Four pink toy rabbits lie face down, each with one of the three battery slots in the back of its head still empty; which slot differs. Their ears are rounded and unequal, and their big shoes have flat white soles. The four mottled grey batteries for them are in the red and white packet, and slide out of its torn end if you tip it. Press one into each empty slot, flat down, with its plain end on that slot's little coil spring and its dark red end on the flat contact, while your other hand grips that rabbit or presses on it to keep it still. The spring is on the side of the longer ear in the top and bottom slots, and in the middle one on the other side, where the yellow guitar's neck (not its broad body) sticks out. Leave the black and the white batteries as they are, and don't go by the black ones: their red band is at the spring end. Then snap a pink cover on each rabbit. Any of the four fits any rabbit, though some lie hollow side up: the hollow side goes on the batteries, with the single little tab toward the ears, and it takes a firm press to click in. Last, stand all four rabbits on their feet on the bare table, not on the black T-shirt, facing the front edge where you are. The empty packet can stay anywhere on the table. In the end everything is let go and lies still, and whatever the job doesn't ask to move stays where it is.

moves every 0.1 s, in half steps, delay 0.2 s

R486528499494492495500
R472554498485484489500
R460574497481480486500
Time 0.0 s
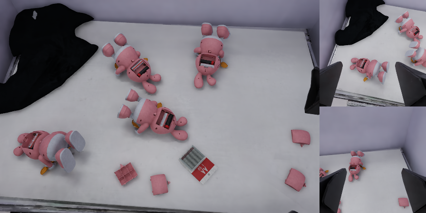C562 R574576310513497599599506487093 L420591298490531595599496512094

R451582496479474484500
R449584494479472484500
R455582494479474484500
R453582492477472484500
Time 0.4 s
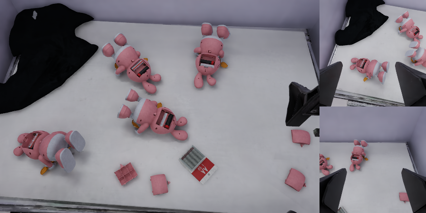C562 R568588311502507600600499498093 L420591298490531595599496512094

R449582492477470484500
R451580492479470486500
R449582492479470488500
R447582490479470488500
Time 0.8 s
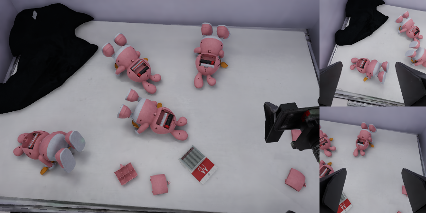C562 R561601310491520598599492511093 L420591298490531595599496512094

R449572490479472490500
R447574490479472490500
R447578494477472490500
R450582496477472488500
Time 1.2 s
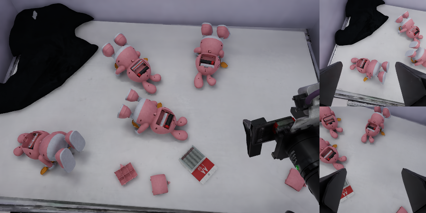C562 R554613309480531593596488525093 L420591298490531595599496512094

R448582496477472490500
R446580497477472490500
R446570497479472494500
R442568499479472494495
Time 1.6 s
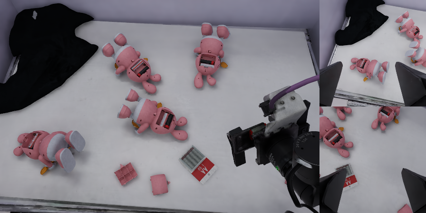C562 R548627308472545585592486537093 L420591298490531595599496512094

R440568501482472496495
R442562501484474497500
R442566501484474497500
R442564501484474499500
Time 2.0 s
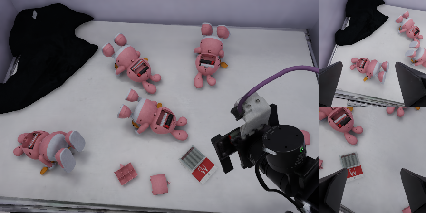C562 R542640308467559573586487549090 L420591298490531595599496512094

R442562503484476499500
R444566503482476500500
R444566503482478500500
R448564500482478500500
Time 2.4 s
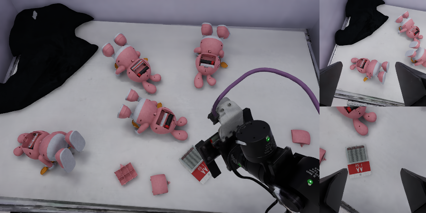C562 R536653307464570561580491559090 L420591298490531595599496512094

R456538502490482503500
R460530501492484503500
R464526501494486504500
R468528501494488502500
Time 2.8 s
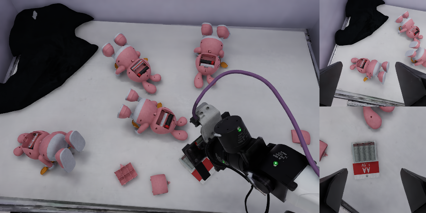C562 R531663307462578550576495565090 L420591298490531595599496512094

R470526501494488502500
R474520500496490502500
R476516500498490502500
R478512502498490502500
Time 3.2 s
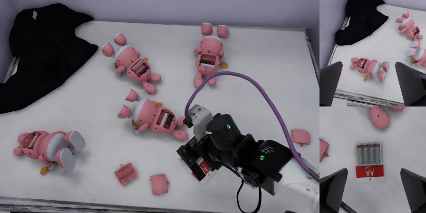C562 R529668307462581544574498567090 L420591298490531595599496512094

R478512502498490502500
R478514502498490502500
R478510502500492502500
R480502504502494504500
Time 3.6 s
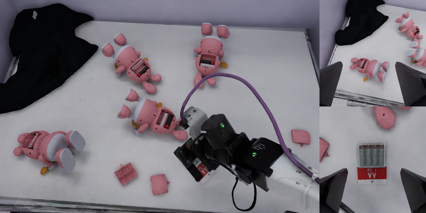C562 R528671306462583540572500569090 L420591298490531595599496512094

R484496503502494504500
R486492503504494506500
R486492503504496506500
R486492505504496504500
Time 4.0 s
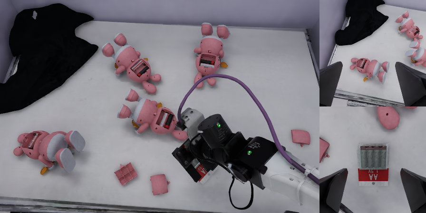C562 R527672306462584539572500570090 L420591298490531595599496512094

R488494503504496504500
R492494503
R494496502
hold
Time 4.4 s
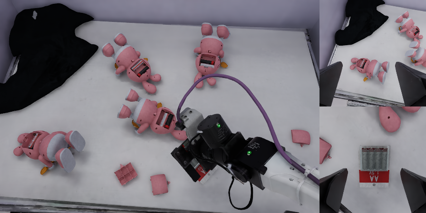C562 R525672307460583539571500571090 L420591298490531595599496512094

hold
hold
hold
R500518504500502502500
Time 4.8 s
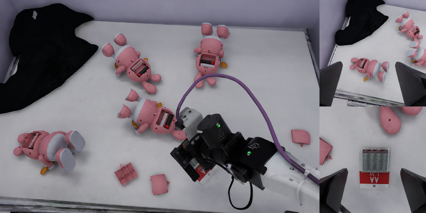C562 R525671307459582540570500571090 L420591298490531595599496512094

R503532508502504502500
R503544510502506502500
R507540507
R505530508
R505524508
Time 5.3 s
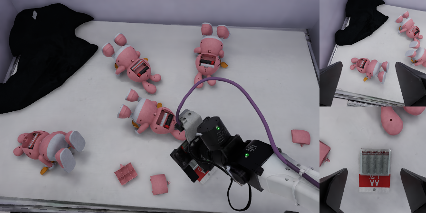C562 R525676307459582540570500571090 L420591298490531595599496512094

R506526505
R508530501
R508526503
R510524501498504498500
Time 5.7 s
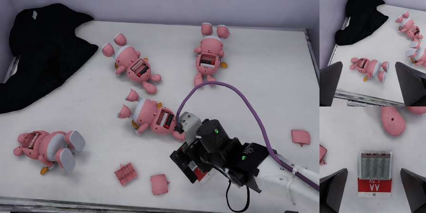C562 R525679307458581541570500571090 L420591298490531595599496512094

R510524499496504496500
R512524499496504496500
R512520499496506496500
R512514499498504496500
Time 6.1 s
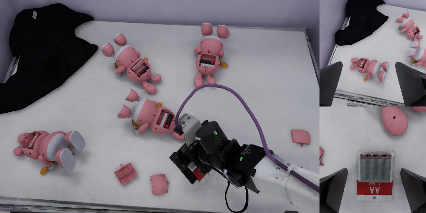C562 R525681307458582540570500571090 L420591298490531595599496512094

R512510499498506498500
R512510499
R512510499
R510508499
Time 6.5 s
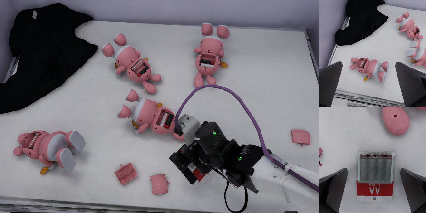C562 R525682307459582540570500571090 L420591298490531595599496512094

R506504501
R504502502
R504502502
hold
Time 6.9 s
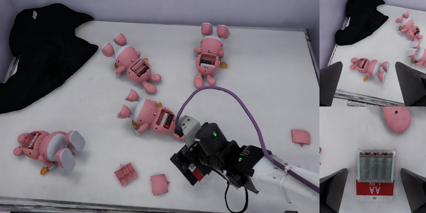C562 R525683307459582540570501571090 L420591298490531595599496512094

hold
hold
R502502500500500498460
R502502500500500498460
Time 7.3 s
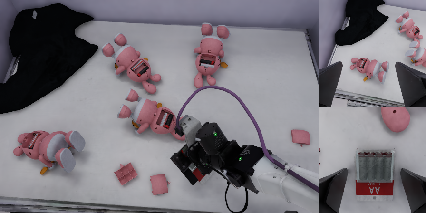C562 R526683307459582540571501570090 L420591298490531595599496512094

R502500500500500498460
R500500500500500498460
R500500500500500498460
R502500500500500498460
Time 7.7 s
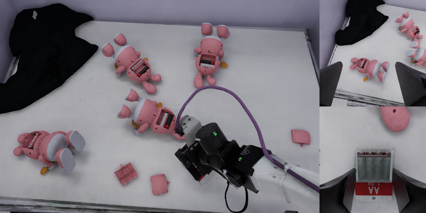C562 R526683307460582540571501570057 L420591298490531595599496512094

R511484493496496496490
R521470486491494493490
R537456505491488493490
R546444526494480497490
R546434550498474504490
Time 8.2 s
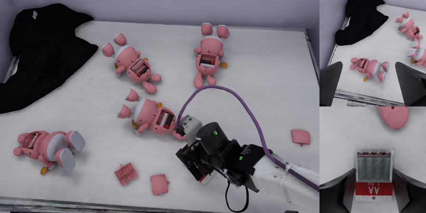C562 R529682306463585537572500570057 L420591298490531595599496512094

R545438556502470506490
R541444555503468508490
R540454551502468506490
R527466538501470506490
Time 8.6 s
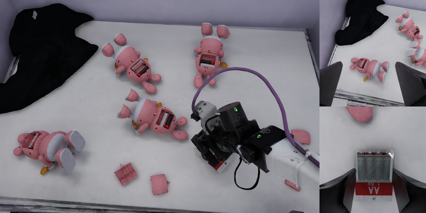C562 R540675316463586536570500571057 L420591298490531595599496512094

R527470538500470504490
R532472541500470504490
R541470553500470504490
R534472547502474506490
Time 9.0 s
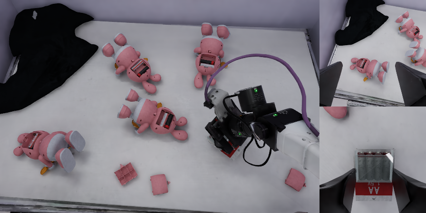C562 R548674323462587532565501576057 L420591298490531595599496512094

R534476545502474506490
R534482543502472506490
R541484553502470506490
R534484545502474506490
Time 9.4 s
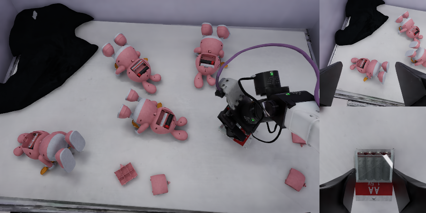C562 R557673331462588529561500580057 L420591298490531595599496512094

R534488545502474506490
R532492543503474508490
R536494549501476508490
R532494543501480508490
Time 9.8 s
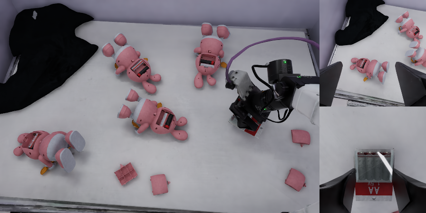C562 R566675339462589525555500583057 L420591298490531595599496512094

R523494536499482506490
R512494527499482506490
R506494524499484506490
R506494520499486506490
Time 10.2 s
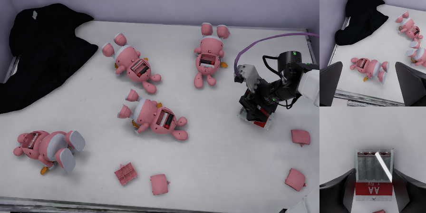C562 R574677346462590522552500585057 L420591298490531595599496512094

R505490516499488506490
R505488514499490506490
R501486512499490506490
R499486508499492506490
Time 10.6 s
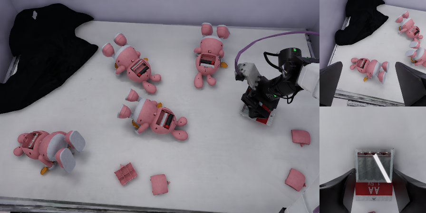C562 R577679349462591520549501587057 L420591298490531595599496512094

R491488507496492496490
R482490505491492487490
R483490507488494481490
R480488504491494485490
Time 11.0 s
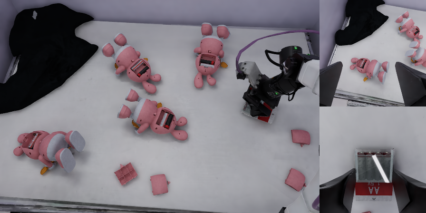C562 R579680350465592518548502588057 L420591298490531595599496512094

R484488497491496493490
R491484493494500499490
R494484495
R490484497
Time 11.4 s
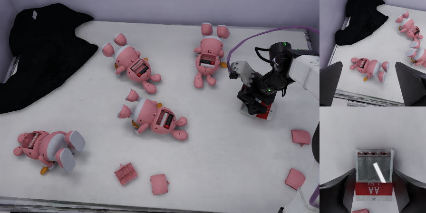C562 R577681351472595514546500589057 L420591298490531595599496512094

R488482499
R490484499
R490490499
R490496497
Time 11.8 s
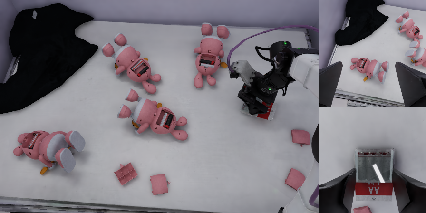C562 R578679352472595514547501588057 L420591298490531595599496512094

R490498497
R492498501
R494498502
R496498502
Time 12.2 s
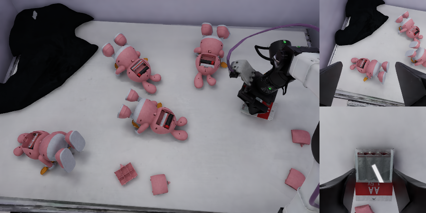C562 R577679351471595512546502589057 L420591298490531595599496512094

R498498502
hold
R496496504495498484490
R494494504487498469490
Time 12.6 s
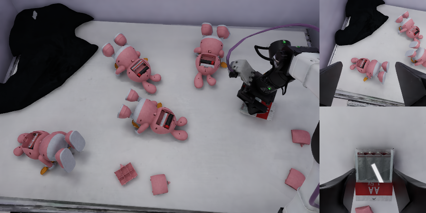C562 R576679351470595512546503589057 L420591298490531595599496512094

R493494507480500456490
R498500498473502446490
R513506489469506440490
R522504480465506437490
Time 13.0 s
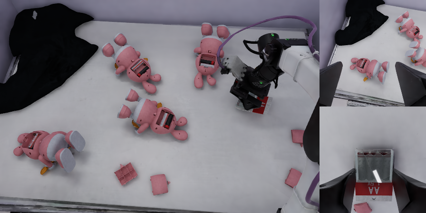C562 R571677355481598509543500590057 L420591298490531595599496512094

R534498477469506442490
R542492472474506448490
R557486463481506461490
R567486460483506469490
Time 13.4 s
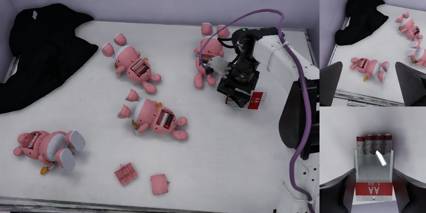C562 R569677356502600498544501590057 L420591298490531595599496512094

R569488462488504477490
R567486462490502481490
R571484462493502485490
R573480460493500485490
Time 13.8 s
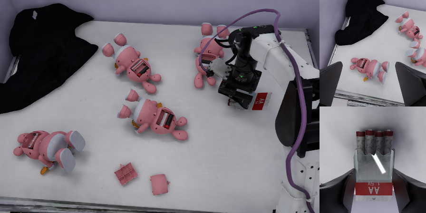C562 R573676353508599494546502589057 L420591298490531595599496512094

R569480464495498488490
R563480467499496492490
R558482469501496494490
R552482476504496496490
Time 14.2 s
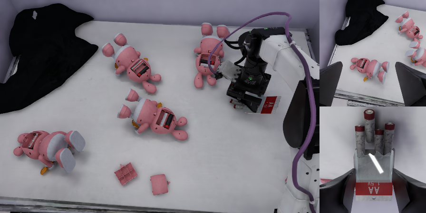C562 R580675349509599491548504588057 L420591298490531595599496512094

R545484484506496498490
R535488489504494498490
R533492487504494496490
R531492487502494498490
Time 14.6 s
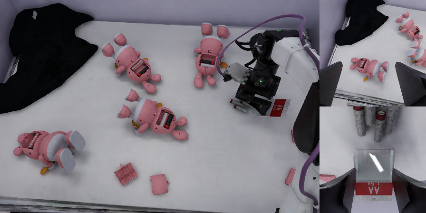C562 R585674347509599492548503588057 L420591298490531595599496512094

R533492483
R535490485504498500490
R531490485
R523492488
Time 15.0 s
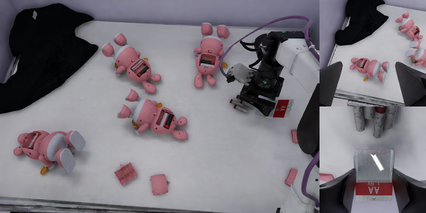C562 R587674346507599492547503588057 L420591298490531595599496512094

R517492491502496496490
R517494491502496496490
R517496489499496494490
R517496489499498494490
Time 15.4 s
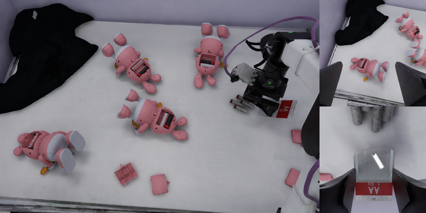C562 R588673346506600494548503588057 L420591298490531595599496512094

R515494491
R512492497
R512494499
R510498499
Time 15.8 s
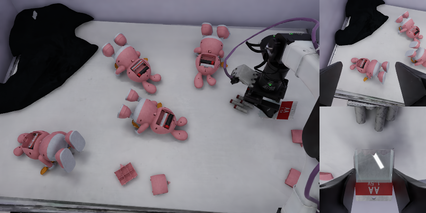C562 R588673345507600494546503589057 L420591298490531595599496512094

R506500499
hold
hold
hold
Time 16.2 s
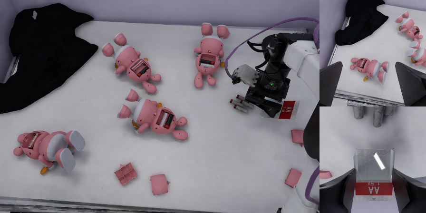C562 R590672345508599494546502589057 L420591298490531595599496512094

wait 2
R505504512500494518490
R514506523499490534490
R519504535500486548490
R518502543503484556490
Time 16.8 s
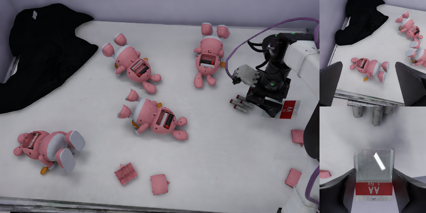C562 R591672345506600494545503589057 L420591298490531595599496512094

R504510542503478562490
R493512537505476564490
R489514539514476565490
R489516541519478565490
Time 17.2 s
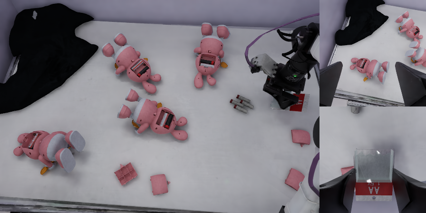C562 R599671352484599499540507591057 L420591298490531595599496512094

R492526545525480562490
R494532547527482556490
R487530539524486546490
R483530536519490537490
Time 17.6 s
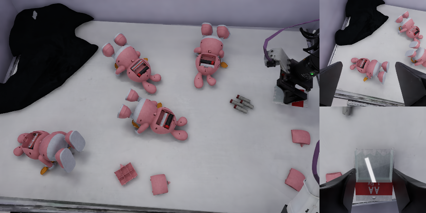C562 R603673357461592507532506595057 L420591298490531595599496512094

R483528534518492529490
R485530531516494525490
R490532527514498521490
R490532521510500519490
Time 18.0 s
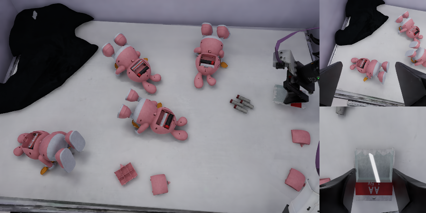C562 R603676360452587511527503596057 L420591298490531595599496512094

R487534513505500518490
R480538506502500518490
R478542502498498518490
R478542500497500516490
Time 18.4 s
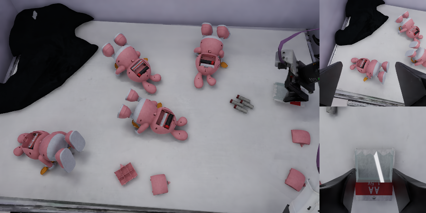C562 R605678362450586515527499596057 L420591298490531595599496512094

R478536502497500516490
R480528504499500516490
R480522504499500514490
R480522504499500514490
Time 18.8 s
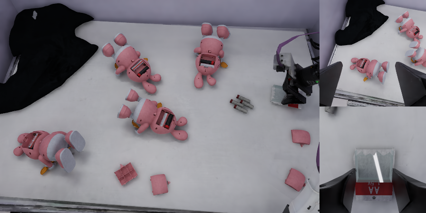C562 R604680361450585514527500596057 L420591298490531595599496512094

R480520504499500514490
R480520504499500514490
R482520502499500514490
R486512501499500510490
R492504501501500506490
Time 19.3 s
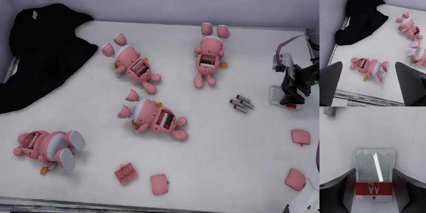C562 R603683362446583514527501596057 L420591298490531595599496512094

R494502501
hold
hold
hold
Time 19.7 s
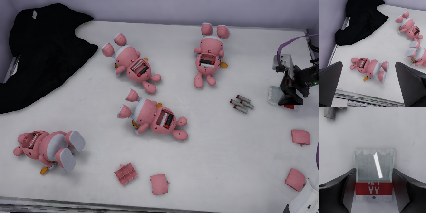C562 R603683362445582515527501596057 L420591298490531595599496512094

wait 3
R498502498498500500520
R500502498498500500520
R500502498498500500519
hold
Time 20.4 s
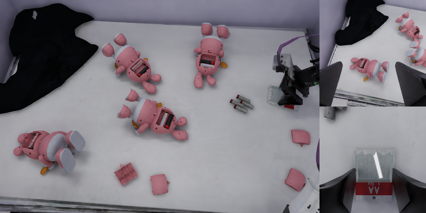C562 R602683362444582514527502596074 L420591298490531595599496512094

R502494500
R502494500
R502494500
R496456498
R490418495498502496500
R471412490499514486483
R455416490502524476483
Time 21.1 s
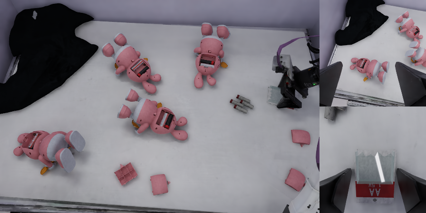C562 R602682361443581513527504596076 L420591298490531595599496512094

R436430473500526472470
R438440475502524474481
R454456484504522476487
R479472492502520480500
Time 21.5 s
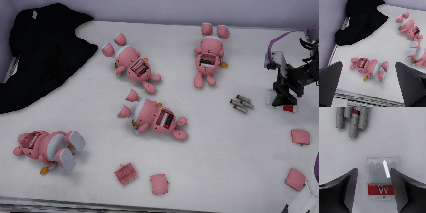C562 R590674356450585513533506594043 L420591298490531595599496512094

R488478495504518482483
R488476497507516483483
R486472495507514483487
R486466499509512485500
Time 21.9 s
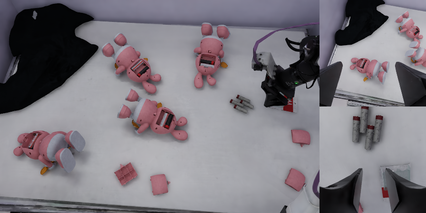C562 R585673352455588512539507592026 L420591298490531595599496512094

R490468505509510485500
R494472502509510487500
R496476502509508487500
R494474502509508487500
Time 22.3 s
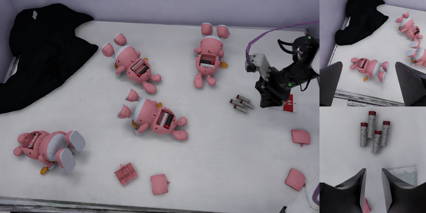C562 R581672350458590512542507591025 L420591298490531595599496512094

R494472504511508489500
R499472508511506489500
R503474510511506491500
R507476511511506491500
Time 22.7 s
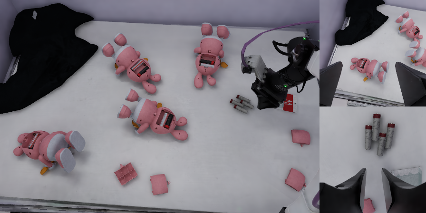C562 R579671348460591512543507590025 L420591298490531595599496512094

R509478511511504491500
R509478511511504491500
R507476513511504491500
R507476511511502493500
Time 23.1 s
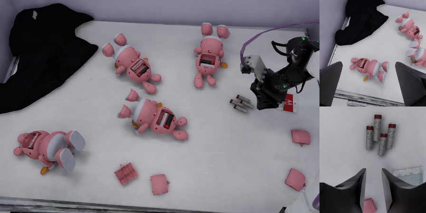C562 R579671348461591512544507590025 L420591298490531595599496512094

R505484510508502495500
R502496504
R502506502
R500508500
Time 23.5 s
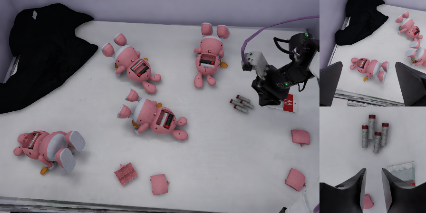C562 R580668350464591518545500589025 L420591298490531595599496512094

R500506498
R500506498
R498506498
R498506498
R500506498
R498506498
R498506498
R498506498 L521520512495500486500
R500504498 L540540523490500473500
R500504500 L542544527490498471500
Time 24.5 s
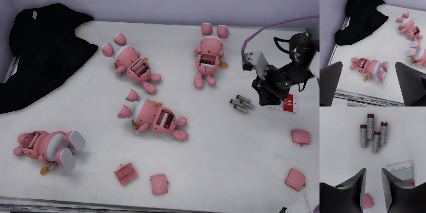C562 R580668350464592518546500589025 L420591298490531595599495512094

R498504500 L545554532485492465500
L547556538483488461500
L547550536485490463500
L554552540485490461500
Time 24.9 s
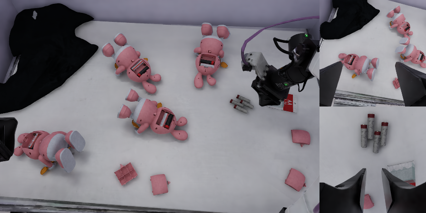C562 R580669349464592517546501589025 L428599301498538592598481510094

L562550541484492457500
L561544537487494461500
L567548538485492459500
L572552540485492459500
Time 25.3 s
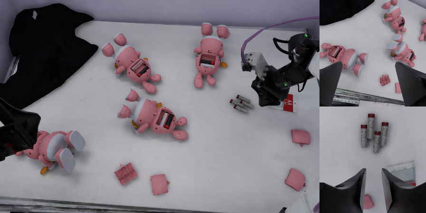C562 R580669349464592517546501589025 L434607305500547588593467518094

L567550536485492461500
L567552538483490461500
L572550540483488459500
L569550538483490461500
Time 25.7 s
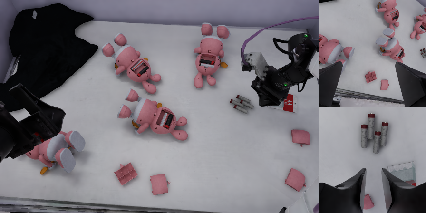C562 R580669349464592517545501589025 L443615310505555583586455524094

R491512515502506500500 L571556538481488463500
R484526527504512500500 L571556536481486463500
R479538538506516499500 L571552534481486463500
R484548529504514500500 L573554536481484465500
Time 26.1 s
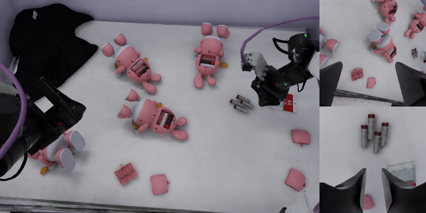C562 R579669350464592518546501589025 L452624316509563577577446535094

R493552517502512498500 L571556536481482465500
R503550510500508498500 L573556536481482467500
R506546505500506498500 L573558536479482470500
R506544505500506496500 L573556536479480470500
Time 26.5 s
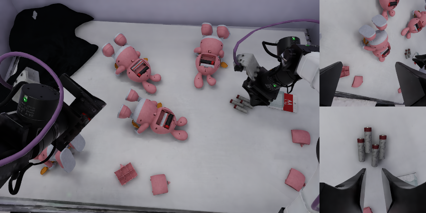C562 R575676352463591519550502587025 L462634321512570570566442547094

R506540501 L571554532480480472500
R506530501 L554538524486484477500
R508522503 L548532520488486481500
R508516505 L542524517491488485500
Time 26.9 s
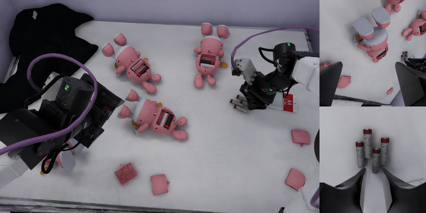C562 R575681352463591518550503586025 L471644326513577562556442560094

R508516503 L540524517491488487500
R508516501 L535520515491490489500
R508516499 L531510515495492488500
R508514499 L529500514497494490500
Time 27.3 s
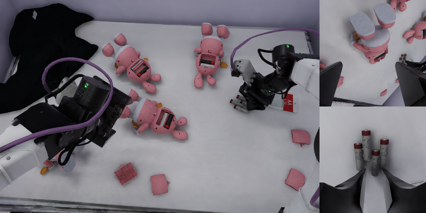C562 R575682353463591519551502586025 L475650328513581557550445566094

R508514499 L527494512499494490500
R508514499 L527496512499496492500
R508512499 L525498510499496492500
R506508501 L525500510497496492500
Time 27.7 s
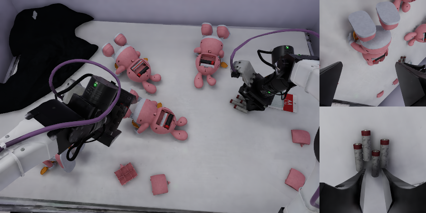C562 R575683352464591519551502586025 L478652330513582556546445569094

R504504502 L521496508499498494500
L519490506
L514486505
L512486503
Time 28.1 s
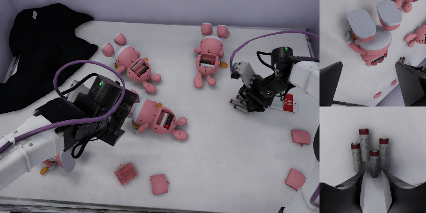C562 R576684353466592520552501585025 L479654330513583555545446571094

L512488503
L510488503
L510490503
L506494501
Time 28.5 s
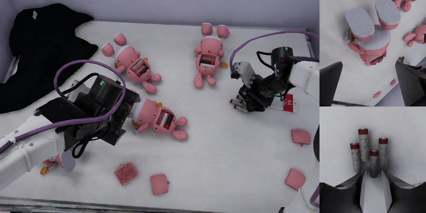C562 R576684353466592520552501585025 L480653331514582555544445571094

hold
hold
hold
hold
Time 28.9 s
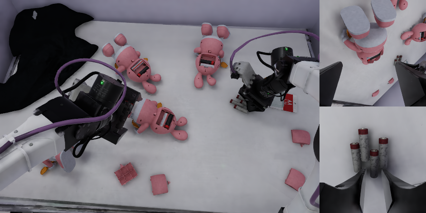C562 R576684353466592520552501585025 L481652331515582556544444570094

R500500498498498502475 L508518521502500498500
R500500498498498502475 L514534545506498498500
R500500498498498502485 L516554553
R500498500498500502489 L514562551502498500500
R500498500498500502489 L510560541
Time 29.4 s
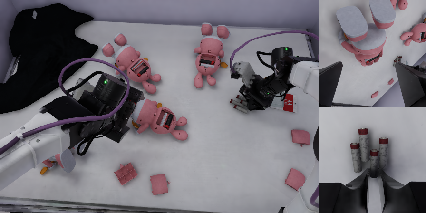C562 R576684353466592520552501585012 L484657335516581556543443570094

R500498500500500502489 L505558532500498502500
L500546522
R498486502 L495534512
R498476502 L491526507
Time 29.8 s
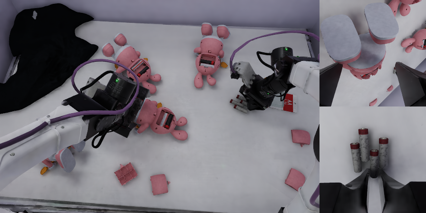C562 R576684353466592520552501585012 L487665340515581556543443570094

R498470502 L488524503
R499464506 L486526503496500504500
R499462510 L486526503
R499460512 L486524503
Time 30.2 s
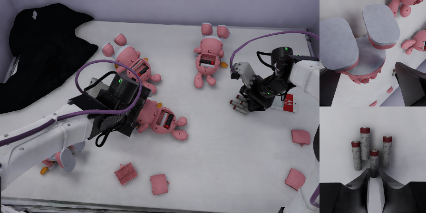C562 R576683351465592517552504585012 L488666341516581557542443570094

R499456512506500499490 L486520501
R499454512508500499490 L488518501
R501458512508500499490 L486516501
R501466510508500499490 L486516499
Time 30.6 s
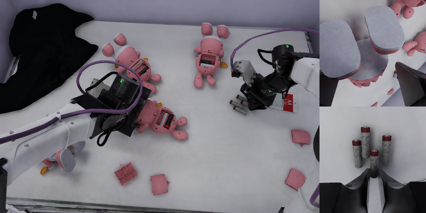C562 R576681352465592517552504585012 L488667342515581556542443571094

R501468512508500499490 L486514499
R501468514510500499490 L486514499
R501468516512500499490 L486514499
R501470516512500499490 L486514499
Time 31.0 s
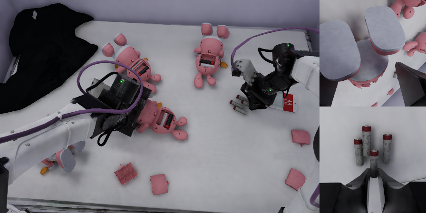C562 R576681351465592515552505585012 L488668342516582556543444571094

R501470514510500499490 L488512497
R501472512510500499490 L492510495
R501476510508500499490 L496506494
R500488504 L498502496
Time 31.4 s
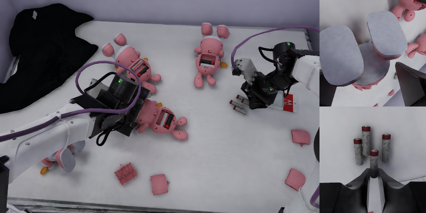C562 R576679352465592517552503585012 L486669342515582556543444571094

hold
R500506500
R500506500
R500506500
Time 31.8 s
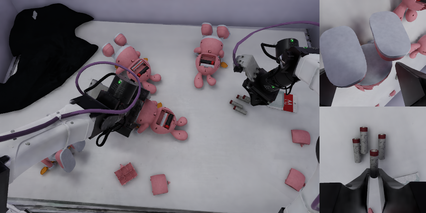C562 R576676353465592520552501586012 L486669342515582555543444571094

R500506500
R500506500
R500506500
R500506500
R500506500
R500506500
R475492492494512502490
R450476482488526505490
R442472479486530505490
R428458474485536507490
R425448470485542507490
R442448475488540505490
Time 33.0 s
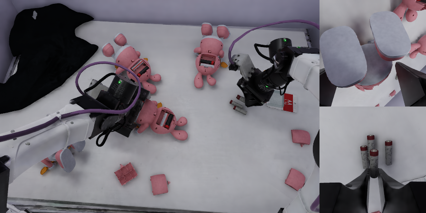C562 R569675351464592517559508580012 L486670342514582555543444571094

R436446475488544503490
R434448473486548503490
R446456476486544501490
R438456475486546503490
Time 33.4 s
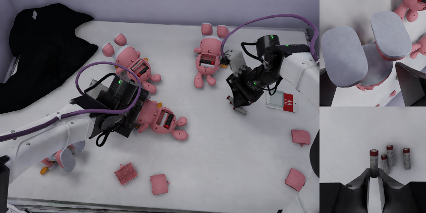C562 R558670348463591518571515568012 L486670342514582555544445571094

R436456473486550503490
R448462478488544503490
R440460477488546503490
R436462477488550505490
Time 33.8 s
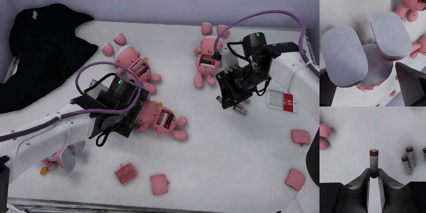C562 R547666344463592517582523553012 L486670342514582555544445571094

R448468484492544503490
R438466481492546505490
R432468484493550507490
R447472490494544504490
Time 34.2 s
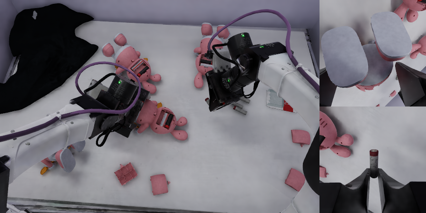C562 R538663341463592516589529536012 L486670342514582555544445571094

R437474489495546506490
R431476492495548508490
R446478497499542506490
R435480493497542508490 L500500502500500500470
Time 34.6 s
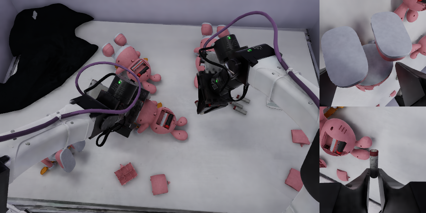C562 R529662337464592516593534516012 L486670342514582555544445571094

R431482490495548508490 L500500502500500500470
R447486494497540506490 L502500502500500500478
R443490491497538506490 L502500500500500500486
R451494492497536506490 L502500500500500500486
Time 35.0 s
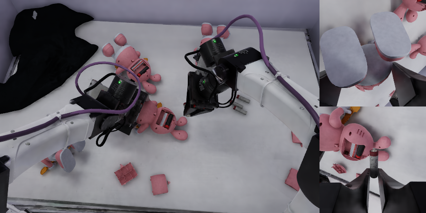C562 R518660334462591517592539499012 L486670342514582555543445571080

R451496492497536506490 L500500500500500500486
R463498493500528504490
R471504494500526502490
R480506496500524500490
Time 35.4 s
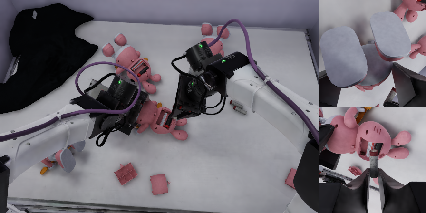C562 R510659332460590518589542486012 L486670342514582555543445571080

R480506496500520500490
R482506496502518500490
R484508495502516500490
R486510495502516498490
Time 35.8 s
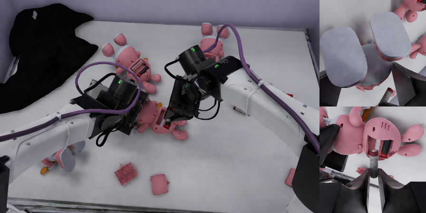C562 R506659331460590518587544478013 L486670342514582555543445571080

R486508495502514498490
R486508497504514498490
R492508499504512498490
R498508500504510498490
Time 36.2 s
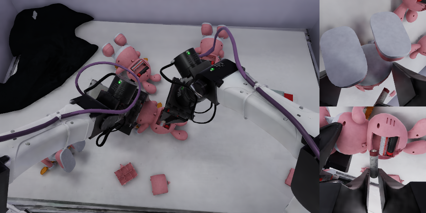C562 R503660330459589518586544473013 L486670342514582555543445571080

R502508502506508496490
R504508504506506496490
R504506504506504496490
R504508502506504496490
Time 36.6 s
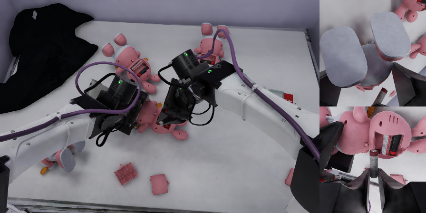C562 R502660330459589519585545471013 L486670342514582555543445571080

R504506502506504496490
R502500502506502498490
R500494504
R500490504
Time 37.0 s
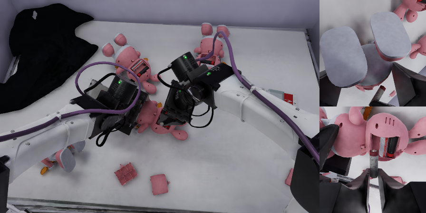C562 R503662330462590520586543471013 L486670342514582555543445571080

R500492502
hold
hold
R500504498
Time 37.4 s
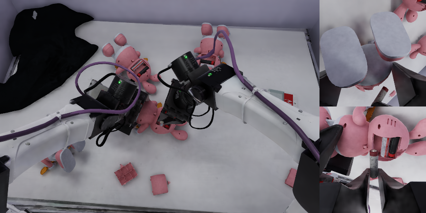C562 R503660330461589523585544472013 L486670342514582555543445571080

R502504498
R502504498
R500504498
R502510506500504500490
R503516512502506502490
R503514512502506502490
R501516516
R500512520
R500518520
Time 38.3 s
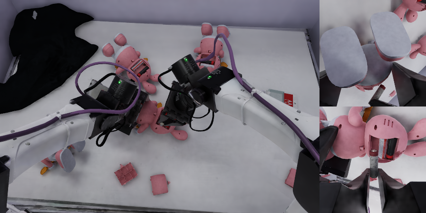C562 R503663330461589523585544471013 L486670342514582555543445571080

R502522518498504500490
R501528516
R501532514
R501532514
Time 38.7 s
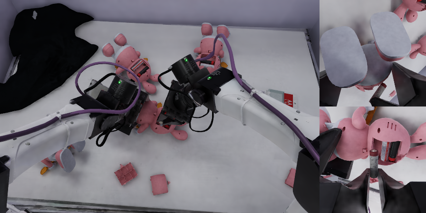C562 R502663331460588524584546471013 L486670342514582555543445571080

R503528512
R505524510
R505522510
R505522510
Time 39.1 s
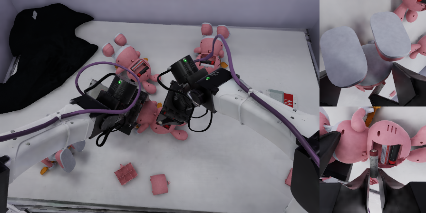C562 R502664332460588525584546471013 L486670342514582555543445571080

R503522508
R503520508
R502514504
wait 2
R500496498
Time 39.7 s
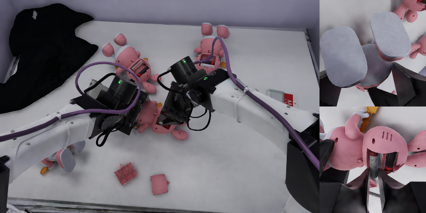C562 R503667333461589524584545469013 L486670342514582555543445571080

R500496498
R500496498
R500496498
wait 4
R500496498500498498514
R500496498500500498505
hold
hold
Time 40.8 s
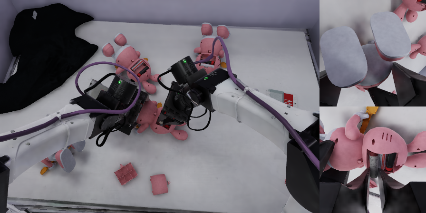C562 R503667333461589523584545469021 L486670342514582555543445571080

hold
R500496502
R498496502
R498492504508502495500
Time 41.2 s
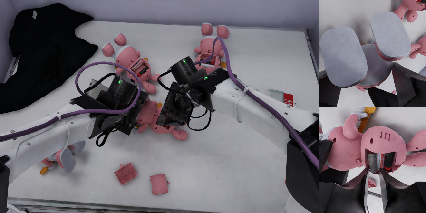C562 R503668332462590523584544469017 L486670342514582555543445571080

R496488502513506489500
R496486502521510484500
R494482501524512480500
R496480502521510486500
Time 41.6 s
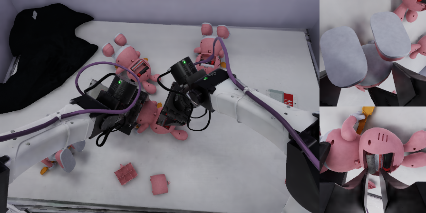C562 R503668333466591525586541468017 L486670342514582555543445571080

R502484506515508491500
R507492507510506495500
R506496505506504496500
R504496504506502498500
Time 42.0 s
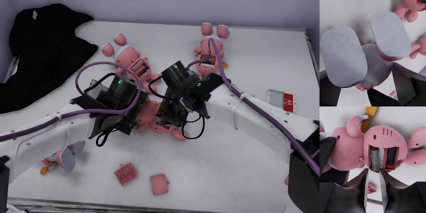C562 R502666333472590533587539468017 L486670342514582555543445571080

R502494502
R500494500
R500496498
hold
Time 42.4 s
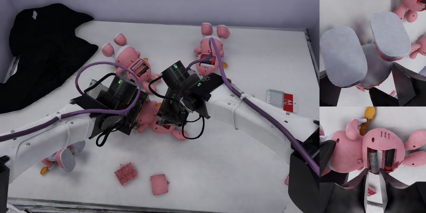C562 R503666333473590535587538468017 L486670342514582555543445571080

R498504496
R500506496
R500506498
R498504500
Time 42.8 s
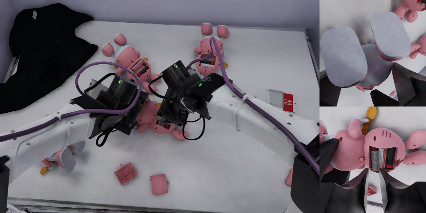C562 R503665333473590535587538468017 L486670342514582555543445571080

hold
hold
hold
hold
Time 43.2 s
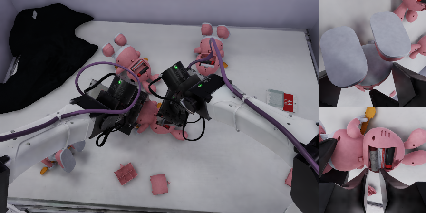C562 R503665333473590535587538469017 L486670342514582555543445571080

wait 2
R500504500498500500492
R500502500498500500492
R500502500498500500494
hold
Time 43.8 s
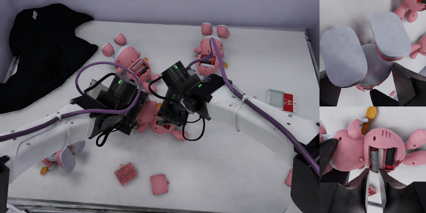C562 R503665333473589536587539469009 L486670342514582555543445571080

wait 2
R500504502
R500508504498500502500
R498512504
R496516502
R498520500
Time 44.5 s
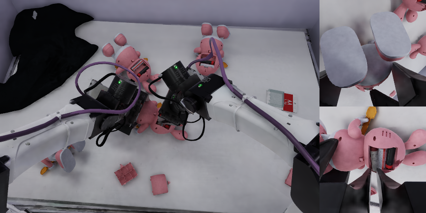C562 R503665333473589536587539469008 L486670342514582555543445571080

R502524498496500498500
R507520511502504498500
R512512527506506498500
R512508529508508497500
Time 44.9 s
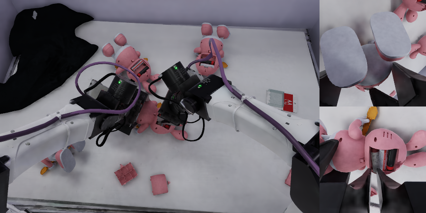C562 R502666333472589536586539469008 L486670342514582555543445571080

R514508525506506498500
R512508521506506496500
R511510517504506496500
R512530501497502492500
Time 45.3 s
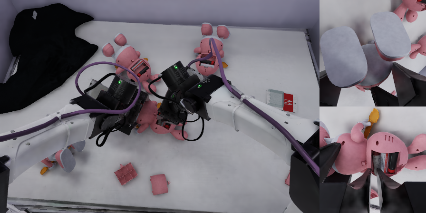C562 R502666335472588538586541469008 L486670342514582555543445571080

R511550489489500489500
R520576478485500483500
R532598473480500478500
R538610469478500474500
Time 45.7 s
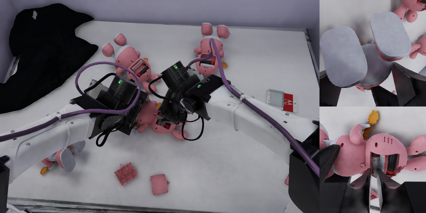C562 R502666335473588538586540469008 L486670342514582555543445571080

R536608469478500474500
R536608469478502476500
R530586479482502481500
R523562490487502487500
R514542497493502493500
R506520505498502498500
R506522503
R506522503
R506522503
R506522503
R506522503
R506522503
R506522503
R506522503
R506522503
R506522503
R506522503
R506522503
R506522503
R509490493502500502500
R510458481507500507500
R510466481502498504500
R505472484498498502500
R499490490492496499500
R497500490490496497500
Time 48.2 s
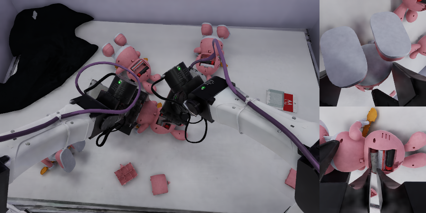C562 R503664334471587539585542469008 L486670342514582555543445571080

R496498494492498499500
R496500496
R498498496
R498498498
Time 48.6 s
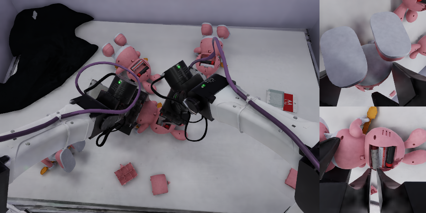C562 R503664333472589536586540468008 L486670342514582555543445571080

R498498498
R498498500
hold
hold
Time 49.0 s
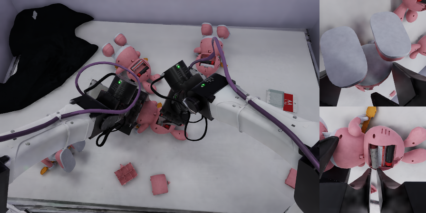C562 R503664332472589535586540468008 L486670342514582555543445571080

hold
hold
hold
hold
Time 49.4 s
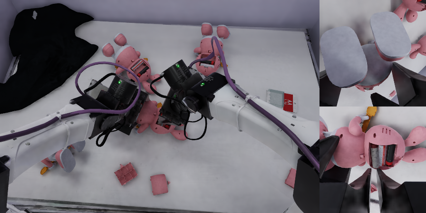C562 R503664332472590534586539468008 L486670342514582555543445571080

R500504504
R500510504502500498500
R501514506
R499516508
R499518508
R497516508
R499516508
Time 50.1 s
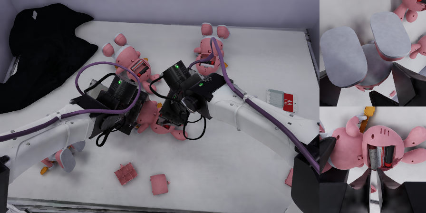C562 R503666332473590533587538468008 L486670342514582555543445571080

R500518504504500498500
R502516502
R504518502
R504516500
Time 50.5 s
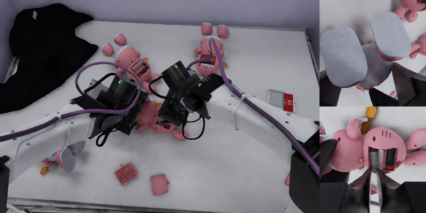C562 R502666333472590534586539468008 L486670342514582555543445571080

R504514502
R504512502
R504512502
R504512500
R506512499
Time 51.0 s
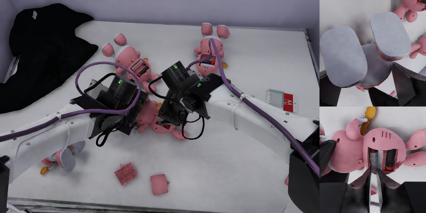C562 R502667333472590534586539468008 L486670342514582555543445571080

R506512498
R506512498
R506512498
R506512499
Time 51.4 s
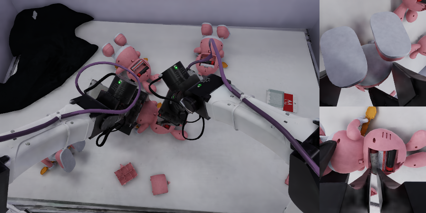C562 R502667333472590535586539468008 L486670342514582555543445571080

R506512498
R508510503
R511510509504502496500
R513510515506504496500
R513510515506504496500
R516508521508506495500
R516506525510506495500
R516506525510506495500
R514506525510506495500
R514506523510506495500
R514506523510506495500
R514506523510506495500
R514506521510504495500
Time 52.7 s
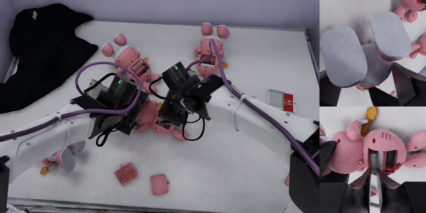C562 R502667333472589535586540468008 L486670342514582555543445571080

R512506521508504495500
R512506521508504495500
R512506521508504495500
R512504521508504497500
R509504513
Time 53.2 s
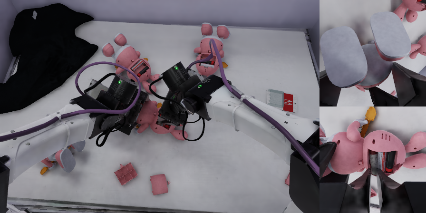C562 R503667335473589537586539468008 L486670342514582555543445571080

R504500506
hold
hold
hold
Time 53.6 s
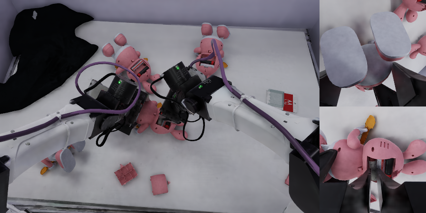C562 R504667336474588540586540468008 L486670342514582555543445571080

hold
R499500494
R497500492
R497500492
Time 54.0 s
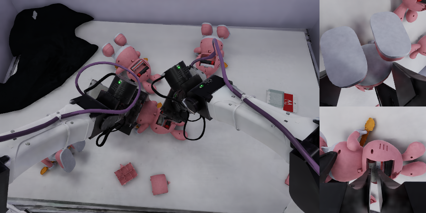C562 R504667337474588541586540468008 L486670342514582555543445571080

R497496488492496501500
R496490482488494503500
R494490474488494503500
R489490467490492501500
R487490465492494501500
R490496471492494501500
R488500471492494501500
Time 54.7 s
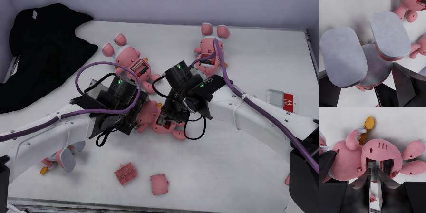C562 R504668337474588539586540468008 L486670342514582555543445571080

R490506471492494499500
R491512469490494499500
R493516468490494497500
R493516468490494497500
R491514469490494497500
R491514469490494497500
R493514468490494497500
R493514468490496497500
R493514470490496499500
R495514470490496499500
R495514470490496499500
R495514470488496499500
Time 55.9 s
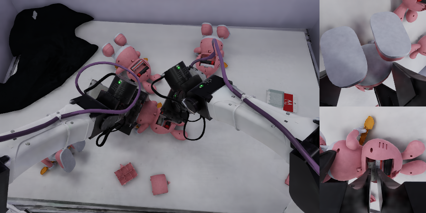C562 R504668337474588540586539468008 L486670342514582555543445571080

R496514472490496499500
R495514470490496499500
R495514470490496499500
R495514470488496499500
R495514470488496499500
R495514470488496499500
R499516486488496499500
R502518500486496499500
R507518511492498499500
R510518523496502496500
R515516533504504496500
R517514541507506493500
R517512541507508493500
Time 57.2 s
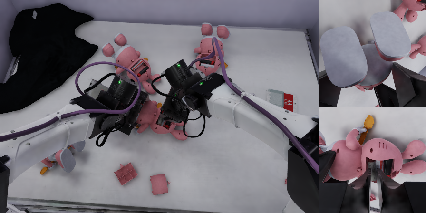C562 R504668337474589537586539468008 L486670342514582555543445571080

R515512541508508495500
R515512539508508495500
R515514537508508495500
R513514537508508495500
R511512531506506496500
R508512525504504496500
R506510522502502498500
R505510518
R503510512500500498500
R501510510
R501510510
R501510510
R503510510
R503510510
R503510510
R501510510
R501510510
R503510510
R503510510
R503510510
R501510510
R501510510
R503510510
R506486501502500502500
R509462491506500505500
R506466481501498508500
R504470476495496510500
R495470482493494513500
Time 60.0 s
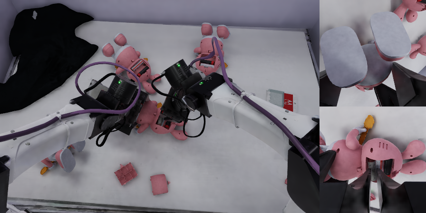C562 R505668335474590536587538468008 L486670342514582555543445571080

R488468495495494512500
R486468501497496512500
R487472509501496512500
R485476517505498510500
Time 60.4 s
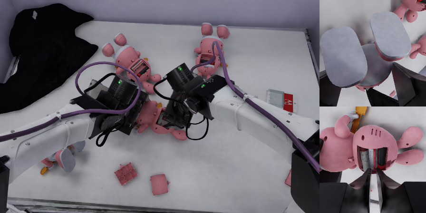C562 R505669330471592528587537468008 L486670342514582555543445571080

R483482517505498510500
R483482517505498510500
R484482519505498510500
R483482517505498510500
R484482519505498510500
R484482519505498510500
R483482517505498510500
R483482517505498510500
R485482517505500510500
R487482517507500507500
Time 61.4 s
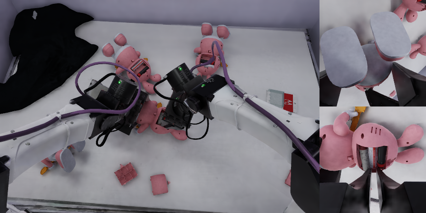C562 R505668330471591528587538469008 L486670342514582555543445571080

R489484515507502507500
R493486515506502505500
R501492512506504501500
R507494507
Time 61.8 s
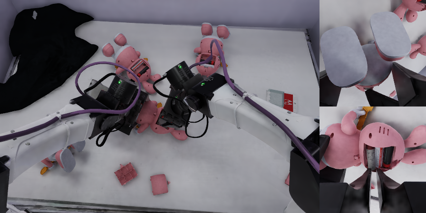C562 R502667331466590528586542470008 L486670342514582555543445571080

R508496505
R508496503
R508496503
R508496503
R506496501
R506496501
R504496500
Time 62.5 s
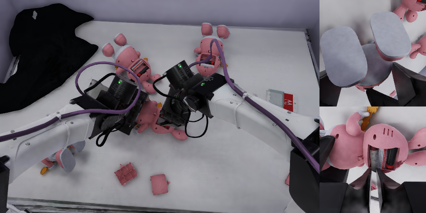C562 R502667332466589529585542470008 L486670342514582555543445571080

R504496500
R504496498
R502496498
R502498496
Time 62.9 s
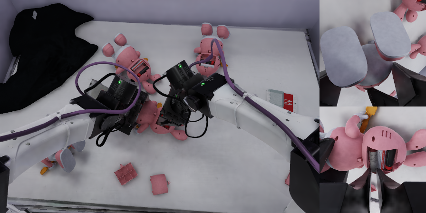C562 R503667333467589530586542470008 L486670342514582555543445571080

R499502494
R499504494
R502504496
R502504496
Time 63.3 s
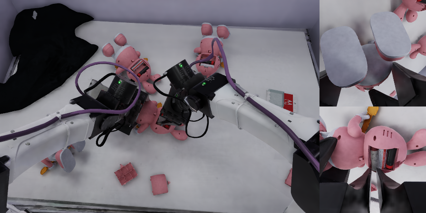C562 R502666333467589531585542470008 L486670342514582555543445571080

R502504496496498498506
R500504496496498498506
R500504496496498498505
R500504496
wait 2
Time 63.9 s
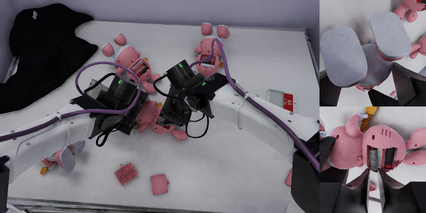C562 R503666332467590530586542469013 L486670342514582555543445571080

R498504504500500502500
R499506508500502504500
R499508508
R497512506
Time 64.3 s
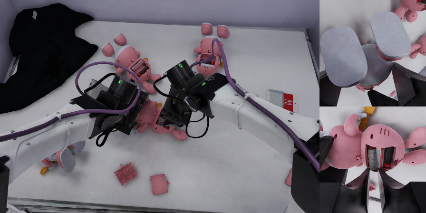C562 R503666332467590530586541469013 L486670342514582555543445571080

R494516504
R494520502
R496520502
R498522500
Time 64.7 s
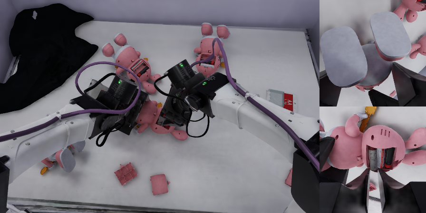C562 R503666332467589530585542469013 L486670342514582555543445571080

R500522498
R500524498
R502524498
R502524498
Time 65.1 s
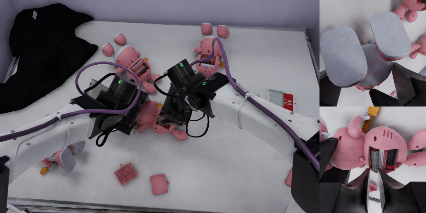C562 R503666333466589531585543470013 L486670342514582555543445571080

R502522498
R500514500
R500508502
R502504500
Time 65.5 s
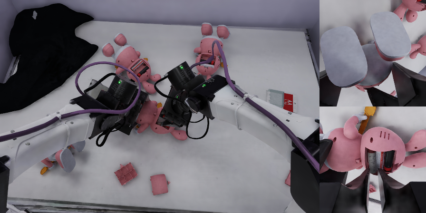C562 R502668333466589530585543469013 L486670342514582555543445571080

R502504498
R502502498
hold
R502502498
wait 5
R502502498498498498493
R502502498498498498493
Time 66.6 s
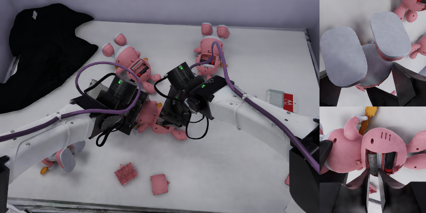C562 R502668333466589531585543469013 L486670342514582555543445571080

R502502498498498498494
R502502498498500498495
R502502498498498498495
R507500515504502498490
R515496531508506495490
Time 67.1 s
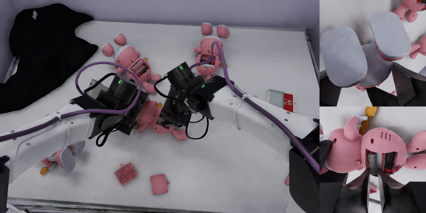C562 R502668333466589531585543469012 L486670342514582555543445571080

R516492545514510495490
R521488560522514494490
R521488558522512494490
R519488557520512494490
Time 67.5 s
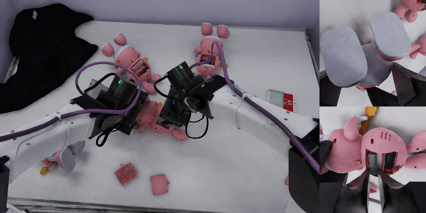C562 R502668333466589530585543469012 L486670342514582555543445571080

R518496553520512494490
R516502551519512492490
R518518551517512489490
R518532549515512487490
R518532549515512487490
R520530548517512487490
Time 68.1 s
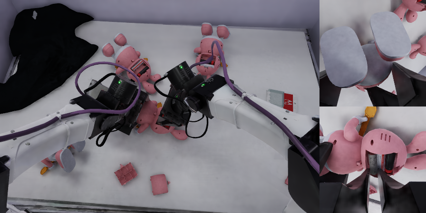C562 R502669333466589530584543468012 L486670342514582555543445571080

R520528548517512487490
R517524539513510489490
R515520531511508491490
R512516525509506491490
R510514521507504493490
R507512515505504494490
R505508512506502496490
R504506506504500496490
R502504502502500498490
R502504504
R504504504
R502504504
R502504504
R502504504
R502504504
R502504504
R502504504
R502504504
R502504504
R502504504
R502504504
R502504504
R502504504502500498514
R502504504
R502504504
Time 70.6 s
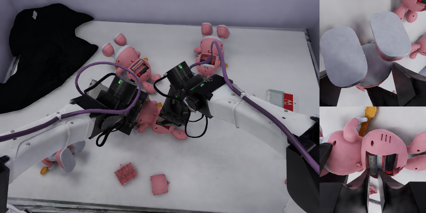C562 R502669333466589530585543468012 L486670342514582555543445571080

R501504506502502498496
R497498506504500502491
R497496506504502502491
R497496506504502502492
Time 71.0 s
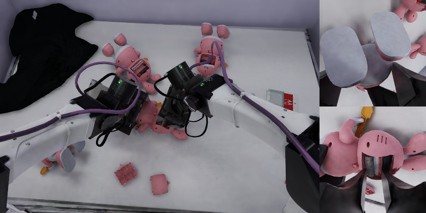C562 R503670333467590529585541468023 L486670342514582555543444571080

R497496506
R500490504
R502484504504502504490
R504478502504502506490
R504472500505502508490
R502472498508504501490
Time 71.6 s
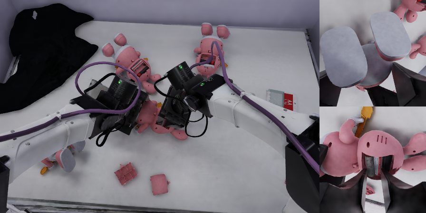C562 R503670333467590529585541468022 L486670342514582555543445571080

R500472496510504495490
R500472496509504491490
R502478498509506485500
R506478498507504487495
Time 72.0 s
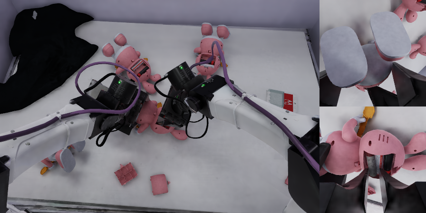C562 R503669333468589532585542469014 L486670342514582555543444571080

R506480498503504492495
R506480498
R504480498500502498505
R504480498
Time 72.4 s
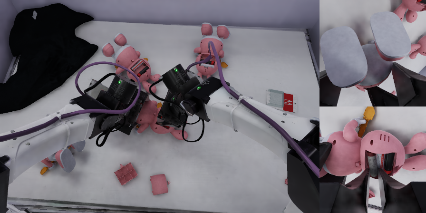C562 R503669333472589535587539470013 L486670342514582555543444571080

R506480498
R504480498
R502482498
R500484498
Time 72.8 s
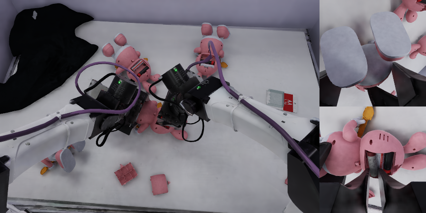C562 R503668333474590535587538469013 L486670342514582555543444571080

R498486500
R496486500
R496488500
R496488500
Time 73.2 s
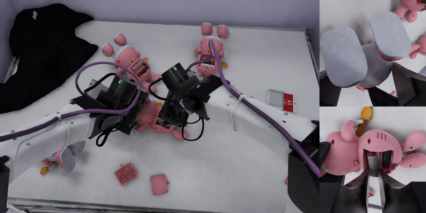C562 R504668333475590534588536468013 L486670342514582555543444571080

R496488500
R494488501
R496492500
R496498500
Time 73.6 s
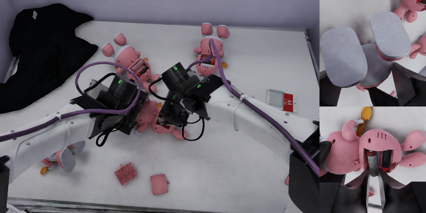C562 R504667333475590535587537469013 L486670342514582555543444571080

R496500500
R496500500
R496500500
hold
R496500500
R496500500
hold
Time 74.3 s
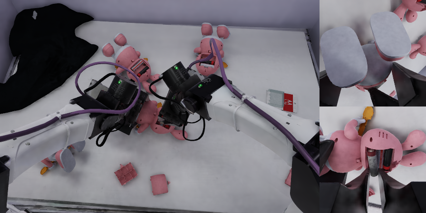C562 R504666333474590535587538469013 L486670342514582555543444571080

hold
hold
R500504500494500502500
R502506498490498503500
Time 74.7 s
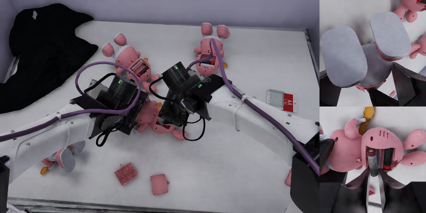C562 R503666333473590535587538469013 L486670342514582555543444571080

R502506502488498503500
R504512504488498501500
R506522501488498499500
R506534496490498495500
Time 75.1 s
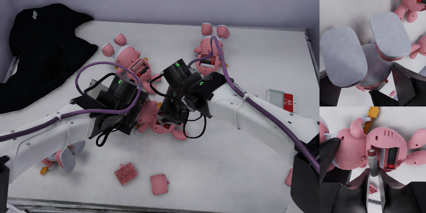C562 R502663334469589534585542469013 L486670342514582555543444571080

R507540491489496493500
R507540491489496493500
R507536491491498493500
R507534491491498493500
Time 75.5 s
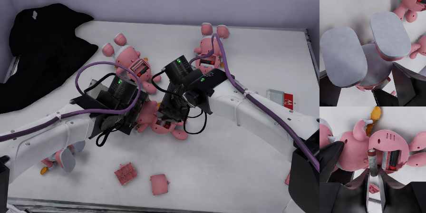C562 R502664335468589533585542468013 L486670342514582555543444571080

R507534491491498493500
R507534491491498493500
R507534491491498493500
R507534491491498493500
R507534491493498493500
R509532491493498493500
R511528491495498490500
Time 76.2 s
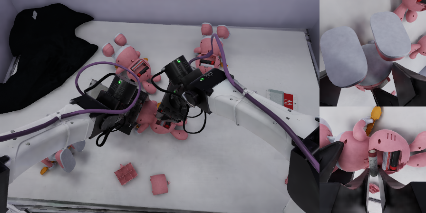C562 R501665335468589532585542468013 L486670342514582555543444571080

R513526493495498490500
R513526493495498490500
R513526493495500492500
R513526493495500492500
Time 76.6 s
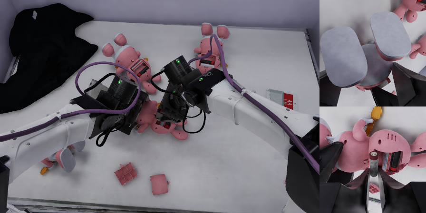C562 R501665335468589531585542469013 L486670342514582555543444571080

R511524493495500492500
R513526493495500492500
R513524493495500492500
R511524493495500492500
R511524493495502492500
R511524493495502492500
R509512493498500496490
R507498493500500500490
R505486494502500502490
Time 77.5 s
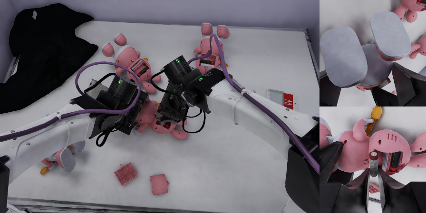C562 R501665335468589531585542469013 L486670342514582555543444571080

R503474492504500506490
R506478479491490509490
R508482471481482510490
R507482469479482510490
R504482474475480510490
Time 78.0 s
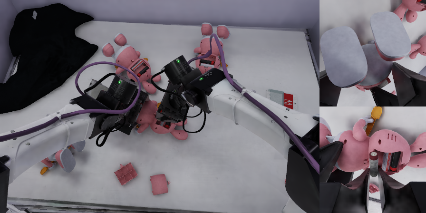C562 R502665334466590528586542469013 L486670342514582555543444571080

R496476476475478514490
R493472487477478516490
R495472492477480516490
R494476497483484513490
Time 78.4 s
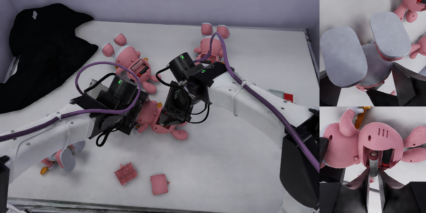C562 R504667332463592513587539471013 L486670342514582555543444571080

R492480499487488511490
R494482495491492509490
R495480492495494506490
R499478490497496506490
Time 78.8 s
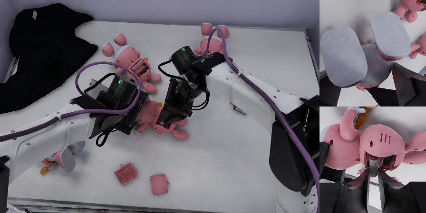C562 R503668333459591504587540473013 L486670342514582555543444571080

R499478492499498506490
R499478492
R499478492
R499478494
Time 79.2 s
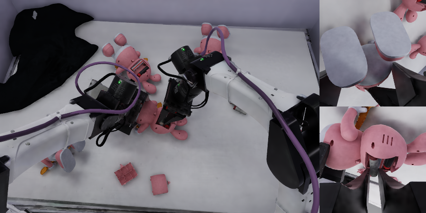C562 R503668333458591502587541474013 L486670342514582555543444571080

R499480494
R500480498
R500482500
R500482502
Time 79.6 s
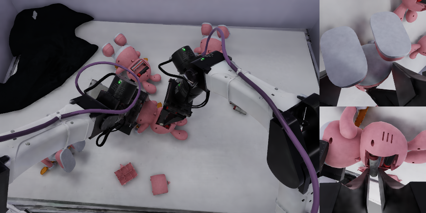C562 R503667332457590500587541473013 L486670342514582555543444571080

R498484504
R497490506
R497494506
R496500504
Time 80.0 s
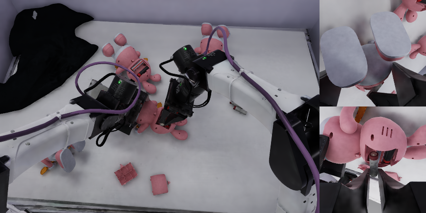C562 R503665331457590501587542473013 L486670342514582555543444571080

R497500506
R497500506
R496500504
R496500504
R496500504
R498500504
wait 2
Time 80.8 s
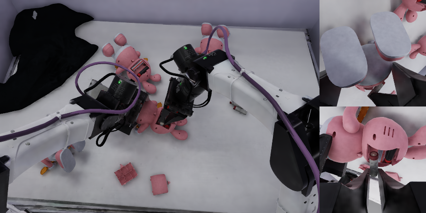C562 R503665332456590502587543473013 L486670342514582555543444571080

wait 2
R498506502
R494510504
R493514507
R493520507
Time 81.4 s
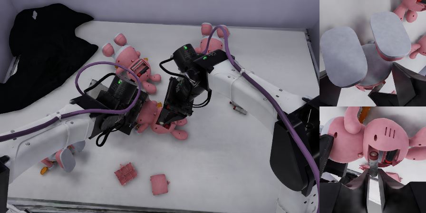C562 R503665332456590502586543474013 L486670342514582555543444571080

R497524508
R499528508
R501532506496500496490
R502534506494500497490
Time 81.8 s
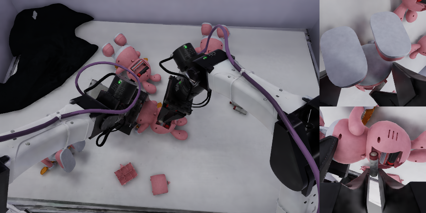C562 R502665333455589504586545475013 L486670342514582555543444571080

R502536502494500495490
R500534502494500495490
R500534502494500495490
R502534502494500495490
R502534502494500495490
R502534502494500497490
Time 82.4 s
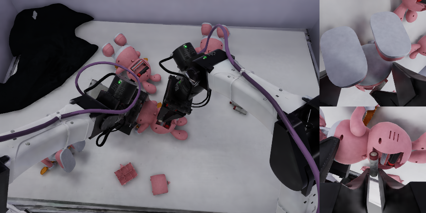C562 R502665334455589504586545475013 L486670342514582555543444571080

R500534502496500496490
R500528500
R500514500
R502506502
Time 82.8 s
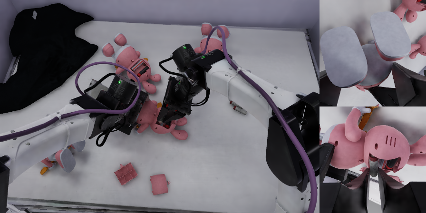C562 R502668334455589500586543473013 L486670342514582555543444571080

R502506502
R502504502
R502504502
hold
hold
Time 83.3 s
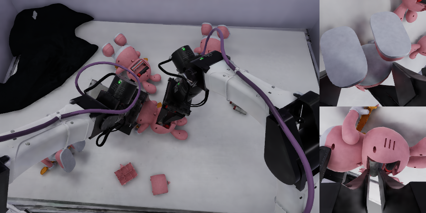C562 R502669334456590501586543473013 L486670342514582555543444571080

hold
R504498502
R502498500
R502498500
hold
hold
R508496519508504497490
R511496537514506497490
R511496539514506497490
R509496537514506497490
R509496537514506497490
R509496537514506497490
R509496537514506497490
R506496524510504497490
R503496514506502499490
R500496504502500500490
R500496500
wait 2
R500498500500500500514
R500496500500500500507
R500498500500500500506
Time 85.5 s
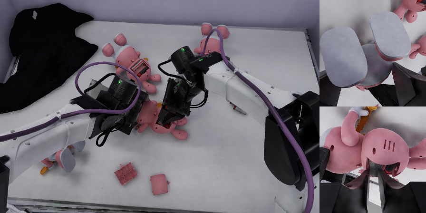C562 R502669334456590501586543474013 L486670342514582555543444571080

R494496499
R492496495
R492496495
R493488493
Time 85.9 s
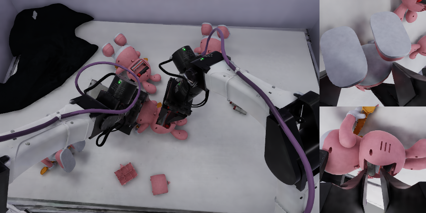C562 R503669335457590502587542473020 L486670342514582555543444571080

R495482490500498504500
R497476490
R499470488502498506500
R499470486501498506500
R498472482499498508500
R496474478495498508500
R496476476493496509500
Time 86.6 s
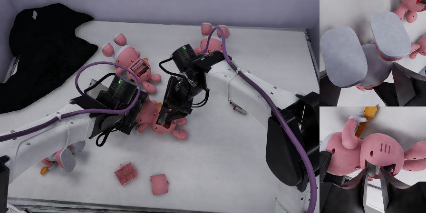C562 R504669336459591506587541474019 L486670342514582556543444571080

R494476474493496507490
R494476474493496507490
R496478474493496507493
R498486476490498505500
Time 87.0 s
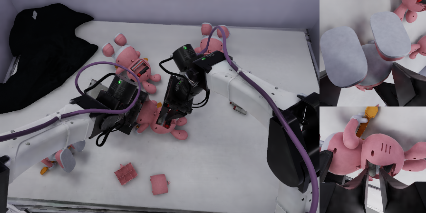C562 R503668336458590508587543475009 L486670342514582556543444571080

R502498478490498503500
R504508480490498499500
R505512484492500497500
R505510490494500497500
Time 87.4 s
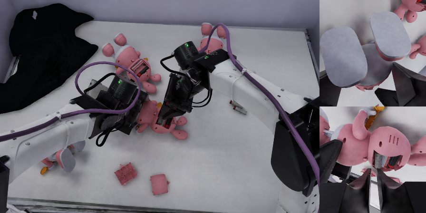C562 R503665335454589506585546475008 L486670342514582556543444571080

R504508496
R502506498
R500506500
R500506502
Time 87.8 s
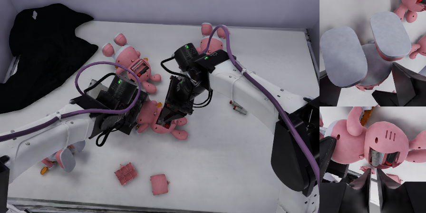C562 R503665333455589504586544474008 L486670342514582556543444571080

R500506502
R500506502
R500506502
R500506502
R500506502
R500506502
R500506502
R500504502
R496510502
R494516502
R492520505
R490522505
R495520512504502498500
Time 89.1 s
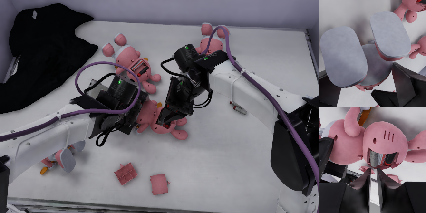C562 R503667333456590503586544474008 L486670342514582556543444571080

R500520520508504497500
R505520534514506495500
R510522547517508493500
R511532555519508490500
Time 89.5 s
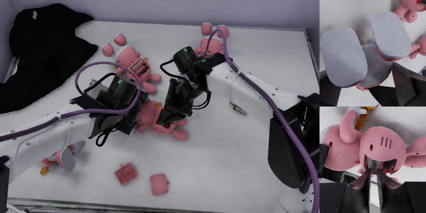C562 R503669333456590503586544474008 L486670342514582556543444571080

R511542561521510486500
R513558561523510482500
R517574559520510476500
R519574557520508476500
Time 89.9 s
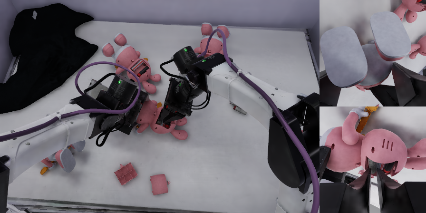C562 R503669334455589504586544474008 L486670342514582556543444571080

R519572559520508476500
R511534517507502487500
R497504486496496498500
R497504486
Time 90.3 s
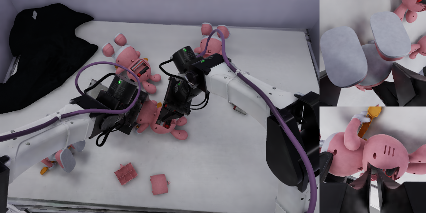C562 R502670336455589506585545474008 L486670342514582556543444571080

R499506488
R499508490
R499508490
R499508490
R499508490
R499508490
R499506490
R499506490
R501506490
R499506492
R499506492
R499506492
R499506492
R499506492
R499506492
R499506492
R499506492
R499506492
R499506492
R507480493502502502500
R515454493508502505500
R523436484506502503500
R530416477
R548418498516490503500
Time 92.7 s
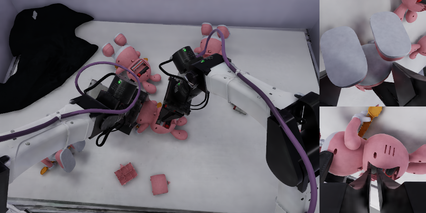C562 R502669334455589505586544475008 L486670342514582556543444571080

R562424523528478504500
R580446545538466503500
R593460558542462500500
R573460554538470503500
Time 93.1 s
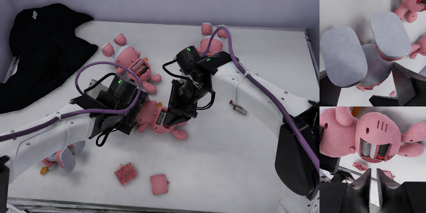C562 R509665330458591501590541484008 L486670342514582556543444571080

R571462552540466503500 L498480498498504500490
R575464554542464502500 L496462494496506500490
R560462547536472503500 L496462494496506500490
R564464549536474503506 L470456501500516498490
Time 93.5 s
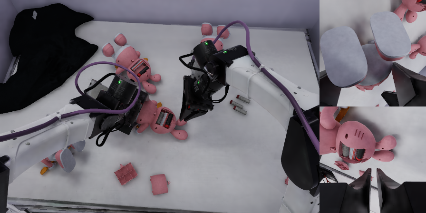C562 R519666334460591503591540505008 L485669342514583555544446571080

R564466547534474501506 L447450511503526494490
R564468547536472501505 L431444518507532491490
R570470548536470501500 L427440520511538489490
R574472550536470499500 L439434519513546487490
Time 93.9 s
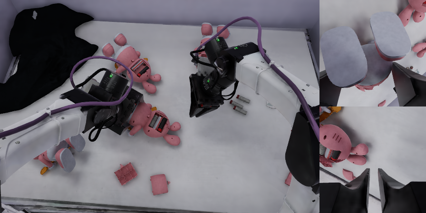C562 R527667338460592505590538522013 L476668341514587548551453572080

R574474550534472499500 L449432518515550485490
R572476548534470497500 L450438522517550485490
R572478548534470497500 L448438530521550484490
R572480548534470497500 L449434540525550482490
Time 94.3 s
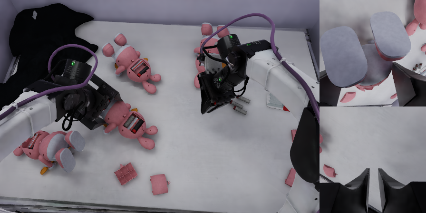C562 R537668342461592507586533539013 L461667340522589541562455565080

R583484553536466495506 L452454544525546484490
R593488556538462493506 L455482542521540484490
R574486550532470495500 L479494532517532487490
R578490550532468493500 L502496528515522487490
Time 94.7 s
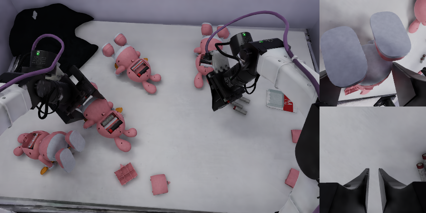C562 R546669345462592510578526556018 L448664343531587539570451552080

R583492551532464493500 L519486531519516486490
R568488546528470496500 L527476532521510484490
R572486550528472496500 L525484532519508486490
R569482552530474495500 L523492530517504487490
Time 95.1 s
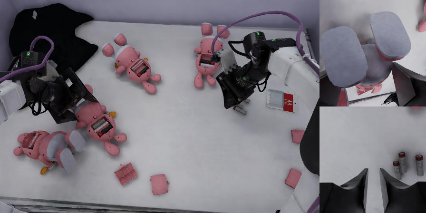C562 R556672348463592510568519571019 L445668343534587537574451547080

R569480552530474495500 L522496526513504487490
R552478546526482498500 L522494524513504487490
R550476544524486498506 L522492526513504487490
R546476540522490498506 L522494526513502487490
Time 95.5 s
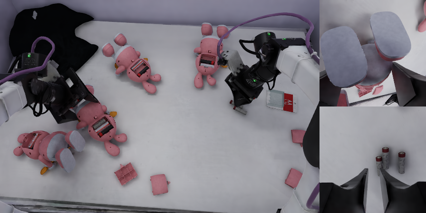C562 R564674351464593511558513580019 L445669344534586537574451546080

R546474540522492498500 L522496524513502487490
R543476538520494498500 L522498524511502487490
R543476536520496498500 L520500522511502487490
R541476537520498498500 L520502522509502489490
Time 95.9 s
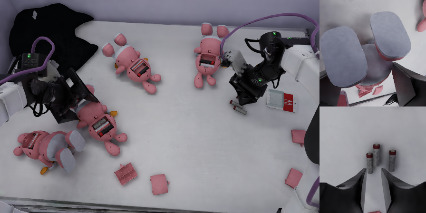C562 R567674353464593512552509585024 L446669344535586538574450545080

R539474535518498500500 L520502520509502489490
R541474535518500500500 L520504520509502489490
R535474533516502501500 L520504520509502489490
R529474530516504501500 L520504520509502489490
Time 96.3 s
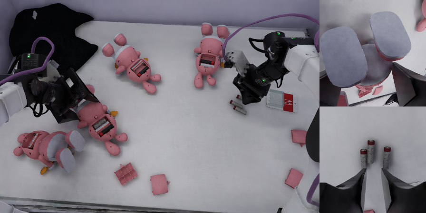C562 R570675355465593513548506587024 L446669344536585538574449545080

R522472528516504501500 L520504520509502489490
R522470528514506501500 L520504520509502489490
R522470528514506503500 L518504519507502491490
R522470528514508503500 L515502517505500494490
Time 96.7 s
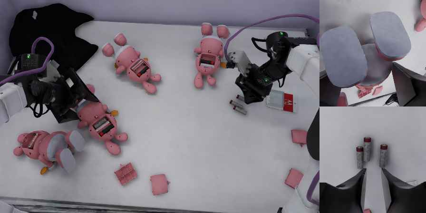C562 R571675355465593513547506588024 L446669345537584539573447543080

R518474525512506503500 L511502513504500496490
R511480517510504501500 L511502511
R501482514508502501500 L511502511
R495484510508500501500 L509500509
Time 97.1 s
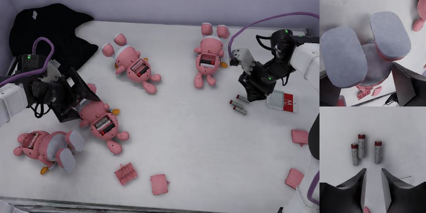C562 R575674357466593516550504587024 L447669345539583540573446542080

R495484508506500501500 L507500507
R495486506506500501500 L504500506
R500500500500500500500 L500500500
R500500500
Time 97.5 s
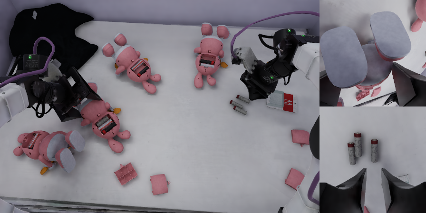C562 R575673358466592517550502587024 L448670346540582541572445542080

R500504498
R500504498
R500506496
R499508494
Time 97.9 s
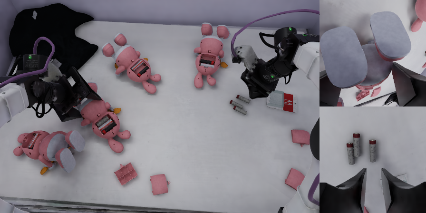C562 R575672358466592519550501587024 L448670346540582541572444542080

R499508494
R499510494 L500498500500500500516
R499508494 L500494500500500500516
R499508494 L500494500500500500514
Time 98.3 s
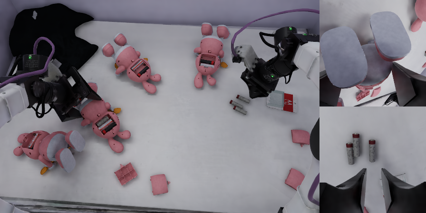C562 R575672358466592519550501587024 L448670346540582541572444541080

R499508494 L496492502
R499508492 L494492502
R499510494 L494492502
R499510494 L494492502
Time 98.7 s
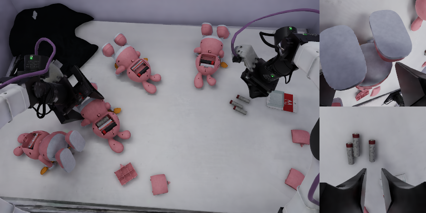C562 R575672358466592519550501587024 L449670346541582540571444542094

R500508496 L494492502
R500508496 L494492502
R500508496 L494492502
R500506498 L491482489498500502500
R500504498 L486472475496502500500
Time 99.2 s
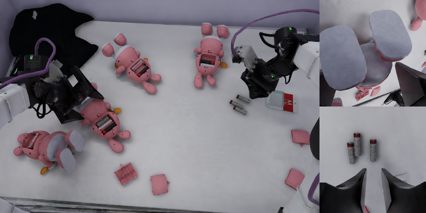C562 R575672358466592518550502587024 L449670346541582540571444542094

L481458467
L475442464498504500500
L471424470500502500500
L468410481502502500500
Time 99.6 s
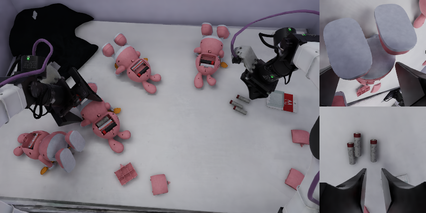C562 R575673358466592517550502587024 L446667342540583538571446544094

L473422486
L490424503502500500500
L509428515500500500500
L519420531500498500500
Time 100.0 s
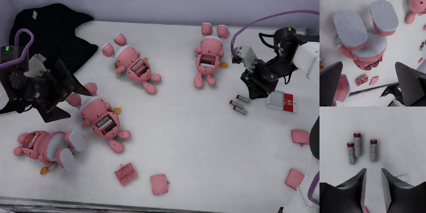C562 R575673358466592517550502587024 L441656342539583540571445544094

L518438529
L521466538494494499500
L524488548490490501500
L528490568492490501500
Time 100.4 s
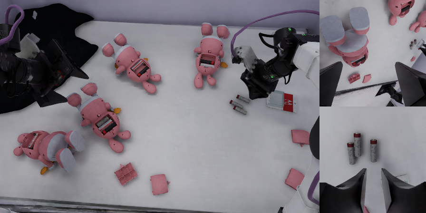C562 R575673358466592517550502587024 L444643348540580544571442541094

L523490560494490502500
R496516500502500502500 L523500564496490502500
R490532503 L524512566496490502500
R486546505504498502500 L531518580496490502500
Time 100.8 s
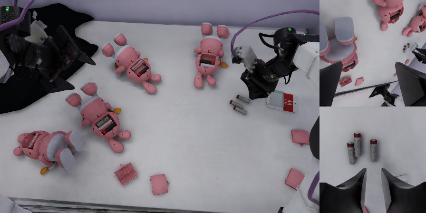C562 R575673358466592517550502587024 L448641357540581543569442544094

R487536513506498501500 L523520564496492502500
R487534515506498501500 L524524566498492504500
R489534513506498501500 L524528568498492504500
R491536507 L527530578500492504500
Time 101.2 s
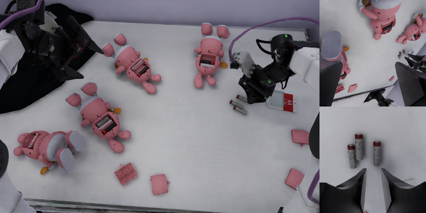C562 R575678357465592516550503587024 L453644367539581543568443546094

R490532505 L523530562498494504500
R491522507 L518532551498494502500
R491514511 L514524545500494502500
R491512509 L514518545502494502500
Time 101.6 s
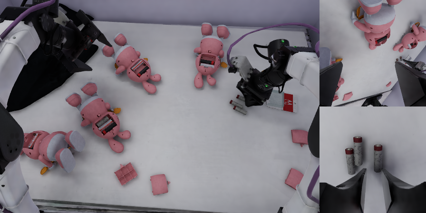C562 R574683356465592516550503587024 L456648377538582543568444547094

R491512507502498502500 L515520541502494504500
R492512505 L515520535500494504500
R492510505 L510516529500496504500
R493508507 L508514529
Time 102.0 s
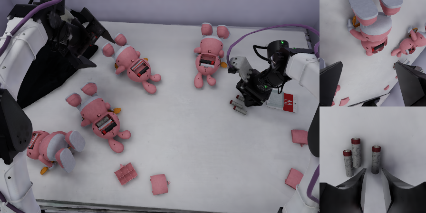C562 R574683357465592517550503587024 L458650382538582543567443548094

R493506507 L506514524
R493506507 L506518520
R492508505 L508518519498496504500
R494506504 L507516513
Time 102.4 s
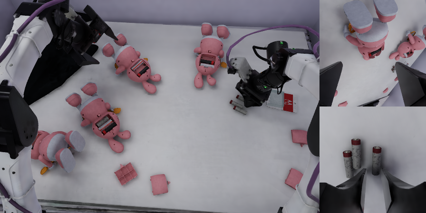C562 R574684357465592517550503587024 L459651386538581545566443548094

R496504500 L505512510
R498504500 L502510506
R498504500 L501508506
R498504500 L501508506
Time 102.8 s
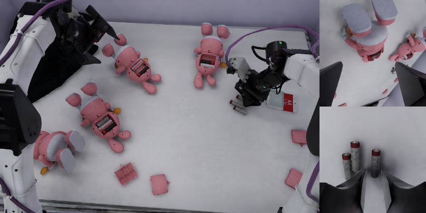C562 R574684357465592518549502587024 L460652387538581544566443548094

R498504500 L501508506
R498504500 L500508504
L502508502
hold
hold
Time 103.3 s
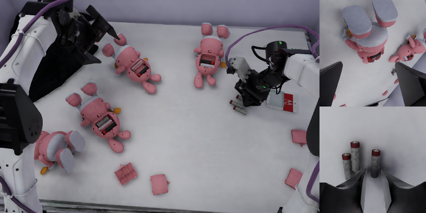C562 R574684357464592518549502587024 L460653388536582545567444549094

hold
hold
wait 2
R500504498498500500476 L512518519504498500500
R500504498498500500476 L523536536508496499500
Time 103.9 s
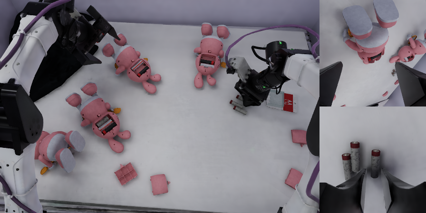C562 R573684357464592518549502587024 L460653388535582545567444549094

R499502494498500500485 L532554543506498501500
R499502492496500500489 L538564543
R499502492496500500489 L535560537
R499502492496500500489 L529544536508498499500
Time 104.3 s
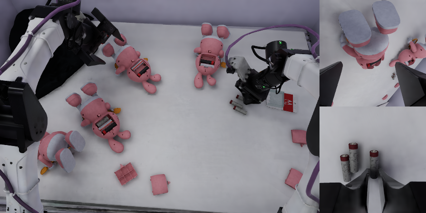C562 R573684358464592519549501587012 L464661391535583544567445550094

R499502492 L521518532510498499500
R499490492 L512504529510498499500
R499482492 L508500523510500499500
R499474492 L506498522508500499500
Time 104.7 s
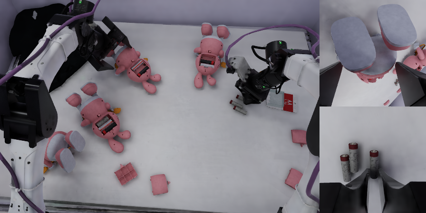C562 R573684358464592519549501587012 L468669393534583543567446551094

R499468492 L505498518508500499500
R499462494 L507500515506500499500
R500456496 L507500513
R502450500 L507500513
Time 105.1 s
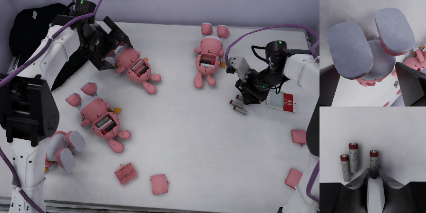C562 R573684358464592518549502587012 L468669394534583544567446550094

R504446506 L507500515506500499500
R507448507 L505498516506500498500
R507452507 L505494516508500497500
R506456505 L503492514508500499500
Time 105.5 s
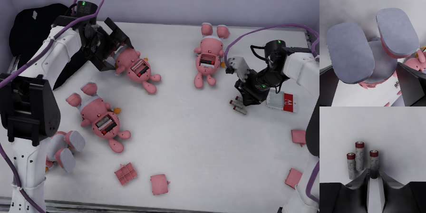C562 R573683357464592516548504587012 L469671394534583544567446551094

R507456507 L503492512506500499500
R507456509506502499490 L503494510
R507456511506502499490 L503494510
R507458509506502499490 L503494510
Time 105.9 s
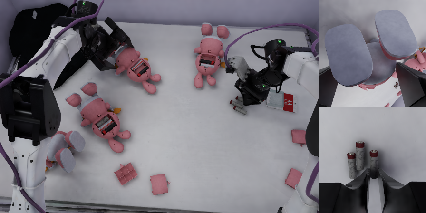C562 R572683356464592515548505587012 L469670395534583544567445550094

R506466505 L503494508
R506476501 L502496506
R506484501
R504492504
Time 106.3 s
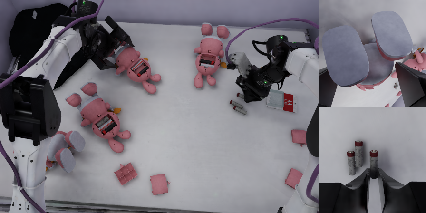C562 R573678357464592516548503588012 L469670396534582546567445549094

R504500504
hold
hold
hold
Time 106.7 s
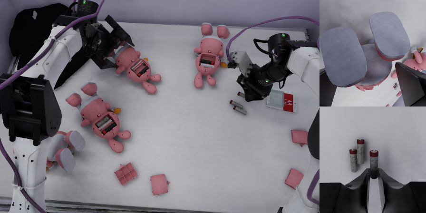C562 R573677357464592517548503587012 L470670396534582546567444549094

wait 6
L500500498500500500470
L500502498500500500470
L500502498500500500479
L500500498500500500486
L500502498500500500486
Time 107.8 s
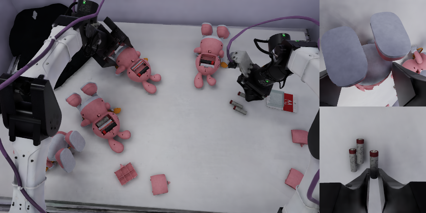C562 R573677357464592517548503587012 L469670396534582546567444549079

L500500498500500500486
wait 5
L501480494
L505458490500502498490
L521448466502506498490
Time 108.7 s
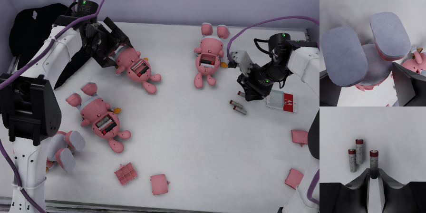C562 R573677357464592517549503587012 L469670396534582546567444549079

L537436445504512498490
L550430428506514498490
L561426415508518497490
L563424418510520495490
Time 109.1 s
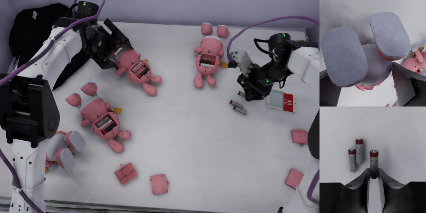C562 R573677357464592517549503587012 L471669391534583544568446549079

L558420427513518493490
L540424454515514493490
L539424459517512491490
L541422458519512490490
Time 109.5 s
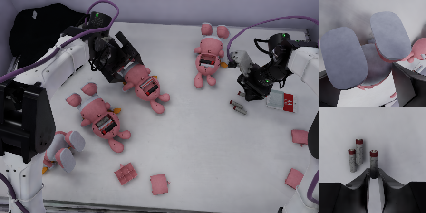C562 R573677357464592517549503587012 L480669375536586537573449546079

L548424446519514490490
L545424458517514491490
L551426458517514489490
L549432458517512489490
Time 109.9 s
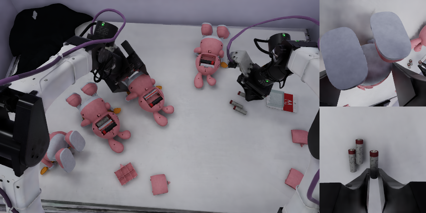C562 R573677357464592517549503587012 L485667365538586535576450541079

L549440442515512489490
L542440456513510489490
L549438458515510487490
L549438460515508487490
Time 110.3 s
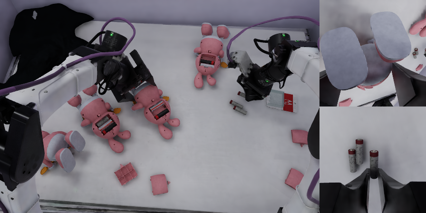C562 R573677357464592517549503587012 L491667355540586533579450535079

L551446443513510487490
L544444456511508487490
L548444456511508487490
L548446456511508487490
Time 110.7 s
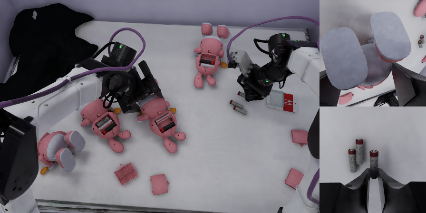C562 R573677357464592517549503587012 L496667345541585531581450530079

L551452443511510487490
L546452456509508487490
L548450454509508485490
L548450456509508485490
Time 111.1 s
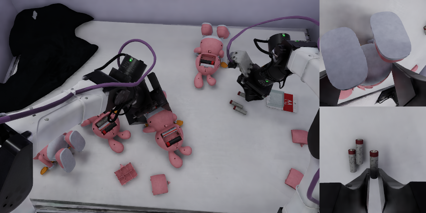C562 R573677357464592517549503587012 L502668334543586529583450525079

L553452441509510487490
L548450454509508487490
L550450456509508485490
L545452464509506483490
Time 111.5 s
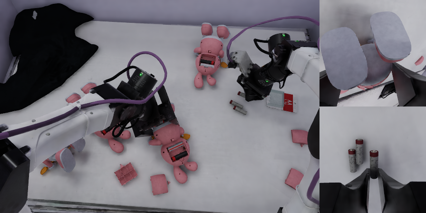C562 R573677357464592517549503587013 L507668324545586526585450519079

L543454466509506485490
L540454473509506485490
L535458489509504485490
L524466504507500483490
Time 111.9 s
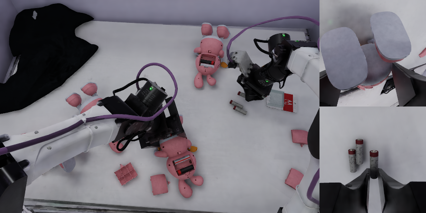C562 R573677357464592517549503587013 L511668317546585524585450515079

L519472512507498485490
L517476513507498485490
L515482513507498487490
L515488513505498488490
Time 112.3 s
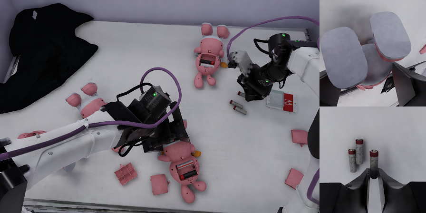C562 R573677357464592517549503587013 L512669315548584525584448514079

L515490513503498490490
L513496511503498492490
L511500509501498494490
L509506507
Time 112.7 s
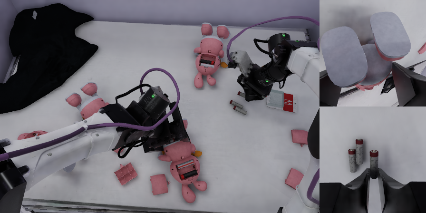C562 R573677357464592517549503587013 L513669316549583526583446513079

L509504507
L508504505
L506504505
L506504505
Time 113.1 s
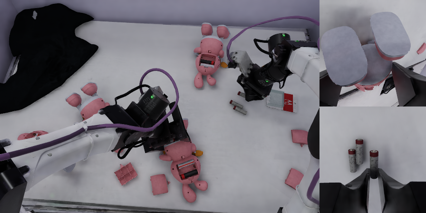C562 R573677357464592517549503587013 L513669316551582527583445513079

L506504505
L506504505
L506504505
L506502503
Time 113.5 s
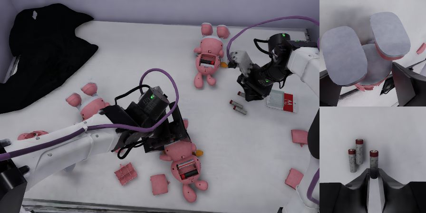C562 R573677357464592517549503587013 L513669316551582527582445513079

L504502504
L504502502
L502502502
hold
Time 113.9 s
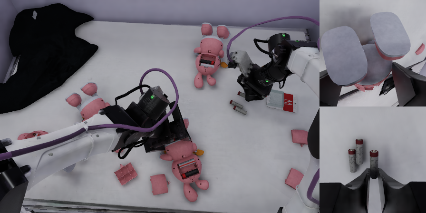C562 R573677357464592517549503587013 L514669316551582527582444514079

hold
R507480487516496497490
R516460477534494493490
R517436458547490492490
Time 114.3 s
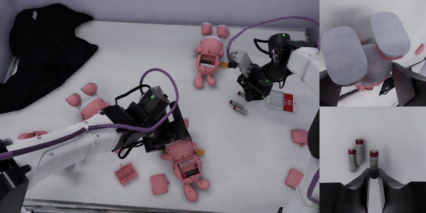C562 R573678357464592517549503587013 L514669317551581527582444514079

R517402462563486489490
R505382463573478488490
R490388449571472486490
R477412440555474489490
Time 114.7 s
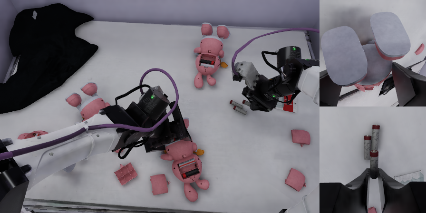C562 R574670346466588533545485588013 L514669317551581527582444514079

R469430440541476490490
R463444445530478493490
R464464457520480496490
R463476445509482493490
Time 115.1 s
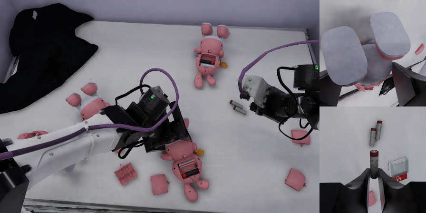C562 R572658335466580549536463586013 L514669317551581527582444514079

R462484431503482490490
R455490414497482488490
R470494426497486486490
R468496428495490484490
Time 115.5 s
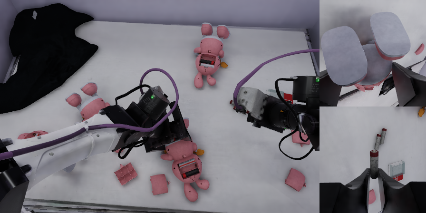C562 R566653326463579550527458587013 L514669317551581527582444514079

R464504431493492483490
R451506422490490481490
R445508424490488477490
R446510434492488475490
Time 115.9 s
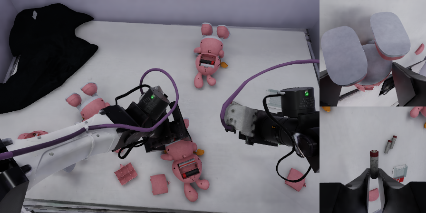C562 R557651316463581545515458589013 L514669317551581527582444514079

R445514442492486475490
R467508463496494480490
R465508471498496476490
R458508475500494472490
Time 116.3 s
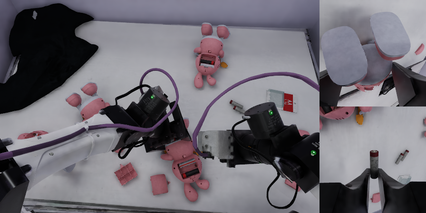C562 R546654305466587535498462593013 L514669317551581527582444514079

R446508474500488472490
R442510477502488472490
R450510484506490471490
R453508488506490473490
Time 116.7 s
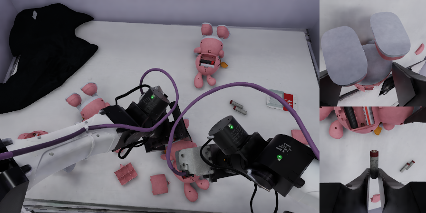C562 R538658299476593527484468594013 L514669317551581527582444514079

R468502497508496481490
R476498502509498485490
R480496504509498487490
R476496502509494487490
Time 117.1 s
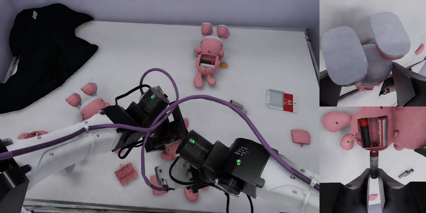C562 R531662296485596525474472593013 L514669317551581527582444514079

R478500502507494487490
R482496504507496489490
R484494505507496489490
R484492505509496491490
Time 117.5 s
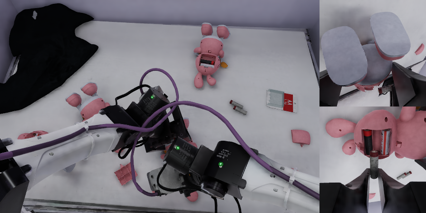C562 R528664295490597523469475592013 L514669317551581527582444514079

R484494503509496491490
R486494503507496491490
R490490505507498493490
R495488506508500495490
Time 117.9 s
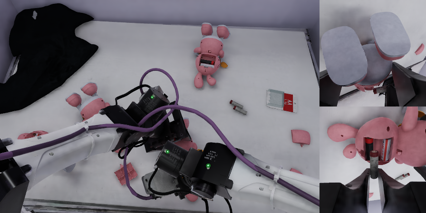C562 R525665294493597523466476591013 L514669317551581527582444514079

R499486506510500497490
R501484508508500497490
R501484508508500497490
R501486508508500497490
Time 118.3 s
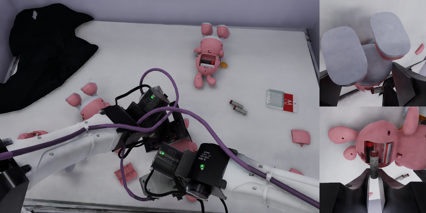C562 R525665294494597523465476591013 L514669317551581527582444514079

R499488506508500499490
R500492504
R500494502
R500496502
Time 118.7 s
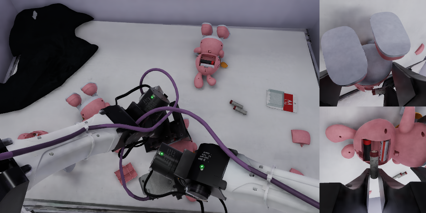C562 R524664295495596526465474590013 L514669317551581527582444514079

hold
hold
hold
R494496501499500506490
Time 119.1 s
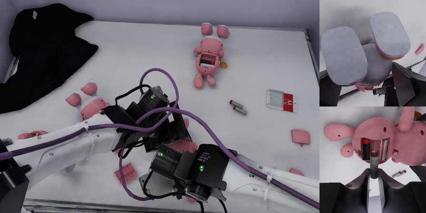C562 R525664295496596527465473590013 L514669317551581527582444514079

R490494499497502510490
R486498501497502510490
R482504502497502510490
R478514502497500510490
R476520502497500508490
R476526502497500508490
R480528500496500504490
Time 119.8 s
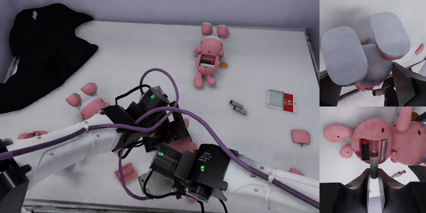C562 R523663296493596528466472590013 L514669317551581527582444514079

R488532499494500502490
R494534501494500501490
R500536500492500501490
R504536500492500501490
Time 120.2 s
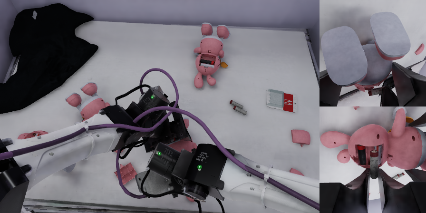C562 R522664296492596528467471590013 L514669317551581527582444514079

R506536498492500499490
R506532496492498499490
R504530496492498499490
R506528496492498499490
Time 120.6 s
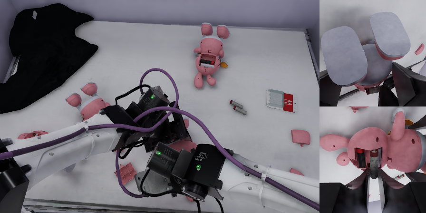C562 R521665297491596528467470590013 L514669317551581527582444514079

R506528496494498497490
R506526496494498497490
R502516496
R498506498
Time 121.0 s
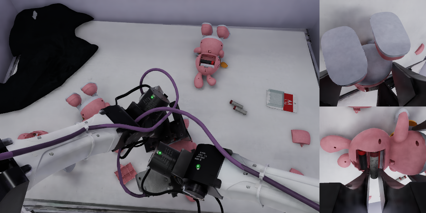C562 R522668296492596526467473590013 L514669317551581527582444514079

R498500500
hold
hold
R480498498499498510490
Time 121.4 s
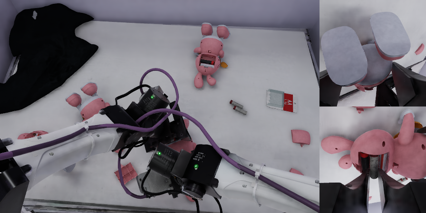C562 R522669296493596525466474590013 L514669317551581527582444514079

R463498495497496516490
R463498495497496516490
R466498497497496516490
R466498497497496516490
R478498500499498510490
R488498501501500506490
R494498502500500504490
R498498504502502502490
R498498504502502502514
R496498502502500502507
R496498502502500502506
hold
R504498500
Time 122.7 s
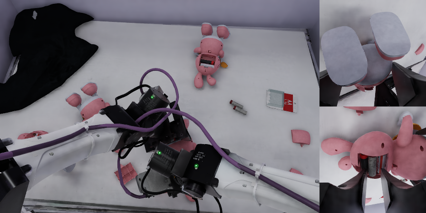C562 R521669296491596525467473590020 L514669317551581527582444514079

R506498499
R504498500
R506486496502500504500
R507472489507498507500
R509472491507498507500
R505474494505498508500
R502484496
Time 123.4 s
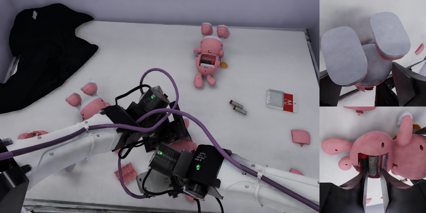C562 R522668296488596526467471590020 L514669317551581527582444514079

R504496496
R504498496
R504498496
R504498496
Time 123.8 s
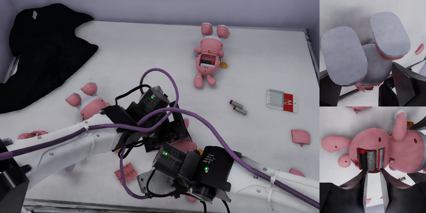C562 R522666296487595527467470590020 L514669317551581527582444514079

R504498496
R504498496
R504498498
hold
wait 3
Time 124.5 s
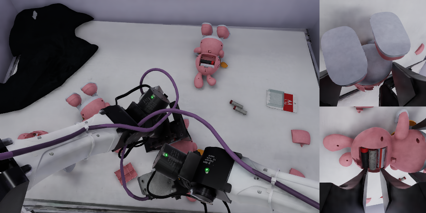C562 R522666295487595527467470589020 L514669317551581527582444514079

hold
R500498500502500500490
R500500500502500500490
R500500500502500500493
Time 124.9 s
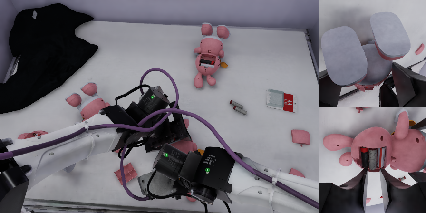C562 R522666295487595527467470589017 L514669317551581527582444514079

hold
hold
hold
R502504504
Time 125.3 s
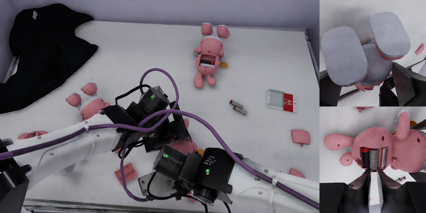C562 R522666295487595527466470589009 L514669317551581527582444514079

R504510504498502502500
R504514504
R499514508
R491512507
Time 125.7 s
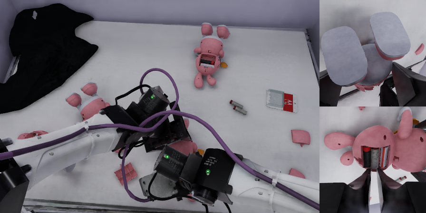C562 R524667295489596527466471589009 L514669317551581527582444514079

R485512507499500506500
R476510504497500508500
R472510500495498510500
R480528500493500507500
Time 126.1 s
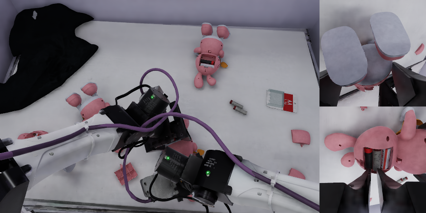C562 R523668295488595527466470589009 L514669317551581527582444514079

R486544501490500503500
R492544501490502501500
R496544498488502499500
R500550496488500497500
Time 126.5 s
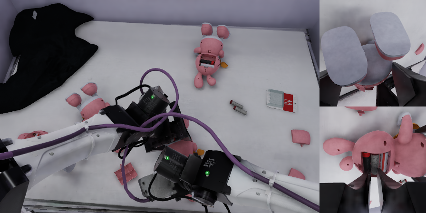C562 R522669295486595528466469589009 L514669317551581527582444514079

R501548494486500495500
R501546494486502497500
R492524499492500501500
R484502501497500506500
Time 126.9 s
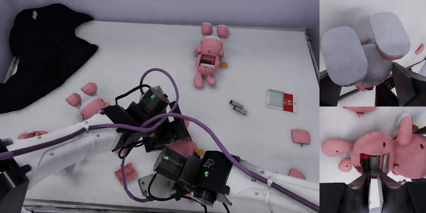C562 R522669296485595528466469589009 L514669317551581527582444514079

R484502501497500506500
R484502501497500506500
R484504503497500506500
R484504503497500506500
R484504503497500506500
R484504503497500506500
R484504503497500506500
R484502501
R484502501
R484502501
R484502501
R486502501
R484502501
R492518499494500501500
R498534496490502499500
R505552492485502493500
R513570487481502492500
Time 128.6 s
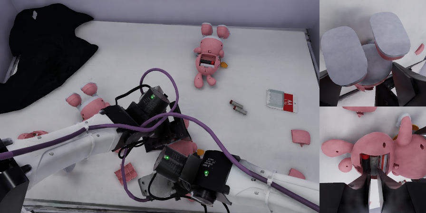C562 R522669296485595528466469589009 L514669317551581527582444514079

R517562485483500491500
R515560485485500491500
R515554485485500493500
R499518492496498500500
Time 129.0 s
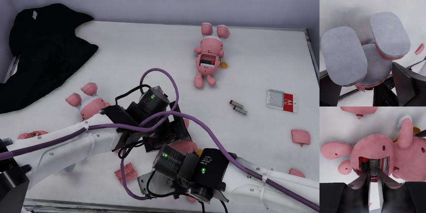C562 R521671296486595526467470590010 L514669317551581527582444514079

R486484497505498508500
R486484499503498508500
R490492499
R490492499
R490492499
R490492499
R490492499
R490492499
R490492499
R490492499
R490492499
R490492499
R490492499
R490492499
R495472492505496512500
R503452484508494521500
R518442478505498510500
R540442475503502490500
R532452479498504478500
R521454486498506476500
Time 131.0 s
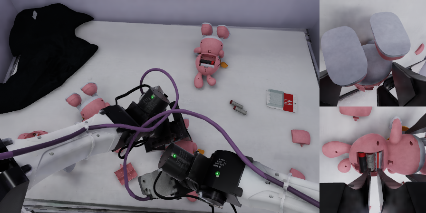C562 R520664295476593528469465588009 L514669317552581527582444514079

R526446502506512496507
R539444513513518513507
R554442524518524527511
R561440535521528536506
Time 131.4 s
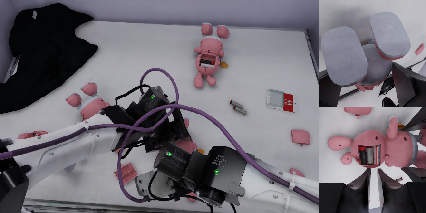C562 R519658294477594527469467589015 L514669317552581527582444514079

R558446545519530541510
R549452552518528543506
R543458561513528541510
R542458565513528541506
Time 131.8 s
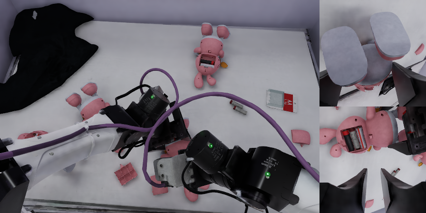C562 R528648301463584541492453588026 L514669317552581527582444514079

R526472546510518529505
R526476546510518525507
R528478550508520523507
R530482550506520520505
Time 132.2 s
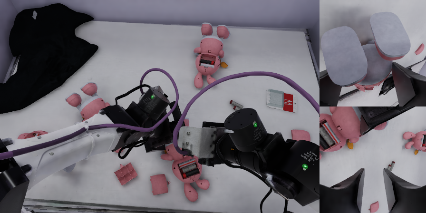C562 R534643310456574551513449585033 L514669317552581527582444514079

R535478561508524521507
R530476566508524525506
R523478560506522524505
R524480570506526526507
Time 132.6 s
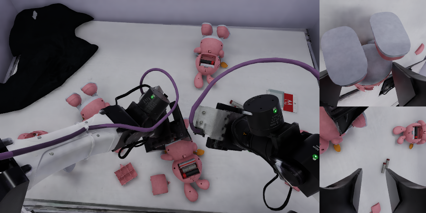C562 R540640319455568558529449581043 L514669317552581527582444514079

R518476575504528528506
R516472573506526528505
R519466583507532530507
R518456589508532529507
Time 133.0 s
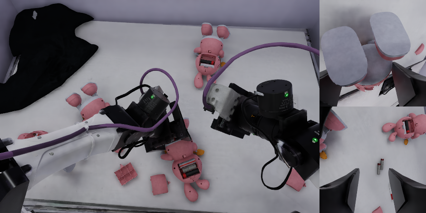C562 R545641329458564564545454576049 L514669317552581527582444514079

R513452585510532529505
R516456591508534529506 L500498500500500498517
R516462591506536528506 L498494502500500498517
R513462585506534526500 L496494502500498496515
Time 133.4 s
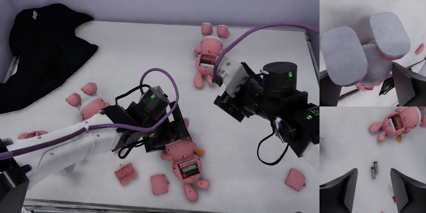C562 R548640341461560570560459568056 L514669317552581527582444514080

R516466589506538526506 L494488499
R518468591506544526506 L494484499
R519470583506542522505 L492486495
R522474590504546522507 L489488493
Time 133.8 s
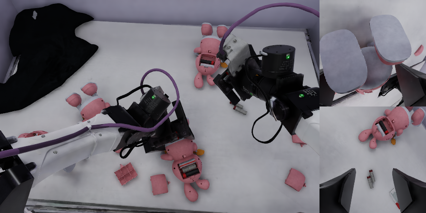C562 R549640353464557574573468560065 L515670317552581527581443514094

R524476592504550520506 L491488493
R523474582504546518500 L491486493
R517480585504548518506 L496484498
R515486585502550520506 L494488499
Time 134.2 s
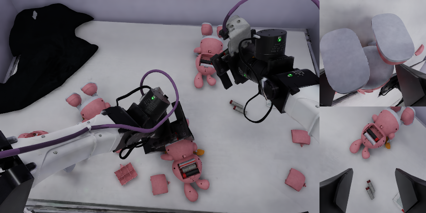C562 R549641366473556578585476547071 L514670317552581527581443515094

R512482571503544516500 L494496499
R510490575501548516505 L494504499
R510496573498552518505 L496508496
R507488562499544514500 L498506496
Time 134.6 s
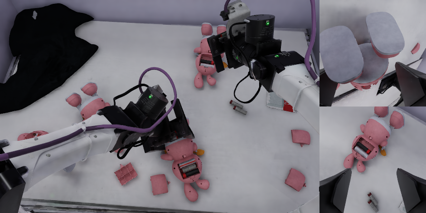C562 R550643377482557580593484532078 L514668317554580528580441514094

R501504558495548514506 L489496491
R496518550491552515505 L479486484498502504500
R489520559489556515508 L472472482
R489526555489556515505 L475460486
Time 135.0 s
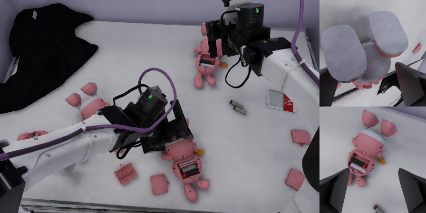C562 R550644389493557582599492514085 L513668316552581526581443515094

R497524536489550511500 L479464490
R502516520491544507505 L479470492
R505506512492536505505 L482474496
R503498508496530502500 L484474497
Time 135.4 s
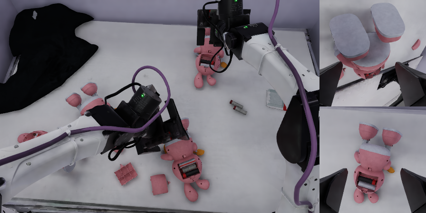C562 R546650399504561579600500495091 L509662314552581527581443515094

R502498504496526500500 L488472501
R502498502496524498500 L492470503
R500498502498522498500 L496468504504502496500
R500498502498520496500 L499464506506502496500
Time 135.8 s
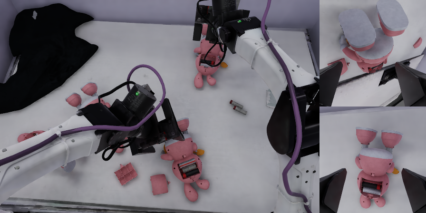C562 R545652402509563577599504486094 L506661313551582525582445516094

R500498500498518496500 L501462508508502495500
R502494500498516496500 L501466508506502496500
R504492496498514496500 L503472510506502496500
R507490491499512494500 L507478511506502496500
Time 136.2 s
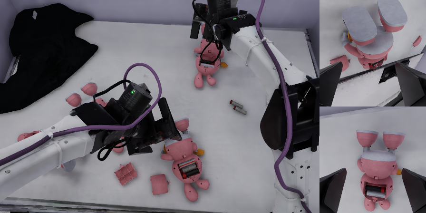C562 R544653404511564576598505481094 L504658312551582526581444516094

R507488491499512494500 L509478509506502496500
R507486491501512494500 L511478509506502496500
R507488491499510494500 L511478509506502496500
R505488494501508494500 L511480509506502496500
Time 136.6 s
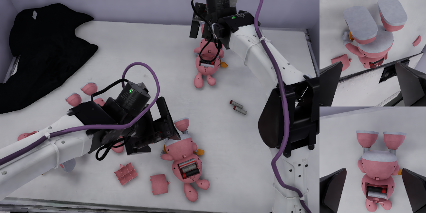C562 R544653403513565575598505479094 L504658312551582526581444516094

R506488496502506496500 L509486507
R506492498 L504492504
R504494498 L502496502
R502494500
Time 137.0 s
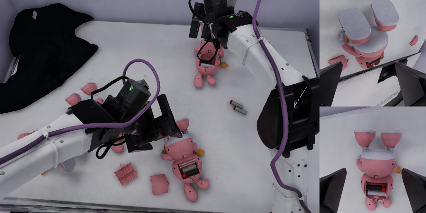C562 R545653403517564575597502476094 L505656313553581527581443514094

R500494500
R500494500
R498494500
R498494500
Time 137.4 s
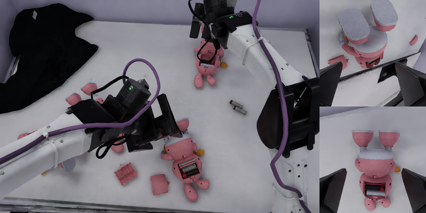C562 R545653402518564575597502475094 L505656313553580527581442514094

R498494500
R498494500
R498494500
R498494500
R510504525504500502500
R520512550508500501500
R520512550508500501500
R518542549506500501500
R519570537
R512568529
R506574520
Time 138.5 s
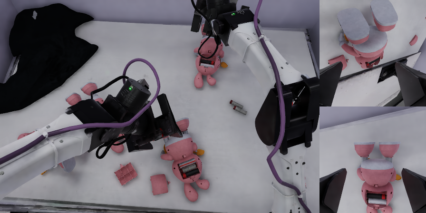C562 R547651408518560578596505474094 L505656313553580527581442514094

R501576510494496499500
R501576506494496499500
R500574504494496499500
R502568504494496499500
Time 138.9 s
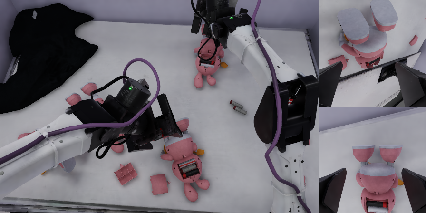C562 R547655410518559578596505474094 L505656313553580527581442514094

R504564504494496499500
R506562503494496499500
R506562501492496499500
R506564499492496497500
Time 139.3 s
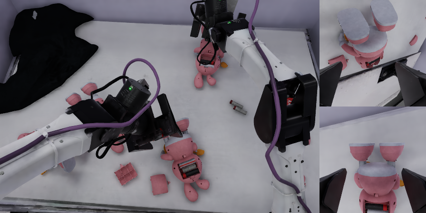C562 R547659410518559578596505474094 L505656313553580527581442514094

R506560501492496497500
R506558499492496497500
R506554501492498499500
R506554501492498499500
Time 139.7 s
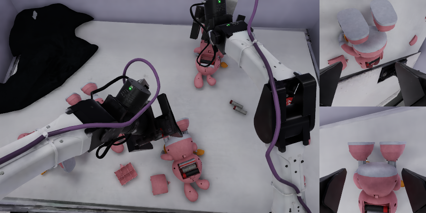C562 R547660410518559578596505474094 L505655313553580527580442514094

R506552499492498499500
R506552499492498499500
R506550499492498499500
R504536498494498499500
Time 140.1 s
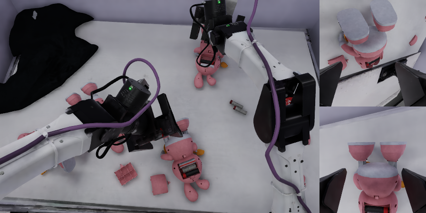C562 R547662410518560578597505474094 L505655313553580527580442514094

R502514500
R502494502
R502484504
R500486504
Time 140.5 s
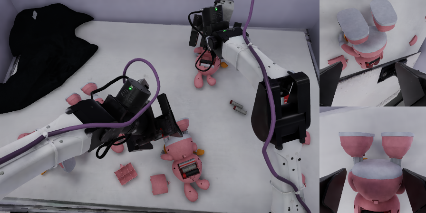C562 R547669409517563576597503475094 L505655313553580527580442514094

R500488502
R500488502
R500488502
R500488502
R500488502
R500488502
R500488502
R500488502502500500471
R500490502502500500471
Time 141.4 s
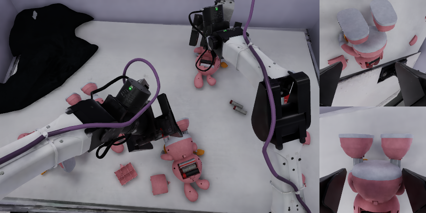C562 R547669409517563576597503475094 L505655313553580527580442514094

R500490502502500500478
R498490500502500500485
R498490500502500500485
R498490500502500500485
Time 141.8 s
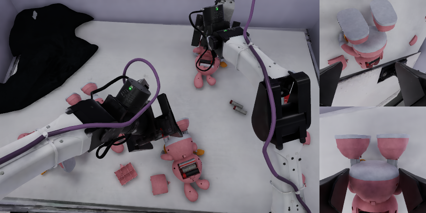C562 R547669409517563576597503475081 L505655313553580527580442514094

R502470498502498500490
R503450494502496500490
R500434474506482501490
R492418456510466503490
R494416432512458503490
R494412430516454505490
R490420449520460504490
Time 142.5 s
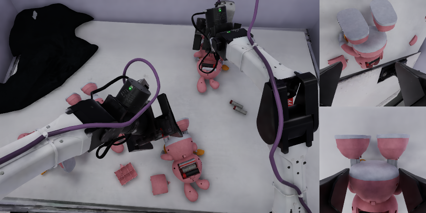C562 R548667401510567574599501485081 L505655313553580527580442514094

R488438449518460504490
R487458443516460505490
R488472429512458503490
R493474422510458503490
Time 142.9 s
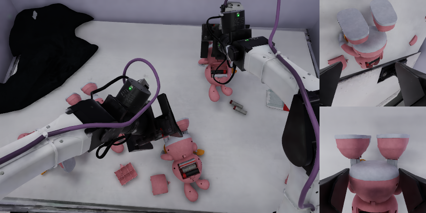C562 R548659389496565576600503503081 L505655313553580527580442514094

R492466424512456505490
R492466426514456505490
R490470453514466505490
R488478449514466505490
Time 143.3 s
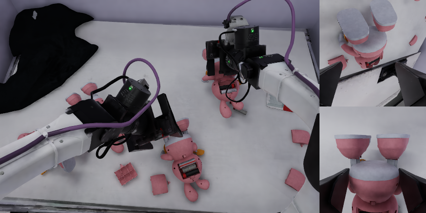C562 R550659375483566573598503520081 L505655313553580527580442514094

R487484443512464505490
R490494425508460503490
R493492416508458503490
R491492416508456505490
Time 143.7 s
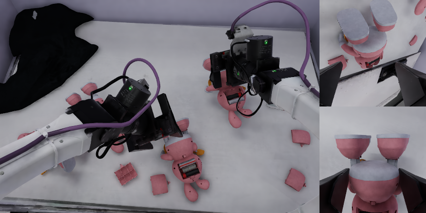C562 R551658364472565571594504534081 L505655313553580527580442514094

R490502408504454506490
R486506433502464506490
R486510427500464504490
R485514421498462504490
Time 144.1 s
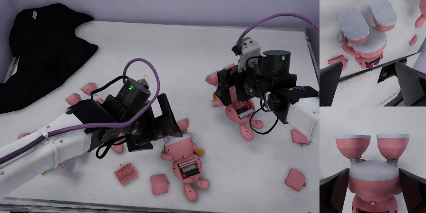C562 R553657352461563567587503548081 L505655313553580527580442514094

R490518401497458506490
R489516421497466506490
R491514418497464506490
R489514415497462506490
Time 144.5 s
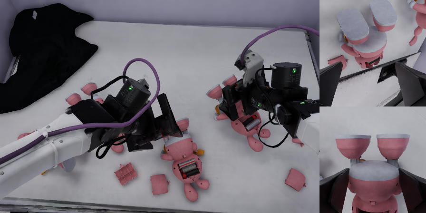C562 R554657341452563562580503559081 L505655313553580527580442514094

R490518405497460506490
R494518404497464506490
R493518414497468506490
R490518433495472506490
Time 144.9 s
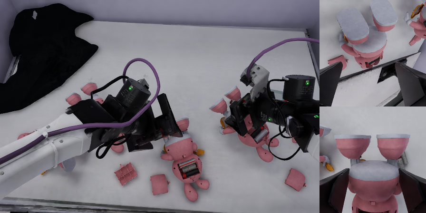C562 R555657331446562556573501569081 L505655313553580527580442514094

R486526453495478508490
R482530471495482508490
R480536478495486510490
R481536484495490510490
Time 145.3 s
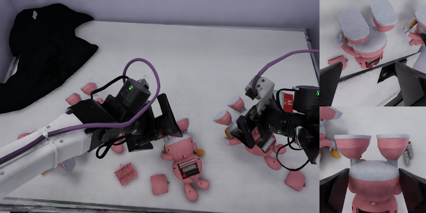C562 R557658325442562553567500574081 L505655313553580527580442514094

R481534490497490510490
R483532493499492510490
R484526495499492510490
R483528493497492510490
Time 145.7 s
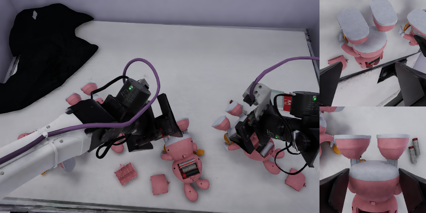C562 R556661324442563551567501575081 L505655313553580527580442514094

R483530491495492510490
R483532491495492510490
R483528489495492510490
R483522491495492510490
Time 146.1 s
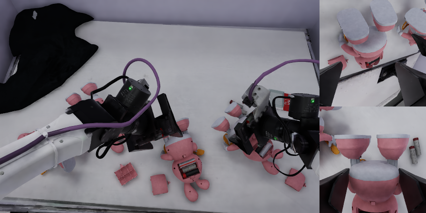C562 R556663324442563551567501575081 L505655313553580527580442514094

R483516493497492510490
R483514493497492510490
R483514491497492510490
R483516491495492510490
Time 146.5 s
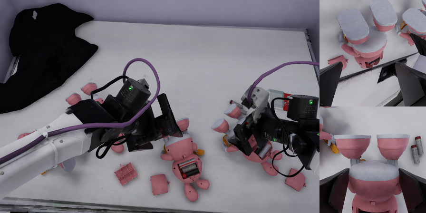C562 R556664324442563551567501575081 L505655313553580527580442514094

R485514491495492508490
R488508495497494506490
R492502497
R496498498
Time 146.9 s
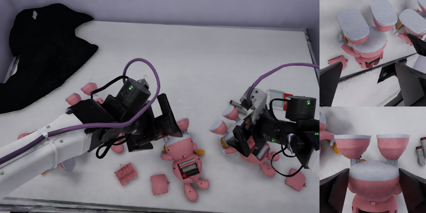C562 R555666323438562548564505576081 L505655313553580527580442514094

hold
hold
hold
hold
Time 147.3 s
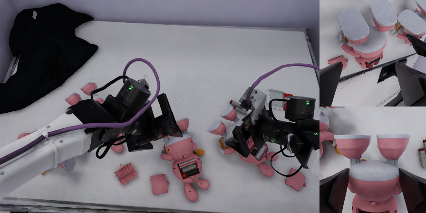C562 R554666323437561548564505577081 L505655313553580527580442514094

R498494500500500502515
R496488500500498504515
R496488500500498504513
R500492500
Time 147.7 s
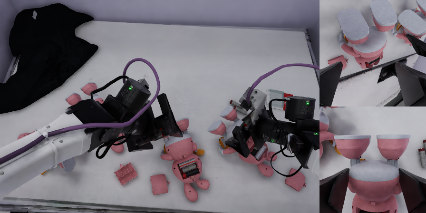C562 R554666323436560548563505578093 L505655313553580527580442514094

R504494502
R506496501
R506496501
R506496501
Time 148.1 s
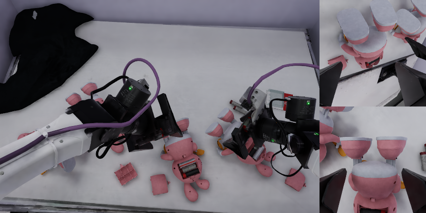C562 R553665323434559547562506578094 L505655313553580527580442514094

R507488493496502496500
R509478483492500497500
R508474479490500497500 L524484500498488504500
R508476477488500497500 L548468502497478508500
R506482475488500499500 L564456503495470512500
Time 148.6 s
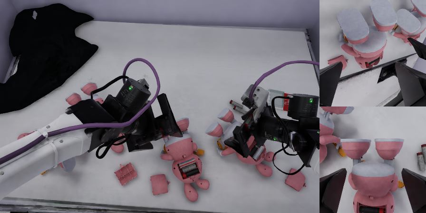C562 R554661323435559548562505578094 L505655314553580527580442514094

R506472477486500499500 L572472502490462519500
R509454483488500499500 L560498501484456525500
R505446488490500499500 L542516502484454529500
R525460506487500489483 L536526501484456529500
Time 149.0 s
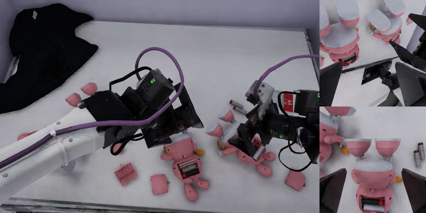C562 R555655322436561547562506578094 L520642314551579534577440523094

R542482519480498480483 L532530499486458527500
R559498533476500472487 L532530501488458527500
R570522540471500466479 L534536501490464525500
R571538538471502464480 L534538499492468525500
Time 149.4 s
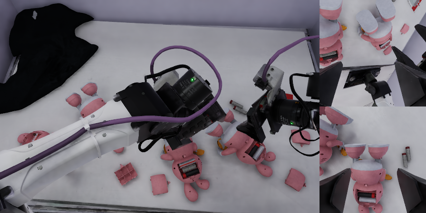C562 R559646329438564546562503579078 L531640315541584537575446538094

R573544538471502464485 L534542499494472523500
R560540523475502470500 L518542500494478523500
R558548523476502472482 L516544499496480520500
R556556525476502472482 L514546501496482520500
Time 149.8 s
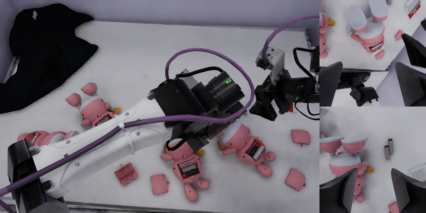C562 R568648339448575541562501578058 L540640315534586539572449548094

R559562533476502472487 L522544500498482518500
R552558526478502476500 L516546497498486518500
R545556514480502480484 L506548496498488520500
R539548507482502481484 L498546496498490520500
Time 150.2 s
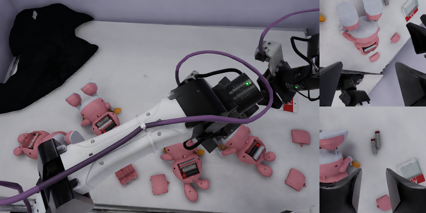C562 R575655346455582535562500578040 L547641316531586540569450553094

R535546505483502483488 L496538502500490518500
R530544503483502483500 L496540500500492518500
R528542500483502485500 L492542497500494518500
R524534496485502487500 L492542497500494518500
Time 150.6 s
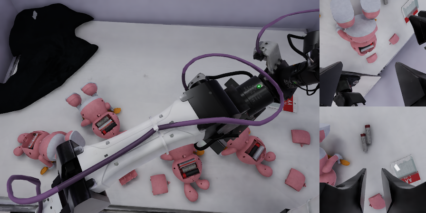C562 R578659349460586532562500578025 L549642316529587540567452556094

R522532494485502489500 L490544495500494518500
R522530494487502489500 L492540497501494516500
R522530494485502489500 L492542497501496516500
R522532494485502489500 L492540499501496516500
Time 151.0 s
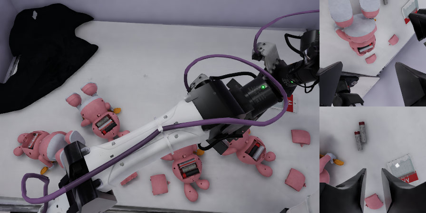C562 R580662351462587530562500578025 L550643316528587540567452557094

R517528493487502491500 L492540499501496516500
R515524487487502493500 L490540499499496516500
R513518483489502493500 L488540497500496518500
R511518483489502493500 L486538497499498516500
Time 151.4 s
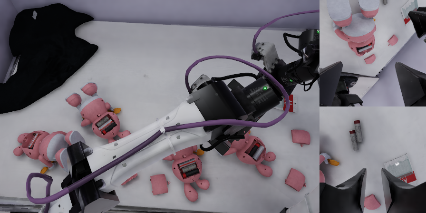C562 R581664352464588529562500578025 L551643316528587540566452557094

R511518483489502493500 L486538497501498516500
R511518483489502493500 L484538495499498516500
R509516483490502495500 L488530497499498512500
R505514486490502497500 L492518501501498508500
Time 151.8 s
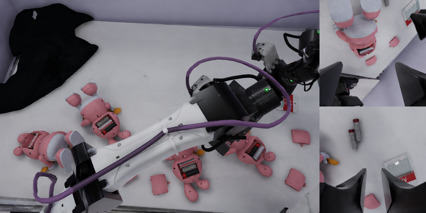C562 R582664352465589529562499578025 L550645316525588541568454558094

R501512488492502499500 L496510502
R499506492
hold
hold
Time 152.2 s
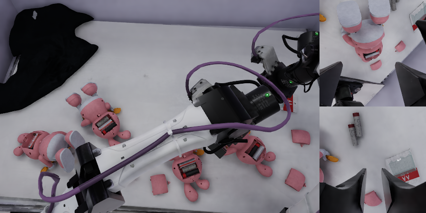C562 R583666350467591525563501578025 L549648316521589541569457558094

L502496500
L502496500
L502494500
L502494500
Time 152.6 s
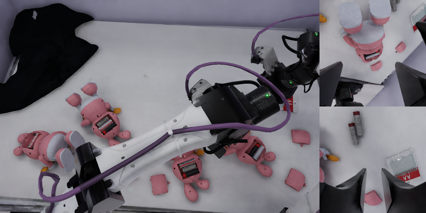C562 R583666350467591525563501578025 L549648316520589541569457558094

L504492500
L504492500
L515506515501498490500
L527518530502496482500
L521544536501494484500
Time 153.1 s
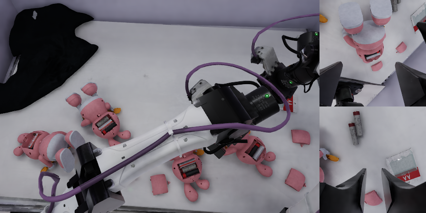C562 R583666350467591525563501578025 L549649316520589541569458558094

L517538537500494482500
L515512533502494482500
L519496533502496482500
L524488526502498482500
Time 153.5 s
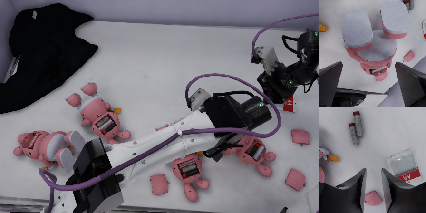C562 R583666350467591525563501577025 L549664318517590540569460561094

L522492522501498486500
L516504519499498490500
L509508515498500494500
L507516515
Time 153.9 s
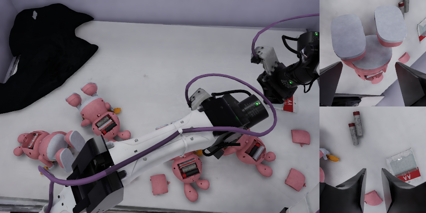C562 R583666350467591525563501577025 L552664320522588542566455560094

L507522515
L507528513
L507534513
L507536513
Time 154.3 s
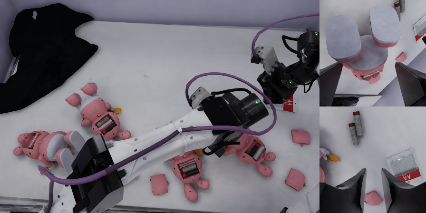C562 R583666350467591525563501577025 L553664322523588542565454560094

L505532512
L503528512
L501522510
L499522508
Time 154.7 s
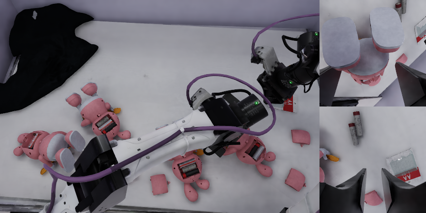C562 R583666350467591525563501577025 L554666322523588542565454560094

L499522506
L499522506
L499518506
L498514504
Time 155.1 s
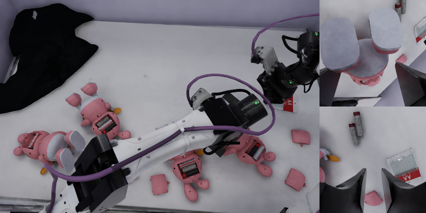C562 R583666350467591525563502577025 L554667323524588542564454561094

L500506500
hold
L502496498
L500496498
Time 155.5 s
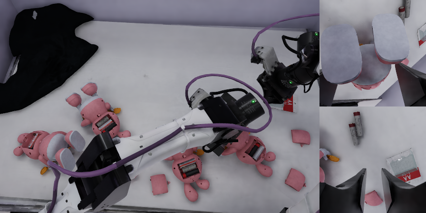C562 R583666350467591525563502577025 L554669324523589540565455562094

L500496498
L500496498
hold
hold
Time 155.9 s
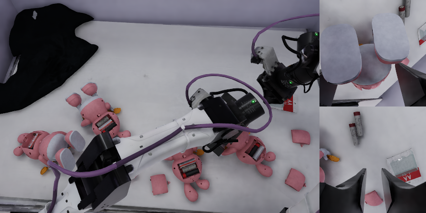C562 R583666350467591525563502577025 L554669323523589540565455561094

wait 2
L500496500500498500470
L500496500500498500470
L498496500500498500478
L500496502500498500486
L500496502500498500486
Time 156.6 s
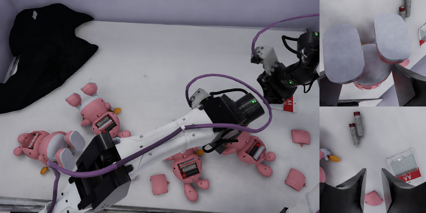C562 R583666350467591525563502577025 L553669323523589540565455561079

L500496502500498500486
L500496502
L500496502
L500496502
L500496502
L500496502
hold
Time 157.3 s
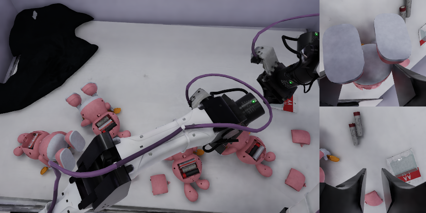C562 R583666350467591525563502577025 L553669323522589540565456562079

L502496502
L502498502
L502498502
L502498502
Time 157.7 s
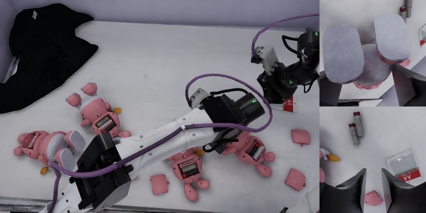C562 R583666350467591525563502577025 L553669323522589540565456562079

L502498502
L502498502
L502498502
R478508498500492500500 L502498502
R457516496500486498500 L502498502
R445520493500482498500 L502498502
R451514496502482498500 L502498502
R462510497502486498500
R472506500504488498500
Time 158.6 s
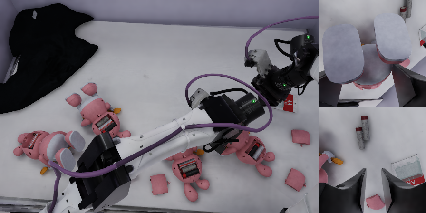C562 R577669348465591522558503581025 L553669323522589540565456562080

R472508498502488498500
R470508497502488498500
R474508498500488498500
R478508496500490498500
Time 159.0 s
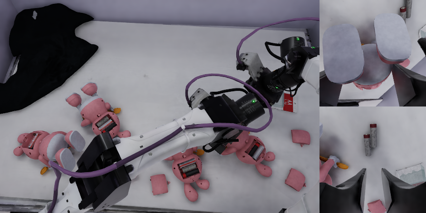C562 R573670348465591521555502583025 L553669323522589540565456562080

R478506498502490498500
R476508496500490498500
R480508498500490498500
R486504501502492498500
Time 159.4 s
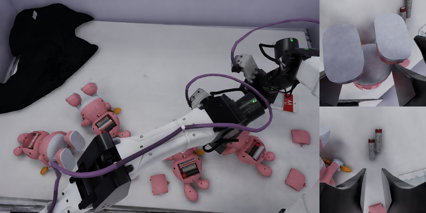C562 R571671347464591520553502585025 L553669323522589540565456562080

R492504501502494498500
R494504501
R494502501
R494500501
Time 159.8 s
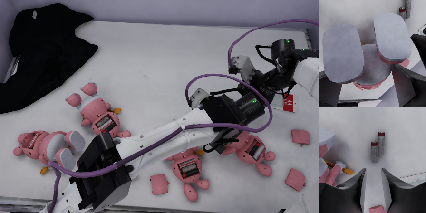C562 R570671347464591520552502585025 L553669324522589540565456562080

R496500500
hold
hold
hold
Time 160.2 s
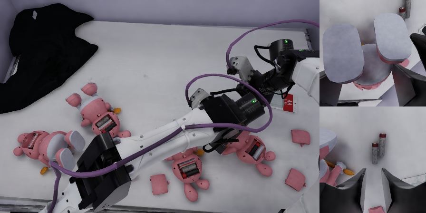C562 R569671347464591519550502587025 L553669324522589540565456562080

hold
R504520504500502498500
R507536507502504498500
R509548509502506498500
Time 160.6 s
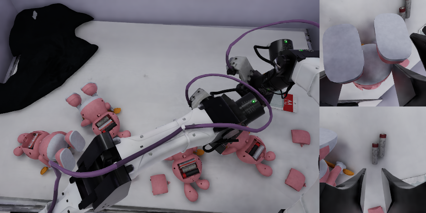C562 R569671347464591520550501587025 L553669324522589540565456562080

R511542509
R509540509
R508540505
R508546499494504499500
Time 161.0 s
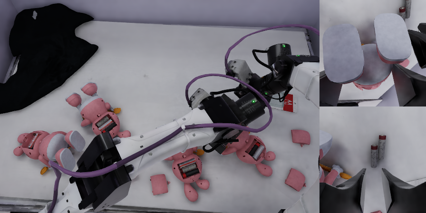C562 R569674348464591522550498587025 L553669324522589540565456562080

R508548495492504499500
R508546497492504499500
R507546493492504499500
R507544491490506499500
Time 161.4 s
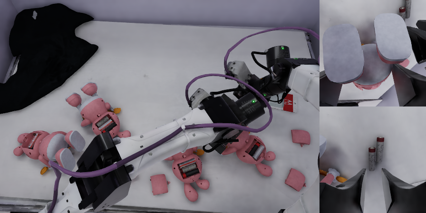C562 R569677348464590523550498587025 L553669324522589540565456562080

R507540491492506499500
R507536493492504499500
R507532493492504499500
R508528495492504499500
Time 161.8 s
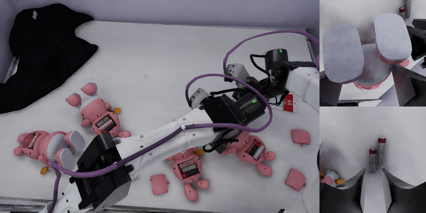C562 R569680348464591523550498587025 L553669324522589540565456562080

R508528495492504499500
R508528495492506499500
R508524495492504501500
R508514495494504501500
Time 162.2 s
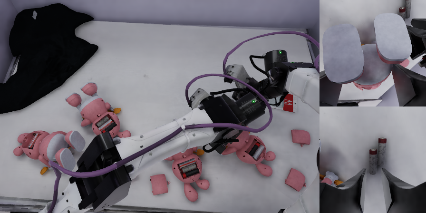C562 R569682348464591521550499587025 L553669324522589540565456562080

R506504498
hold
hold
hold
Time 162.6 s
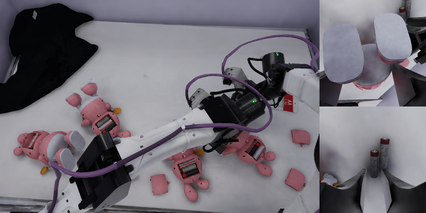C562 R569684347465591520550501586025 L553669324522589540565456562080

hold
hold
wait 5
R498498500500500500476
R498498500500500500476
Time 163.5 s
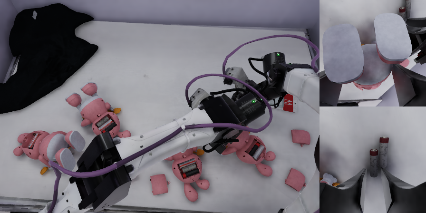C562 R570684347465591520551501586025 L553669324522589540565456562080

R498498502500500500485
R498496502502500500489
R500498502502500500489
R500498502500500500489
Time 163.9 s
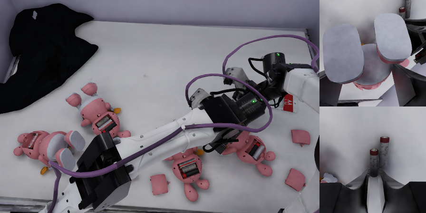C562 R570684347465592519551502586012 L553669324522589540565456562080

R500468502
R500438502
R500438504
R500450504
R500468498
R500478498
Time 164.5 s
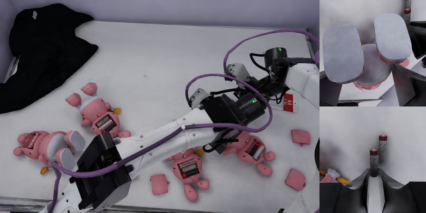C562 R570679348465592518551503586012 L553669324522589540565456562080

R500480502
R501480506506500499490
R501480506508500499490
R499484508506500499490
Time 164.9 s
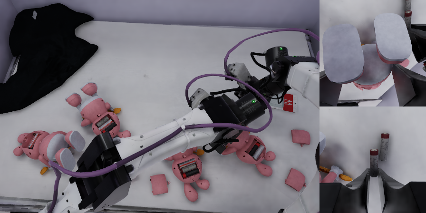C562 R570678346465592517551504586012 L553669324522589540565456562080

R501490506
hold
R500504502
R500504502
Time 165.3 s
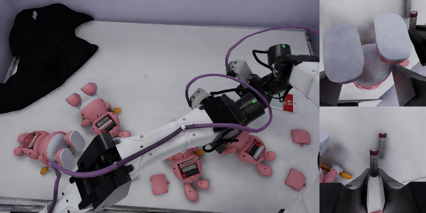C562 R570675347465591520551501586013 L553669324522589540565456562080

R500504502
R502504502
R500504500
R500506500
R500506500
R500504500
R500506500
R505498492490514503490
R513492485480528506490
R516480473472540506490
R519474462466548507490
R518468446464552507490
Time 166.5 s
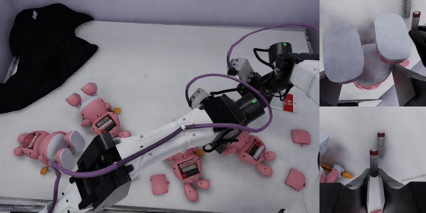C562 R571673348465592520559505581012 L553669324522589540565456562080

R515462439465554509490
R512452433467554509490
R510438431470556507490
R508424433476556506490
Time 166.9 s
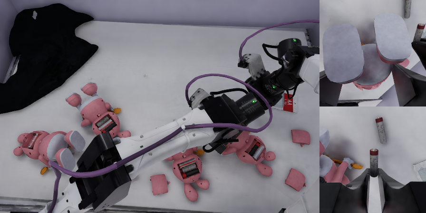C562 R574670342466593514576519562012 L553669324522589540565456562080

R506418431480556506490
R504422429482558505490
R502430430483558507490
R498442430485560507490
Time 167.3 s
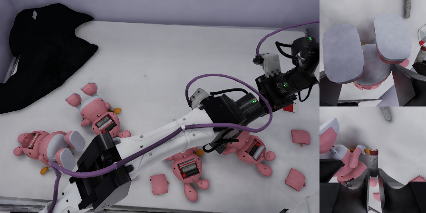C562 R575659334467593515589525538013 L553669324522589540565456562080

R494452428485560509490
R490468425483560509490
R488476425485558511490
R484490431489558511490
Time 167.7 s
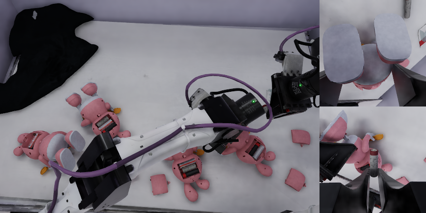C562 R576650327469593521595529511013 L553669324522589540565456562080

R483498439493558511490
R478510448497556512490
R477518462501556512490
R475534468503554512490
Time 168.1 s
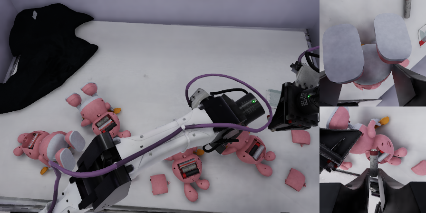C562 R573647317471592526593534484013 L553669324522589540565456562080

R476542474505550512490
R483538483505538508490
R485534493504530506490
R486532499504520504490
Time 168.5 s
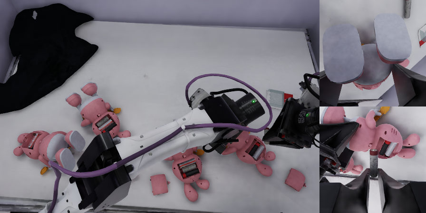C562 R570652310473590533584539462013 L553669324522589540565456562080

R484536497502516504490
R486534495502512504490
R488528497504510502490
R490526497504508502490
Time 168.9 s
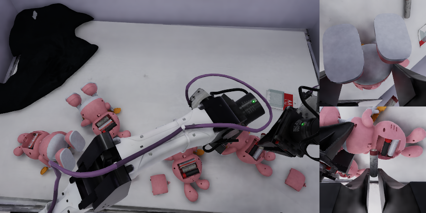C562 R568655309474590536579541455013 L553669324522589540565456562080

R490526495504508500490
R490526495504508500490
R492524495502506500490
R494520499
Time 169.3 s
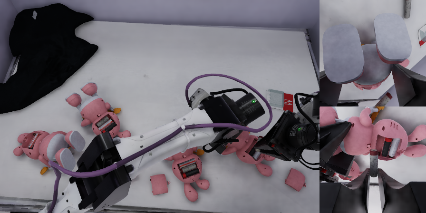C562 R567657308475589538576543451013 L553669324522589540565456562080

R498516502
R498516500
R498516498
R498516498
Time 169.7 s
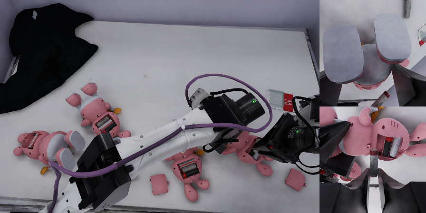C562 R566658308475588539575544450013 L553669324522589540565456562080

R498512498
R498506500
R500502502
hold
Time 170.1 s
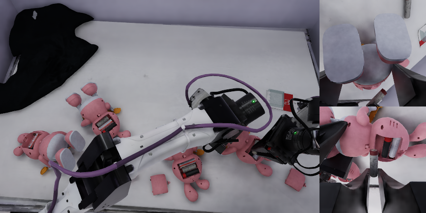C562 R566660308475589539575543450013 L553669324522589540565456562080

hold
hold
hold
R506508503504504500490
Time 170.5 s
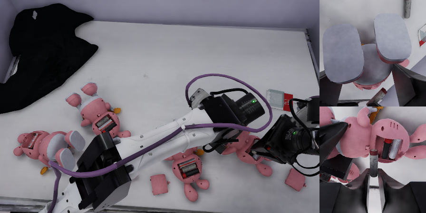C562 R566660308475588539576543451013 L553669324522589540565456562080

R513518507506510499490
R511522507504508500490
R507520511504506500490
R505516516
R503518516
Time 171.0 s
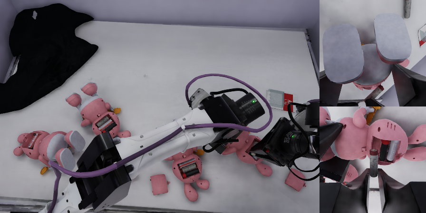C562 R566663308476588541575544450013 L553669324522589540565456562080

R505520514
R503518512
R503518510498502500490
R501520506
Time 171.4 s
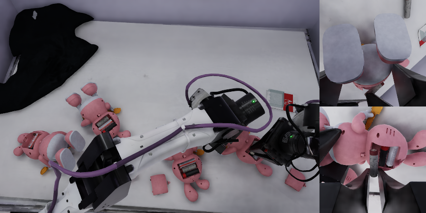C562 R566665309477588542575544450013 L553669324522589540565456562080

R500518504496502500490
R500514502
R500508504
R500506504
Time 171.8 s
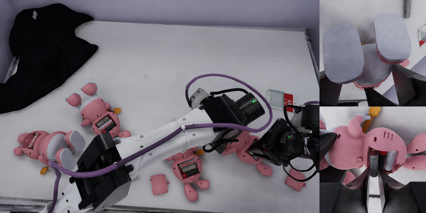C562 R567667309477588542574544449013 L553669324522589540565456562080

R498504502
R498504502
hold
hold
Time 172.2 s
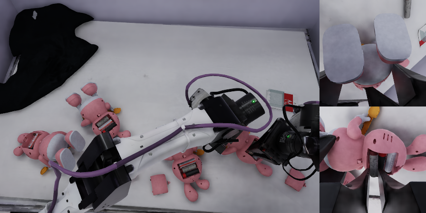C562 R566668310477588541574544449013 L553669324522589540565456562080

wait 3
R511494515508502495490
R520490528511504493490
R523490530513504493490
R521490530513504493490
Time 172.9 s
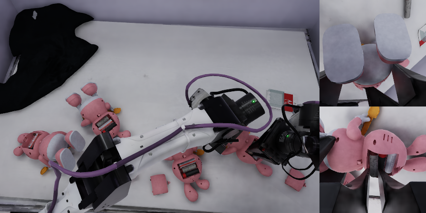C562 R567668310477588541574543449013 L553669324522589540565456562080

R518490529511504493490
R511492517508502495490
R507496507504502498490
R504498500500500500490
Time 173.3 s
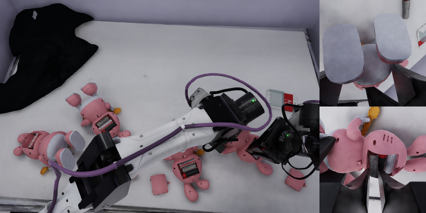C562 R567668311477588542574544449013 L553669324523589540564455562080

R502498498
R504498498500500500514
R502498498500500500507
R504498498500500500506
R502496500
R502496500
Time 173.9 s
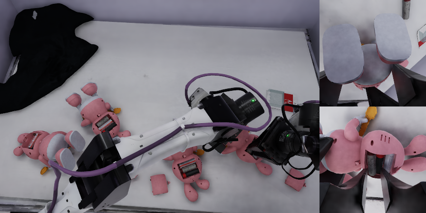C562 R567668311478588542574542448020 L553669324522589540564455562080

R500496500
hold
R500490496504500502500
R501486494508502501500
R501480492512502501500
R501480488512500501500
R497492486506500501500
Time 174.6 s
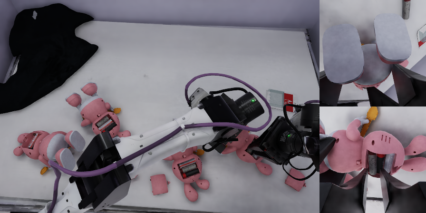C562 R568666311479586546574545450020 L553669324522589540564455562080

R497502486
R495508486
R497510488
R495508488
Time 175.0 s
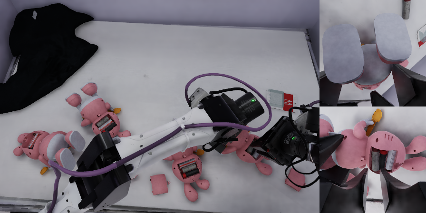C562 R568664311480584550574547451020 L553669324522589540564455562080

R495508488
R497508488
R497504492
R499502494
hold
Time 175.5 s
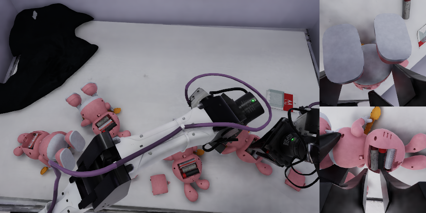C562 R568665310479585548573547451020 L553669324522589540564455562080

hold
hold
hold
R500500502502500500490
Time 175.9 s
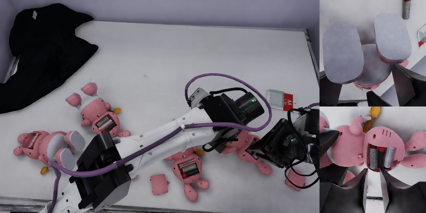C562 R567665309478585548574546451020 L553669324522589540564456562080

R500500502500500500489
R500500502500500500492
hold
hold
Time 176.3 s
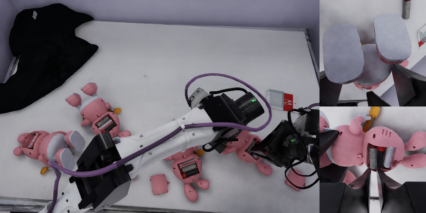C562 R567665309478585548574546451007 L553669324522589540564456562079

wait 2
R494504504
R490508505
R491512507
R493516507
R497516506500500498500
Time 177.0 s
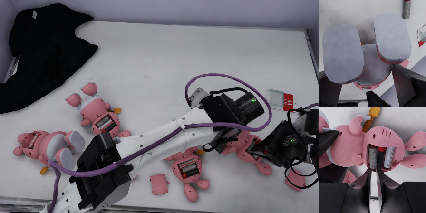C562 R567666309478585547574546451007 L553669324522589540564456562079

R498516504
R505510508502504496500
R509508511503506494500
R516502523507508491500
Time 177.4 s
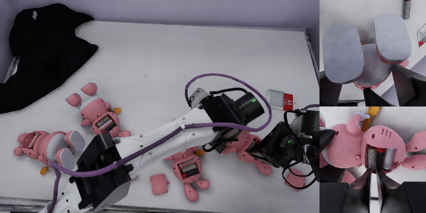C562 R566668309477586546574546451007 L553669324522589540564456562079

R521498532513508489500
R523498532513508487500
R523500532513508487500
R520518518503508488500
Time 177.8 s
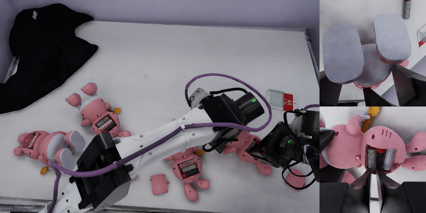C562 R567667309478585547574546451007 L553669324522589540564456562079

R517536507495506488500
R519558488485506485500
R522572470476506482500
R524568470476506482500
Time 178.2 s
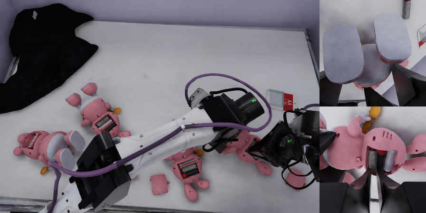C562 R566668310477585548574547452007 L553669324522589540564456562079

R522560470478506482500
R522560470478506482500
R521540488489506485500
R518520504499508488500
R518500521507506489500
R515480539517506493500
R515482537515506493500
R515484537515506493500
R515488535513508493500
R515488535513506493500
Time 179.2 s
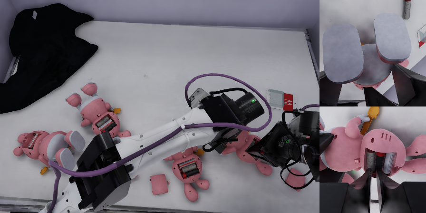C562 R566669310478585547574546451007 L553669324522589540565456562079

R515490531511506493500
R512490523507506493500
R509492517506506496500
R507492511504504496500
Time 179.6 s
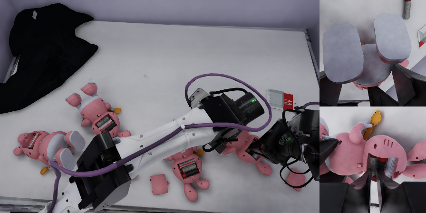C562 R567668313480584551574547452007 L553669324522589540565456562079

R503492508
R501492506
R498494504
R496496500
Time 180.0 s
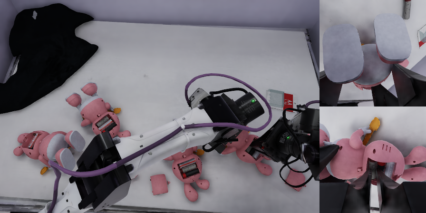C562 R569668314483583552574546451007 L553669324522589540565456562079

R494498499
R496500496
R498500496
hold
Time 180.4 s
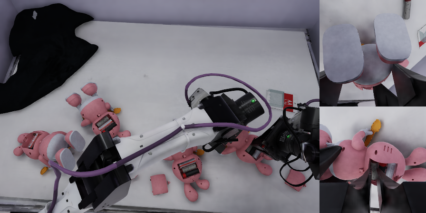C562 R568667314483583553575546452007 L553669324522589540565456562079

hold
R501488494508502499500
R505476492516502499500
R507466487524504496500
R509468483526504496500
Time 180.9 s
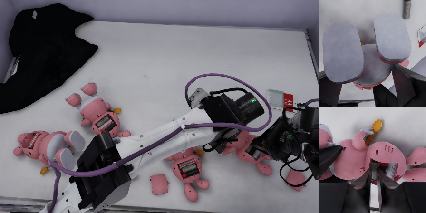C562 R569666315484582555575547453007 L553669324522589540565456562079

R502496474506502501500
R497522468488500505500
R491538467475498508500
R487540465469496511500
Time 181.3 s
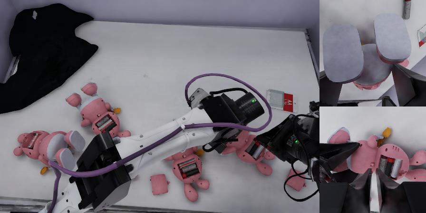C562 R569657314486572568575552460007 L553669324522589540565456562079

R487528469475496508500
R486516475475494510500
R484508481473492510500
R489504487479494510500
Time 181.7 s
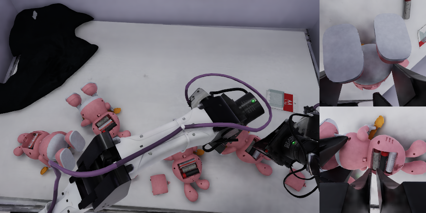C562 R568663311483581556574548453007 L553669324522589540565456562079

R491504487487494507500
R493508483490496505500
R495504484496496502500
R495504486
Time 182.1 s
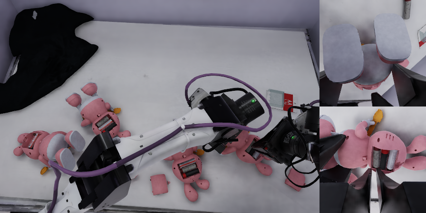C562 R568663311480585550573546450007 L553669324522589540565456562079

R495504488
R495504490
R497506490
R497506492
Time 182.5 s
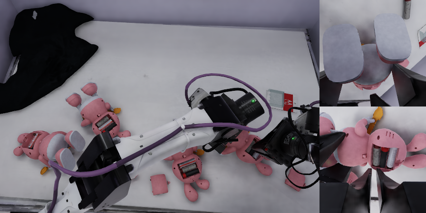C562 R567663310480584550574547451007 L553669324522589540565456562079

R499506494
R500506496
R502506498
R500506498
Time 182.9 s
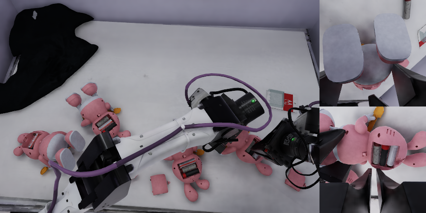C562 R567663309479585549574547452007 L553669324522589540565456562079

R500506498
R500504498
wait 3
R498506502
R498512502
R496516504
R497516510
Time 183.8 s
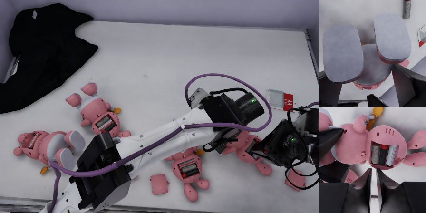C562 R567664308478585547574546451007 L553669324522589540565456562079

R497514516
R498514518
R499512514502502500500
R499508510500502500500
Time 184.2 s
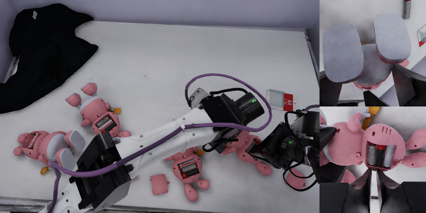C562 R566667308478586547574546451007 L553669324522589540565456562079

R501508506
R500510504498502498500
R502520500496502496500
R506532498492502495500
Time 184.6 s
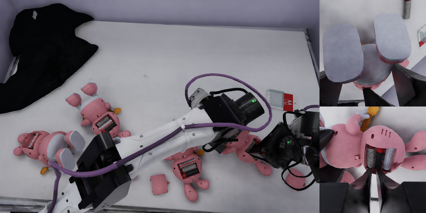C562 R566668308478586547574546451007 L553669324522589540565456562079

R506550481481502494500
R507558467475502492500
R507554465475502492500
R507552465477502492500
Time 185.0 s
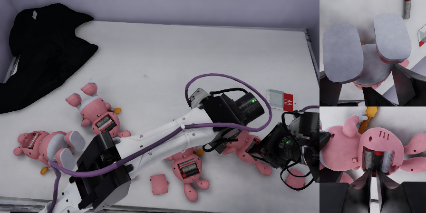C562 R567669309478586546574545450007 L553669324522589540565456562079

R507550465477502492500
R503520494494502497500
R500490520508502499500
R500490520508502499500
R500492518506502499500
R502496518
R502498518
R502498518
R502496518
R502496518
R502496518
R502496518
R502496518
R502496518
R502496518
R502496518
R503486508514502497500
R504476498522504496500
R507466489530504495500
R508460481532506497500
R503474488510504499500
R498492494488498503500
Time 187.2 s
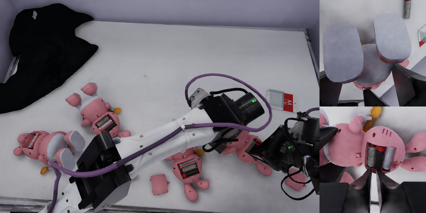C562 R567665308481579558575550456007 L553669324522589540565456562079

R493502507474496504500
R493496517474496504500
R494480525486494503500
R496474520
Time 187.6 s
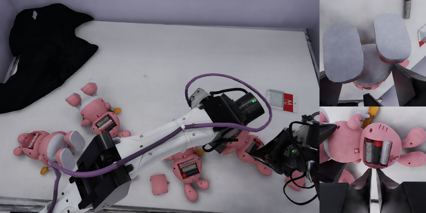C562 R567667306480584550573547450007 L553669324522589540565456562079

R497474516
R497480510
R497482510
R497480510
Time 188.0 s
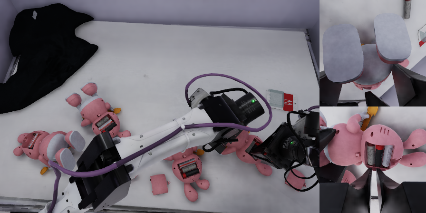C562 R567666308479586547573546450007 L553669324522589540565456562079

R497480512
R497482510
R497490506
hold
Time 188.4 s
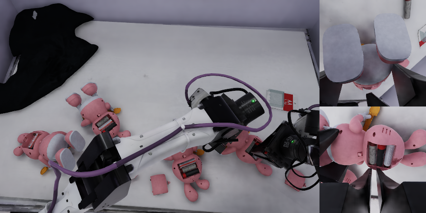C562 R567664309478585548573547451007 L553669324522589540565456562079

hold
hold
hold
hold
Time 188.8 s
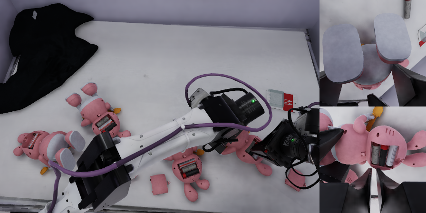C562 R567663309478585548574547451007 L553669324522589540565456562079

R498508502
R496516504
R497520506
R499522506
R501524506
R498530504
R498532502
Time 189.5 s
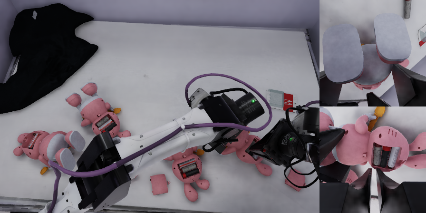C562 R566664310477585548575547453007 L553669324522589540565456562079

R498534502
R502528502500506498500
R504522502500506498500
R504518502500508498500
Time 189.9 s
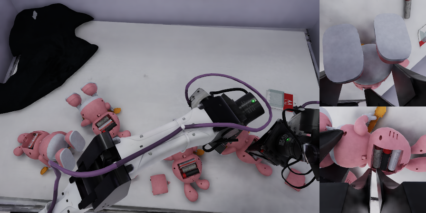C562 R565666310476585548575547454007 L553669324522589540565456562079

R506518499498508498500
R506518499498508498500
R506518499498506498500
R506516498498506498500
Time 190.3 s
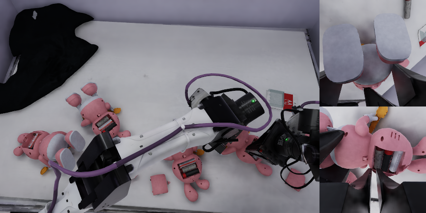C562 R565667310476584548575548454007 L553669324522589540565456562079

R506512499
R504506502
hold
hold
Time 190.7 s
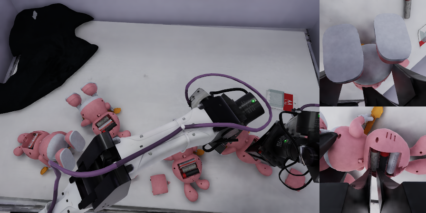C562 R565669310478585548574547451007 L553669324522589540565456562079

hold
R500504500
R500508500
R502514496498500498500
R503518492494500497500
R508536479487500493500
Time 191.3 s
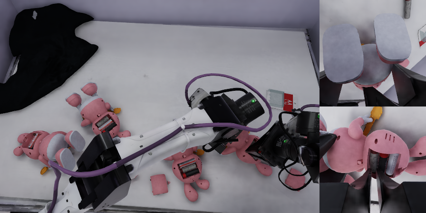C562 R565669310478585548574547451007 L553669324522589540565456562079

R511550469481500492500
R513554465479502490500
R513550465479502490500
R513550465479502490500
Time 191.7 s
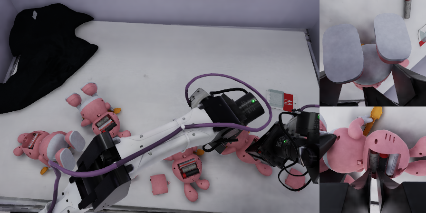C562 R565669310478585548574547451007 L553669324522589540565456562079

R510530479489502493500
R508510495498500496500
R506502498500500498500
R504496502500500500500
R504498500
R504500500
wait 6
R504500500
hold
hold
hold
hold
R506488496510500497500 L502494500500500498516
R505476492520502496500 L502488500500500496516
R505480492518502496500 L502488500500500496514
R506482496514502499500 L496494496
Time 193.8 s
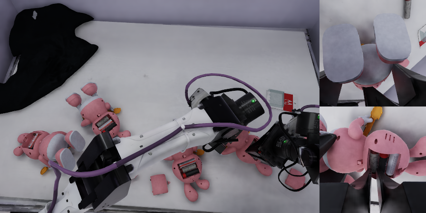C562 R565669310478584550573548452007 L554668324524588541564454562093

R504492500 L494502497
R504500498 L492506497
L492506497
L492504497
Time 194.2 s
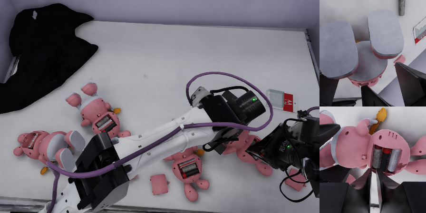C562 R566666310480580556574550455007 L554667324525588541564453561094

L492506497
L492506497
L487494485
L482482473497500506500
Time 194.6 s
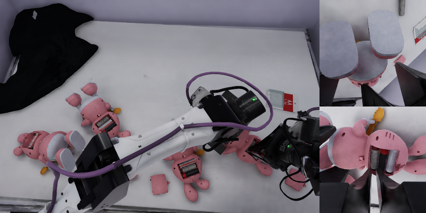C562 R566667310480581556573550453007 L554667324525588541564453561094

L477466466497500506500
L475462462497502508500
R498502496 L465454465499506510500
R498502496 L455446470501508512500
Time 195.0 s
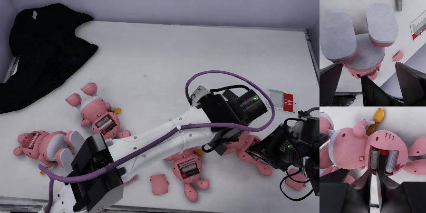C562 R566666310480580556573550454007 L554660321527587541563452561094

R498502496 L460464479501508512500
L441480489505520518500
L425502496510532527500
L403518498511544537500
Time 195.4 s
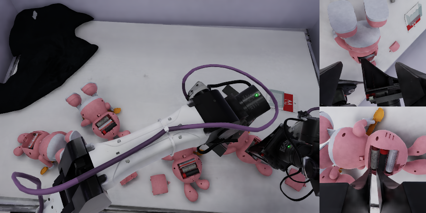C562 R566666309480581556573550454007 L550649318530586542564450558094

L400514504513550537500
L399512511515552537500
L398512509513554537500
L402514506513556537500
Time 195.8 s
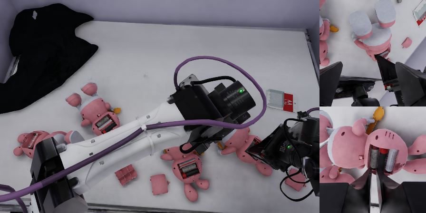C562 R566667309480581556573550454007 L536647316526587541580457542094

L402516504511558539500
L398520503510558541500
L396520503508558542500
L422526501503544534500
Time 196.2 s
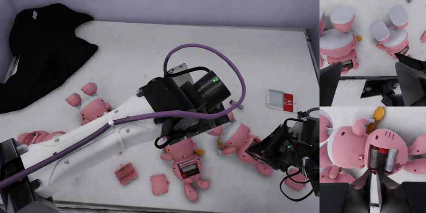C562 R566667309480581556573550454007 L523643317525588541592465518094

L417528497501544536500
L411530495499546538500
R502488498510502499500 L395532493498550544500
R503476494520504498500 L383526494496552547500
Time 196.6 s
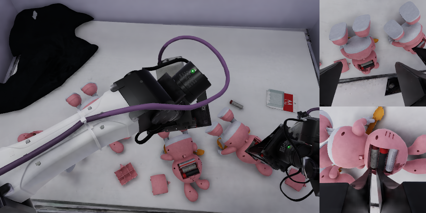C562 R566667309480581556573550454007 L513641318524588541597475498094

R507454489520502496500 L383522494496556545500
R509440487514498497500 L385526490494558547500
R519438510509488487500 L385530490490558547500
R525434536512476477500 L389532489488560545500
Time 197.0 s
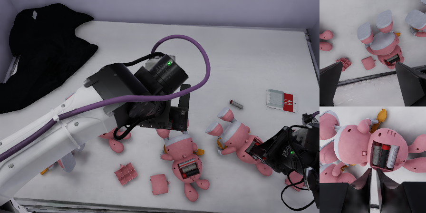C562 R567662307482575564574554459007 L498639318520590539596489476094

R530440568517468468506 L393534489486558543500
R531452584519464464506 L399534486483556542500
R527462580517470468505 L419532487485546535500
R526466590517468466500 L420532485483548534500
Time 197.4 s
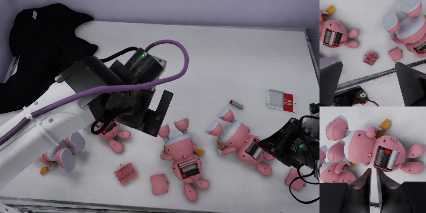C562 R570656312482576563583546468012 L483638319515592535589503454094

R527470600517464464500 L414534485479552534500
R527470610515458459500 L402536484475556536500
R528478616512454457500 L398534484473558536500
R525486608508454457505 L400536480471560535500
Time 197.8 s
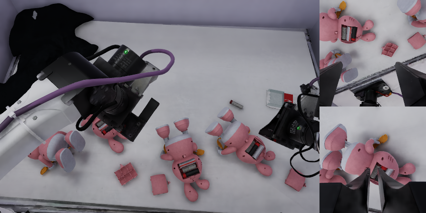C562 R573656322481579559592535483012 L473638319511595530577511437094

R525492600504454457505 L406536480468562531500
R522496590501452460505 L408538480466564529500
R519500583497452462500 L412538479464564525500
R518506567491452465500 L416542477462564523500
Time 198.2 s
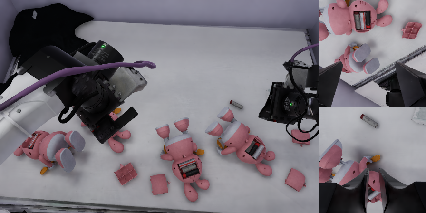C562 R575658336481583553598520504016 L459640319506597522558514420094

R515510557487452465500 L420544477461564519500
R512512545485450467500 L426546476459564517500
R509514539483448467500 L428544476457564514500
R509514531481448469500 L434546475455564510500
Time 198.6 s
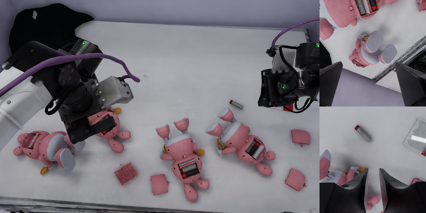C562 R577661346482588543596507526017 L448642320502599512535510407094

R506514526480448472500 L436552473453564508500
R506514520480450476505 L442560473448564504500
R503514514478450478505 L447566470446562503500
R503508508485464483500 L466558473452548502500
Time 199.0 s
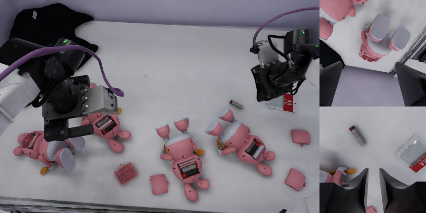C562 R578664351483594531588500548019 L438644320500600503510503401094

R500506504485466485500 L471558470454544498500
R500504500485470485500 L475554468453540496500
R498502504487472487500 L473554466453538496500
R498502504489478489500 L477550466456528498500
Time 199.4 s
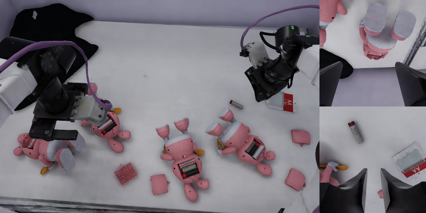C562 R578667352484597521578499562022 L434648320500600493489493401094

R498502500489482491500 L485548465460524497500
R498500500491484491500 L487546463459520495500
R498500504491484493500 L485546463459518495500
R496502502491482493500 L485548461457516496500
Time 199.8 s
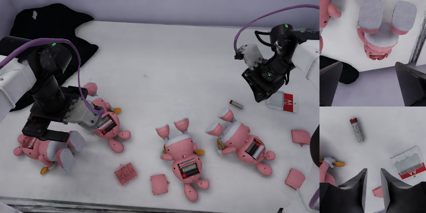C562 R578668352486598515572500569022 L431651321500599487478487403094

R496502504491482493500 L485548461457516496500
R496502502491484493500 L489544459459514495500
R496498502493490493500 L490540459462512497500
R498496500496494494500 L494534458464508499500
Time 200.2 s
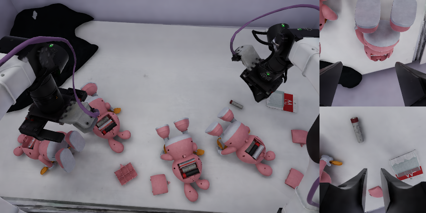C562 R578669353486598512567501575022 L429653321500598482472483406094

R498494500498496494500 L496532458466506499500
R498494502498496494500 L496532458466504499500
R498494502 L496530458468502499500
R498496502 L497526462472500500500
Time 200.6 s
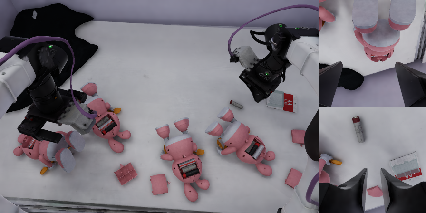C562 R578669353487599510565501576022 L429654321500598479469481407094

L498514472480500500500
L501502484490500501500
L499498492
hold
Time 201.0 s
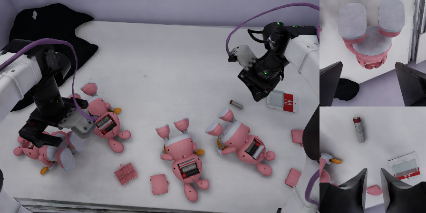C562 R577669353488599509564501577022 L428658316500595468468469410094

hold
hold
hold
hold
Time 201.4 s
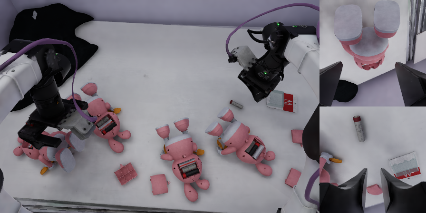C562 R577669353489599509564501577022 L428657316500594466468468411094

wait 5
R475512508502492500500
R449526512504482500500
R447526513504482500500
R449542510504482500500 L506520501504498502500
R464550503500486500500 L510536501504496504500
R476552498498490500500 L512542501506496503500
R486556495498494500500 L508540503508496503500
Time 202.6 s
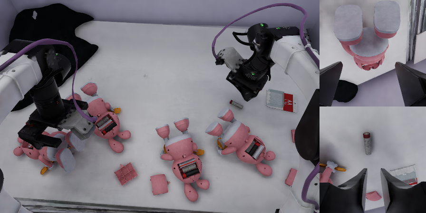C562 R569672355488599509556499583022 L428659315500594466469467411094

R491552493 L504536504508498501500
R497546492 L498532502506498501500
R500540496498500500500 L498524502506498499500
R500534498 L498518504508498499500
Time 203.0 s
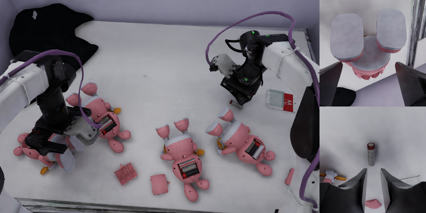C562 R567678354488599508554500584022 L429666313499594465471466410094

R500532496 L498516502506498499500
R499528494 L498514500
R501524490 L498512498
R501526488 L498512498
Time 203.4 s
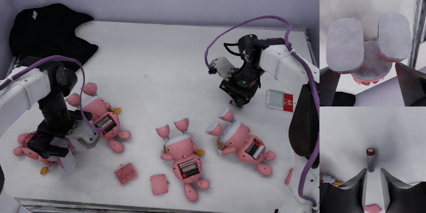C562 R567681355488599508554500584022 L429669312499594465471466410094

R501522488 L500506500
R501518490 L501500506506500499500
R501516492 L501496508508500499500
R501516490 L501494506506500499500
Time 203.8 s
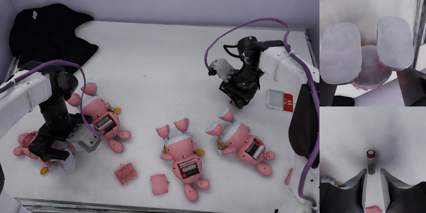C562 R567682354488599508554500584022 L428671311499593464471466411094

R501516490 L501494506506500499500
R501516488 L501494506506500499500
R501512490 L501494506506500499500
R500506496 L501494506
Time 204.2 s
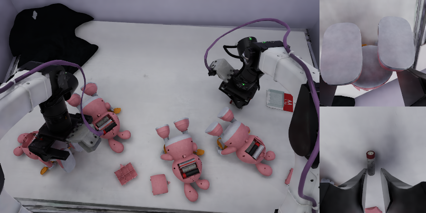C562 R567683354488599507554500584022 L429671311499594465471466411094

L498496504
hold
hold
hold
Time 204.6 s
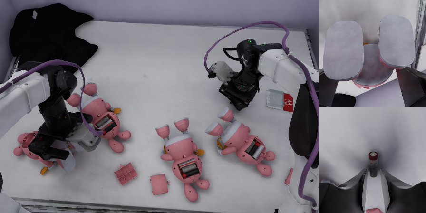C562 R567684353488599507554501584022 L429670312500594467471468410094

hold
L500500498500500502470
L500500498500500502470
L498500498500500502479
L498502502500500500486
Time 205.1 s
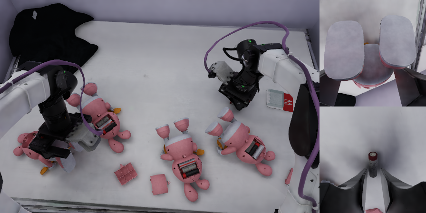C562 R567684353488599507554501584022 L429670312499594467472468410080

L498502502500500500486
L500502502500500500486
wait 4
L502480500
L506458499
L514438505508484499490
L521422510516468499490
L526412502518454498490
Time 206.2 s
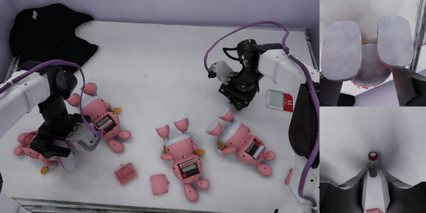C562 R567684353488599507554501584022 L429669314500595469472470409080

L532410495518448496490
L536412493515444493490
L540416495513442491490
L542420496511440487490
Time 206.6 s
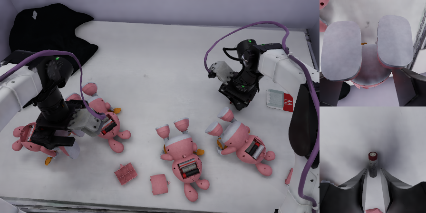C562 R567684353488599507554501584022 L432659317506598482492483402080

L544422498511440485490
L546424500511440483490
L548424502510440481490
L553424506510442477490
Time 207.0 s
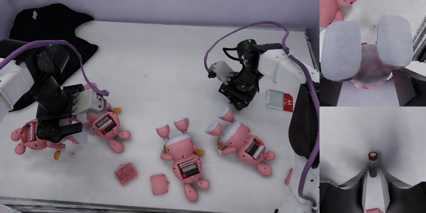C562 R567684353488599507554501584022 L437650320514599493518490402080

L555424509512442475490
L559426511510442473490
L561428513510444471490
L564430519509444469490
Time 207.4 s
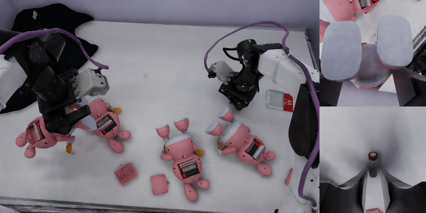C562 R567684353488599507554501584022 L442642323522598503543493410080

L566432521507444467490
L568436524507444463490
L571438530507446461490
L575442536505446461490
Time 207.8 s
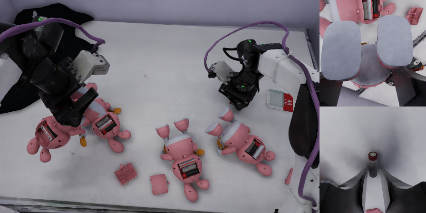C562 R567684353488599507554501584022 L449636325528595511564490424080

L578442540505448459490
L580446543502448458490
L582454547500448458490
L583458551498450458490
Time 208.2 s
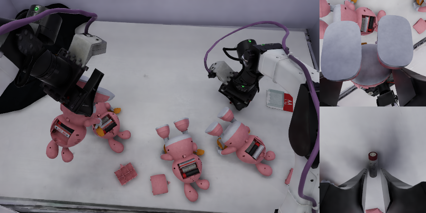C562 R567684353488599507554501584022 L456631328536591520580481442080

L585460557496450456490
L585462561496450456490
L584462563496450454490
L584466567494452456490
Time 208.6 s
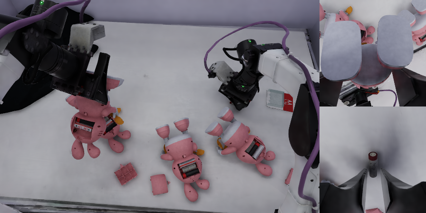C562 R567684353488599507554501584022 L463630333540588525589469465080

L584466569494452454490
L582470571492452456490
L580474574492452456490
L579476576490452459490
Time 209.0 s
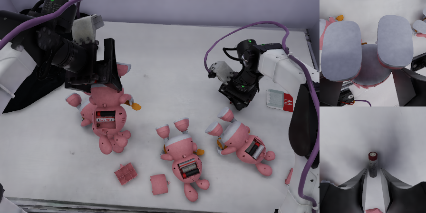C562 R567684353488599507554501584022 L470631340543585529590458491080

L577478578491452461490
L575484580491450465490
L571488580491450467490
L565494579492448471490
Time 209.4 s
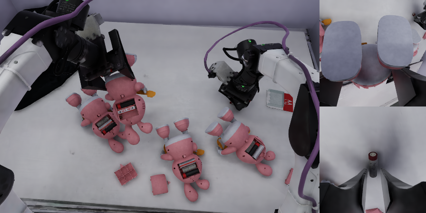C562 R567684353488599507554501584022 L477635347544584531584449518080

L559498581490446475490
L553504578492444481490
L551508576493444485490
L548514564493444491490
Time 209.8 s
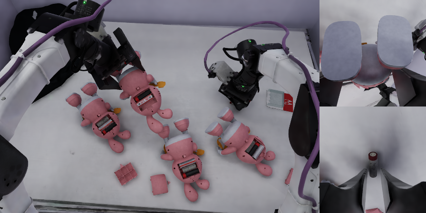C562 R567684353488599507554501584022 L483642355540586531574450544080

L545520560496442494490
L542528547496444500490
L541532535496444504490
L543542514497446510490
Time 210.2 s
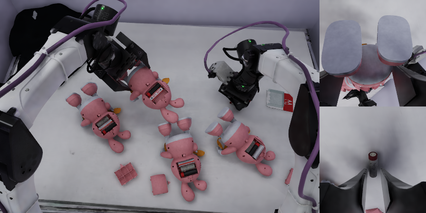C562 R567684353488599507554501584022 L485651359529591531561458566080

L542550500495450514490
L534534497497462510490
L527536488497472508490
L519536482495480508490
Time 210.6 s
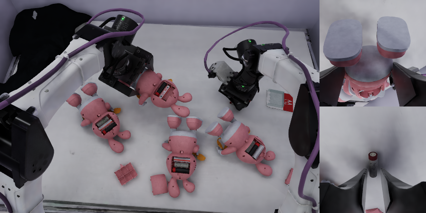C562 R567684353488599507554501584022 L490658359513593533548465580080

L514532481495484508490
L517522485497490506490
R500500500500500500478 L517522491
R500500500500500500478 L516522495500498500490
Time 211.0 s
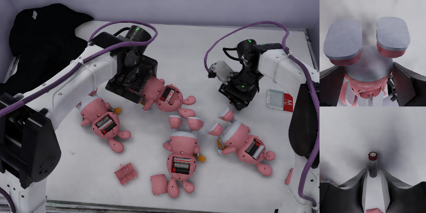C562 R567684353488599507554501584022 L491662357506595532542469585080

R500500500500500500486 L512524497
R500500500500500500489 L512526497
R500500500500500500489 L514518497
R500500500500500500489 L514514497
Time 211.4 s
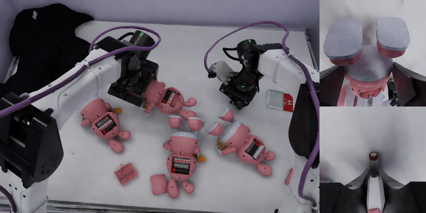C562 R567684353488599507554501584013 L491666356505595531539470587080

L514514495502506500490
L514514495500508500490
L514508497502508500490
L514504497502508500490
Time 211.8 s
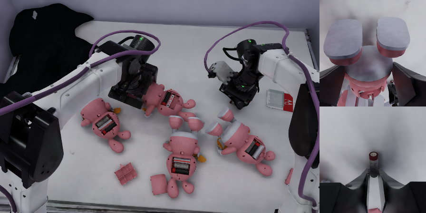C562 R567684353488599507554501584013 L491669356504595531539470587080

L514504497502508500490
L514502497502508500490
L514502497500508500490
L514502497500508500490
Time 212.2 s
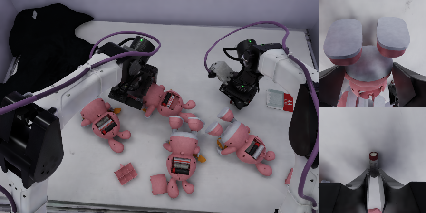C562 R567684353488599507554501584012 L491669356504595531539470587080

L514500497500506500490
L512500497500506500490
L508498497
L506494499
L504492502
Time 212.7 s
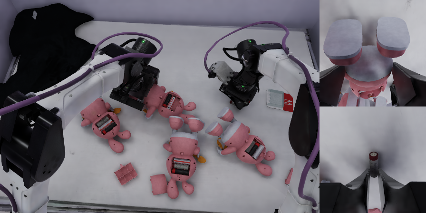C562 R567684353488599507554501584012 L492670355504595531541470586080

L504492502
L502492502
L502494500
L502494500
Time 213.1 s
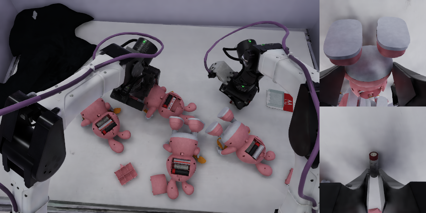C562 R567684353488599507554501584012 L492670356504595531542470586080

L502494500
L502494500
L502496500
L502496500
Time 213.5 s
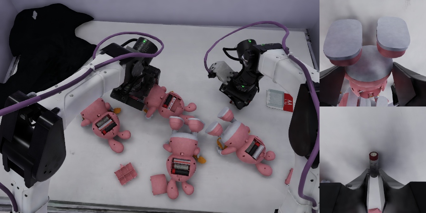C562 R567684353488599507554501584012 L492670355504595531542471586080

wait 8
R500488500 L500500502
R500478498 L500502502
R500470500 L500504502
R500466502 L500506502
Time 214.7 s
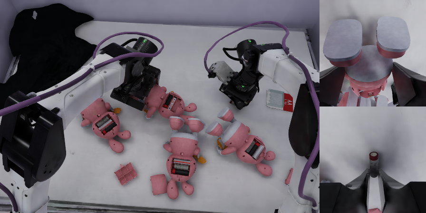C562 R567684353488599507554501584012 L493670355504595530542471586080

R500462504 L500508502
R500462502502500500490 L500510502
R500460502 L498510502
R500458502 L498512502
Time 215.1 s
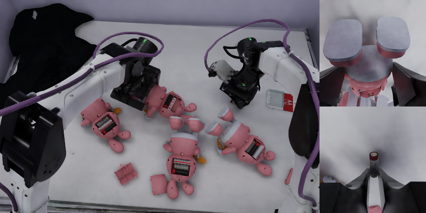C562 R567682353488599505554502584012 L493670355504595530542471586080

R500462502 L500512502
R500468502 L500512502
R500472502 L498512502
R499472506 L500512502
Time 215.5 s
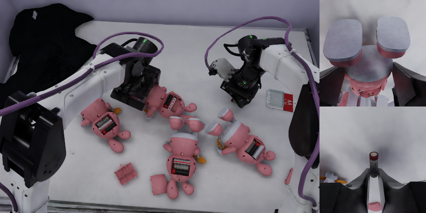C562 R567680352488599504554503584012 L493670355504595530542471586080

R499472506 L498510502
R499472506 L498508504
R499476506 L498508504
R500484504 L498508504
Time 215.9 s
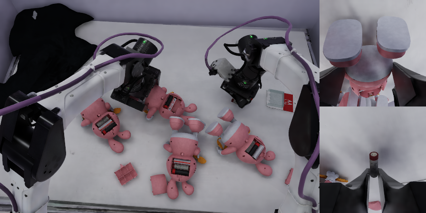C562 R567679352488599505554502584012 L493670355505595530542471586080

R500494502 L498508504
L498508504
R500506500 L498508504
R500506500 L498508504
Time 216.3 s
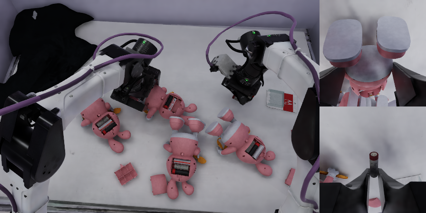C562 R567676353488599507554500584012 L493670355505595530542470586080

R500506500 L498508504
R500506500 L498508504
R500506500 L498506504
R500506500 L498506504
R500506500 L498506504
R500506500 L498506504
R480492496494516502490 L498506504
R459476489490532503490 L498506504
R439468485486546505490 L498506504
R430470476482556505490 L498506504
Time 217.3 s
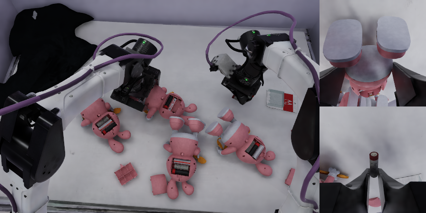C562 R565674354488599508557500582012 L493670355505595530542470586080

R433482468478562506490 L500506504
R437490463476566506490 L500506504
R437494465476568506490 L500506504
R435494469476568504490 L500506504
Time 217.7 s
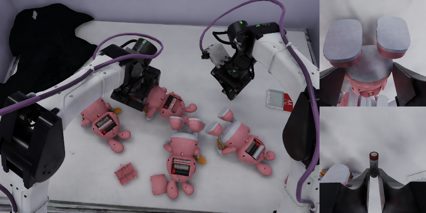C562 R554668353487599507574505567012 L493670355505595530542470586080

R431496472478568504490 L500506504
R432500474478568504490 L500506502
R431504472476568502490 L500506502
R434504473478568502490 L500506502
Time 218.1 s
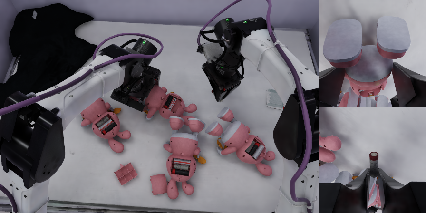C562 R544665350486599504590511543012 L493670355505595530542470586080

R432506478478568502490 L500506502
R434506475478568500490 L500506502
R432504478478568500490 L500506502
R434506479478568498490 L500506502
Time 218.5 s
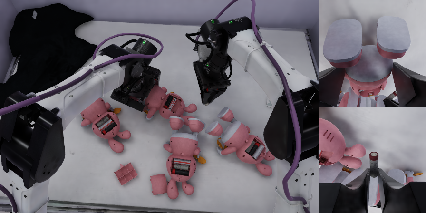C562 R533665347485599501598515515012 L493670355505595530542470586080

R438506479480564498490 L500506502
R446506482480558498490 L500506502
R456506484484552497490 L500506502
R473506490486538497490 L500506502
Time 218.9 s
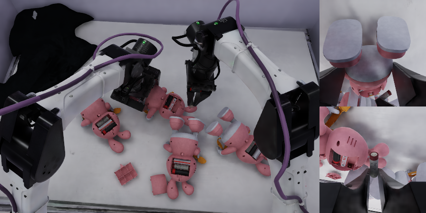C562 R523664345484599498598515487012 L493670355505595530542470586080

R479506490488532495490 L500506502
R483506493490526495490 L500506502
R483508491490524495490 L500506502
R483510489490522495490 L500506502
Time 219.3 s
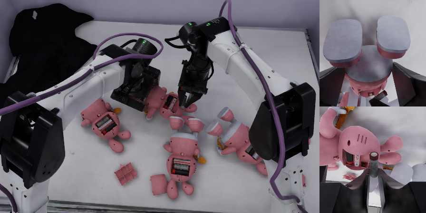C562 R518663344484599497595515471012 L493670355505595530542470586080

R485510491490522495490 L500506502
R485510493490520497490 L500506502
R487510493492518497490 L500506502
R493510493492514497490 L500506502
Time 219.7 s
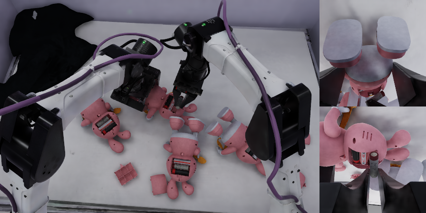C562 R515662343484599496592513463012 L493670355505595530542470586080

R498512494492510497490 L500506502
R502512496494506497490 L500506502
R504512496494504497490 L500506502
R504512496494504497490 L500506502
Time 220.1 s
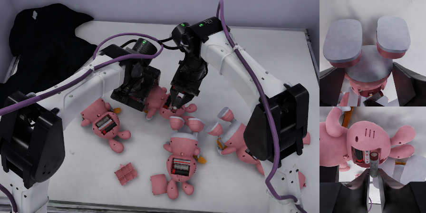C562 R513662343484599496590513459012 L493670355505595530542470586080

R504512496494504497490 L500506502
R504512498496504496490 L500506502
R504508498 L500506502
R502502500 L500506502
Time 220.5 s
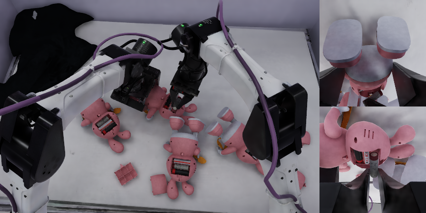C562 R514663343485599494590511458012 L493670355505595530542470586080

R502502500 L500506502
R504502500 L500506502
L500506502
L500506502
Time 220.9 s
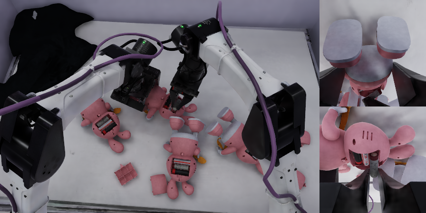C562 R514664343485599494590511457012 L493670355505595530542470586080

R501482494 L500506502
R499462490 L500506502
R517452491 L500506502
R534446493502502502490 L500506502
R564468495502504504490 L499496508
R586476501504508506490 L499488514
R579476505509506507490 L497486516498498500490
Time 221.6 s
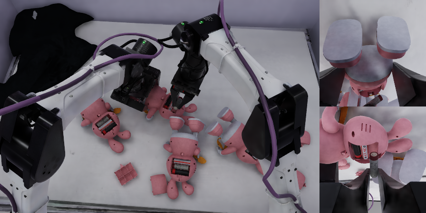C562 R515661341486599492589509456012 L493670355505595530542470586080

R576476516513506509490 L505480518
R567482514515504509490 L512474519502500500490
R557490505511500507490 L512472519
R539486505511498507490 L509472515507498511490
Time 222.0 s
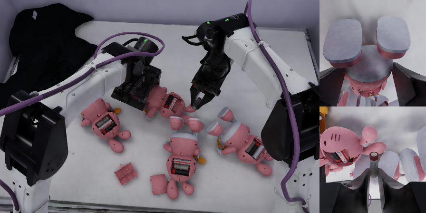C562 R529660341486599491586508450012 L494670356505596529542472586080

R519482510513498507490 L507472515510492523490
R505480510513496507490 L515474515512492527490
R498480504511494507490 L518474504512492529490
R498480504510496505490 L516476497510494523490
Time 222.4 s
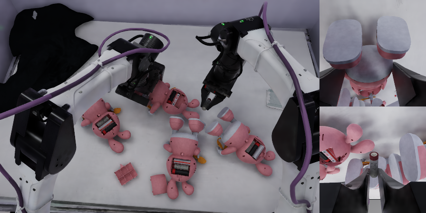C562 R535661342485599492585509448012 L497670361500594534543470585080

R498478502508496505490 L512476497508494519490
R498480502508496505490 L506478498505496516490
R500486502506498503490 L500478496503496512490
R500496502 L495484492501498510490
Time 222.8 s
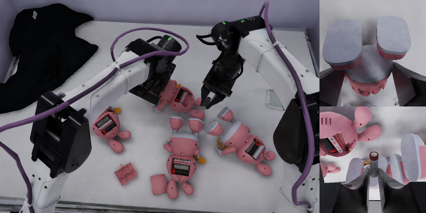C562 R535659342484598495585512449012 L502670362493592539544468584080

R502504502 L495488490499498510490
R502508502 L497490490499498510490
R502506500 L495496488499498508490
R500506500 L491502487497498508490
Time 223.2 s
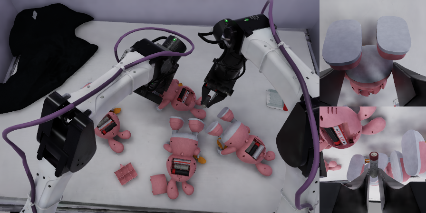C562 R535658342483598496586513450012 L504670363491591540545467583080

R500506500 L489504487497498506490
R500504500 L489504487497498506490
R500504500 L489504485497498506490
R500504500 L489504487497498506490
R500504500 L489504487497498506490
R500504500 L489504487497498506490
R500504500 L489502487497498506490
R500504500 L489504485497498506490
R500504500 L489502487497498506490
R500504500 L489504487497498506490
R500504500 L489504487497498506490
R500504502 L489502487497498506490
L489504487497498506490
L489504487497498506490
L489504487497498506490
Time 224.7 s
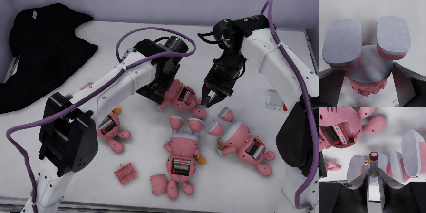C562 R535659341483598495586513450013 L504670363491591541545467583080

L489504487497498506490
R500496502 L489504487497498506490
R500496502 L496498498498500500516
L501492508502500496516
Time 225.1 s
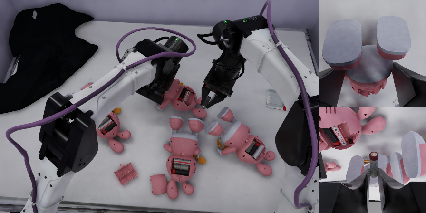C562 R535659341483598495586512450013 L504670363491591541545467583080

L503490512504500496514
L499488506
L494488499
L496484500500504496500
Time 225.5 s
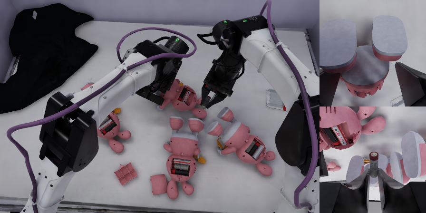C562 R535659341483598495586512450013 L505670364492590543544464583094

L500480502501508492500
L498478500501510490500
L499470494501512488500
L499456490501514488500
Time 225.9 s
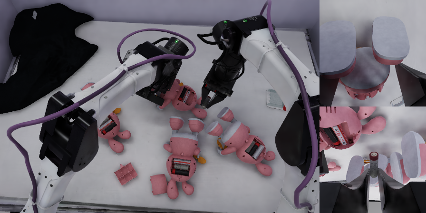C562 R535659341483598495586512450013 L505673366494590544543463582094

L499442488503516486500
L501436490505516486500
L499436490505516486500
L499440490503516486500
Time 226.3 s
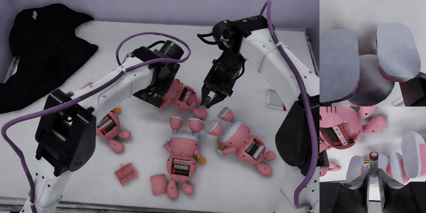C562 R535659341483598495586512450013 L505675365498590544544462581094

L497442490503518486500
L497446492503518486500
L497448492503518486500
L493452491503516490500
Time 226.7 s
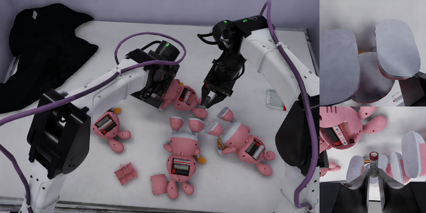C562 R535659341483598495586512450013 L506675365505590544546459579094

L489454491501512492500
L487458489501510494500
L487458491502510496500
L487458491500508498500
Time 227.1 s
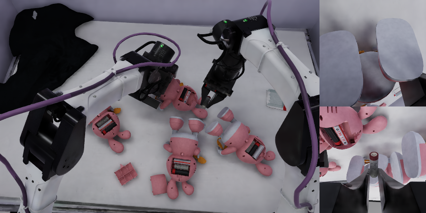C562 R535659342483598495586513450013 L506675364511589544546456577094

L487458491500508500500
L487458491500506500500
L487458491500506500500
L487458491500506500500
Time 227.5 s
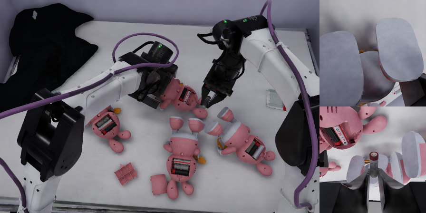C562 R535659342483598495586513450013 L506675364512589544546455577094

L487460491
L489464493
L494478495
L498494496
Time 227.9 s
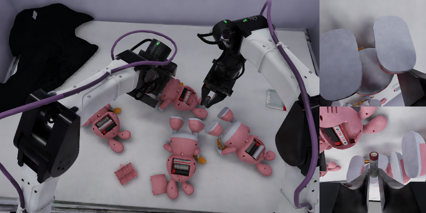C562 R535659342483598495586513450013 L505670364514588545548455575094

L500506498
L502506502
L504504504
L504504504
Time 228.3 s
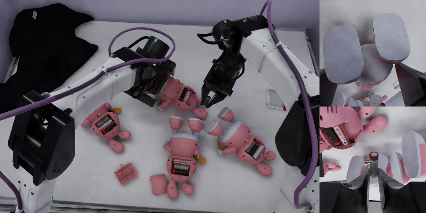C562 R535659342483598495586513450013 L504669363513589544549456575094

L504504504
L504502504
L504502504
L504504504
L502504504
L500506502
L500506502
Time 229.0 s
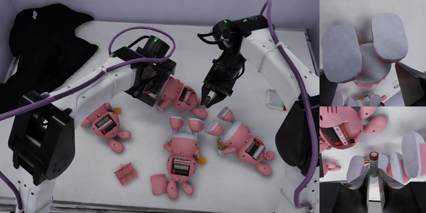C562 R535659342483598495586513450013 L504669363514589544549455575094

L502508502500500502470
L500506502500500502470
L500506502500500500479
L498506504500498500487
L500506504500500500487
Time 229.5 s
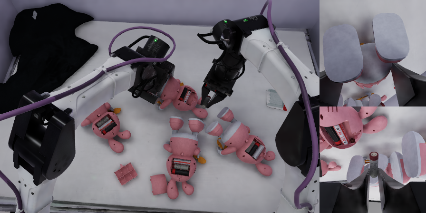C562 R535659342483598495586513450013 L504669363513589544549455575078

L500506502500500500487
R485508511500498500490 L500506502
R474514520 L500506502
R466522527498496498490 L502506502
R469536517492496497490 L502506502
R470552507486496495490 L502504502
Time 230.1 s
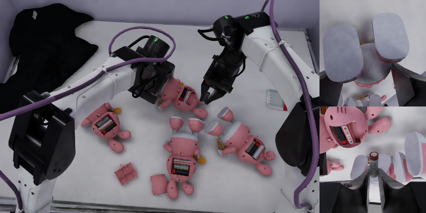C562 R533655346481598502585518451013 L504669363513589544549455575078

R478552498484496495490 L500504502
R480542502488496495490 L500504500
R480538502488496495490 L500504500
R482538498488496495490 L500504500
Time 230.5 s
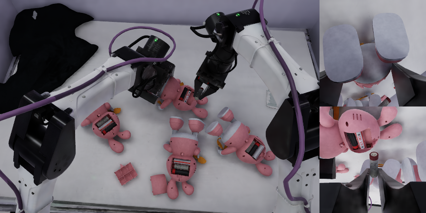C562 R529658349481598501586517452012 L504669363514589544549455575078

R482542496486496495490 L500504500
R483544493486498495490 L500504500
R485542493488498495490 L500504500
R489538491488498495490 L500504500
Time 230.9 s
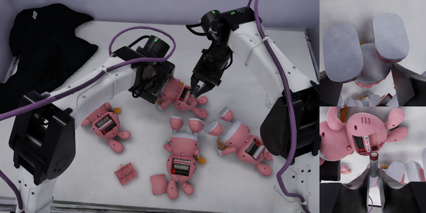C562 R527659351481598501586518453013 L504669363514589544549455575078

R493536489488498495490 L500504500
R493536489488498495490 L500504500
R495536486488498495490 L500504500
R495536486488498495490 L500504500
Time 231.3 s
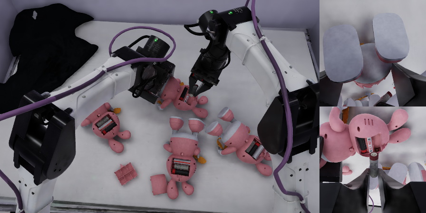C562 R526659351481598501586518452013 L504669363514589544548455575078

R495534488488496495490 L500504500
R497522490492498497490 L500504498
R501508494 L500504498
R502496498
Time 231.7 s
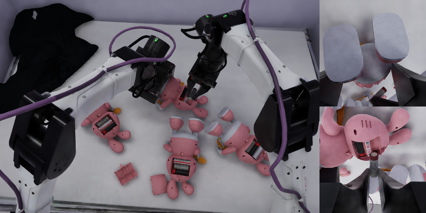C562 R525664350483598495587513453013 L504669363514589544548455575078

R502492500 L498504500
R504492500 L498504498
R504492500
R502494500
R502492500
R502494500
R502494500
R502494500
R502494500
R502494500
hold
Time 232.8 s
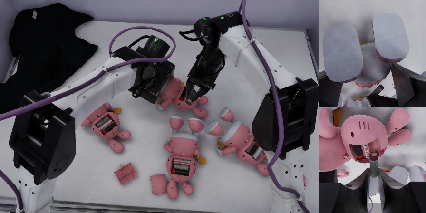C562 R525664350483598495587513453013 L504669363514589544548455575078

hold
R502504500
R502504500
hold
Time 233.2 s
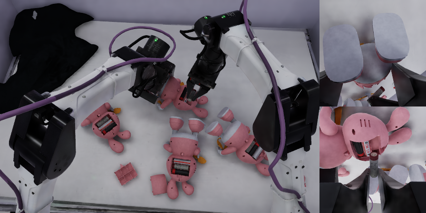C562 R525663350483598496587513453013 L504669363514589544548455575078

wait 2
R505504510504500500490
R509508515508502499490
R505514514508500499490
R499516512508500501490
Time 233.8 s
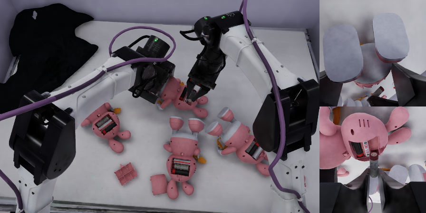C562 R526664349483598495587512453013 L504669363514589544548455575078

R496516518508500501490
R494516519506500501490
R494516519506500501490 L500504498
R495518516
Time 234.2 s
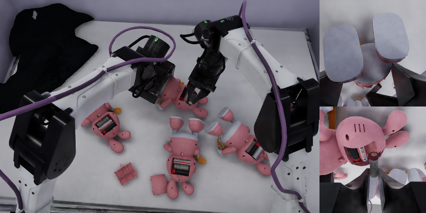C562 R526666349483599496587513453013 L504669363514589544548455575078

R495522514 L500504498
R497526514
R497528512
R499526510
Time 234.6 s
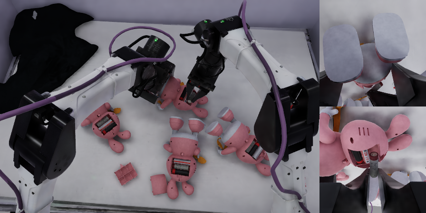C562 R525667351483598498587514453013 L504669363514589544548455575078

R499524508
R499522506 L498504500
R499522506
R499522506 L498504500
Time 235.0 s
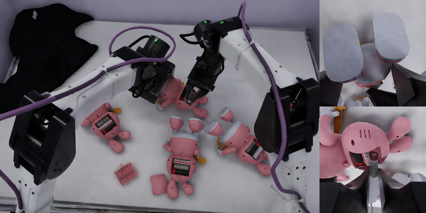C562 R525667351482598498587515453013 L504669363514589544548455575078

R499520506
R500518504
R500516502
R500512502
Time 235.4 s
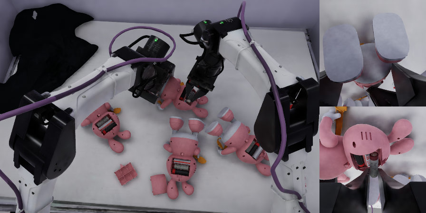C562 R525668352482598499587515453013 L504669363514589544548455575078

hold
hold
R500496500
R500496500
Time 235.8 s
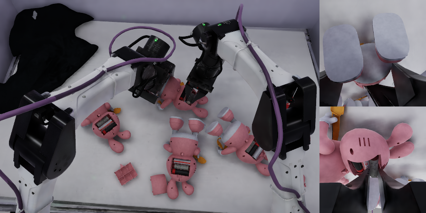C562 R525670352483599498587514453013 L504669363514589544548455575078

R500496500
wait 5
R508498521508502497490
R515498539514504497490
R515498541514504497490 L500504498
R513498537514504497490
R511498537514504499490
R506496524508502499490 L498504498
R501496514504500500490 L498504498
R499496506500500502490 L498504498
R496494500498498502490 L498504498
R496494500 L498504498
R496494500500498502514 L498504498
R494496502500498502507 L500504498
R494496502500498502506 L500504498
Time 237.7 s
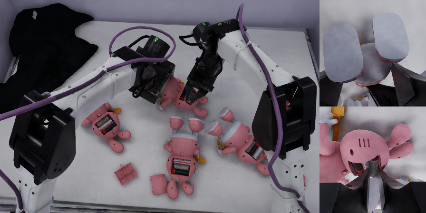C562 R526670352484599498587514453013 L504669364514589544548455575078

L500504498
hold
hold
L498504498
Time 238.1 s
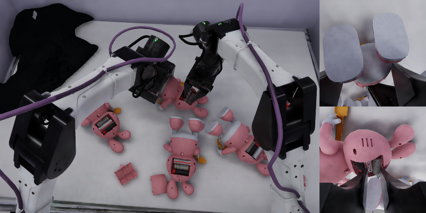C562 R525670353482598500587515453020 L504669364514589544548455575078

R507492491
R511480489500502500500 L498504498
R509478491
R505480494 L498504498
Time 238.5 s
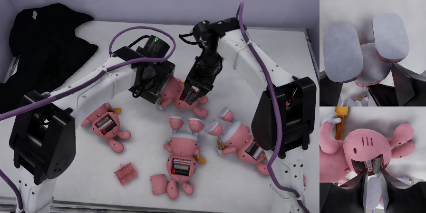C562 R525670352483599498587514453020 L504669364514589544548455575078

R506480496 L498504498
R506480496
R506480496 L498504498
R506480496
R505480494 L500504498
R504482496 L500504498
R500488498 L500504498
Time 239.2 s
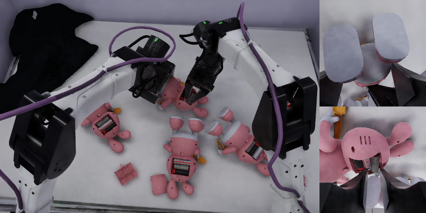C562 R526668352483598498587514453019 L504669364514589544548455575078

L498504498
R498506500
R498506500 L498504498
R498506500
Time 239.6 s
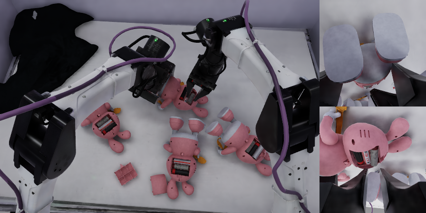C562 R526666352482598500587516453019 L504669364514589544548455575078

R498506500
R500506500
R500506500
R500506500
R500506500
R500506500
R500506500498500500490
R500506500498500500490 L498504498
R500506500498500500493
R500506500
R498506500 L500504498
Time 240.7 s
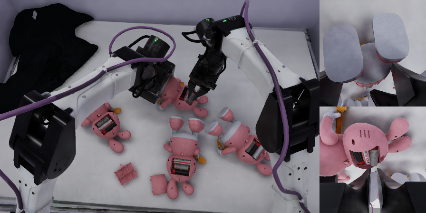C562 R526666352482598500587516453009 L504669364514589544548455575078

R498506500 L500504498
R494510499 L500504498
R492510499500498500500 L498504498
R490508499
R492512501 L498504498
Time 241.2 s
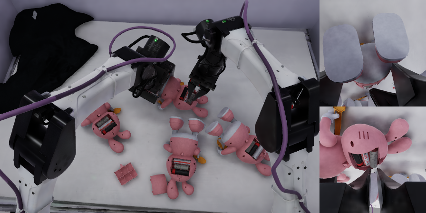C562 R526667352483598499587515452009 L504669364514589544548455575078

R492514499 L498504498
R490518501
R488518505 L498504498
R488514505 L498504498
R488510505 L500504498
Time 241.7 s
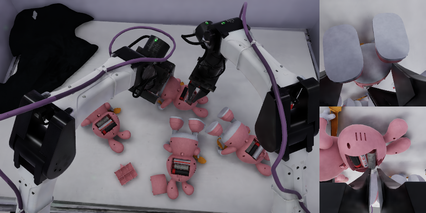C562 R526669351483599498587514452009 L504669364514589544548455575078

R490508503 L500504498
R490504503
R490506503 L498504498
R490504501
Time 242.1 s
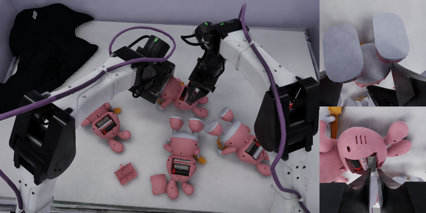C562 R526669352483599498587514452009 L504669364514589544548455575078

R490504501 L498504498
R492502501 L498504498
R494502501 L498504498
R496500500 L498504498
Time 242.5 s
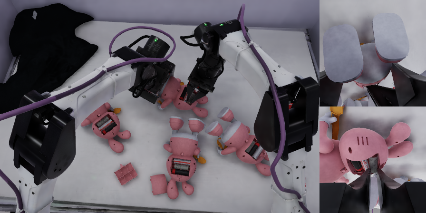C562 R526670352483598499587515452009 L504669364514589544548455575078

R496500500 L500504498
R496500500
R496500500
R496500500 L498504498
L498504498
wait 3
L498504498
R498510502 L498504498
R501518506502500498500 L498504498
R508526519506502496500 L498504498
R515532533511504493500 L498504498
R520538543513504491500 L498504498
R522542550517506491500
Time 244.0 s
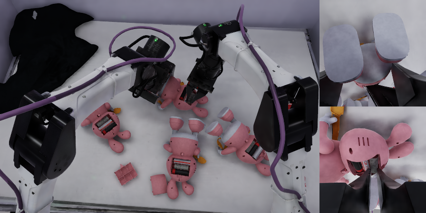C562 R525670352483599499587515453009 L504669364514589544548455575078

R515530539513504493500
R508518527510502497500 L500504498
R515544537511502491500 L498504498
R520568544513504485500 L500504498
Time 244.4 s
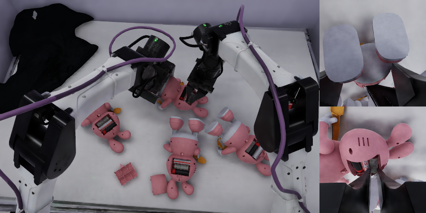C562 R525671352483599499587515453009 L504669364514589544548455575078

R526590552512504481500
R531612558514504477500
R529602554512504479500
R529602554512504479500
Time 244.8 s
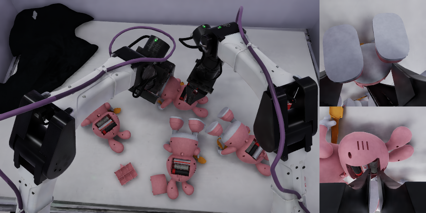C562 R526672352484599500587514453009 L504669364514589544548455575078

R526574546511504485500 L498504498
R521548538509504491500 L498502498
R517522531510504495500 L498504498
R510498525508504501500
R510498525508504501500 L498504498
R512500525508504499500
R512500525508504499500 L498504498
R510500525508504499500 L498504498
R510500525508504499500 L498504498
R512500525508504499500 L498504498
R512500525508504499500
R510500525508504499500 L500504498
R512500525508504499500 L500504498
R512500525508504499500
R510500525508504499500 L498504498
R512500525508504499500 L498502498
R512500525508504499500 L498504498
R508478505506502501500 L498504498
R505456486506500503500
R504450480 L498504498
R514436471498500500500 L500504498
R525420466490500499500 L498504498
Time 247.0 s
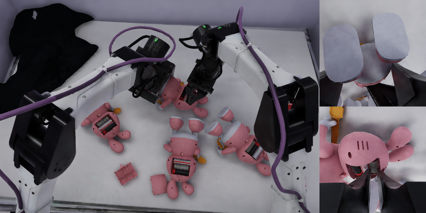C562 R526672352483599502587515453009 L504669364514589544548455575078

R538404471490502497505 L498504498
R546390474492504497505
R563394467498504496512 L500504498
R581400457501504494509 L500504498
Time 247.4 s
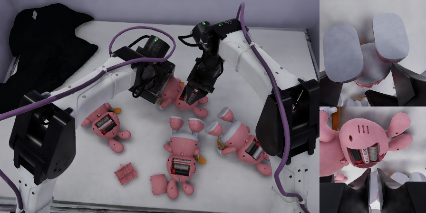C562 R525664349484599500588514454013 L504669364514589544548455575078

R590404450505504492506 L498502498
R600412443507502491508 L498502498
R603426439507500489507 L498504498
R603444439505500490505 L500504498
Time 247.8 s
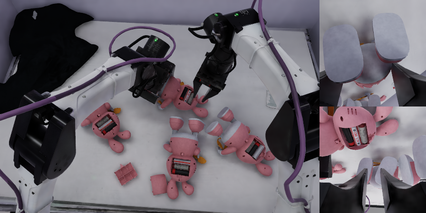C562 R533654345485599502587514452023 L504669364514589544548455575078

R603458441505500490507 L498504498
R603466441505500490507
R603470439505498490505
R601474441507498489507 L500498500500500500517
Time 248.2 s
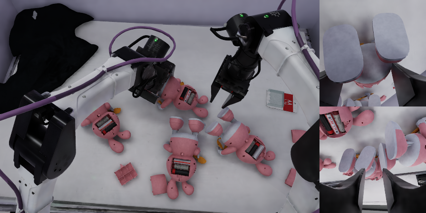C562 R545650335488599501587511451033 L504669364514589544548455575078

R602478443509498489506 L504492502500500498517
R601484441509498489505 L504486504502500496515
R600490443509498489507 L502472500
R600494445509496489506 L502454498503500494500
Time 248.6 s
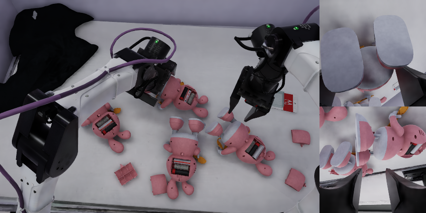C562 R557649326491600502586509450039 L505673364513589543549456576094

R598498446509496489505 L502454498503500494500
R596504446507496489507 L500454496
R596508446507496489506 L500454496
R594512446507496487505 L499456494
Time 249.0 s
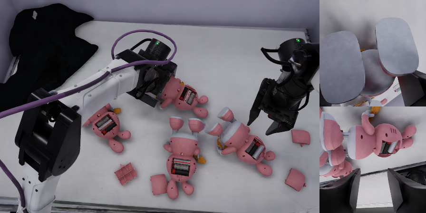C562 R569651317494600504586508450047 L505673365514589544548455575094

R592518446507496487507 L499456494
R590522446507498487507 L498458496
R588524448507498487505 L498460496
R584530449507500487507 L498466498
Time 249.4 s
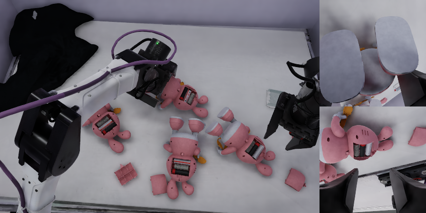C562 R581655309497600506586506448057 L505672364514589543548455575094

R580536451507500487507 L500480500
R574536454505502488505 L500494502
R559522467505500490500 L500504504
R550520476505498490508 L502502502
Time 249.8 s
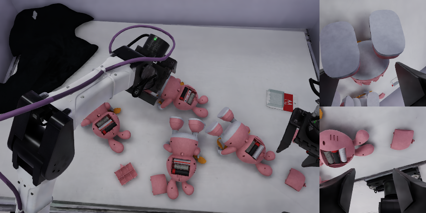C562 R591663301499600507584504445063 L505667363516588545548454575094

R541520481503498490508 L502502500
R536522477501500492506 L502504496500500502500
R534518477501500492500 L502504496
R533512481501502492500 L501504494
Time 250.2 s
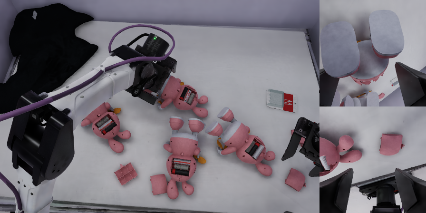C562 R595668298501600508584503445071 L505667364516588545547454575094

R529508484501500492500 L501504494
R527504486501500492500 L501504494
R527504484501502492500 L501502494500502504500
R527504482501502494500 L501502492
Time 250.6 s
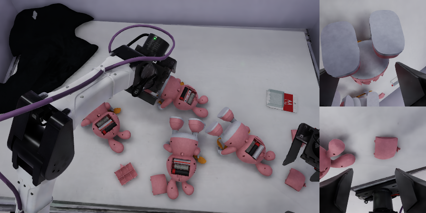C562 R597671296502600508583503445071 L505667363516588545547454575094

R525504482501502494500 L499502494
R523498486501502494500 L499502494
R517494489499500494500 L500500496
R517490491 L502500496
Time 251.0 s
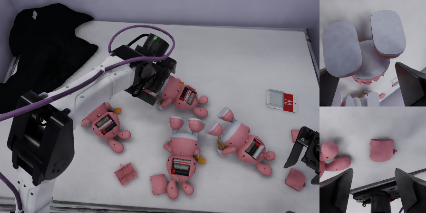C562 R598673295503600508583502444071 L504667363515588544548454575094

R515490491 L500500496
R515490489 L500500496
R515490489 L502500496
R513490491 L502502496
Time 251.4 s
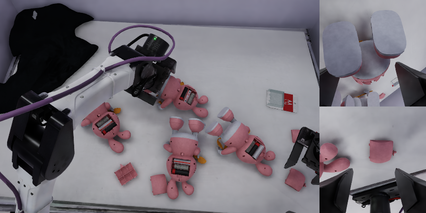C562 R599673295503600508583502444071 L504667363515588544548454575094

R509492493 L500504496
R504494496 L498504498
R500494496 L496506498
R500494498 L498504500
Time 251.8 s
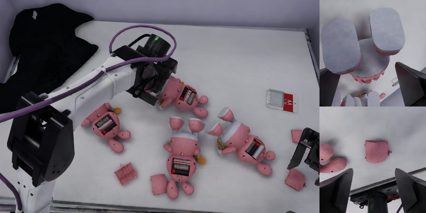C562 R601673294506599509583500444071 L505667363515588545548454575094

R500496500 L498504500
R500496504
R501496506
R502496506
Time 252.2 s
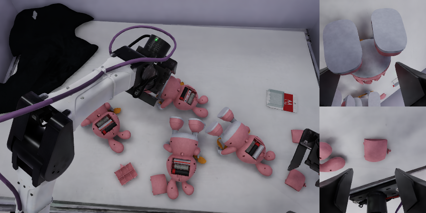C562 R600673293505600508583500444071 L505667363514588545548454575094

R501498506
R500498504
hold
hold
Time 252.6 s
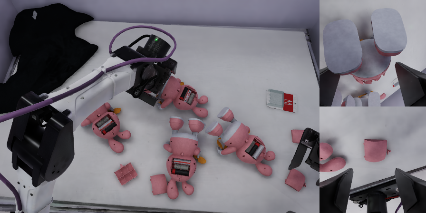C562 R601672294506599508583500444071 L505667362514588545549455575094

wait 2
L495490488496500500500
L492478477496498502500
L490454471498500500500
L490426471
L494412476511510491500
L496412482517520489500
L499426488525532486500
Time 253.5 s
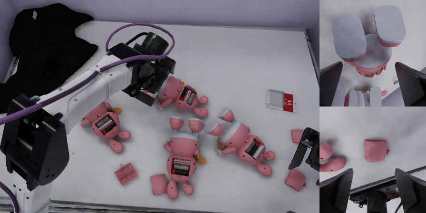C562 R601672294506599508583500444071 L502660359514588544549455575094

L499444494531538483500
L502458502535542483500
L505456510539544481500
L511448515544546480500
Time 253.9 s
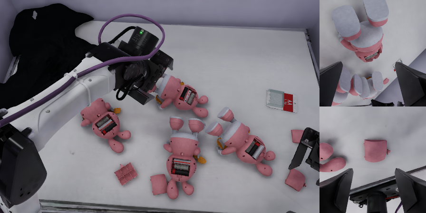C562 R601672294506599508583500444071 L500651355524583551557445562094

L517442515548548480500
L517438513551548484500
L517436513553546485500
L515436513555546487496
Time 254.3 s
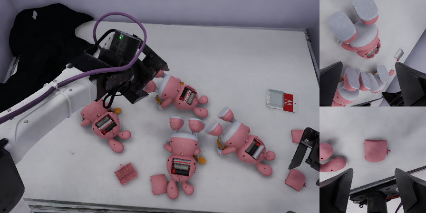C562 R601672294506599508583500444071 L498647355539572557563434540094

L511438511555544489500
L509438509557542491495
L509438507558542493500
L510438505560542495500
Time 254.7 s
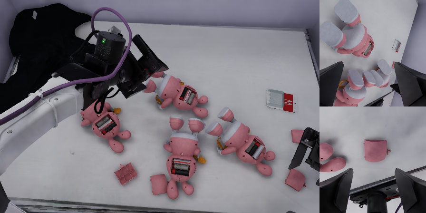C562 R601672294506599508583500444071 L497641355551559563567427514090

L511436507562540497500
L508438505562538499500
L506438503562538499500
L506436503562536501500
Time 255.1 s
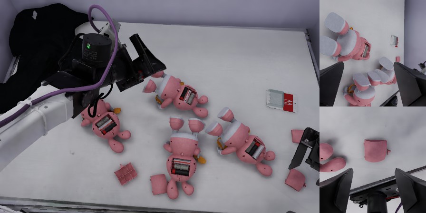C562 R601672294506599508583500444071 L496636355561545566568428486089

L504436502564536501500
L506436499564534503500
L504438498565532505500
L504438498567532504500
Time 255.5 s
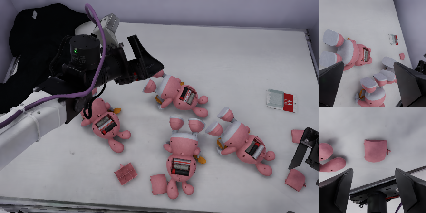C562 R601672294506599508583500444071 L495631356568531566567437461089

L502438498567530506500
L502440496567528506495
L501442494567528508495
L501442492567526508495
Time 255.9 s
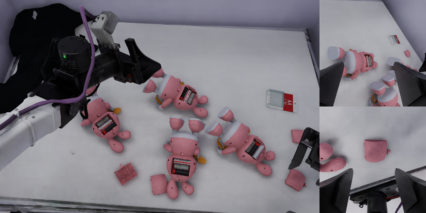C562 R601672294506599508583500444071 L493625356574518564564453439088

L499442492567526510500
L499442492567524510500
L499444492567522512500
L499446490567522512500
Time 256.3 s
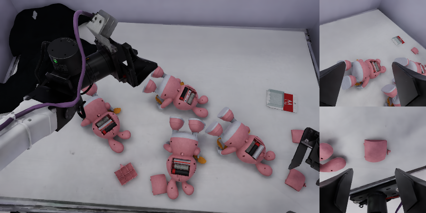C562 R601672294506599508583500444071 L492620355579507560560475424083

L497448488567520512500
L495448488565520513500
L495450488565518515500
L497450486565518515500
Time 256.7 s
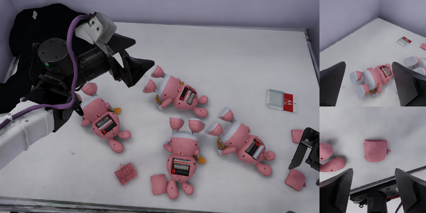C562 R601672294506599508583500444071 L491614355583497555555500417083

L497452486565518515500
L497454486566516517500
L495456486566514517500
L495458486566514517495
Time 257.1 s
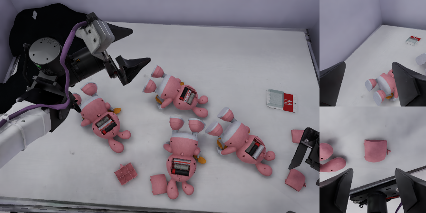C562 R601672294506599508583500444071 L490608355587490549549527417083

L495458484566514517495
L493458485566512517495
L493460487564512517500
L493458487564512517500
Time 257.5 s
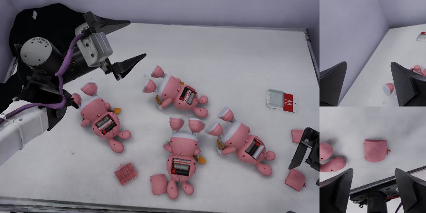C562 R601672294506599508583500444071 L488603354590485541543553427078

L493458487564512517500
L495456488564510517500
L495454488564510517500
L495450490566510517500
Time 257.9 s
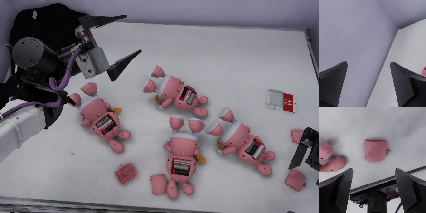C562 R601672294506599508583500444071 L487599353592483534535573442077

L493448493568510516500
R504522502502504500500 L494454495563510515500
R510538503504506498500 L496464496555508513500
R510550503504508498500 L500476498543508512500
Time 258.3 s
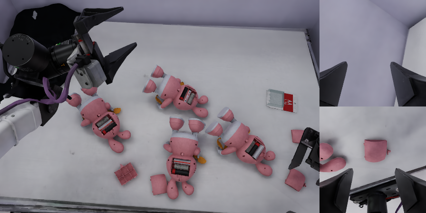C562 R601672294506599508583500444071 L485592351595481526528589465077

R506554499504506498500 L500484502539508513500
R502548500 L500486504535506511500
R502542502502502500500 L499490506533506511500
R500536500 L499494508527506510500
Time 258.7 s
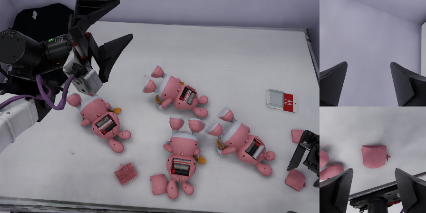C562 R602678294506599509581500442071 L484588350596481520522596484077

R500532498 L499492508525506510495
R496528494 L497492510523504508495
R495524492 L497492510523504508500
R495524490 L497496512521504508500
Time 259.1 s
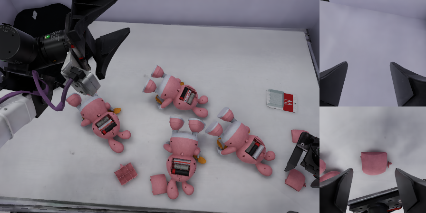C562 R602681294506599509581500442071 L484585350597482517519598497073

R495520492 L499502514515504507500
R495518492 L501508514506504505500
R498514494 L503514514
R495514492 L503514514
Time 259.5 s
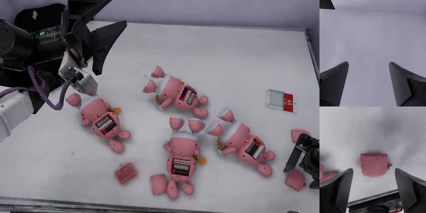C562 R602682294506599509581500442071 L483582350597483515516598507073

R495514492 L503514514
R495514492 L503514514
R495512492 L501514514
R498508496 L501508508
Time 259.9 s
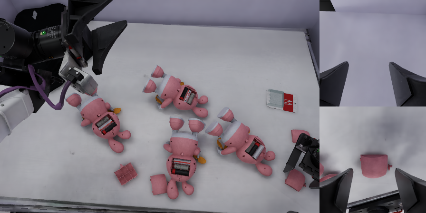C562 R601683294506599509581500442071 L483583350598483514516599507073

hold
hold
hold
hold
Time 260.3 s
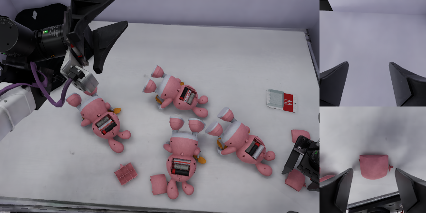C562 R601684293506599509581500441071 L483584351598484513515599506073

hold
hold
R500498500498500500460
R500498500498500500460
R500498500498500500460
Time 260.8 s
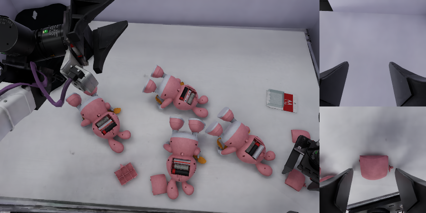C562 R601684293506599509581500441061 L483584351598484513515599506073

R500498500498500502460
R500498500498500502460
R500498500498500500460
R486470497499500506490
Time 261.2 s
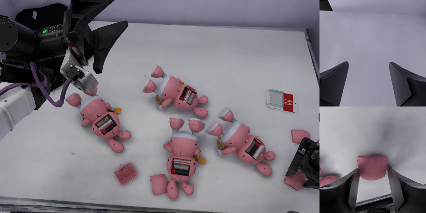C562 R601684293506599509581500441047 L483584351598484513515599505073

R469440495497502510490
R441410517507506515490
R415390541519508516490
R394386557528510520490
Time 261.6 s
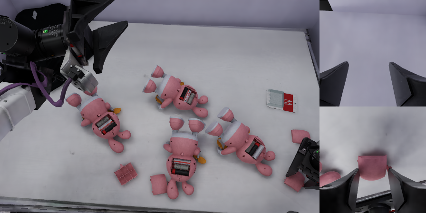C562 R599679293504600508580502440047 L483584351598484513515599505073

R389388562530512522490
R404420548524514522490
R425448536518512519490
R444472523511510515490
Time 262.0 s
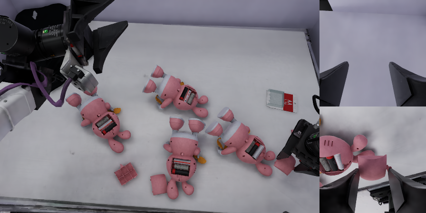C562 R585663303497597523579516441047 L483584351598484513515599505073

R457480520511506511490
R464480521513502507490
R472480522512502505490
R476480522514500503490
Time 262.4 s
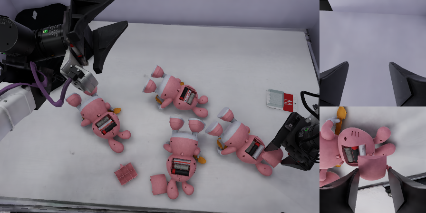C562 R578661305492597525575522438047 L483584351598484513515599505073

R478482524514500503490
R478480526516500503490
R478480528516498503490
R484482525514498503490
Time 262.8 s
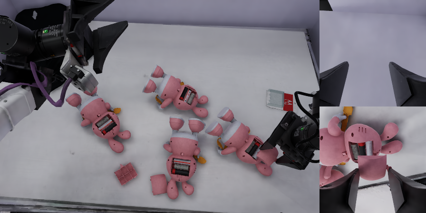C562 R575660305491596526574524438047 L483584351598484513515599505073

R490484523514498501490
R494486523512498501490
R496486522512498501490
R496486520512498501490
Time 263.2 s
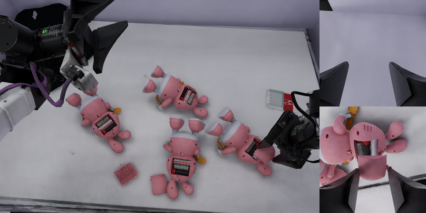C562 R573660306490596527574526438047 L483584351598484513515599505073

R496486520512498501490
R496486518512498499490
R497488514510498499490
R499490510506498499490
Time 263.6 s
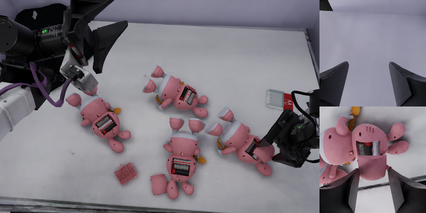C562 R573659307489595530574527439047 L483584351598484513515599506073

R501494506
hold
hold
R502504496
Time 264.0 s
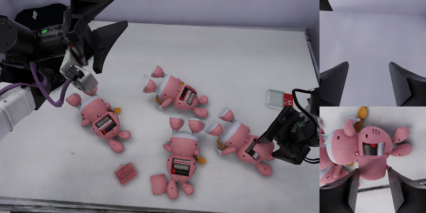C562 R573658309489594533575530440047 L483584351598484513515599506073

R502504496
R502504498
R502504496
R502504498
R502504498
R502502498
R502502498
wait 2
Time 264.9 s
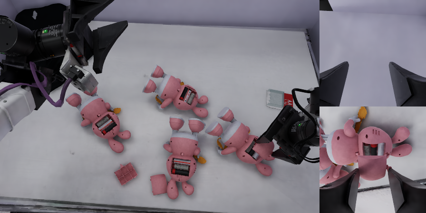C562 R573658309489594532574529440047 L483584351598484513515599506073

R498512502502500500490
R499520508
R499526512504500498490
R499528508
R498530504
R496530502
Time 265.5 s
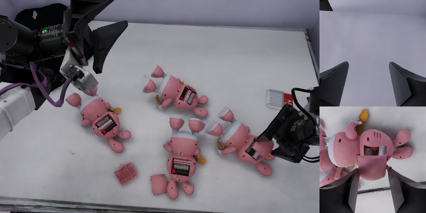C562 R573659310489593534575530441047 L483584351598484513515599506073

R496528500
R494530497496500498490
R494530497
R494528495
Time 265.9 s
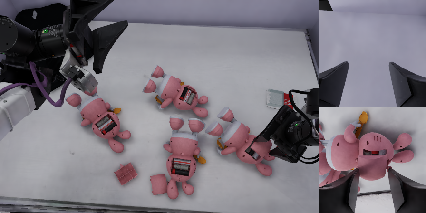C562 R572661311489593534575530441047 L483584351598484513515599506073

R496524494
R498518494
R500516496
R499516494
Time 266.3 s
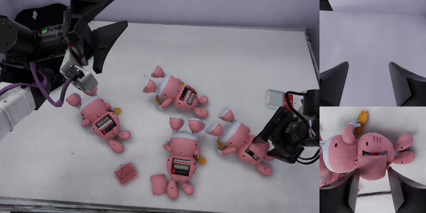C562 R572663311489593534575530441047 L483584351598484513515599506073

R498516494
R499514494
R500508498
R504502500
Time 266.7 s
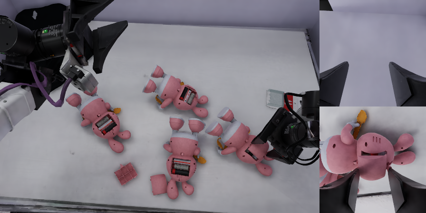C562 R571665310488594533575530441047 L483584351598484513515599506073

hold
hold
hold
hold
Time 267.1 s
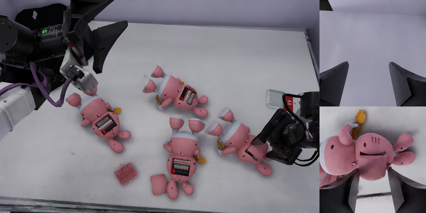C562 R572665310490594533575529440047 L483584351598484513515599506073

R500500500500500502514
R500500500500500502510
R500500500500500502510
hold
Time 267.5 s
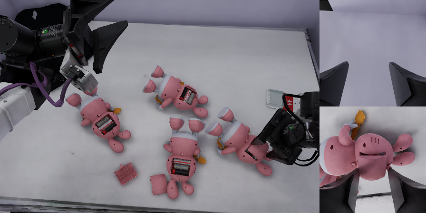C562 R572665310490594533575529440057 L483584351598484513515599506073

hold
hold
R502488498
R503476494498502500500
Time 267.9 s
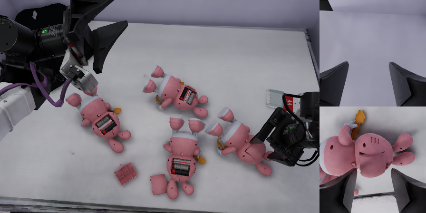C562 R572665310490594533575529440057 L483584351598484513515599506073

R501474494496500498481
R498472496492498495481
R498470500491498493471
R498474502489500493483
R500482498489500493488
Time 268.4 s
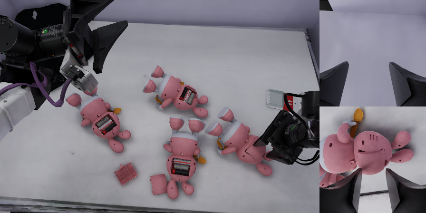C562 R572663310490595531575528440035 L483584351598484513515599506073

R502486496492502495500
R502488496496502494500
R502488498
R502488502
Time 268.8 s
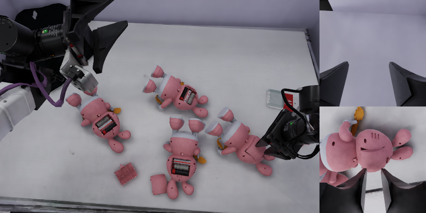C562 R572662310491596527575524439024 L483584351598484513515599506073

R502488502
R502488502
R500492502
hold
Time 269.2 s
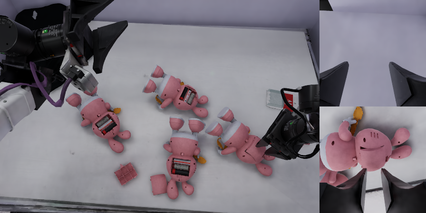C562 R572661310493596527576523439024 L483584351598484513515599506073

hold
hold
hold
hold
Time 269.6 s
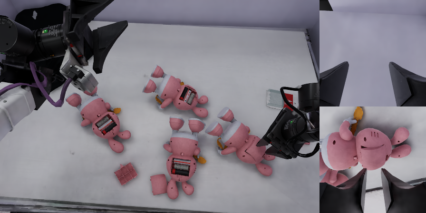C562 R572661310494596527575522438024 L483584351598484513515599506073

hold
R498510504
R497522506
R495528506
R495532508
R501542490492500499500
R506552473484500495500
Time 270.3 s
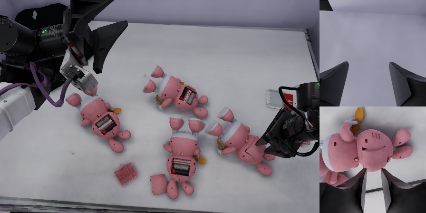C562 R571662311493596527576522439024 L483584351598484513515599506073

R512560453475500492500
R515562439469498491500
R522570422463498487500
R526580405454498484500
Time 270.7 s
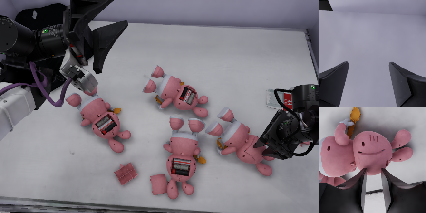C562 R571666310494597524576520438024 L483584351598484513515599506073

R524574410457498486500
R525570412459498485500
R519544440473498490500
R511524465488500495500
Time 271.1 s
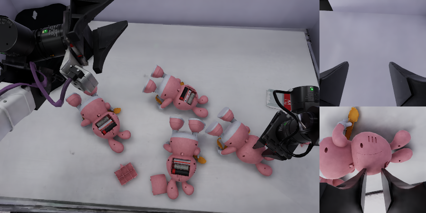C562 R571666310494597524576520438024 L483584351598484513515599506073

R505506488498500500500
R499490508508500503500
R499494506506500503500
R498496504
R500496504
R500496504
R500496502
R498496502
R498496502
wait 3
R498504500
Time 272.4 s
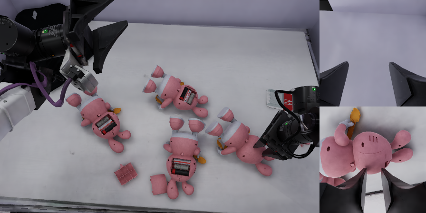C562 R571665310494596526575522438024 L483584351598484513515599506073

R500504498
R500504498
R500504496
R500504496
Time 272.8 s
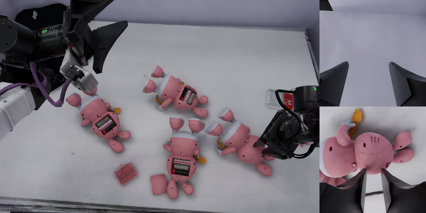C562 R571665311493596527576522438024 L483584351598484513515599506073

R500480498512500499500
R500454500526500498500
R503448492514498499500
R507456483496496500500
R532488493478484498508
R557502509475472492508
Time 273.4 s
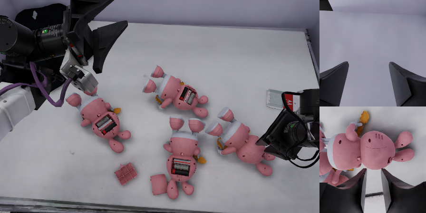C562 R571658310494593536576528441024 L483584351598484513515599506073

R549506510481474492506
R553508516489468491512
R556506525495466488512
R569512536495464488509
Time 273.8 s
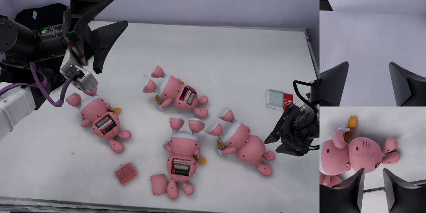C562 R579661311494597524582519445033 L483584351598484513515599506073

R580520539491464487513
R582522543493460485512
R580516543495462484509
R582518545495464484512
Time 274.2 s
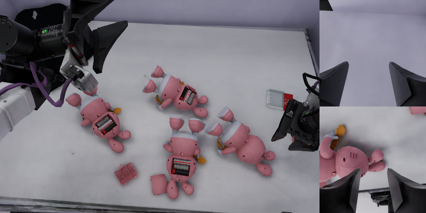C562 R589665315494598518589513457053 L483584351598484513515599506073

R584518543495466484512
R580518541495470484509
R559510531497478488500
R550506526497480488512
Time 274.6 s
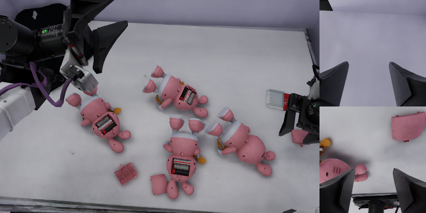C562 R600669321495599514595509471065 L483584351598484513515599506073

R544504524497484490512
R544504524497486490509
R542508521495488490500
R536504517495490492500
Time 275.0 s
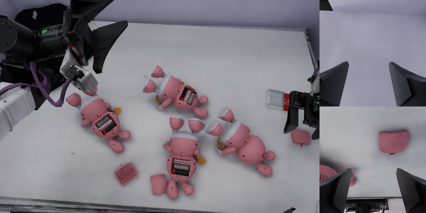C562 R605671324497599513598506479076 L483584351598484513515599506073

R532502517497492492500
R532500517497494492500
R529502514497494492500
R529502516497494492500
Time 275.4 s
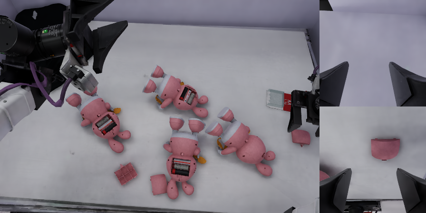C562 R609673326498599511599504484076 L483584351598484513515599506073

R525500512498496494500
R521498510498498494500
R517496509
R515496507
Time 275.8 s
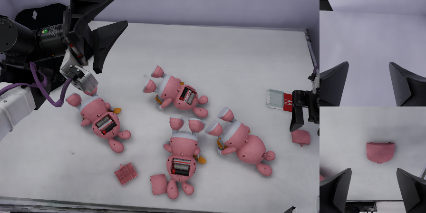C562 R611674327499599511599503486076 L483584351598484513515599506073

R513496507
R513496507
R510496505
R504498500
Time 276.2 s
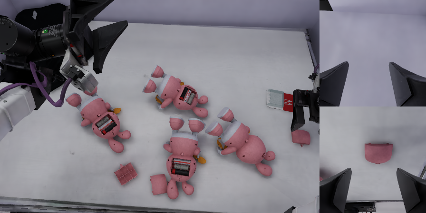C562 R612673328500599511599501486076 L483584351598484513515599506073

R502500496
R498500494
R498500494
R498500496
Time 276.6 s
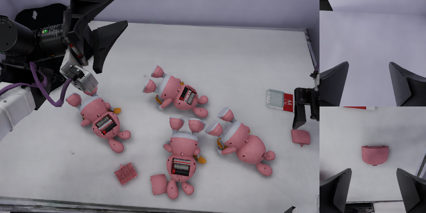C562 R613673329502599511599500486076 L483584351598484513515599506073

hold
hold
hold
hold
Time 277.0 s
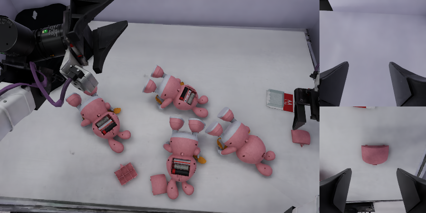C562 R613673328501599510599500486076 L483584351598484513515599506073

R502518502
R504532504502500500500
R504542504
R502542502
R500540498
R498538498
R498536496
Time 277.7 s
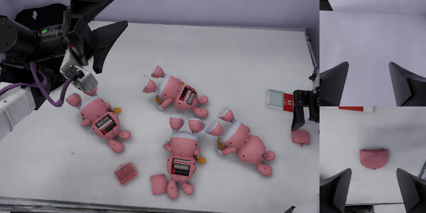C562 R614677329501600510599500486076 L483584351598484513515599506073

R498536496
R498532494
R496530494
R495532492500500502500
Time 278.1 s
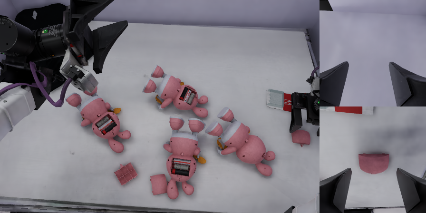C562 R614680328501599510599500486076 L483584351598484513515599506073

R493528493
R496524494
R496518494
R494516495
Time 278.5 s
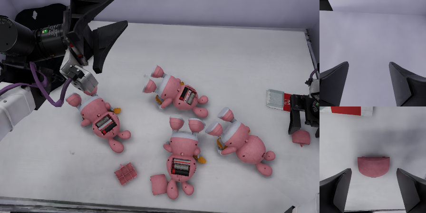C562 R614682328501599510599500485076 L483584351598484513515599506073

R494514495
R493514493
R494512495
R496508498
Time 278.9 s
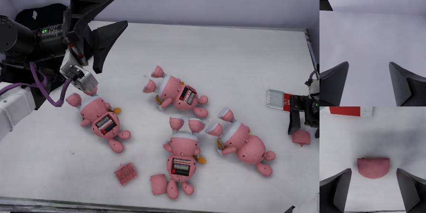C562 R613683328501600510599500485076 L483584351598484513515599506073

hold
hold
hold
hold
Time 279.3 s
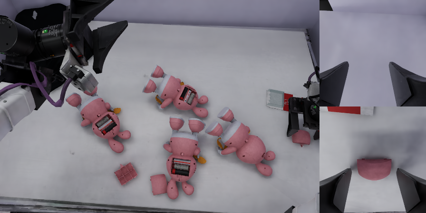C562 R613684327501599510599500485076 L483584351598484513515599506073

hold
hold
R498498500498498500460
R498498500498498500460
R498498498498500500460
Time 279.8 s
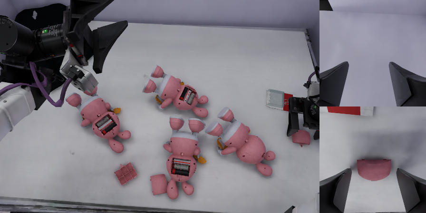C562 R613684327501599510599500485067 L483584351598484513515599506073

R500498498498500502460
R500498498498500502460
R500498498498500500460
R491472491496500502490
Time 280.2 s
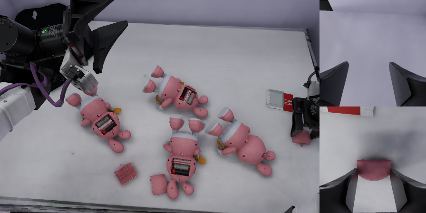C562 R613684327501599510599500486053 L483584351598484513515599506073

R482444481492500503490
R458410473496504500490
R436382477506508496490
R410370476513510491490
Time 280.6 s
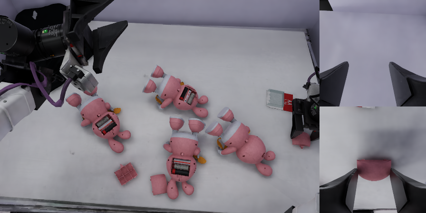C562 R612682325499600505599502486053 L483584351598484513515599506073

R393374473515512489490
R394408463509512491490
R406440454501514494490
R418460451498514494490
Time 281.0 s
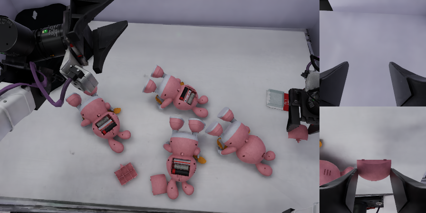C562 R597662324502599516599500486053 L483584351598484513515599506073

R424466454499514492490
R422464458503514490490
R422464460505512490490
R423466462507514489490
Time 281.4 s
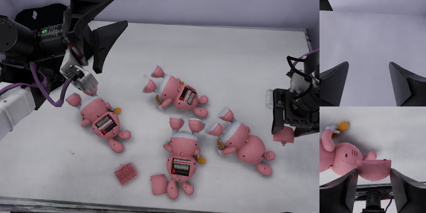C562 R583657318503599515599499486053 L483584351598484513515599506073

R425472464507514489490
R425474466507514489490
R425478466509514489490
R427478468511516491490
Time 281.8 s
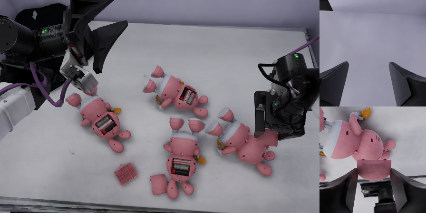C562 R568653314506598517599497487053 L483584351598484513515599506073

R425476472513516491490
R454478484513518493490
R453480490513516493490
R445478495518516495490
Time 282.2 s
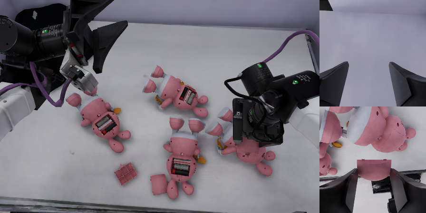C562 R555652308508598518599494487053 L483584351598484513515599506073

R425476492520512494490
R439482495516512497490
R444488497514514497490
R444494499516516495490
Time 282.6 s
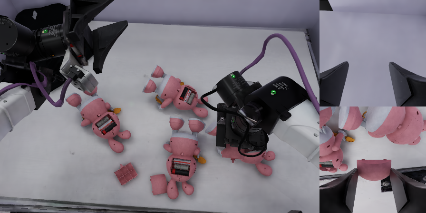C562 R544650305509597522599494487053 L483584351598484513515599506073

R425494494518512495490
R435494495516510497490
R438498499516510499490
R438504501518510498490
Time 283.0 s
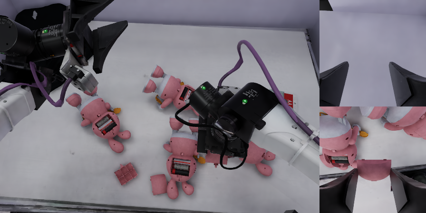C562 R533651302510597523599493486053 L483584351598484513515599506073

R426506498520506496490
R434506498518504498490
R446510505518506498490
R461510511518508500490
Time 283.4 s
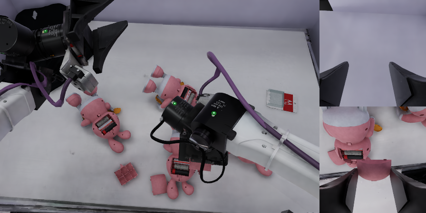C562 R524654298512596525599491487053 L483584351598484513515599506073

R463510513518508500490
R463510513518506500490
R467508513518504502490
R471504514518504502490
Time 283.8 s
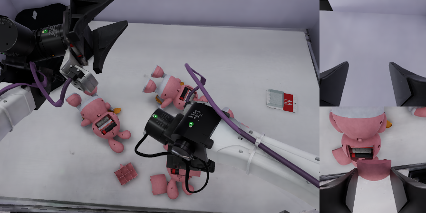C562 R519658296515596526598489486053 L483584351598484513515599506073

R473500516516504503490
R477502516516504501490
R479504514514504501490
R477502514516504503490
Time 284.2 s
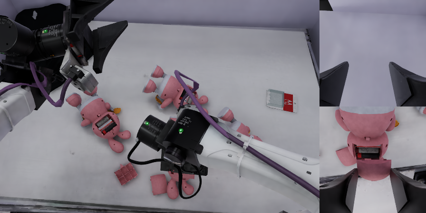C562 R517660296515595527598489486053 L483584351598484513515599506073

R481496516516504503490
R485494517514504503490
R489492517514502501490
R491492517514502501490
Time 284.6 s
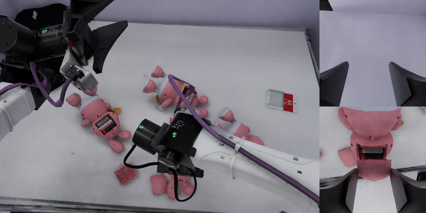C562 R515661295515595528598489485053 L483584351598484513515599506073

R491490517514502501490
R491490517514502501490
R491490515512502503490
R493492513508502503490
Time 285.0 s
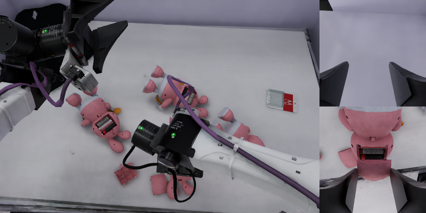C562 R515661296515594530598489485053 L483584351598484513515599506073

R497496508
R498496504
hold
hold
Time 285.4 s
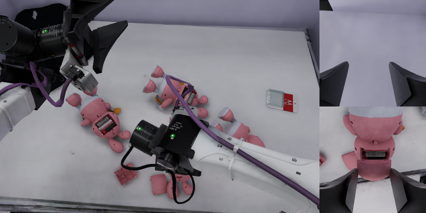C562 R514661297515593533598490484053 L483584351598484513515599506073

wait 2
R502506504502502502490
R503512508
R505516510504504502490
R511520509
R516526505
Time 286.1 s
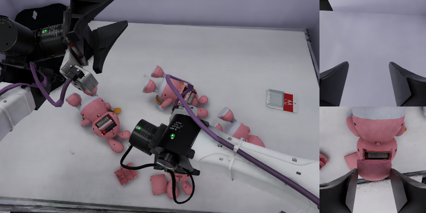C562 R512660298512593535598493483053 L483584351598484513515599506073

R520528500
R522528500
R522522500
R520516500
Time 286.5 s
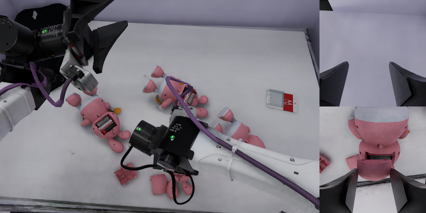C562 R512663299512593535598493483053 L483584351598484513515599506073

R516510501
R516508499
R518508498
R516506499
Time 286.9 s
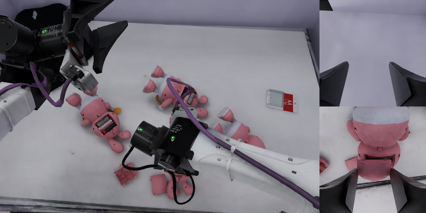C562 R513664299513593536598493482053 L483584351598484513515599506073

R512502499
R504498500
hold
hold
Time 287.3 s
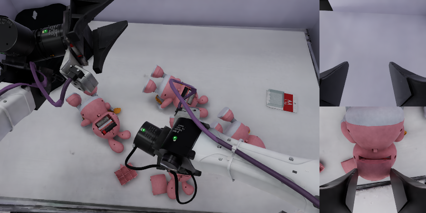C562 R515665299514593535598492481053 L483584351598484513515599506073

hold
hold
R500502500498500498514
R500502500498500498510
R500502500498500498509
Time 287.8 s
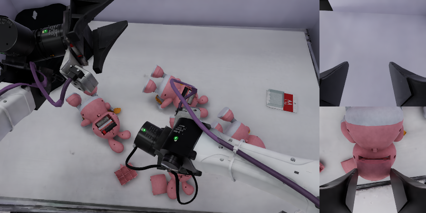C562 R515665299514593535598492482053 L483584351598484513515599506073

hold
hold
hold
R496488494496498500500
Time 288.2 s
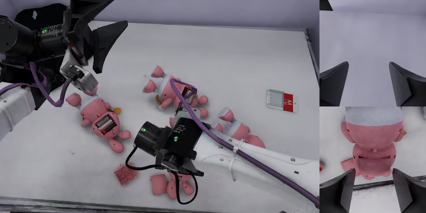C562 R515665299514593535598492482062 L483584351598484513515599506073

R493476487492498503500
R489474483483498507500
R486478477475496514500
R488488475469496517500
R490494475470454501490
R490492477475410486490
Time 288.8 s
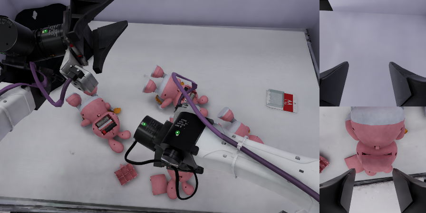C562 R514662299510595530598495482062 L483584351598484513515599506073

R488492481478372474483
R490500481479352468489
R494502478481342463483
R498500480481338461489
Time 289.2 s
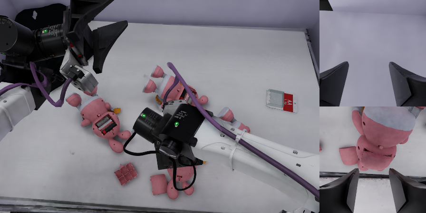C562 R513661299507596526596486526044 L483584351598484513515599506073

R497496486483338461483
R495496490483336461489
R495498492486380473492
R495500492489424483500
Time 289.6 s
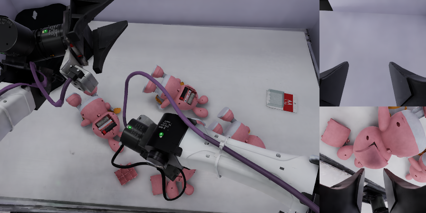C562 R514661297507597525548475584025 L483584351598484513515599506073

R497502492491462491500
R497502488492480497500
R495504486492488499500
R495504484492492499500
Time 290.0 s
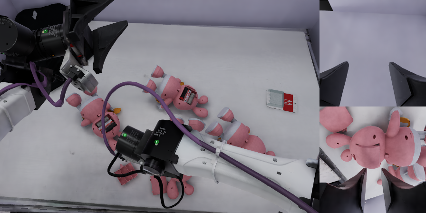C562 R514660298507597525519474595024 L483584351598484513515599506073

R495504484492496501500
R495504486494498501500
R497504492
R498502496
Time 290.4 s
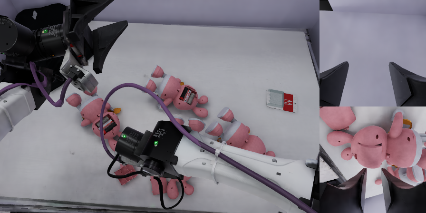C562 R513661297506597523516476596024 L483584351598484513515599506073

hold
hold
hold
hold
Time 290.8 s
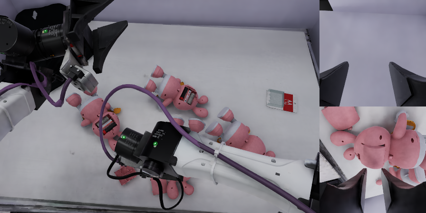C562 R513661296506597521515478596024 L483584351598484513515599506073

hold
R498510500500500502500
R496522500498500504500
R496530502
R500536504
R502546498492500499500
R503556492488502497500
R506576481481504494500
R512592473475506494500
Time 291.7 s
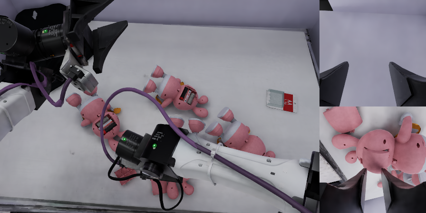C562 R513665295507598519515480597024 L483584351598484513515599506073

R513600465471506492500
R513596465471506492500
R507592465471506494500
R504564476482504500500
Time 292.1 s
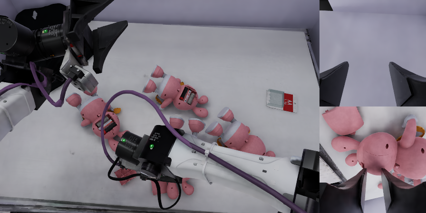C562 R513666295507598519515480597024 L483584351598484513515599506073

R501534484490502503500
R498512494496500504500
R500494504502500504500
R500496504
R500496504
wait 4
R504476498503500508500
R508454495505500514500
R501446492505500508500
R495446488502500500500
R476466480490486499514
R459484471480474500514
R451496464472462502526
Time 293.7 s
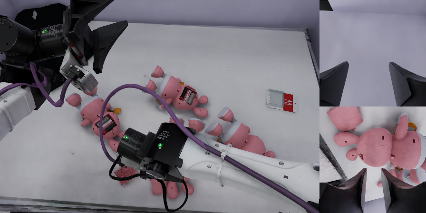C562 R511658295501598521515479597026 L483584351598484513515599506073

R445498463470456505516
R439518469475456510527
R442536477479462512517
R455544486485470511512
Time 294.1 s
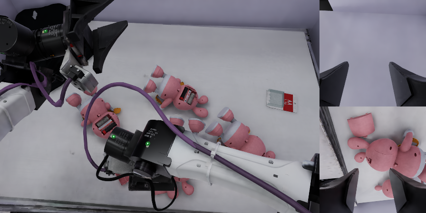C562 R503658291495599509499491600056 L483584351598484513515599506073

R465552493489478509510
R479554494492484505509
R489556493492488501507
R492552495494490501500
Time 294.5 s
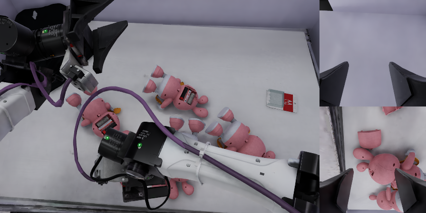C562 R499662289490600502488497599076 L483584351598484513515599506073

R494546497494492501500
R494540499496494500500
R496536498496494500500
R498538498496494498500
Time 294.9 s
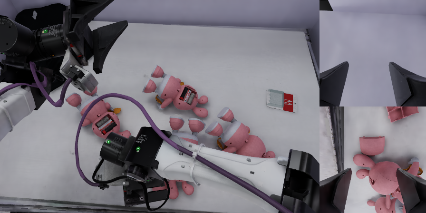C562 R498667289490600500484499599076 L483584351598484513515599506073

R500538498496496498500
R500534498496496498500
R500528500
R500522500
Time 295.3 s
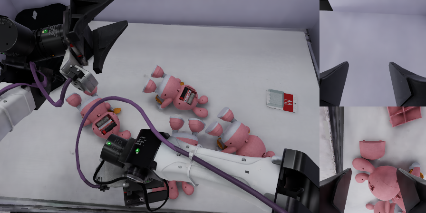C562 R498670288490600499483499599076 L483584351598484513515599506073

R502520500
R504520500
R504520500
R504516498
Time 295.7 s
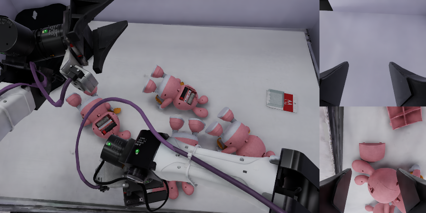C562 R497671288490599499482499598076 L483584351598484513515599506073

R502510498
hold
hold
hold
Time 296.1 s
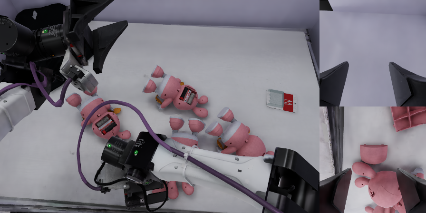C562 R498674288491600497481501598076 L483584351598484513515599506073

hold
R498516500
R494530499502502502500
R492540499
R492534501
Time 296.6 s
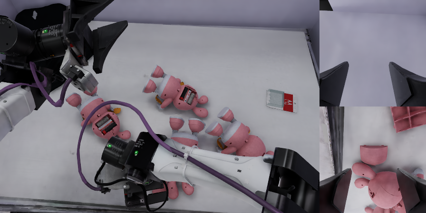C562 R498675288491600497481501598076 L483584351598484513515599506073

R490528503
R492522501
R496522500
R498522498
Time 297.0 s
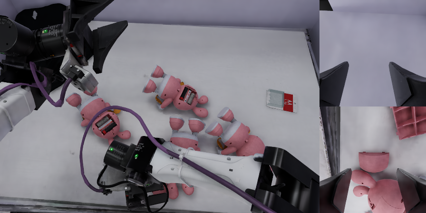C562 R498680288490599498481501598076 L483584351598484513515599506073

R498518500
R498518498
R500518498500502498500
R502514498
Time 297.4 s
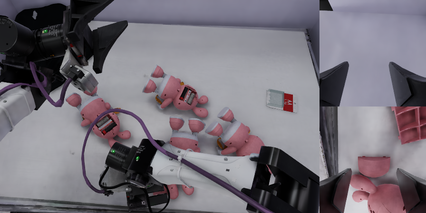C562 R498682288490599498481500598076 L483584351598484513515599506073

R500510498
R500504498
hold
hold
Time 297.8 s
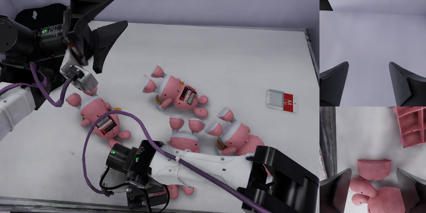C562 R498684288491600497481501598076 L483584351598484513515599506073

R500502498500502500460
R500502498500502500460
R500502498500502500460
R500502498500502500460
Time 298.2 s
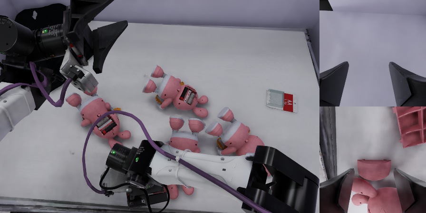C562 R498684288490600497481501598053 L483584351598484513515599506073

R500502498500502500460
R500502498500502500460
R501478494499502494490
R501456490497502490490
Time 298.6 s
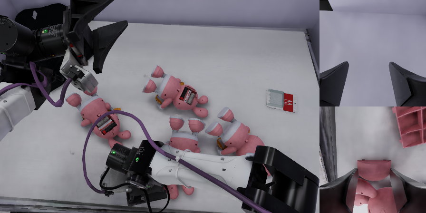C562 R498684288490600497482501598053 L483584351598484513515599506073

R482416502500504498490
R457382518505506512490
R459358536510510523490
R470348547514512529490
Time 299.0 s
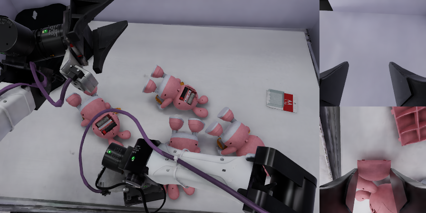C562 R495677288490599498484501599053 L483584351598484513515599506073

R507344558515512531490
R530340572517512535490
R552362574517512531490
R562386567514508525490
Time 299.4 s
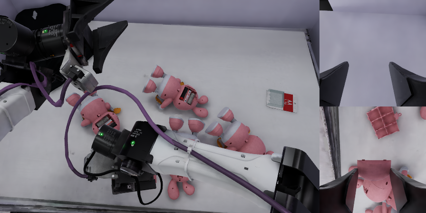C562 R492660295478597504491494599053 L483584351598484513515599506073

R561410557512504519490
R567434553509502515490
R572446550509502513490
R579454552509502511490
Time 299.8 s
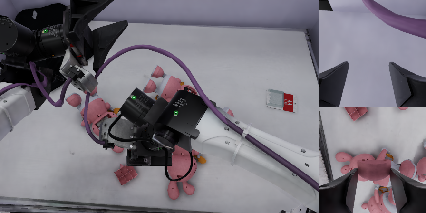C562 R500647306468594512501488599053 L483584351598484513515599506073

R579458554509504511490
R575464556509504511490
R575472556509504509490
R549476536509500507490
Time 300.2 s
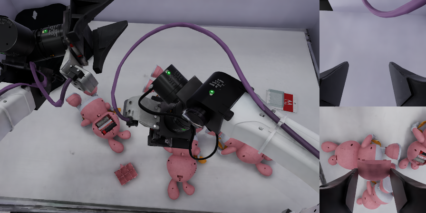C562 R512644315465592516509486599053 L483584351598484513515599506073

R546480540509502507490
R546482548509504507490
R556484564509510507490
R547484556511510507490
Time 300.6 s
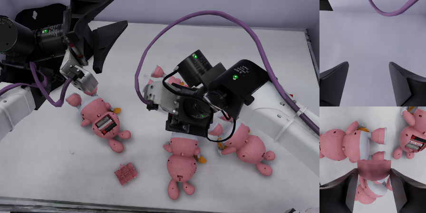C562 R521644321465592518514486598053 L483584351598484513515599506073

R535494561510508505490
R526506568508508505490
R529516582506512503490
R524510570506510503490
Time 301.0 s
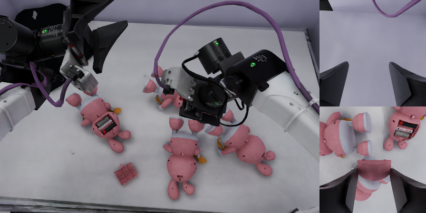C562 R528645329466591522522485596053 L483584351598484513515599506073

R504510574506512501490
R487506581508514501490
R479508590508516501490
R488506573508516501490
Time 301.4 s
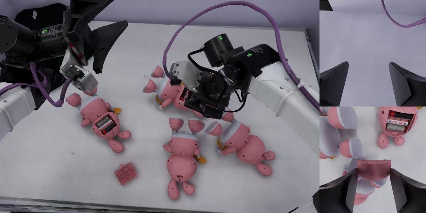C562 R532652337470593521530488595053 L483584351598484513515599506073

R487500559508514501490
R480488552510512501490
R475484556512510501490
R476488552510508501490
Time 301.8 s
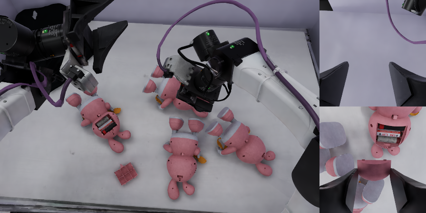C562 R529657344472594520536491593053 L483584351598484513515599506073

R477490540508506499490
R479486534510504501490
R481482532510504501490
R482482530510504501490
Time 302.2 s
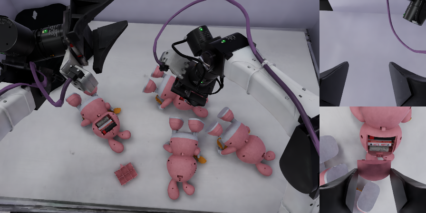C562 R526660348473594521539491592053 L483584351598484513515599506073

R481482532510504501490
R481482532510502499490
R486480527510502499490
R490476523510502501490
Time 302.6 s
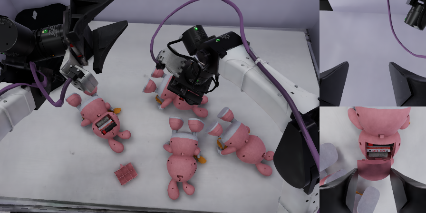C562 R524661350473594521541491591053 L483584351598484513515599506073

R496476518510500501490
R495474516510500501490
R497474516510500501490
R497474516510500501490
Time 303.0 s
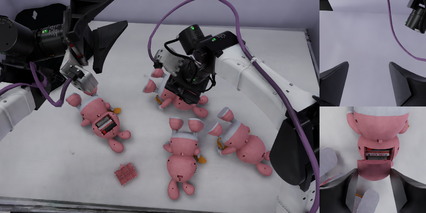C562 R523661351474594521541491591053 L483584351598484513515599506073

R495476516510500501490
R495478514508500501490
R497484508
R498492504
hold
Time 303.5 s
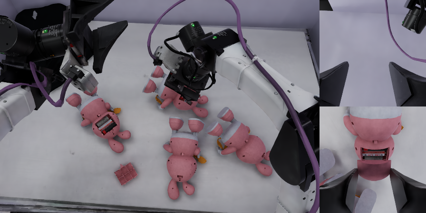C562 R523659353474593525541488590053 L483584351598484513515599506073

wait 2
R500508504500498504490
R499516508499498506490
R499522510499498506490
R502522506497500506490
R502530500494498504490
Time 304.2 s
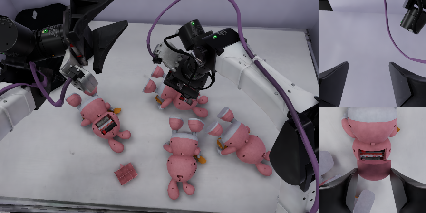C562 R522658354473592527542486590053 L483584351598484513515599506073

R499536494492498503490
R501538492490498501490
R501542492490498501490
R505546492488498501490
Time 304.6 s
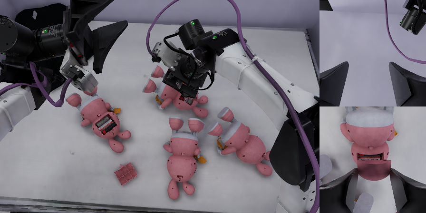C562 R521659355471592528542486590053 L483584351598484513515599506073

R505546492488498499490
R505544490488498499490
R507542489488498499490
R507538491490498501490
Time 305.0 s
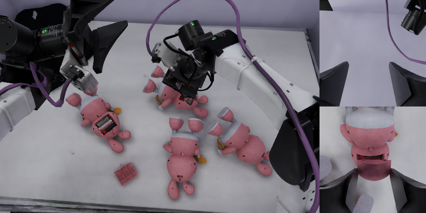C562 R521660355471592528542486590053 L483584351598484513515599506073

R507538489490498501490
R507536489490498499490
R505530492490498499490
R502518496494498501490
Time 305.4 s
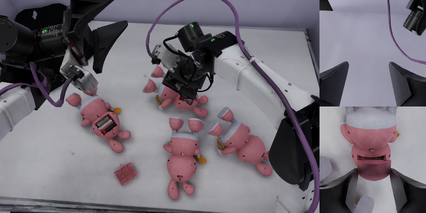C562 R521662354471592526541488590053 L483584351598484513515599506073

R504510498
hold
hold
R500494502
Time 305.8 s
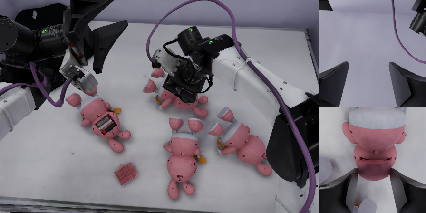C562 R522665354471593522540491591053 L483584351598484513515599506073

R498494500
R498494500
R498494500
R500494500
R500494502
R500494502
R500494500
R500494500502502500514
R500496502502502500510
R500496502502502500510
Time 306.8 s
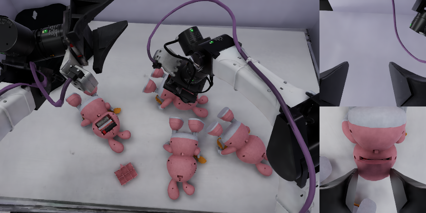C562 R522665354471593522540491591053 L483584351598484513515599506073

R502496502
R502496500
R502496500
R508484497500502496500
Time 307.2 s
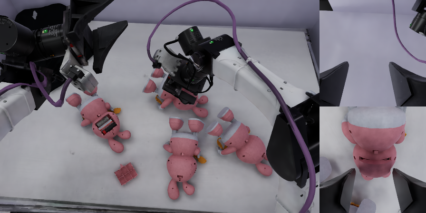C562 R522665354471593523540490591063 L483584351598484513515599506073

R514472497499504492500
R520470496499504486500
R522470500500506480500
R524476502500508476500
R524488498498508474500
R515500493485548491490
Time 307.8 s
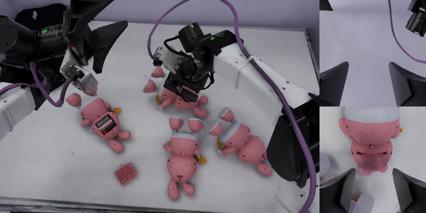C562 R524661355476594525542487590063 L483584351598484513515599506073

R507512489475588508490
R503522490468624523482
R505524490464644531489
R507522491465656535482
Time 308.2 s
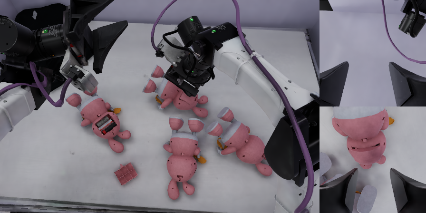C562 R524658355481595527565492576051 L483584351598484513515599506073

R506518496465662537489
R498518496465662539483
R493518493465662541489
R493516493472618530492
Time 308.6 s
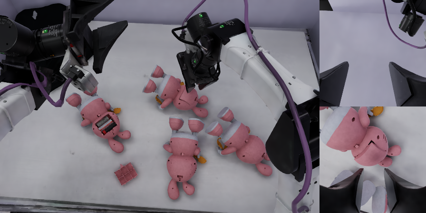C562 R526659355483595526598513513031 L483584351598484513515599506073

R492504497484576519500
R490488505497538512500
R492488505501520506500
R496490502500510504500
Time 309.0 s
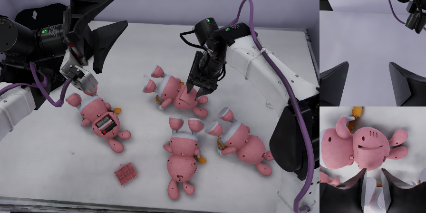C562 R526662354486596523591521464024 L483584351598484513515599506073

R496494500500506502500
R498496498
R500496498
hold
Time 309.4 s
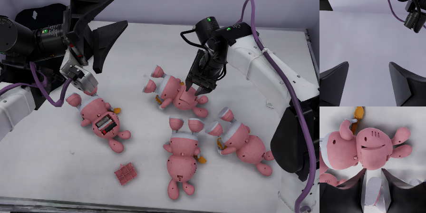C562 R526661355485596524589523460024 L483584351598484513515599506073

hold
hold
hold
hold
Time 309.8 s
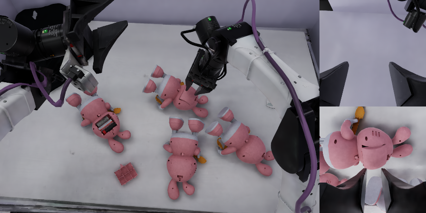C562 R526660355485596524588524460024 L483584351598484513515599506073

R498512502
R496524504500500496500
R495530506
R495536506
R500550500495498492500
R505562492489498489500
R518590472478498480500
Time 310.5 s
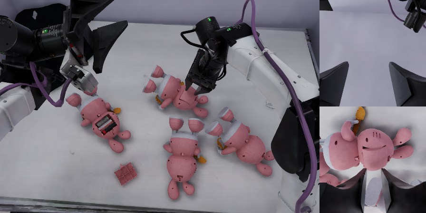C562 R526662355485596525588524460024 L483584351598484513515599506073

R529614457468498473500
R539638442459498465500
R550650432455498462500
R551640434457498464500
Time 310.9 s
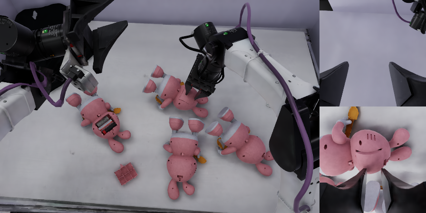C562 R526666354487597521589521459023 L483584351598484513515599506073

R549640434457498464500
R536600457470498474500
R522564480483500483500
R510530497493500493500
R497496514504500502500
R497498510
R499498510
R499500510
R499500510
R499500510
R499500510
R499500510
R499500510
R499502508
R498506504
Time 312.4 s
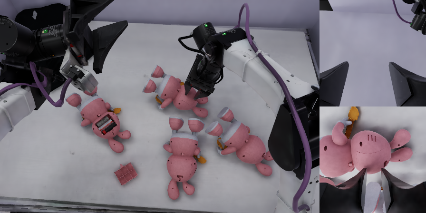C562 R526666355487597522589522460023 L483584351598484513515599506073

R500510502
R500510500
R502510500
R500510500
R500506500
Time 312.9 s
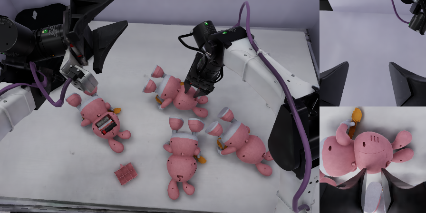C562 R525665355486596523589522460023 L483584351598484513515599506073

hold
hold
hold
R502474498506500501500
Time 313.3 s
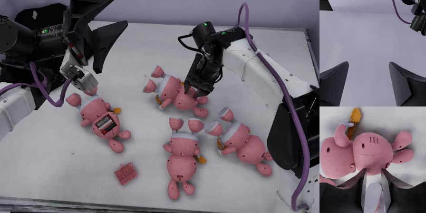C562 R525666355487597522589522460023 L483584351598484513515599506073

R500448498512500505500
R505436494508500503500
R513426489506498499500
R498406478516486501505
R481398461526474502505
R463398441534466503511
R444404426540460503507
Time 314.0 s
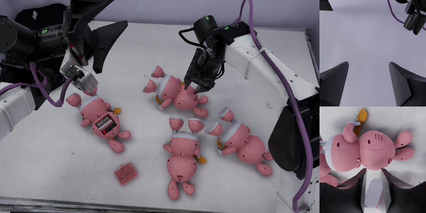C562 R525658356485595527590525464027 L483584351598484513515599506073

R433430423538460501512
R434452429532466499507
R443472439528472498506
R445486438522476496507
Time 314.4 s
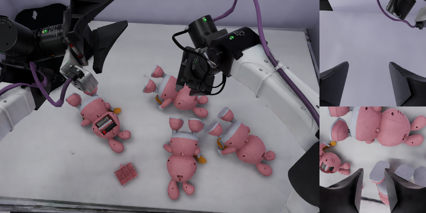C562 R515646344476589539594531488040 L483584351598484513515599506073

R446490434520476496507
R446490430518476496505
R464488449516484499500
R466494451514484497507
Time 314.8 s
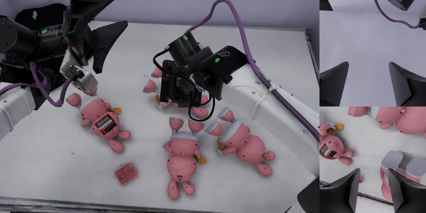C562 R505646333472587540595530504046 L483584351598484513515599506073

R464500449512484495507
R454508436511480493505
R463506443510484495500
R465514445509484493507
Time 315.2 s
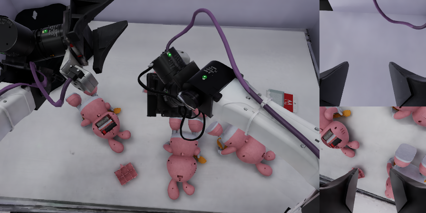C562 R498646325469586540595527514053 L483584351598484513515599506073

R468518449507484491507
R459526439507482489505
R468524449505484492500
R468540451503484488507
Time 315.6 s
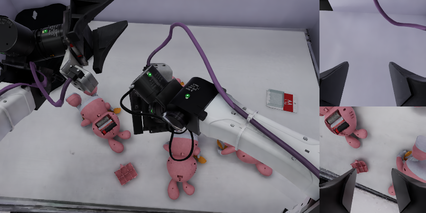C562 R491648316467586539594524524059 L483584351598484513515599506073

R470552454503482484507
R463562445502478480505
R468552451502480482500
R470550456502480482506
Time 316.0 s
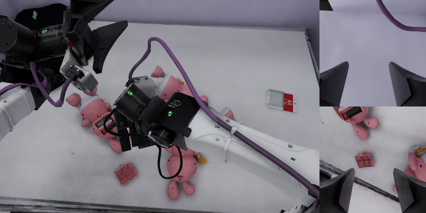C562 R485654308468588535592519534065 L483584351598484513515599506073

R473544468502482482506
R471542468504482482505
R475534470503482484500
R488532473503484484506
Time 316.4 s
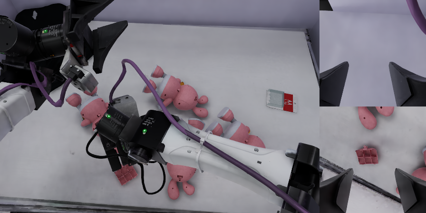C562 R479662302472591531589512544071 L483584351598484513515599506073

R495524482503488486506
R499522486503490486505
R501522486503490486500
R503520486503492486500
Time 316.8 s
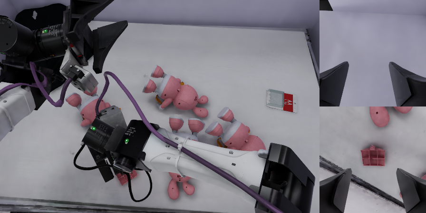C562 R476667299475593529586508550076 L483584351598484513515599506073

R503516486503492488500
R503514488503492488500
R503514488503492488500
R503512490503494488500
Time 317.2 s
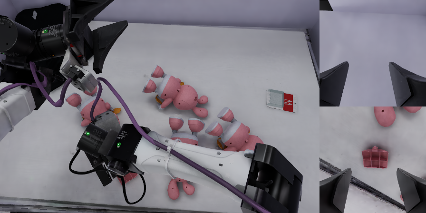C562 R474670297477594527585505553076 L483584351598484513515599506073

R507508489503496490500
R509504491503498492500
R511500493503498494500
R512498495503498494500
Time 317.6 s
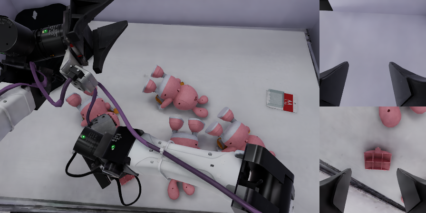C562 R473672297479594527583503555076 L483584351598484513515599506073

R511498493503498494500
R511498493503500494500
R509498493501500494500
R508498495
R506498499
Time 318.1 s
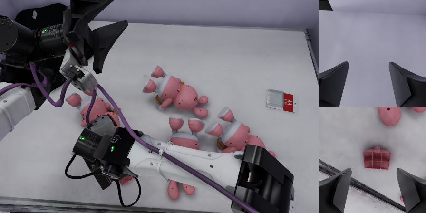C562 R474672296481594527583501556076 L483584351598484513515599506073

R502496502
R498496502
R498496502
R496496502
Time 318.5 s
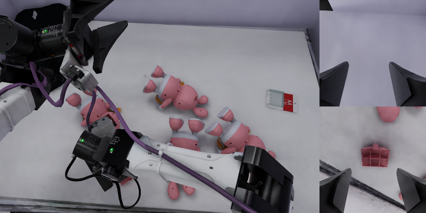C562 R475672296483595527583499556076 L483584351598484513515599506073

hold
hold
hold
hold
hold
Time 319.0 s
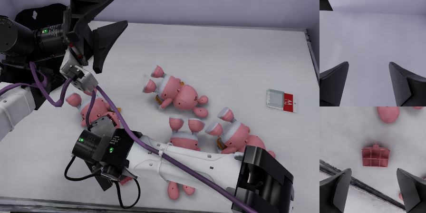C562 R475672296482594528583499556076 L483584351598484513515599506073

R500520502500502502500
R500534504502504504500
R499546506502504504500
R502544504
R500538504
R500538504
R506542503
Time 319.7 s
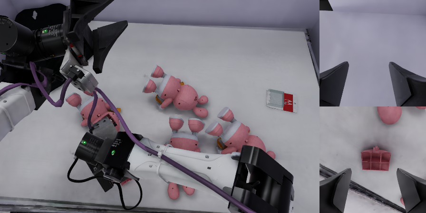C562 R474675296480594528583500555076 L483584351598484513515599506073

R508544501
R508542501
R508542501498502496500
R510544501
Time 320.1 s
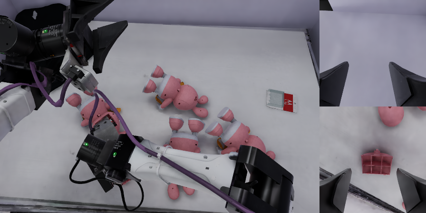C562 R474678296480594529583501555076 L483584351598484513515599506073

R512540501498502494500
R512536499
R510530499
R510528499
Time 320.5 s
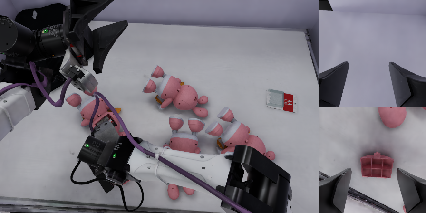C562 R474680296480594528583501555076 L483584351598484513515599506073

R510528499
R510526499
R510524499
R506516499
R502506500
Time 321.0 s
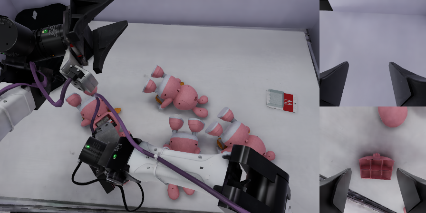C562 R475683296482594528583500555076 L483584351598484513515599506073

hold
hold
hold
hold
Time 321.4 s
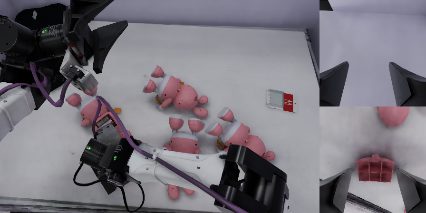C562 R476684296482594528583500555076 L483584351598484513515599506073

R502496500500500500460
R502496500500500500460
R502496500500500500460
R500496500500500500460
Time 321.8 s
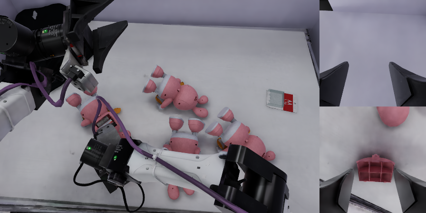C562 R476684296482594528584500555053 L483584351598484513515599506073

R500496500500500500460
R500496500500500500460
hold
hold
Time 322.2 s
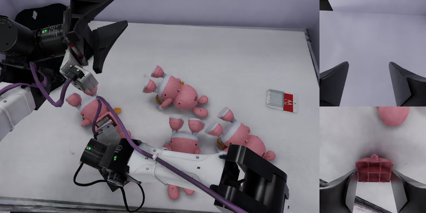C562 R476684296482594528584500555053 L483584351598484513515599506073

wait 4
R504474500498502500490
R508450499496504500490
R509436507489516509490
R505422516482526522490
R504416518474536530490
R503416514469538533490
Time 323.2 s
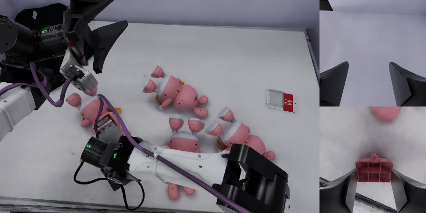C562 R478680297485595526587500550053 L483584351598484513515599506073

R502424504465538533490
R502430498461536531490
R502428496461536533490
R502426498461536533490
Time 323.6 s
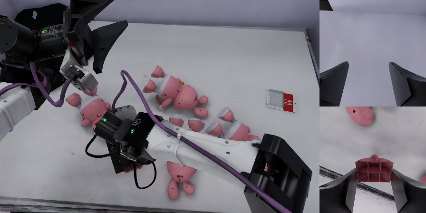C562 R481671302477596518594517530053 L483584351598484513515599506073

R502422498461536533490
R502422498459536534490
R504424496459536532490
R502424498457536532490
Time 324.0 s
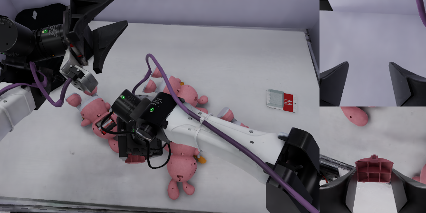C562 R484663305468594509595531506053 L483584351598484513515599506073

R502420498459536534490
R502418500459534534490
R502414504461534535490
R504414504461532535490
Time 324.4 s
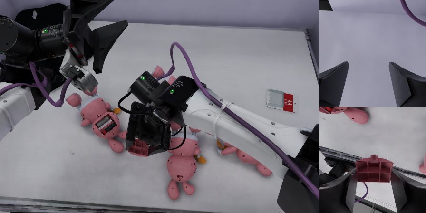C562 R487655308459591501589540480053 L483584351598484513515599506073

R504416504461532535490
R506416501459530534490
R506416501457530534490
R508416501457528534490
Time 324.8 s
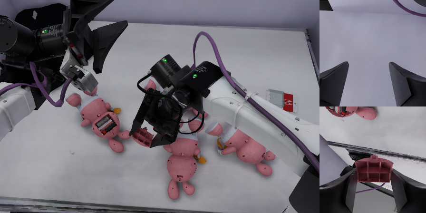C562 R490646312448585497578546457053 L483584351598484513515599506073

R506412503457528536490
R506406505459528538490
R506404505459526540490
R509402507457526540490
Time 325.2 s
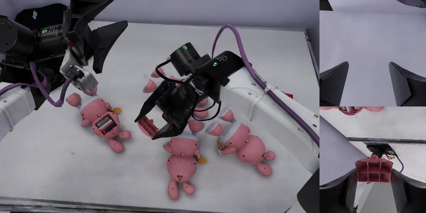C562 R493638316438578493563544436053 L483584351598484513515599506073

R508406505459522538490 L504516476510500499500
R508412503459520538490 L508532449518502498500
R504420498467514533490 L509536439522502498500
R504420500469512533490 L510532431524502496500
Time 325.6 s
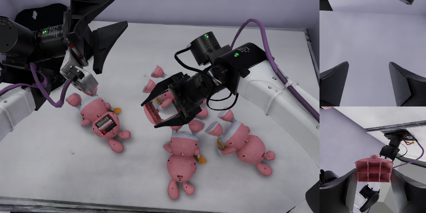C562 R496630320428568491546538420053 L483588350598485514515599505073

R504420502471512533490 L510526429526500496500
R506424501473510532490 L508530433522500496500
R508422505475512532490 L508536433520500498500
R508420503477510532490 L509536439518500496500
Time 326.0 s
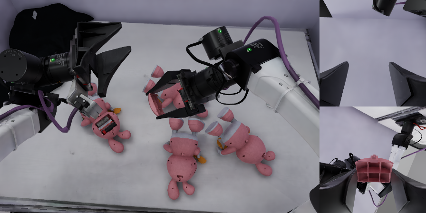C562 R499624323421561491534530411053 L485597340598484510515598509073

R508422503481508532490 L507540441516498497500
R504434500486504527490 L506522457514498497500
R502440500488502527490 L503514466514498497500
R500444498490500525490 L501508470514498497500
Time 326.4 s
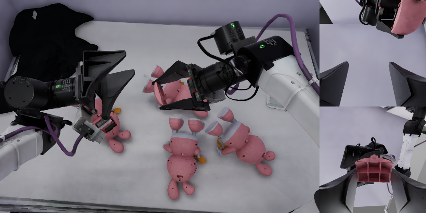C562 R501618325416554492524523405053 L486605331598485509514598511073

R500444498490500525490 L503516470512498497500
R502448496492498523490 L504516472510500497500
R501450494494498523490 L504508476510498497500
R501450494496496522490 L502504478510498497500
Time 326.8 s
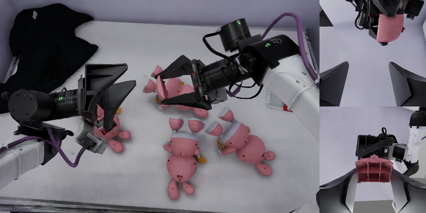C562 R502615327414550492519518403053 L487609328598484508514598514073

R499450492498496522490 L502504480510498497500
R499454492498496520490 L502504480508498497500
R499454492498496520490 L502506482508498497500
R499458492498496520490 L503504484508498497500
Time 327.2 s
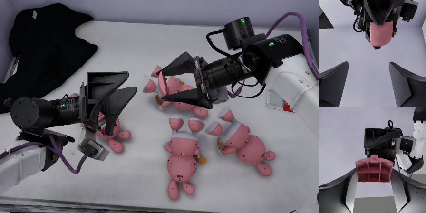C562 R502614327412548493516515403053 L487610325598484508515598515073

R499460490500494518490 L501498486508500497500
R499464488502492518490 L499494490508498497500
R497468488501492516490 L499494492506498498500
R497468488501492516490 L499494494
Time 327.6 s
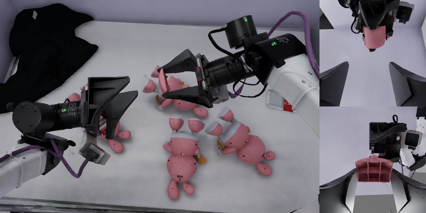C562 R503612328411546493515514402053 L487611324598484507515598516073

R497468488501492516490 L499496494
R499472488501494514490 L499496494
R499476490503494512490 L499496494
R499484492501496508490 L502496496
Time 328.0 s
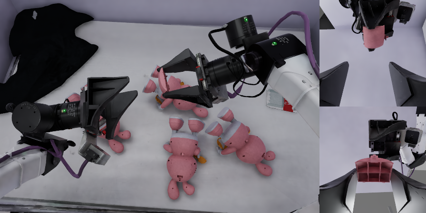C562 R503610327410543492516515402053 L487611324598484508515597517073

R500494496 L500496498
hold
R500506502
R500506502
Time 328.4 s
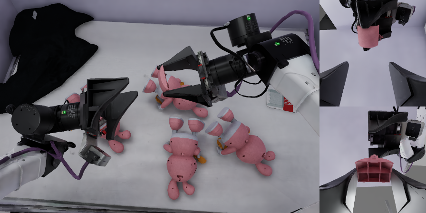C562 R503607326408539490517517403053 L487611323598483508516597518073

R500506502
R500506502
R498506502
R498506502
R500506502
R500506502
R500506502 L523498508500502502500
R500506502 L543496514500504504500
R500506502 L543494514
R500506502 L546490520
R500506502 L542492521498500504500
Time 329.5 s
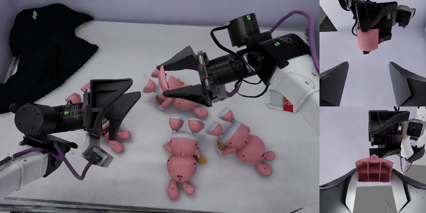C562 R503607326408539490517517403053 L491610322598483505516597520073

R500506502 L544490518
R500506502 L544492516498502502500
R500506502 L536496517
R500506502 L531498515
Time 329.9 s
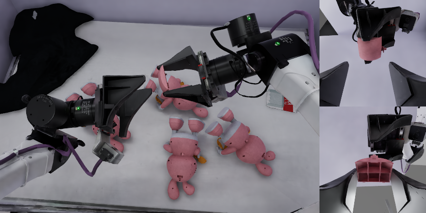C562 R503607326408539490517516403053 L497608323599483504515597521073

R500504502 L527496514
L523492512
L523494510
L525494510498502502500
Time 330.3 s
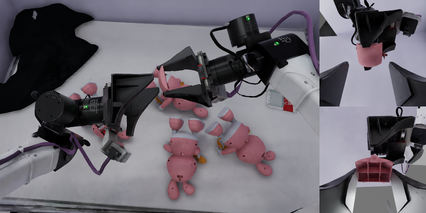C562 R503608326409539490517516403053 L500608324599484504515597520073

L525494508
L519494508
L513496509
L511498509
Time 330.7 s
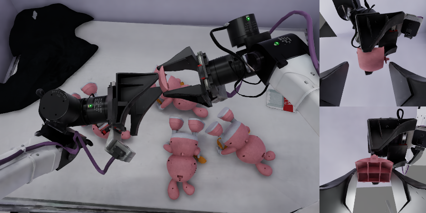C562 R503608326409539490517516403053 L502607323599484503515597520073

L511496509
L511496507
L509498507
L504500504
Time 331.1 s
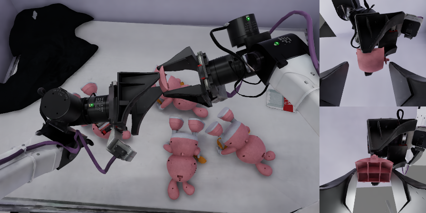C562 R503608326409539490517516403053 L503607324599484503515597519073

hold
hold
hold
hold
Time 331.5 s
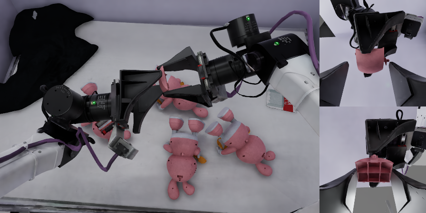C562 R503608326409539490517516403053 L503607325599485503514597519073

L500498498502500500460
L500498498502500500460
L500498498502500500460
L500492496504500498460
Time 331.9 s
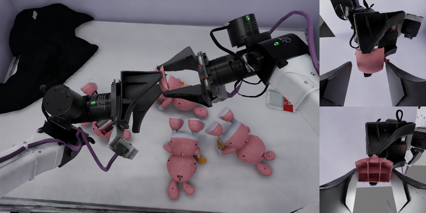C562 R503608326408539490517516403053 L504608325599486504514598517047

L500492496504500498460
L500492496504500498460
L500492496
L500492496
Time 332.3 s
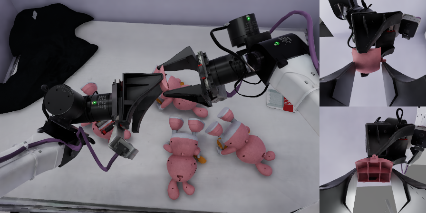C562 R503608326408539490517516403053 L504608325599486504514598517047

L500492496
L500492496
L500492498
L498492498
L500492496
L500492498
L500494498
L498494498
L498494496
L498494498
L498494498
R500500500502500498516 L498494498
R500500500500500498516 L498494498
R500500500500500498515 L498494498
R500494498 L500506500
R498486498502498506500 L501520506491500507490
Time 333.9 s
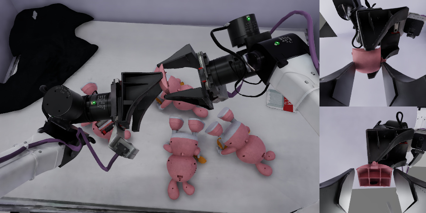C562 R503610327410542491516514402067 L503604324598482503517596523047

R498484496505498508500 L502524506489500507490
R498484498505498508500 L502524506489500507490
R516478497502496506500 L502524506489500507490
R530476493502496506500 L502522506488500505490
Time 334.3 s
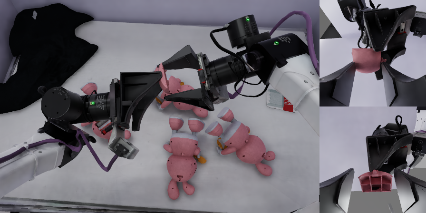C562 R503610327410542492516514402067 L503604324598482503517596524047

R537472491501494506500 L500516504492500505490
R531480489496494504500 L500510502
R525486488496494504500 L500506502
R519488488494494504500
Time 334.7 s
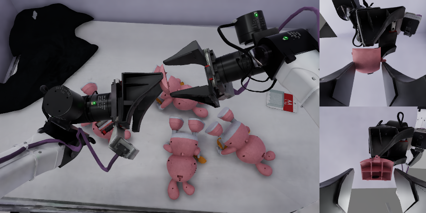C562 R508607328409541493515517403067 L504607325599484503515597519047

R517490493494496504500
R518486496496498504500
R518486498
R516486497
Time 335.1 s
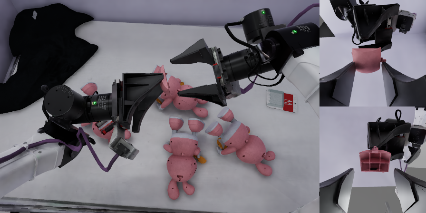C562 R510606328409542492516517403067 L504607325599485504514597519047

R514486497496496504500
R508490495496496504500
R505492494494496504500
R501494492494498504500
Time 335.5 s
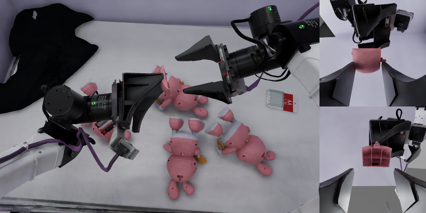C562 R513604329409542493516518403067 L504607325599485503514597519047

R501494492494498504500
R499494494496498504500
R499494494496498504500
R500494496496498504500
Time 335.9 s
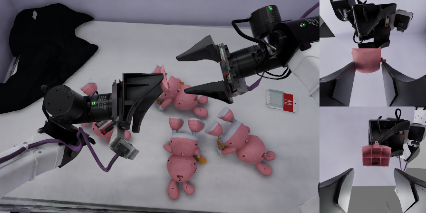C562 R513604328409542492516517403067 L504607325599485503514597519047

R500496496
hold
hold
hold
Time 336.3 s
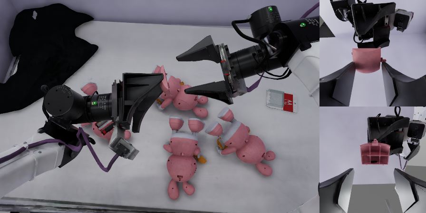C562 R513604327409540491517516403067 L504607325599485503514597519047

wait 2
L490514501484494499490
L480528504470488499490
L470540507454480498490
L467548513444476499490
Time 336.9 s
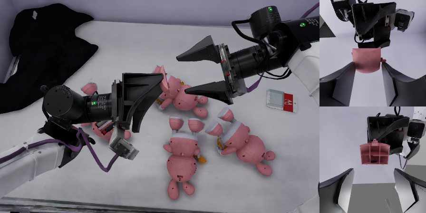C562 R513604327409540491517516403067 L503608324599485504514597517047

L467554519438472499490
L468562523434472502490
L468572525430470502490
L470576523428472504490
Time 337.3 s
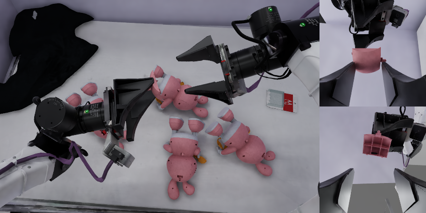C562 R513604327409540491517516403067 L498611324597485517516599499047

L470578521428470504490
L471580516428470506490
L471582514428470506490
L469586513426470508490
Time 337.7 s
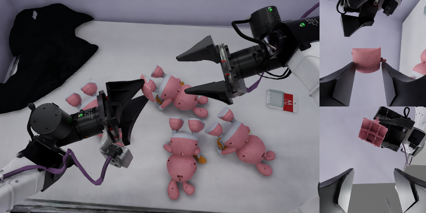C562 R513604327409540491517516403067 L493616325594491532518595476047

L467590513426468508490
L467588509427468510490
L468580507431468510490
L468570507435468510490
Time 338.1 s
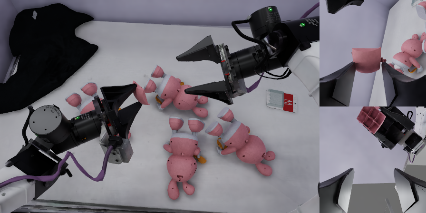C562 R513604327409540491517516403067 L489624327589504545520586452047

L470558507439466509490
L470550505441466509490
L470550503443466511490
L468550501445466513490
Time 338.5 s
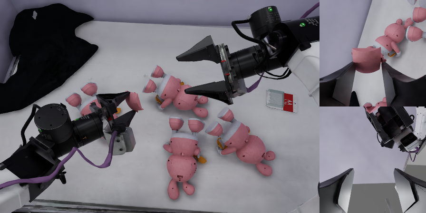C562 R513604327409540491517516403067 L484633327581522554525571434047

L466550499445464515490
L468552499445464517490
L468556499445464519490
L466558497446462521490
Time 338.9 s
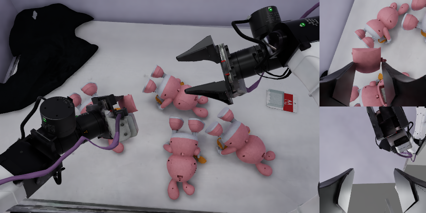C562 R513604327409540491517516403067 L480637328571538559532557424047

L465558493448462522490
L465554493450462522490
L463552491450462524490
L461552489450460526490
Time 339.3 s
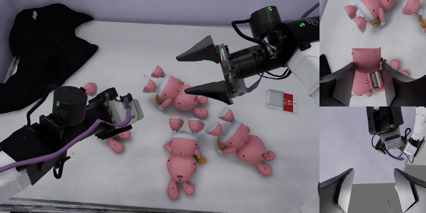C562 R513604327409540491517516403067 L476643328557557559540543419047

L461550489452460530490
L459548487457460532490
L459546485459460536490
L459544485461462535490
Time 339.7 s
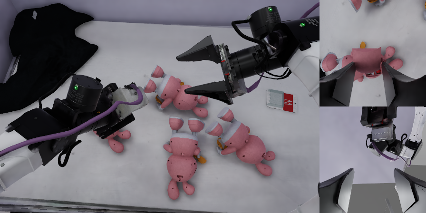C562 R513604327409540491517516403067 L472649329539575553550532419047

L467532485470470529490
L469528485472474526490
L471524484476476526490
L475520488476478526490
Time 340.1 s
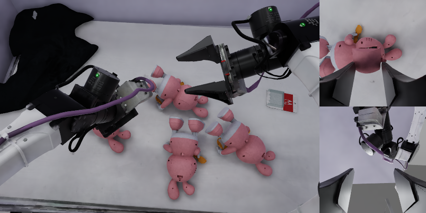C562 R513604327409540491517516403067 L468654328522586546557527422047

L479518490482482522490
L481520490482484522490
L483518491484484521490
L488518497482484524490
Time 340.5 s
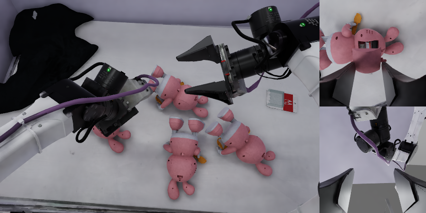C562 R513604327409540491517516403067 L465657328511591540561526425047

L488518495484486521490
L487512491487490517490
L487506489491492513490
L491502489495494508490
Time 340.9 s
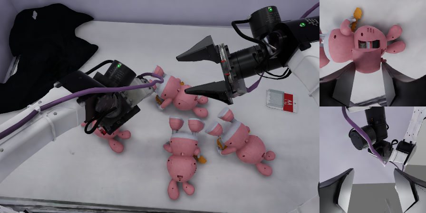C562 R513604327409540491517516403067 L465659329502594535563526426047

L493502493497496506490
L493502493497496506490
L496502494497498506490
L496502496496498504490
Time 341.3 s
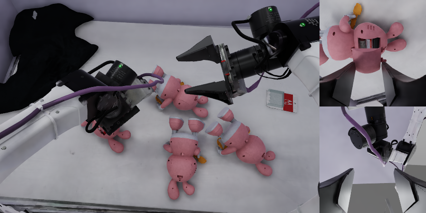C562 R513604327409540491517516403067 L464659328500594534563526427047

hold
hold
hold
hold
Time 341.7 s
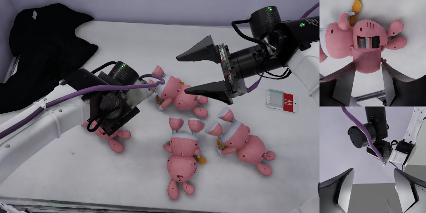C562 R513604327409540491517516403067 L464659328498595532563526427047

hold
L501510508502498500490
L499520512504496498490
L497526514506494498490
L499526514506496498490
L495530508
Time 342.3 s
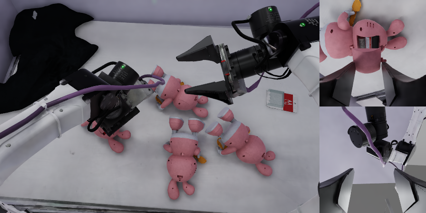C562 R513604327409540491517516403067 L464660328498594533564527428047

L495530506
L492530505
L490530505500498500490
L490530505
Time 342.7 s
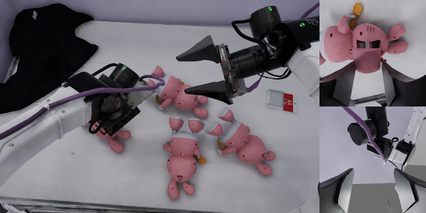C562 R513604327409540491517516403067 L464662329498594534564527428047

L490530505498498502490
L492526503
L494520502
L494516502
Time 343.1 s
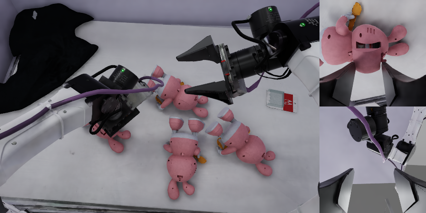C562 R513604327409540491517516403067 L463664329497594533565527429047

L494512502
L494512501
L496508500
L498504500
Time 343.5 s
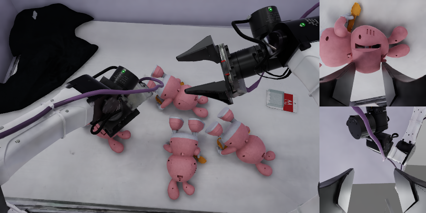C562 R513604327409540491517516403067 L463666329497594533565527429047

hold
hold
hold
L500500498500500500514
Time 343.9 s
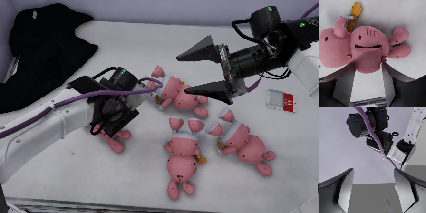C562 R513604327409540491517516403067 L463666330497594534565527429047

L500500500500500500511
L500500500500500500510
hold
hold
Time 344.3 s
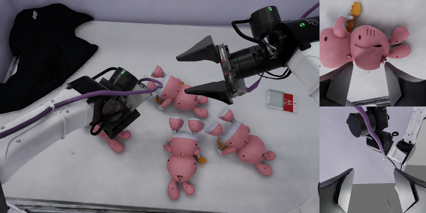C562 R513604327409540491517516403067 L463666329497594533565527429058

hold
L502488496
L505476492498502500500
L503472494496502498481
L502470496492504499481
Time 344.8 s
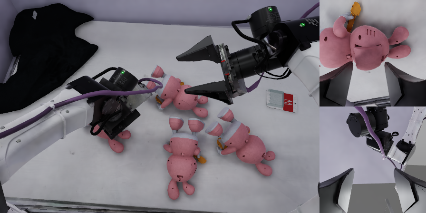C562 R513604327409540491517516403067 L463666329497594533565527429057

L504472498490504497471
L506476498486506497484
L503486494486506497489
L505492490488504499500
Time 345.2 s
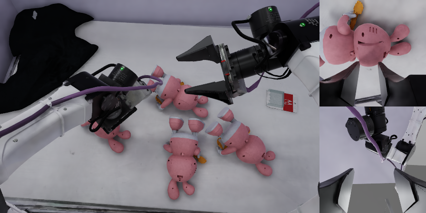C562 R513604327409540491517516403067 L462663330497595532565526429024

L505492488490504499500
L507492491494504497500
L509490493494504497500
L508492495496502496500
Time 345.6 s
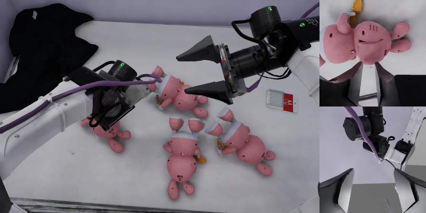C562 R513604327409540491517516403067 L462663330496596528564524427024

L506494496
L502500496
hold
hold
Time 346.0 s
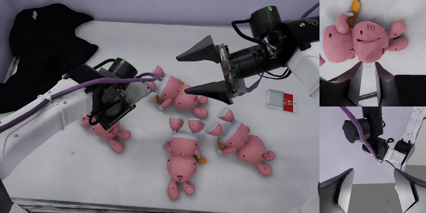C562 R513604327409540491517516403067 L463662329498596527564522426024

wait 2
L500512504
L501522508
L499528510
L499530510
L494540497494500501500
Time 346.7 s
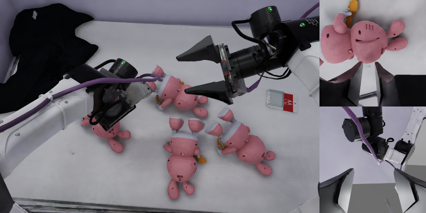C562 R513604327409540491517516403067 L463663329498597526564521426024

L491550483486500503500
L490562471478500504500
L487572459472498504500
L485586443466498505500
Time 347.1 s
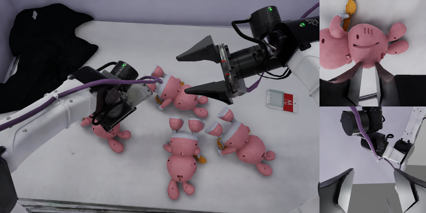C562 R513604327409540491517516403067 L462666329497597524563521425024

L484596429460498507500
L484594429460498507500
L486590433460498505500
L492560453474498502500
L499534470486500501500
L505510488498500498500
L506494501506502498500
L504496502
L504498500
L504498500
L504498500
L504498500
L504498500
L504498500
L504498500
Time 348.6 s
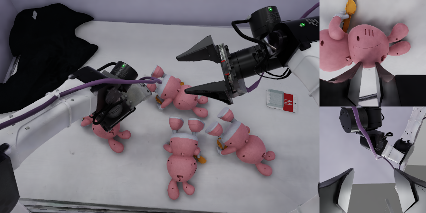C562 R513604327409540491517516403067 L462667330497597524563520425024

L504498500
hold
hold
hold
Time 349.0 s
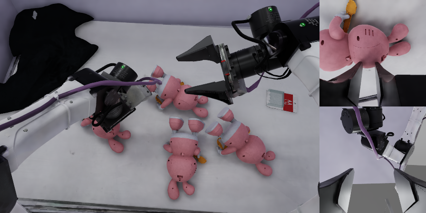C562 R513604327409540491517516403067 L462667330497597525563521425024

hold
hold
hold
hold
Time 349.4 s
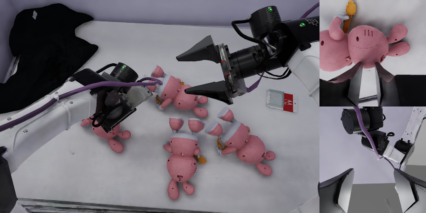C562 R513604327409540491517516403067 L463667330497597526563521425024

R510510497516498501500 L500476500506500496500
R518518496534496501500 L500454500511500491500
R528528494548492500500 L500456500511500493500
R531532487558492499500 L498468498508500495500
R533526483564490499500 L496490498
R531526481568488498500 L494504499
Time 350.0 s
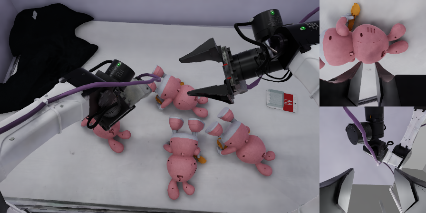C562 R516608328409541495518529406067 L463661330502595532564523426024

R531524483570488498506 L494506499
R531530485568486496506 L494506499
R531532485568486494506 L494506499
R531532487568486492500 L494506499
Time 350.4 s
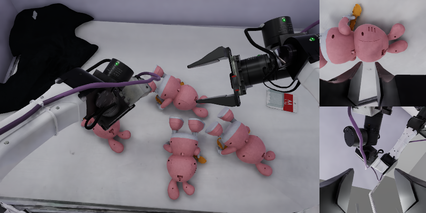C562 R520611327409541502522554419072 L464661330503595532564523426024

R531534487570488492500 L494506499
R531532485569488490500 L494506499
R531532487569488490500 L494504499
R529530490569486488500 L496504498
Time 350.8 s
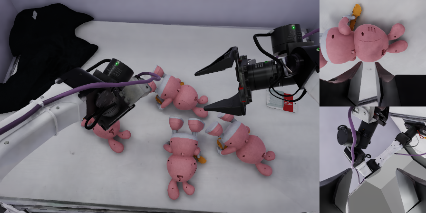C562 R525616325410542510528573438074 L464661330503595531564523426024

R531534489569486486505 L496502498
R531536489567488484505
R531538489567488484505
R531536491567488482500
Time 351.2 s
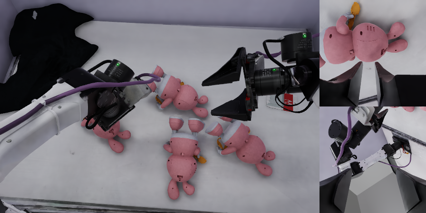C562 R529620324411543517534586462078 L463662329502595530563522426024

R532534493567486482500
R532536493567488480500
R532536493564488479500
R532536493564488479500
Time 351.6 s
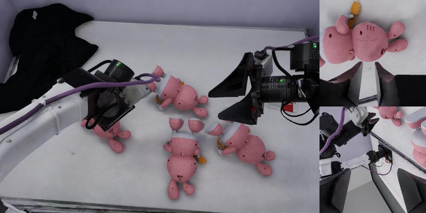C562 R534625322413543525542590488079 L463662329502595530563522426024

R532534495566486476505
R532538495564488477505
R532540495564488475505
R534538495564488473500
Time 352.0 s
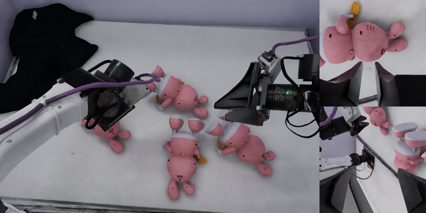C562 R538630321416543532550586514083 L463662329502595530563522426024

R534534499564488471500
R534536499562488471500
R534538499562488469500
R534540497560488469500
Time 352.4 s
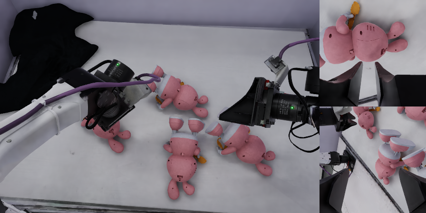C562 R543634319419543540557573538084 L463662329502595530563522426024

R534538499559488467505
R534536499559488467505
R534536501559490465505
R534538501559490463500
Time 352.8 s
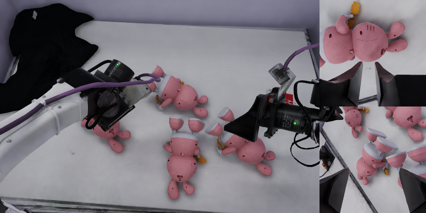C562 R547639318423543547563553556088 L463662329502595530563522426024

R534538501557490463500
R534536501557490461500
R534534503553490461500 L502494496498498502500
R530530503547490464500 L501490492496498504500
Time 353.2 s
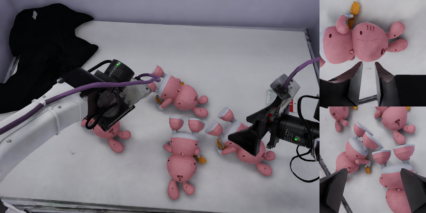C562 R552644317427541554567528569090 L463662329502595530563522426024

R526526504541492468500 L501486490494498504500
R518522504528494478500 L499488492494498504500
R514522503523496482505 L501492492494498504500
R514520503521496482505 L503496494494498504500
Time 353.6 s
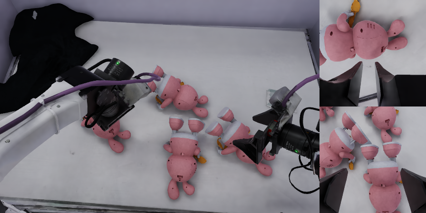C562 R555647316431541559567505574090 L463659329501596529563522426024

R516524501521498482500 L507496493494498504500
R516524499521498482500 L510494495496498504500
R514522499519498484500 L508494495
R510516499513500489500 L504498496
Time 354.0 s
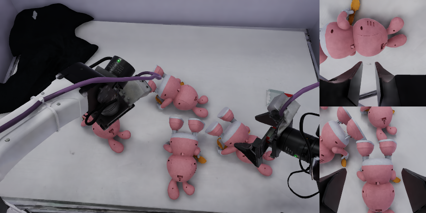C562 R557649316432540562565495575094 L463658328500596527563521425024

R508514501509500493500
R506512501506500496500
R504512502504500496500
R502512500
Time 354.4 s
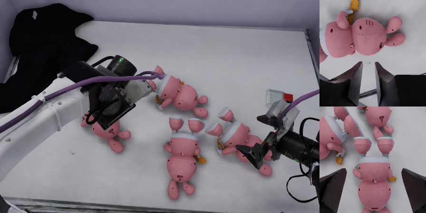C562 R558650316434540563565489575094 L463658328499596527563521425024

R502512500
R502510500
R502506500
hold
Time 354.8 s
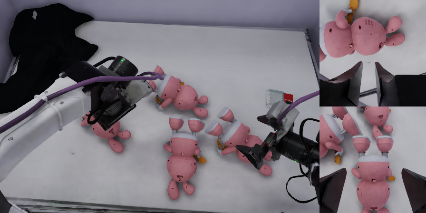C562 R558651316434540563565488575094 L464658328498597526563521426024

hold
hold
hold
hold
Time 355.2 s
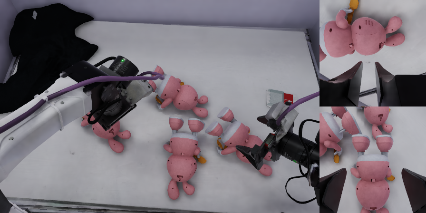C562 R558651316434540564565487575094 L464658328498596526564522426024

R490502519502504502500
R481504540506508501500
R464510547508504501500
R454510550510498501500
R469526541506500503500
R484534529502502504500
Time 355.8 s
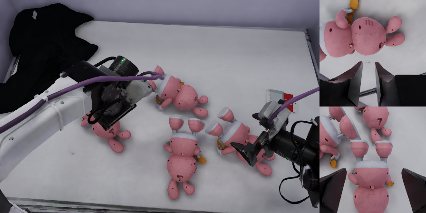C562 R554653320434538564563483576094 L464658328498596526564522426024

R498528518502504504500
R499518514
R499512514504502502500
R501518510
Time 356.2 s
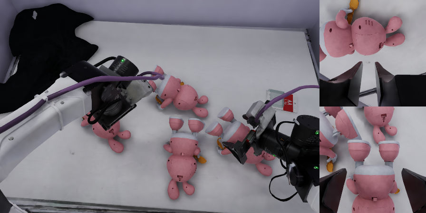C562 R552661322434539564564485576094 L464658328498596526564522426024

R501520508
R501514506
R501512506500502502500
R501510506
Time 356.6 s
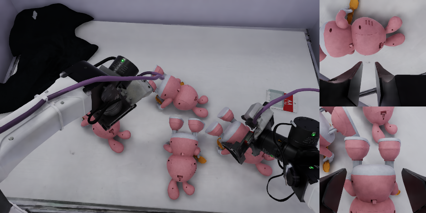C562 R552664323434540564564485576094 L464658328498596526564522426024

R502514504498502502500
R502514502
R502508502
hold
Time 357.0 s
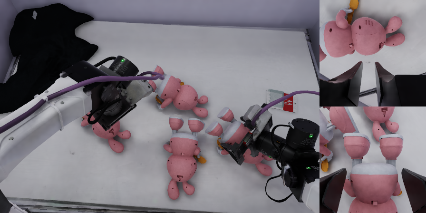C562 R552667323434540563564486576094 L464658328498596526564522426024

R500498504
hold
hold
hold
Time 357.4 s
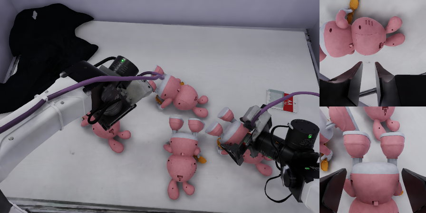C562 R552667323434540564564485576094 L464658328498596526564522426024

hold
R498498500498502502471
R498500500498500502471
R498500500498500500478
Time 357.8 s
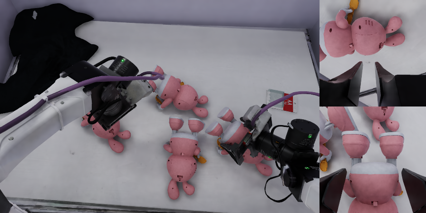C562 R552667323434539564564486575087 L464658328498596526564522426024

R500500500498500500485
R498500500498500500484
R500498500498500500484
R499486492492500501490
R501472486486500501490
R501450484488500501490
R501428488492500501490
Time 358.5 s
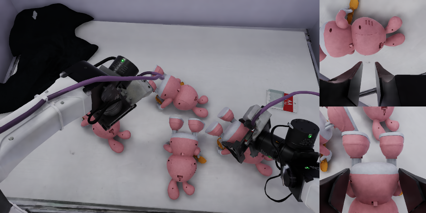C562 R553667322434541563565488575081 L464658328498596526564522426024

R515428493490510497490
R528434498485518493490
R539456491475526490490
R543474480467528489490
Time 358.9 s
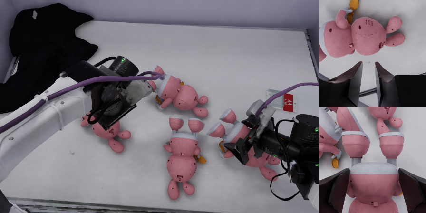C562 R554660320436547561567495574081 L464658328498596526564522426024

R546484474463530489490
R546486470461528487490
R548486470461528487490
R548488470459528487490
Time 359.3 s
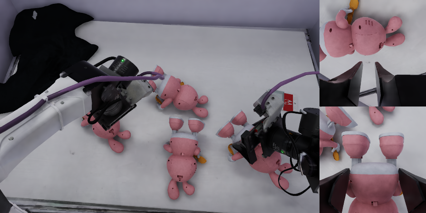C562 R560659316448562559577505563081 L464658328498596526564522426024

R547490468459528485490
R547490468459526485490
R547490466459526485490
R549488466459526485490
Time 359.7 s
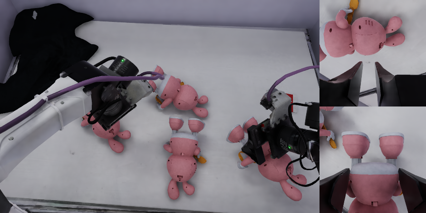C562 R566660312459577550586513550081 L464658328498596526564522426024

R549488466458524483490
R549488464456522484490
R549488460454522484490
R548490456452522484490
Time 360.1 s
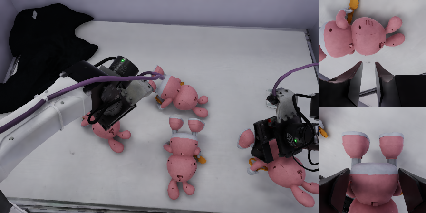C562 R573661309470588537592516536081 L464658328498596526564522426024

R548490452450520482490
R548490450450518482490
R550488448448518482490
R552488445448518480490
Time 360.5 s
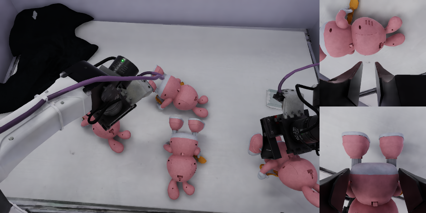C562 R580662306480596519596516522081 L464658328498596526564522426024

R551486443446516480490
R551484439444514481490
R553482437442512481490
R553480435440510481490
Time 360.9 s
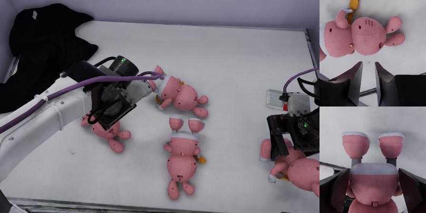C562 R588663303488599499599512510081 L464658328498596526564522426024

R553478433438508481490
R550476432436506483490
R549478434437504485490
R543478436441504487490
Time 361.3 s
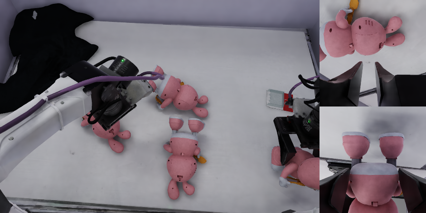C562 R595665300495597478600506502081 L464658328498596526564522426024

R531474443451500490490
R518474448457498494490
R508474453462494497490
R504474455462494499490
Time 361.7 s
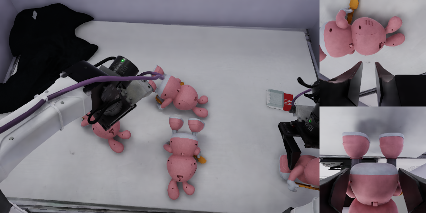C562 R601669297498592462600501497081 L464658328498596526564522426024

R504476455462494501490
R504474457462494501490
R503472460464494501490
R503476460462492503490
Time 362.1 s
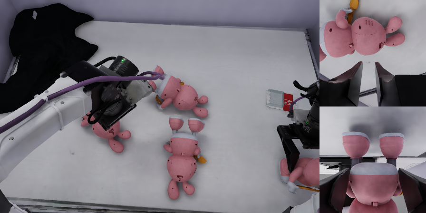C562 R601671296498589455600500496081 L464658328498596526564522426024

R502476458466492503490
R500474458468490503490
R500474458472492502490
R500474458474492502490
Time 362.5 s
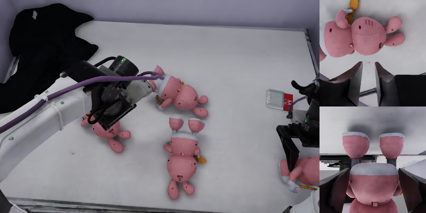C562 R601672297498587451600500495081 L464658328498596526564522426024

R500474458474492502490
R500474458474492502490
R501474460474492502490
R499474462476492504490
R497472466482494504490
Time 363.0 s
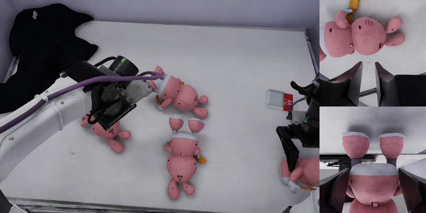C562 R602672295499586448600499496081 L464658328498596526564522426024

R494472472486496505490
R492474481490498505490
R491480489494500504490
R494486495
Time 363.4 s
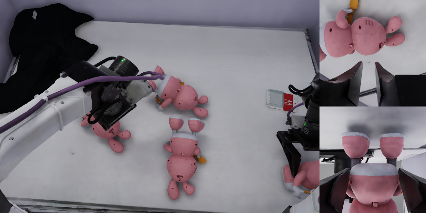C562 R602670292500582442600499499081 L464658328498596526564522426024

R496490500
R496494502
R497496506
R499498506
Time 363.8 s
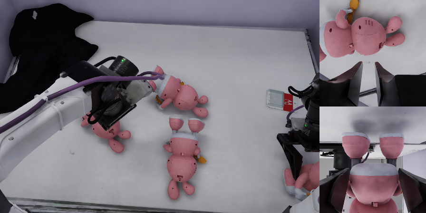C562 R602669290499580439600501499081 L464658328498596526564522426024

R499500506
R499502506
R499502506
R498502504
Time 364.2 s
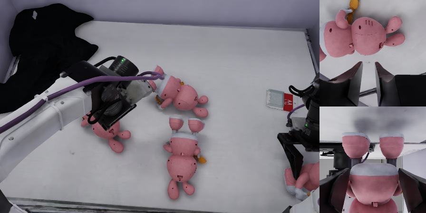C562 R602668291499580440600500499081 L464658328498596526564522426024

R498502504
R498502504
R500502504
R500502504
R500502504
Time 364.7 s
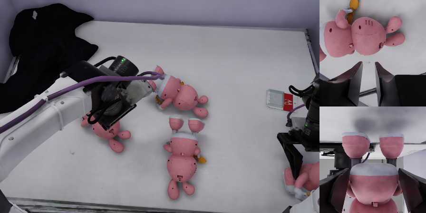C562 R601668291498580441600501499081 L464658328498596526564522426024

R500502504
R502510504498500498490
R502516504494500499490
R502516504494500499490
R502522502490500499490
R502526500486500499490
R504528500486500499490
R504528500486502497490
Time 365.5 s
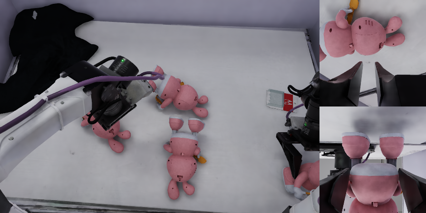C562 R601669291498580439600502499081 L464658328498596526564522426024

R504528500486502497490
R504526500488500497490
R504522500490500497490
R504516498492500497490
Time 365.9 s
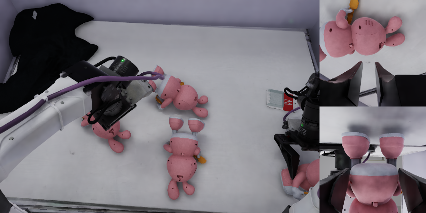C562 R601672291497576436600503499081 L464658328498596526564522426024

R506512498494500495490
R506512498494500495490
R506512498494500495490
R506512498496500496490
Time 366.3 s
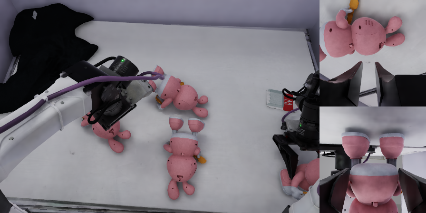C562 R601672291497576435600503499081 L464658328498596526564522426024

R506508499
R504504500
R504504500
R504502500
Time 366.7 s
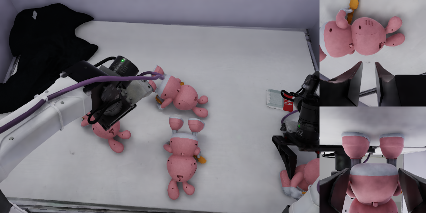C562 R601673291498574433600502499081 L464658328498596526564522426024

R504502500
hold
hold
hold
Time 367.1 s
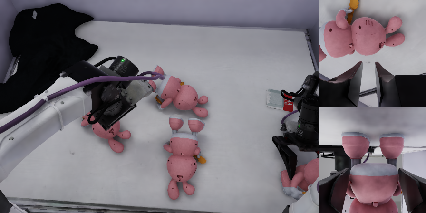C562 R601674291498574433600501499081 L464658328498596526564522426024

L516498499514496495505
L532494495529490488505
R500502500500500500515 L545492490543486480509
R500502500500500500515 L549482490550480474506
R500502500500500500513 L552472502555474467510
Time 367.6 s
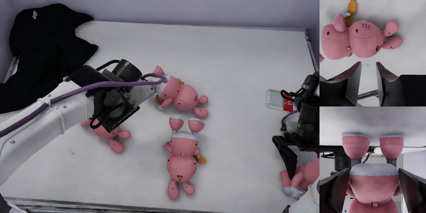C562 R601674291498574433600501499081 L467660325500595532564525427030

R498502500 L555474509555470463507
R496504500 L557478507551468462511
R494502501 L557478505549468458507
R493500517510502503500 L561474505548466454512
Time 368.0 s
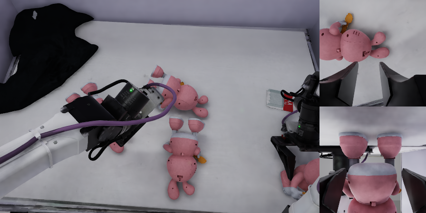C562 R602673291500574433600500500094 L475658322509585552572531438041

R491496533520502504500 L563470505546464450507
R492490547533504505500 L566468502544464446513
R493484561545504504500 L566466502541462444508
R495472565554502503500 L568468496537462443515
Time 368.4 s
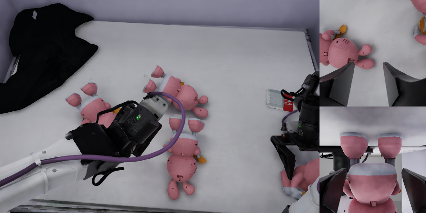C562 R602673293499576435600501499094 L485657319517572567583527451054

R498466566560502503500 L570466494533460441510
R499456562560502501500 L575468490529462441518
R501454558558502501500 L571476488524464448511
R500464548546502500500 L552490494517470460508
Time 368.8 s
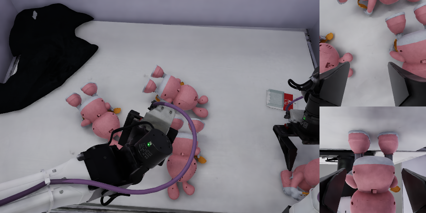C562 R601669299498587451600502499094 L497654316524557579592511464072

R502470542540502501500 L542490496513474469515
R501476538534500501500 L536482503512476473515
R501480536532500501500 L538476501512480475511
R501478536532500499500 L538474501510484477500
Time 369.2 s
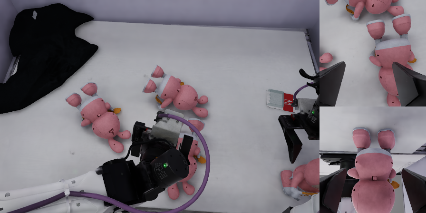C562 R601664301498593462600502499094 L505655312524550583596501472093

R503480536532500499500 L530476503510486481500
R503482536530500497500 L525478506509486483500
R503484536530500497500 L523480506509488485500
R503484536528500498500 L520482504509488487500
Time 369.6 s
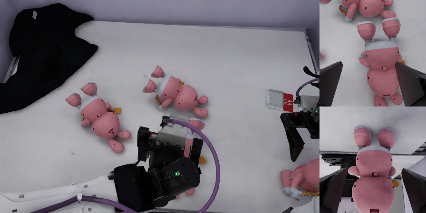C562 R601662302498594467600502499094 L510654311524547585597495475094

R503484536528500500500 L520482504509490487500
R503484536528500500500 L520482504509490487500
R503486534526500500500 L515482507507490489500
R503488532524500498500 L509482509507490491500
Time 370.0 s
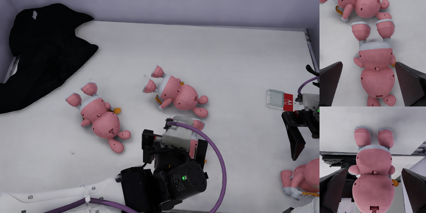C562 R601661302498595470600502499094 L513654310524546586597493477094

R503490532524500498500 L505482510507490491500
R503490532522500498500 L499484510505492494500
R503490532522500498500 L499486508506492496500
R505492530520500498500 L499486508506494496500
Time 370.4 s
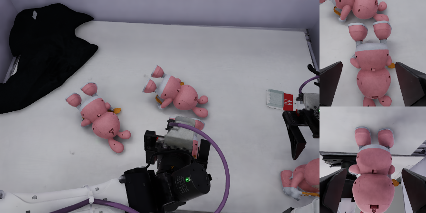C562 R601660303498596472600502499094 L514654310524545586597491478094

R502496522514500499500 L499488508506494496500
R501500512508500499500 L501492506504496498500
R500504504 L502494504
L502496502
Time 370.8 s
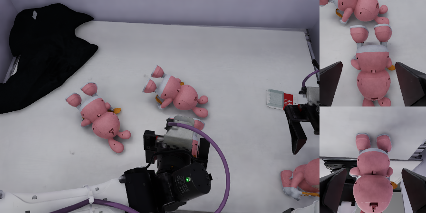C562 R602659306499598481600501499094 L514652311522543588598490480094

hold
R500500496
R500500496
R500500496
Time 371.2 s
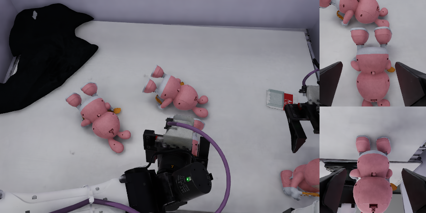C562 R602659307499598482600501499094 L514652311522542588598490481094

R500500496
R500500496
R500500496
R500500496
R500500496
R500500496 L514508525501500494500
R500500496 L526514552503498488500
R498500496 L524514550503498490500
R498500496 L518528549501498494500
R498500496 L517530535501500494500
R498500496 L516526523
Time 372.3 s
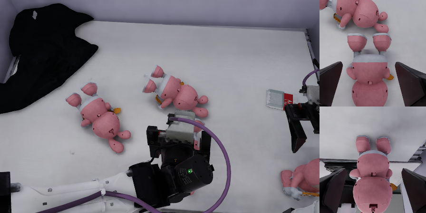C562 R602659307499598482600501499094 L516655317520540590598487484094

L511534513
L504536506498504502500
L500538500
L496544496497504506500
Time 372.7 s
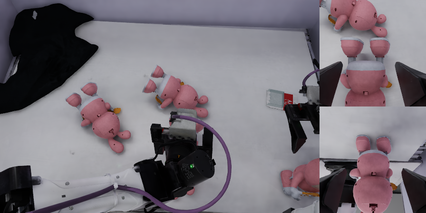C562 R602659307499598481600501499094 L520658319521538590597483484094

L492542495497504506500
L492536497497504506500
L492534499497502506500
L492536497497502506500
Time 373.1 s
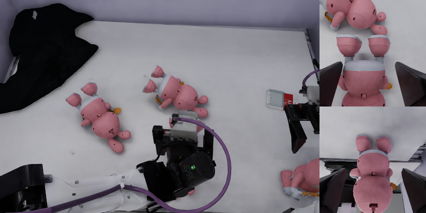C562 R602659307499598481600501499094 L520662320521538590597484484094

L490538497497502506500
L490534497497502506500
L488528497497502506500
L490522497496502504500
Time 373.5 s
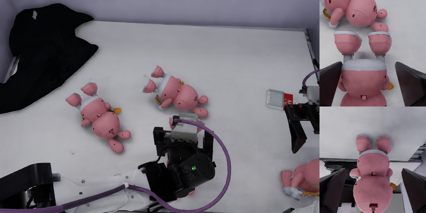C562 R602659307499598481600501499094 L520664320521539590598485484094

L490520497496504504500
L490520497496504504500
L490520497496504504500
L490516497496502504500
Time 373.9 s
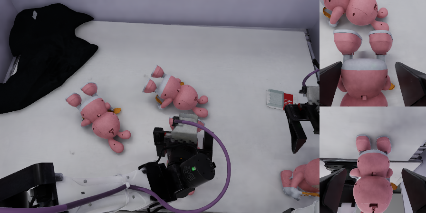C562 R602659306499598481600501499094 L520665320521539590598485484094

L496508498
hold
hold
hold
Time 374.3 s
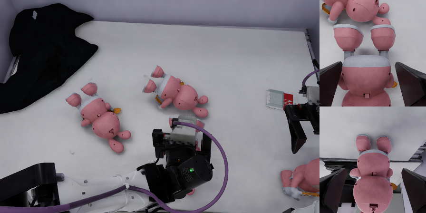C562 R602659306499598481600501499094 L520667319521540589598486483094

hold
L496502500
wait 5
L496500500500500502470
L498500500500500502470
L498500500500500500478
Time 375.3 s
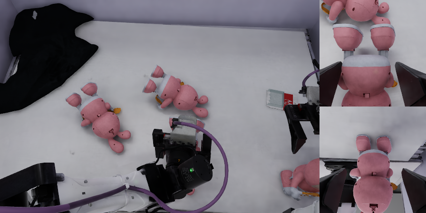C562 R602659306499598481600501499094 L519667319521540589598487483087

L500498500500500500485
L500498500500500500485
L500498500500500500485
L494476497499500506490
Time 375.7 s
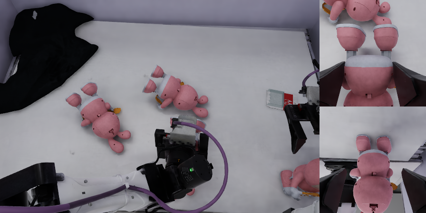C562 R602659306499598481600501499094 L519667319521541589598487483081

L485454493497500510490
L480426496497498512490
L474402498497498510490
L472386500497492508490
L474378502496488504490
L460384501493484509490
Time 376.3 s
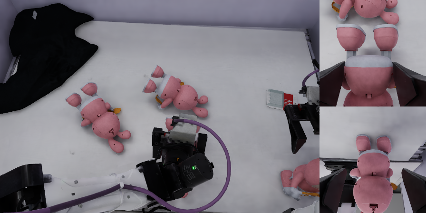C562 R602659306499598481600501499094 L514664317515547587599499483081

L442398499489482513490
L415420493484482519490
L401432488478484524490
L419442487481488518490
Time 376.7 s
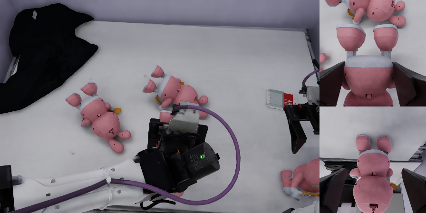C562 R602659306499598481600501499094 L508654317505554584599509488081

L420448485481488514490
L420454483479488512490
L425456486481490508490
L419458487477490508490
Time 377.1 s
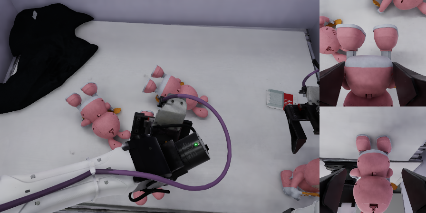C562 R602659306499598481600501499094 L495652314492565576597522491081

L416462485475490508490
L422466484475492508490
L418474483473494508490
L416478481469498509490
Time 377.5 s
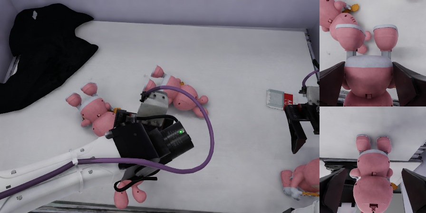C562 R602659306499598481600501499094 L482652313482574565596529494081

L420480483471498508490
L412490477467500509490
L407500474463500511490
L415504473463502509490
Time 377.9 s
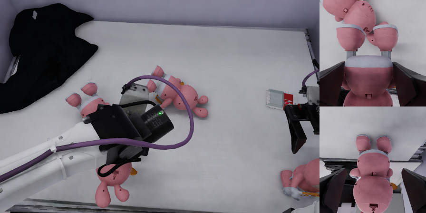C562 R602659306499598481600501499094 L471651312477581553595531494081

L413502473462502505490
L413504471460502503490
L421502473464502501490
L419502469460502499490
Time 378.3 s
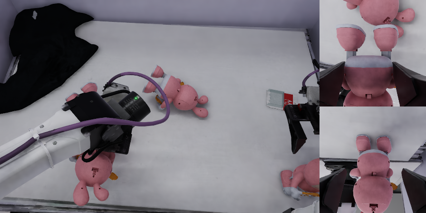C562 R602659306499598481600501499094 L458654311472589537594533492081

L419506467456504498490
L431504466460504497490
L425504466457502496490
L423504464453504494490
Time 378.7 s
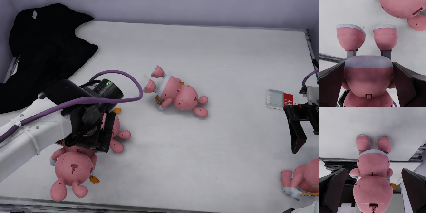C562 R602659306499598481600501499094 L445657309472594519595530490081

L437504465459504493490
L427506462453502492490
L426510458449502490490
L444506461455502490490
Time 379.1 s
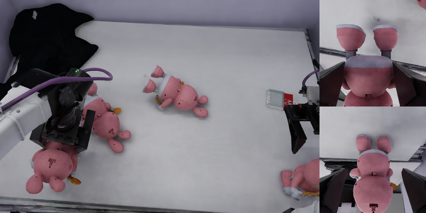C562 R602659306499598481600501499094 L434658308474597504596526489081

L437504461453498488490
L439498461450498482490
L431496462444494477490
L425492464444490475490
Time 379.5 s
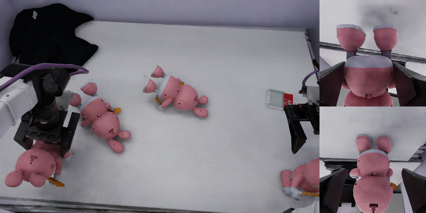C562 R602659306499598481600501499094 L424662305480597484598518489081

L455482470458496479490
L467480471464496479490
L474476472466494479490
L472476474464488479490
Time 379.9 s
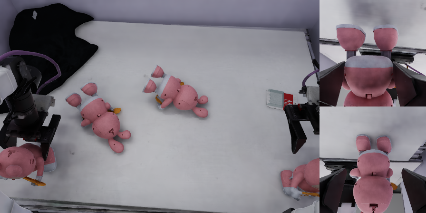C562 R602659306499598481600501499094 L412666304490593466599509494081

L478476474471490484490
L493480470469496489490
L506480471471502490490
L510484473469502493490
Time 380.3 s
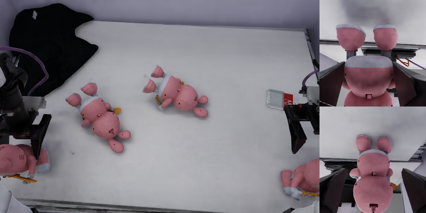C562 R602659306499598481600501499094 L407667304498591458600503500081

L508488473469500493490
L506484473469500495490
L506482475472500496490
L504480476472500496490
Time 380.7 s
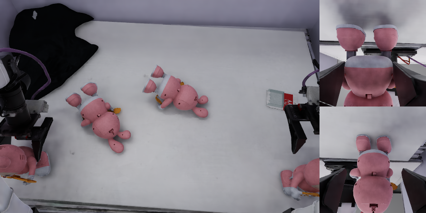C562 R602659306499598481600501499094 L407671304499587451600501499081

L506474475474498496490
L506468475478498496490
L506466475480498498490
L506466475482500498490
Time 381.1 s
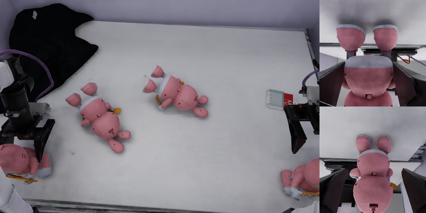C562 R602659306499598481600501499094 L407673304500585447600500499081

L506466475482500498490
L506466473482500498490
L506466473482498498490
L506468473482500498490
L506472475484500497490
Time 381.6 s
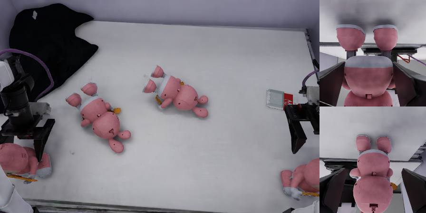C562 R602659306499598481600501499094 L407672304500584446600500499081

L504478480486500499490
L503486484490500499490
L501490490494500501490
L501492492
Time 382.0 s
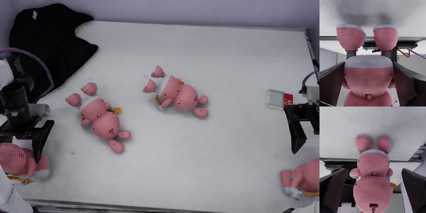C562 R602659306499598481600501499094 L407669302501582442600499499081

L501492492
L501492492
L501494492
L501494492
L501494492
L503494492
L503494492
L503494494
L503494492
L503500494492500499490
L503506494490502501490
L503506494490500501490
L501512492486500501490
L501514492486500501490
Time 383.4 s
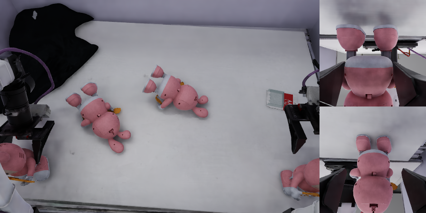C562 R602659306499598481600501499094 L407670302499581441600500499081

L499514494486500499490
L499514494488500499490
L500514496488502499490
L500512496490502501490
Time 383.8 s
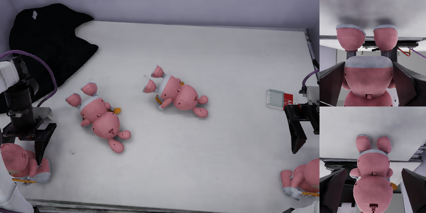C562 R602659306499598481600501499094 L407672301499578437600500499081

L500508498492502501490
L500504498
hold
hold
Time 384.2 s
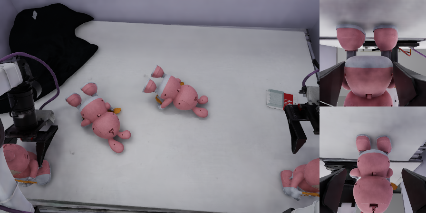C562 R602659306499598481600501499094 L408673301499576435600500498081

hold
R475500518512494503500
R451498534525490506500
R441498541529488506500
R426496552535484507500
R423500559537482509500
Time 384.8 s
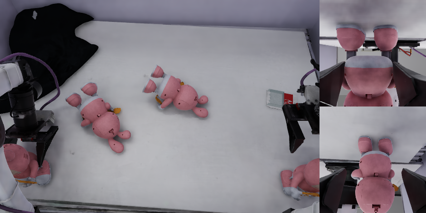C562 R598658308498599487600502503094 L407673300498575434600500498081

R430504554533484509500
R427502558535484511500
R425500565539482513500
R435500558535486511500
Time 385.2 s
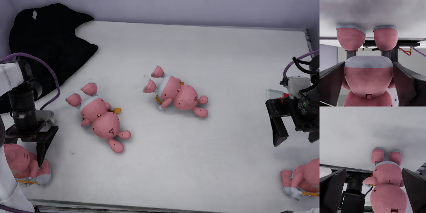C562 R587657314495600501599504514094 L407673301499575434600500498081

R429496562537482513500
R425494567539480515500
R433496562535482513500
R425494565537480515500
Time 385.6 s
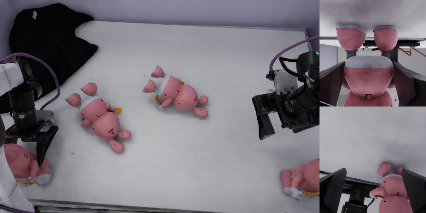C562 R578657320490598516597506524094 L407673301498575434600500498081

R422492569539478515500
R431492562535482513500
R423490563537478515500 L500500500500500500515
R419486567540476517500 L500500500500498500515
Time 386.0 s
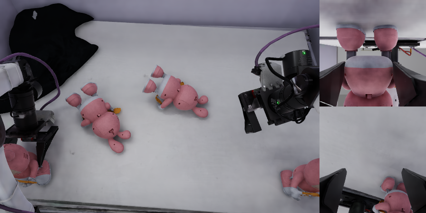C562 R568656325483594528593506536094 L407673301498575434600500498081

R431488558533480515500 L500500500500498500513
R423484561536476517500 L501508508
R417482565540474519500 L499514512508498499500
R428486556534476517500 L499516514508498501500
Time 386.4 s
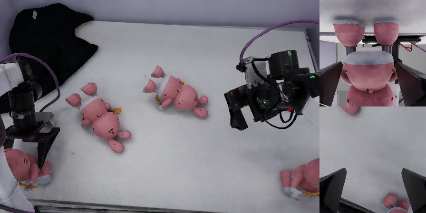C562 R559656331475589537589506545094 L408671299499572431600500498094

R421480559538472519500 L499516514510498501500
R417476563542468519500 L499516514510500501500
R428480554535472515500 L499516514510500501500
R419478557538468517500 L501514530520500498500
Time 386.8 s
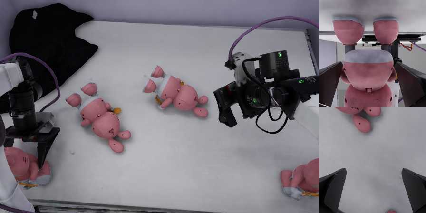C562 R550655336465582545583506555094 L408671299499572430600500498094

R413476562542466519500 L504510544530498497500
R426484554536472517500 L502510542528500498500
R416488555536468517500 L504502550536500497500
R413488560538466519500 L505492556544500498500
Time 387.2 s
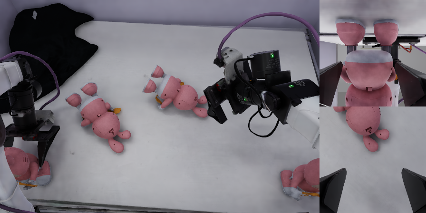C562 R541653340453573550575502566094 L407672302499575434600500498094

R399484567542460521500 L503480564554500497500
R393482565544456522500 L502470566560502497500
R414480553538466519500 L501474554550502498500
R422480549536468519500 L500472546546502498500
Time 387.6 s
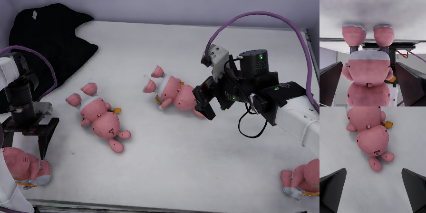C562 R531653346442563551565499576094 L408670307499584446600501500094

R427482544532470517500 L500474542542502496500
R429488540529470516500 L500472542542504496500
R442492531523476512500 L501476538536504497500
R446484529523480512500 L499478536536504499500
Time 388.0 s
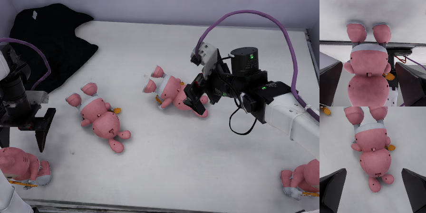C562 R523653351432554550556494583094 L408665310499591458600500500094

R450478530523482512500 L499480534532504499500
R450480530521482512500 L499480532532504499500
R452486528519482510500 L499480532532504499500
R454482528519482510500 L499482532530502497500
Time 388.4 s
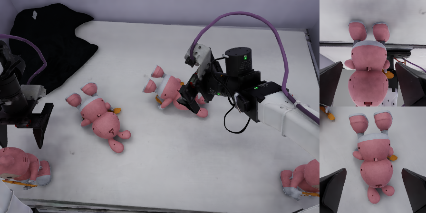C562 R519654353428550548551492586094 L408662311499594465600501499094

R454474530521484510500 L499482532530502497500
R453470532523484510500 L499484532530502497500
R457468532523486510500 L497484532530504499500
R460468527521488510500 L497488532528504500500
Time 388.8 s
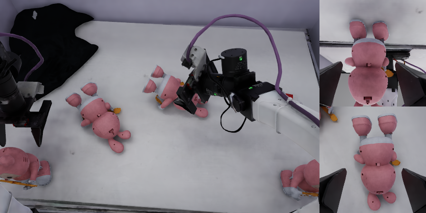C562 R517656353425548545548492587094 L408660312500595469600500499094

R468470525519490508500 L497492530524504500500
R470470523517490509500 L496496528522502500500
R472472522517490507500 L496498528520502498500
R472474522515492507500 L496498528520502498500
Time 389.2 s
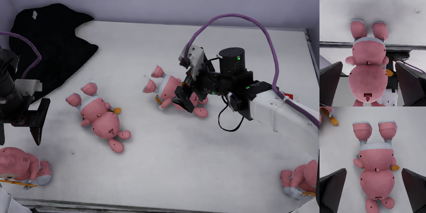C562 R515655354424546545546491588094 L408659312499596472600500499094

R476476520515492507500 L498496524518502498500
R485482511510496505500 L498498520514502501500
R493488507506498503500 L499498512508502499500
R498494504 L501502506
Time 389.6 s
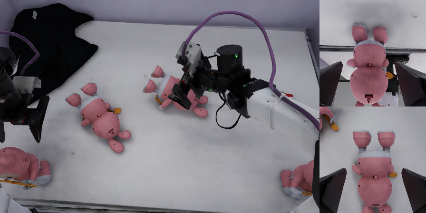C562 R512652356421542545543487589094 L408658315500598480600500499094

hold
hold
hold
R502504498
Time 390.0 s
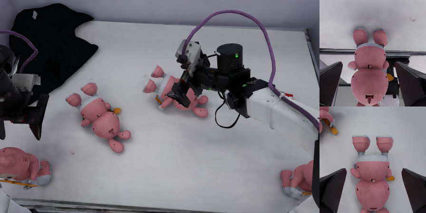C562 R511651357420540545543486589094 L408658316500598482600500498094

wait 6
L510492505509496513500
L523484512522494524500
L532478517535488533500
L536472519543484538500
L530474522547478538500
L526482526549474538500
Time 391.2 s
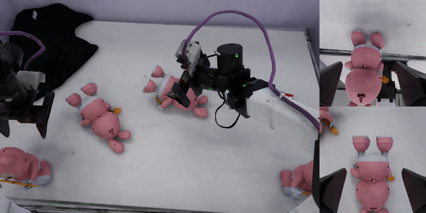C562 R511651357420540545543486589094 L413656318491599493600509499094

L526490528551472536500
L527492534555470533500
L527492538559468529500
L527490540562466525500
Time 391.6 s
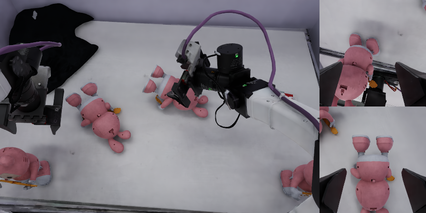C562 R511651357420540545543486589094 L420653319476596511597523509094

L530492542564464521500
L532492543566464517500
L534492545567462514500
L536494547569462510500
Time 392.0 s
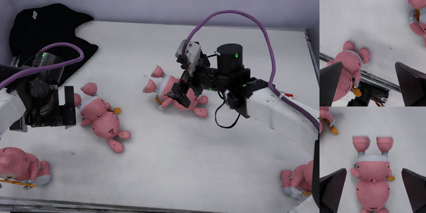C562 R511651357420540545543486589094 L427652322466589531593527524094

R477508516500500502500 L538494549571462506500
R454514530502502504500 L538492549573462504500
R447530537 L540490551574462500500
R449534540504500506500 L544486550574464498500
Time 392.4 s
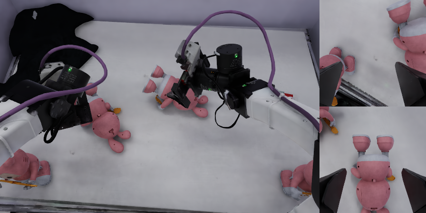C562 R510654357420542544543487590094 L435654326459578547589522541094

R475532538506502505500 L544486550574466496500
R491522539509504507500 L540486547568468496500
R499514534511504507500 L530492542558472497500
R502508526509504507500 L523494536548476498500
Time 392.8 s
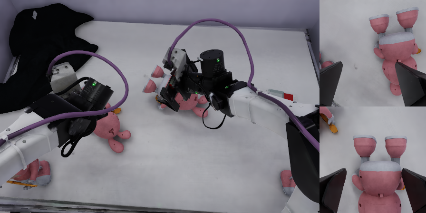C562 R504663360420544542542489590094 L444653331455564562584507554094

R504506522506504505500 L516492529542482500500
R505504518504504504500 L512492523536486501500
R507508513 L510494519532488503500
R509512513 L507496517528488504500
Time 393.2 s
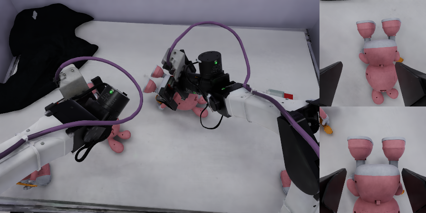C562 R503665361420541543542487590094 L449653335452555569580496559094

R509512511 L507496517526490504500
R511512511 L509496515526490504500
R511512511 L505494514524492504500
R511512509 L499496510520492504500
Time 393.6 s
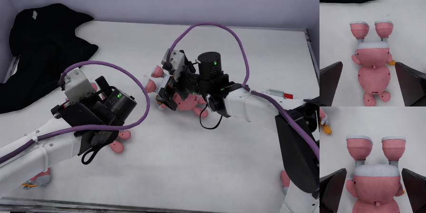C562 R503666362420541543542487590094 L452652336451550572579490560094

R509512507 L495498506516492505500
R509510507 L490498505513492507500
R511508507 L490500505513494507500
R511508509 L490500503511494507500
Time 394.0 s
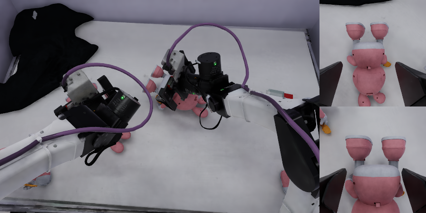C562 R503666362420541543542487590094 L453652337451547573578487561094

R511508507 L492498503508496505500
R508508505 L494496502506496503500
R506504505 L496496502504498502500
R504500504
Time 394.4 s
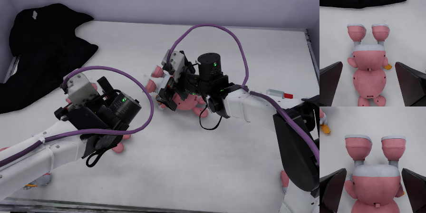C562 R504667362420541544543487590094 L452652337449543574578487562094

R500498502
R500498500
hold
hold
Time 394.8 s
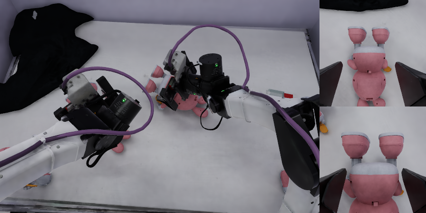C562 R504667363420540545543487589094 L452652338448542574577486562094

hold
R500500498500498500470
R500500498500498500470
R500500500500498500478
R500500500500500500484
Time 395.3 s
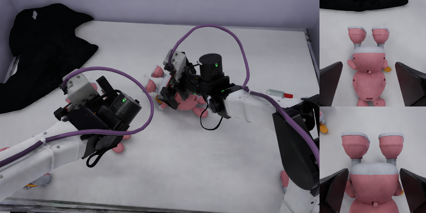C562 R504667363420540545543487589081 L452652338448542574577486562094

R500500498500498500484
R500500498500498500484
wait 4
R503480492494500499490
R505460486488500495490
R510440479484502495490
R514420473480504496490
R521420464473512494490
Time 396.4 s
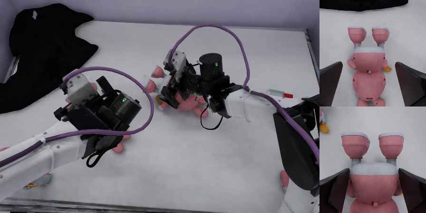C562 R505667362421543543543489590081 L452652338448542574577486562094

R523420462467518495490
R527424460465524493490
R531430459465526493490
R532436455465526491490
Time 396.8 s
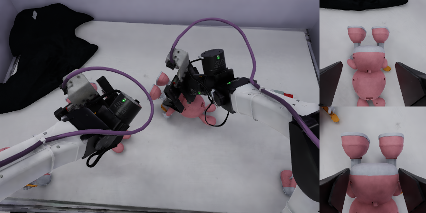C562 R509665354426557536547506588081 L452652338448542574577486562094

R534440453463528489490
R536442453463528489490
R538442451465528487490
R540444446465528485490
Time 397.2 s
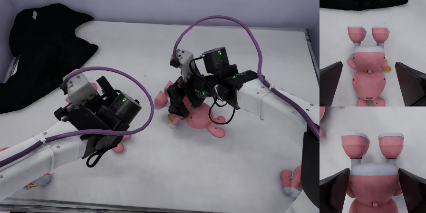C562 R515665345435570529557521579081 L452652338448543574577486562094

R539446444463528485490
R539448442462530483490
R541452440462530481490
R543454436462530479490
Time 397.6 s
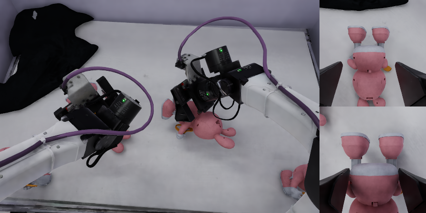C562 R520664337444581519568531566081 L452652338448543574577486562094

R545456434462530477490
R544456432460530477490
R546458430460530475490
R548462428458530473490
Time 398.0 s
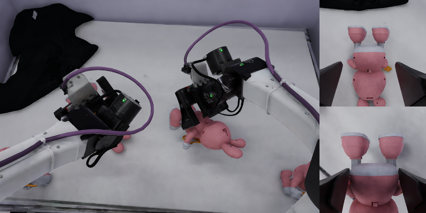C562 R526664328455589507579535551081 L452652338448543574577486562094

R548466424457528471490
R550470422455528468490
R549474420455528466490
R551478419453528464490
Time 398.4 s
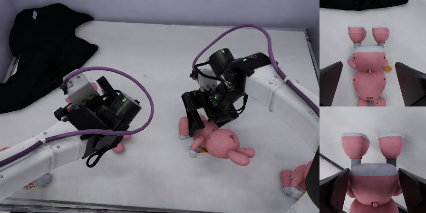C562 R532663320465594496587534535081 L452652338448543574577487562094

R551482417453528462490
R555484415450526460490 L492504523502502502500
R557482411450526458490 L484510544504502502500
R556482407448524458490 L473520556508500499500
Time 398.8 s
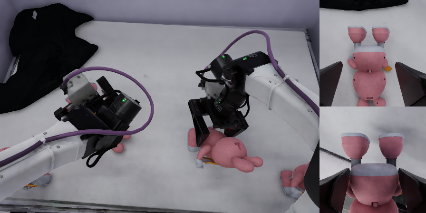C562 R538663312477596482595526519081 L452652338448543574578487562094

R558484405448524456490 L467524563512496495500
R554488405448520458490 L486538549510498495500
R551488409451516462490 L503546536506500496500
R545486418457512465490 L514550525
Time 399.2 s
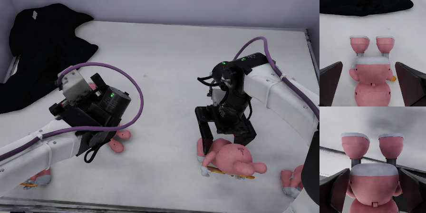C562 R543664305487594470599515505081 L445656343446541573576488563094

R538480429463508471490 L514540519
R533484437462506477490 L511530515504502496500
R528486445462504481490 L511522513
R526490448460502483490 L511522513
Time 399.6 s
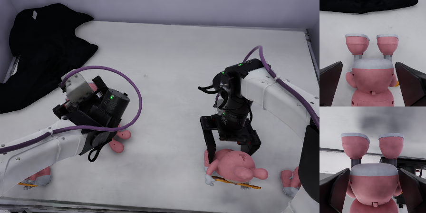C562 R546666301493592461600507500081 L445662345446541573577489563094

R524490448461500485490 L509522511
R522486448461500487490 L509524509
R520484448463500487490 L509522509502502498500
R520482448463500489490 L511522509
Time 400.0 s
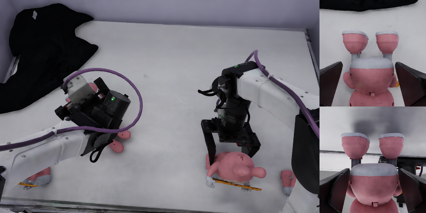C562 R547670300495589454600504498081 L446665345446541574577488563094

R518476450465498491490 L511516509
R516474452469498491490 L511512509
R516474454471496490490 L509508507
R514474457473496490490 L509508507
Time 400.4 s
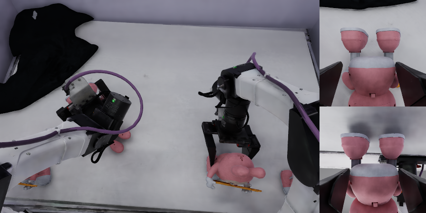C562 R548671299495586450600503496081 L446666345446541574577489563094

R514474457473496490490 L509508507
R516474456473496490490 L509508507
R517474460475496490490 L506508505
R515474463479496492490 L506506503
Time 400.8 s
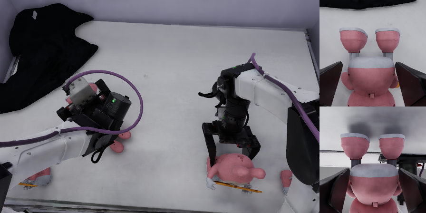C562 R548671298495585448600503496081 L446667346446541574577488563094

R515474465479496492490 L504502502
R513472469483498493490
R512472473485498493490
R508476477488498495490
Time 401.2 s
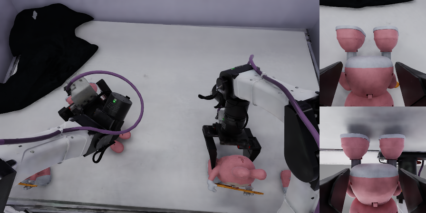C562 R549671296497583445600501497081 L447667346447541574577487562094

R505480484492500497490
R503486490
R500492496
R498496500
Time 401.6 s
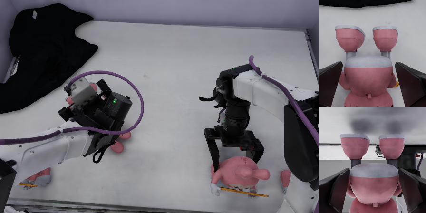C562 R550669294499580440600499497081 L447667346447541574577487562094

hold
hold
hold
hold
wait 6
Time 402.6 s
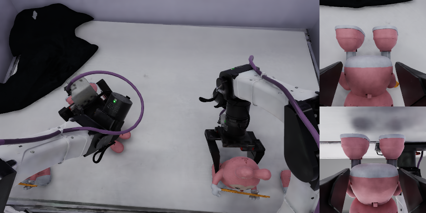C562 R550668293499580440600499497081 L447667346447541574577487562094

hold
hold
hold
L500500500500500500470
L500500500500500500470
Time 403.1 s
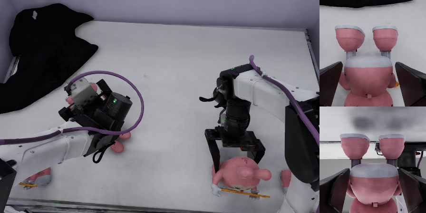C562 R550668293499580440600499497081 L447667346447541574577487562094

L500500500500500500479
L500500500500500500485
L500500500500500500485
L500500500500500500485
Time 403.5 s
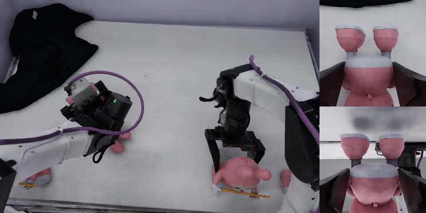C562 R550668294499580440600499497081 L447667346447541574577487562081

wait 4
L493476493494500504490
L489452487491500507490
L495430482490502505490
L500410482494504501490
L510416479489514491490
L516430477483520485490
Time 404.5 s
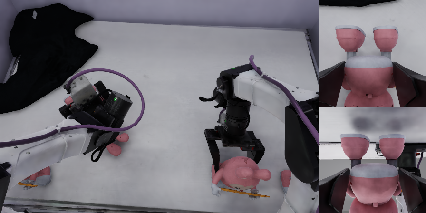C562 R550668294499580440600499497081 L446665343446545571578495562081

L515456463471528486490
L514474455463530489490
L516482450459532491490
L516480452459532489490
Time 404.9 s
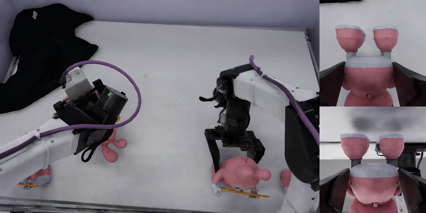C562 R550668294499580440600499497081 L448660337457558569585499553081

L514478455461530489490
L512476457461530489490
L514476457461528489490
L514478457459528489490
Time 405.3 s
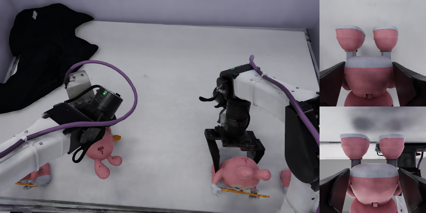C562 R550668294499580440600499497081 L450662329468574559591508540081

L514480455457528488490
L512484453453528488490
L512488451449526490490
L512494449447526490490
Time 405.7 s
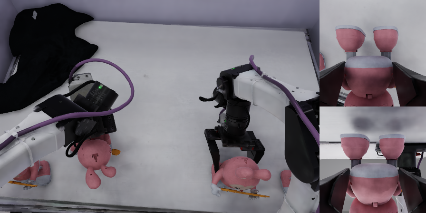C562 R550668294499580440600499497081 L452661322478587545596511526081

L511496445445524491490
L509494443443522489490
L509490443443520487490
L509488443443518485490
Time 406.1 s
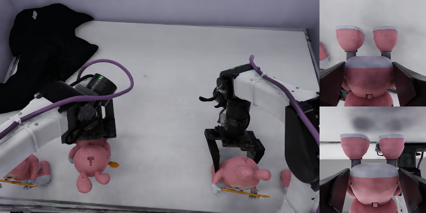C562 R550668294499580440600499497081 L454663315484596524598513513081

L509488441443516485490
L509486437440516483490
R500504498494500501490 L511484437438512483490
R500508498490500501490 L511482437436510481490
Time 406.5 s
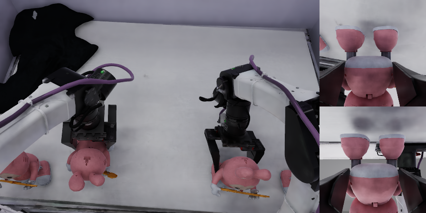C562 R550668294499580440600499497081 L455664310489599500599511503081

R500514496486500501490 L511478435434506481490
R502520496480500502490 L510476433434504479490
R503524494476500500490 L509478439436500481490
R505522494476498500490 L508482447438498483490
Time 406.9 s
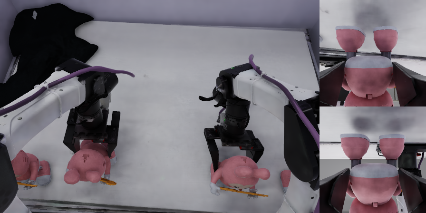C562 R549669294498579439600500497081 L457665305494597475600506497081

R507516493480500500490 L504486457447496486490
R507510491484500501490 L503488464457496490490
R507506491486500501490 L503484466463496493490
R507504491486500501490 L503480468467496495490
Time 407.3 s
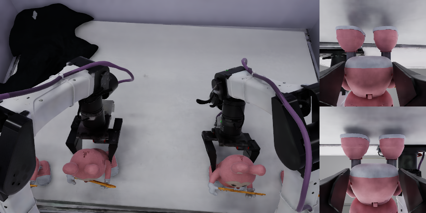C562 R548672294499575434600499497081 L457669302498590456600501496081

R507506491486500499490 L501480468467496495490
R509506491484500499490 L501480468468494497490
R509506491484500499490 L499480470468494497490
R509504491486500499490 L500474472472494496490
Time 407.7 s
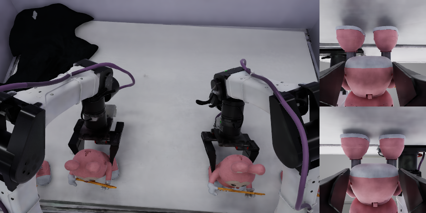C562 R548673294498574433600500498081 L457672301498586450600500495081

R509500491488500499490 L500470472476494498490
R509500489488500499490 L501470470478494498490
R509500489488500499490 L499470470480494498490
R509500489488500499490 L500470472480494498490
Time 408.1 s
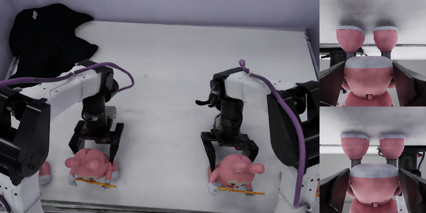C562 R548673294498574432600500498081 L457673301498585447600499496081

R509500491490500499490 L499470470480494498490
R507500491492500499490 L499470470480496500490
R505498494 L498470474482496500490
R503498494 L496474478484498501490
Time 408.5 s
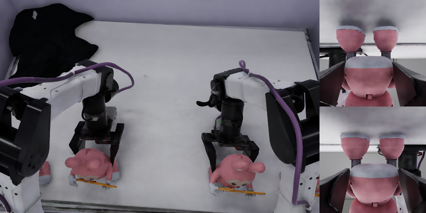C562 R549674294498571430600500497081 L458672300500583445600498497081

R504498496 L495482484490498503490
R504498496 L497488492494500502490
R504498496 L498494498
R504498496
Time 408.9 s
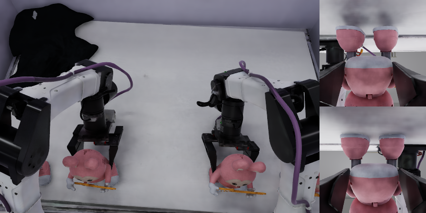C562 R549674294498571429600500497081 L458669297501580440600498498081

R504498496
R504498496
R504498496
R502498496
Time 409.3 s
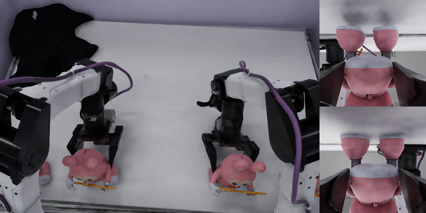C562 R549674294498571429600500497081 L458669298501580440600498498081

R502498496
R502498496498500498515
R502498496498500498515
R502498498498500498513
R498508504
R497514510508500501500
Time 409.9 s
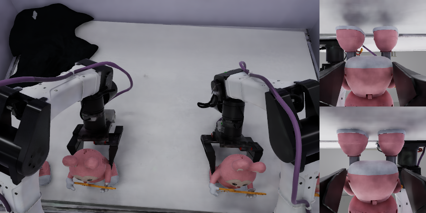C562 R550672292499567426600499497094 L458669298501580440600498498081

R497514510508500501500
R497514510508500501500
R497514510508500501500
R497514510508500501500
R499514510508500501500
R499512510508500501500
R500508524516500501500
R503500536524500498500
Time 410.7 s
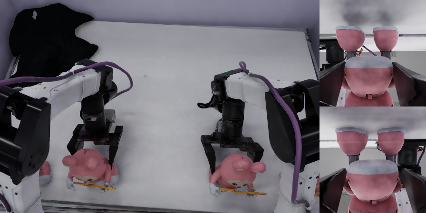C562 R550672293498569427600499497094 L458669298501580440600498498081

R502490548534500497500
R503480562544500496500
R500466568554498497500 L500506498496500500490
R500458568558498499500 L500512498494500501490
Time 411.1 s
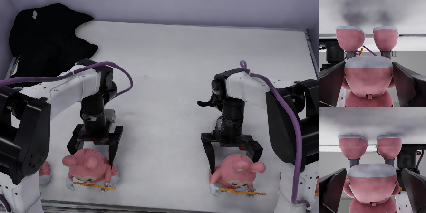C562 R550674296499574433600498497094 L458669298500580440600498498081

R499450558556498499500 L500518498492500501490
R500450550550500498500 L500518500492500501490
R500454544542500498500 L500516502494500499490
R497460538536500499500 L500512502
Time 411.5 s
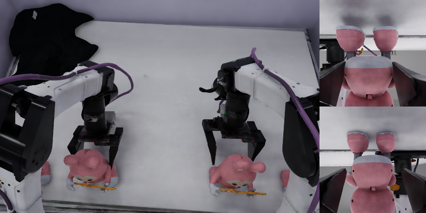C562 R550668302500587451600499497094 L457671297499577437600500498081

R495464533532498501500 L500510502496500498490
R494466529530498501500 L502508502
R492466529528498502500 L502510502
R492466529528498502500 L502508500498498498490
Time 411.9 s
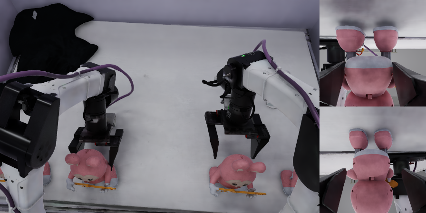C562 R551664304500592460600498496094 L457673297498576435600500498081

R490468529528496502500 L502506500
R492470527526496502500 L502508502498498498490
R490474525524496502500 L502506502
R492478525520498502500 L502506502
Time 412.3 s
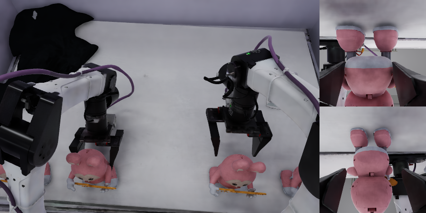C562 R551661305501594466600498497094 L457673297498575434600501498081

R492482523518498502500
R492484523518498502500
R492484523516498503500
R492484523516498503500
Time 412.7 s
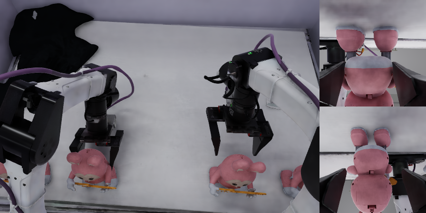C562 R551661305501594467600498497094 L457674297498574433600501498081

R492486521516498503500 L504502500
R493490515512498501500 L504502500
R497496506 L504502500
hold
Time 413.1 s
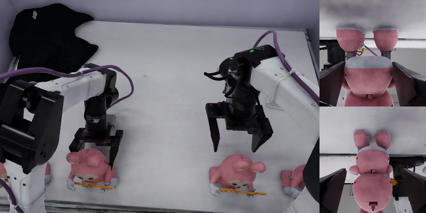C562 R550658308500597474600500498094 L457674297498574433600501498081

hold
hold
hold
hold
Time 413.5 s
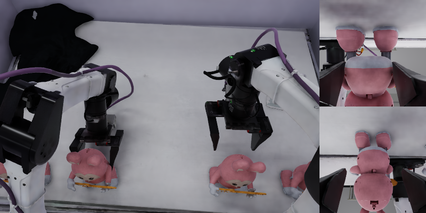C562 R550658308500597475600499498094 L457674297499574433600500498081

L500502500502500500515
L500502500502500500515
L500502500502500500513
L501512508506502498500
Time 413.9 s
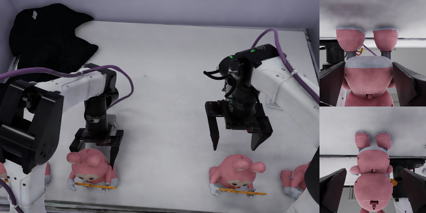C562 R550658308500597475600499498094 L457672296499573431600500499093

L501516512510502497500
L501516512510502497500
L501516512510502497500
L500512528518502498500
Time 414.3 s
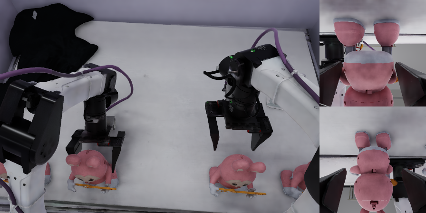C562 R550658308500597475600499498094 L457672296499572430600500499094

L498506542528502502500
L497496554538502503500
L498484566548502502500
L500472572554500501500
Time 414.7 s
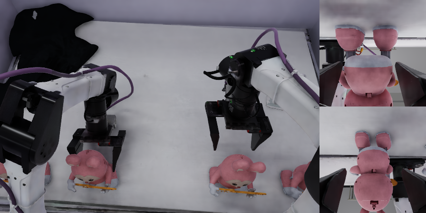C562 R550658308500597475600499498094 L457674298499576435600500498094

L500464570556500503500
L499456564557500505500
L499450558557498505500
L502442552556498501500
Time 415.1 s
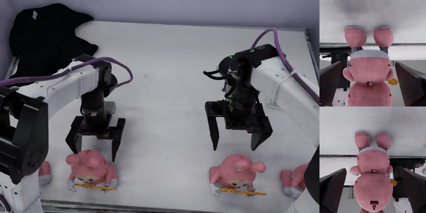C562 R550658308500597475600499498094 L457669305499588453600499497094

L506434546554498499500
L507452538540500501500
L508472529528500502500
L506490528518498502500
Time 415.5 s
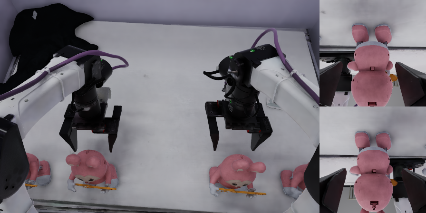C562 R550658308500597475600499498094 L456660309500596474600499497094

L506498524512498503500
L506498524512498501500
L506498524512498501500
L508498521512498501500
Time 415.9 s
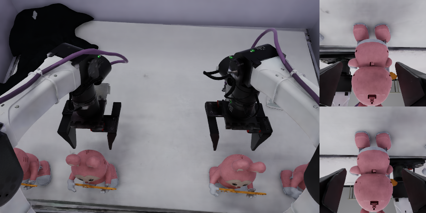C562 R550658308500597475600499498094 L456660310500597476600499497094

L507498515508498501500
L505498510
L500498504
hold
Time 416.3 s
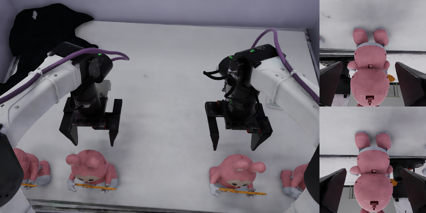C562 R550658308500597475600499498094 L458659313500598481600500498094

hold
hold
hold
hold
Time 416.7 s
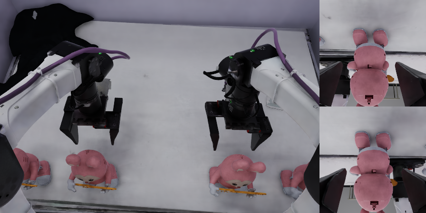C562 R550658308500597475600499498094 L458659313500598481600500498094

hold
hold
hold
hold
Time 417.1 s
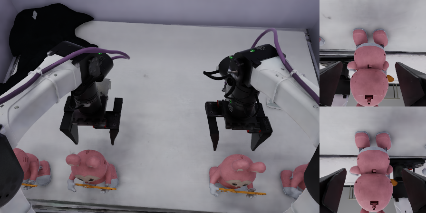C562 R550658308500597475600499498094 L458659313500598481600500498094

hold
hold
hold
hold
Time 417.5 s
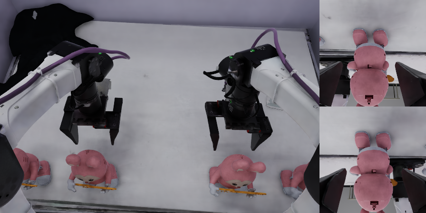C562 R550658308500597475600499498094 L458659313500598481600500498094

done
